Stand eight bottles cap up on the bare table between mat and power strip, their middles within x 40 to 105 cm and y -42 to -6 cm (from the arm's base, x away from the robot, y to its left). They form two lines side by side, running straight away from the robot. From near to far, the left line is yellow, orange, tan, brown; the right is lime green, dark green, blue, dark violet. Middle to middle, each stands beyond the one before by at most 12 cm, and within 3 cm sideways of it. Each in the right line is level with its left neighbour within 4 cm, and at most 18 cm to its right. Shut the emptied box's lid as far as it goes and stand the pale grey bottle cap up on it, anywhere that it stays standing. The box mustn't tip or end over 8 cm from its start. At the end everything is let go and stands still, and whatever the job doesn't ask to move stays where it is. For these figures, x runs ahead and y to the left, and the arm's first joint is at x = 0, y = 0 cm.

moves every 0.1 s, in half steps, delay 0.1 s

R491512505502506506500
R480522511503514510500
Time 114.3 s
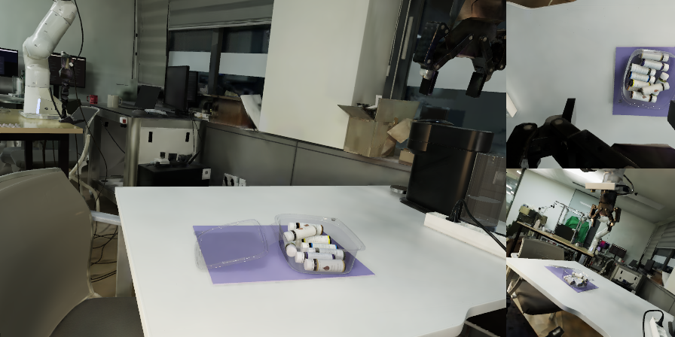C512 R575498392501597523404508474088e592394268

R463546517506526521500
R450564525509534527500
R458554518506528521500
R454560519505530522460
R449560523506534523460
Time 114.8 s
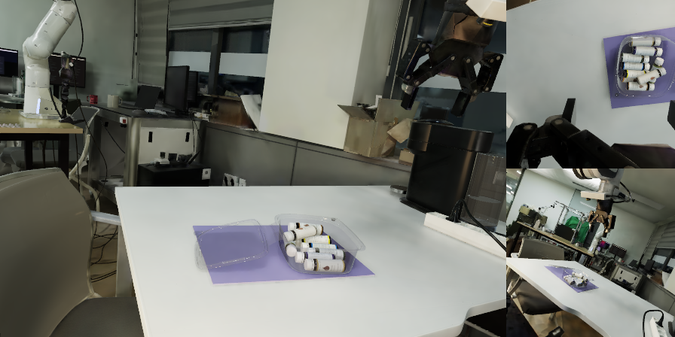C512 R570507395494596527401497490085e591393274

R457546520505528519460
R455554521506530521460
R450560525508534522467
R459548520507528518477
R455558521507532518486
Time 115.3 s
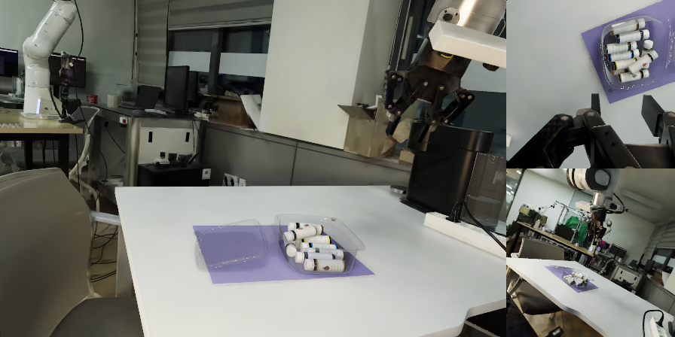C512 R562517399487593533402484508036e588394284

R452562526509536518500
R461550521508530517500
R456560522508534517500
R453564525510538515500
R462550523509530511500
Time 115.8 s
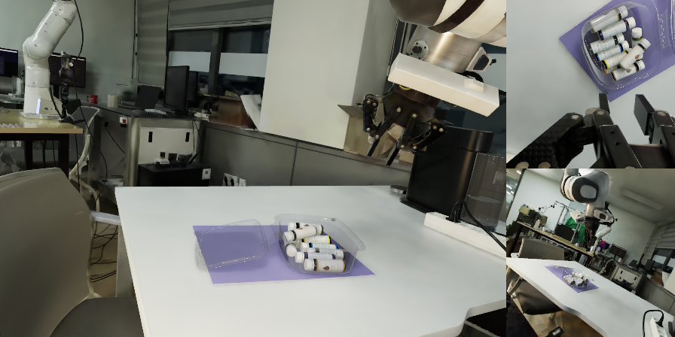C512 R555527402485590541408473527032e583396295

R456558528510532512500
R452562536511538514500
R465548533510532512500
R462558536510536512500
R459562541513540513500
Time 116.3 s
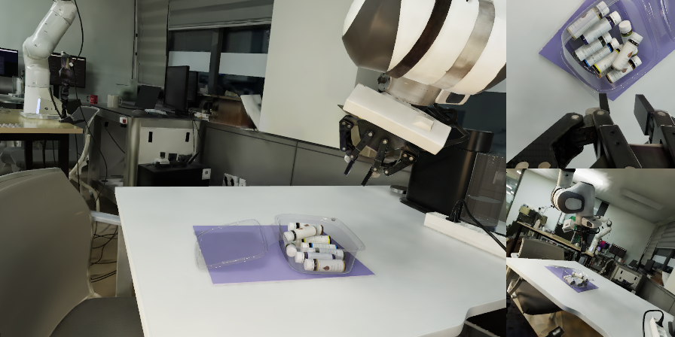C512 R547537405488586549416465542032e574402309

R449570541516546513500
R440580541516550513500
R437586540517550512500
R440586543519552511500
R448582547520550509500
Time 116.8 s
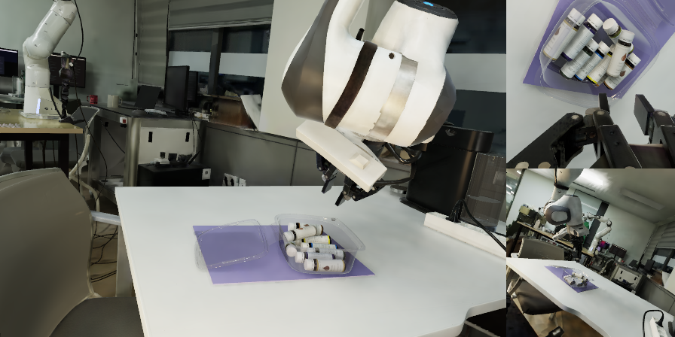C512 R538549409498581559434454560032e561414321

R456574548519546508500
R470550542517532505500
R475540543513522503500
R485532543510514502500e434558491
R492528545508512501500e443550490
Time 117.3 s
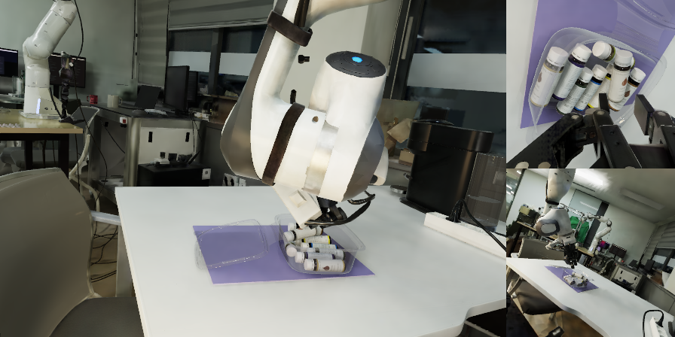C512 R532561413507577564448448568032e544429325

R493524536506508501500
R487524526504504502500
R488522523
R489520522e466526484
R490516523e465524479
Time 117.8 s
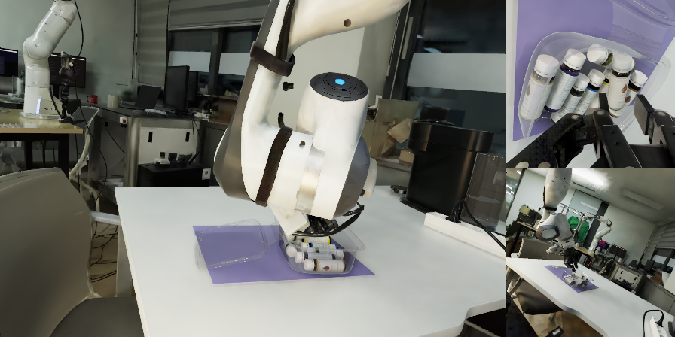C512 R531565417509575566450446568032e538435324

R489518519
R487518516
R487514513
R493510513e485512491
R494506512
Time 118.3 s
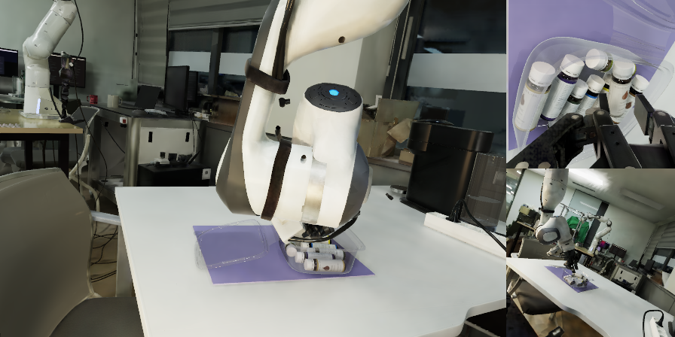C512 R530567419509574566450446568032e534438323

R495502509
R492502506
R493502503
R494502505
R495502504
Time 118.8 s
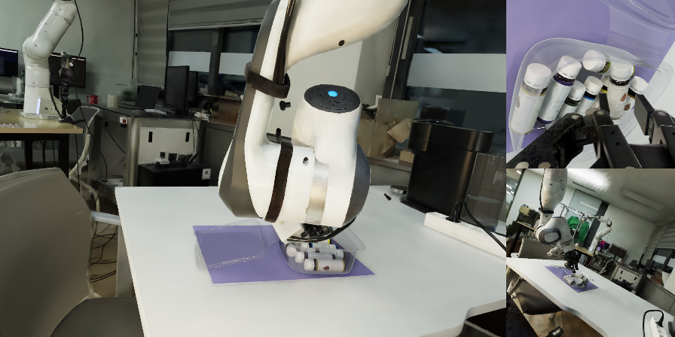C512 R530568419509575566451446568032e533439322

hold
hold
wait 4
R498506504
R495512507498502501500
R494520512
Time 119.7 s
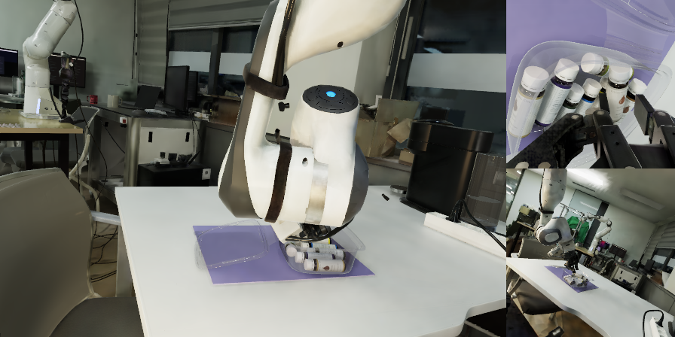C512 R529568420508575565451446568032e532440322

R494524515
R495526517e479532496
R495526517e478534495
R494526515
R493526513
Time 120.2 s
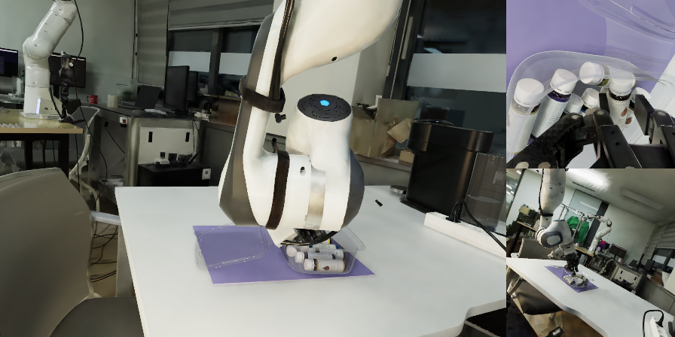C512 R528572423509576565451446569032e530443322

R493520511
R496512508
R499506506
R500506500
R500506500500500500468
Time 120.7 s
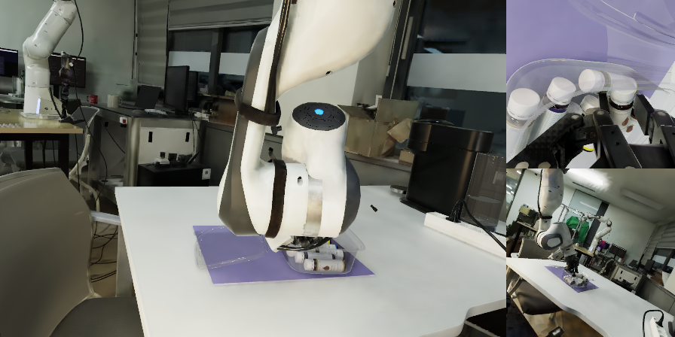C512 R528574424509575565451446569032e529446322

R500506500500500500468
R500506500500500500472
R500506500500500500476
R500504500500500500476
R500504500500500500476
R500504500
R500504500
R500504500
R500504500
R504490489
R510474477
R513464469
R517452461
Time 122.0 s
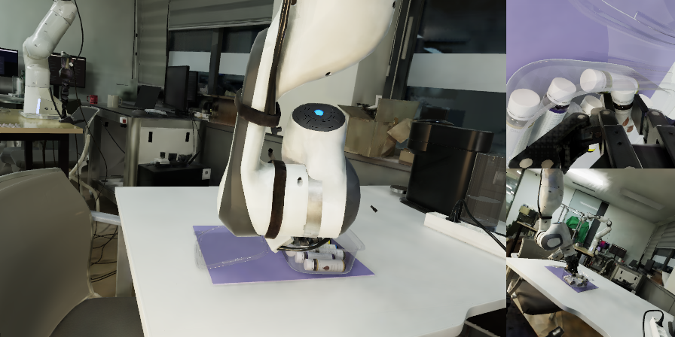C512 R528574424509575566451446569023e529446322

R515454462e509446472
R509456467e507450474
R508460475
R509464480
R509466482
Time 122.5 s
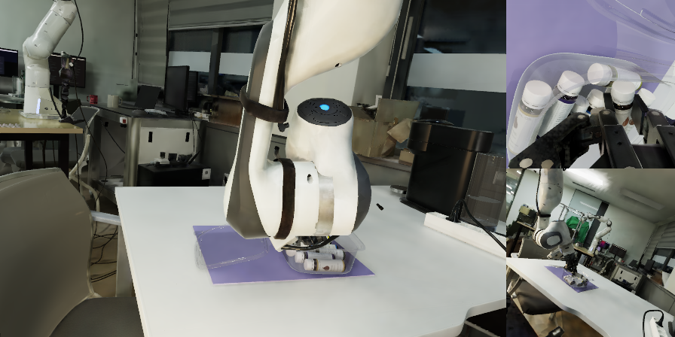C512 R529573421509575565451446569023e529443320

R510466487
R507470489
R505478491
R502486493
R500496497
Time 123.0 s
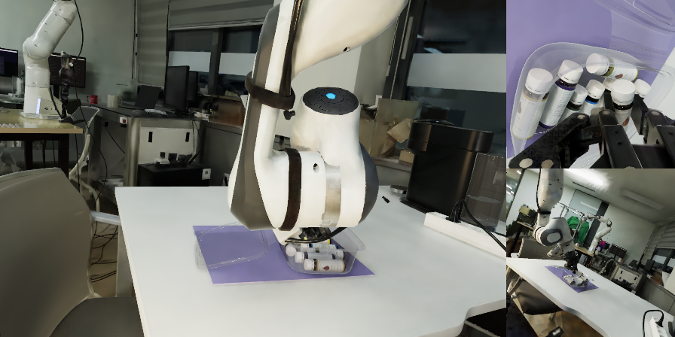C512 R530568419509575565452446569023e530440319

hold
R500506503
R498506504
R499506506
R499506506
R499506506
R499506506
R498504504
R497504505
R497502505
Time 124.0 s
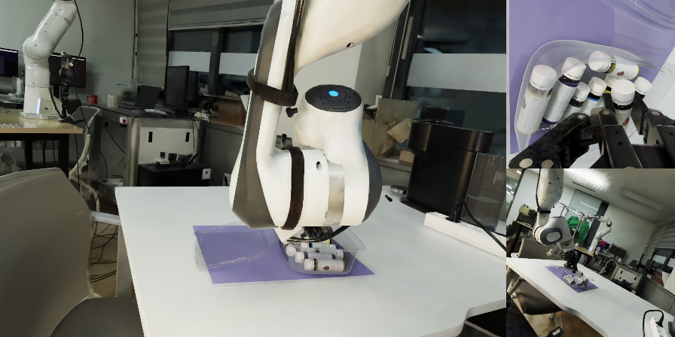C512 R530568418509575565451446569023e530439318

R497500505
hold
hold
hold
hold
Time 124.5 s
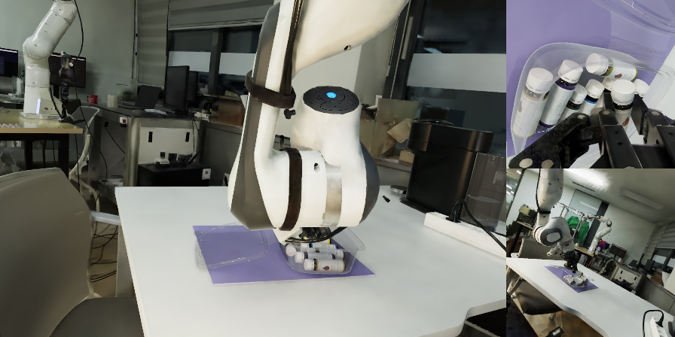C512 R530568419509575566451446568023e530439318

hold
R501484492496492495490
R500466484494484492490
R494452464489470486490
R492442442483460483490
R492444419481456479490
R493450405478454479490
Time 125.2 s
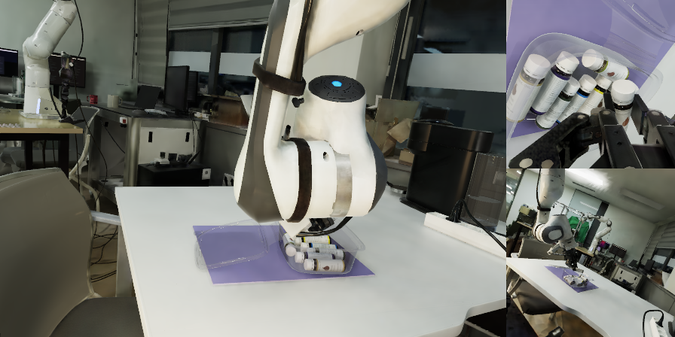C512 R528563417504576565435453560023e533434317

R493464393475452479490
R494474387474450477490
R494482384474450477490
R494486384476450476490
R492488385477450478490
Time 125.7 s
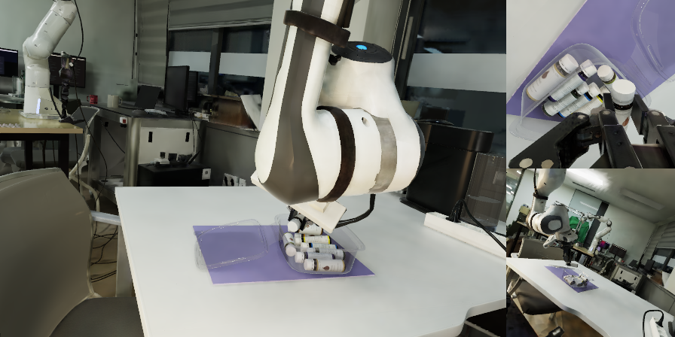C512 R525560402497582557414469541023e539422311

R492490388477450478490
R493494390477450478490
R494496394478450476490
R497506400478450476490
R496516406478450476490
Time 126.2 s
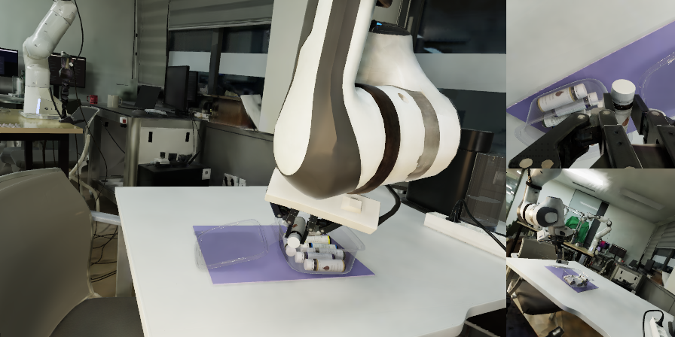C512 R522561386494589546402486514023e542416306

R499532416478452476490
R501544425480454478490
R501552450483466483490
R501554473488478489490
R503554495491486492490
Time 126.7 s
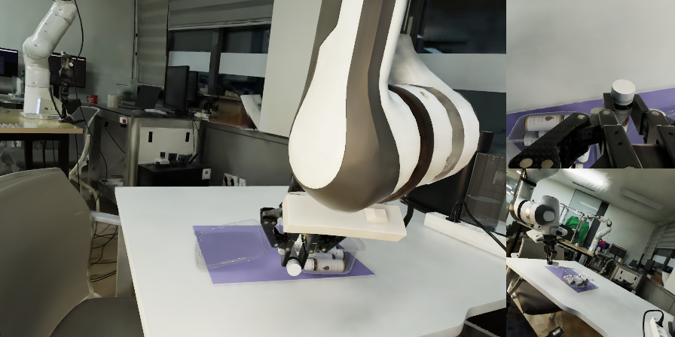C512 R520568375495593536401498489023e542416306

R502548506493490495490
R499542511496494498490
R497534513
R494528512
R495524509
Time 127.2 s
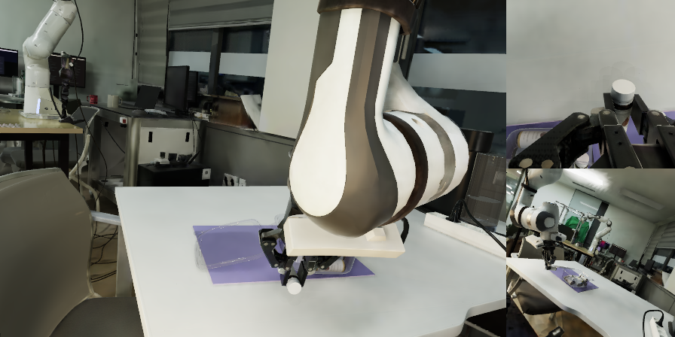C512 R521575376496594534401500486023e540421311

R493522508
R493522508
R495520507
R495516504
R497510503
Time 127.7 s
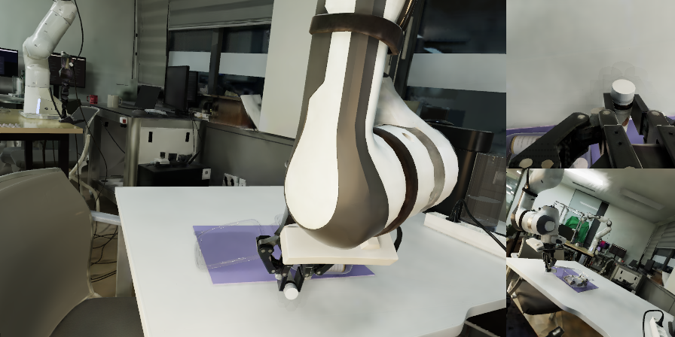C512 R520578378496594534401501486023e539424313

R497506500
R497504497
R497502497
R496502495
hold
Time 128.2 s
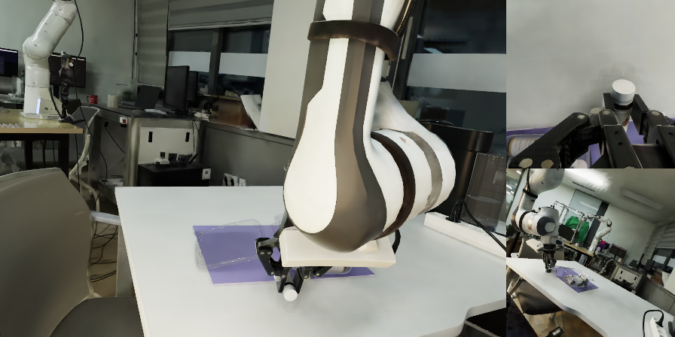C512 R520579378495594534401500485023e538424314

hold
hold
hold
hold
hold
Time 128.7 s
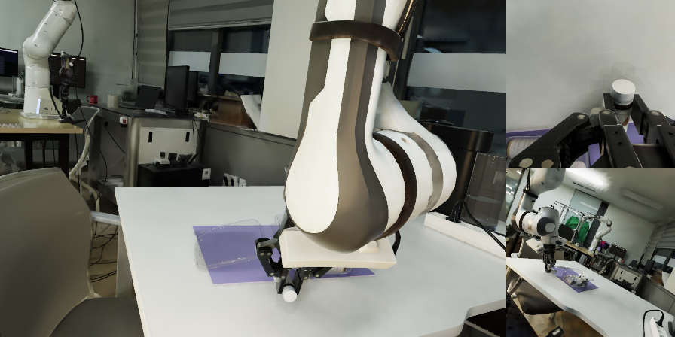C512 R520579378495594534401500485023e539425315

R498500522
R495500545
R493502567
R492506579
R484510567
R475512551
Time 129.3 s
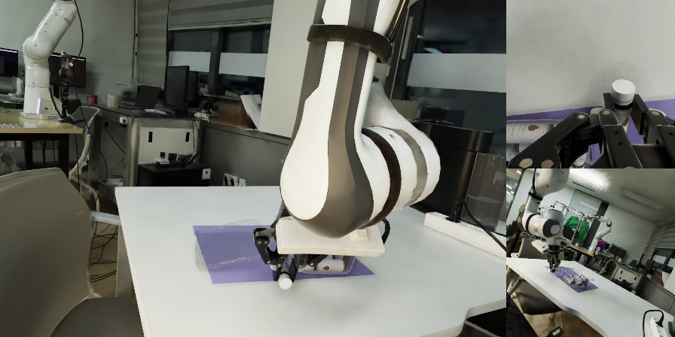C512 R519578389494593535401499486023e540426318

R460514524
R453514505496498495490
R445512493
R443510487
R439508488
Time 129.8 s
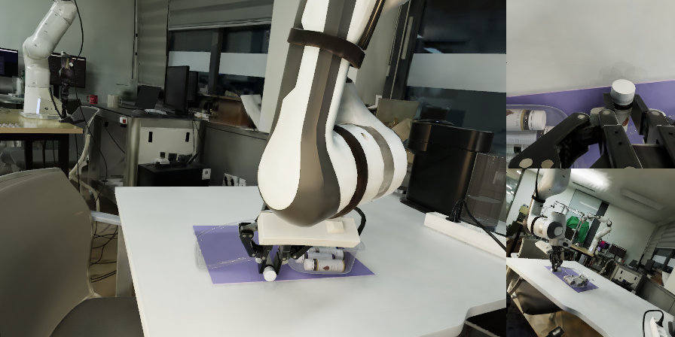C512 R510579391493594534401499483023e538428318

R440506489499504496490
R457506494499506496490
R463504496499506496490
R470504498499506496490
R473504499499506496490
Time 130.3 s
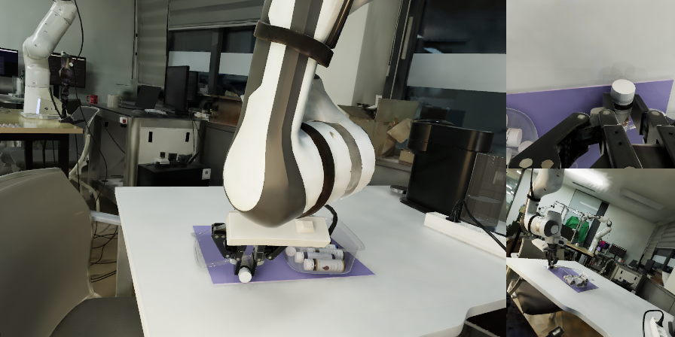C512 R501579390493594534402499482023e534430314

R475504497500506497490
R480504498500506497490
R483506495499506496490
R485506497499506496490
R482506497499506496490
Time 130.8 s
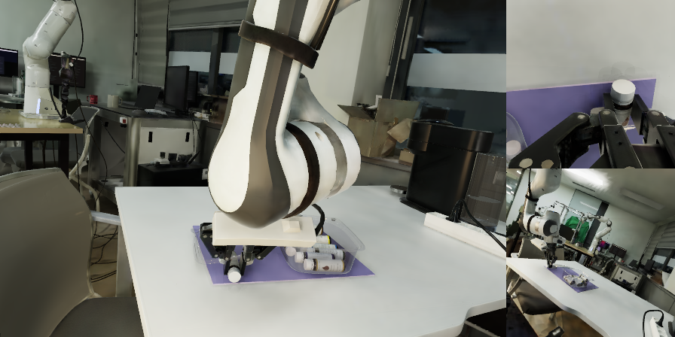C512 R497580389493594534402499482023e532431313

R481506495497506497490
R485506497497506497490
R490504498500508497490
R496504498500508497490
R497504497500506497490
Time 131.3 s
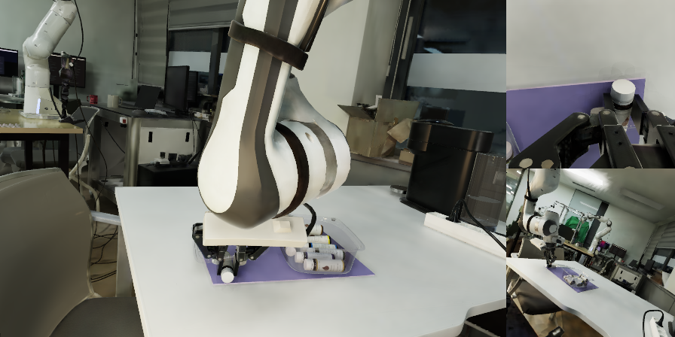C512 R495580389493594534402499483023e531432312

R499502496499506496490
R499502498497506497490
hold
hold
hold
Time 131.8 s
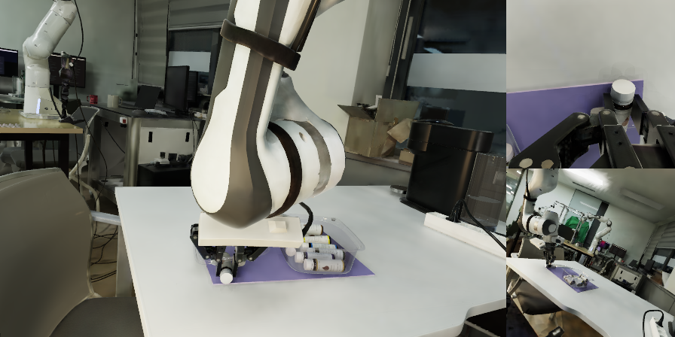C512 R494580389495594533401500485023e529432311

hold
hold
hold
hold
R502500499500500500515
R502500499500500500515
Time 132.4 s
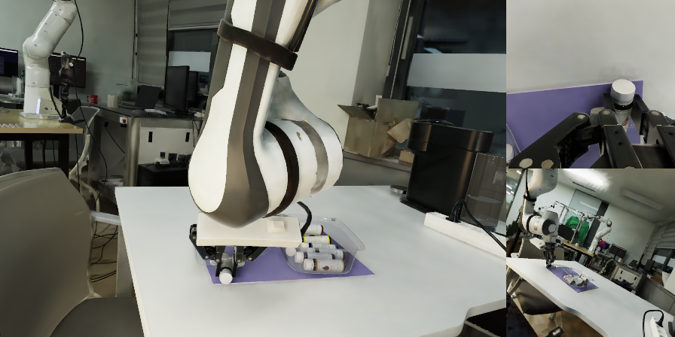C512 R494581389495594533401500485023e529433310

R502500499500500500515
R502500499500500500508
hold
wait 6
R501468494
R502438490501502502500
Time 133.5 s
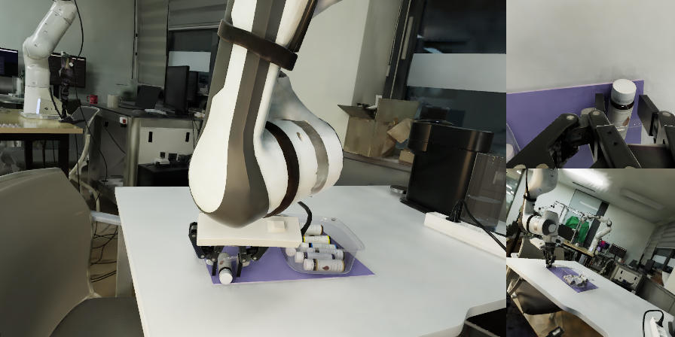C512 R494580389495594533401500485038e529431309

R509416495502516506500
R516402495502530509500
R523408497502540512500
R526422500503546513500
R527436501503548513500
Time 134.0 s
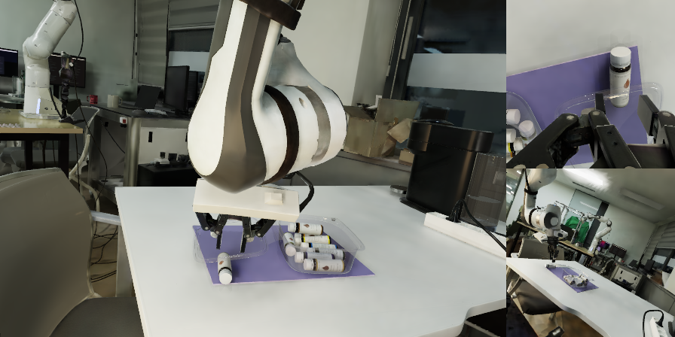C512 R496567392497593538400496503038e530426302

R529444505503550513500
R529448507503550513500
R529448510504550515500
R531452516504550515500
R535458521503550516500
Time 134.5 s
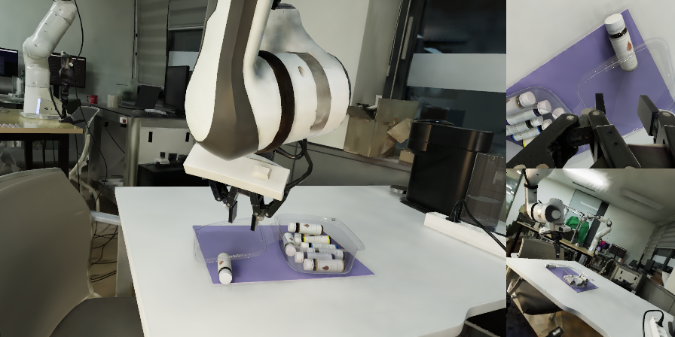C512 R501558396502591541407486534038e530423295

R544468529503550516500
R551474538504550515500
R559484550504552515500
R563492559504552512500
R565500568504550512461
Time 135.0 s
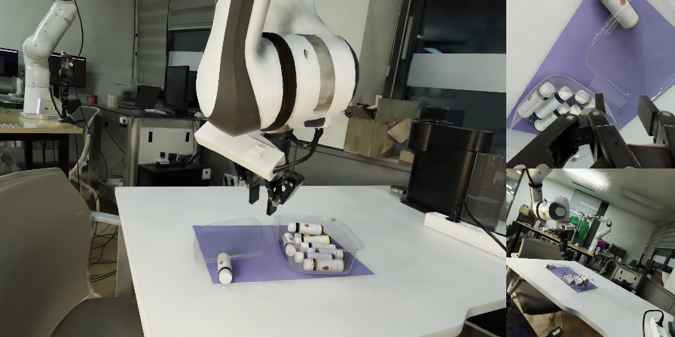C512 R510552403507590542425476562038e530423293

R563504575507550512461
R565506581507550512465
R565508584506550513475
R565510584506550513485
R563510585506550513494
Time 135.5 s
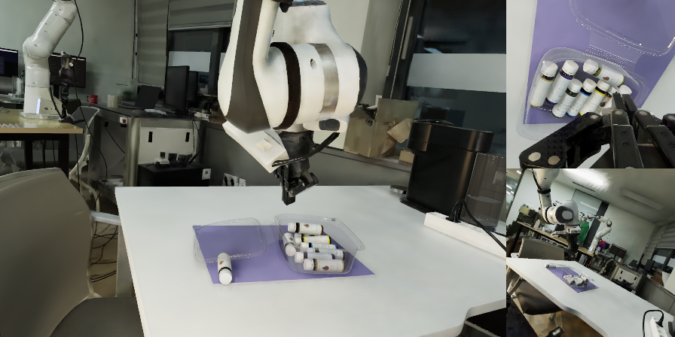C512 R523552415513590543452468582000e528427298

R544510564503536507500
R543518563503534507500
R544526564505538509500
R538526557503532507500
R545534562503532507500
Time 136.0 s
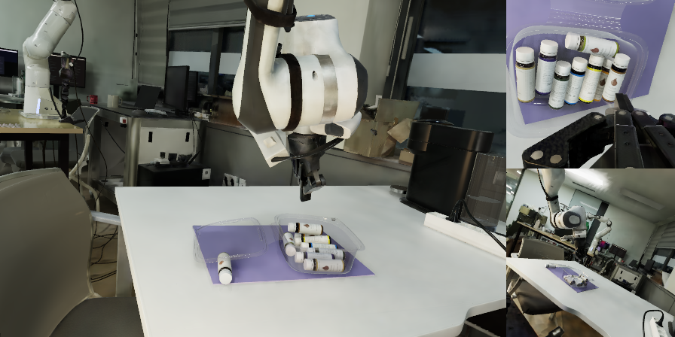C512 R532554425518589541475464590000e526433305

R543540560503530507500
R533536550502524506500
R520544543501516504500
R508548535500510503500
R500550528500506503500
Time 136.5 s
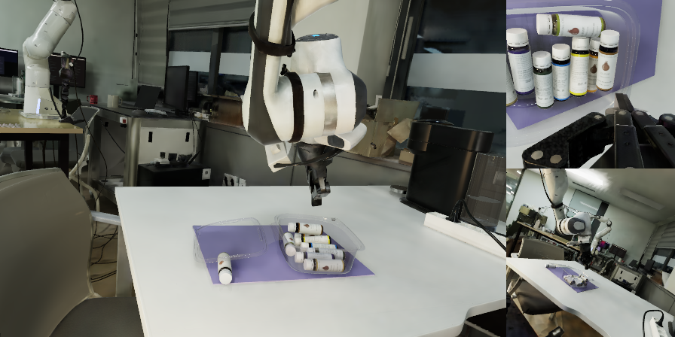C512 R539559432521589540489461592000e525440310

R499544524
R499540521
R499534521
R501530520
R499530518
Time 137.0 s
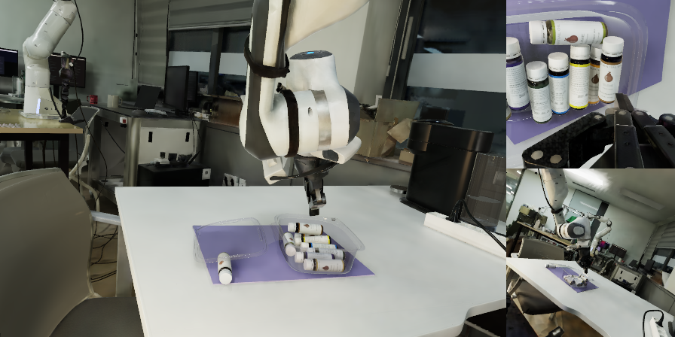C512 R539565434522589540490462592000e524445313

R499528518
R499528518
R499522518
R500518516
R501512514
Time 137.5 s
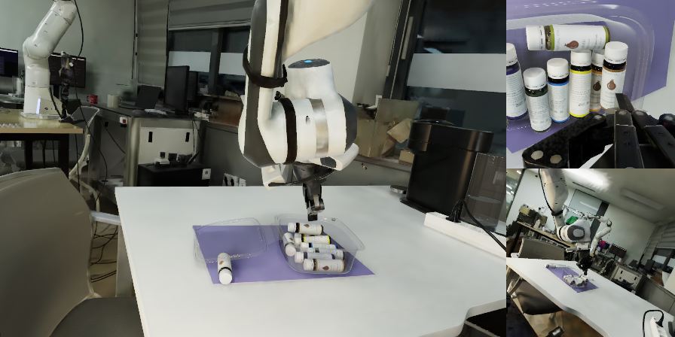C512 R539568435522589539490462592000e524447315

R500510513
R500510513
R500510513
R502508512
R502504509
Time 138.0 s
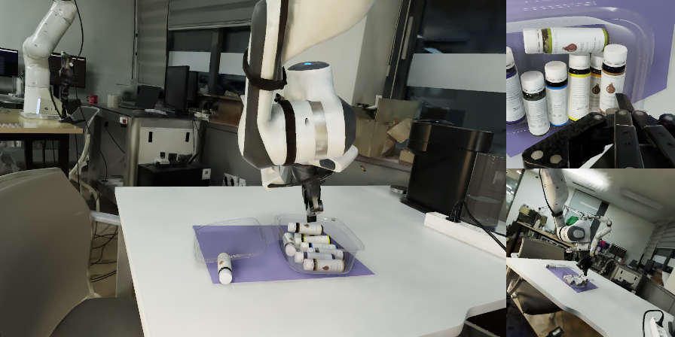C512 R538569436521590539491462592000e524448316

R501502504
hold
hold
hold
hold
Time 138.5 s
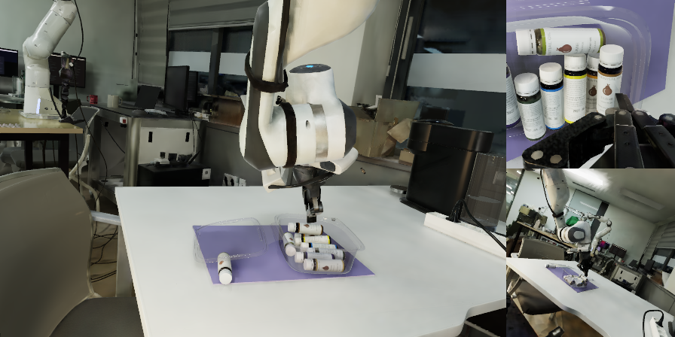C512 R538570437521589540491461592000e525448317

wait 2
R502506499
R499514498
R499516498
R500518500
R501516492493500498500
R502516483485500497500
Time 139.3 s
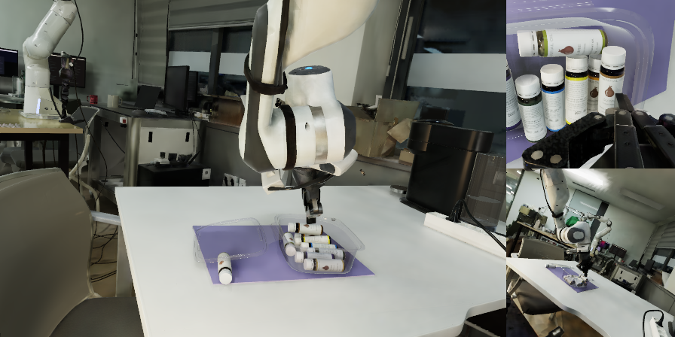C512 R538570437521589540491461592000e525448317

R503516472476498496500
R504516463469498494500
R506516457467498494500
R508514450464498493500
R509512447462498495500
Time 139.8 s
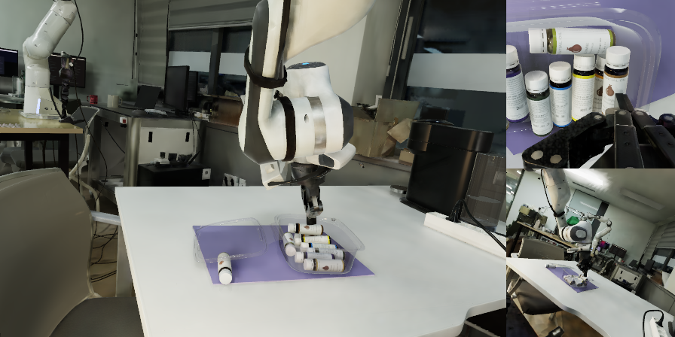C512 R538570434522593530490472595000e525448318

R510510446462498495500
R509486457476498496500
R508462468489498496500
R496460475511500494534
R484460474525502493534
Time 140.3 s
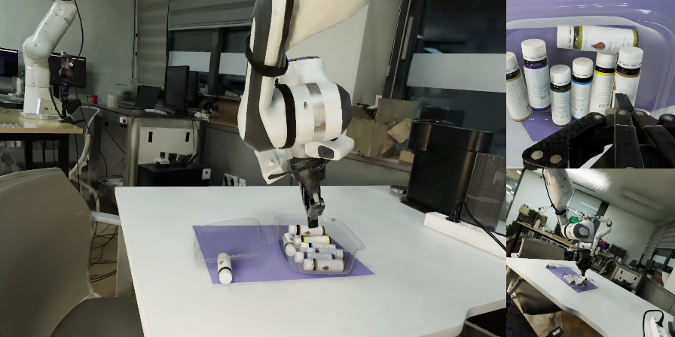C512 R538569431524595522488481597003e525446316

R473474470539504491531
R469490468544504490521
R483496473535504492512
R493502482532506492500
R502500496529506492500
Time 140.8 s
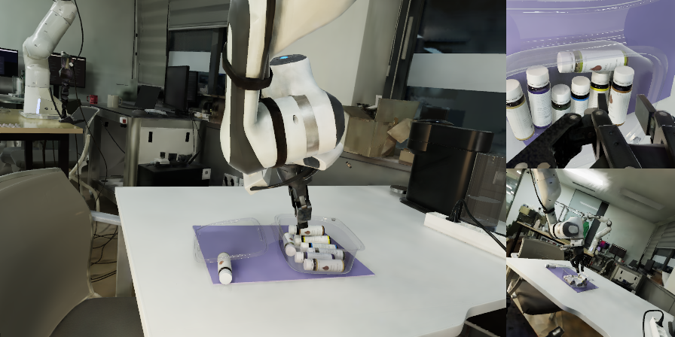C512 R530568427526587542487460591034e519448306

R507496502525506493500
R508498507517506496500
R509500508510506497500
R510502510506504498500
R507502512504504499500
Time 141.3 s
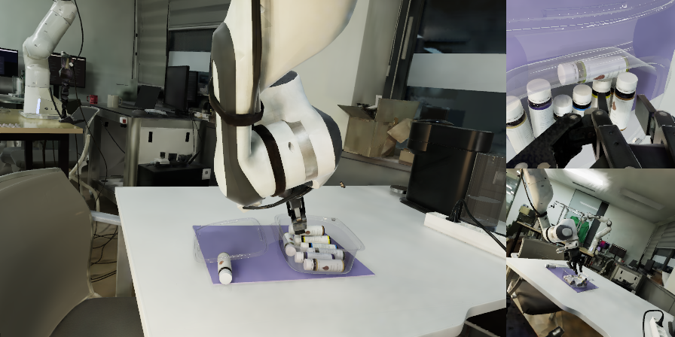C512 R530570427529582549487452587034e515454302

R504504515506504501500
R501502514506504501500
R502500512
R503500510
R502498509
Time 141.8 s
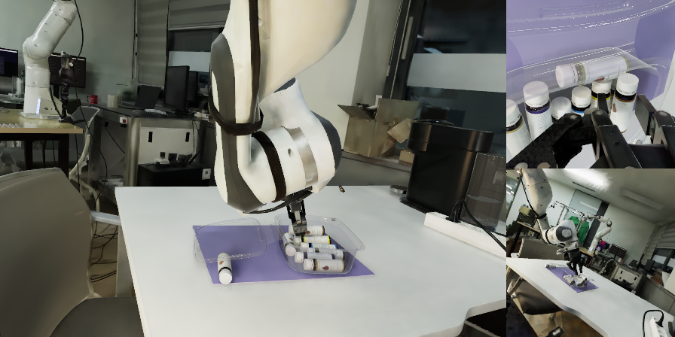C512 R530571428529581551487451586034e515456302

R503496507
R503496507
R502494506
R502496506
hold
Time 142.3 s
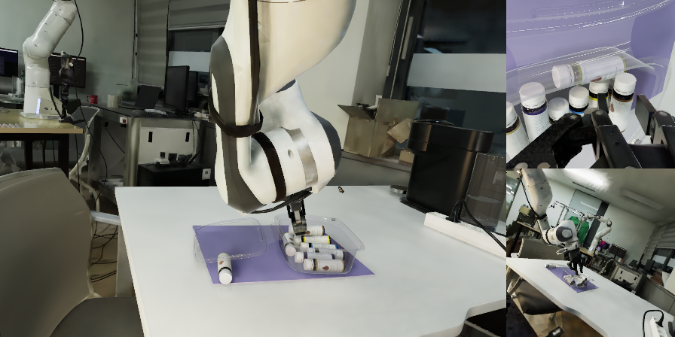C512 R531571429530581551488450586034e515457302

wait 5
R498506501497502500500
R498510504497504500500
R499516508
R499522511
R500524513
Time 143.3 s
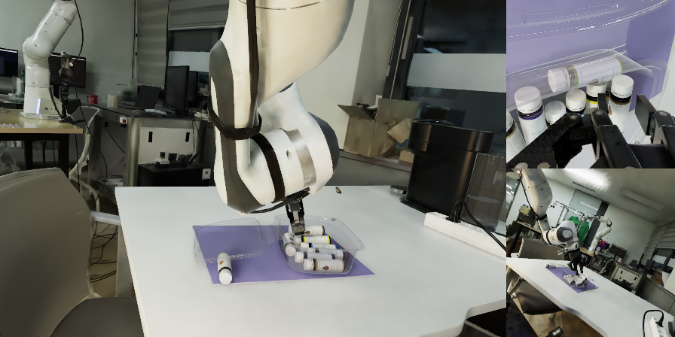C512 R530572430530581551489450586034e514459303

R500528513
R498522507
R497518503
R495512497
R495510494
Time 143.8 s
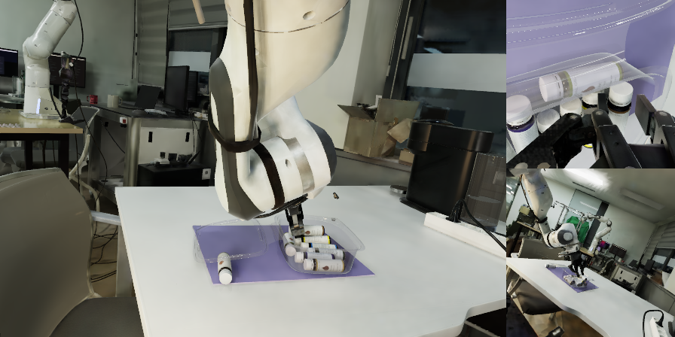C512 R531574433531580551489449585034e514462304

R495510494497500503466
R495510494497500503466
R495508494497500503470
R498506494497502503476
R498506494497502503476
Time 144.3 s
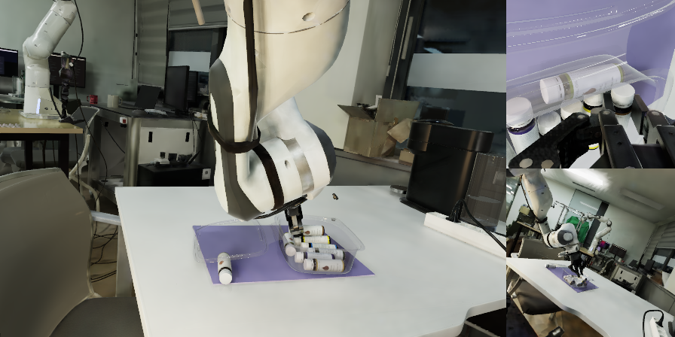C512 R531574433531580551489450586023e515462304

R498506494497500503477
R498506494
R498506494
R498506494
R498506494
R498486494
R498468494
R497452493
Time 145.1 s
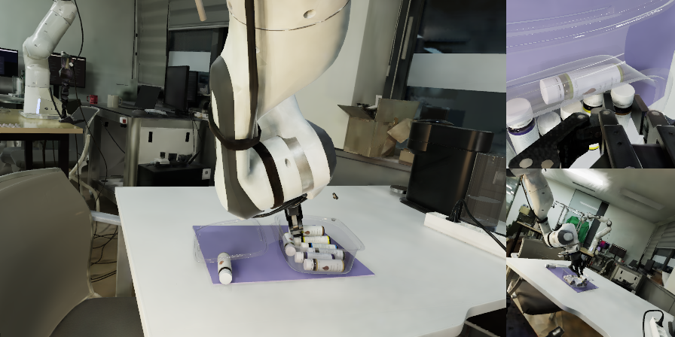C512 R531574432530581550491450586023e515461305

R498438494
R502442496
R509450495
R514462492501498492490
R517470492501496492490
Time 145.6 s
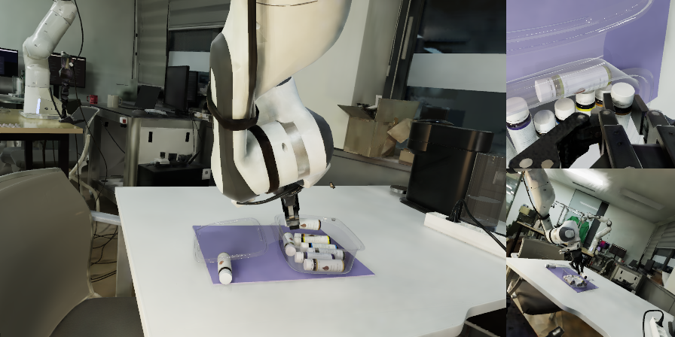C512 R528570433528583549493451587023e515457304

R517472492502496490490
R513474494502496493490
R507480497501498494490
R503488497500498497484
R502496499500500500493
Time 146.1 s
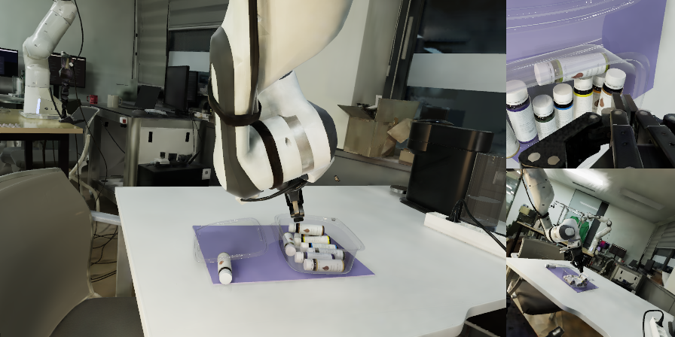C512 R530567432531581550490450586000e515456302

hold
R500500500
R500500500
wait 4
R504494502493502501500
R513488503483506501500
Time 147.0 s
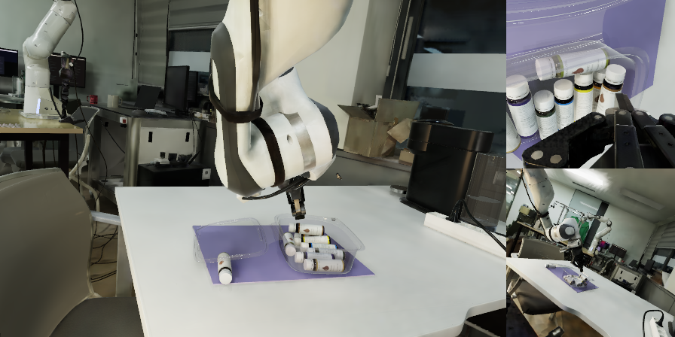C512 R531566431531581550490451587000e516455303

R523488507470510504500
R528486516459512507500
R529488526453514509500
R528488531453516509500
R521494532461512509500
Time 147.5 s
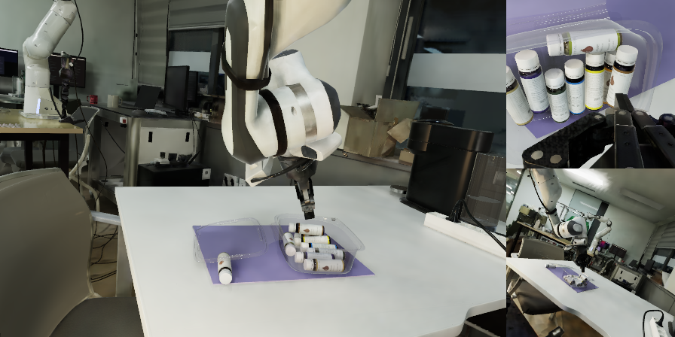C512 R538564431533591526498473596000e520450309

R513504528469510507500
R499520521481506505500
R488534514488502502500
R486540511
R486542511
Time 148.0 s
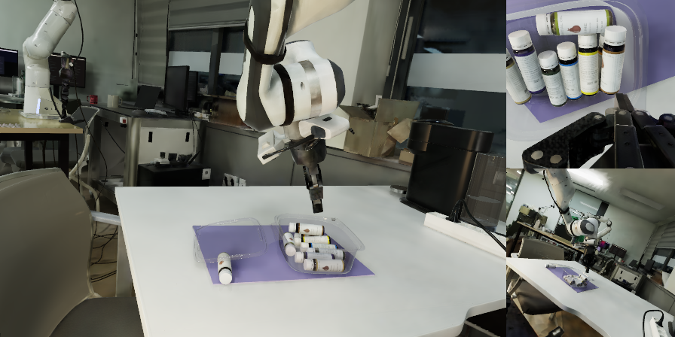C512 R540563434530594513503486599000e526448319

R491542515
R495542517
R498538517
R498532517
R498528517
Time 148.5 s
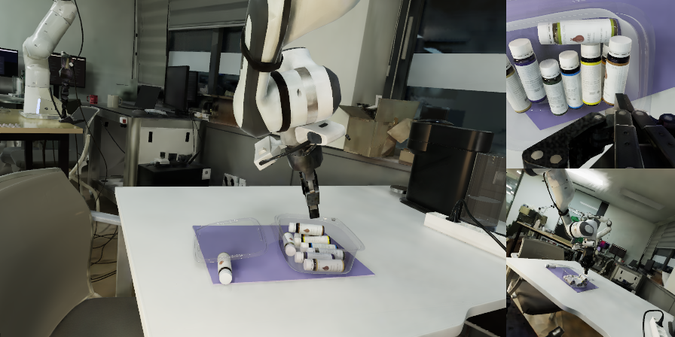C512 R539566434531594512502486599000e526450320

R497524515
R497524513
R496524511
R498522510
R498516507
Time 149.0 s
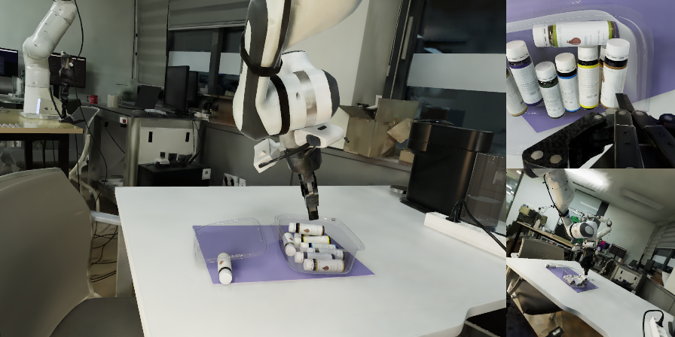C512 R539568435531594512502487599000e526452321

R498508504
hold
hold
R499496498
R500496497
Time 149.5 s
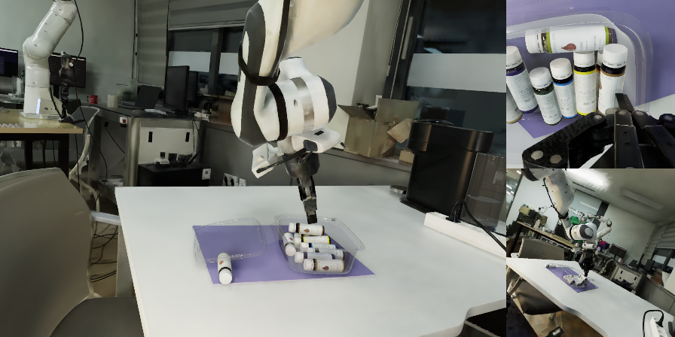C512 R539570436532594512503486599000e526454322

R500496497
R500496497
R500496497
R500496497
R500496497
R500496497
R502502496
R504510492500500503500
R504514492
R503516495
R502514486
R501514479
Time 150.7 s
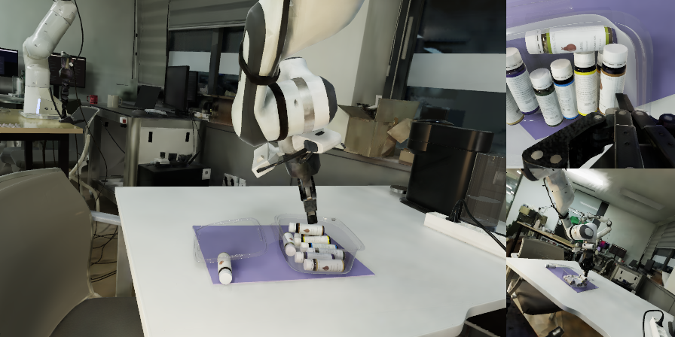C512 R539570436531594512504486599000e526454322

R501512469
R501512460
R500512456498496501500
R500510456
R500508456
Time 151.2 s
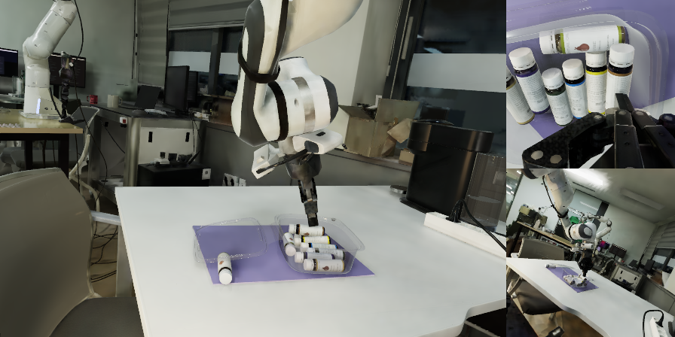C512 R539571431531595510505488599000e525452320

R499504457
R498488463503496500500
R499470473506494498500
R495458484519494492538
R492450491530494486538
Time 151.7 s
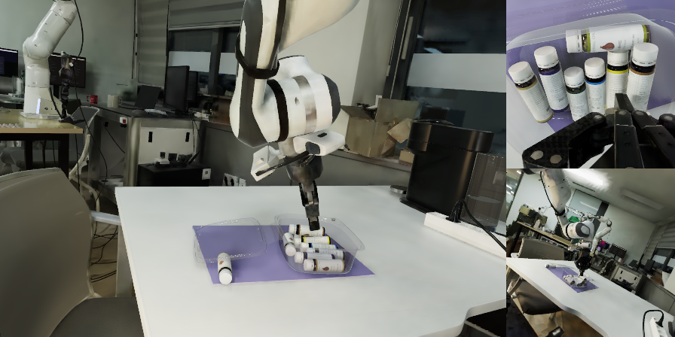C512 R539569427531594511505487599003e523450315

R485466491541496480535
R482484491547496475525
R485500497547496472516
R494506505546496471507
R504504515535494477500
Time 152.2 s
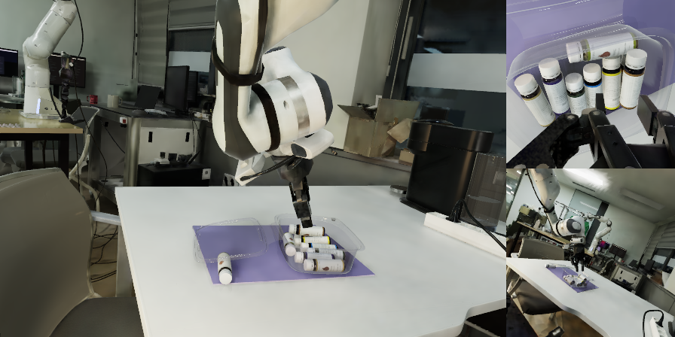C512 R533566424539587530503466594038e517452303

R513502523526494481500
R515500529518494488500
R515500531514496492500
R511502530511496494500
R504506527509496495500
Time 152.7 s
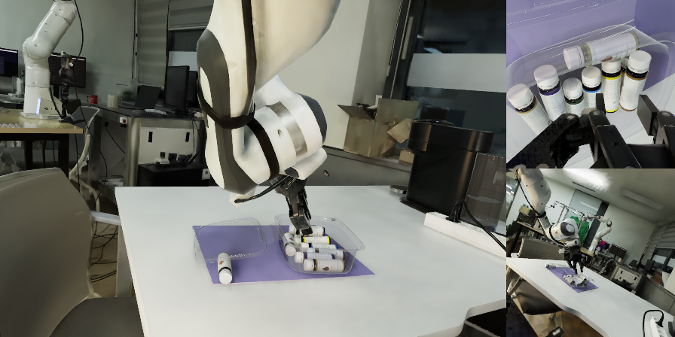C512 R535569425544582537501458591038e513459298

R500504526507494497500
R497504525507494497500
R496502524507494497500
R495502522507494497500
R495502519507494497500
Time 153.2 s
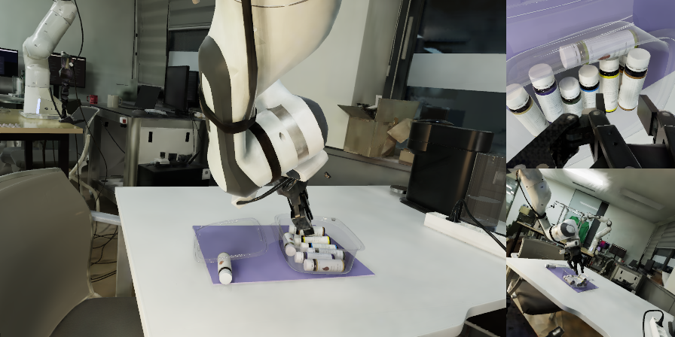C512 R535569426544581538501458591038e513461299

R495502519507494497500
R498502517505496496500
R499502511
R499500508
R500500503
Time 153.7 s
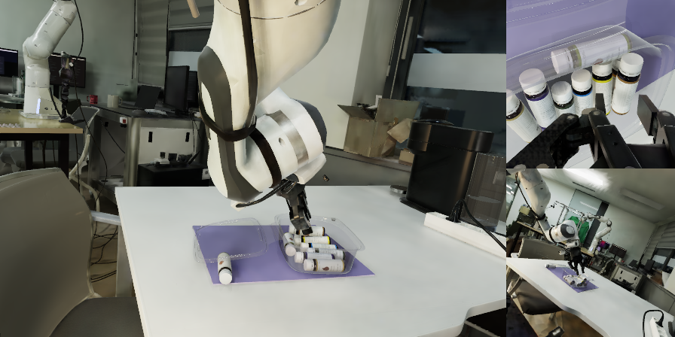C512 R535569428545579541498455589038e513462299

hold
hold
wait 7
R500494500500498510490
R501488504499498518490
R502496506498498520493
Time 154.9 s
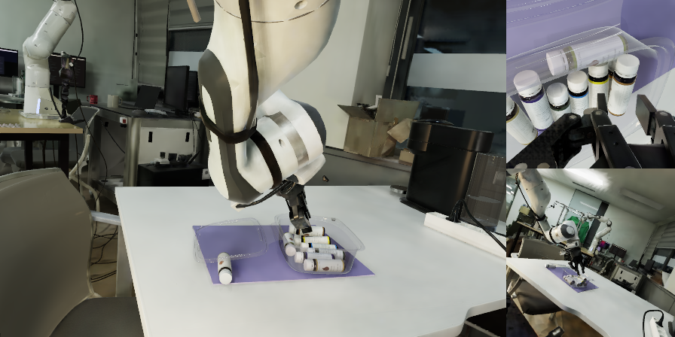C512 R535569429543579543498453588028e513462300

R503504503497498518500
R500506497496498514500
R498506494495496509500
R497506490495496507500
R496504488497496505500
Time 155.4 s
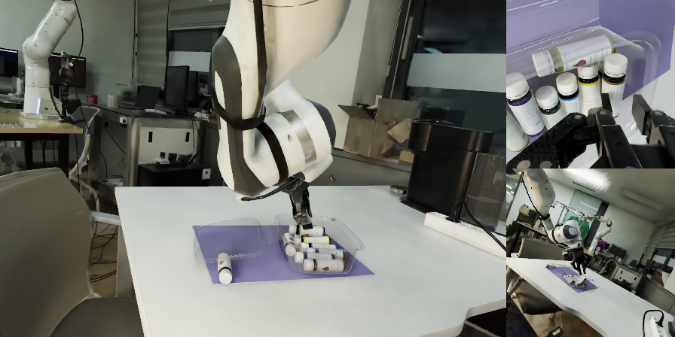C512 R535569431539582542502453588028e515458304

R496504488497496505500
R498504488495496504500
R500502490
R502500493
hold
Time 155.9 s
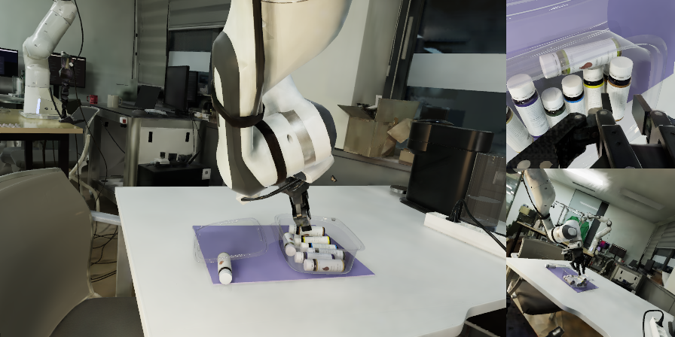C512 R535569430537583542501455589028e515458304

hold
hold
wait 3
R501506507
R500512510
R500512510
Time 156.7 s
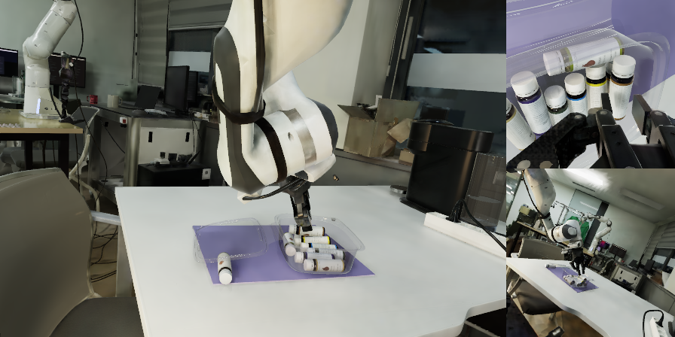C512 R535570430536584541501456590028e515457304

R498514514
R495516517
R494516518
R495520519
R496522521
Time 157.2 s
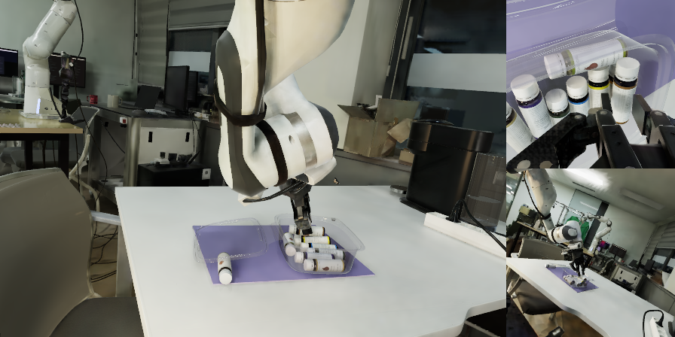C512 R535571430535584540502456590028e516457305

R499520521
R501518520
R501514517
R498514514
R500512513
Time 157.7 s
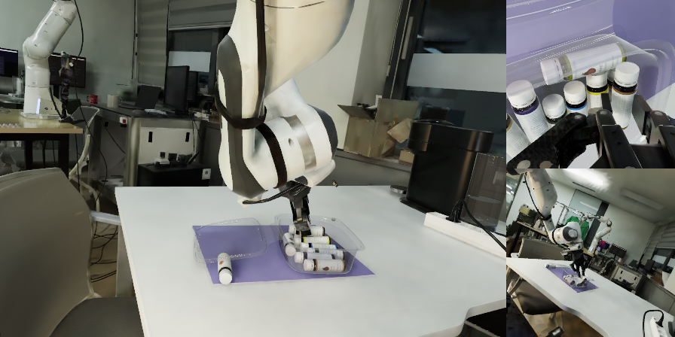C512 R535573431535584541502456590028e516458307

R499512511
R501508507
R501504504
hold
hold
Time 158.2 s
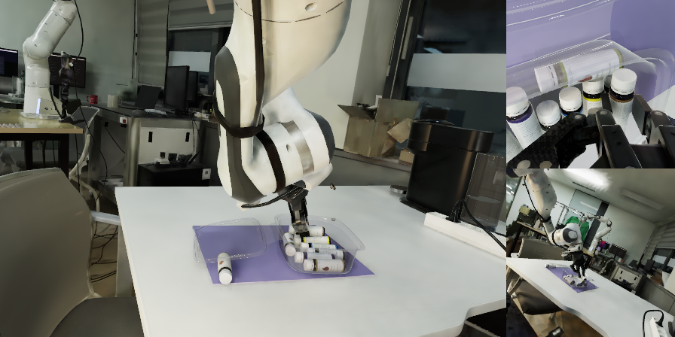C512 R535574433536583542500455589028e516461307

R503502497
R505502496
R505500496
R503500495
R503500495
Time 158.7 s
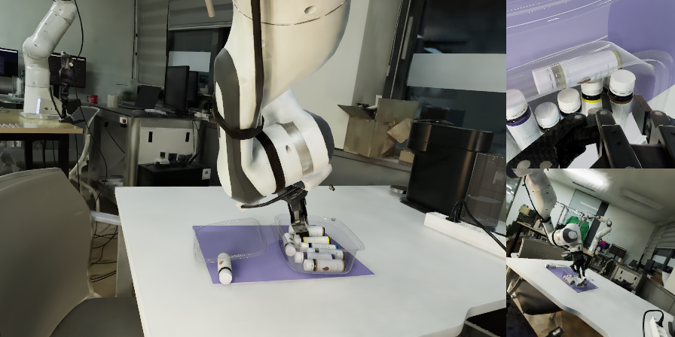C512 R534574433536583542501455589028e516461307

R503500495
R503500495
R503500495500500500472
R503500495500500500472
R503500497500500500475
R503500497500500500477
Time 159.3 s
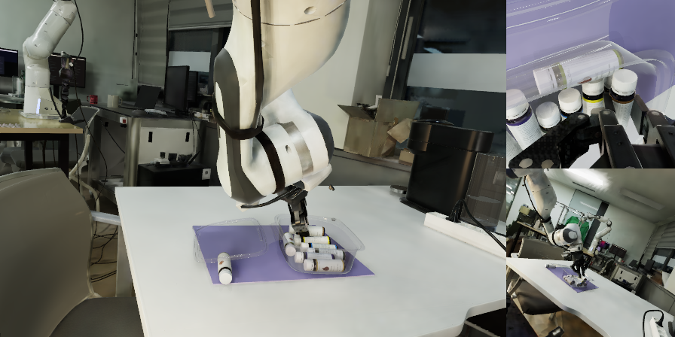C512 R535574433536583542501455589023e516461307

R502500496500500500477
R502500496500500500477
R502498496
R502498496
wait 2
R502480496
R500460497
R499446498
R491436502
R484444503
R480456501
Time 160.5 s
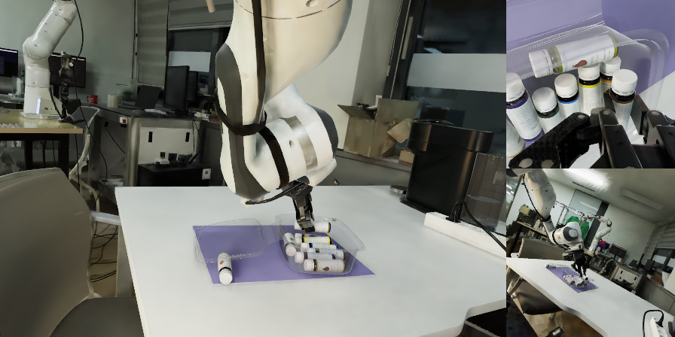C512 R537570432538582542502454589023e515460305

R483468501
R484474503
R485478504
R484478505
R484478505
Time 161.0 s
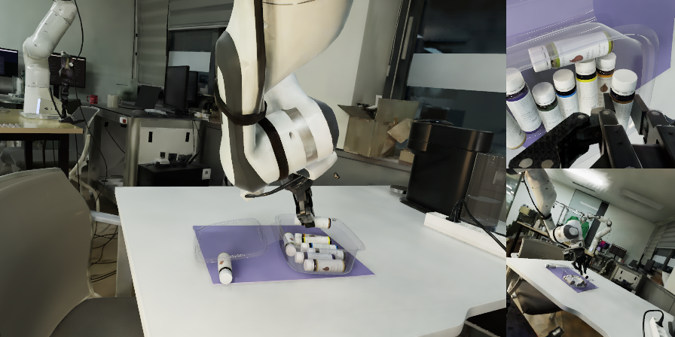C512 R536568432537583542502454589023e515457304

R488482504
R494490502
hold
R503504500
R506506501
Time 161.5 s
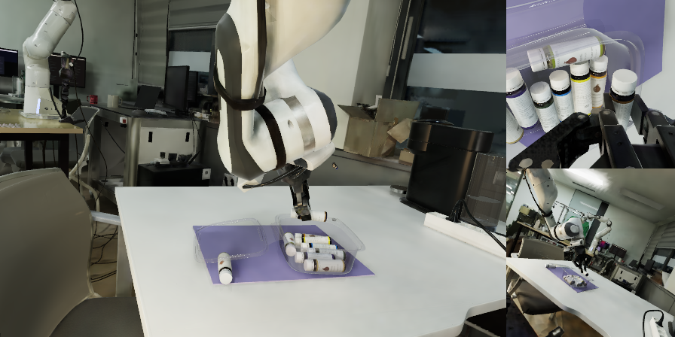C512 R534565432536584541501455589023e516455304

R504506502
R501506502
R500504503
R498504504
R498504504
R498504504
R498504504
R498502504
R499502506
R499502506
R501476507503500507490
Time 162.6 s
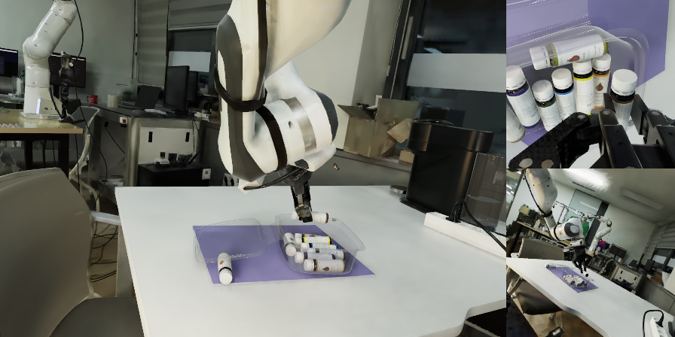C512 R535565432536584541501456590023e517454305

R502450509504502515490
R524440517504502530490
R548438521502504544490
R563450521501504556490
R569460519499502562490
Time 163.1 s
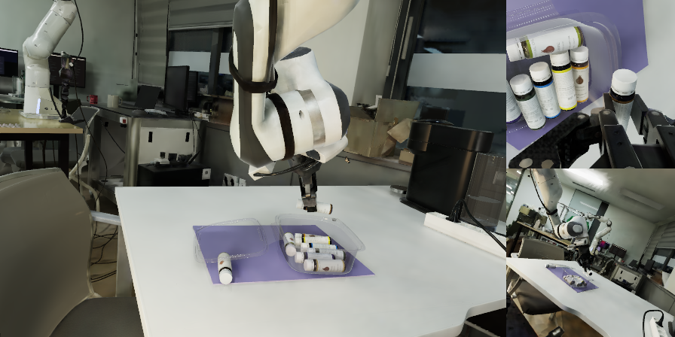C512 R541560437526586544508452588023e525446312

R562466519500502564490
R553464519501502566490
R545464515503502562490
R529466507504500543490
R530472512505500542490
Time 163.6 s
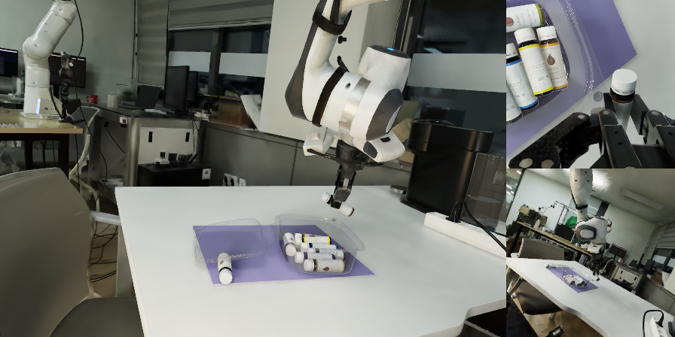C512 R554557443493589544527459587023e555429332

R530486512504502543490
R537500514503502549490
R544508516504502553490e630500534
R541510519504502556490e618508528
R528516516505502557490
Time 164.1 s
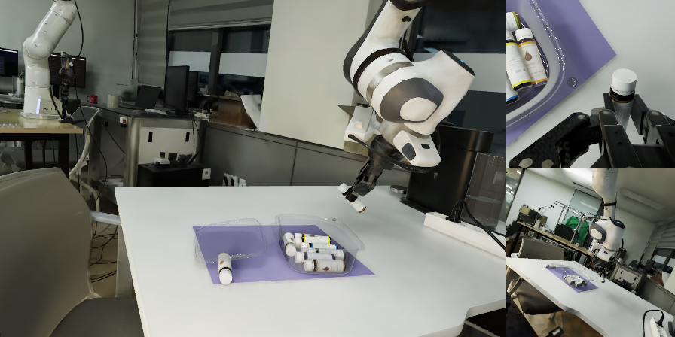C512 R564555448468582547539466585023e579425339

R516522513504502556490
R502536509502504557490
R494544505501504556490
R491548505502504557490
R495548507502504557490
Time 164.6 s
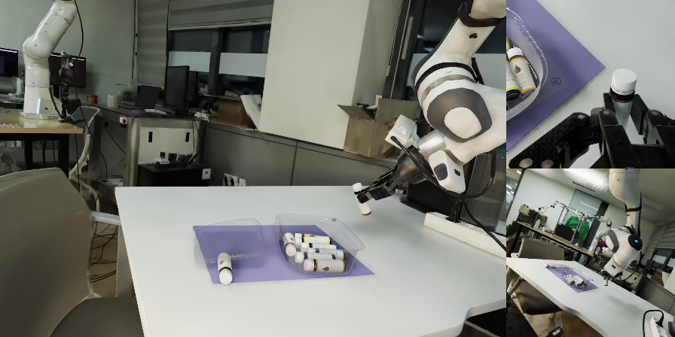C512 R569557450443565550550479584023e596429343

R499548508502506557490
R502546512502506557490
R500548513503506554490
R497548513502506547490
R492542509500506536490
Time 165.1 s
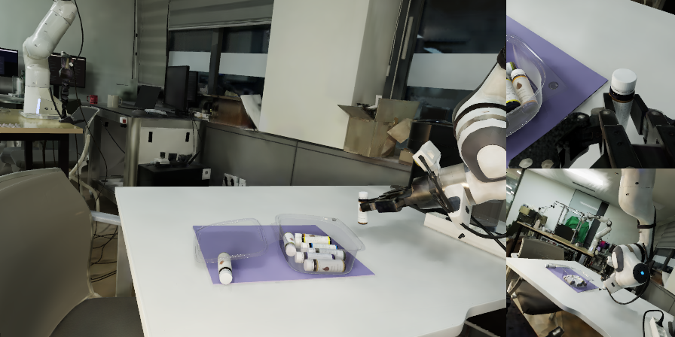C512 R572563451426542552555494583023e608439347

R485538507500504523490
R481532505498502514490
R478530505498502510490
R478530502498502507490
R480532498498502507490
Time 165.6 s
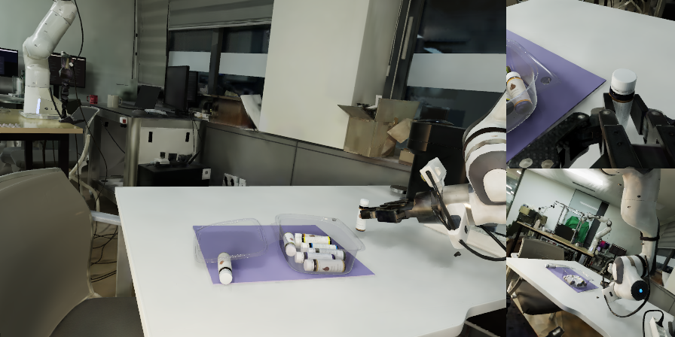C512 R572567453423536553556498583023e612447349

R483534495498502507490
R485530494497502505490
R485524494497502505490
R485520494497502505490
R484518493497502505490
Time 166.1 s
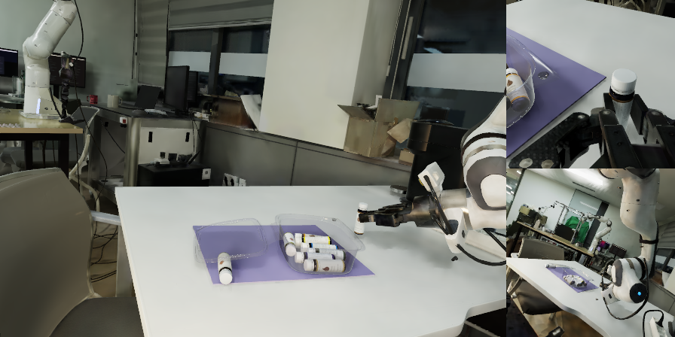C512 R572569453423536553556498583023e612449350

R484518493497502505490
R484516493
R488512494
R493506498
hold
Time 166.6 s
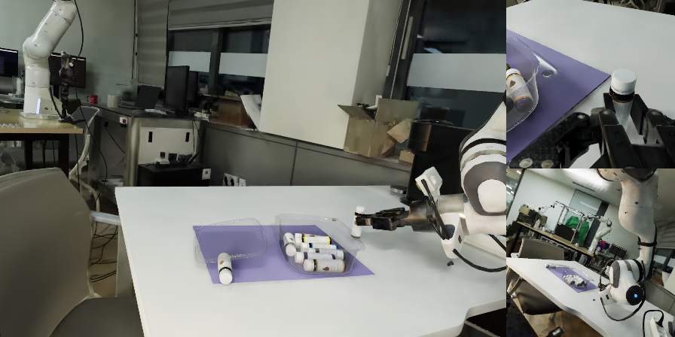C512 R570571452423534553557501582023e612451351

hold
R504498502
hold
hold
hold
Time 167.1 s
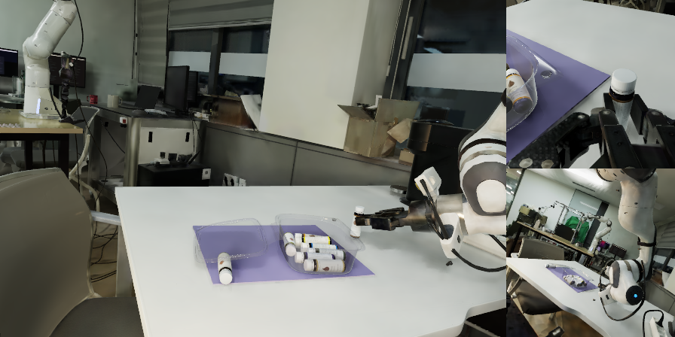C512 R570571452423534553557500582023e612451351

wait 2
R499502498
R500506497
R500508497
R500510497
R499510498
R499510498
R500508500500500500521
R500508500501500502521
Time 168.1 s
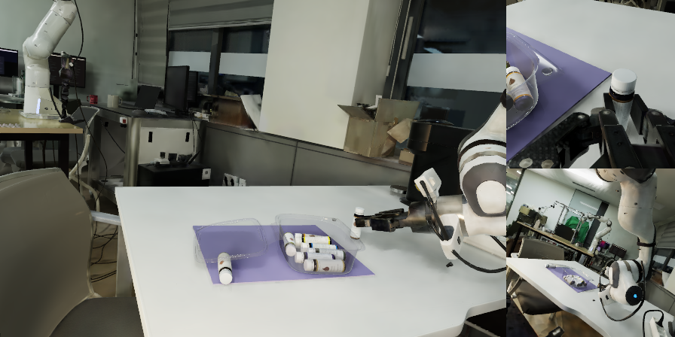C512 R570572452423535553557501582023e611451351

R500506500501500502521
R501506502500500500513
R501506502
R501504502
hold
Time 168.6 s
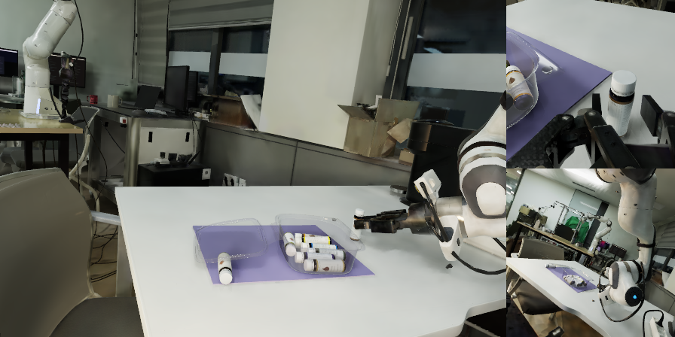C512 R570573452423534553557501582044e612451351

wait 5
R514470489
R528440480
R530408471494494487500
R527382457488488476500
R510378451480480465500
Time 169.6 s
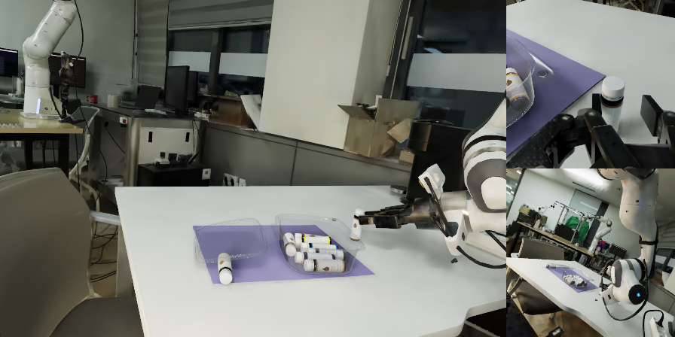C512 R574566452423537552555497583044e610445349

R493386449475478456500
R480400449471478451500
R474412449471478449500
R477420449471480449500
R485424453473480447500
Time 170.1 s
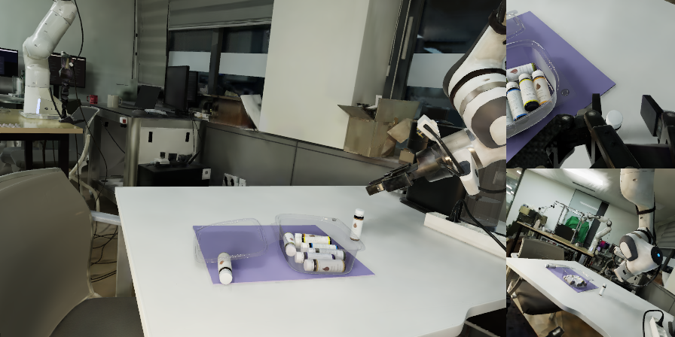C512 R571547448430563534540495592044e600427341

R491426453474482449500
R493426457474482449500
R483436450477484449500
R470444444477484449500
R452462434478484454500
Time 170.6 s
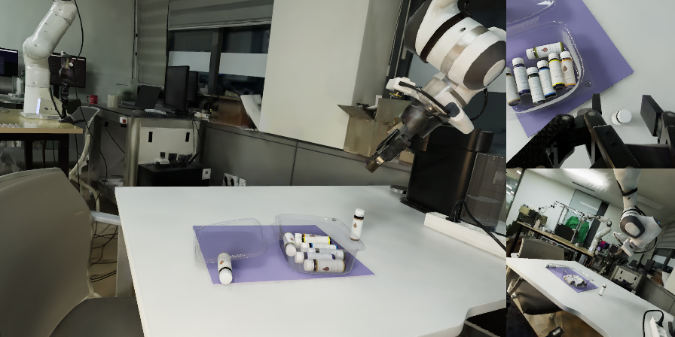C512 R566535444450586515524498597044e588417334

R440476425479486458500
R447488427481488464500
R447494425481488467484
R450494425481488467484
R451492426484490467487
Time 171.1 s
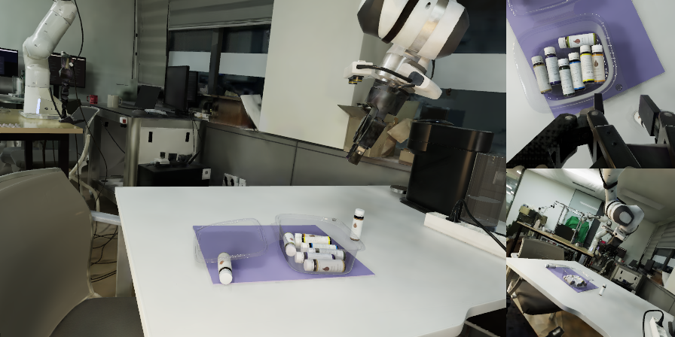C512 R552533434471596500513504599031e578414329

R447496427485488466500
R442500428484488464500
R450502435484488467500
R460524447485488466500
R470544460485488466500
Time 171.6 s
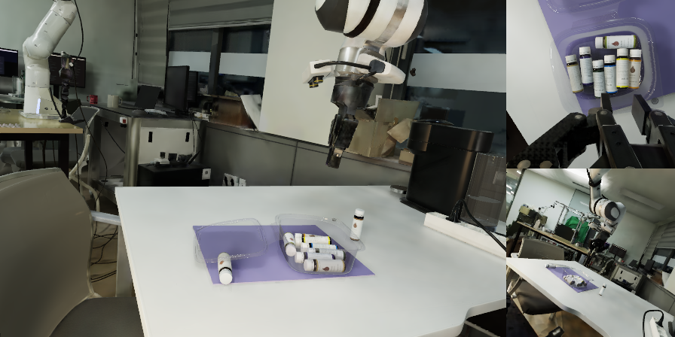C512 R539535421491599489505511599027e569415327

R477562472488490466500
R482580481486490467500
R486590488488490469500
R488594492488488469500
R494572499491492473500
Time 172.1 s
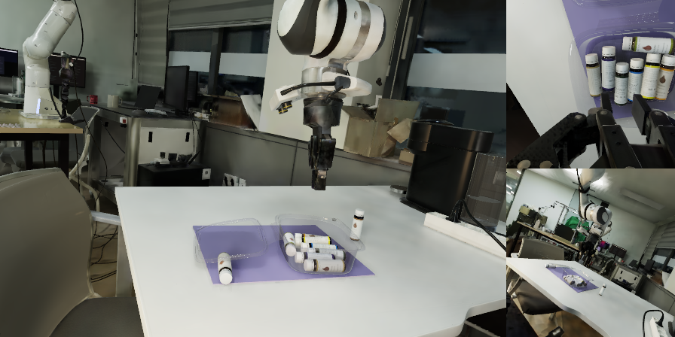C512 R534549415510598481499519598027e561422330

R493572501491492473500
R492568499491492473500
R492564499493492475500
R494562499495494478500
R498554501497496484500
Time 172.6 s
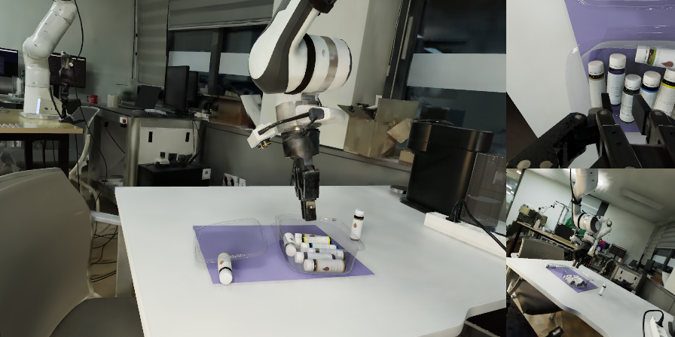C512 R531563412523595477496525597027e553432335

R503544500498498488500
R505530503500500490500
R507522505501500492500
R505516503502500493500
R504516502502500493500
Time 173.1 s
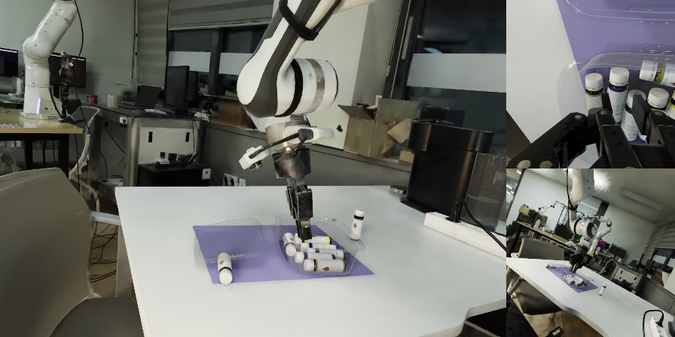C512 R531571411526593475495527596027e550438337

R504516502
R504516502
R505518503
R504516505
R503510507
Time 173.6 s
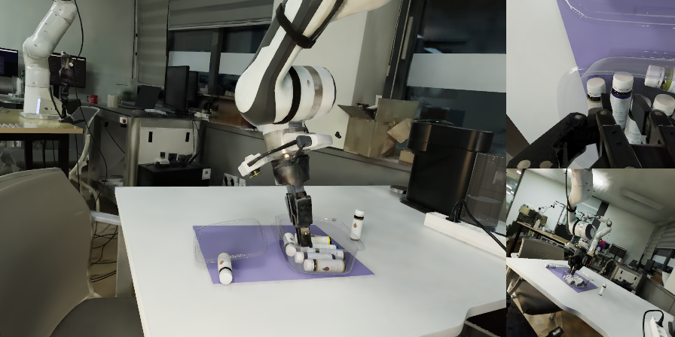C512 R531574410527593475495528596027e549440337

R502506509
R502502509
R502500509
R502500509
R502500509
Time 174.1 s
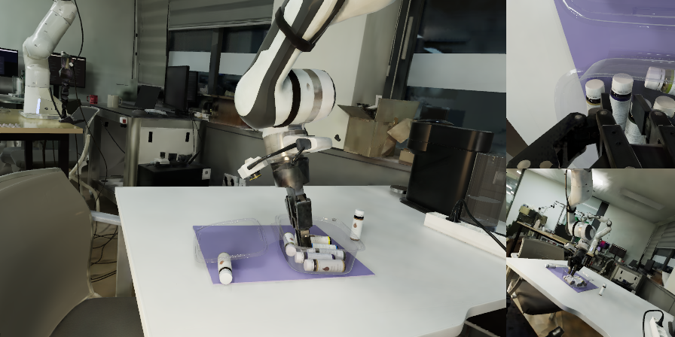C512 R532574411528593475496527596027e549441338

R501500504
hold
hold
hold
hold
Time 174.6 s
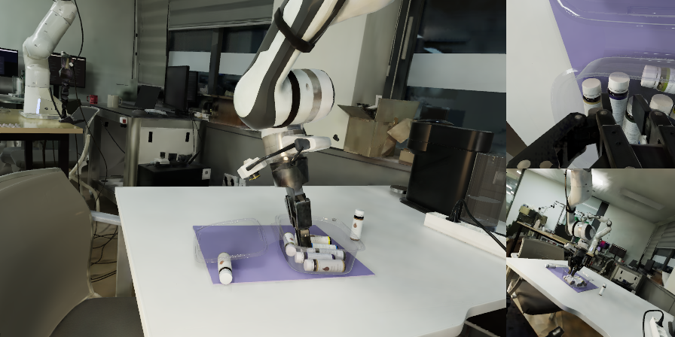C512 R532574411529593477496526597027e549441338

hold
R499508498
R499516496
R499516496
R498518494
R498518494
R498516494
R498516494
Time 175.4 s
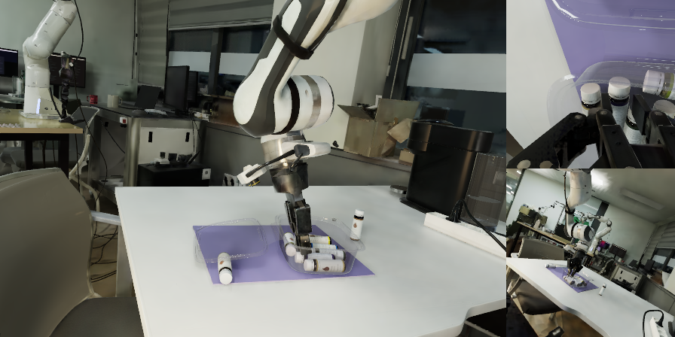C512 R532578411530593477496526597027e548442338

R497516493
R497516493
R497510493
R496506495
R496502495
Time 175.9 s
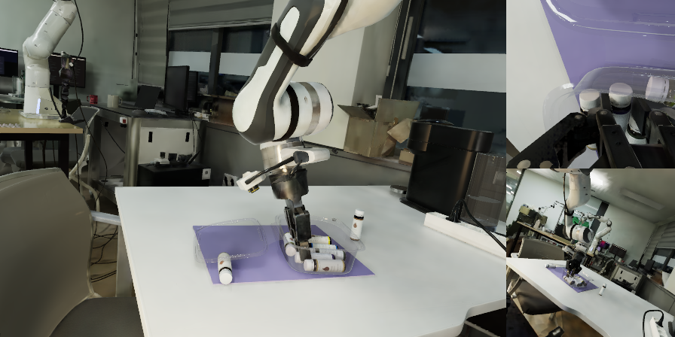C512 R532580410530593477496525597027e548444338

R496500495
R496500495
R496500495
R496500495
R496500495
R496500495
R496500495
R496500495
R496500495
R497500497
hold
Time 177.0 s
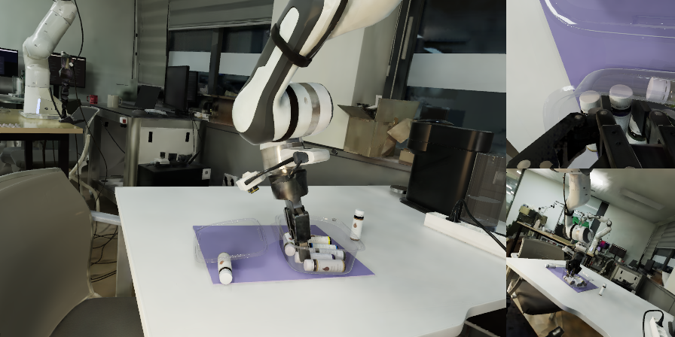C512 R532580410529593477496525597027e548444338

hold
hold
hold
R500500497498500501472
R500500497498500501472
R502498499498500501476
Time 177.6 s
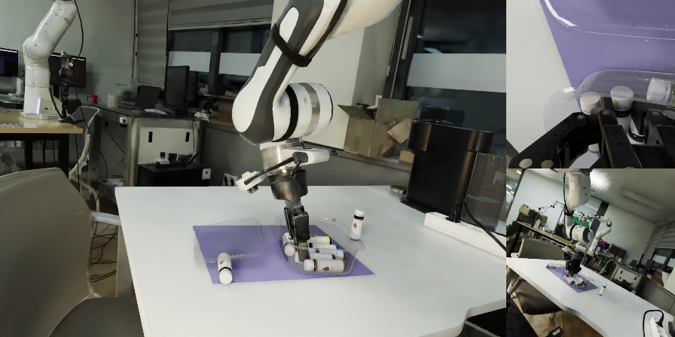C512 R531580410529593477496526597023e548444338

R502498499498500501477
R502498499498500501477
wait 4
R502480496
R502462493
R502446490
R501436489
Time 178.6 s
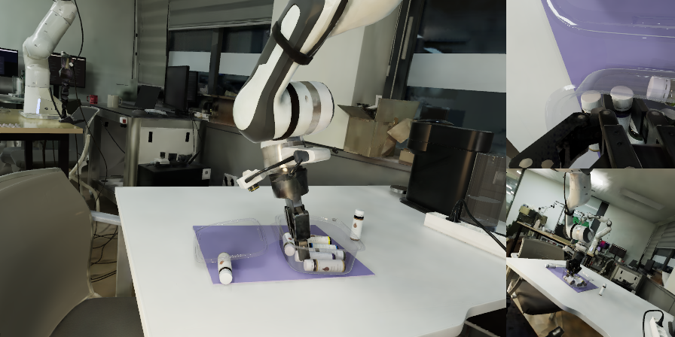C512 R531578410528593476496525597023e548442338

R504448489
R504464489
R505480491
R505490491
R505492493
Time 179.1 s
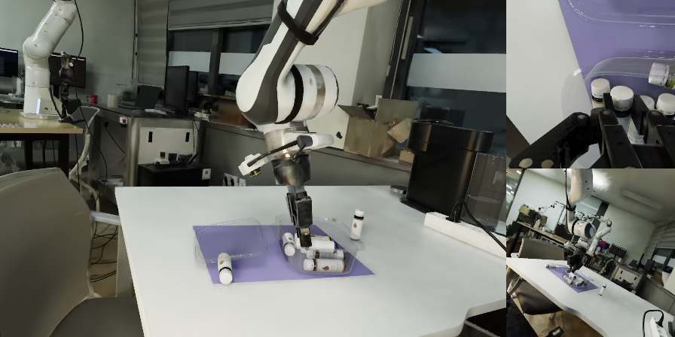C512 R531573409527593476497526597023e549438336

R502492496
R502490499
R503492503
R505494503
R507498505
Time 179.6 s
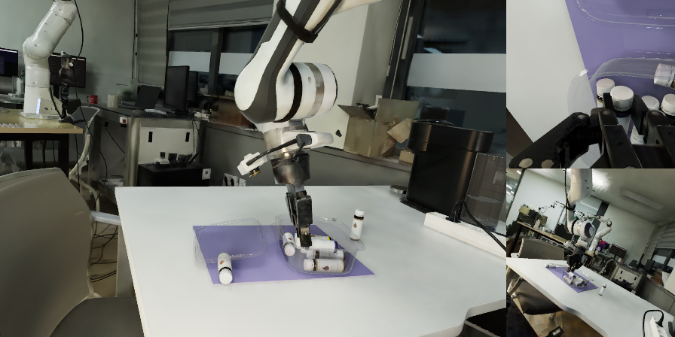C512 R531572408528593476496526596023e549437336

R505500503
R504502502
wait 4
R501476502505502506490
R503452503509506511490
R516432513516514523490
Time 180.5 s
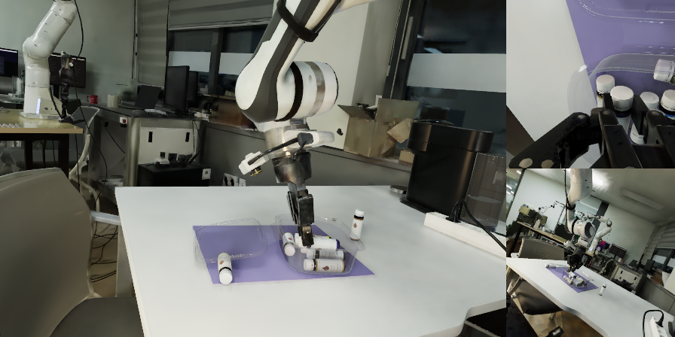C512 R532570408528593476496525597023e551434335

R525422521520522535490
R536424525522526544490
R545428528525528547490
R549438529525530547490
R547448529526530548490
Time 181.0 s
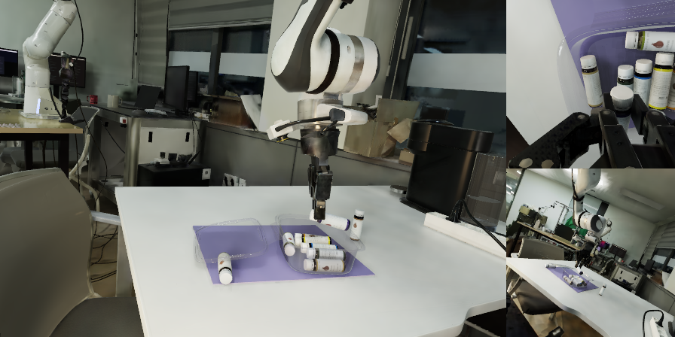C512 R539557416505599488506512599023e560423331

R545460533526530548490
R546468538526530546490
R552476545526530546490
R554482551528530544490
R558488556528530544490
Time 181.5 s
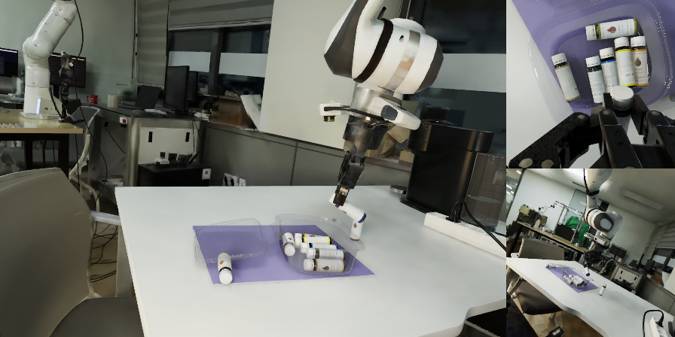C512 R549552423475597505522501598023e574416329

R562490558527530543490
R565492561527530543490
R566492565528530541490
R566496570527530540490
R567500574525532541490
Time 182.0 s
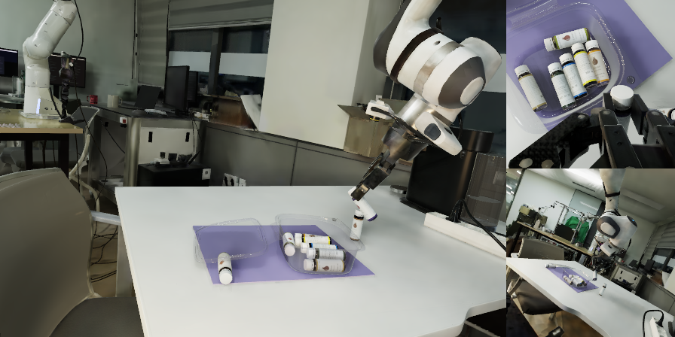C512 R561550431453584526538494592023e588416332

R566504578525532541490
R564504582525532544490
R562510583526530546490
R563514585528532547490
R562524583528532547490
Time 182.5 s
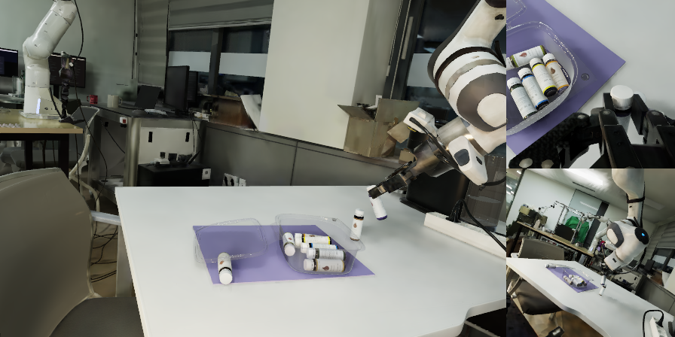C512 R573550441440565547555492583023e602422336

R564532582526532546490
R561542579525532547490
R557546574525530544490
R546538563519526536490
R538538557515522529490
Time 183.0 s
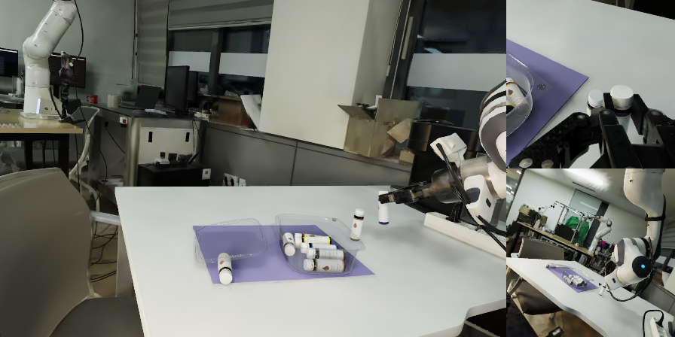C512 R583557450435541564569496572023e614433341

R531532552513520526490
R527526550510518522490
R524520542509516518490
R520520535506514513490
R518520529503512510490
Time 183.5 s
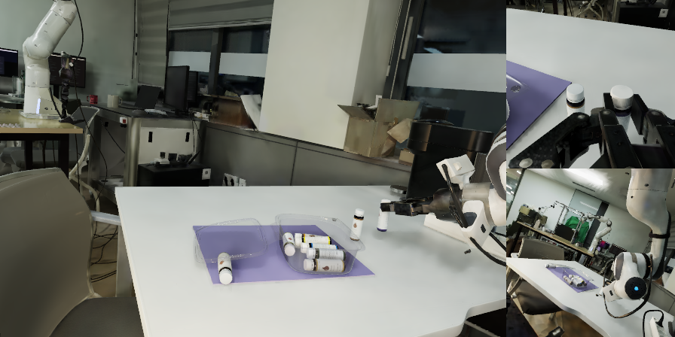C512 R585562454436531570573499568023e620442344

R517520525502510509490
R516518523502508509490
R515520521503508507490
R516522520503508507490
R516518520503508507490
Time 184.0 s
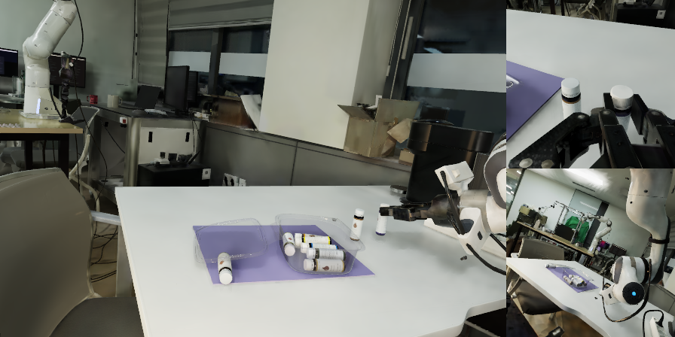C512 R585565454436531570574499568023e620445345

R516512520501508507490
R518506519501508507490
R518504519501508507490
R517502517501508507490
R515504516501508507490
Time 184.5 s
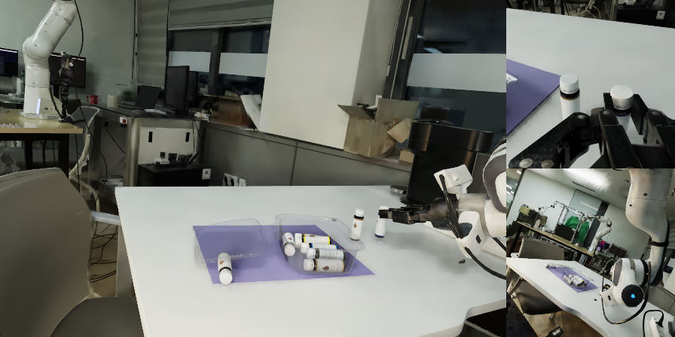C512 R586566455436530571574499567023e621447346

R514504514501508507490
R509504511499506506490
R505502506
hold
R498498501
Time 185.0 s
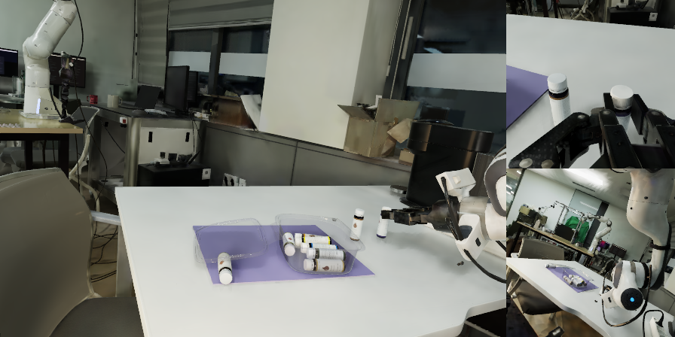C512 R588567457438528573576501565023e623449346

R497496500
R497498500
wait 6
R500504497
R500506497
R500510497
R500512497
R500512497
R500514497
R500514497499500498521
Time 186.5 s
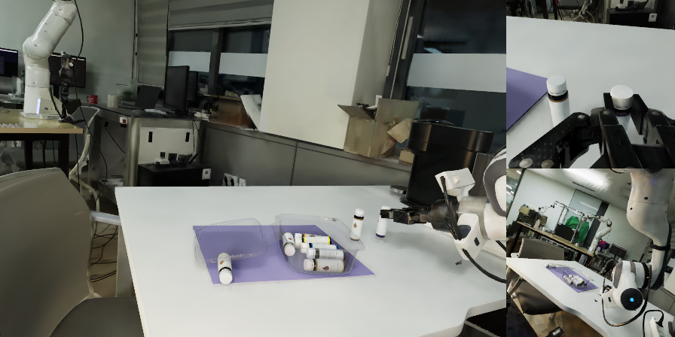C512 R588566457438528573576501565023e623449346

R500512497499500498521
R500512497499500498521
R500512497499500498513
R500512497
R500510500
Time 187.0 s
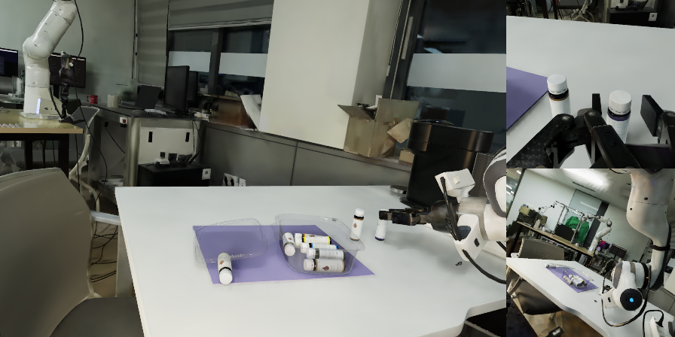C512 R588567457438528573576502565044e623449346

R500506500
hold
hold
hold
hold
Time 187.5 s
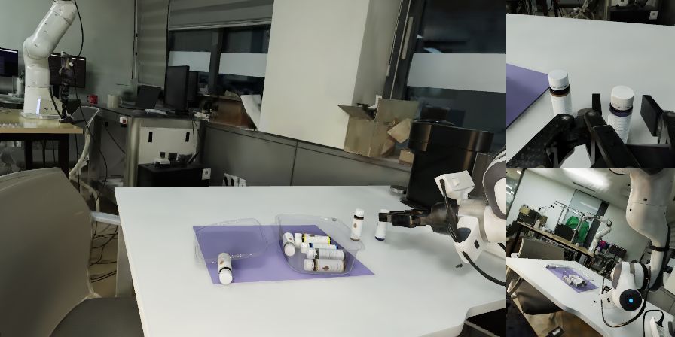C512 R587568457438528573576501565044e622449346

hold
R513476484
R526452466500498497500
R516448453492488486500
R505446442486480476500
R484458439478472466500
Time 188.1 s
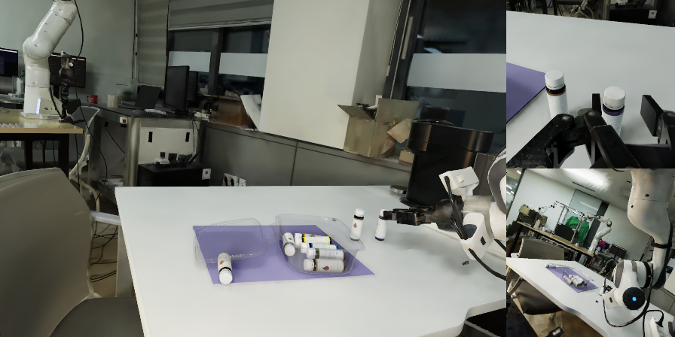C512 R591565455437533571575498567044e621445345

R469468440473468463500
R458480439470466460500
R457486440470466460500
R457492437470468460500
R461494436470468460500
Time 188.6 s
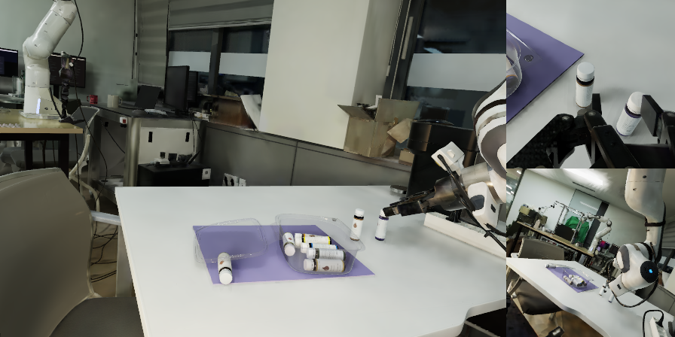C512 R584562449437558552559493580044e611434343

R462496433470470460500
R463496432470470460500
R461494429470470460500
R461494426472470459500
R461494426472470459500
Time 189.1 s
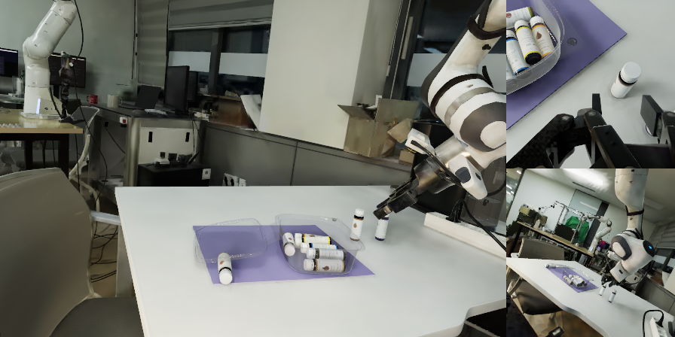C512 R575563442446579529540494591044e597428342

R463496425472470459500
R464496424472470459500
R467498424472470459500
R466498422470470460460
R467498421469470461460
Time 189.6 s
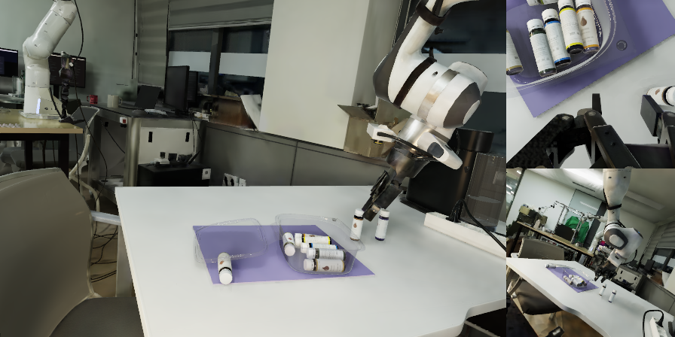C512 R566563433466594507521500598040e582425340

R468498423469472461460
R471496426469472461469
R473496432469472461479
R474496436469470458488
R475502438469470458500
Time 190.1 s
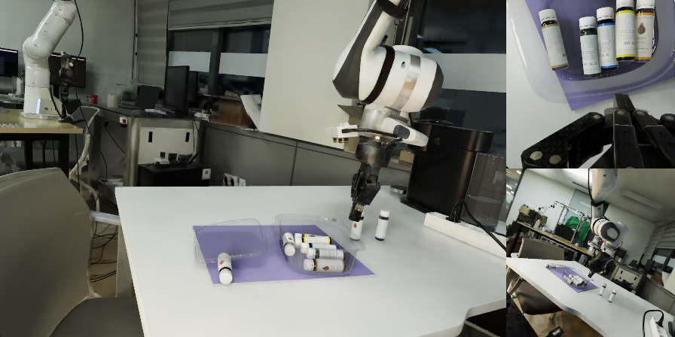C512 R556562422490599488504513599000e569425337

R475508440470470457500
R474516442469470455500
R475520443469470455500
R473522444471472454500
R476524448473474457500
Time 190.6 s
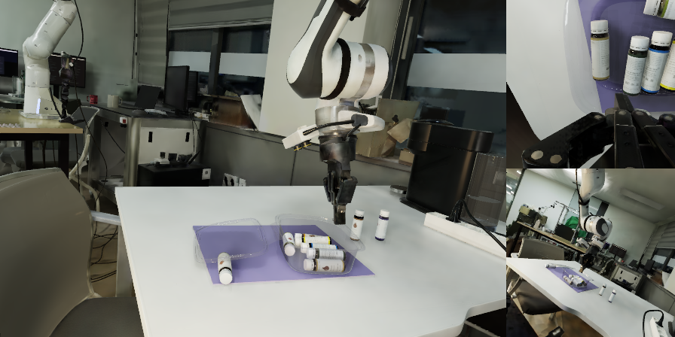C512 R545562412518595473490529595000e557429335

R492520465480482465500
R507528474484488474500
R523534481488492482500
R530536483489494486500
R530530483490496488500
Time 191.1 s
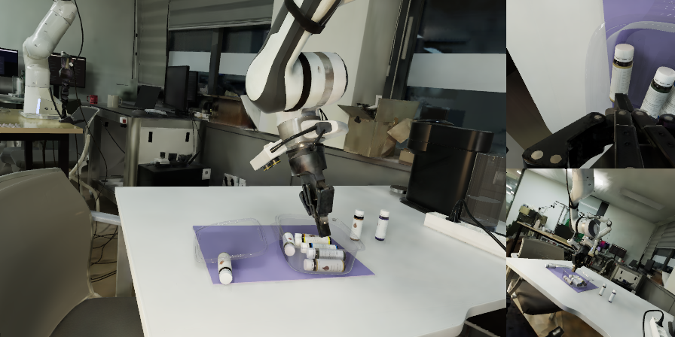C512 R540567406532590469486537592000e549436335

R529524485491496489500
R526520484492498491500
R524518486494498492500
R524520486494498492500
R523520487495498494500
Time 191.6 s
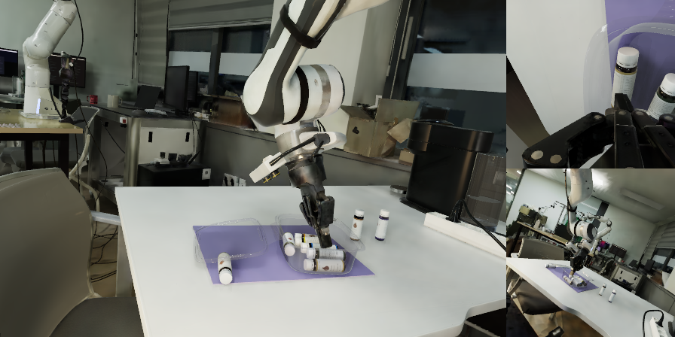C512 R541571405534588468486539591000e548439336

R523522487495498494500
R521520488496498495500
R519516492
R519512492
R518508491
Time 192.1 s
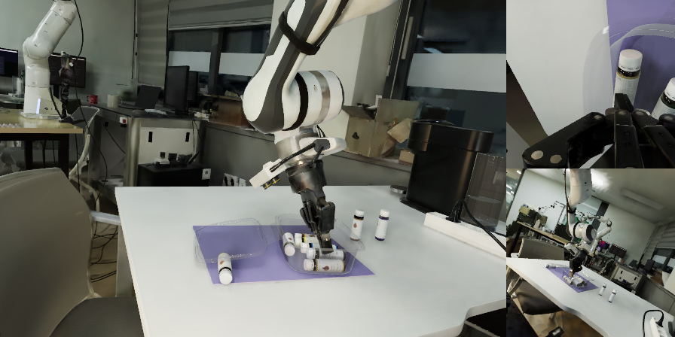C512 R542573404534588467486539591000e547440336

R518506491
R518506491
R517506492
R515504493
R511502494
R506498495
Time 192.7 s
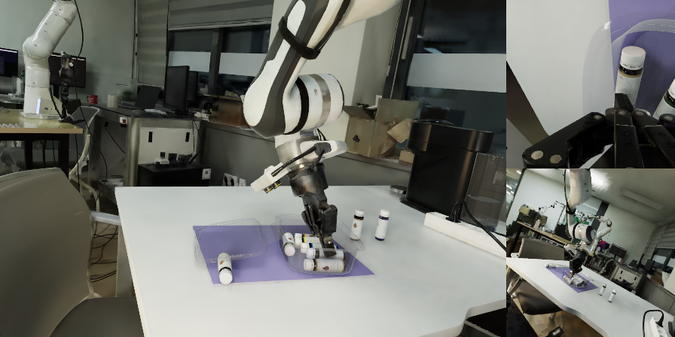C512 R544575404537587467486540591000e547441337

R501496494
R499496496
R498496494
R497494497
R497494497
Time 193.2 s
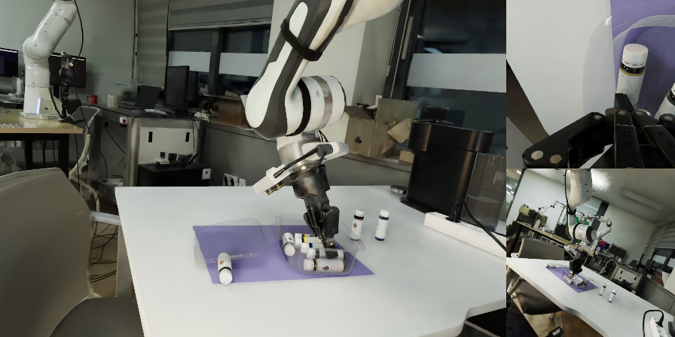C512 R544575404536587467486540590000e548441337

R499494498
R499494498
R500494500
hold
hold
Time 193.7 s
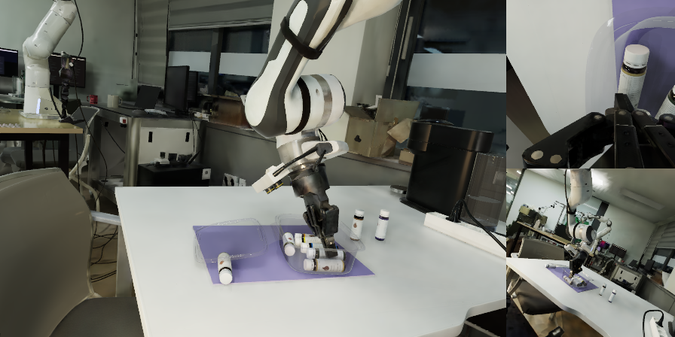C512 R544574403536587466486541590000e548440337

hold
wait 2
R500512497
R497520497
R499522498
R497524503
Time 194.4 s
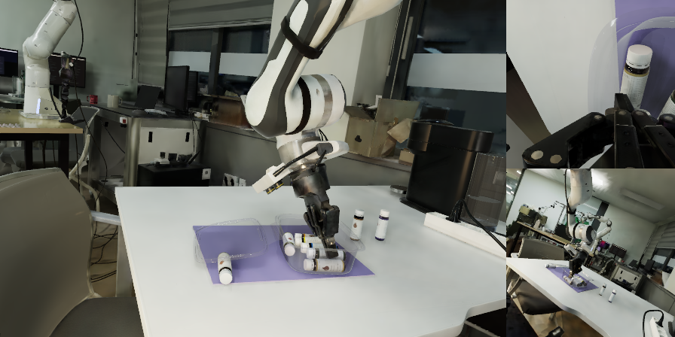C512 R544575402536587466487541590000e548440337

R497522515511500501500
R496522527520500502500
R495520535528498503500
R495516538532498505500
R495512535534498504500
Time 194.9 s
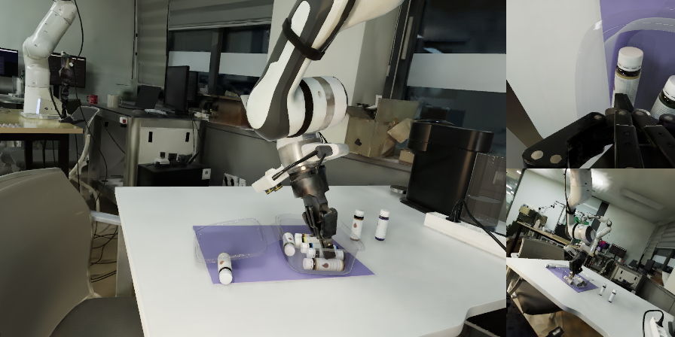C512 R543576407534590474486532594000e548439336

R497508531535498502500
R497500525532498502500
R498492520527498501500
R483470508508500501531
R470448501493500501531
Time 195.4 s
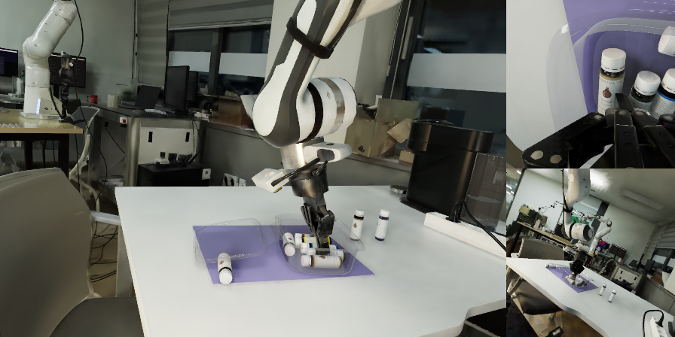C512 R542576411532594488485517597003e547436333

R460452499483500501527
R453468499480500501518
R449490500480498504509
R454508504481498505500
R468520508487498506500
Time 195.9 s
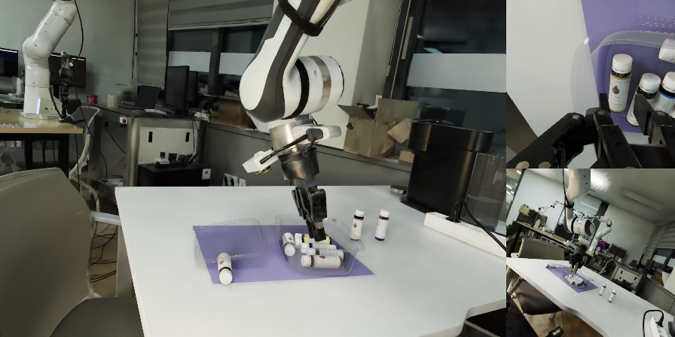C512 R535568408533592478487527595031e547435332

R479530512491498505500
R486536511494498505500
R488536507495498504500
R487536506495498504500
R485534507497498505500
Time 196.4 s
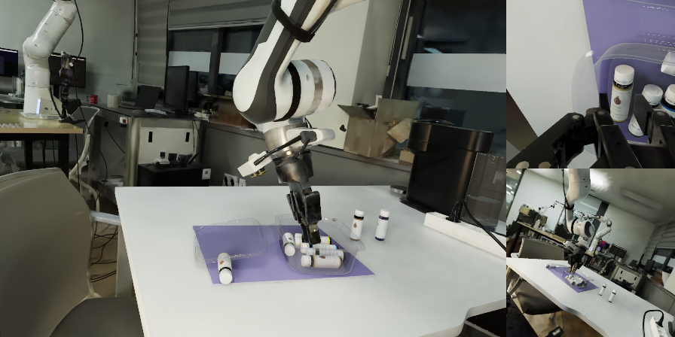C512 R534571407534591476487530595031e546437334

R483530508497498505500
R486524511497498505500
R486520514498498507500
R486518514498498507500
R486516514499498506500
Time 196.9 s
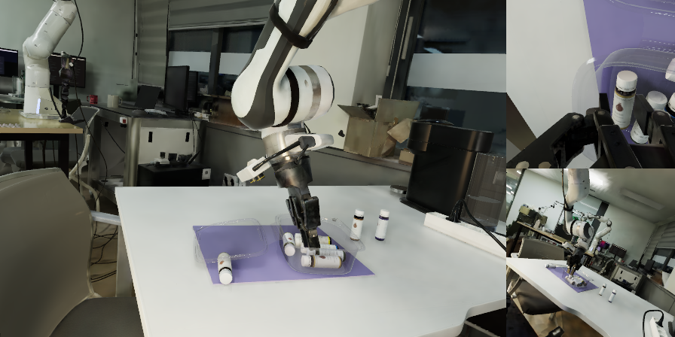C512 R534573407534591475488531594031e546439334

R486516514499496506500
R490516513
R495512509
R499508508
R502502506
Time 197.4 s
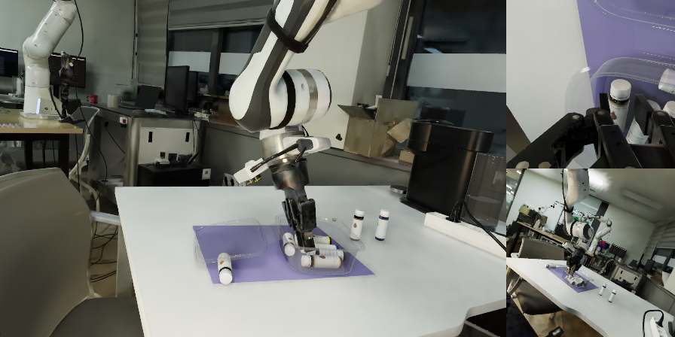C512 R532575408532591474486531594031e545441335

R504498505
R501496502
hold
hold
hold
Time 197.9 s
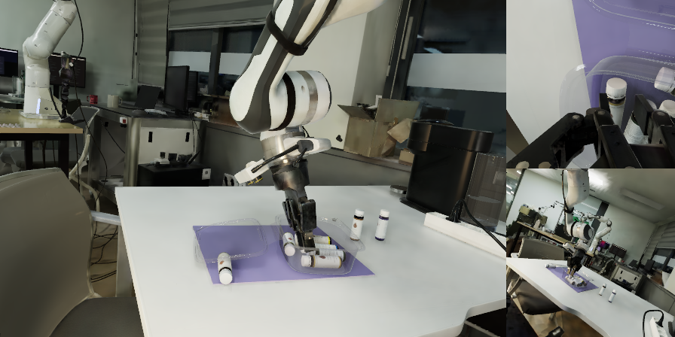C512 R532575409532592475485531594031e545442335

hold
R499498496
R500498497
R502498496
R503498497
R503500497
R502500496
R502500496
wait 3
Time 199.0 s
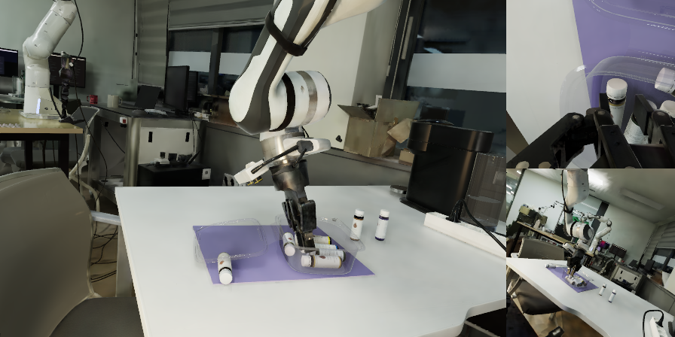C512 R533575408532591475485531594031e545441335

hold
R501504494
R500512490498502501500
R500520487
R501526489
R500530490
R498534491
R496530495
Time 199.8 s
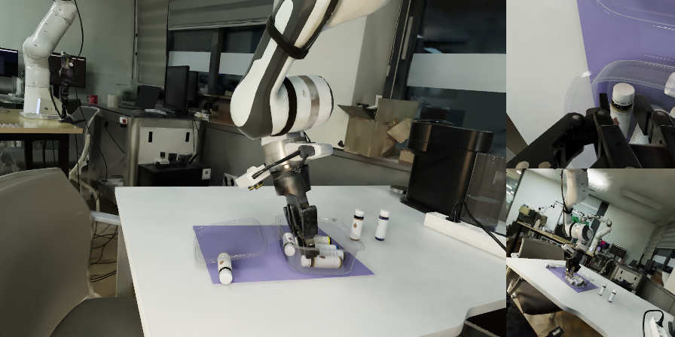C512 R533578406531592475486531594031e545441335

R496524498
R496520501
R497516503
R495514504500500500469
R495514504500500500469
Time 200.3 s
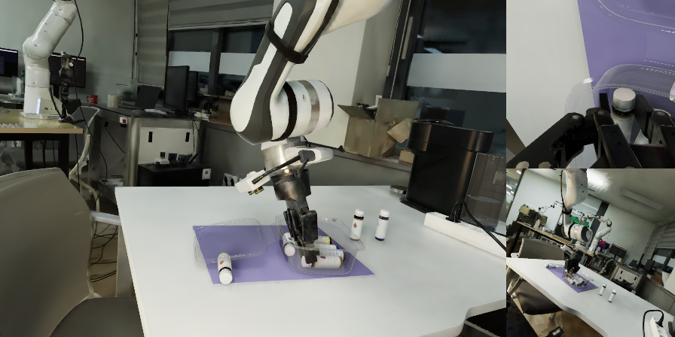C512 R533579406531592475486531594027e544442335

R497514503499500498473
R497512503499500498479
R497512503499500498479
R497512503499500498479
R497512503
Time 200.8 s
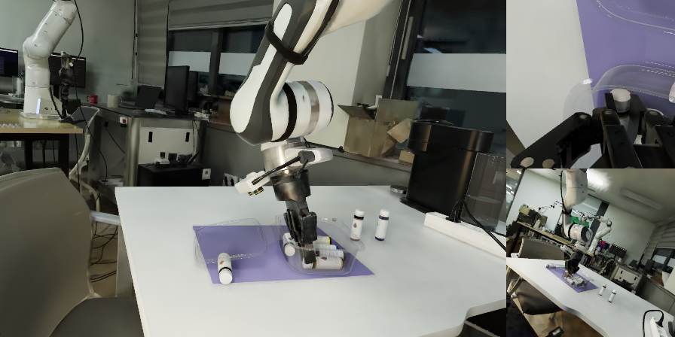C512 R533579406531591475486531594020e544442335

R497510503
R497510503
R497510503
R497492503
R497472503
R497458503
R497444503
R499444498
R502450496
R505458493
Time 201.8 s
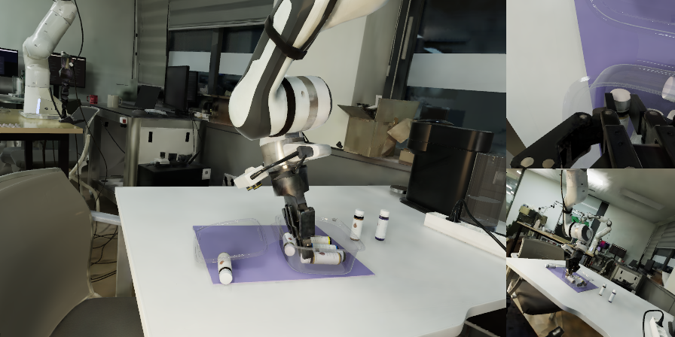C512 R532576407531592475485530594020e545441335

R508466491
R509470492
R509472492
R508474494
R509478495
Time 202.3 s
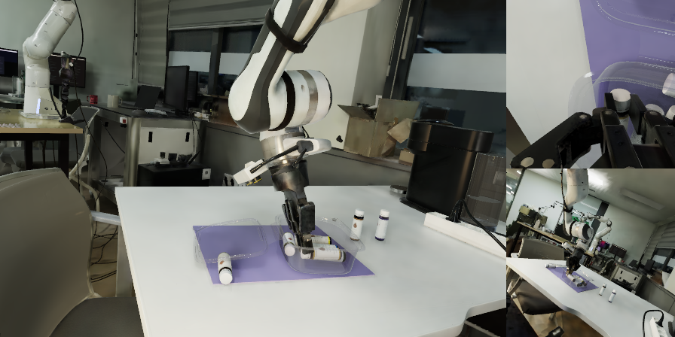C512 R532574406531592474486531594020e545440334

R507488497
R507496497
R506502498
R504504499
R501504502
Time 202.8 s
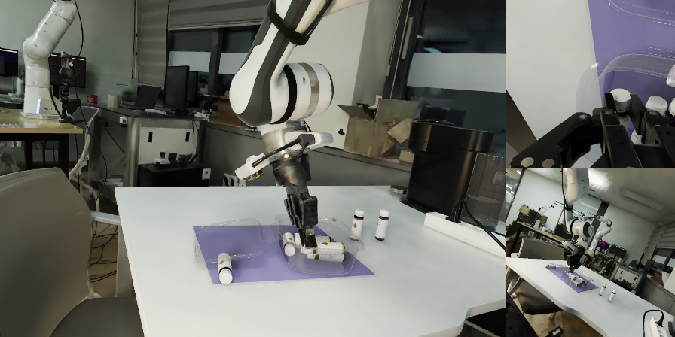C512 R533572406532591474486532594020e545438333

hold
R498502504
R498502504
R498502504
R498502504
R498502504
R498502504
R498502504
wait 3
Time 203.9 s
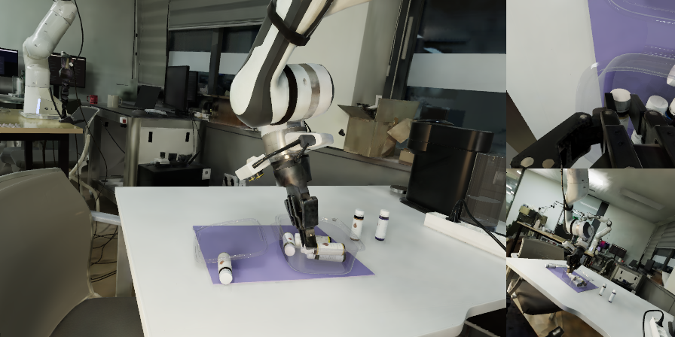C512 R533572406532591474486531594020e546437333

hold
R501474502503504507490
R503448503506508513490
R518416509509514527490
R530394512510520541490
R544394513510524551490
R557400513512524557490
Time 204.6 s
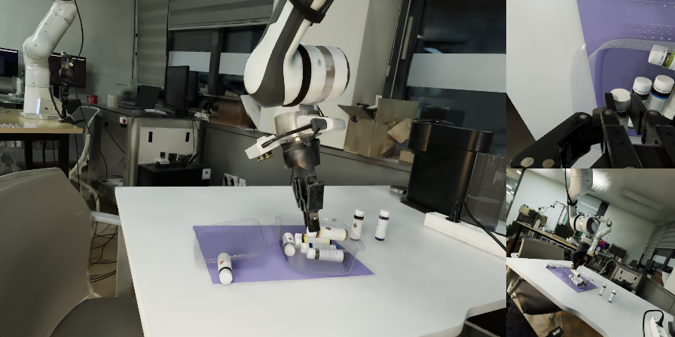C512 R535561411518596480490522597020e552429331

R563424514512522557490
R558444512514522556490
R553468514514520556490
R549482517517520556490
R550490524518520555490
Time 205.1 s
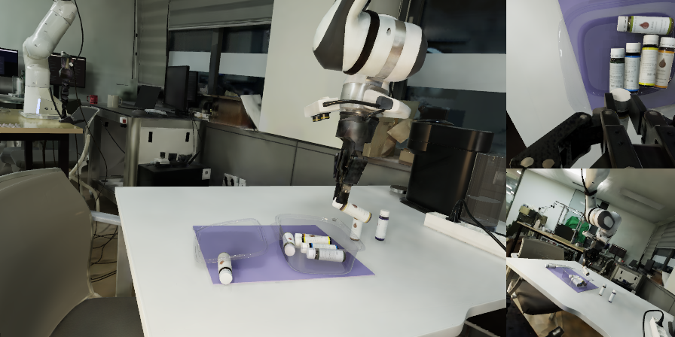C512 R549551418483598489501511599020e568417329

R554492529518522555490
R555490533519522552490
R556488537519522552490
R553488540521522552490
R548490541521520552490
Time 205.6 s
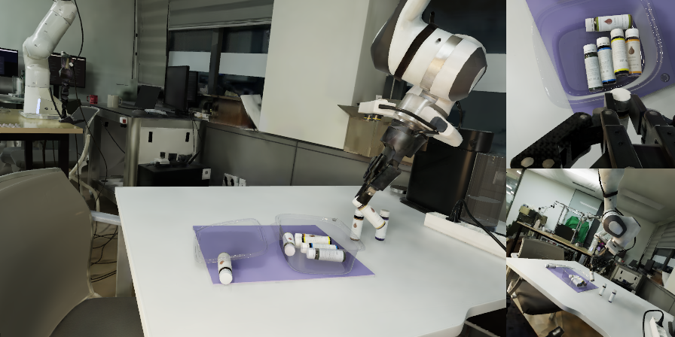C512 R561551424454588504515503599020e582416332

R540498537520520553490
R534506536520520553490
R527514537521520555490
R520520538521522555490
R517522540522522556490
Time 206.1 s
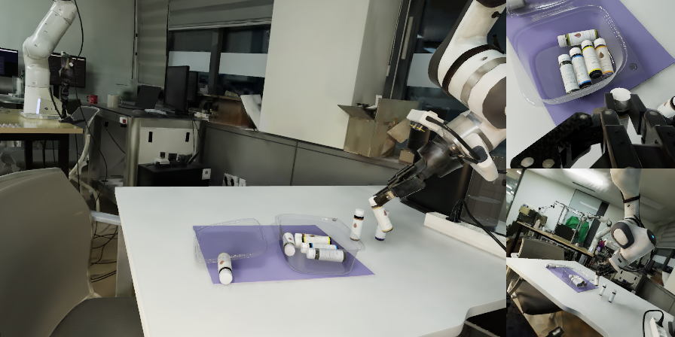C512 R570552427431569521530500596020e594420336

R517524543524524555490
R518524545524524555490
R519524546525524554490
R519524546525524550490
R518524545522522544490
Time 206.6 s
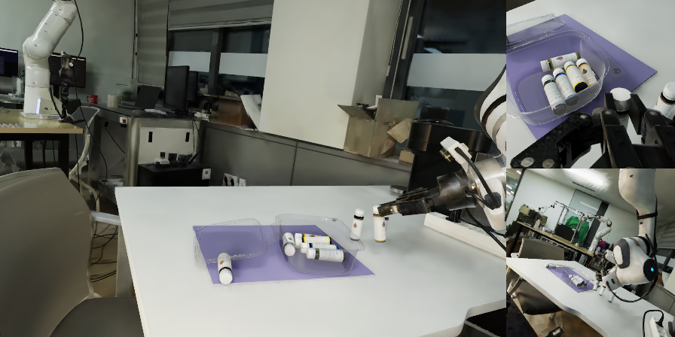C512 R573558430418543538543502590020e606430342

R514516543519518533490
R509512539516512523490
R503508536513508516490
R502504534510506510490
R501504530509506508490
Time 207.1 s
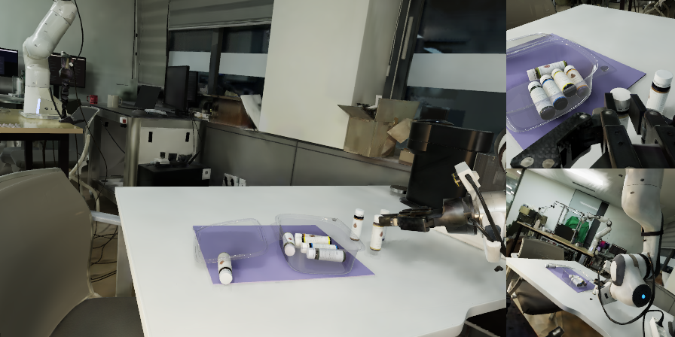C512 R575564432416532544548504588020e612439345

R504504527511506507490
R506508526511506507490
R506504523511504507490
R506500523509504508490
R506494523509506508490
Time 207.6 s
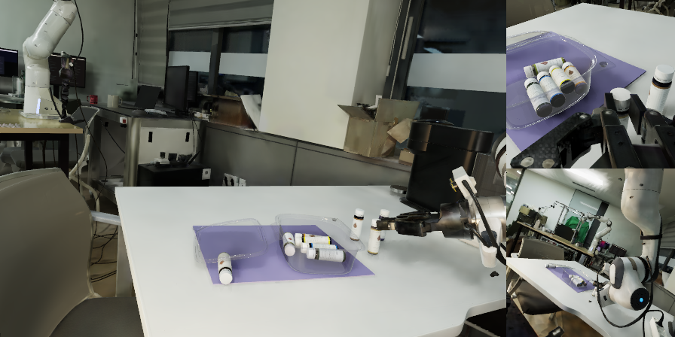C512 R574566432416531544548504588020e613441346

R506490523509506508490
R506488523509506508490
R506488523511506507490
R508492519508504507490
R506496511505502503490
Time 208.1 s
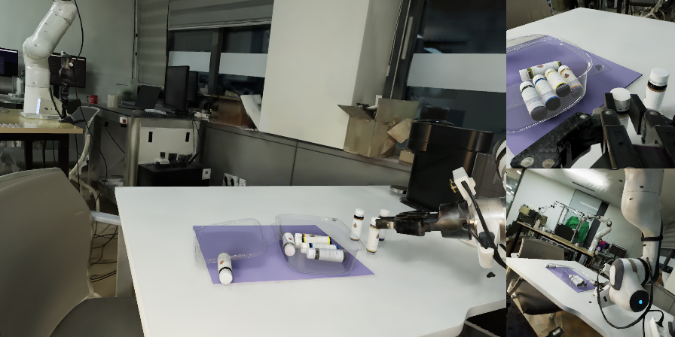C512 R575565434416528547549502587020e614442347

R502500506
hold
hold
hold
hold
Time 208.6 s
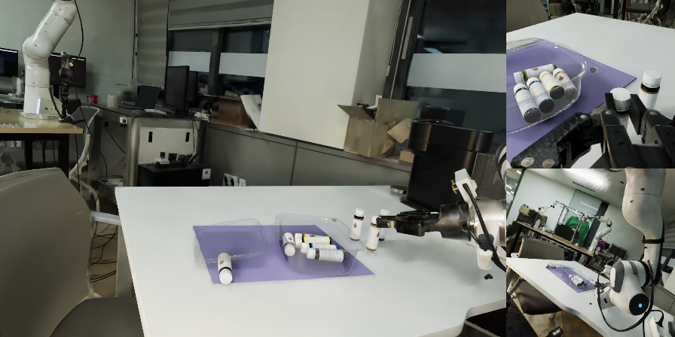C512 R575565435416526548550501587020e615444347

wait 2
R500504497
R500508497
R500512497
R500514497
R502514499
R502512499
R501510502499500498523
R501508502499500498523
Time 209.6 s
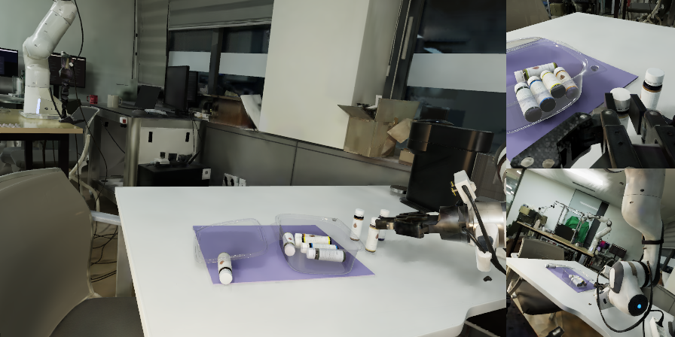C512 R575566435416526548550502587020e615444347

R501506502499500498523
R501506502499500498515
R503506500499500498506
R502506499
R502506499
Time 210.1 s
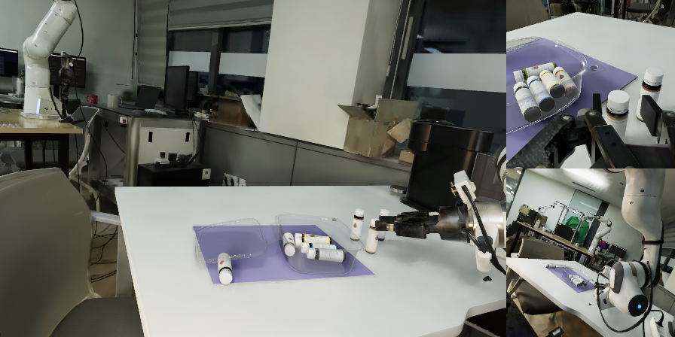C512 R575566435416526548550502587044e615444347

R502506499
R500504500
hold
hold
hold
R517476489
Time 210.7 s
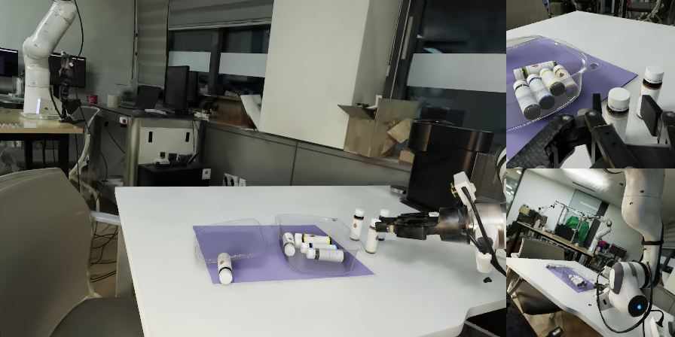C512 R575567435416527547549501587044e615444347

R536448478499500496500
R524438473498498481500
R504430463496496467500
R473440457494492454500
R451450452492488445500
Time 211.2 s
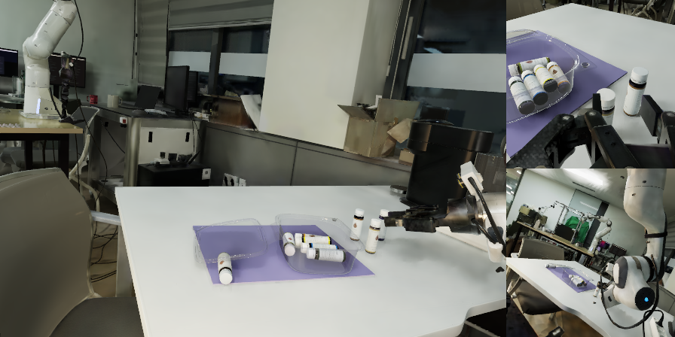C512 R579562435420536548551496586044e611436344

R439462449490488443500
R440470448492488442500
R447478447492490445500
R455482451492492445500
R460486453491494448500
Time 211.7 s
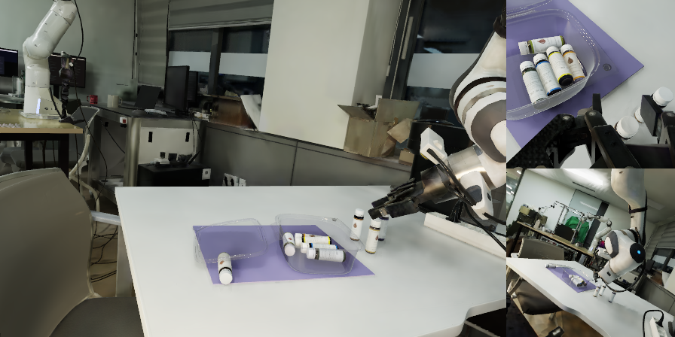C512 R568558432437565542540482590044e595422338

R459488456491494448500
R458490457491492448460
R456490458490492446460
R456490461492492445460
R456490464493492447470
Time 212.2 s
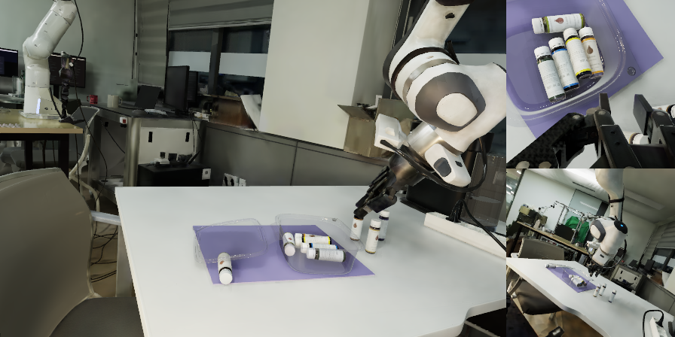C512 R559558428462585536528473592020e579418333

R460494466493492447479
R465498466493494447489
R471504467493496447500
R471510467494496445500
R476522470494496445500
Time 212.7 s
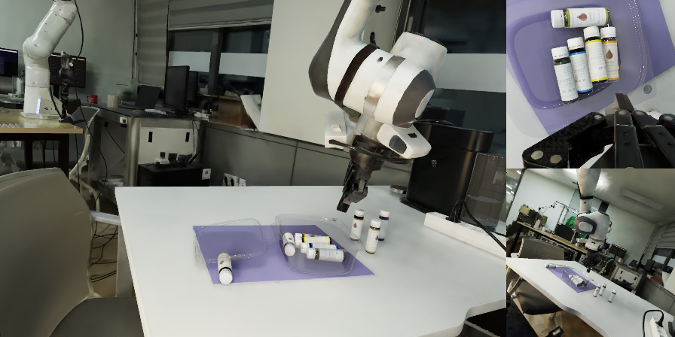C512 R549557424492594532513469594000e558419325

R477534472493496444500
R487546477492496442500
R494550487494496441500
R504558502495498453500
R514562512497500464500
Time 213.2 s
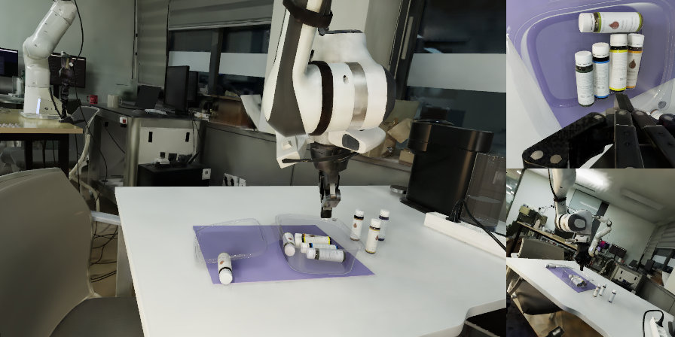C512 R540561419520593531499469595000e534429312

R524562517496500475500
R533550515493502482500
R532542511493504488500
R525536506492504493500
R522534502492504496500
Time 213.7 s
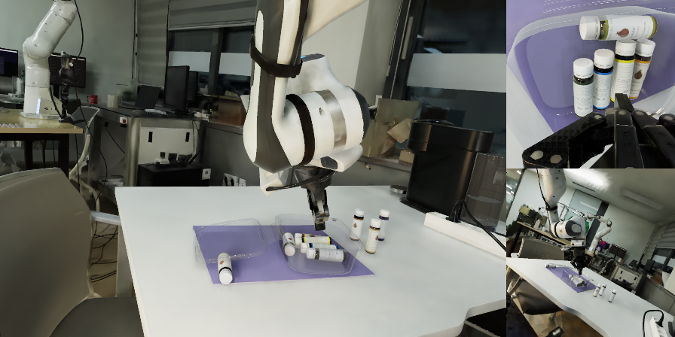C512 R540569422528590533495467594000e525440310

R523534500490504498500
R522538498490504498500
R517540496492504499500
R515538493490504500500
R515534490490504500500
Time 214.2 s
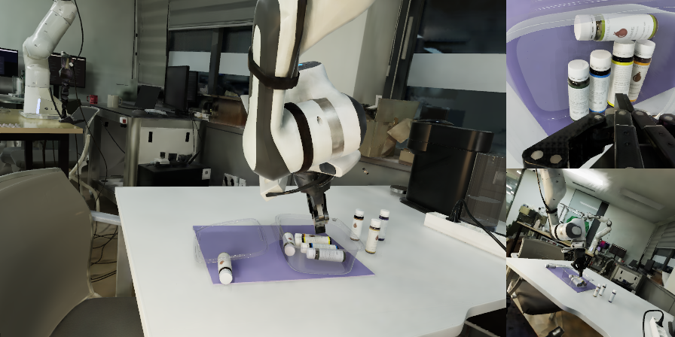C512 R541571424530590533495467594000e524443312

R515528490490504500500
R515524490490504500500
R517524489490504500500
R516524487490504500500
R515520490493504501500
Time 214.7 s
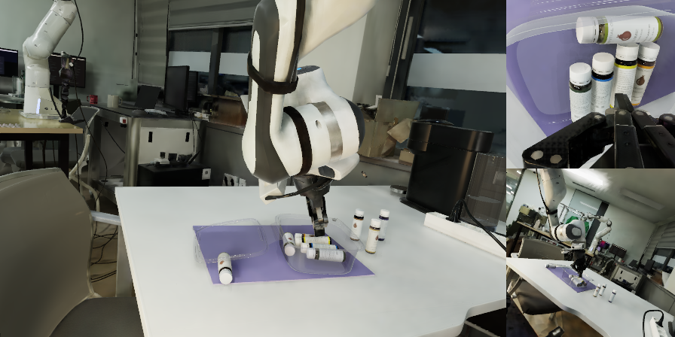C512 R542573423530590531496469595000e524444313

R511512494
R505504496
hold
R495498497
R495498497
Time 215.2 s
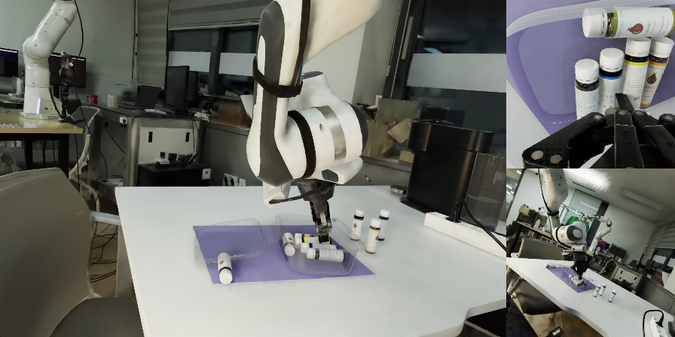C512 R543575423530591529497471596000e525444315

R497496497
R500496497
R500496497
R500496497
R500496497
R500496497
R500504497
R499514496
R500518497
R500524497
R504522499
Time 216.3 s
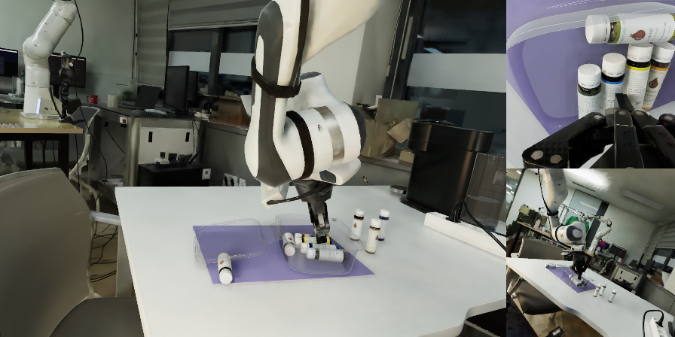C512 R542576422530591528497471596000e525444315

R507518502
R508516494496500498500
R507516487489500499500
R507516477483500498500
R507516471479500499500
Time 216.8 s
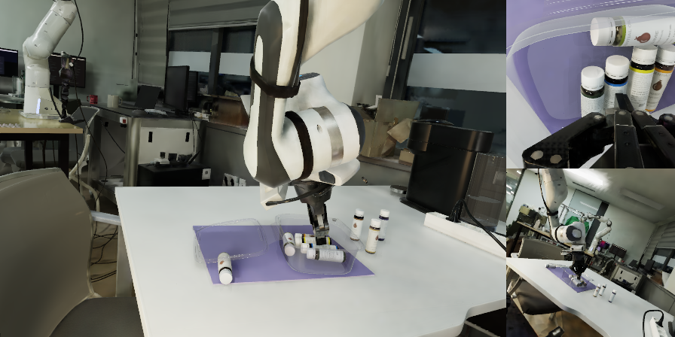C512 R542576421530592525497474597000e525444315

R507516471479498499500
R507514471477498500500
R508512475479496499500
R506510479482496499500
R506500485486496501500
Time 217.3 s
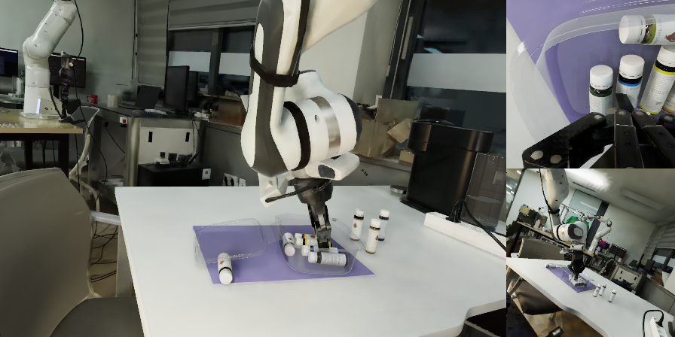C512 R543577415532594514499485599000e526442315

R503490487488494502500
R502492486487494503500
R503494485488496502500
R505504483487496503500
R506512482487496503500
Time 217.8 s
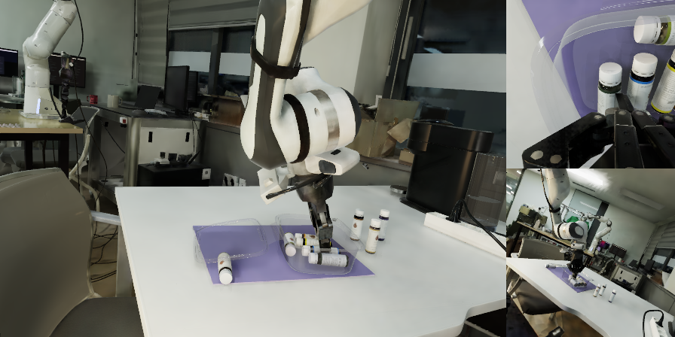C512 R543576412532594509499491600000e527441315

R506514482486496501500
R504516479484496503500
R505516478484496503500
R504514476484494503500
R504514476484494503500
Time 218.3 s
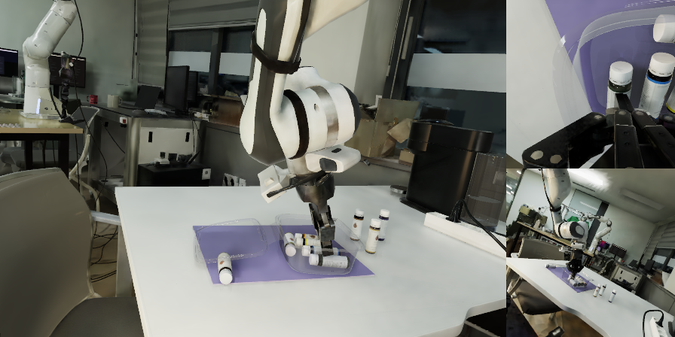C512 R543576408532595502499498600000e528440315

R503512475484496503500
R503510475483496504500
R504510473481496502500
R502482486490496503528
R497454500500496503528
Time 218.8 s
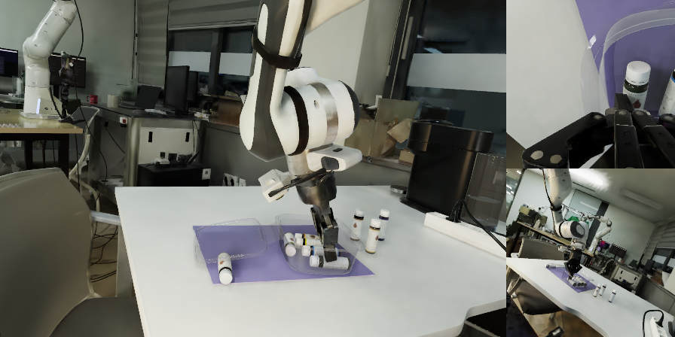C512 R544577403533594494499506600003e529438316

R479454532511496501525
R471464547517496499515
R466482553519498498506e491510495
R475498546517498496500e489518499
R479508548517498496500
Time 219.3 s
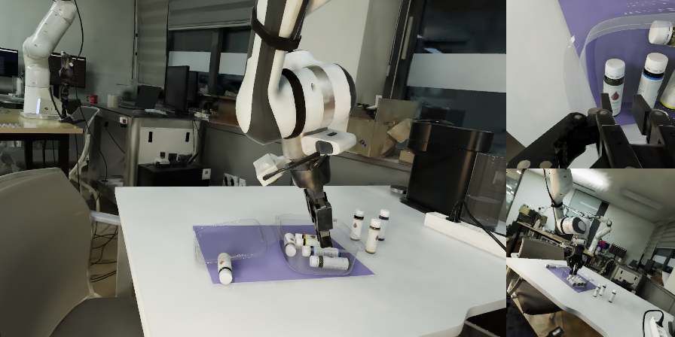C512 R539569409532595501497500600028e529436314

R482516548517498496500
R484522547517498496500
R484524544515498496500
R488522536512498496500
R491524530510498497500
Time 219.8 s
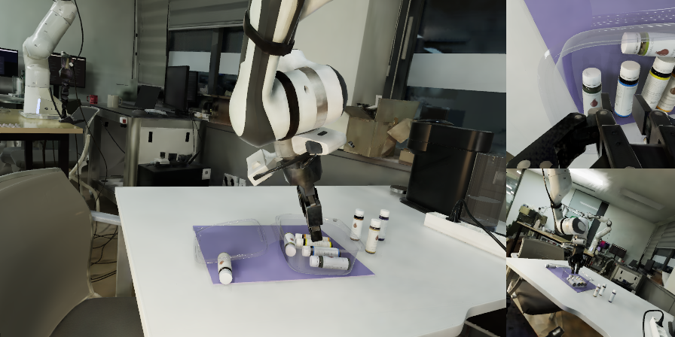C512 R536570414533594507498493600028e528439315

R494528525509498498500
R498530522506496498500
R496534521506496498500
R496534521507498499500
R495530519506498501500
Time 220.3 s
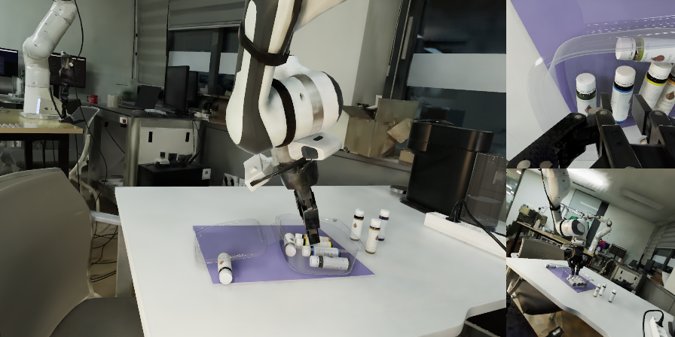C512 R536572415534593508497492600028e527441315

R497526518
R495520519
R495518519
R495518519
R497518518
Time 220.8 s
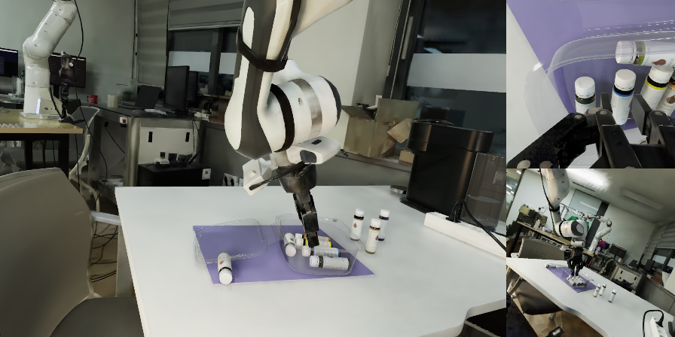C512 R536573416535593509497491600028e526443315

R498518514
R498514510
R497508505
R497502503
hold
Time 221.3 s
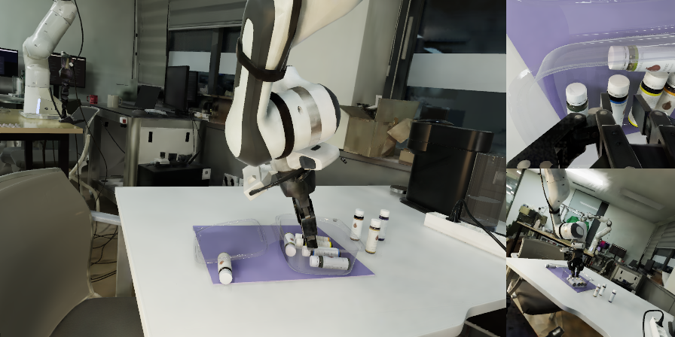C512 R536576418534593511497490599028e526444317

R499496498
R500496497
R500498497
R500498497
R500498497
R500498497
R500498497
R500498497
R501504494
R501510494
R501518494
R502524496
R504528499
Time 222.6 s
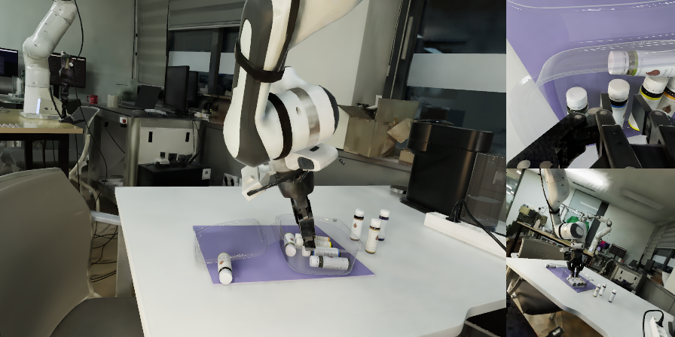C512 R535577417534594510497490599028e526445317

R505532503
R504526505
R502518506
R503516503
R503514503
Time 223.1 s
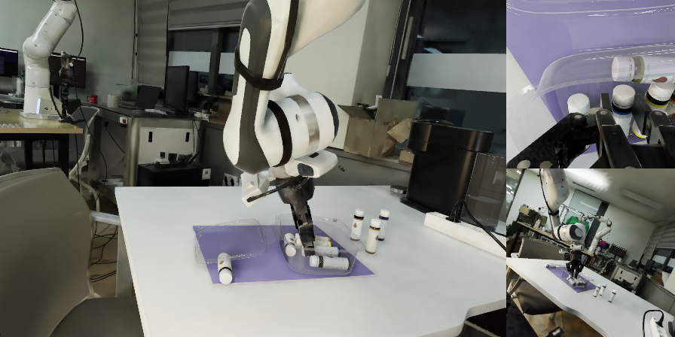C512 R535579417534594511497490599028e526446317

R503514503499500498472
R503514503499500498472
R503514500499500498476
R505514496499500498480
R505514496499500498480
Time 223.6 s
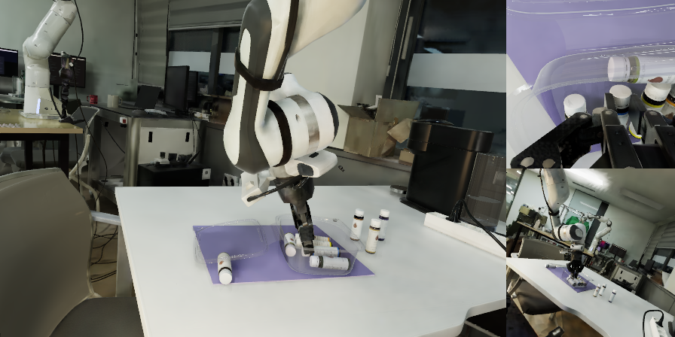C512 R535579418533594511497489599020e526446318

R505514496499500498480
R505514496
R505514496
R505514496
R505514496
R505494496
R505476496
R505460496
R505446496
R503448495
R501452492
R502462486
R503468485
R506470485
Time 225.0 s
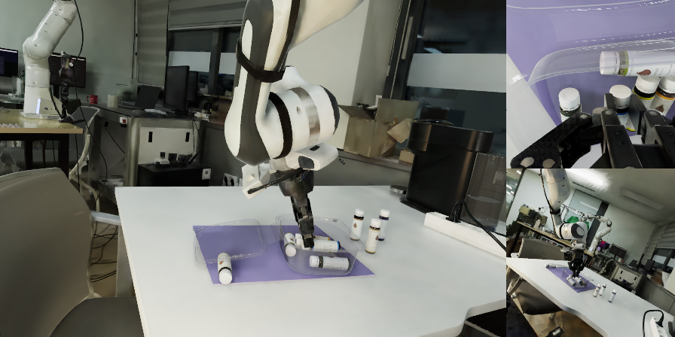C512 R535576420533594512497489599020e526445317

R506470485
R506472488
R504480489
R504488492
R503496497
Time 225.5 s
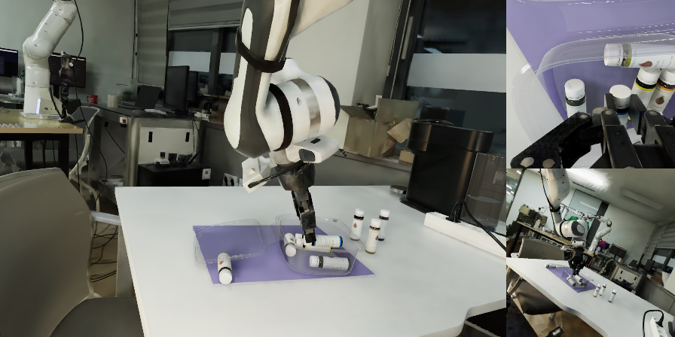C512 R535572418534594511497490599020e526443315

hold
R501504504
R501504504
R499504506
R499504506
R499504506
R499504506
R499504506
R499504506
R499476506502502506490
R502448506504504512490
R516406510507508525490
R528370509509510537490
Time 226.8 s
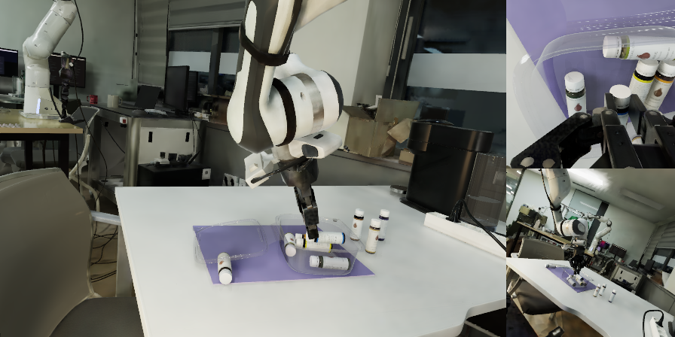C512 R537568420533594512498488599020e530437315

R539350504509512547490
R546342499509514552490
R560362498510514557490
R570384500512514560490
R577426503512512557490
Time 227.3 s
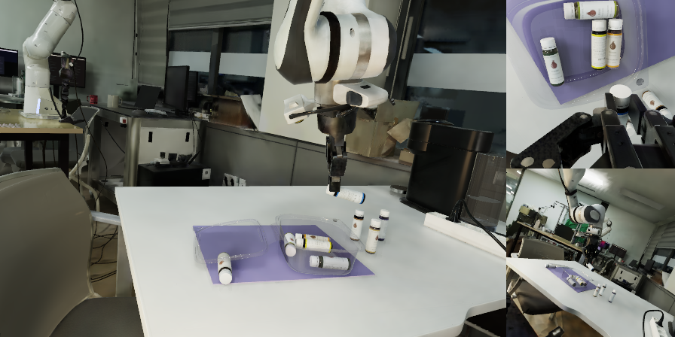C512 R548542425509598517512482598020e545420314

R579458506511512552490
R566480509512510544490
R564490513513510541490
R563492518513510538490
R562494522513510536490
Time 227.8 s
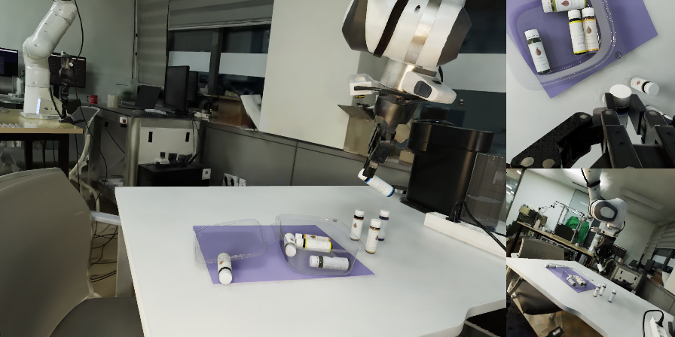C512 R564538429483596523524482595020e563410318

R568492524514510537490
R568492527514510540490
R558490528513510538490
R555498530514512543490
R552508533516512546490
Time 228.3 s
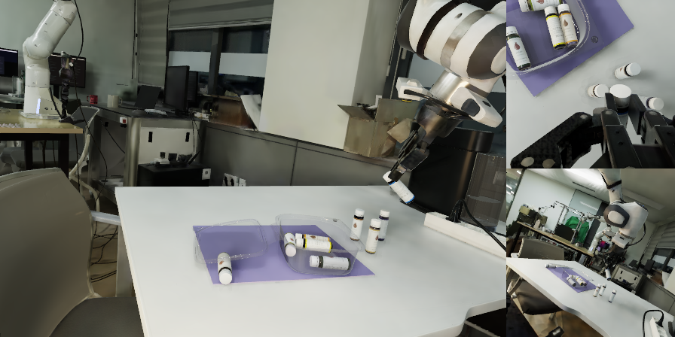C512 R579538432465588531535482592020e574411324

R542530530516514549490
R539548530516516549490e560542562
R531562529516516549490e558554569
R525568528516518551490
R523570528516518551490
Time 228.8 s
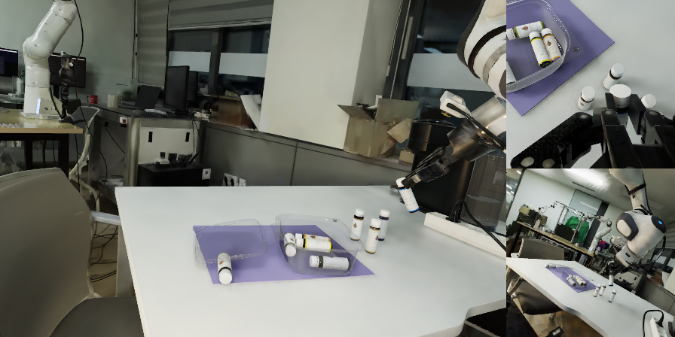C512 R587544435442570543549487586020e585416332

R524570530516518551490
R527570530516518549490
R527568530515518547490
R521554526512516534490
R517550525510514528490
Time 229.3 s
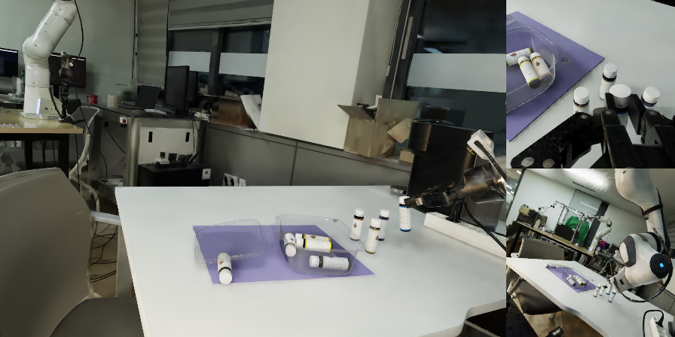C512 R591555436429546554559497580020e595428342

R512542524509512524490
R509536524508510522490
R508528519505508516490
R508528517506506511490
R507526515505506506490
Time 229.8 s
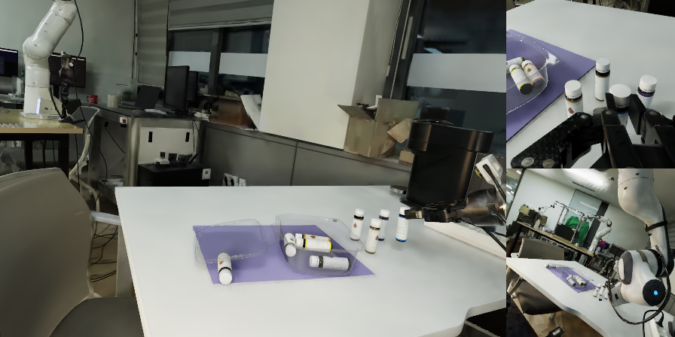C512 R592560438426536558562502578020e600436347

R504526515504506505490
R503526513503506503490
R503528510503506503490
R505528509503506503490
R506522508503506503490
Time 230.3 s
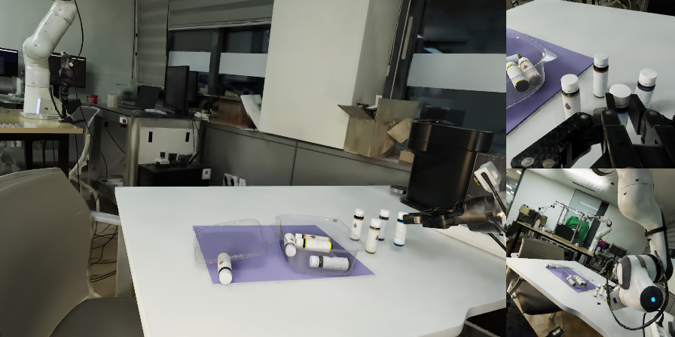C512 R592564439426535558562502578020e601439349

R506516508503504503490
R506512508503504503490
R506508508503504503490
R506508508503506503490
R505508506503506503490
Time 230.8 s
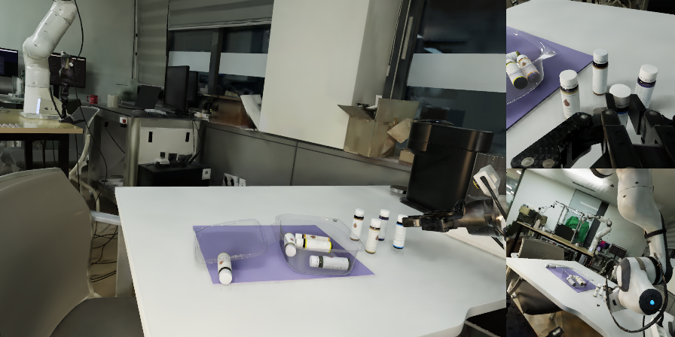C512 R592565439426535558563502578020e601441349

R504508505
R503508503
R503504503
hold
hold
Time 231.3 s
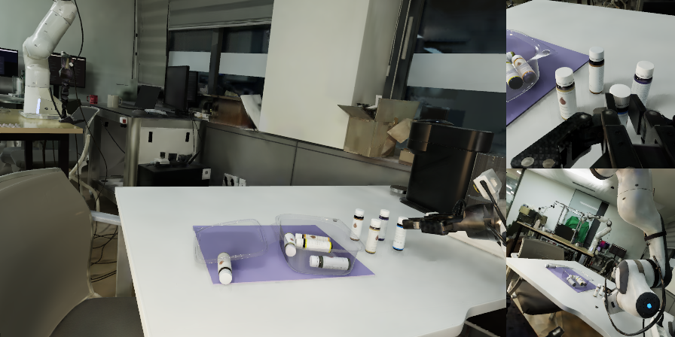C512 R593566440427533560564502577020e602442350

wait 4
R499504498
R499508498
R499510498
R499512498
R500510500
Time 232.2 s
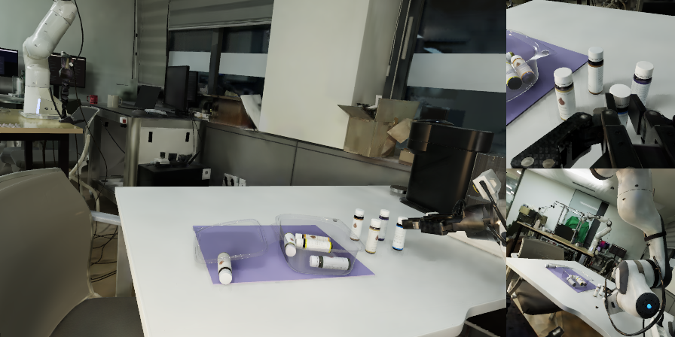C512 R593566440427533560564502577020e602443350

R500510500
R501506502499500498524
R501506502499498498524
R501504502499498498524
R500506500499500498516
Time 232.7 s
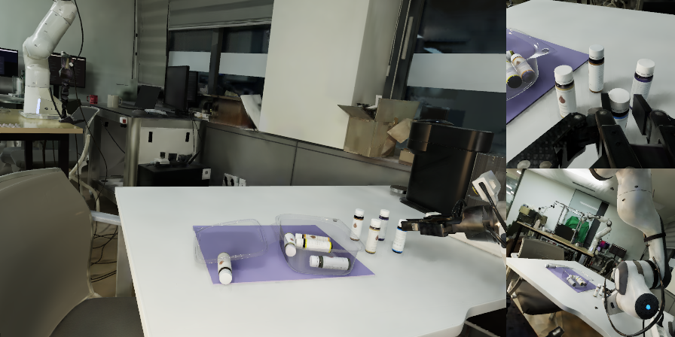C512 R593567440427533560564502577037e602443350

R502506499499500498506
R500506497
R502506499
hold
hold
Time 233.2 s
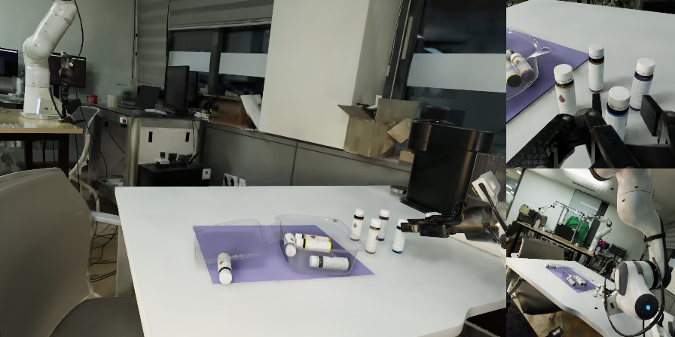C512 R593567440427533560564502577044e602443350

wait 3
R514476486
R529450472500498497500
R511440466496496483500
R486430463492494468500
R450438466489492458500
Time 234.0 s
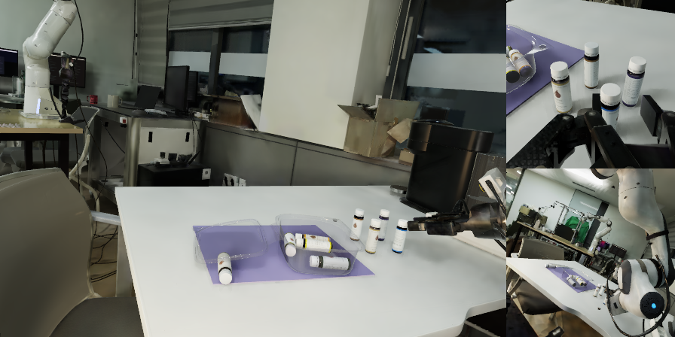C512 R597564439430538560564498577044e599439348

R421446466485490450500
R407460464484488449500
R410470462484488449500
R419478460484490449500
R430484461485492450500
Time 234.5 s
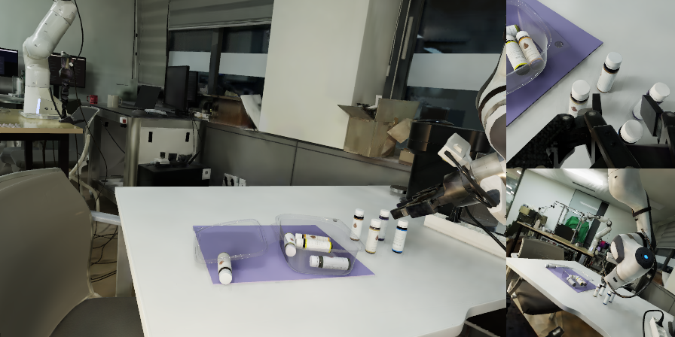C512 R582559438444564552556483581044e585426340

R434486463484492451500
R435488467484492451500
R435488470484492451460
R435490473485494450460
R433490477487494452460
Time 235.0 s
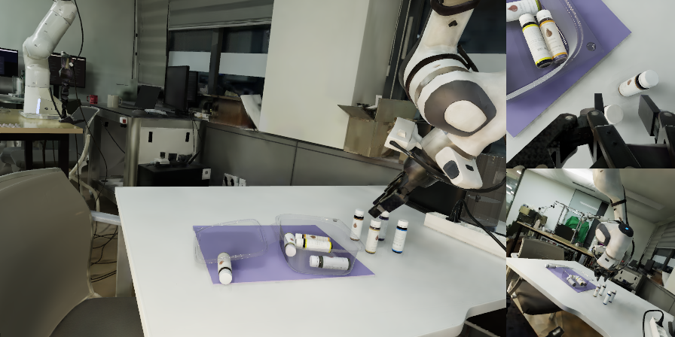C512 R569559435466584543543473586030e569422334

R432492483488494450469e425500468
R435494486488494450479
R439500485488494450489
R445512483487496449500
R451518483487498446500
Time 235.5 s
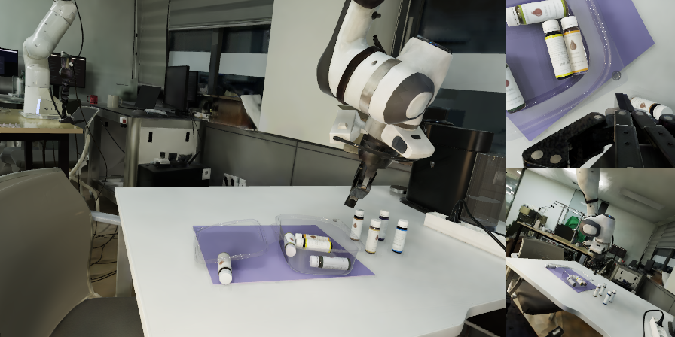C512 R555557433492593535528468591000e553424327

R453526484489498445500
R454530488489496445500
R459536497489496445500
R464538503490496446500
R480544514493498457500
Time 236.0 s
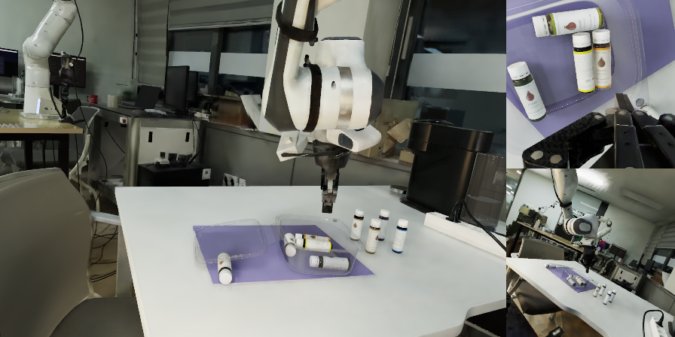C512 R542562429520594528512469594000e531437316

R495546519496502470500
R509544521496504480500
R517532517496504485500
R517522515497504490500
R512516511496504495500
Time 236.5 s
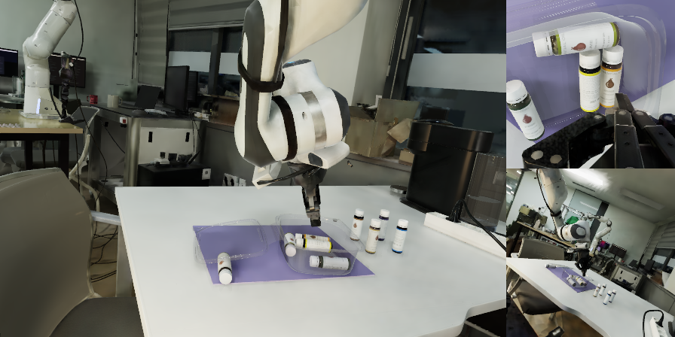C512 R540571432532590529506468594000e522450314

R510514510496504498500
R509514505496506498500
R508516504494506499500
R505520503494506499500
R503518500496504501500
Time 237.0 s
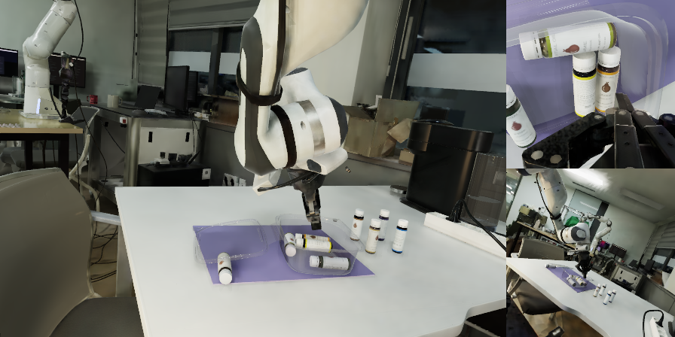C512 R541573434533590529506467594000e522454315

R503514497496504501500
R502508496496504501500
R502504496496506501500
R500502497497506503500
R502502496496506501500
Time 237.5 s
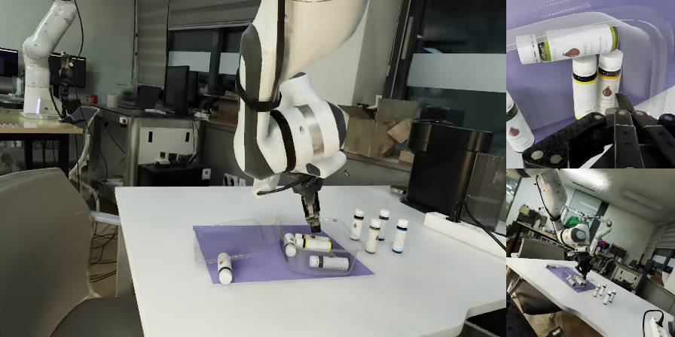C512 R541574434534590529506467594000e522455316

R503502497
R503502497
hold
hold
hold
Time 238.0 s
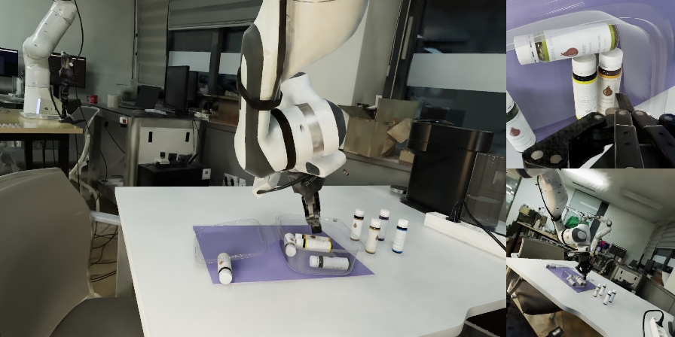C512 R542575434534590526508469595000e522455317

R497500497
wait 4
R499506498
R499516498
R499520498
R501524502
R502518506
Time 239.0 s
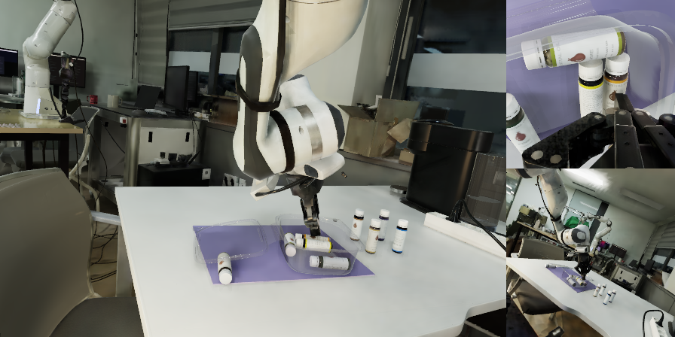C512 R541576433534591526508470595000e522455317

R502516506
R502516496496498501500
R501516489488498502500
R501516479483498501500
R500516472477498503500
R499516467474498503500
R500516464473496504500
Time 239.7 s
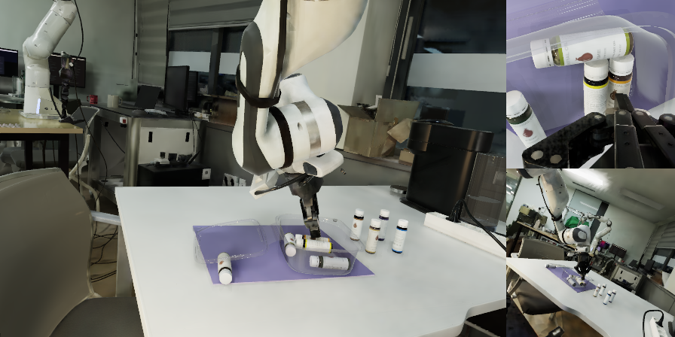C512 R541576430534592518510477597000e523454318

R499514467477496503500
R500512472483496504500
R500502474487496503500
R500492474490494503500
R500494474490494503500
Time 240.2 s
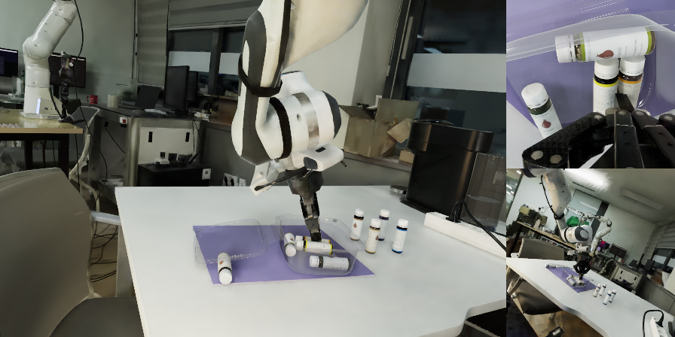C512 R541577427533594510510486599000e525453320

R500496474490496503500
R501504469490496503500
R502510468491496502500
R500514462490496503500
R499516454490496503500
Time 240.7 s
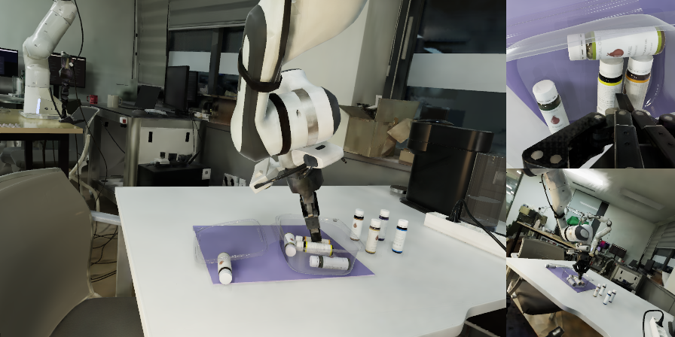C512 R540576425533594507510489599000e525451320

R500516449487496503500
R499516444487496503500
R499514442487496503500
R499514442487496503500
R499512442487494503500
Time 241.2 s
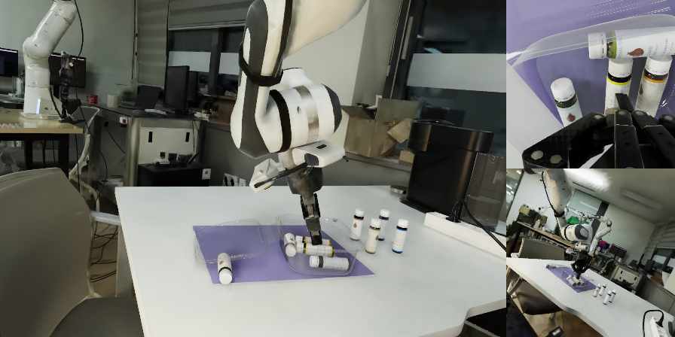C512 R540576420532595502511494599000e526449319

R499510442487494503500
R501488450496496501500
R503464462502496499500
R501458492517496496531
R501454520533496494531
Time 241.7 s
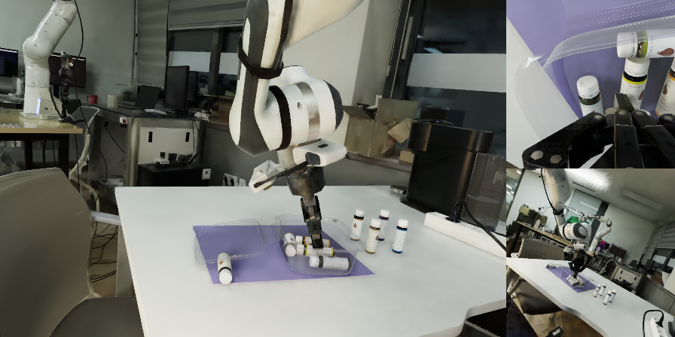C512 R539574415532595500509496599003e525446316

R501466540542498492528
R504482543544500490519e472514459
R507492538537500491509e475522469
R513498538532500492500
R514500537528500490500
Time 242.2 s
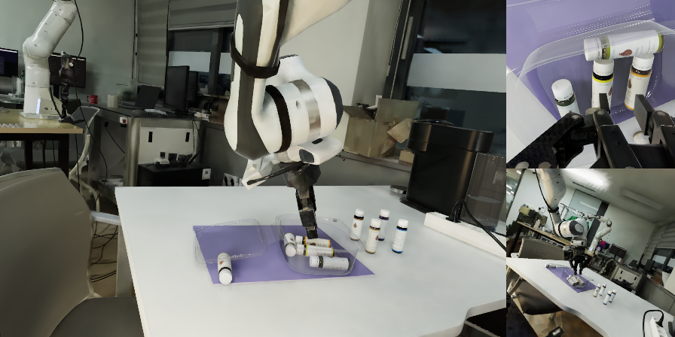C512 R537571422534592520509476597031e522446311

R516500536527498491500
R513498526519498492500
R511502520515498493500
R509504518511498494500
R508506519511498494500
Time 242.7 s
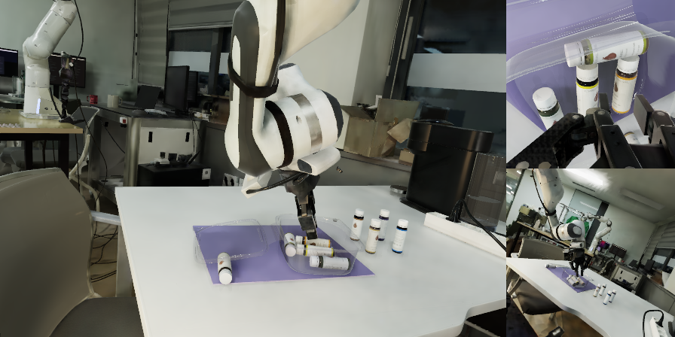C512 R538572425536590526509469595031e520450310

R506510521510498497500
R506510521510498497500
R505508519509498498500
R504504517509498498500
R503502516507498499500
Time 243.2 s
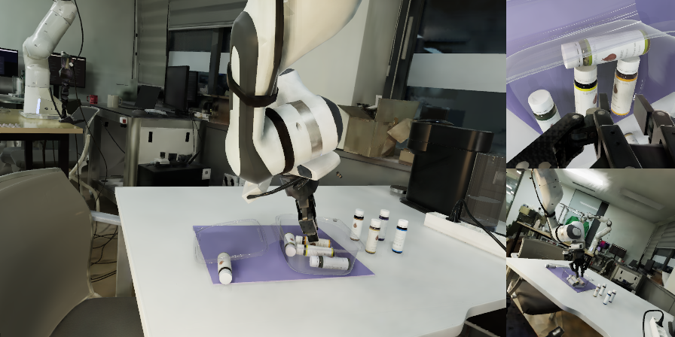C512 R538574426537589528508467594031e520451311

R501502514507500499500
R501500514507500499500
R502500512507500499500
R502500509
R502500506
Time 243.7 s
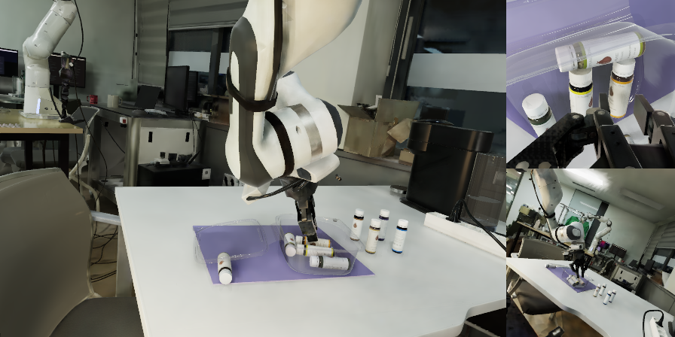C512 R538574427537588530508465593031e519453311

hold
hold
R497496497
R499496496
R500498497
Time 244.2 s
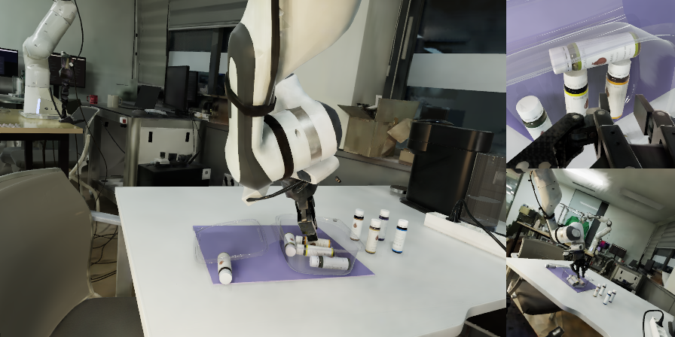C512 R538574428537587531508463593031e519454310

R502500496
R505500496
R505500496
R505500496
R503500495
R502500496
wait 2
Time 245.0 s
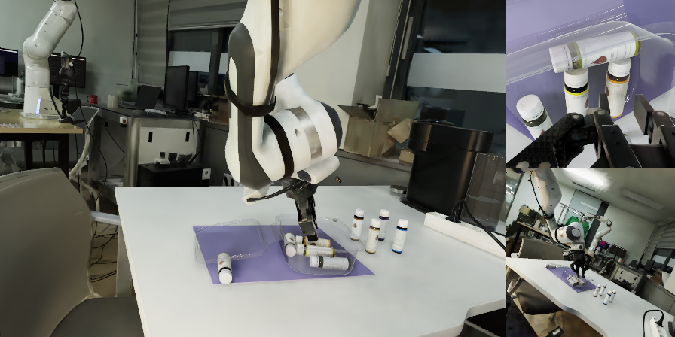C512 R539574428537587531508463593031e519453311

hold
R502496496492498506500
R505492496490496513500
R506498498488494514500
R503504500487494516500
R496504501490496513500
R490504500493496511500
R484502500496496508500
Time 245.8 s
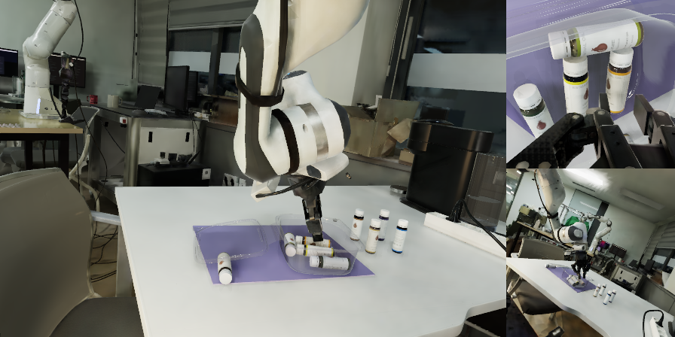C512 R542574428534590527508468594031e521451313

R484502500498496507500
R484502500498498507500
R488500502498498507500
R490500503499498506500
R494498505
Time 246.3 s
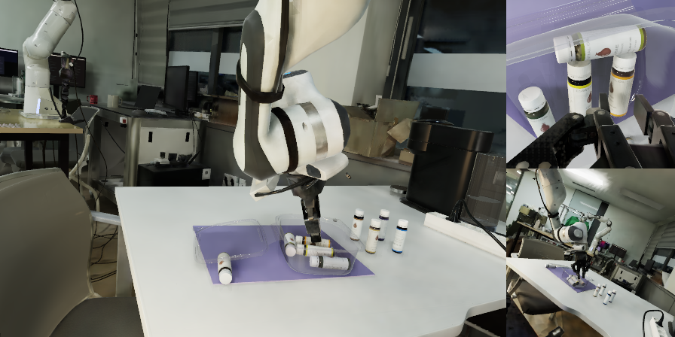C512 R540574427531591527508469595031e522450314

R498500504
hold
hold
hold
hold
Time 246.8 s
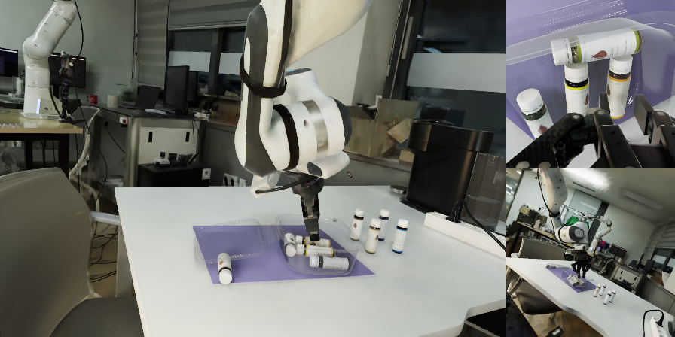C512 R539574428530592527508470595031e523449315

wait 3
R503508503
R502516506
R502516506
R503522510
R503524513
R503526516
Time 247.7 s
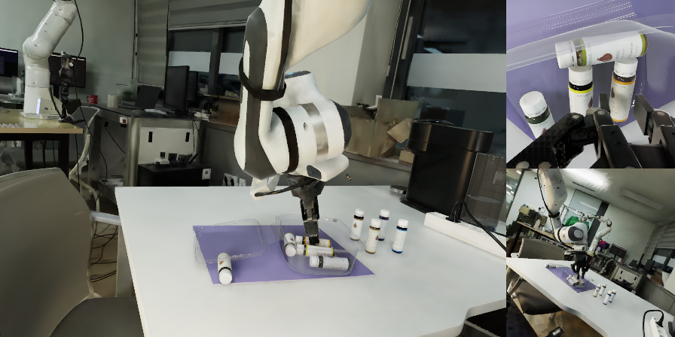C512 R539576427530592527508470595031e523450316

R501528517
R501528517
R499528518
R500524513
R500522510
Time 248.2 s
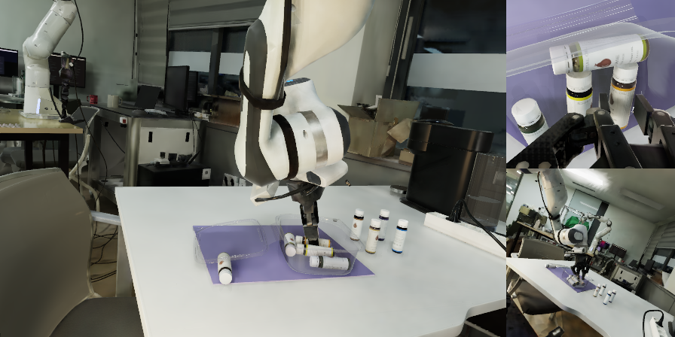C512 R540578429530591527507469595031e523452317

R499518506
R498514507
R499510508
R499508508
R499508508
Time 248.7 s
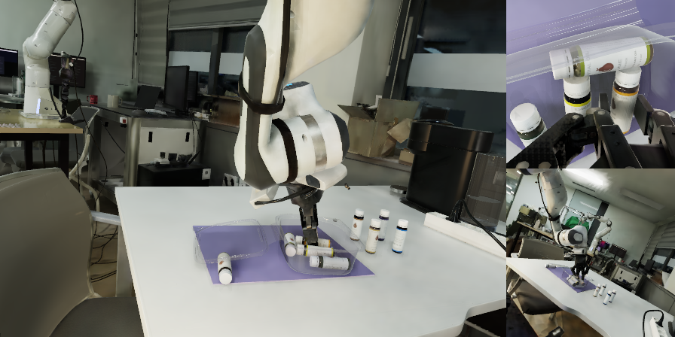C512 R540580429530592527507470595031e523453318

R501506507
R501504504
hold
hold
hold
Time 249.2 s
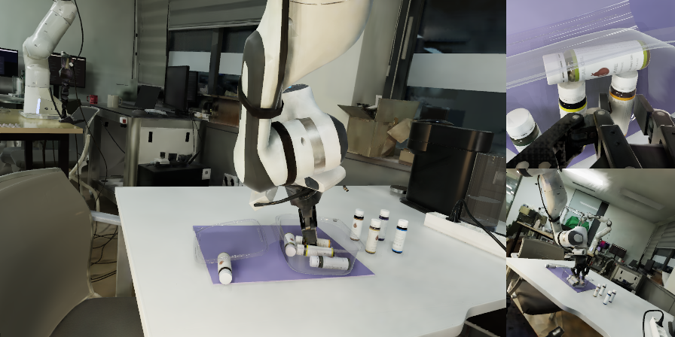C512 R540581430530591527507469595031e523454318

hold
hold
R500500497499500498469
R500500497499500498469
R500500497499500498473
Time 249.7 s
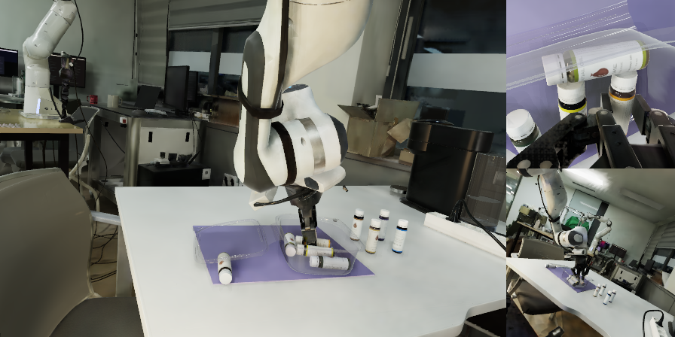C512 R540581430530591527508469595024e523454318

R500500497499500498476
R500500497499500498476
R500500497499500498476
hold
hold
hold
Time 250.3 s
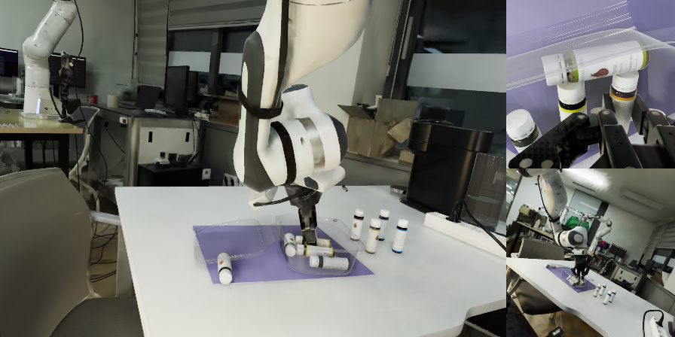C512 R540581430530591527508469595023e523454318

hold
R505482496
R507462497
R512448496
R513436497
R512446493
R508458488
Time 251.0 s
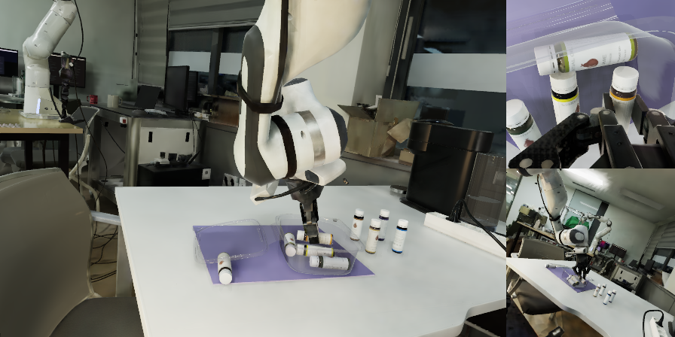C512 R541576431532591527508469595023e523453317

R507470487
R506476488
R506478488
R502480490
R502484493
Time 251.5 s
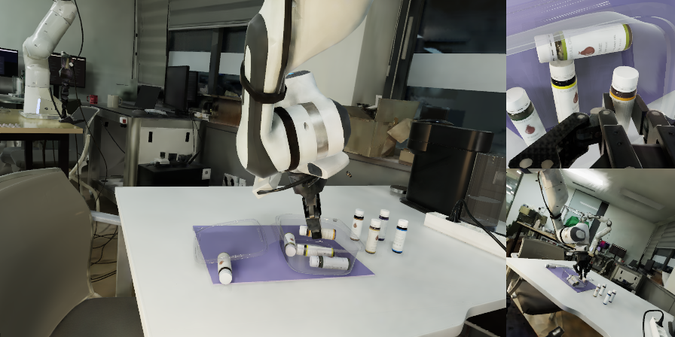C512 R541574430532591527509469595023e523450316

R500490497
R500496500
hold
R499504506
R499504506
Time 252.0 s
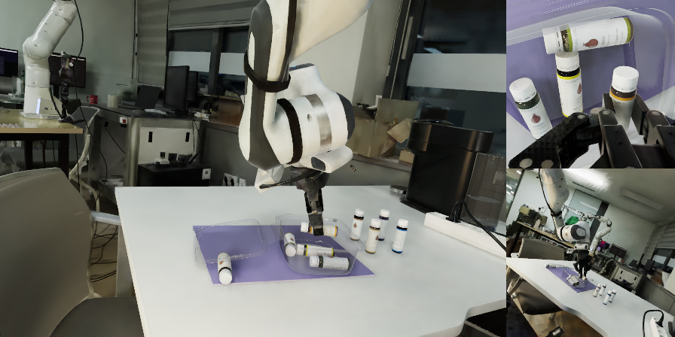C512 R542572429531592526508470595023e524448316

R499504506
R499504506
R498504504
R500506503
R500506503
R500506503
R500504503
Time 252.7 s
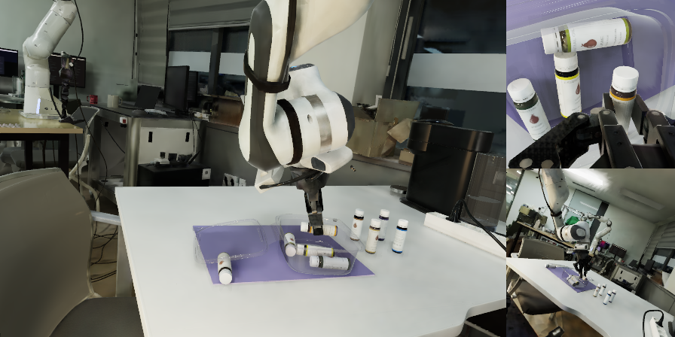C512 R542572429531591527508470595023e524448316

R500502503
R498502504
R497500503
R497500503
R500474503500500510490
R503448503501500517490
R509430498501502533490
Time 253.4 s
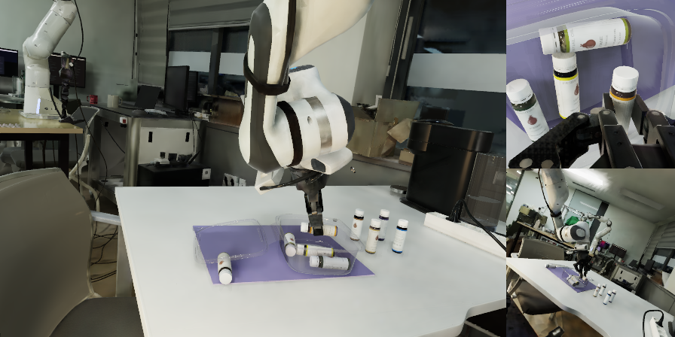C512 R541571431530591529507468594023e526445317

R514418489500502548490
R518414481501502558490
R516412475500500564490
R510408471499500565490
R506404469501498566490
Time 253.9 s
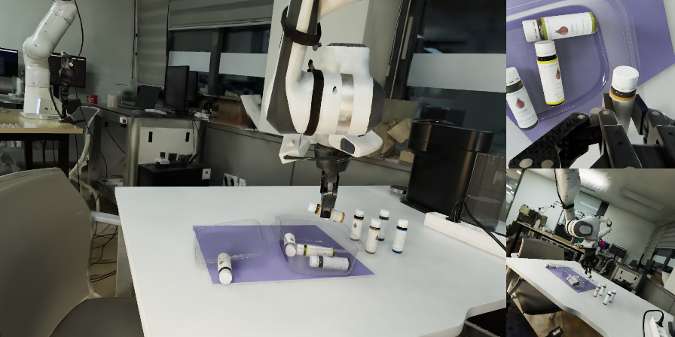C512 R545560432503595531518469593023e541430322

R505404471503498564490
R506404472506498562490
R513412472506498559490
R518420468505498560490
R537438463505496560490
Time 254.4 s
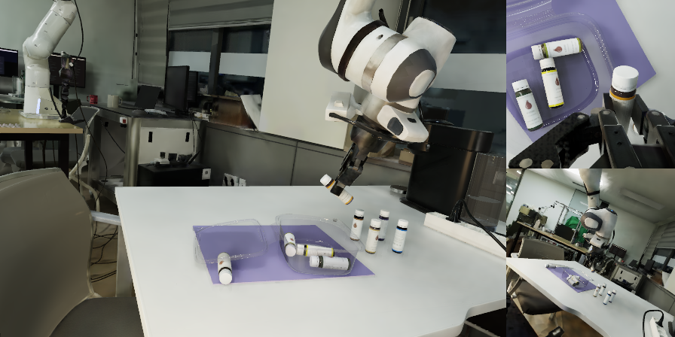C512 R549547431469589534530475592023e565415325

R557452459505496560490
R546468465504498543490
R554474465505498542490
R551478464504498543490
R542482466504498540490
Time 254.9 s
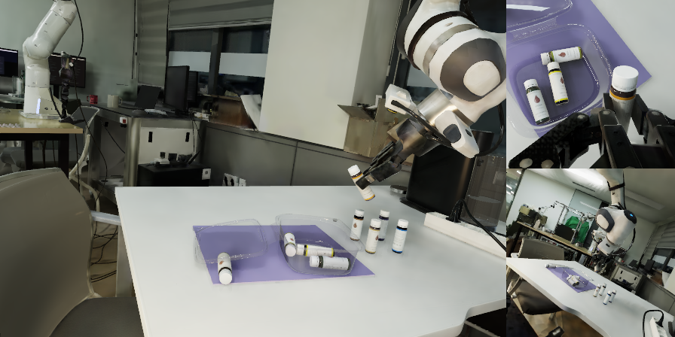C512 R560543427445576535534482592023e579411325

R559490468505500545490
R567498469506502549490
R554502477506502539490e557516523
R544532485505504537490e555538546
R528554490506502539490
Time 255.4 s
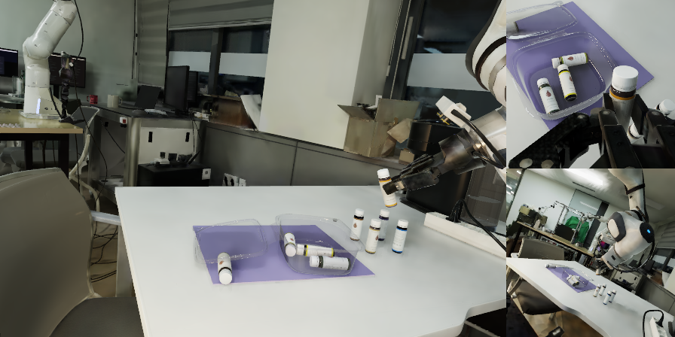C512 R573543421429560537538489592023e589413329

R515566496506502539490
R514582502506502539490
R516588507506502539490
R517584512506502539490
R513562516505502529490
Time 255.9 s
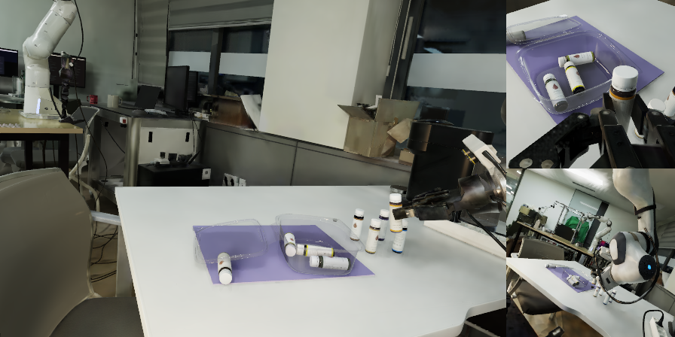C512 R576557418418542538540496592023e597425340

R511552517504502525490
R507540518505502522490
R504530517505502519490
R504526515504502517490
R503522513504502515490
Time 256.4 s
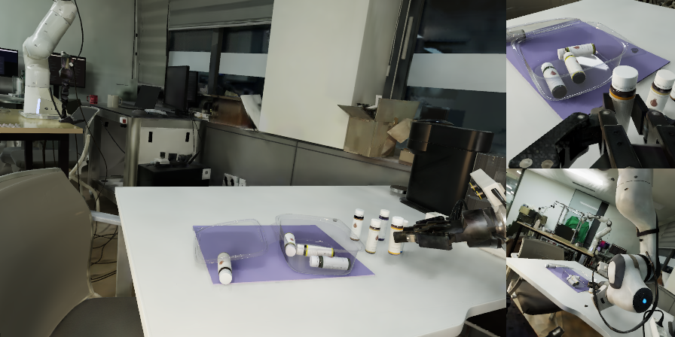C512 R578567418414534538540500592023e603438347

R503518513504502512490
R502514512505502509490
R502512512503504507490
R500510510503504507490
R500510510503504507490
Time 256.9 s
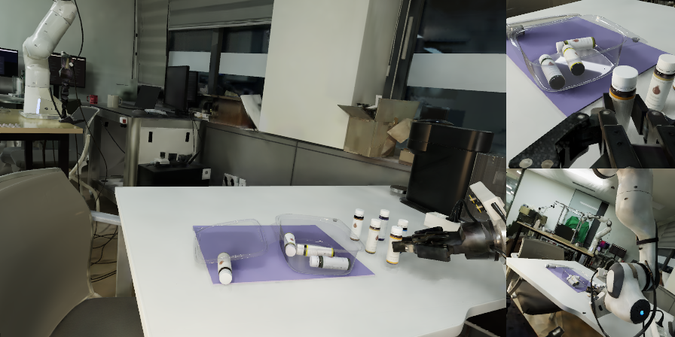C512 R578572418413532538540500592023e605443350

R500504510503504507490
R500498510503504507490
R502494509503504507490
R502490509503504507490
R502490509503504507490
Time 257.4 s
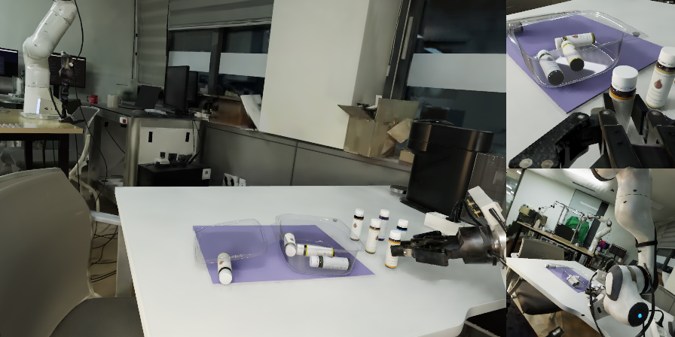C512 R578573419413531538540500591023e605445350

R502492506502502506490
R503496503
hold
hold
hold
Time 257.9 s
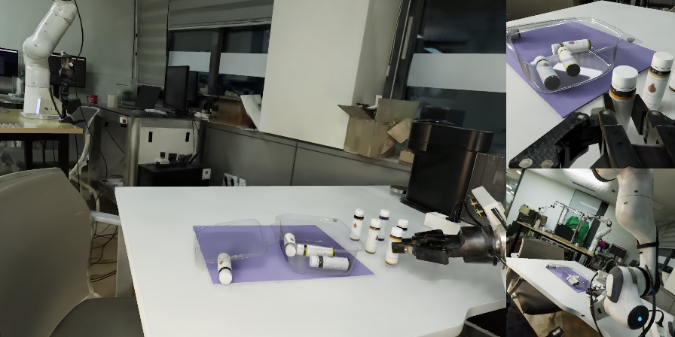C512 R579572419413528540541500591023e606446350

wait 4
R499506498
R499510498
R500512500
R500512500
R498510501
R498508501
R498506501500500500520
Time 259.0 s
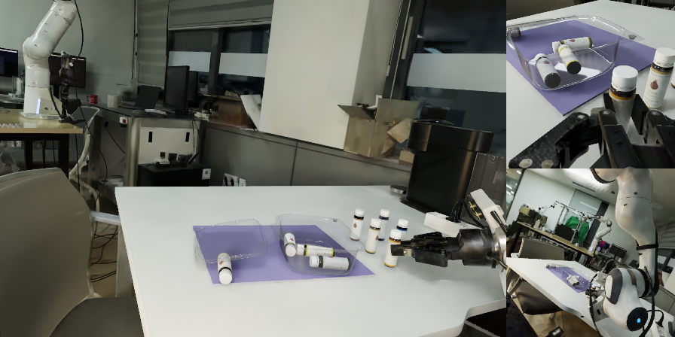C512 R579574419412528539541501591023e606447351

R500504503502500499520
R501502502502500499520
R500502500500500500513
hold
hold
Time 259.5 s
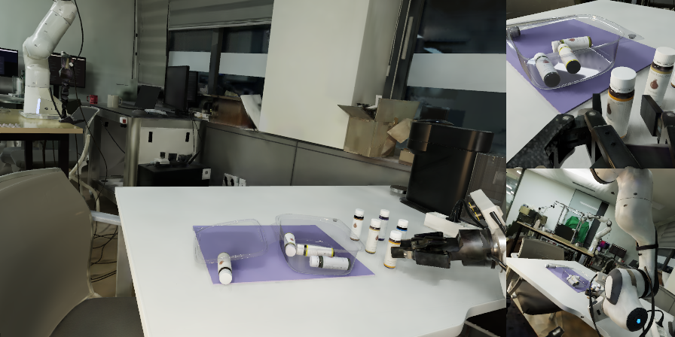C512 R579574419412528539541500591044e606446350

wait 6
R513470494
R527442489
R530414483497498487500
R530394476493496475500
R507400474486492460500
R486416473483492450500
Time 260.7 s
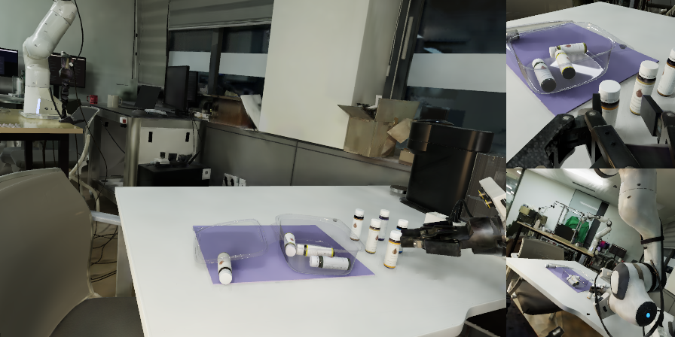C512 R584565420414534539540496591044e603438347

R465432472480490444500
R456444468479490442500
R458454467479492442500
R464460468479492442500
R465466469480494444500
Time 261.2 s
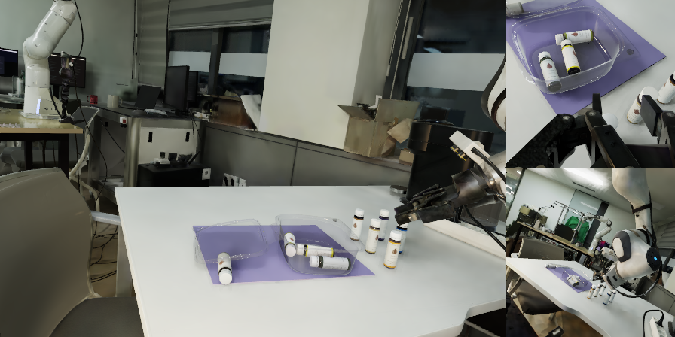C512 R576556421429564529532493594044e590421336

R465470472483494444500
R457476475483494444500
R452480479485494443500
R448484483486494444500
R445488486488494443500
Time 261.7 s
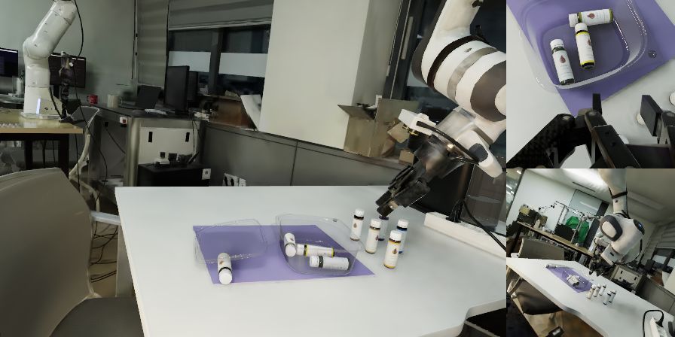C512 R566554419453587518524493597044e576414328

R446488487489494445490
R447488491489494445490
R449490497490494443493
R448492506492496445500
R450506515493496444500
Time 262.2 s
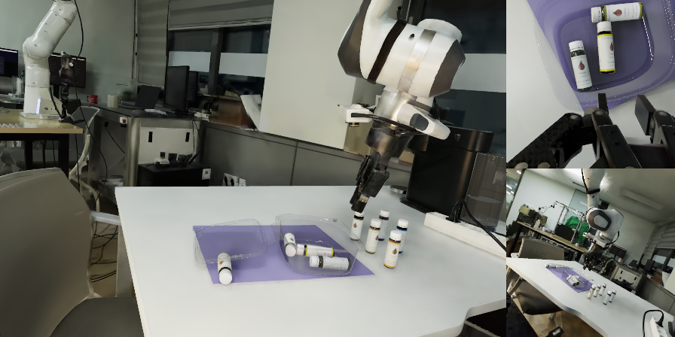C512 R552553416484598507515496599033e561415323

R450518517493494444500
R453536518492494442500e394574503
R455550521491492441500e394592508
R460562524492494445500
R469564528493494449500
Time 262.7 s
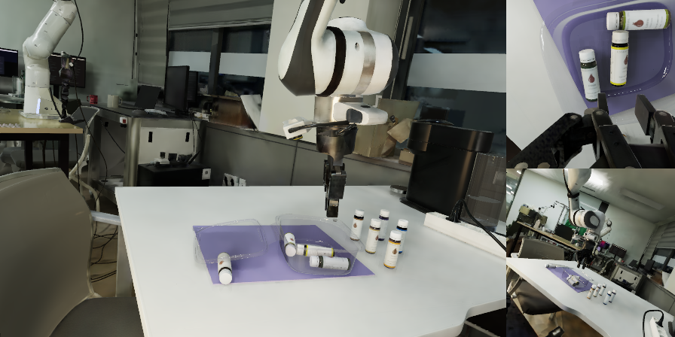C512 R541560415516599499509500600033e545424321

R483548529497496461500
R493540529500496472500
R499532527502498480500
R502524522502498486500
R502514519502498490500
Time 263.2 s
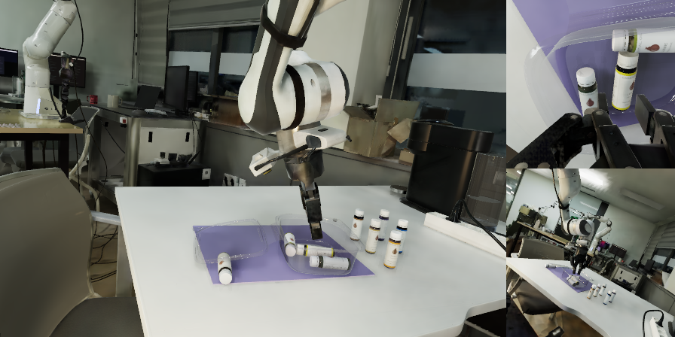C512 R538571416531595496507502600033e535438324

R501510517502498493500
R500508516503500495500
R498506514
R497508513
R497508513
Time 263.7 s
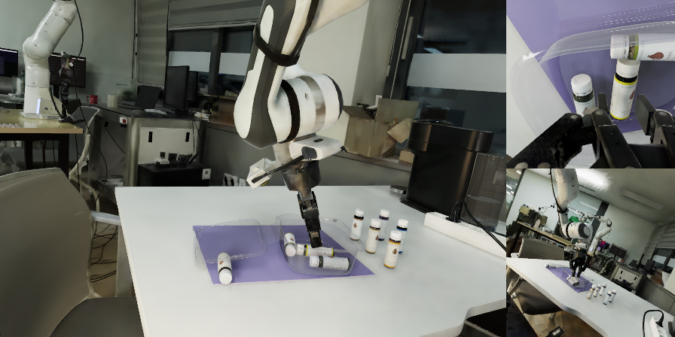C512 R538575417534594496506501600033e533442325

R496510511
R494506512
R493502513
R490498513
R490494513
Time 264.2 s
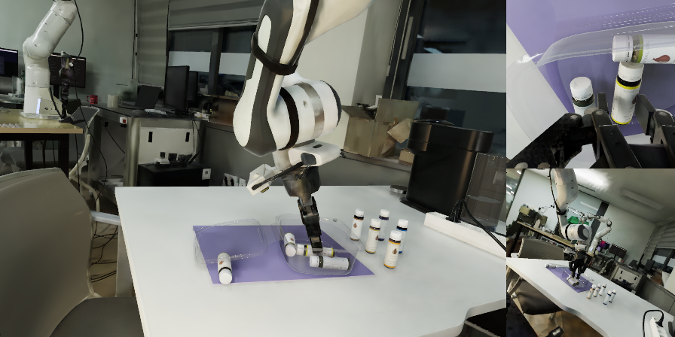C512 R539577417535594496506502600033e533444325

R490494513
R490494513
R492494512
R495496507
R498496504
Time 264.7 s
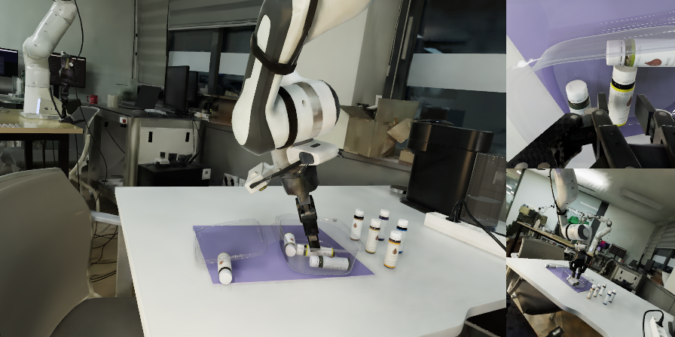C512 R538577418534594497507500600033e533444326

hold
hold
R500496497
R500496497
R500496497
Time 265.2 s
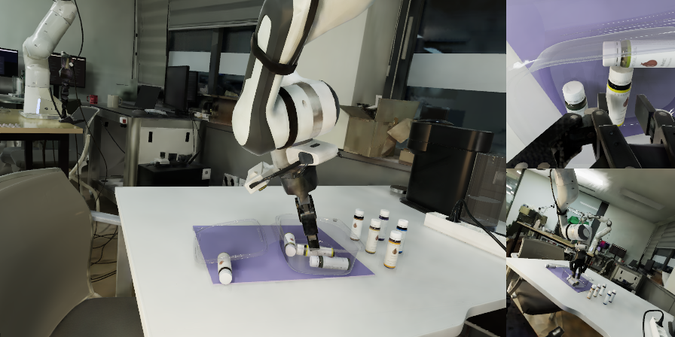C512 R538577419534594498507500600033e533444326

R500496497
R500498497
R500498497
R502498496
R502500496
R502500496
R502500496
R501510494
R501520494
R499528496
R500534500
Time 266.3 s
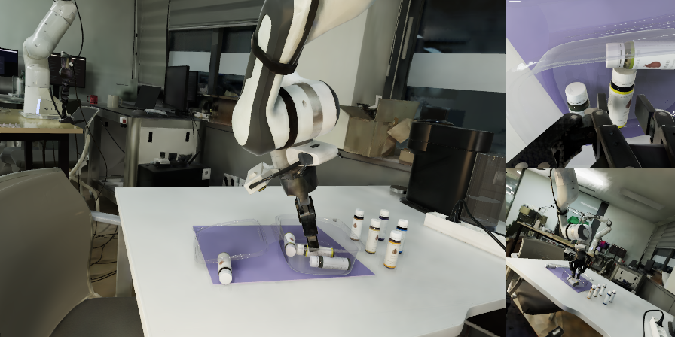C512 R537578418534594497507501600033e533444326

R502528506
R503522507
R503518507
R502516509
R502514509502498499466
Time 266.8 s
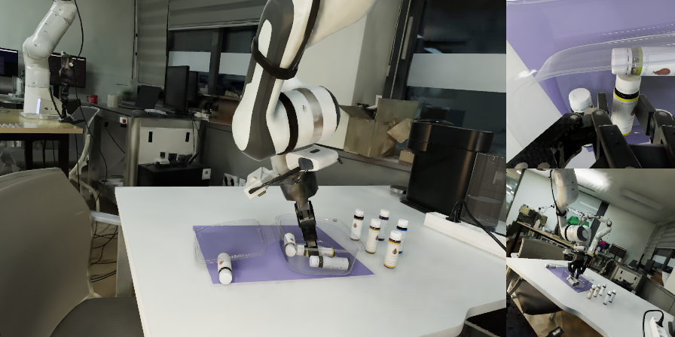C512 R538579417533594497507501600033e534445326

R502514509502498499466
R502512509502500499470
R501512507500500497476
R501510507500500497476
R501510507502500499476
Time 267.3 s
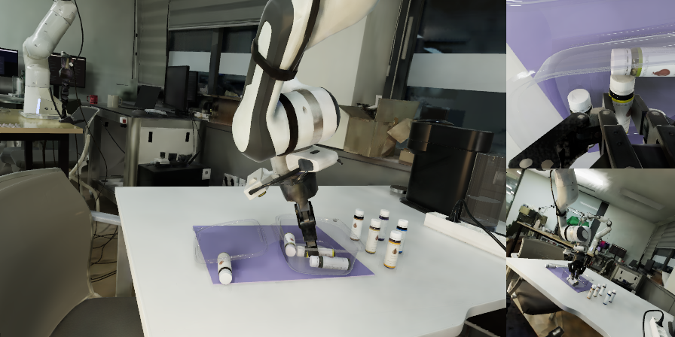C512 R538580417533594497507501600023e534445327

R501510507
R501510507
R501510507
R501510507
R506492508
R509474508
R512458506
R514446504
R507450499
R502456493
R500464487
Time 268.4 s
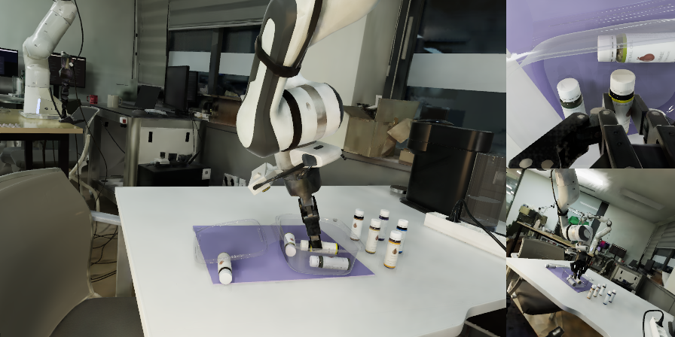C512 R540577420534594499508498600023e534444326

R500468484
R501474482496496498490
R502480483
R503490487
R505496493
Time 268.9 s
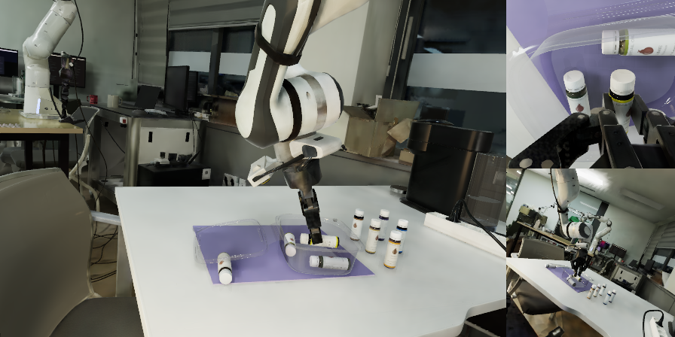C512 R539573418534594498506500600023e534441325

R504502499
R503504503
R499504506
R498502507
R498502507
R498502507
R498502507
R498502507
R498502507
R502476506501500507490
R505448503501502514490
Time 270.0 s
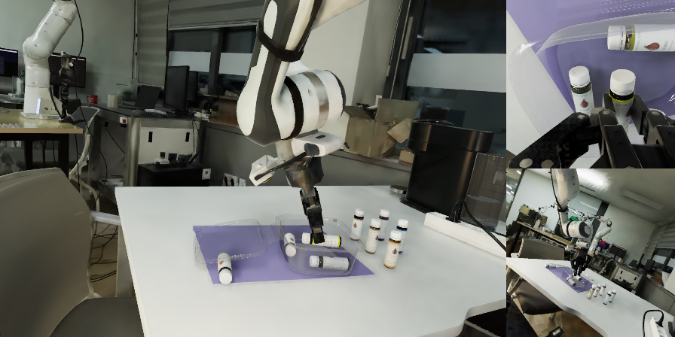C512 R540572418534594498506500600023e536438324

R514416499501502530490
R520390489501504546490
R524376478501504558490
R525370470500504564490
R520372461503504567490
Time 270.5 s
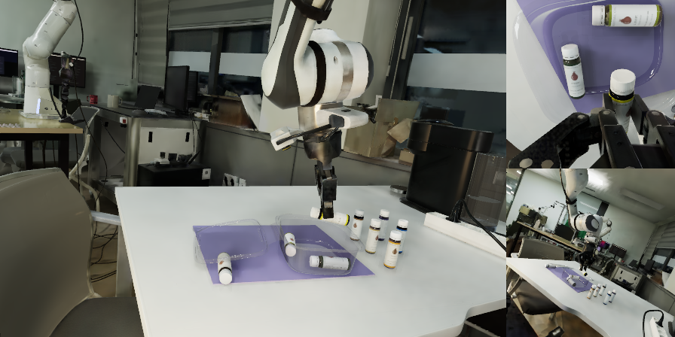C512 R545555421515599499506500600023e546426323

R516376456504504566490
R526396453506504565490
R538416451505504563490
R555448448505504560490
R569472445504502556490
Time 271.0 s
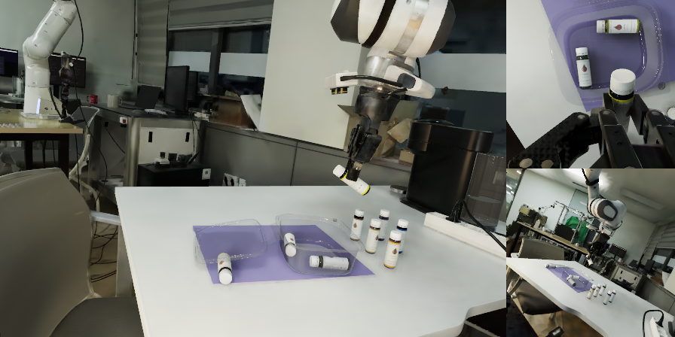C512 R553537417476597501508501600023e567409318

R558488451502502544490
R558494454503504542490
R556494458502504544490
R547494462501504540490
R556502465502504544490
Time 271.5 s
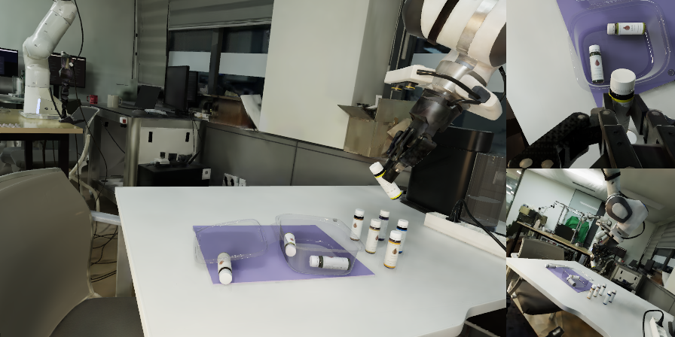C512 R567536410452587501507502600023e579405317

R562510465503506549490
R545512476503506539490
R540540483503506539490
R530564489503506542490
R516566495502504534490
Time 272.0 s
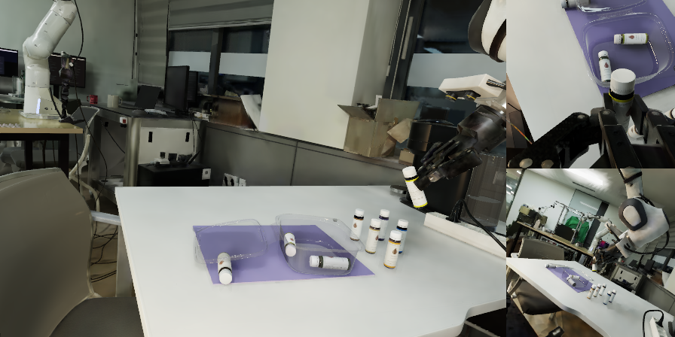C512 R577537404430571504507502600023e587409323

R518584501500504536490
R516592507500504538490
R513584513500504536490
R520594512499506537490e560606593
R520594512500506538490e568614584
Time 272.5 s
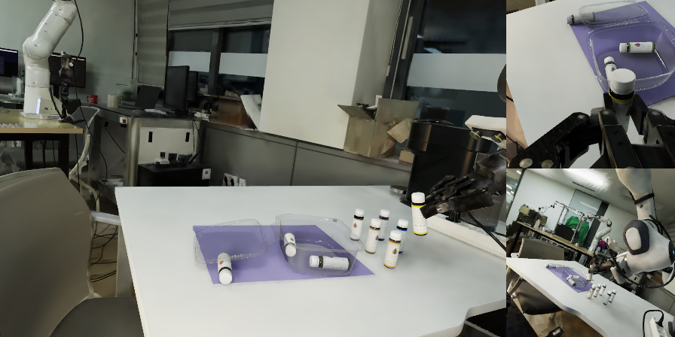C512 R580550402416554505507503600023e593421336

R517584512500506536490
R516576513501506533490
R511568514500504526490
R507556515499504521490
R503546516500504516490
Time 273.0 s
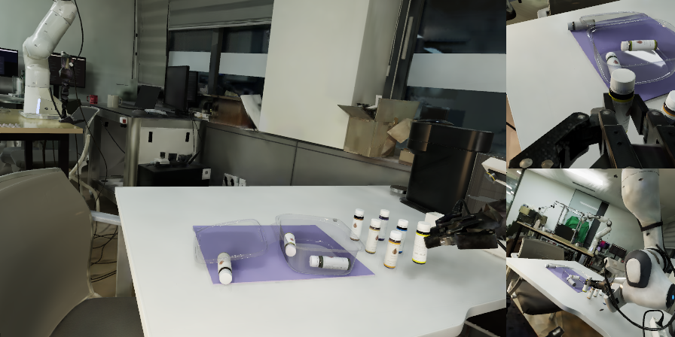C512 R584562401408538506507503600023e603436346

R500538516499504511490
R498532514499504508490
R499530511499506506490
R499528511498506504490
R499528508498506504490
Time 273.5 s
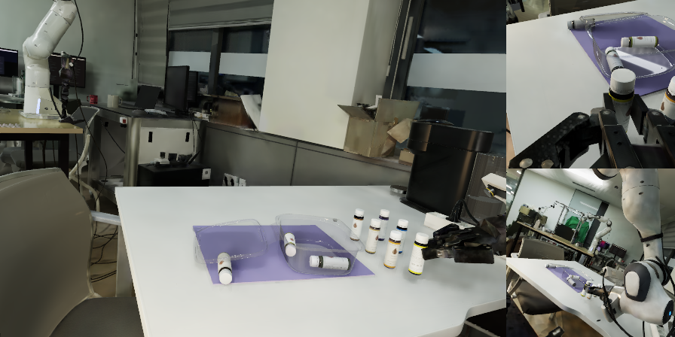C512 R584567402406535505507503600023e605443349

R499528508498506504490
R499524508498506504490
R501520507498506504490
R501514507498506504490
R501512507498506504490
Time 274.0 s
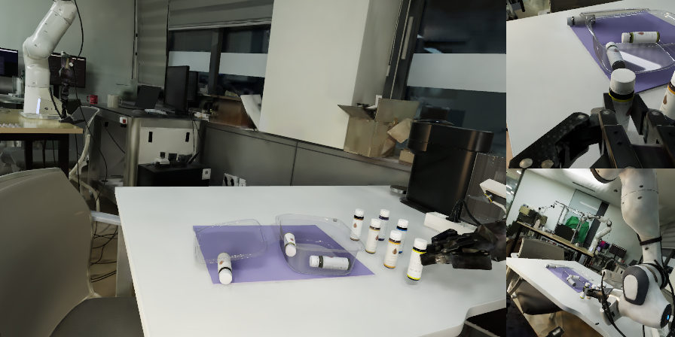C512 R584570402406535505506503600023e605445350

R499510508498506504490
R499510508498506504490
R499508506498506504490
R500506503
hold
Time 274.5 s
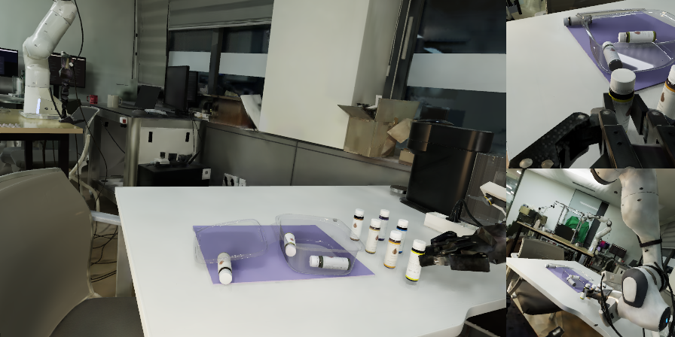C512 R584571403406533507509503600023e606446350

hold
hold
hold
hold
hold
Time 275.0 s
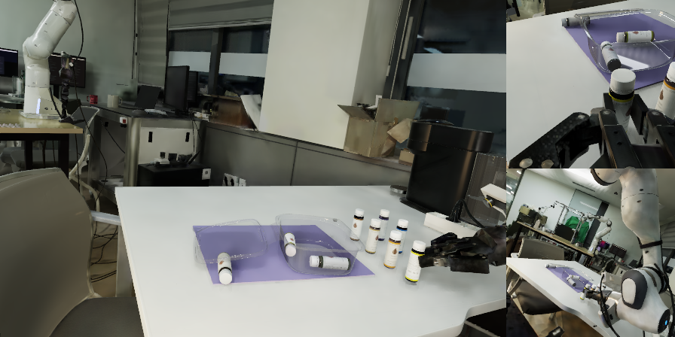C512 R584571403406533507509503600023e607447351

hold
R500502500
R499506498
R500508500
R500510500
R502510499
R502510499
R500510500499500498521
R501508502499500498521
R501508502499500498521
R501506502499500498513
R501506502
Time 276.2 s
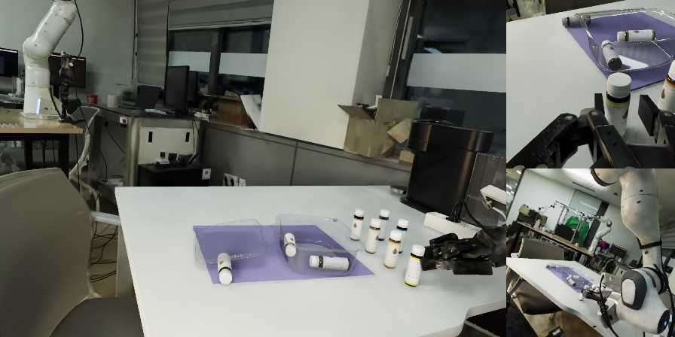C512 R584572403406533507509504600044e607447351

R500506500
R500504500
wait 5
R517472499
R534442498
R527416499497496484500
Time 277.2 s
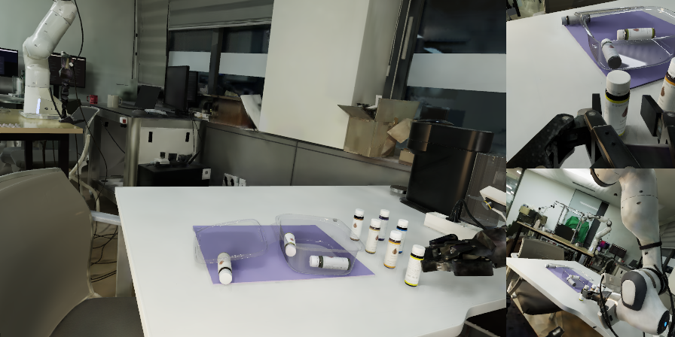C512 R585572403406533508510504599044e605445350

R515396496495490471500
R484402493492486458500
R454420491489482448500
R433442484488482443500
R428458478488482443500
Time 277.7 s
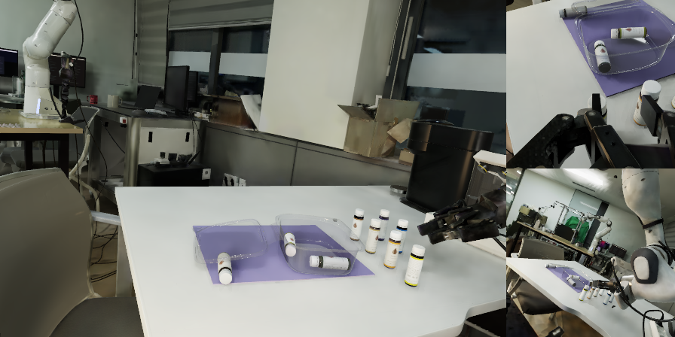C512 R584559408416554501505507600044e597432344

R432472476489482445500
R442480475489482445500
R447486479489484445500
R449490482489484445500
R449492485489484445490
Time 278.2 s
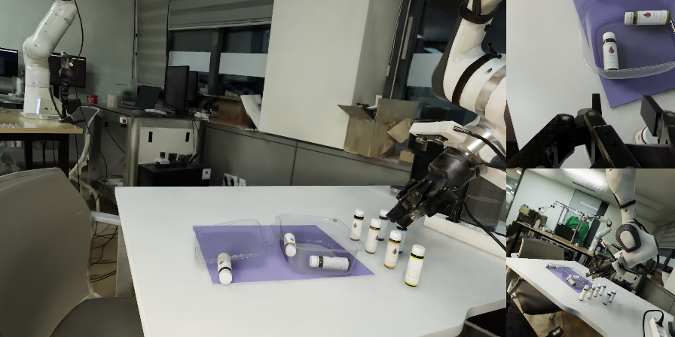C512 R570556410441580488498513599044e579421336

R450492486489484445490
R453494489489482445493e435488467
R453492496490482446500e435498473
R456494502490482446500
R459498507490484446500
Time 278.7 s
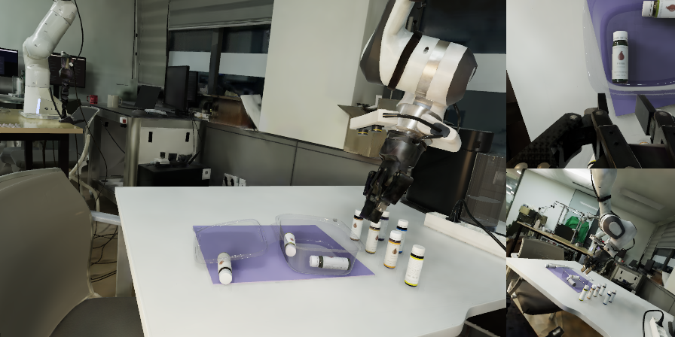C512 R557556409472593478495522597034e565421331

R465512510490484443500
R469524512489482442500
R473536511486482442500
R477542513485482440500
R481548515485482440500
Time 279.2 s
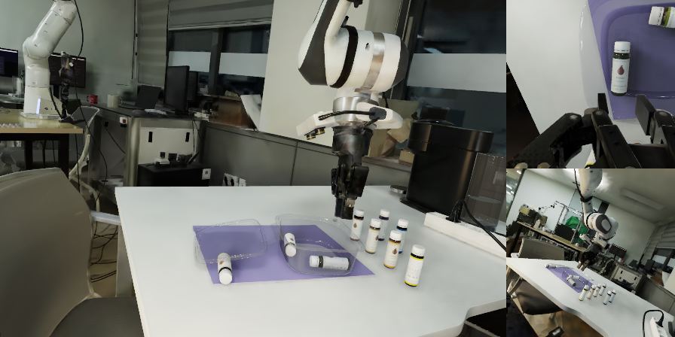C512 R546559410505596472495528596034e551428330

R485550517487482439500
R497552513488484450500
R506550508491488463500
R515542503493490475500
R522524502493494482500
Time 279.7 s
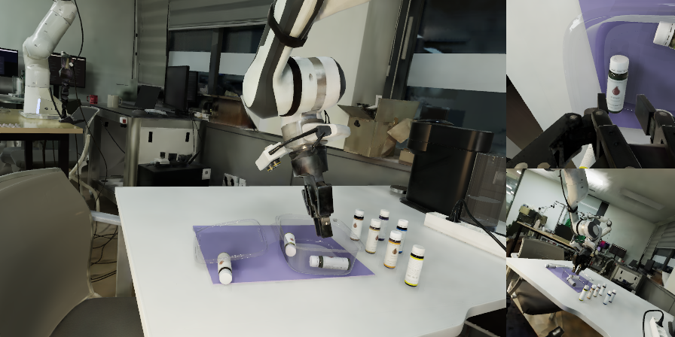C512 R540570411530590469496534594034e540443332

R526512500494494487500
R523504497495496491500
R521502494495496491500
R517502492495496494500
R517506492495496494500
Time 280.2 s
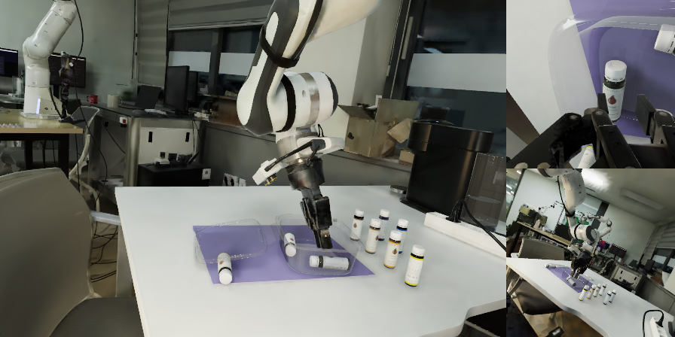C512 R542574410533589468497535594034e539448333

R515508490495496494500
R514508492496496495500
R511504494496496495500
R509500495497496497500
R507496497
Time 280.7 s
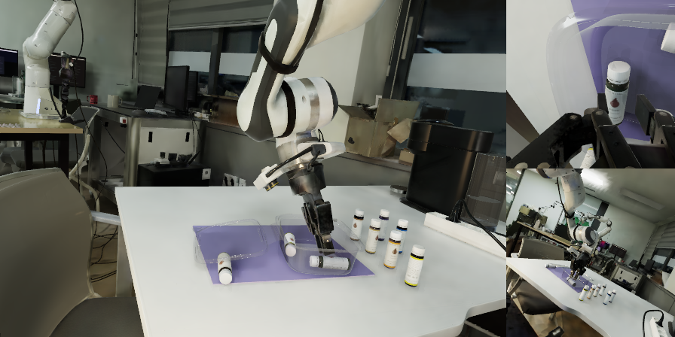C512 R543576409534588468497535593034e538449333

R506494498
R506494498
R507494499
R509494498
R509494498
R506496498
R506496498
R503496497
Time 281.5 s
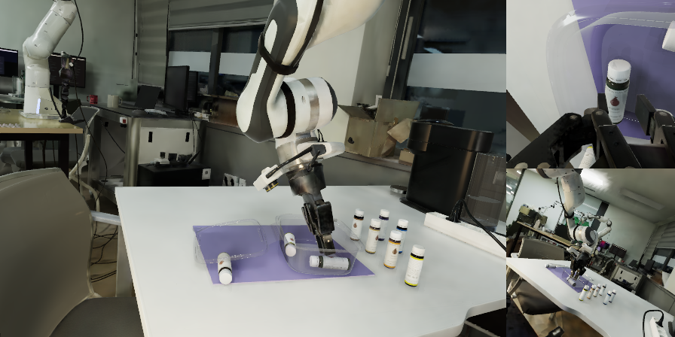C512 R543576409535588468496535593034e538449333

R503496497
R500498497
hold
hold
hold
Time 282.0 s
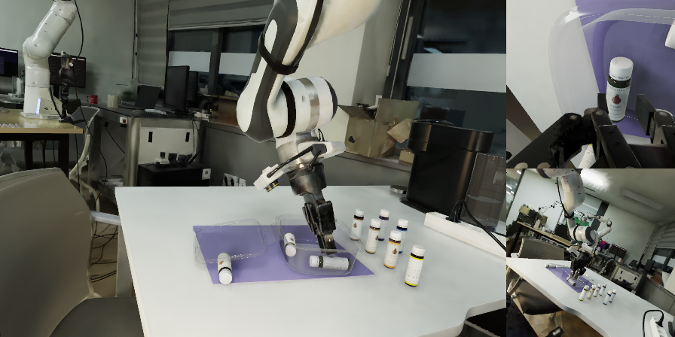C512 R543576409536587467496536593034e538449333

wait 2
R499506496
R499512493
R500520490
R500526487
R500532487
R497534487
R495530491
R493524495
R493518498
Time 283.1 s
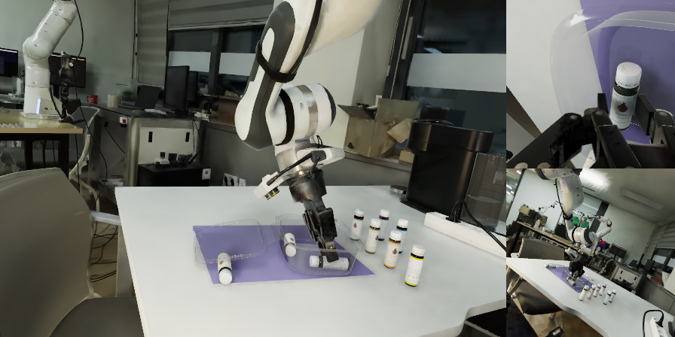C512 R544579407538586466496538592034e537451333

R493516501
R493514501504500505466
R492512499504500505466
R493510498503502503470
R496506498501502502476
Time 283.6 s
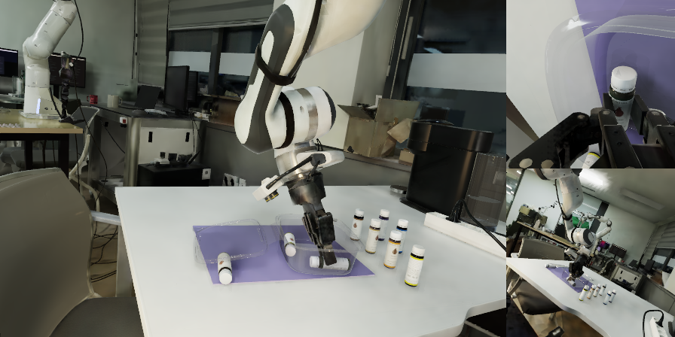C512 R544580407537587468495537593023e537451333

R495506497501502502477
R496506498501502502477
R496506498
R496506498
R496506498
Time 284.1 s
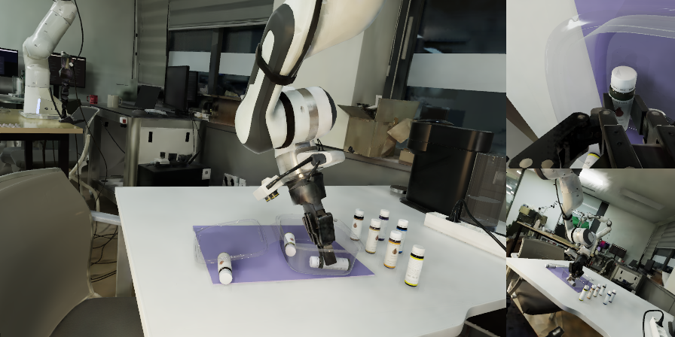C512 R544580407537587468495536593023e537450333

R496504498
R488488502
R479472506
R473458509
R469448512
R478452510
R489460506
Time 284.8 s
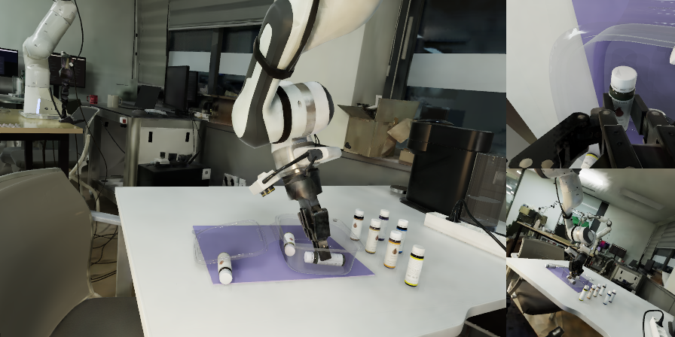C512 R540577409535589470493535594023e537449332

R498468501496502495490
R504474499496502495490
R506478501496502495490
R507482502
R507490502
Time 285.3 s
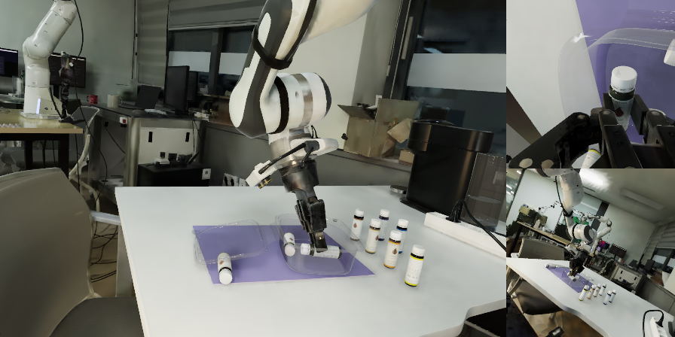C512 R539574409535588468495536593023e537448332

R507496502
R504500502
hold
hold
hold
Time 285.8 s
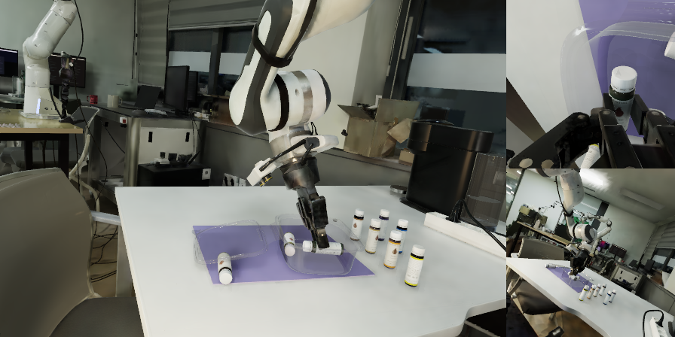C512 R540573409536588468495536593023e538447332

hold
R495476504503504507490
R492450506506506513490
R505426509511514527490
R518410506517520540490
R531408501520524551490
R541408493520524556490
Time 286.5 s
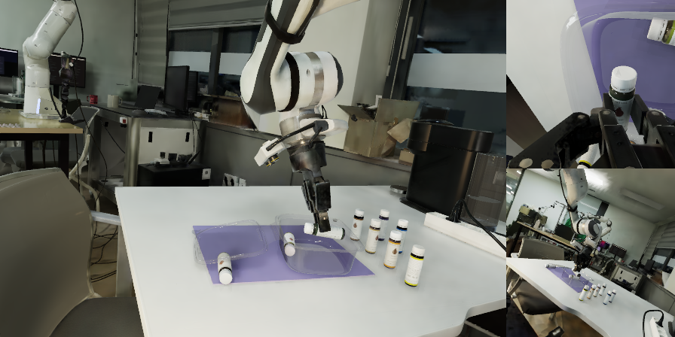C512 R541562414523593472499529596023e543438330

R548418487521524558490
R550428485521522558490
R558446486522522556490
R562458488523522554490
R570476495524522552490
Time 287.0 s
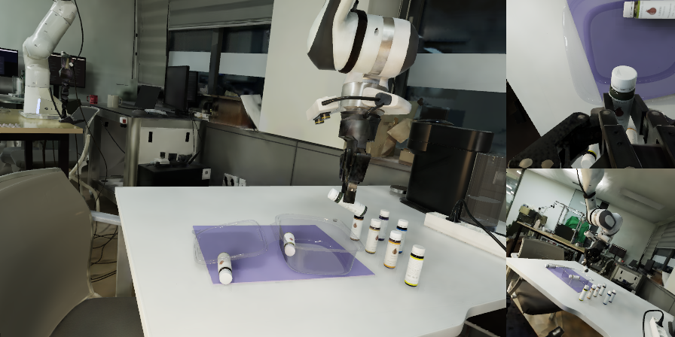C512 R553549416488598482507519598023e558420327

R574486499526522551490
R581494504526524551490
R585498506527524550490
R588498511528524547490
R588496514528526547490
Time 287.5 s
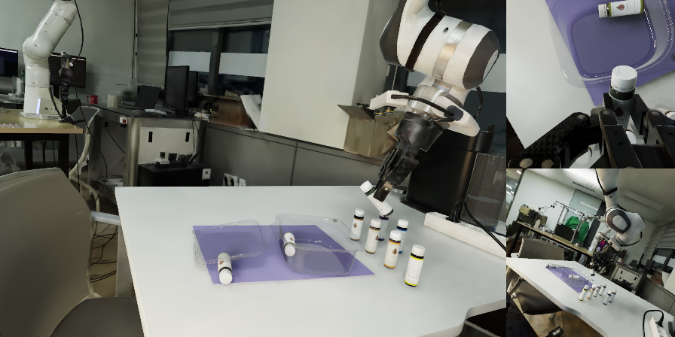C512 R569547418456590499517510598023e573415328

R584500512526524546490
R580502513526524548490
R575518514525524547490e579524534
R571536515525526547490
R565560514524526545490
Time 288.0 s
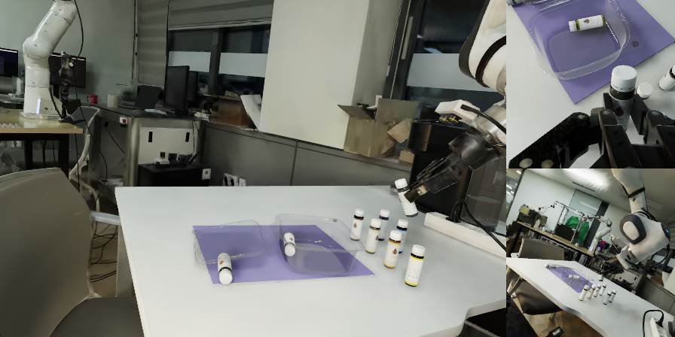C512 R584546421432571520531503595023e588417333

R558578515522526544490
R553592519521526542490
R548596521521524539490
R538582521517518530490
R532576521513516523490
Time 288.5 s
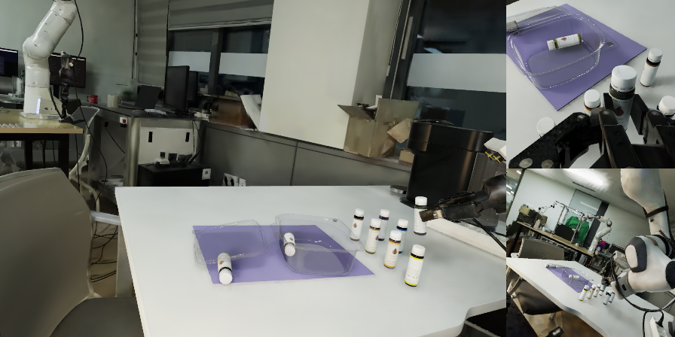C512 R592557421419545537543503590023e601429342

R526564520511514517490
R522556518511512514490
R520546515508510509490
R519544511507508505490
R515542509504508502490
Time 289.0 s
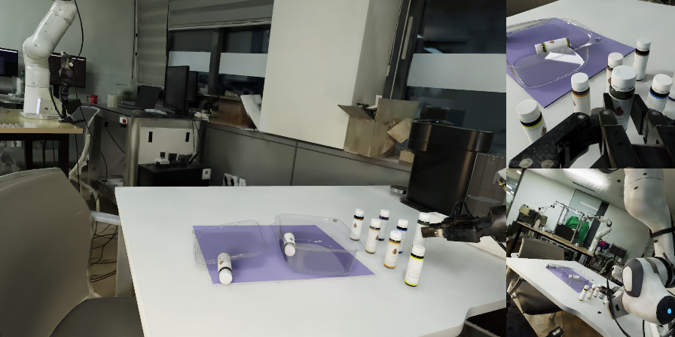C512 R595564423417535543547504588023e607439347

R512540506504506499490
R511540504503506497490
R511542504502506499490
R513542503502506499490
R513536503502506499490
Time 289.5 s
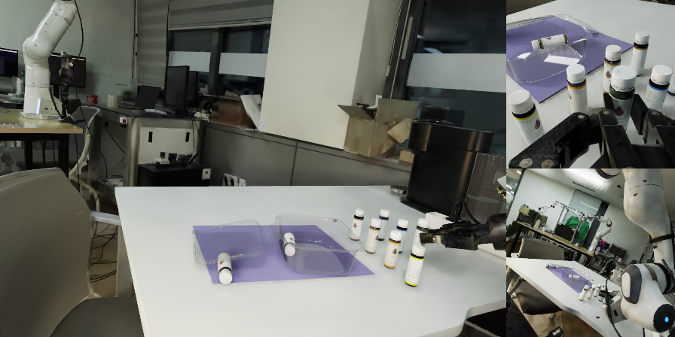C512 R595568424416534543547504588023e608442348

R514532502503506497490
R514526502503506497490
R513522500503506497490
R513520500502508499490
R513520500502508499490
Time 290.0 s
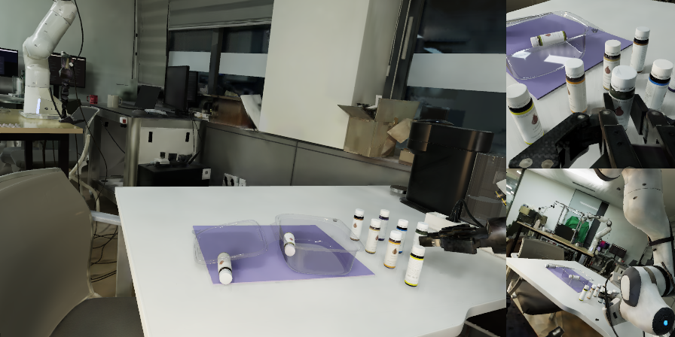C512 R595569424417534544548503588023e609444349

R510520497502506499490
R507516497
R503510497
hold
hold
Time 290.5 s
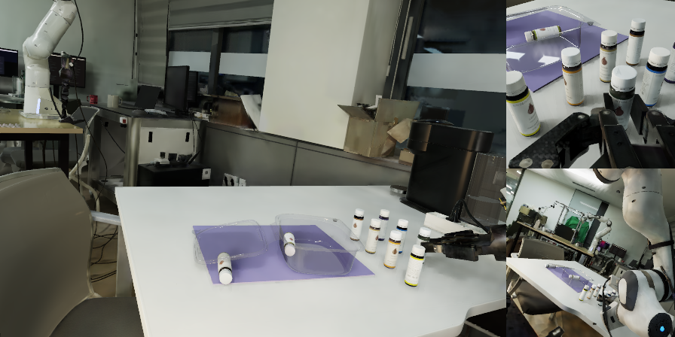C512 R597572424418533546550503587023e609446350

R498496501
R500496503
hold
R500502500
R500506500
R499508498
R500510500
R500510500
R502512499
R502512499499500498521
R502512499499500498521
R502512499499500498521
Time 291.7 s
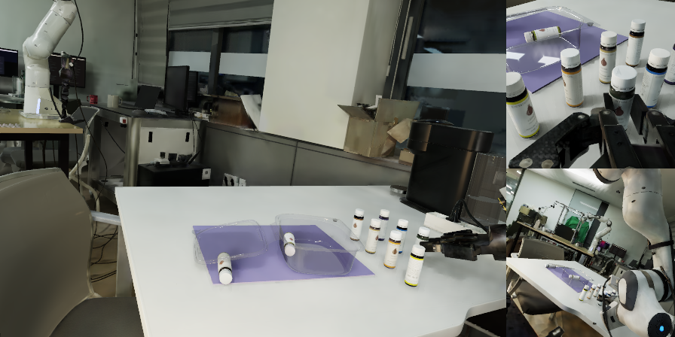C512 R596572424418533546550502587031e609446350

R502510499499500498513
R500510500
R500508500
R500506500
hold
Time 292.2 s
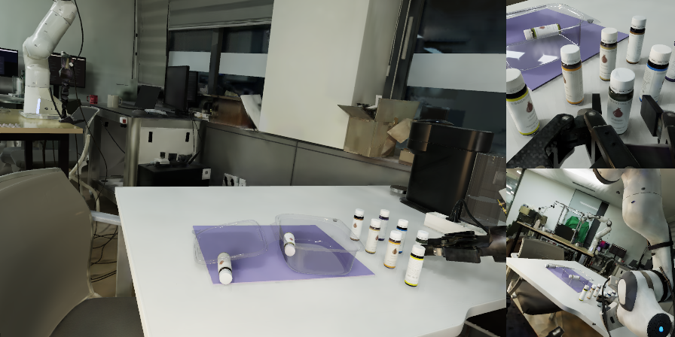C512 R596573424418534546550503587044e609446350

hold
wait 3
R514468492
R529438485
R525410480507490489500
R516390472513482482500
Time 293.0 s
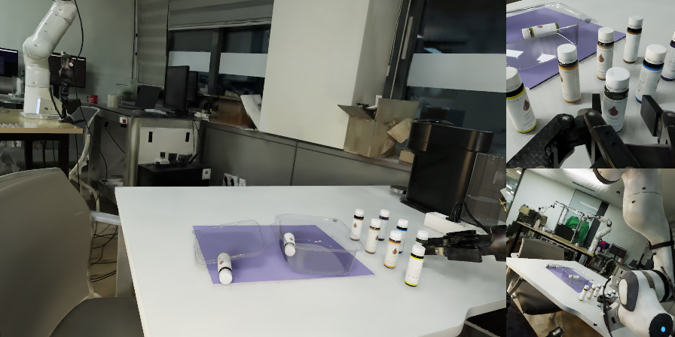C512 R599571425419535547550500587044e609444349

R492394471518472475500
R470410473522466470500
R455432472521462465500
R449448472521462462500
R449454472523462461500
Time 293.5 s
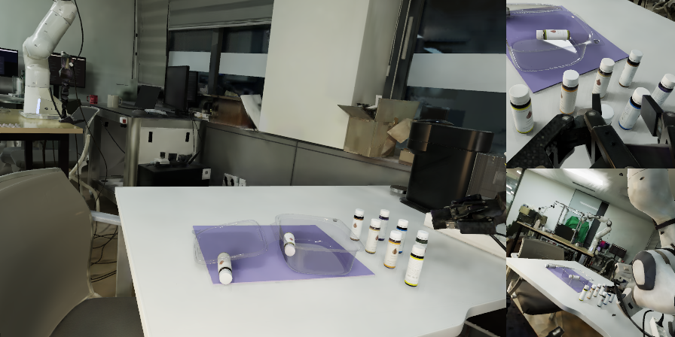C512 R597556425418543537531479593044e605433344

R453456474524462463500
R453456474524462463500
R453458474524462463500
R447464473525462461500
R442468475525462461500
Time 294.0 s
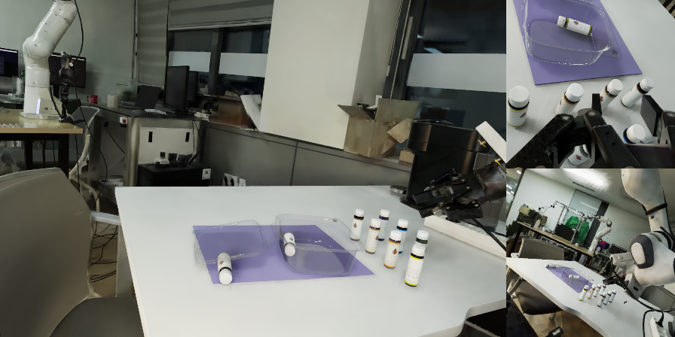C512 R588550426422556528503459591044e596425340

R433476474525462461500
R426482475524462463500
R422488476524462463500
R420490477524462463500e458458457
R420492477525462464460e460462457
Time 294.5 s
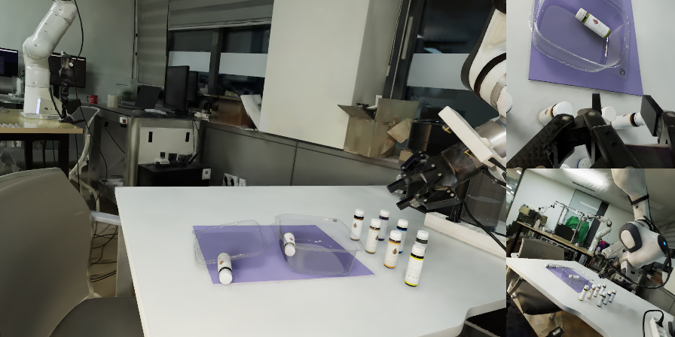C512 R574549427431569522472447580044e586419335

R421490479527462463460
R424488479527462463460
R422490480527462463469
R422490480525462464479
R424490482525462464488
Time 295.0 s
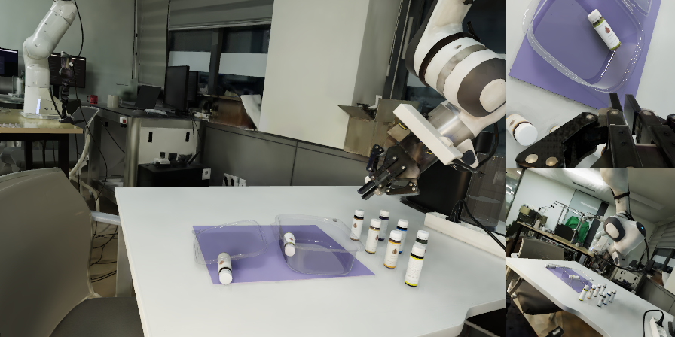C512 R558549428443579521444444561002e577416331

R426494485525462461500
R427498487525462461500
R429512485527462463500
R430522487527460463500
R437542489525462461500
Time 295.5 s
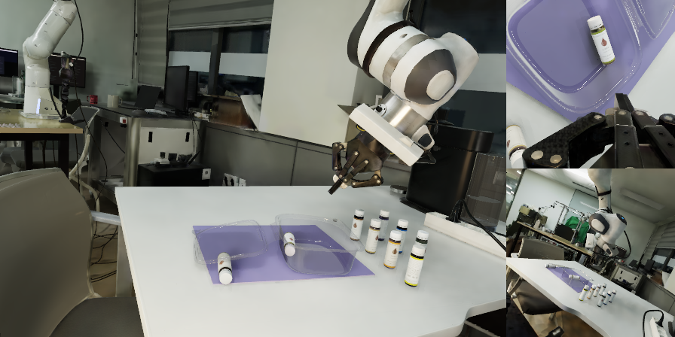C512 R541550428457587525421450536000e568416328

R441560494524462463500
R460554499517472471500
R462562507517474473500
R464562513518474475500
R471550515515478480500
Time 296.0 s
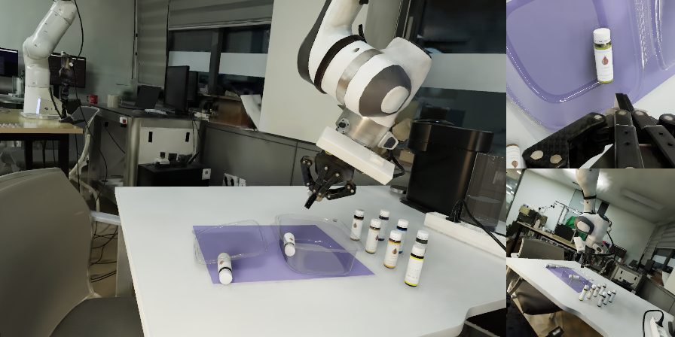C512 R531560426469590529408463515000e560421329

R473552514512484486500
R479546515510490490500
R483542514508494494500
R487534513506494495500
R489528512505496496500
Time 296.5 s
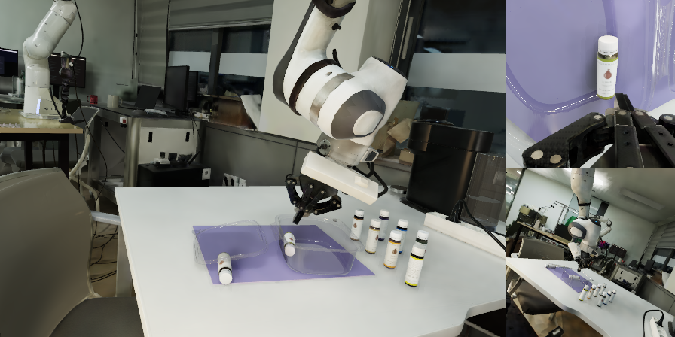C512 R527569427472591531405469508000e555428333

R493524511
R493520511e504520517
R495518509e505518516
R495518509
R498518510
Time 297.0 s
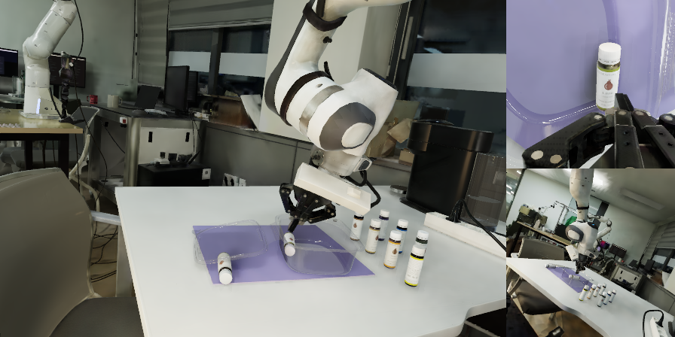C512 R525573427473591532405469507000e554432335

R498514510
R499510508
R499504508
R501500507
R501498507
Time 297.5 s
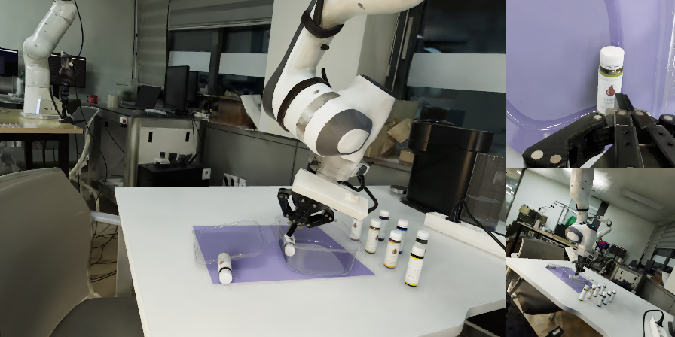C512 R525575427473591532405470507000e554433337

R502498506
R501498504
hold
hold
hold
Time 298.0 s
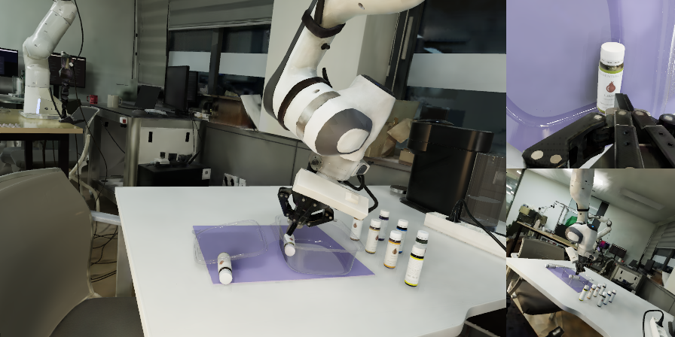C512 R525574428473591532405470506000e555434337

hold
R500510500
R501520502
R501524502
R501526502
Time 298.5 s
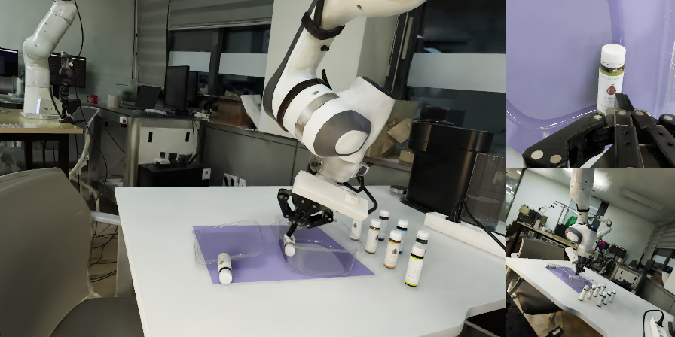C512 R525576428473591532405469506000e555434337

R501520502
R504520502
R513520500498500494500
R523520500497500487500
R530520499498500481500
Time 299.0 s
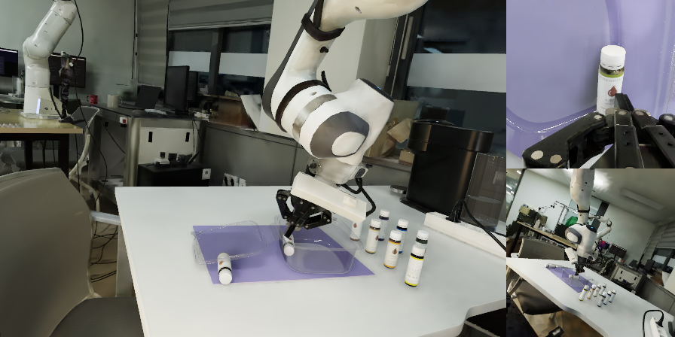C512 R525576429473590533405469505000e554435337

R535520495497502477500
R537522488496502475500
R539522484494502474500
R536520484496502475500
R533518484494502477500
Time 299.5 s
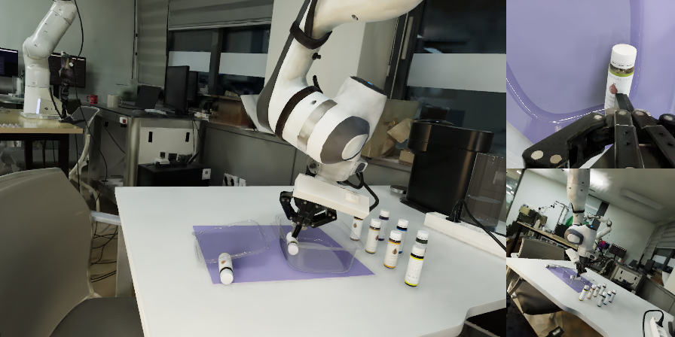C512 R530576430484593533402481504000e549436335

R526516481495502484500
R519516482494502489500
R516492482493504498500
R516466482494504502500
R512464477497504518534
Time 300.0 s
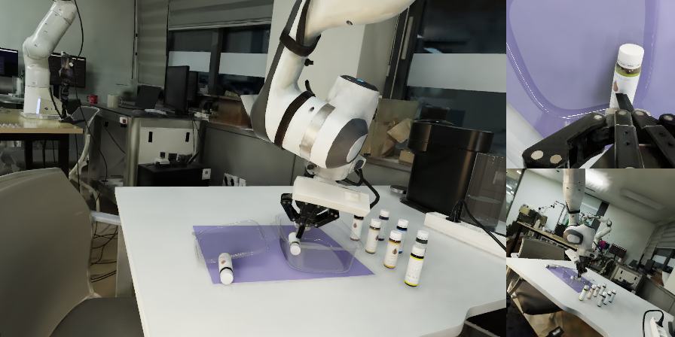C512 R532576430489593534401486505000e548436334

R506464472499502531534
R502472470500500538531
R505476478503500539521
R504482489503498526512e587478528
R495492494504498515500e549492517
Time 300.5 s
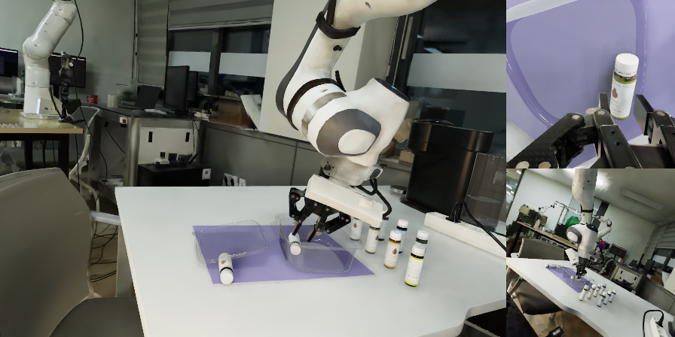C512 R533575427472589536406468507034e559433339

R483500495501496507500
R477508493
R479512494
R487510497
R494508499
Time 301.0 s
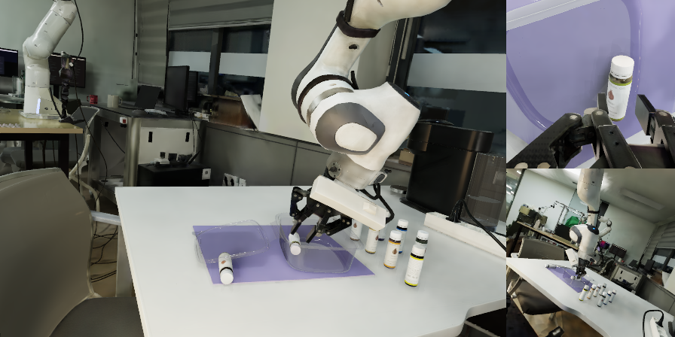C512 R531576426468588535407464506034e565433341

hold
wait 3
R499502508
R501506517
R498514517
R496524514
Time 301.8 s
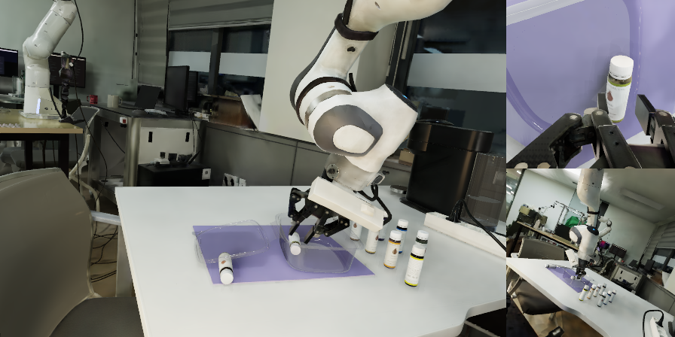C512 R530576428468588536407464505034e564434342

R493530508
R494532505
R494524502
R495514504
R498506504
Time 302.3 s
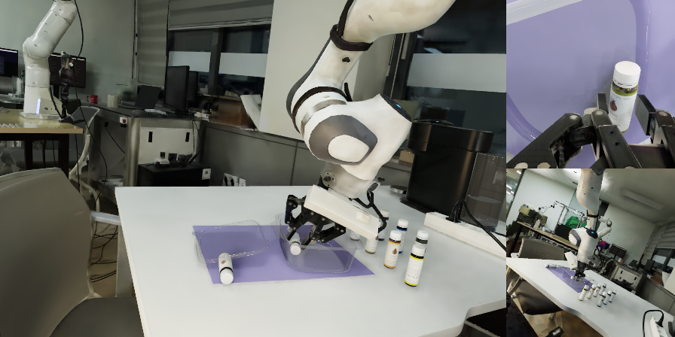C512 R529580428468588535407464506034e564438343

R500506503
R501506502502500499466
R503506500502500499466
R503506500502500499470
R503504500502500499476
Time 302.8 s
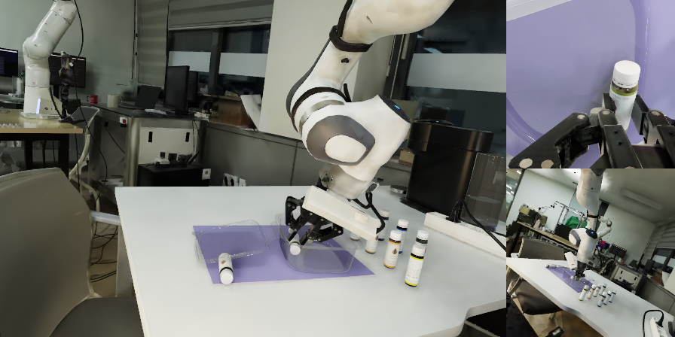C512 R529580428468588536407464506023e563438344

R503504500499500498476
R503504500499500498476
R503504500
R503504500
R503504500
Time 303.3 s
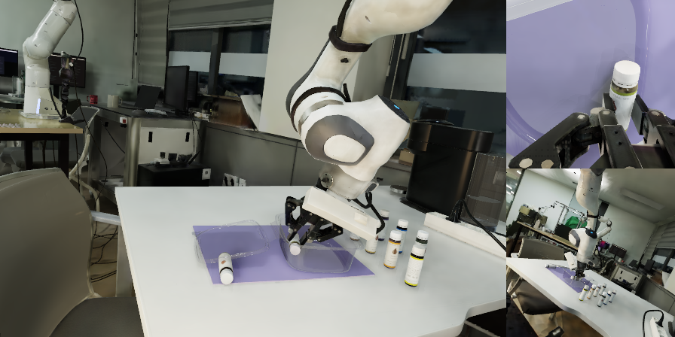C512 R529580429468588536407464505023e563438343

R503504500
R504484499
R509466498
R509450495
R508438491
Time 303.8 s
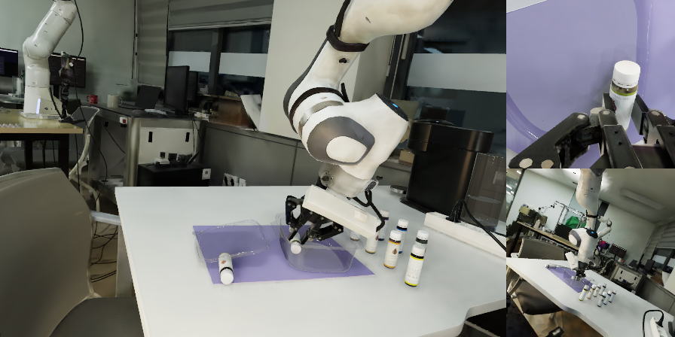C512 R530580430470588536406466505023e563438343

R504440486
R502448483
R499458480
R498466478
R498470478
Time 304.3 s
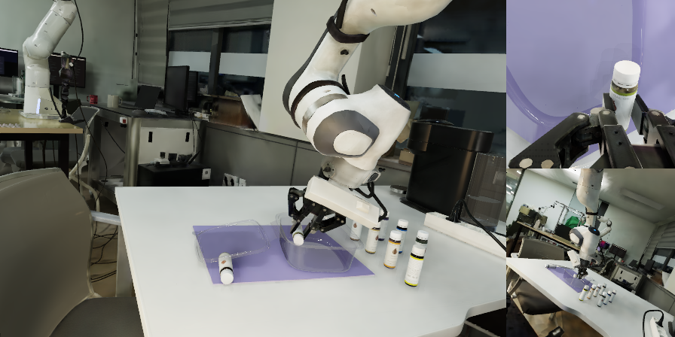C512 R531576431470588536406466506023e563435342

R498472481
R496472483
R496478488
R495486491
R495496494
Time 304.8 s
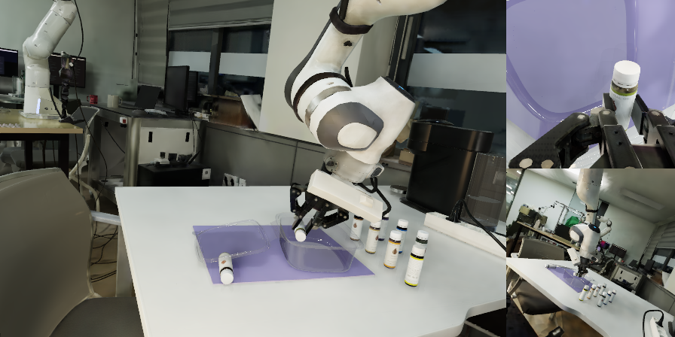C512 R531572429470588536406465506023e564432340

R496502498
R498506501
R498506504
R499506506
R501504507
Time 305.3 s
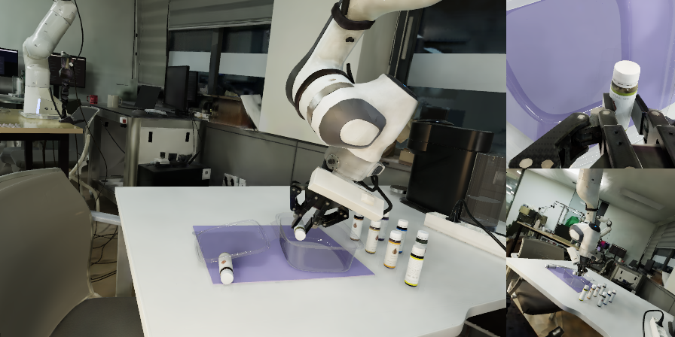C512 R530572428469588535407465506023e565430339

R501504507
R501504507
R501506507
R502506506
R504480505497504505490
R508454504492508509490
R533422494484516518490
R559396478476522524490
R584390461471526528490
R597394448468528531490
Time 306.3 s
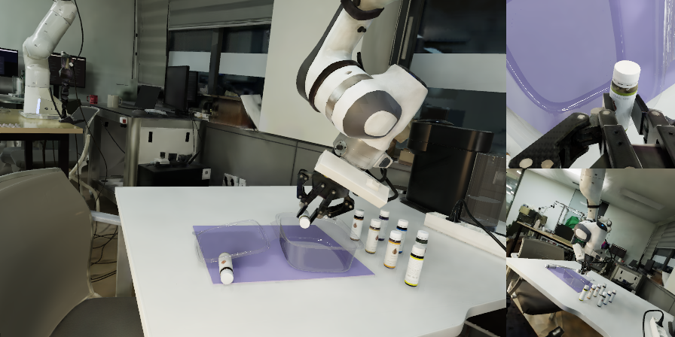C512 R536563430463588530412457518023e569425336

R599414441467528532490
R595436439465528530490
R565458447475520523490
R562472453475520523490
R562480455473522524490
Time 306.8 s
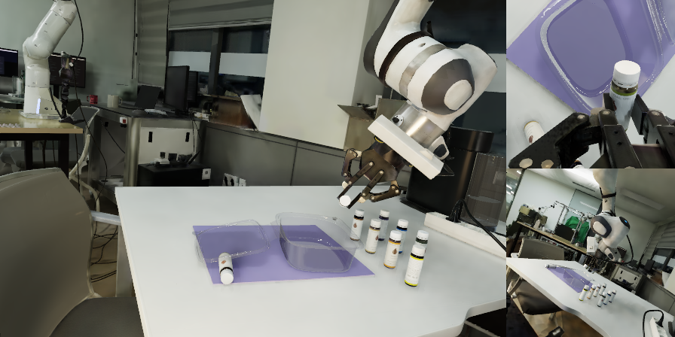C512 R554553424452585521425447541023e579415330

R545484464479518519490
R556484468478520520490
R563482467476522524490
R550482473481518521490
R560482472479520522490
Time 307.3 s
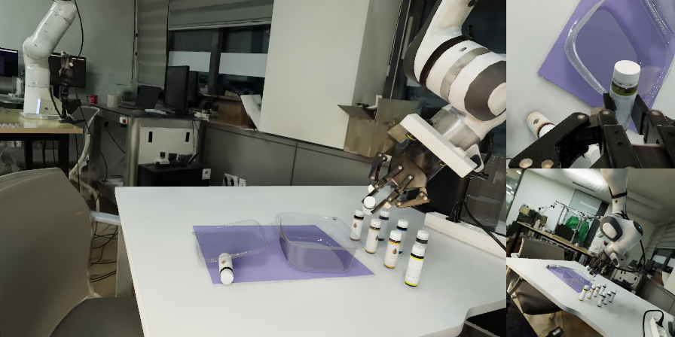C512 R565553419443581515439446558023e586414330

R567482472476522524490
R548484477481518521490
R556488478479520522490
R564492477474522526490
R566500477470526529490
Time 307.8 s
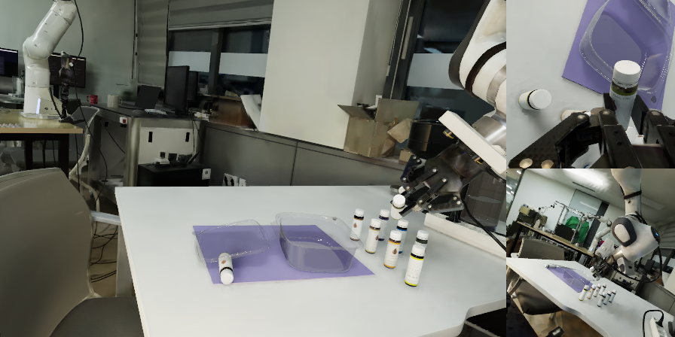C512 R577551414434574512455448573023e593415331

R571506484468528531490
R565514491468528531490
R556522496468528531490
R542530502468528531490
R533534506468528534490
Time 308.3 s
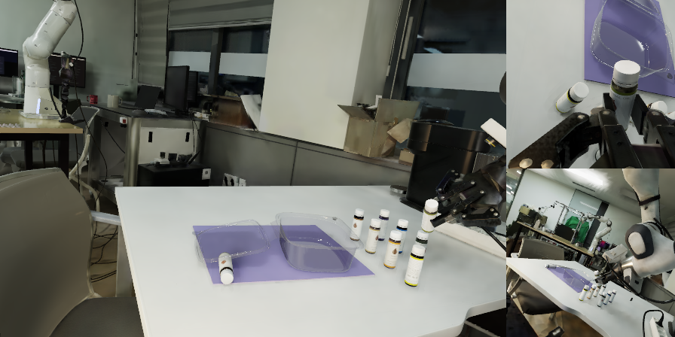C512 R590554408423562511480459589023e602420335

R526538510468530534490
R524538517469532535490
R525538518471534534490
R525538521471534534490
R526536520471534534490
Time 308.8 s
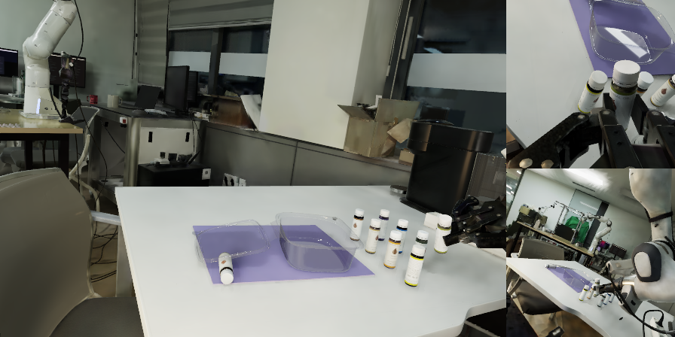C512 R596561405414549513503479598023e610431341

R525536521471534534490
R523534522474530531490
R517532525480526526490e548560512
R511524527486520521490
R505518529494514515490
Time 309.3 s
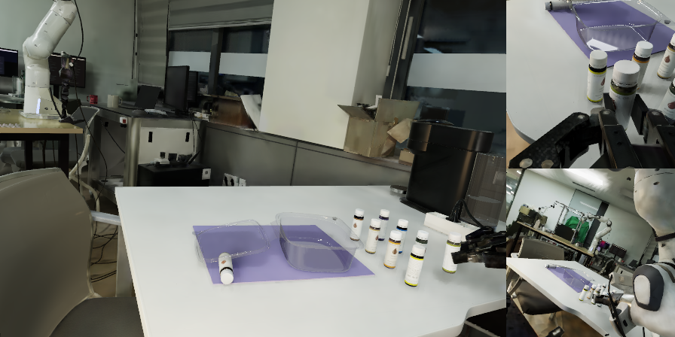C512 R601569404410538519520499598023e618441344

R501512530499510511490
R498510530501508507490
R495510529502508506490
R497510528502506506490
R497510525504506505490
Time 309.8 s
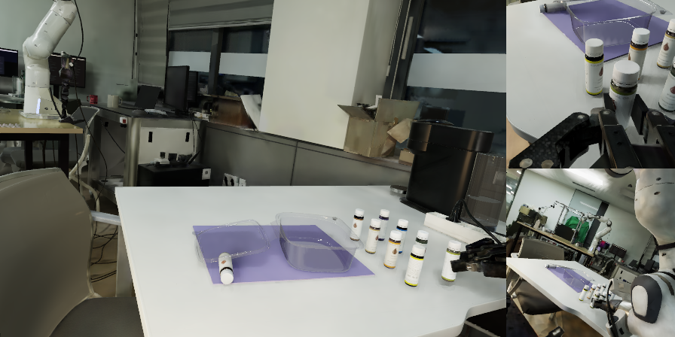C512 R601573405409536520522502597023e621445345

R499506527504506505490
R500500526504506505490
R500496526504506505490
R499492524504508505490
R499492524504508505490
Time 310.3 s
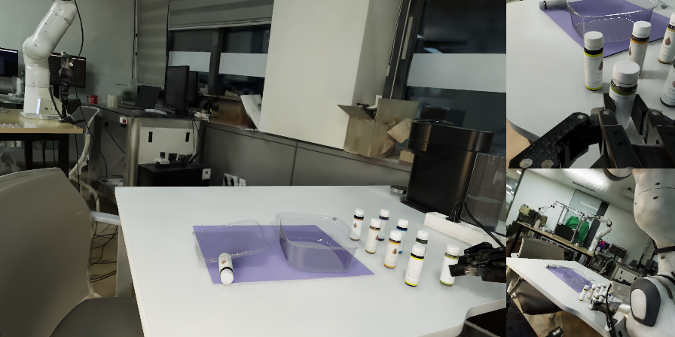C512 R601575405409536520522502597023e621447346

R499492524504508505490
R499492518504506505490
R499496511
R499498506
hold
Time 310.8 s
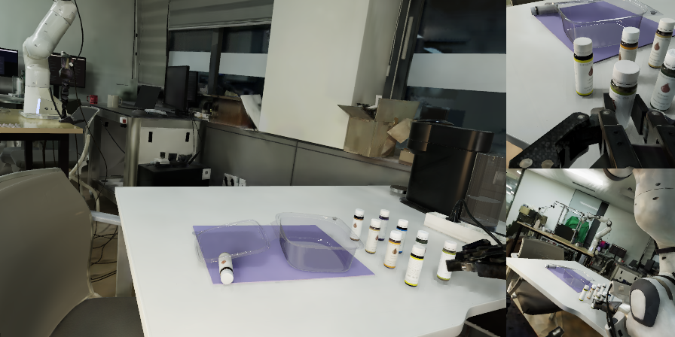C512 R601574408409534524526501597023e621447346

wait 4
R500504500
R500510500
R500512500
R500514500
R500510500
R500508500
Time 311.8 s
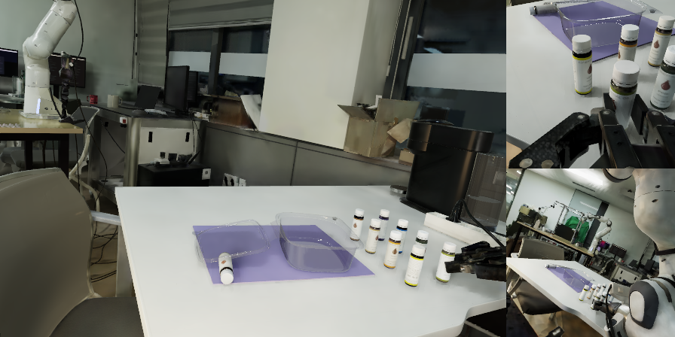C512 R601575408409534524526501597023e622449346

R500504500502498499520
R500502500502498499520
R500502500502498499520
R502502499502500499512
R500504497
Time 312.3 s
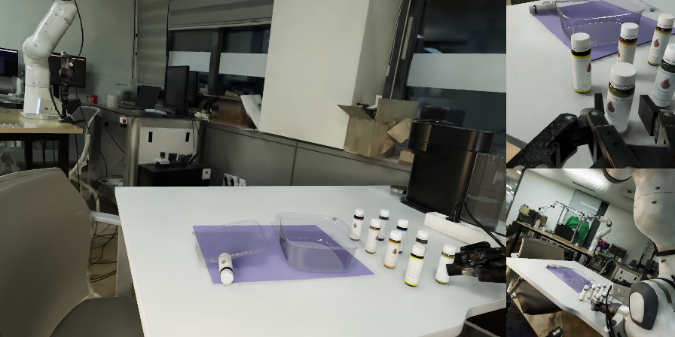C512 R601575408409534524526501597044e622449346

R500504497
R500504497
hold
hold
hold
hold
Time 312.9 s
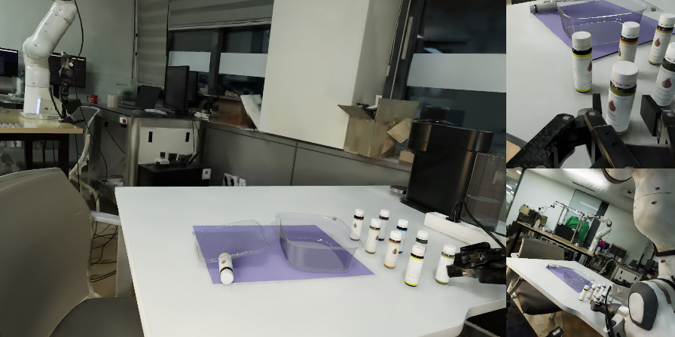C512 R600576408409534524525501597044e622449346

hold
R515470496
R528440493
R528402487505492491500
R521372478510484487500
R493374472515474477500
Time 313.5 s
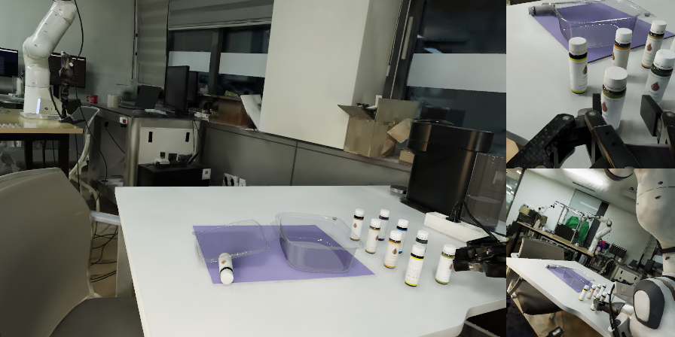C512 R605568409409535524524497597044e621444344

R466388471520466471500
R445410467524462466500
R435428467524462463500
R437436466525462461500
R443438464525462461500
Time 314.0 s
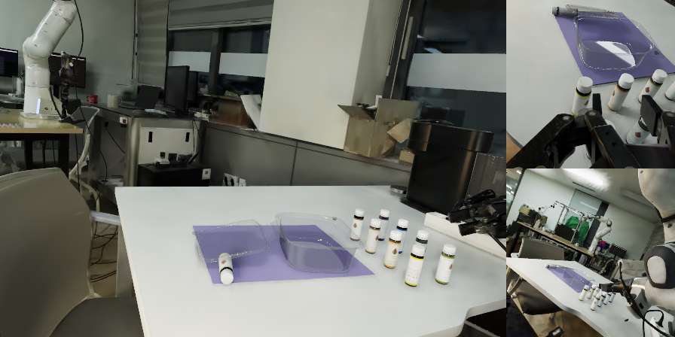C512 R598552408412547512502478598044e613427338

R447438463525462461500
R450438463528462462500
R443442464528464462500
R437448463528464462500
R423458462528464462500
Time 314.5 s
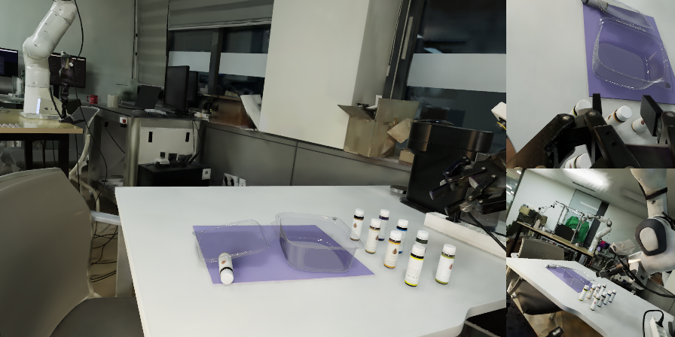C512 R587542406422563503474464590044e601415329

R415466461528462465500
R436476465520472474500
R434484466520474474500
R435492467520474474500
R441494468518476475500
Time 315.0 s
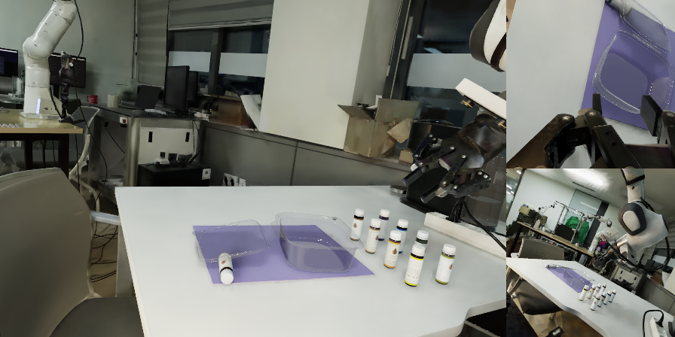C512 R573539403433575500453458577044e593407320

R429494470520474474500
R422492470521472472500
R431490471521476475500
R426490472523474474500
R423490472523472474500
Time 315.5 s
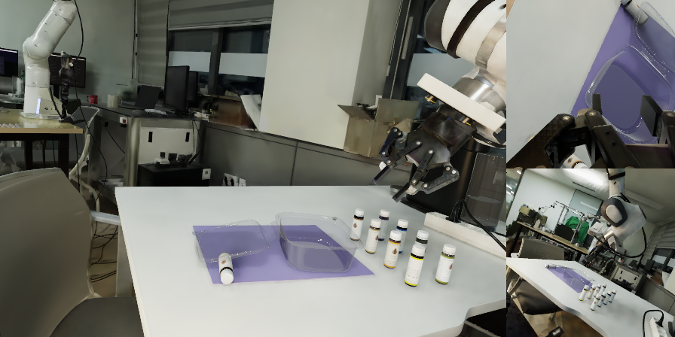C512 R558540400444583500436457564044e586403315

R436490475521474475500
R429490475521474475500
R427490477523474474500
R436490477521476475500
R428488478521476475500
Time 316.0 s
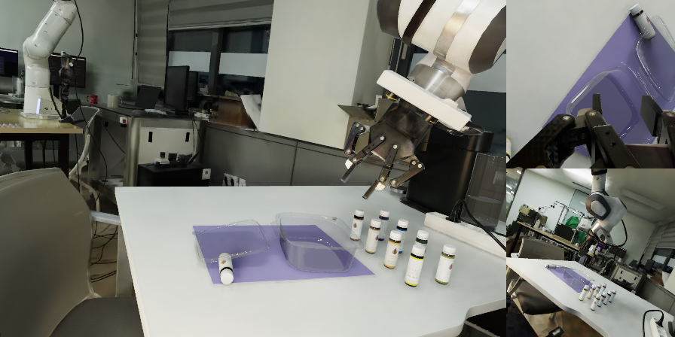C512 R543540397456590503421460546044e581401310

R424488479523476474500
R432488483520480477500
R425490481521480475500
R422492480524478476500
R432492483521480478500
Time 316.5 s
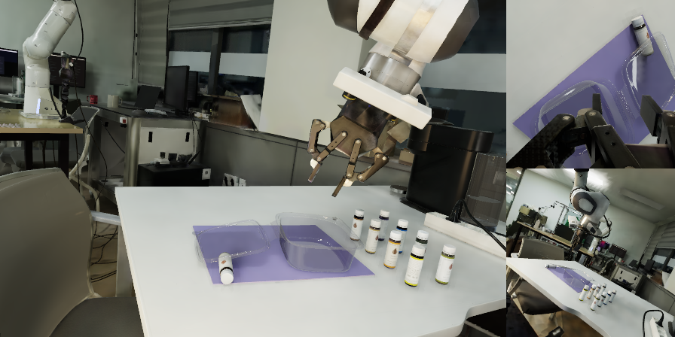C512 R529540395468595509410467528044e575401308

R428504484521478478500
R425516486522478477500
R434524491521480478500
R433542493521480481500
R435554496521480481500
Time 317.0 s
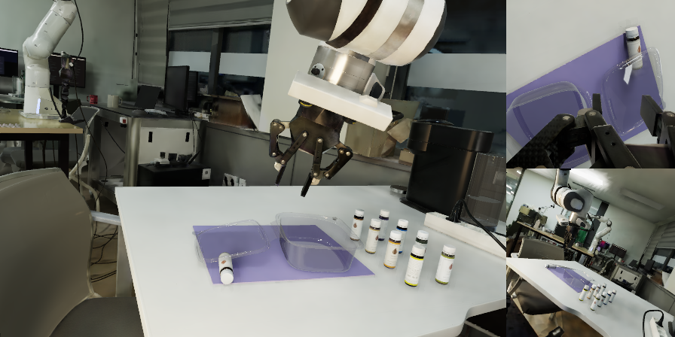C512 R515542391479596516403478510044e568403308

R435562499521480481500
R434570501521480481500
R433574506521480481500
R432578508521480481500
R446560513517486486500
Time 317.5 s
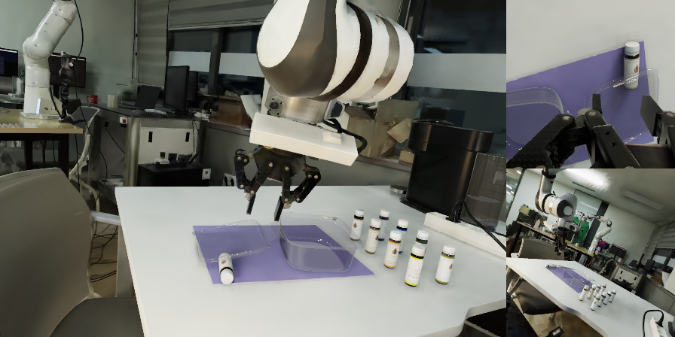C512 R505555388488596524401489495044e555410310

R446560515518486488500
R447560517518486488500
R451554516518486488500
R457554514515490490500
R464550513511492494500
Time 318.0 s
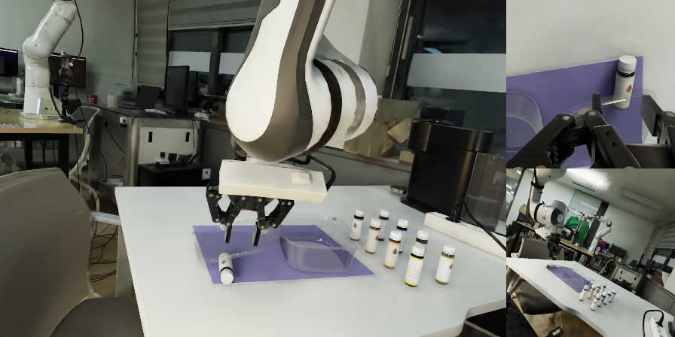C512 R498567387494595530401498486044e540420309

R473542514510494497500
R480530516509496498500
R484524515507498499500
R484518513
R483514511
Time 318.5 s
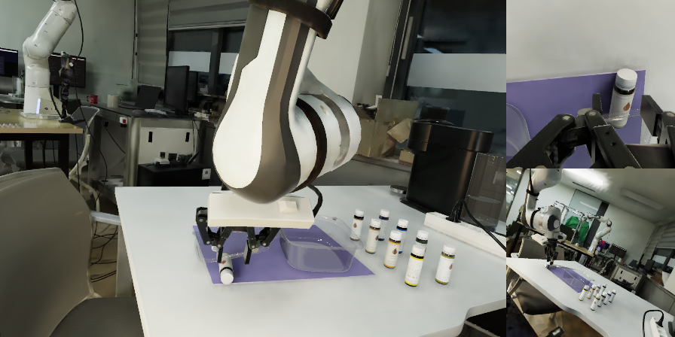C512 R497575388495595532401501484044e534426310

R483514508
R482514507
R484514505
R483510504
R483506504
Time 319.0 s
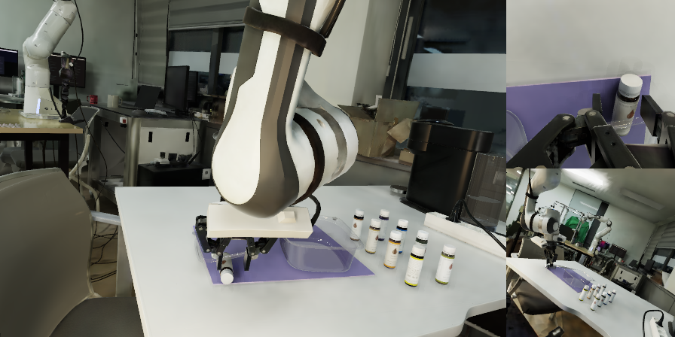C512 R497578389496594533401502483044e532429311

R480500504
R480498504
R481496502
R481496502
R484496500
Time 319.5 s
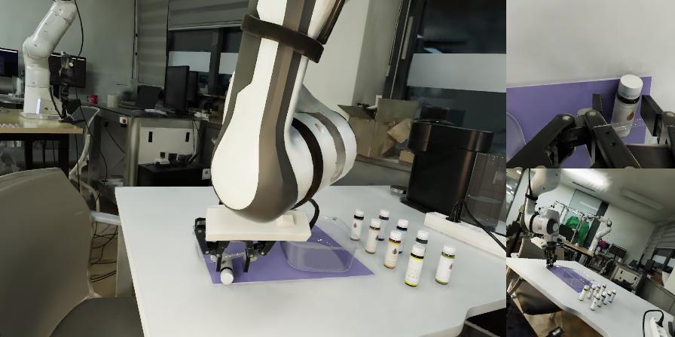C512 R496578389495594534401501484044e531430311

R489498499
R494500499
hold
hold
hold
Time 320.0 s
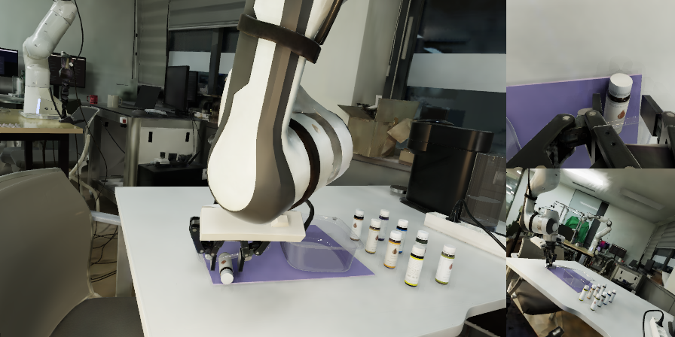C512 R494578389494594534401500483044e531430311

R503498503
R503498503
R503498503
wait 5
R500506497498502501500
R500512497497506500500
R500522497
R500530497
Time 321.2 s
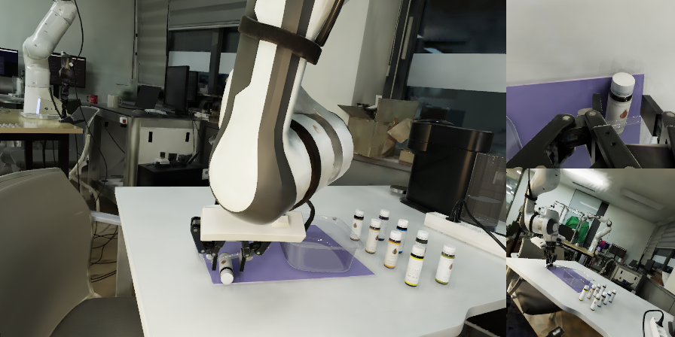C512 R495579389495594534401500485044e531431311

R499526498
R497518497
R496510498
R495506497
R495504497500502503460
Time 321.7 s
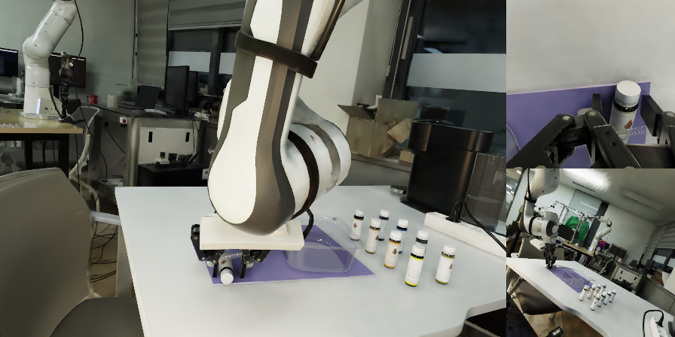C512 R495582390496594534401501485044e530433311

R495504497500502503460
R496504495498502501460
R497504497498502501470
R499502498498500501476
R499502498498500501476
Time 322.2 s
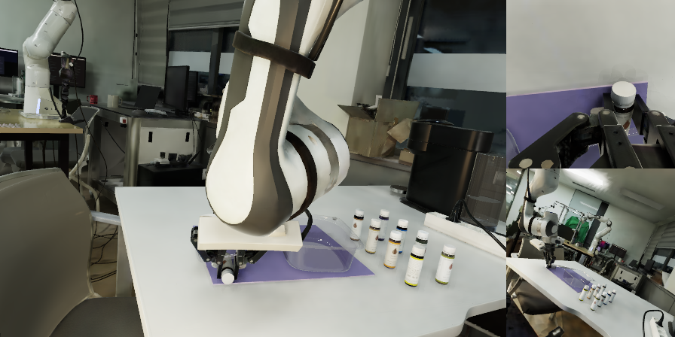C512 R495582389496594534401500486024e529433311

R499502498500498500476
hold
hold
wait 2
R491486505500502500490
R482470509500504500490
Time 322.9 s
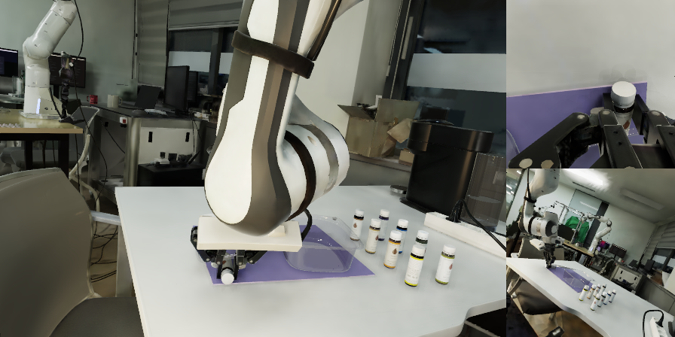C512 R495582389496594534401500486024e530433311

R476452512500506500490
R476436512499508498490
R488418507497506497490
R498404504499506496490
R513390500499506496490
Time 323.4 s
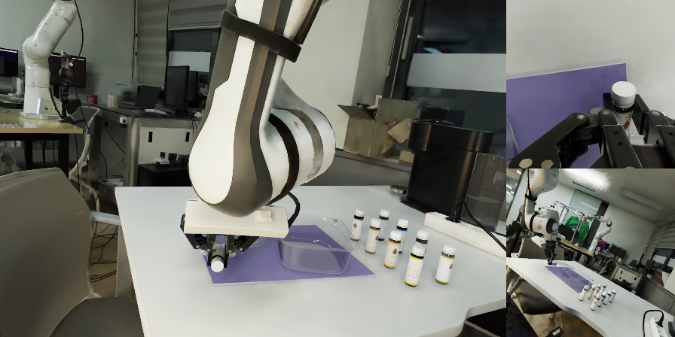C512 R489575392495594534401499488024e531430309

R523380494497504497490
R540378489497504497490
R551378484497504497490
R566382483496502495490
R575388481495502497490
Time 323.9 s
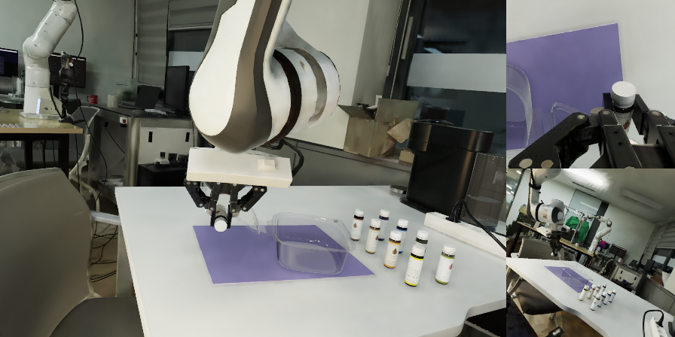C512 R491557394495593536401499489024e537419303

R586398482495502497490
R596408482495502497490
R605422480495500497490
R609436479493500498490
R585456475493500498490
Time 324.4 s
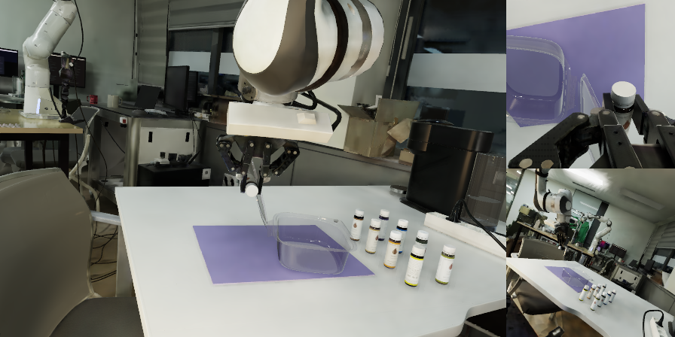C512 R504542397496593537401500490024e548409299

R585468475493500498490
R591476478
R573482479
R581490483
R584496486
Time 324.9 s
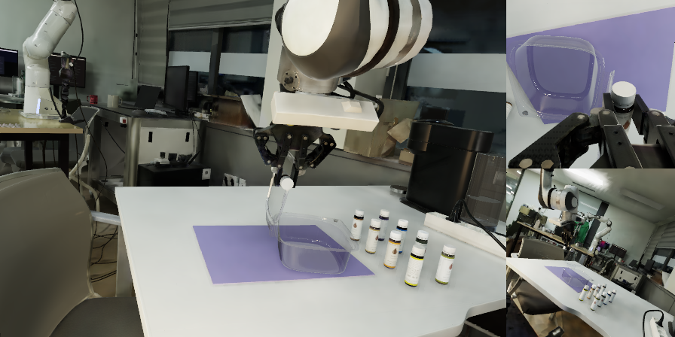C512 R517540396498594535401501490024e556404299

R572498488
R569504490
R561508489
R552512489
R547512488
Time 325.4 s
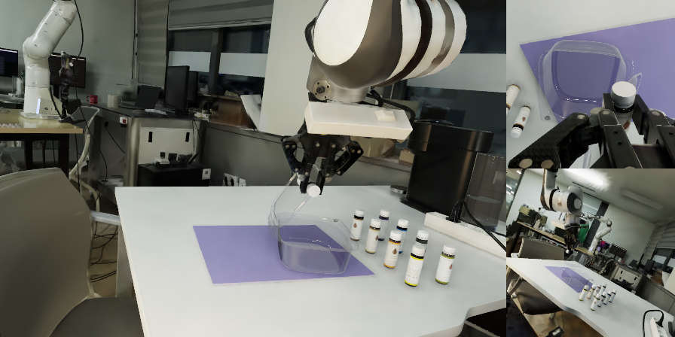C512 R529543397499594534401502489024e559403301

R532504489
R525504490
R521504491
R521506491
R525506493
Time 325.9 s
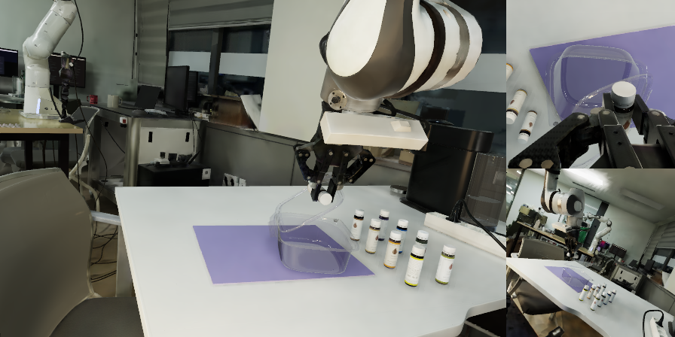C512 R533545397498594534401502489024e561404303

R526508494
R526508494
R523508494
R518504493
R513500494
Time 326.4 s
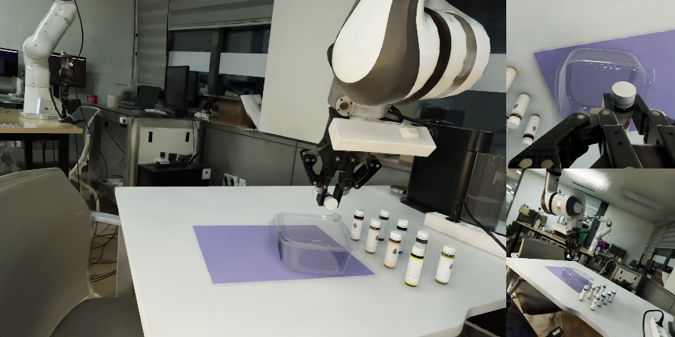C512 R536547397497594534401501489024e562404305

R511498494
R509498495
R511496494
R509496495
R506496495
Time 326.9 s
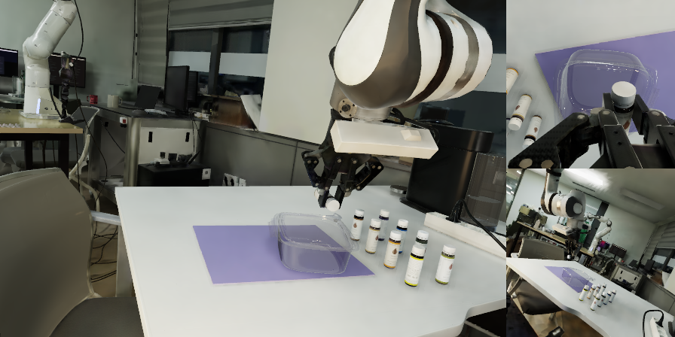C512 R536547396497594534401501489024e562404305

R503494495
R502494496
R500494497
R502494499
R502496499
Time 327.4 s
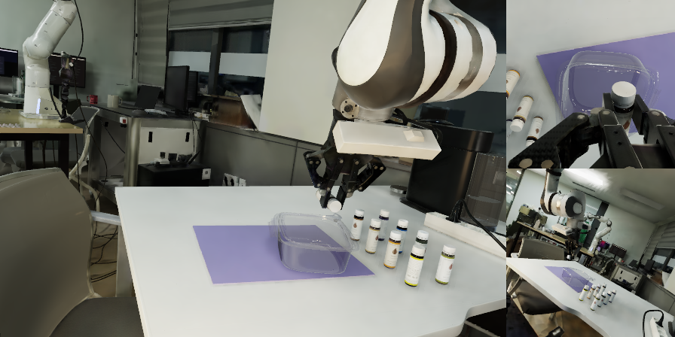C512 R537547396497594534401501490024e562404305

hold
hold
hold
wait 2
R498498501492506506490
R497496503486514511490
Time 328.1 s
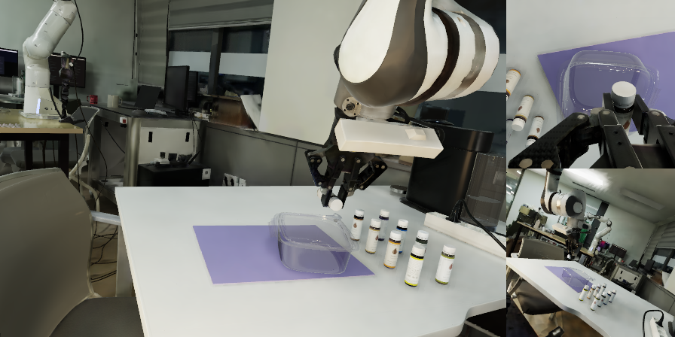C512 R537547396497594534400500490024e564403305

R498494510475522520490
R496492521469526525490
R495490529466530528490
R494492533464530529490
R489498532464530529490
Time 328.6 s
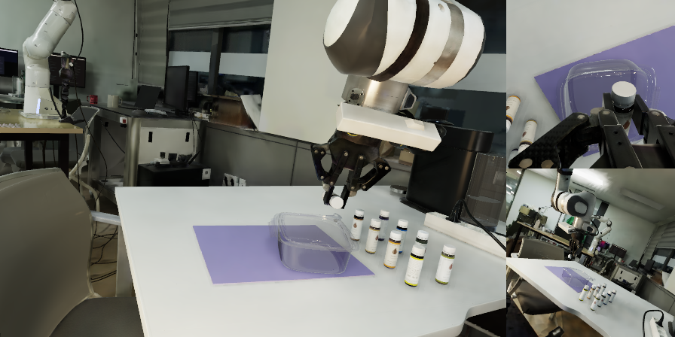C512 R539546397487598518401486509024e571403309

R485502530464530529490
R483508529463532530490
R482514532463532530490
R484518534463532530490
R486518537463532530490
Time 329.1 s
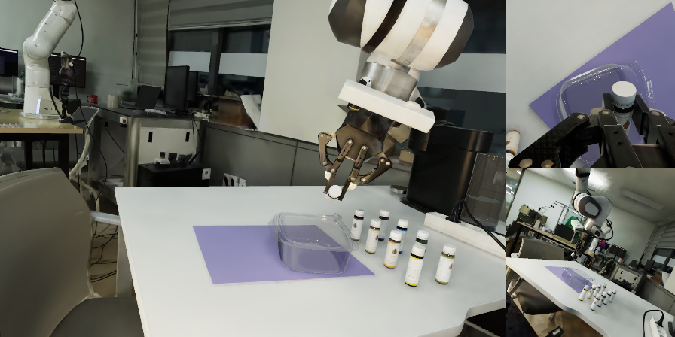C512 R538543400471596501410472533024e575404314

R486520537461532529490
R485518538461532529490
R485518538460534530490
R485518538460536530490
R485518538457538530490
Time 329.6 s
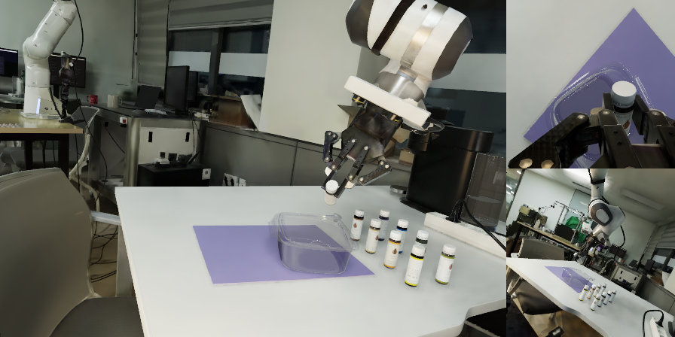C512 R537543405452587489424465554024e577409322

R486518537457538530490
R486516537457538530490
R486516537456538528490
R488516536454536529490
R488516536454536529490
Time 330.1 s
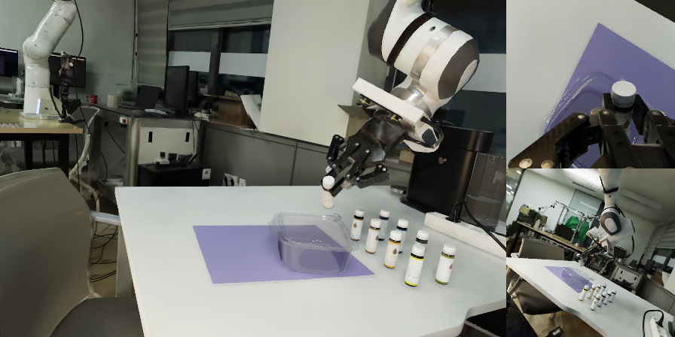C512 R537543409434573483444467576024e581415331

R489516537455536531490
R489518537454536529490
R490518536454536529490
R490518536453536530490
R489518534454536532490
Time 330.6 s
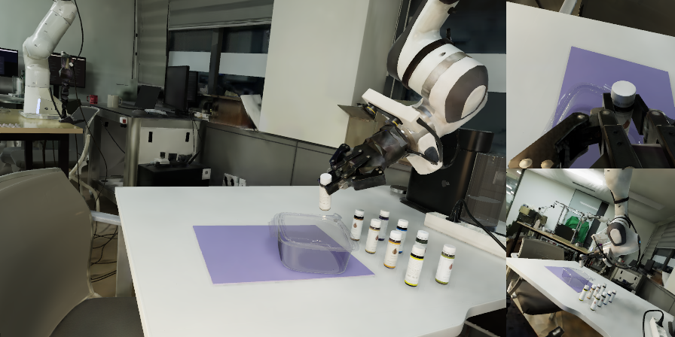C512 R536544414419556484467478592024e586423338

R491518533454536532490
R492522532455532531490
R493524529457530530490
R493528523466520522490
R493530516474512513490
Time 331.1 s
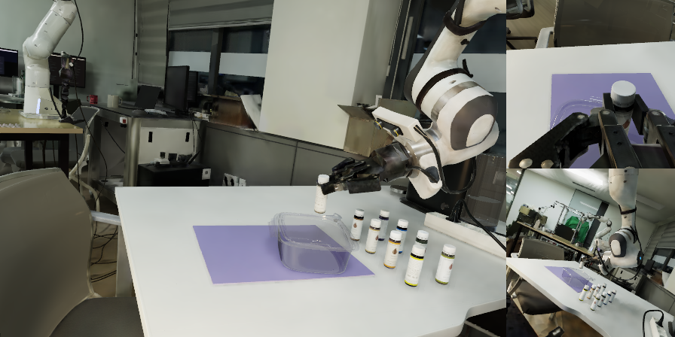C512 R536546418408539491487492599024e591430344

R492530512481506508490
R490528510484504505490
R492526509485504507490
R493528508487504506490
R495524507487504506490
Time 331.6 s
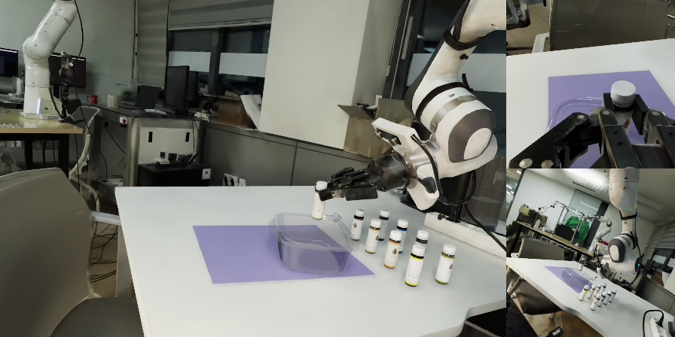C512 R536549419408537492489495599024e592433346

R497518505487504506490
R497514505487504506490
R497512505488504504490
R497510505488504504490
R495510504488502504490
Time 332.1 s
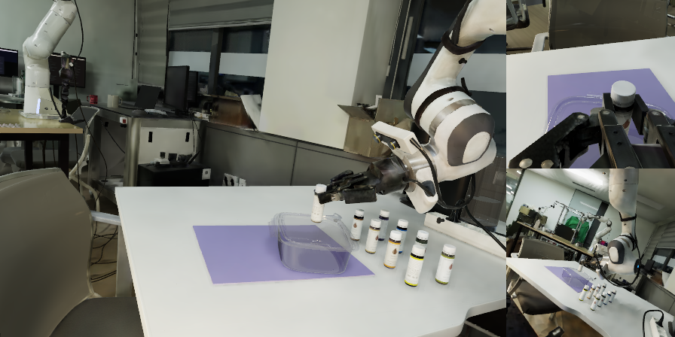C512 R536550419407537492489496599024e592435347

R495510504488502504490
R497508503493502503490
R500506503
hold
hold
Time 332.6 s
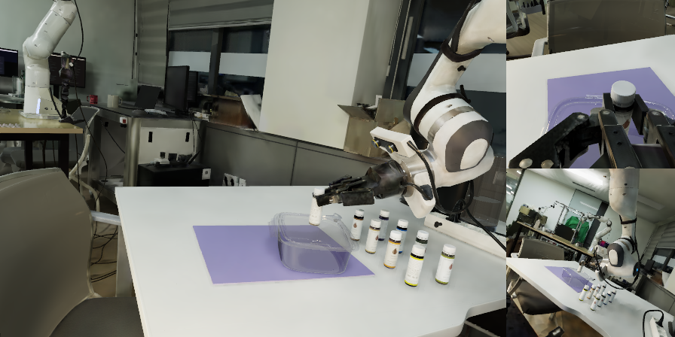C512 R535552420407534492491500600024e593437348

R499496498
R500496497
R501498494
R501498494
R501498494
R501498494
R501498494
R501502494
R501506494
R501508494
R501510494
R501512494
R502512496
R502512496500498500520
R500510497500498500520
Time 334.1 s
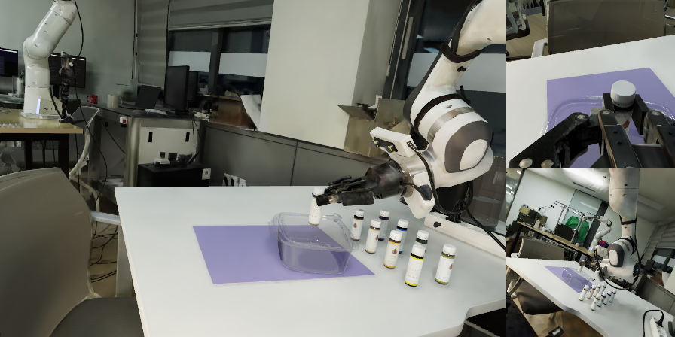C512 R535552420406534491491501600024e593437348

R500510497502498499520
R500510497502498499512
R500512497
R500512497
R500510497
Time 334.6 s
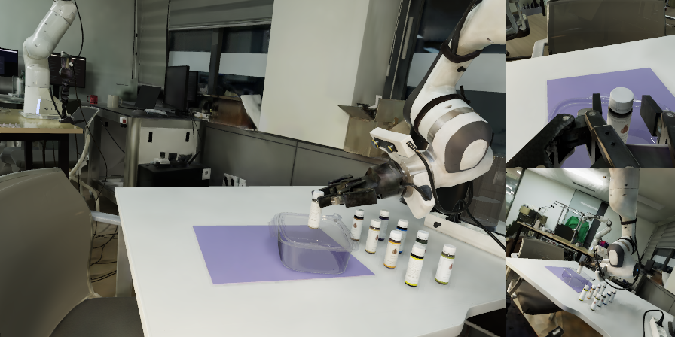C512 R535552420406534491491501600044e593437348

R502508499
R501506502
R501502502
R501502504
R501502504
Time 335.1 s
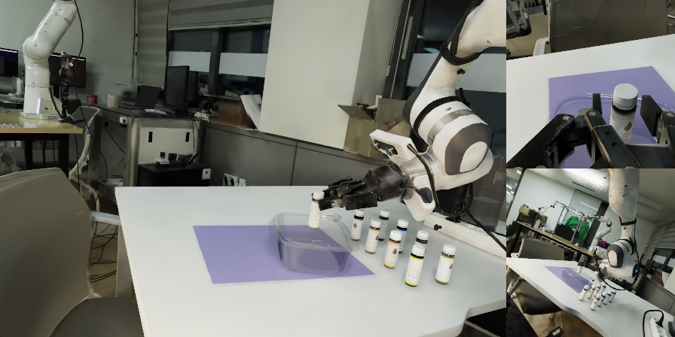C512 R535553419407534491490500600044e593438348

R521474506
R542448507
R562410507499502498540
R576374505497502500540
R571370502496502501540
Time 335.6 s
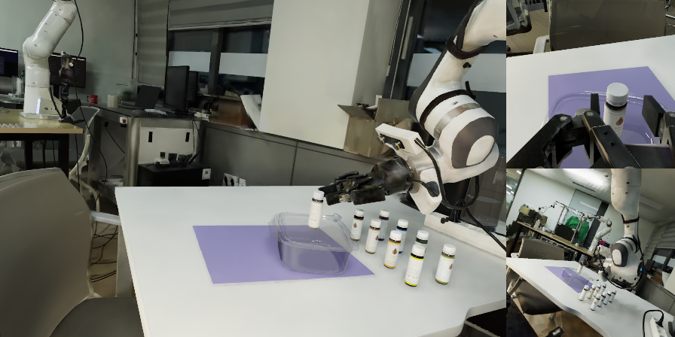C512 R541546422407536491489498599056e594435347

R559382494494502502532
R534420485493504501523
R514456479493504501514
R500480477491502502505
R495490478491502502500
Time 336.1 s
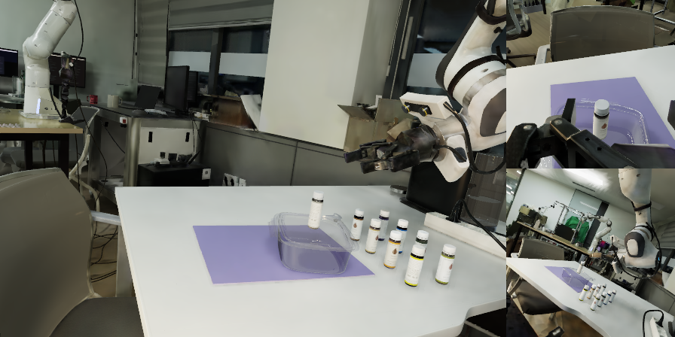C512 R549533423407536491490497599088e597428342

R498490481493502501500
R497488484493502501500
R498486488
R498486491
R499490496
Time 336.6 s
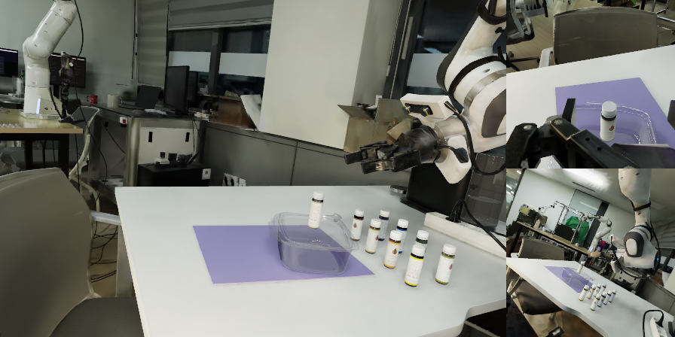C512 R549532421407535491490500600088e597427341

R500494497
hold
hold
R501504502
R500504503
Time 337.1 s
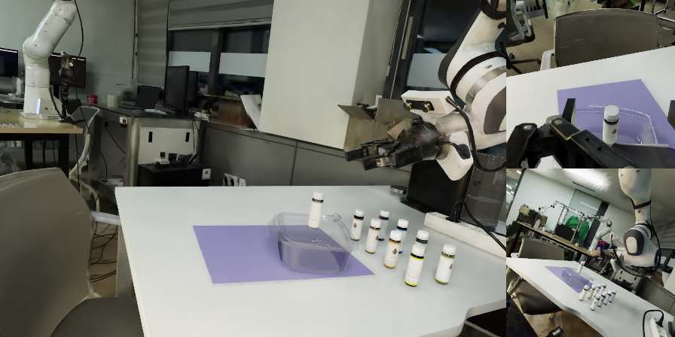C512 R549531421407535491491501600088e597426341

R501504504
R501504504
R501504504
R501504504
R501504504
R501504504
R501504504
R501504504
R501504504
R501502504
R501502504
R501502504
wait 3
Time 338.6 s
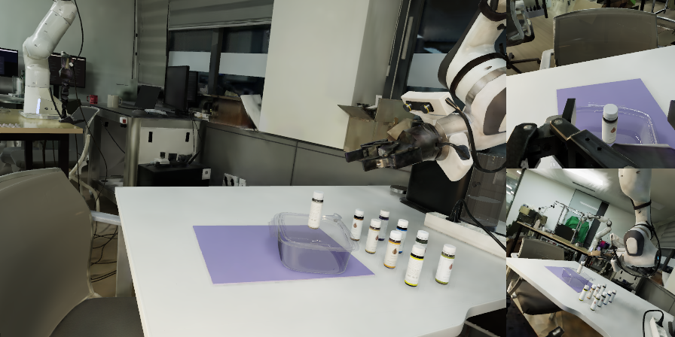C512 R549532421407535491491501600088e597426341

done
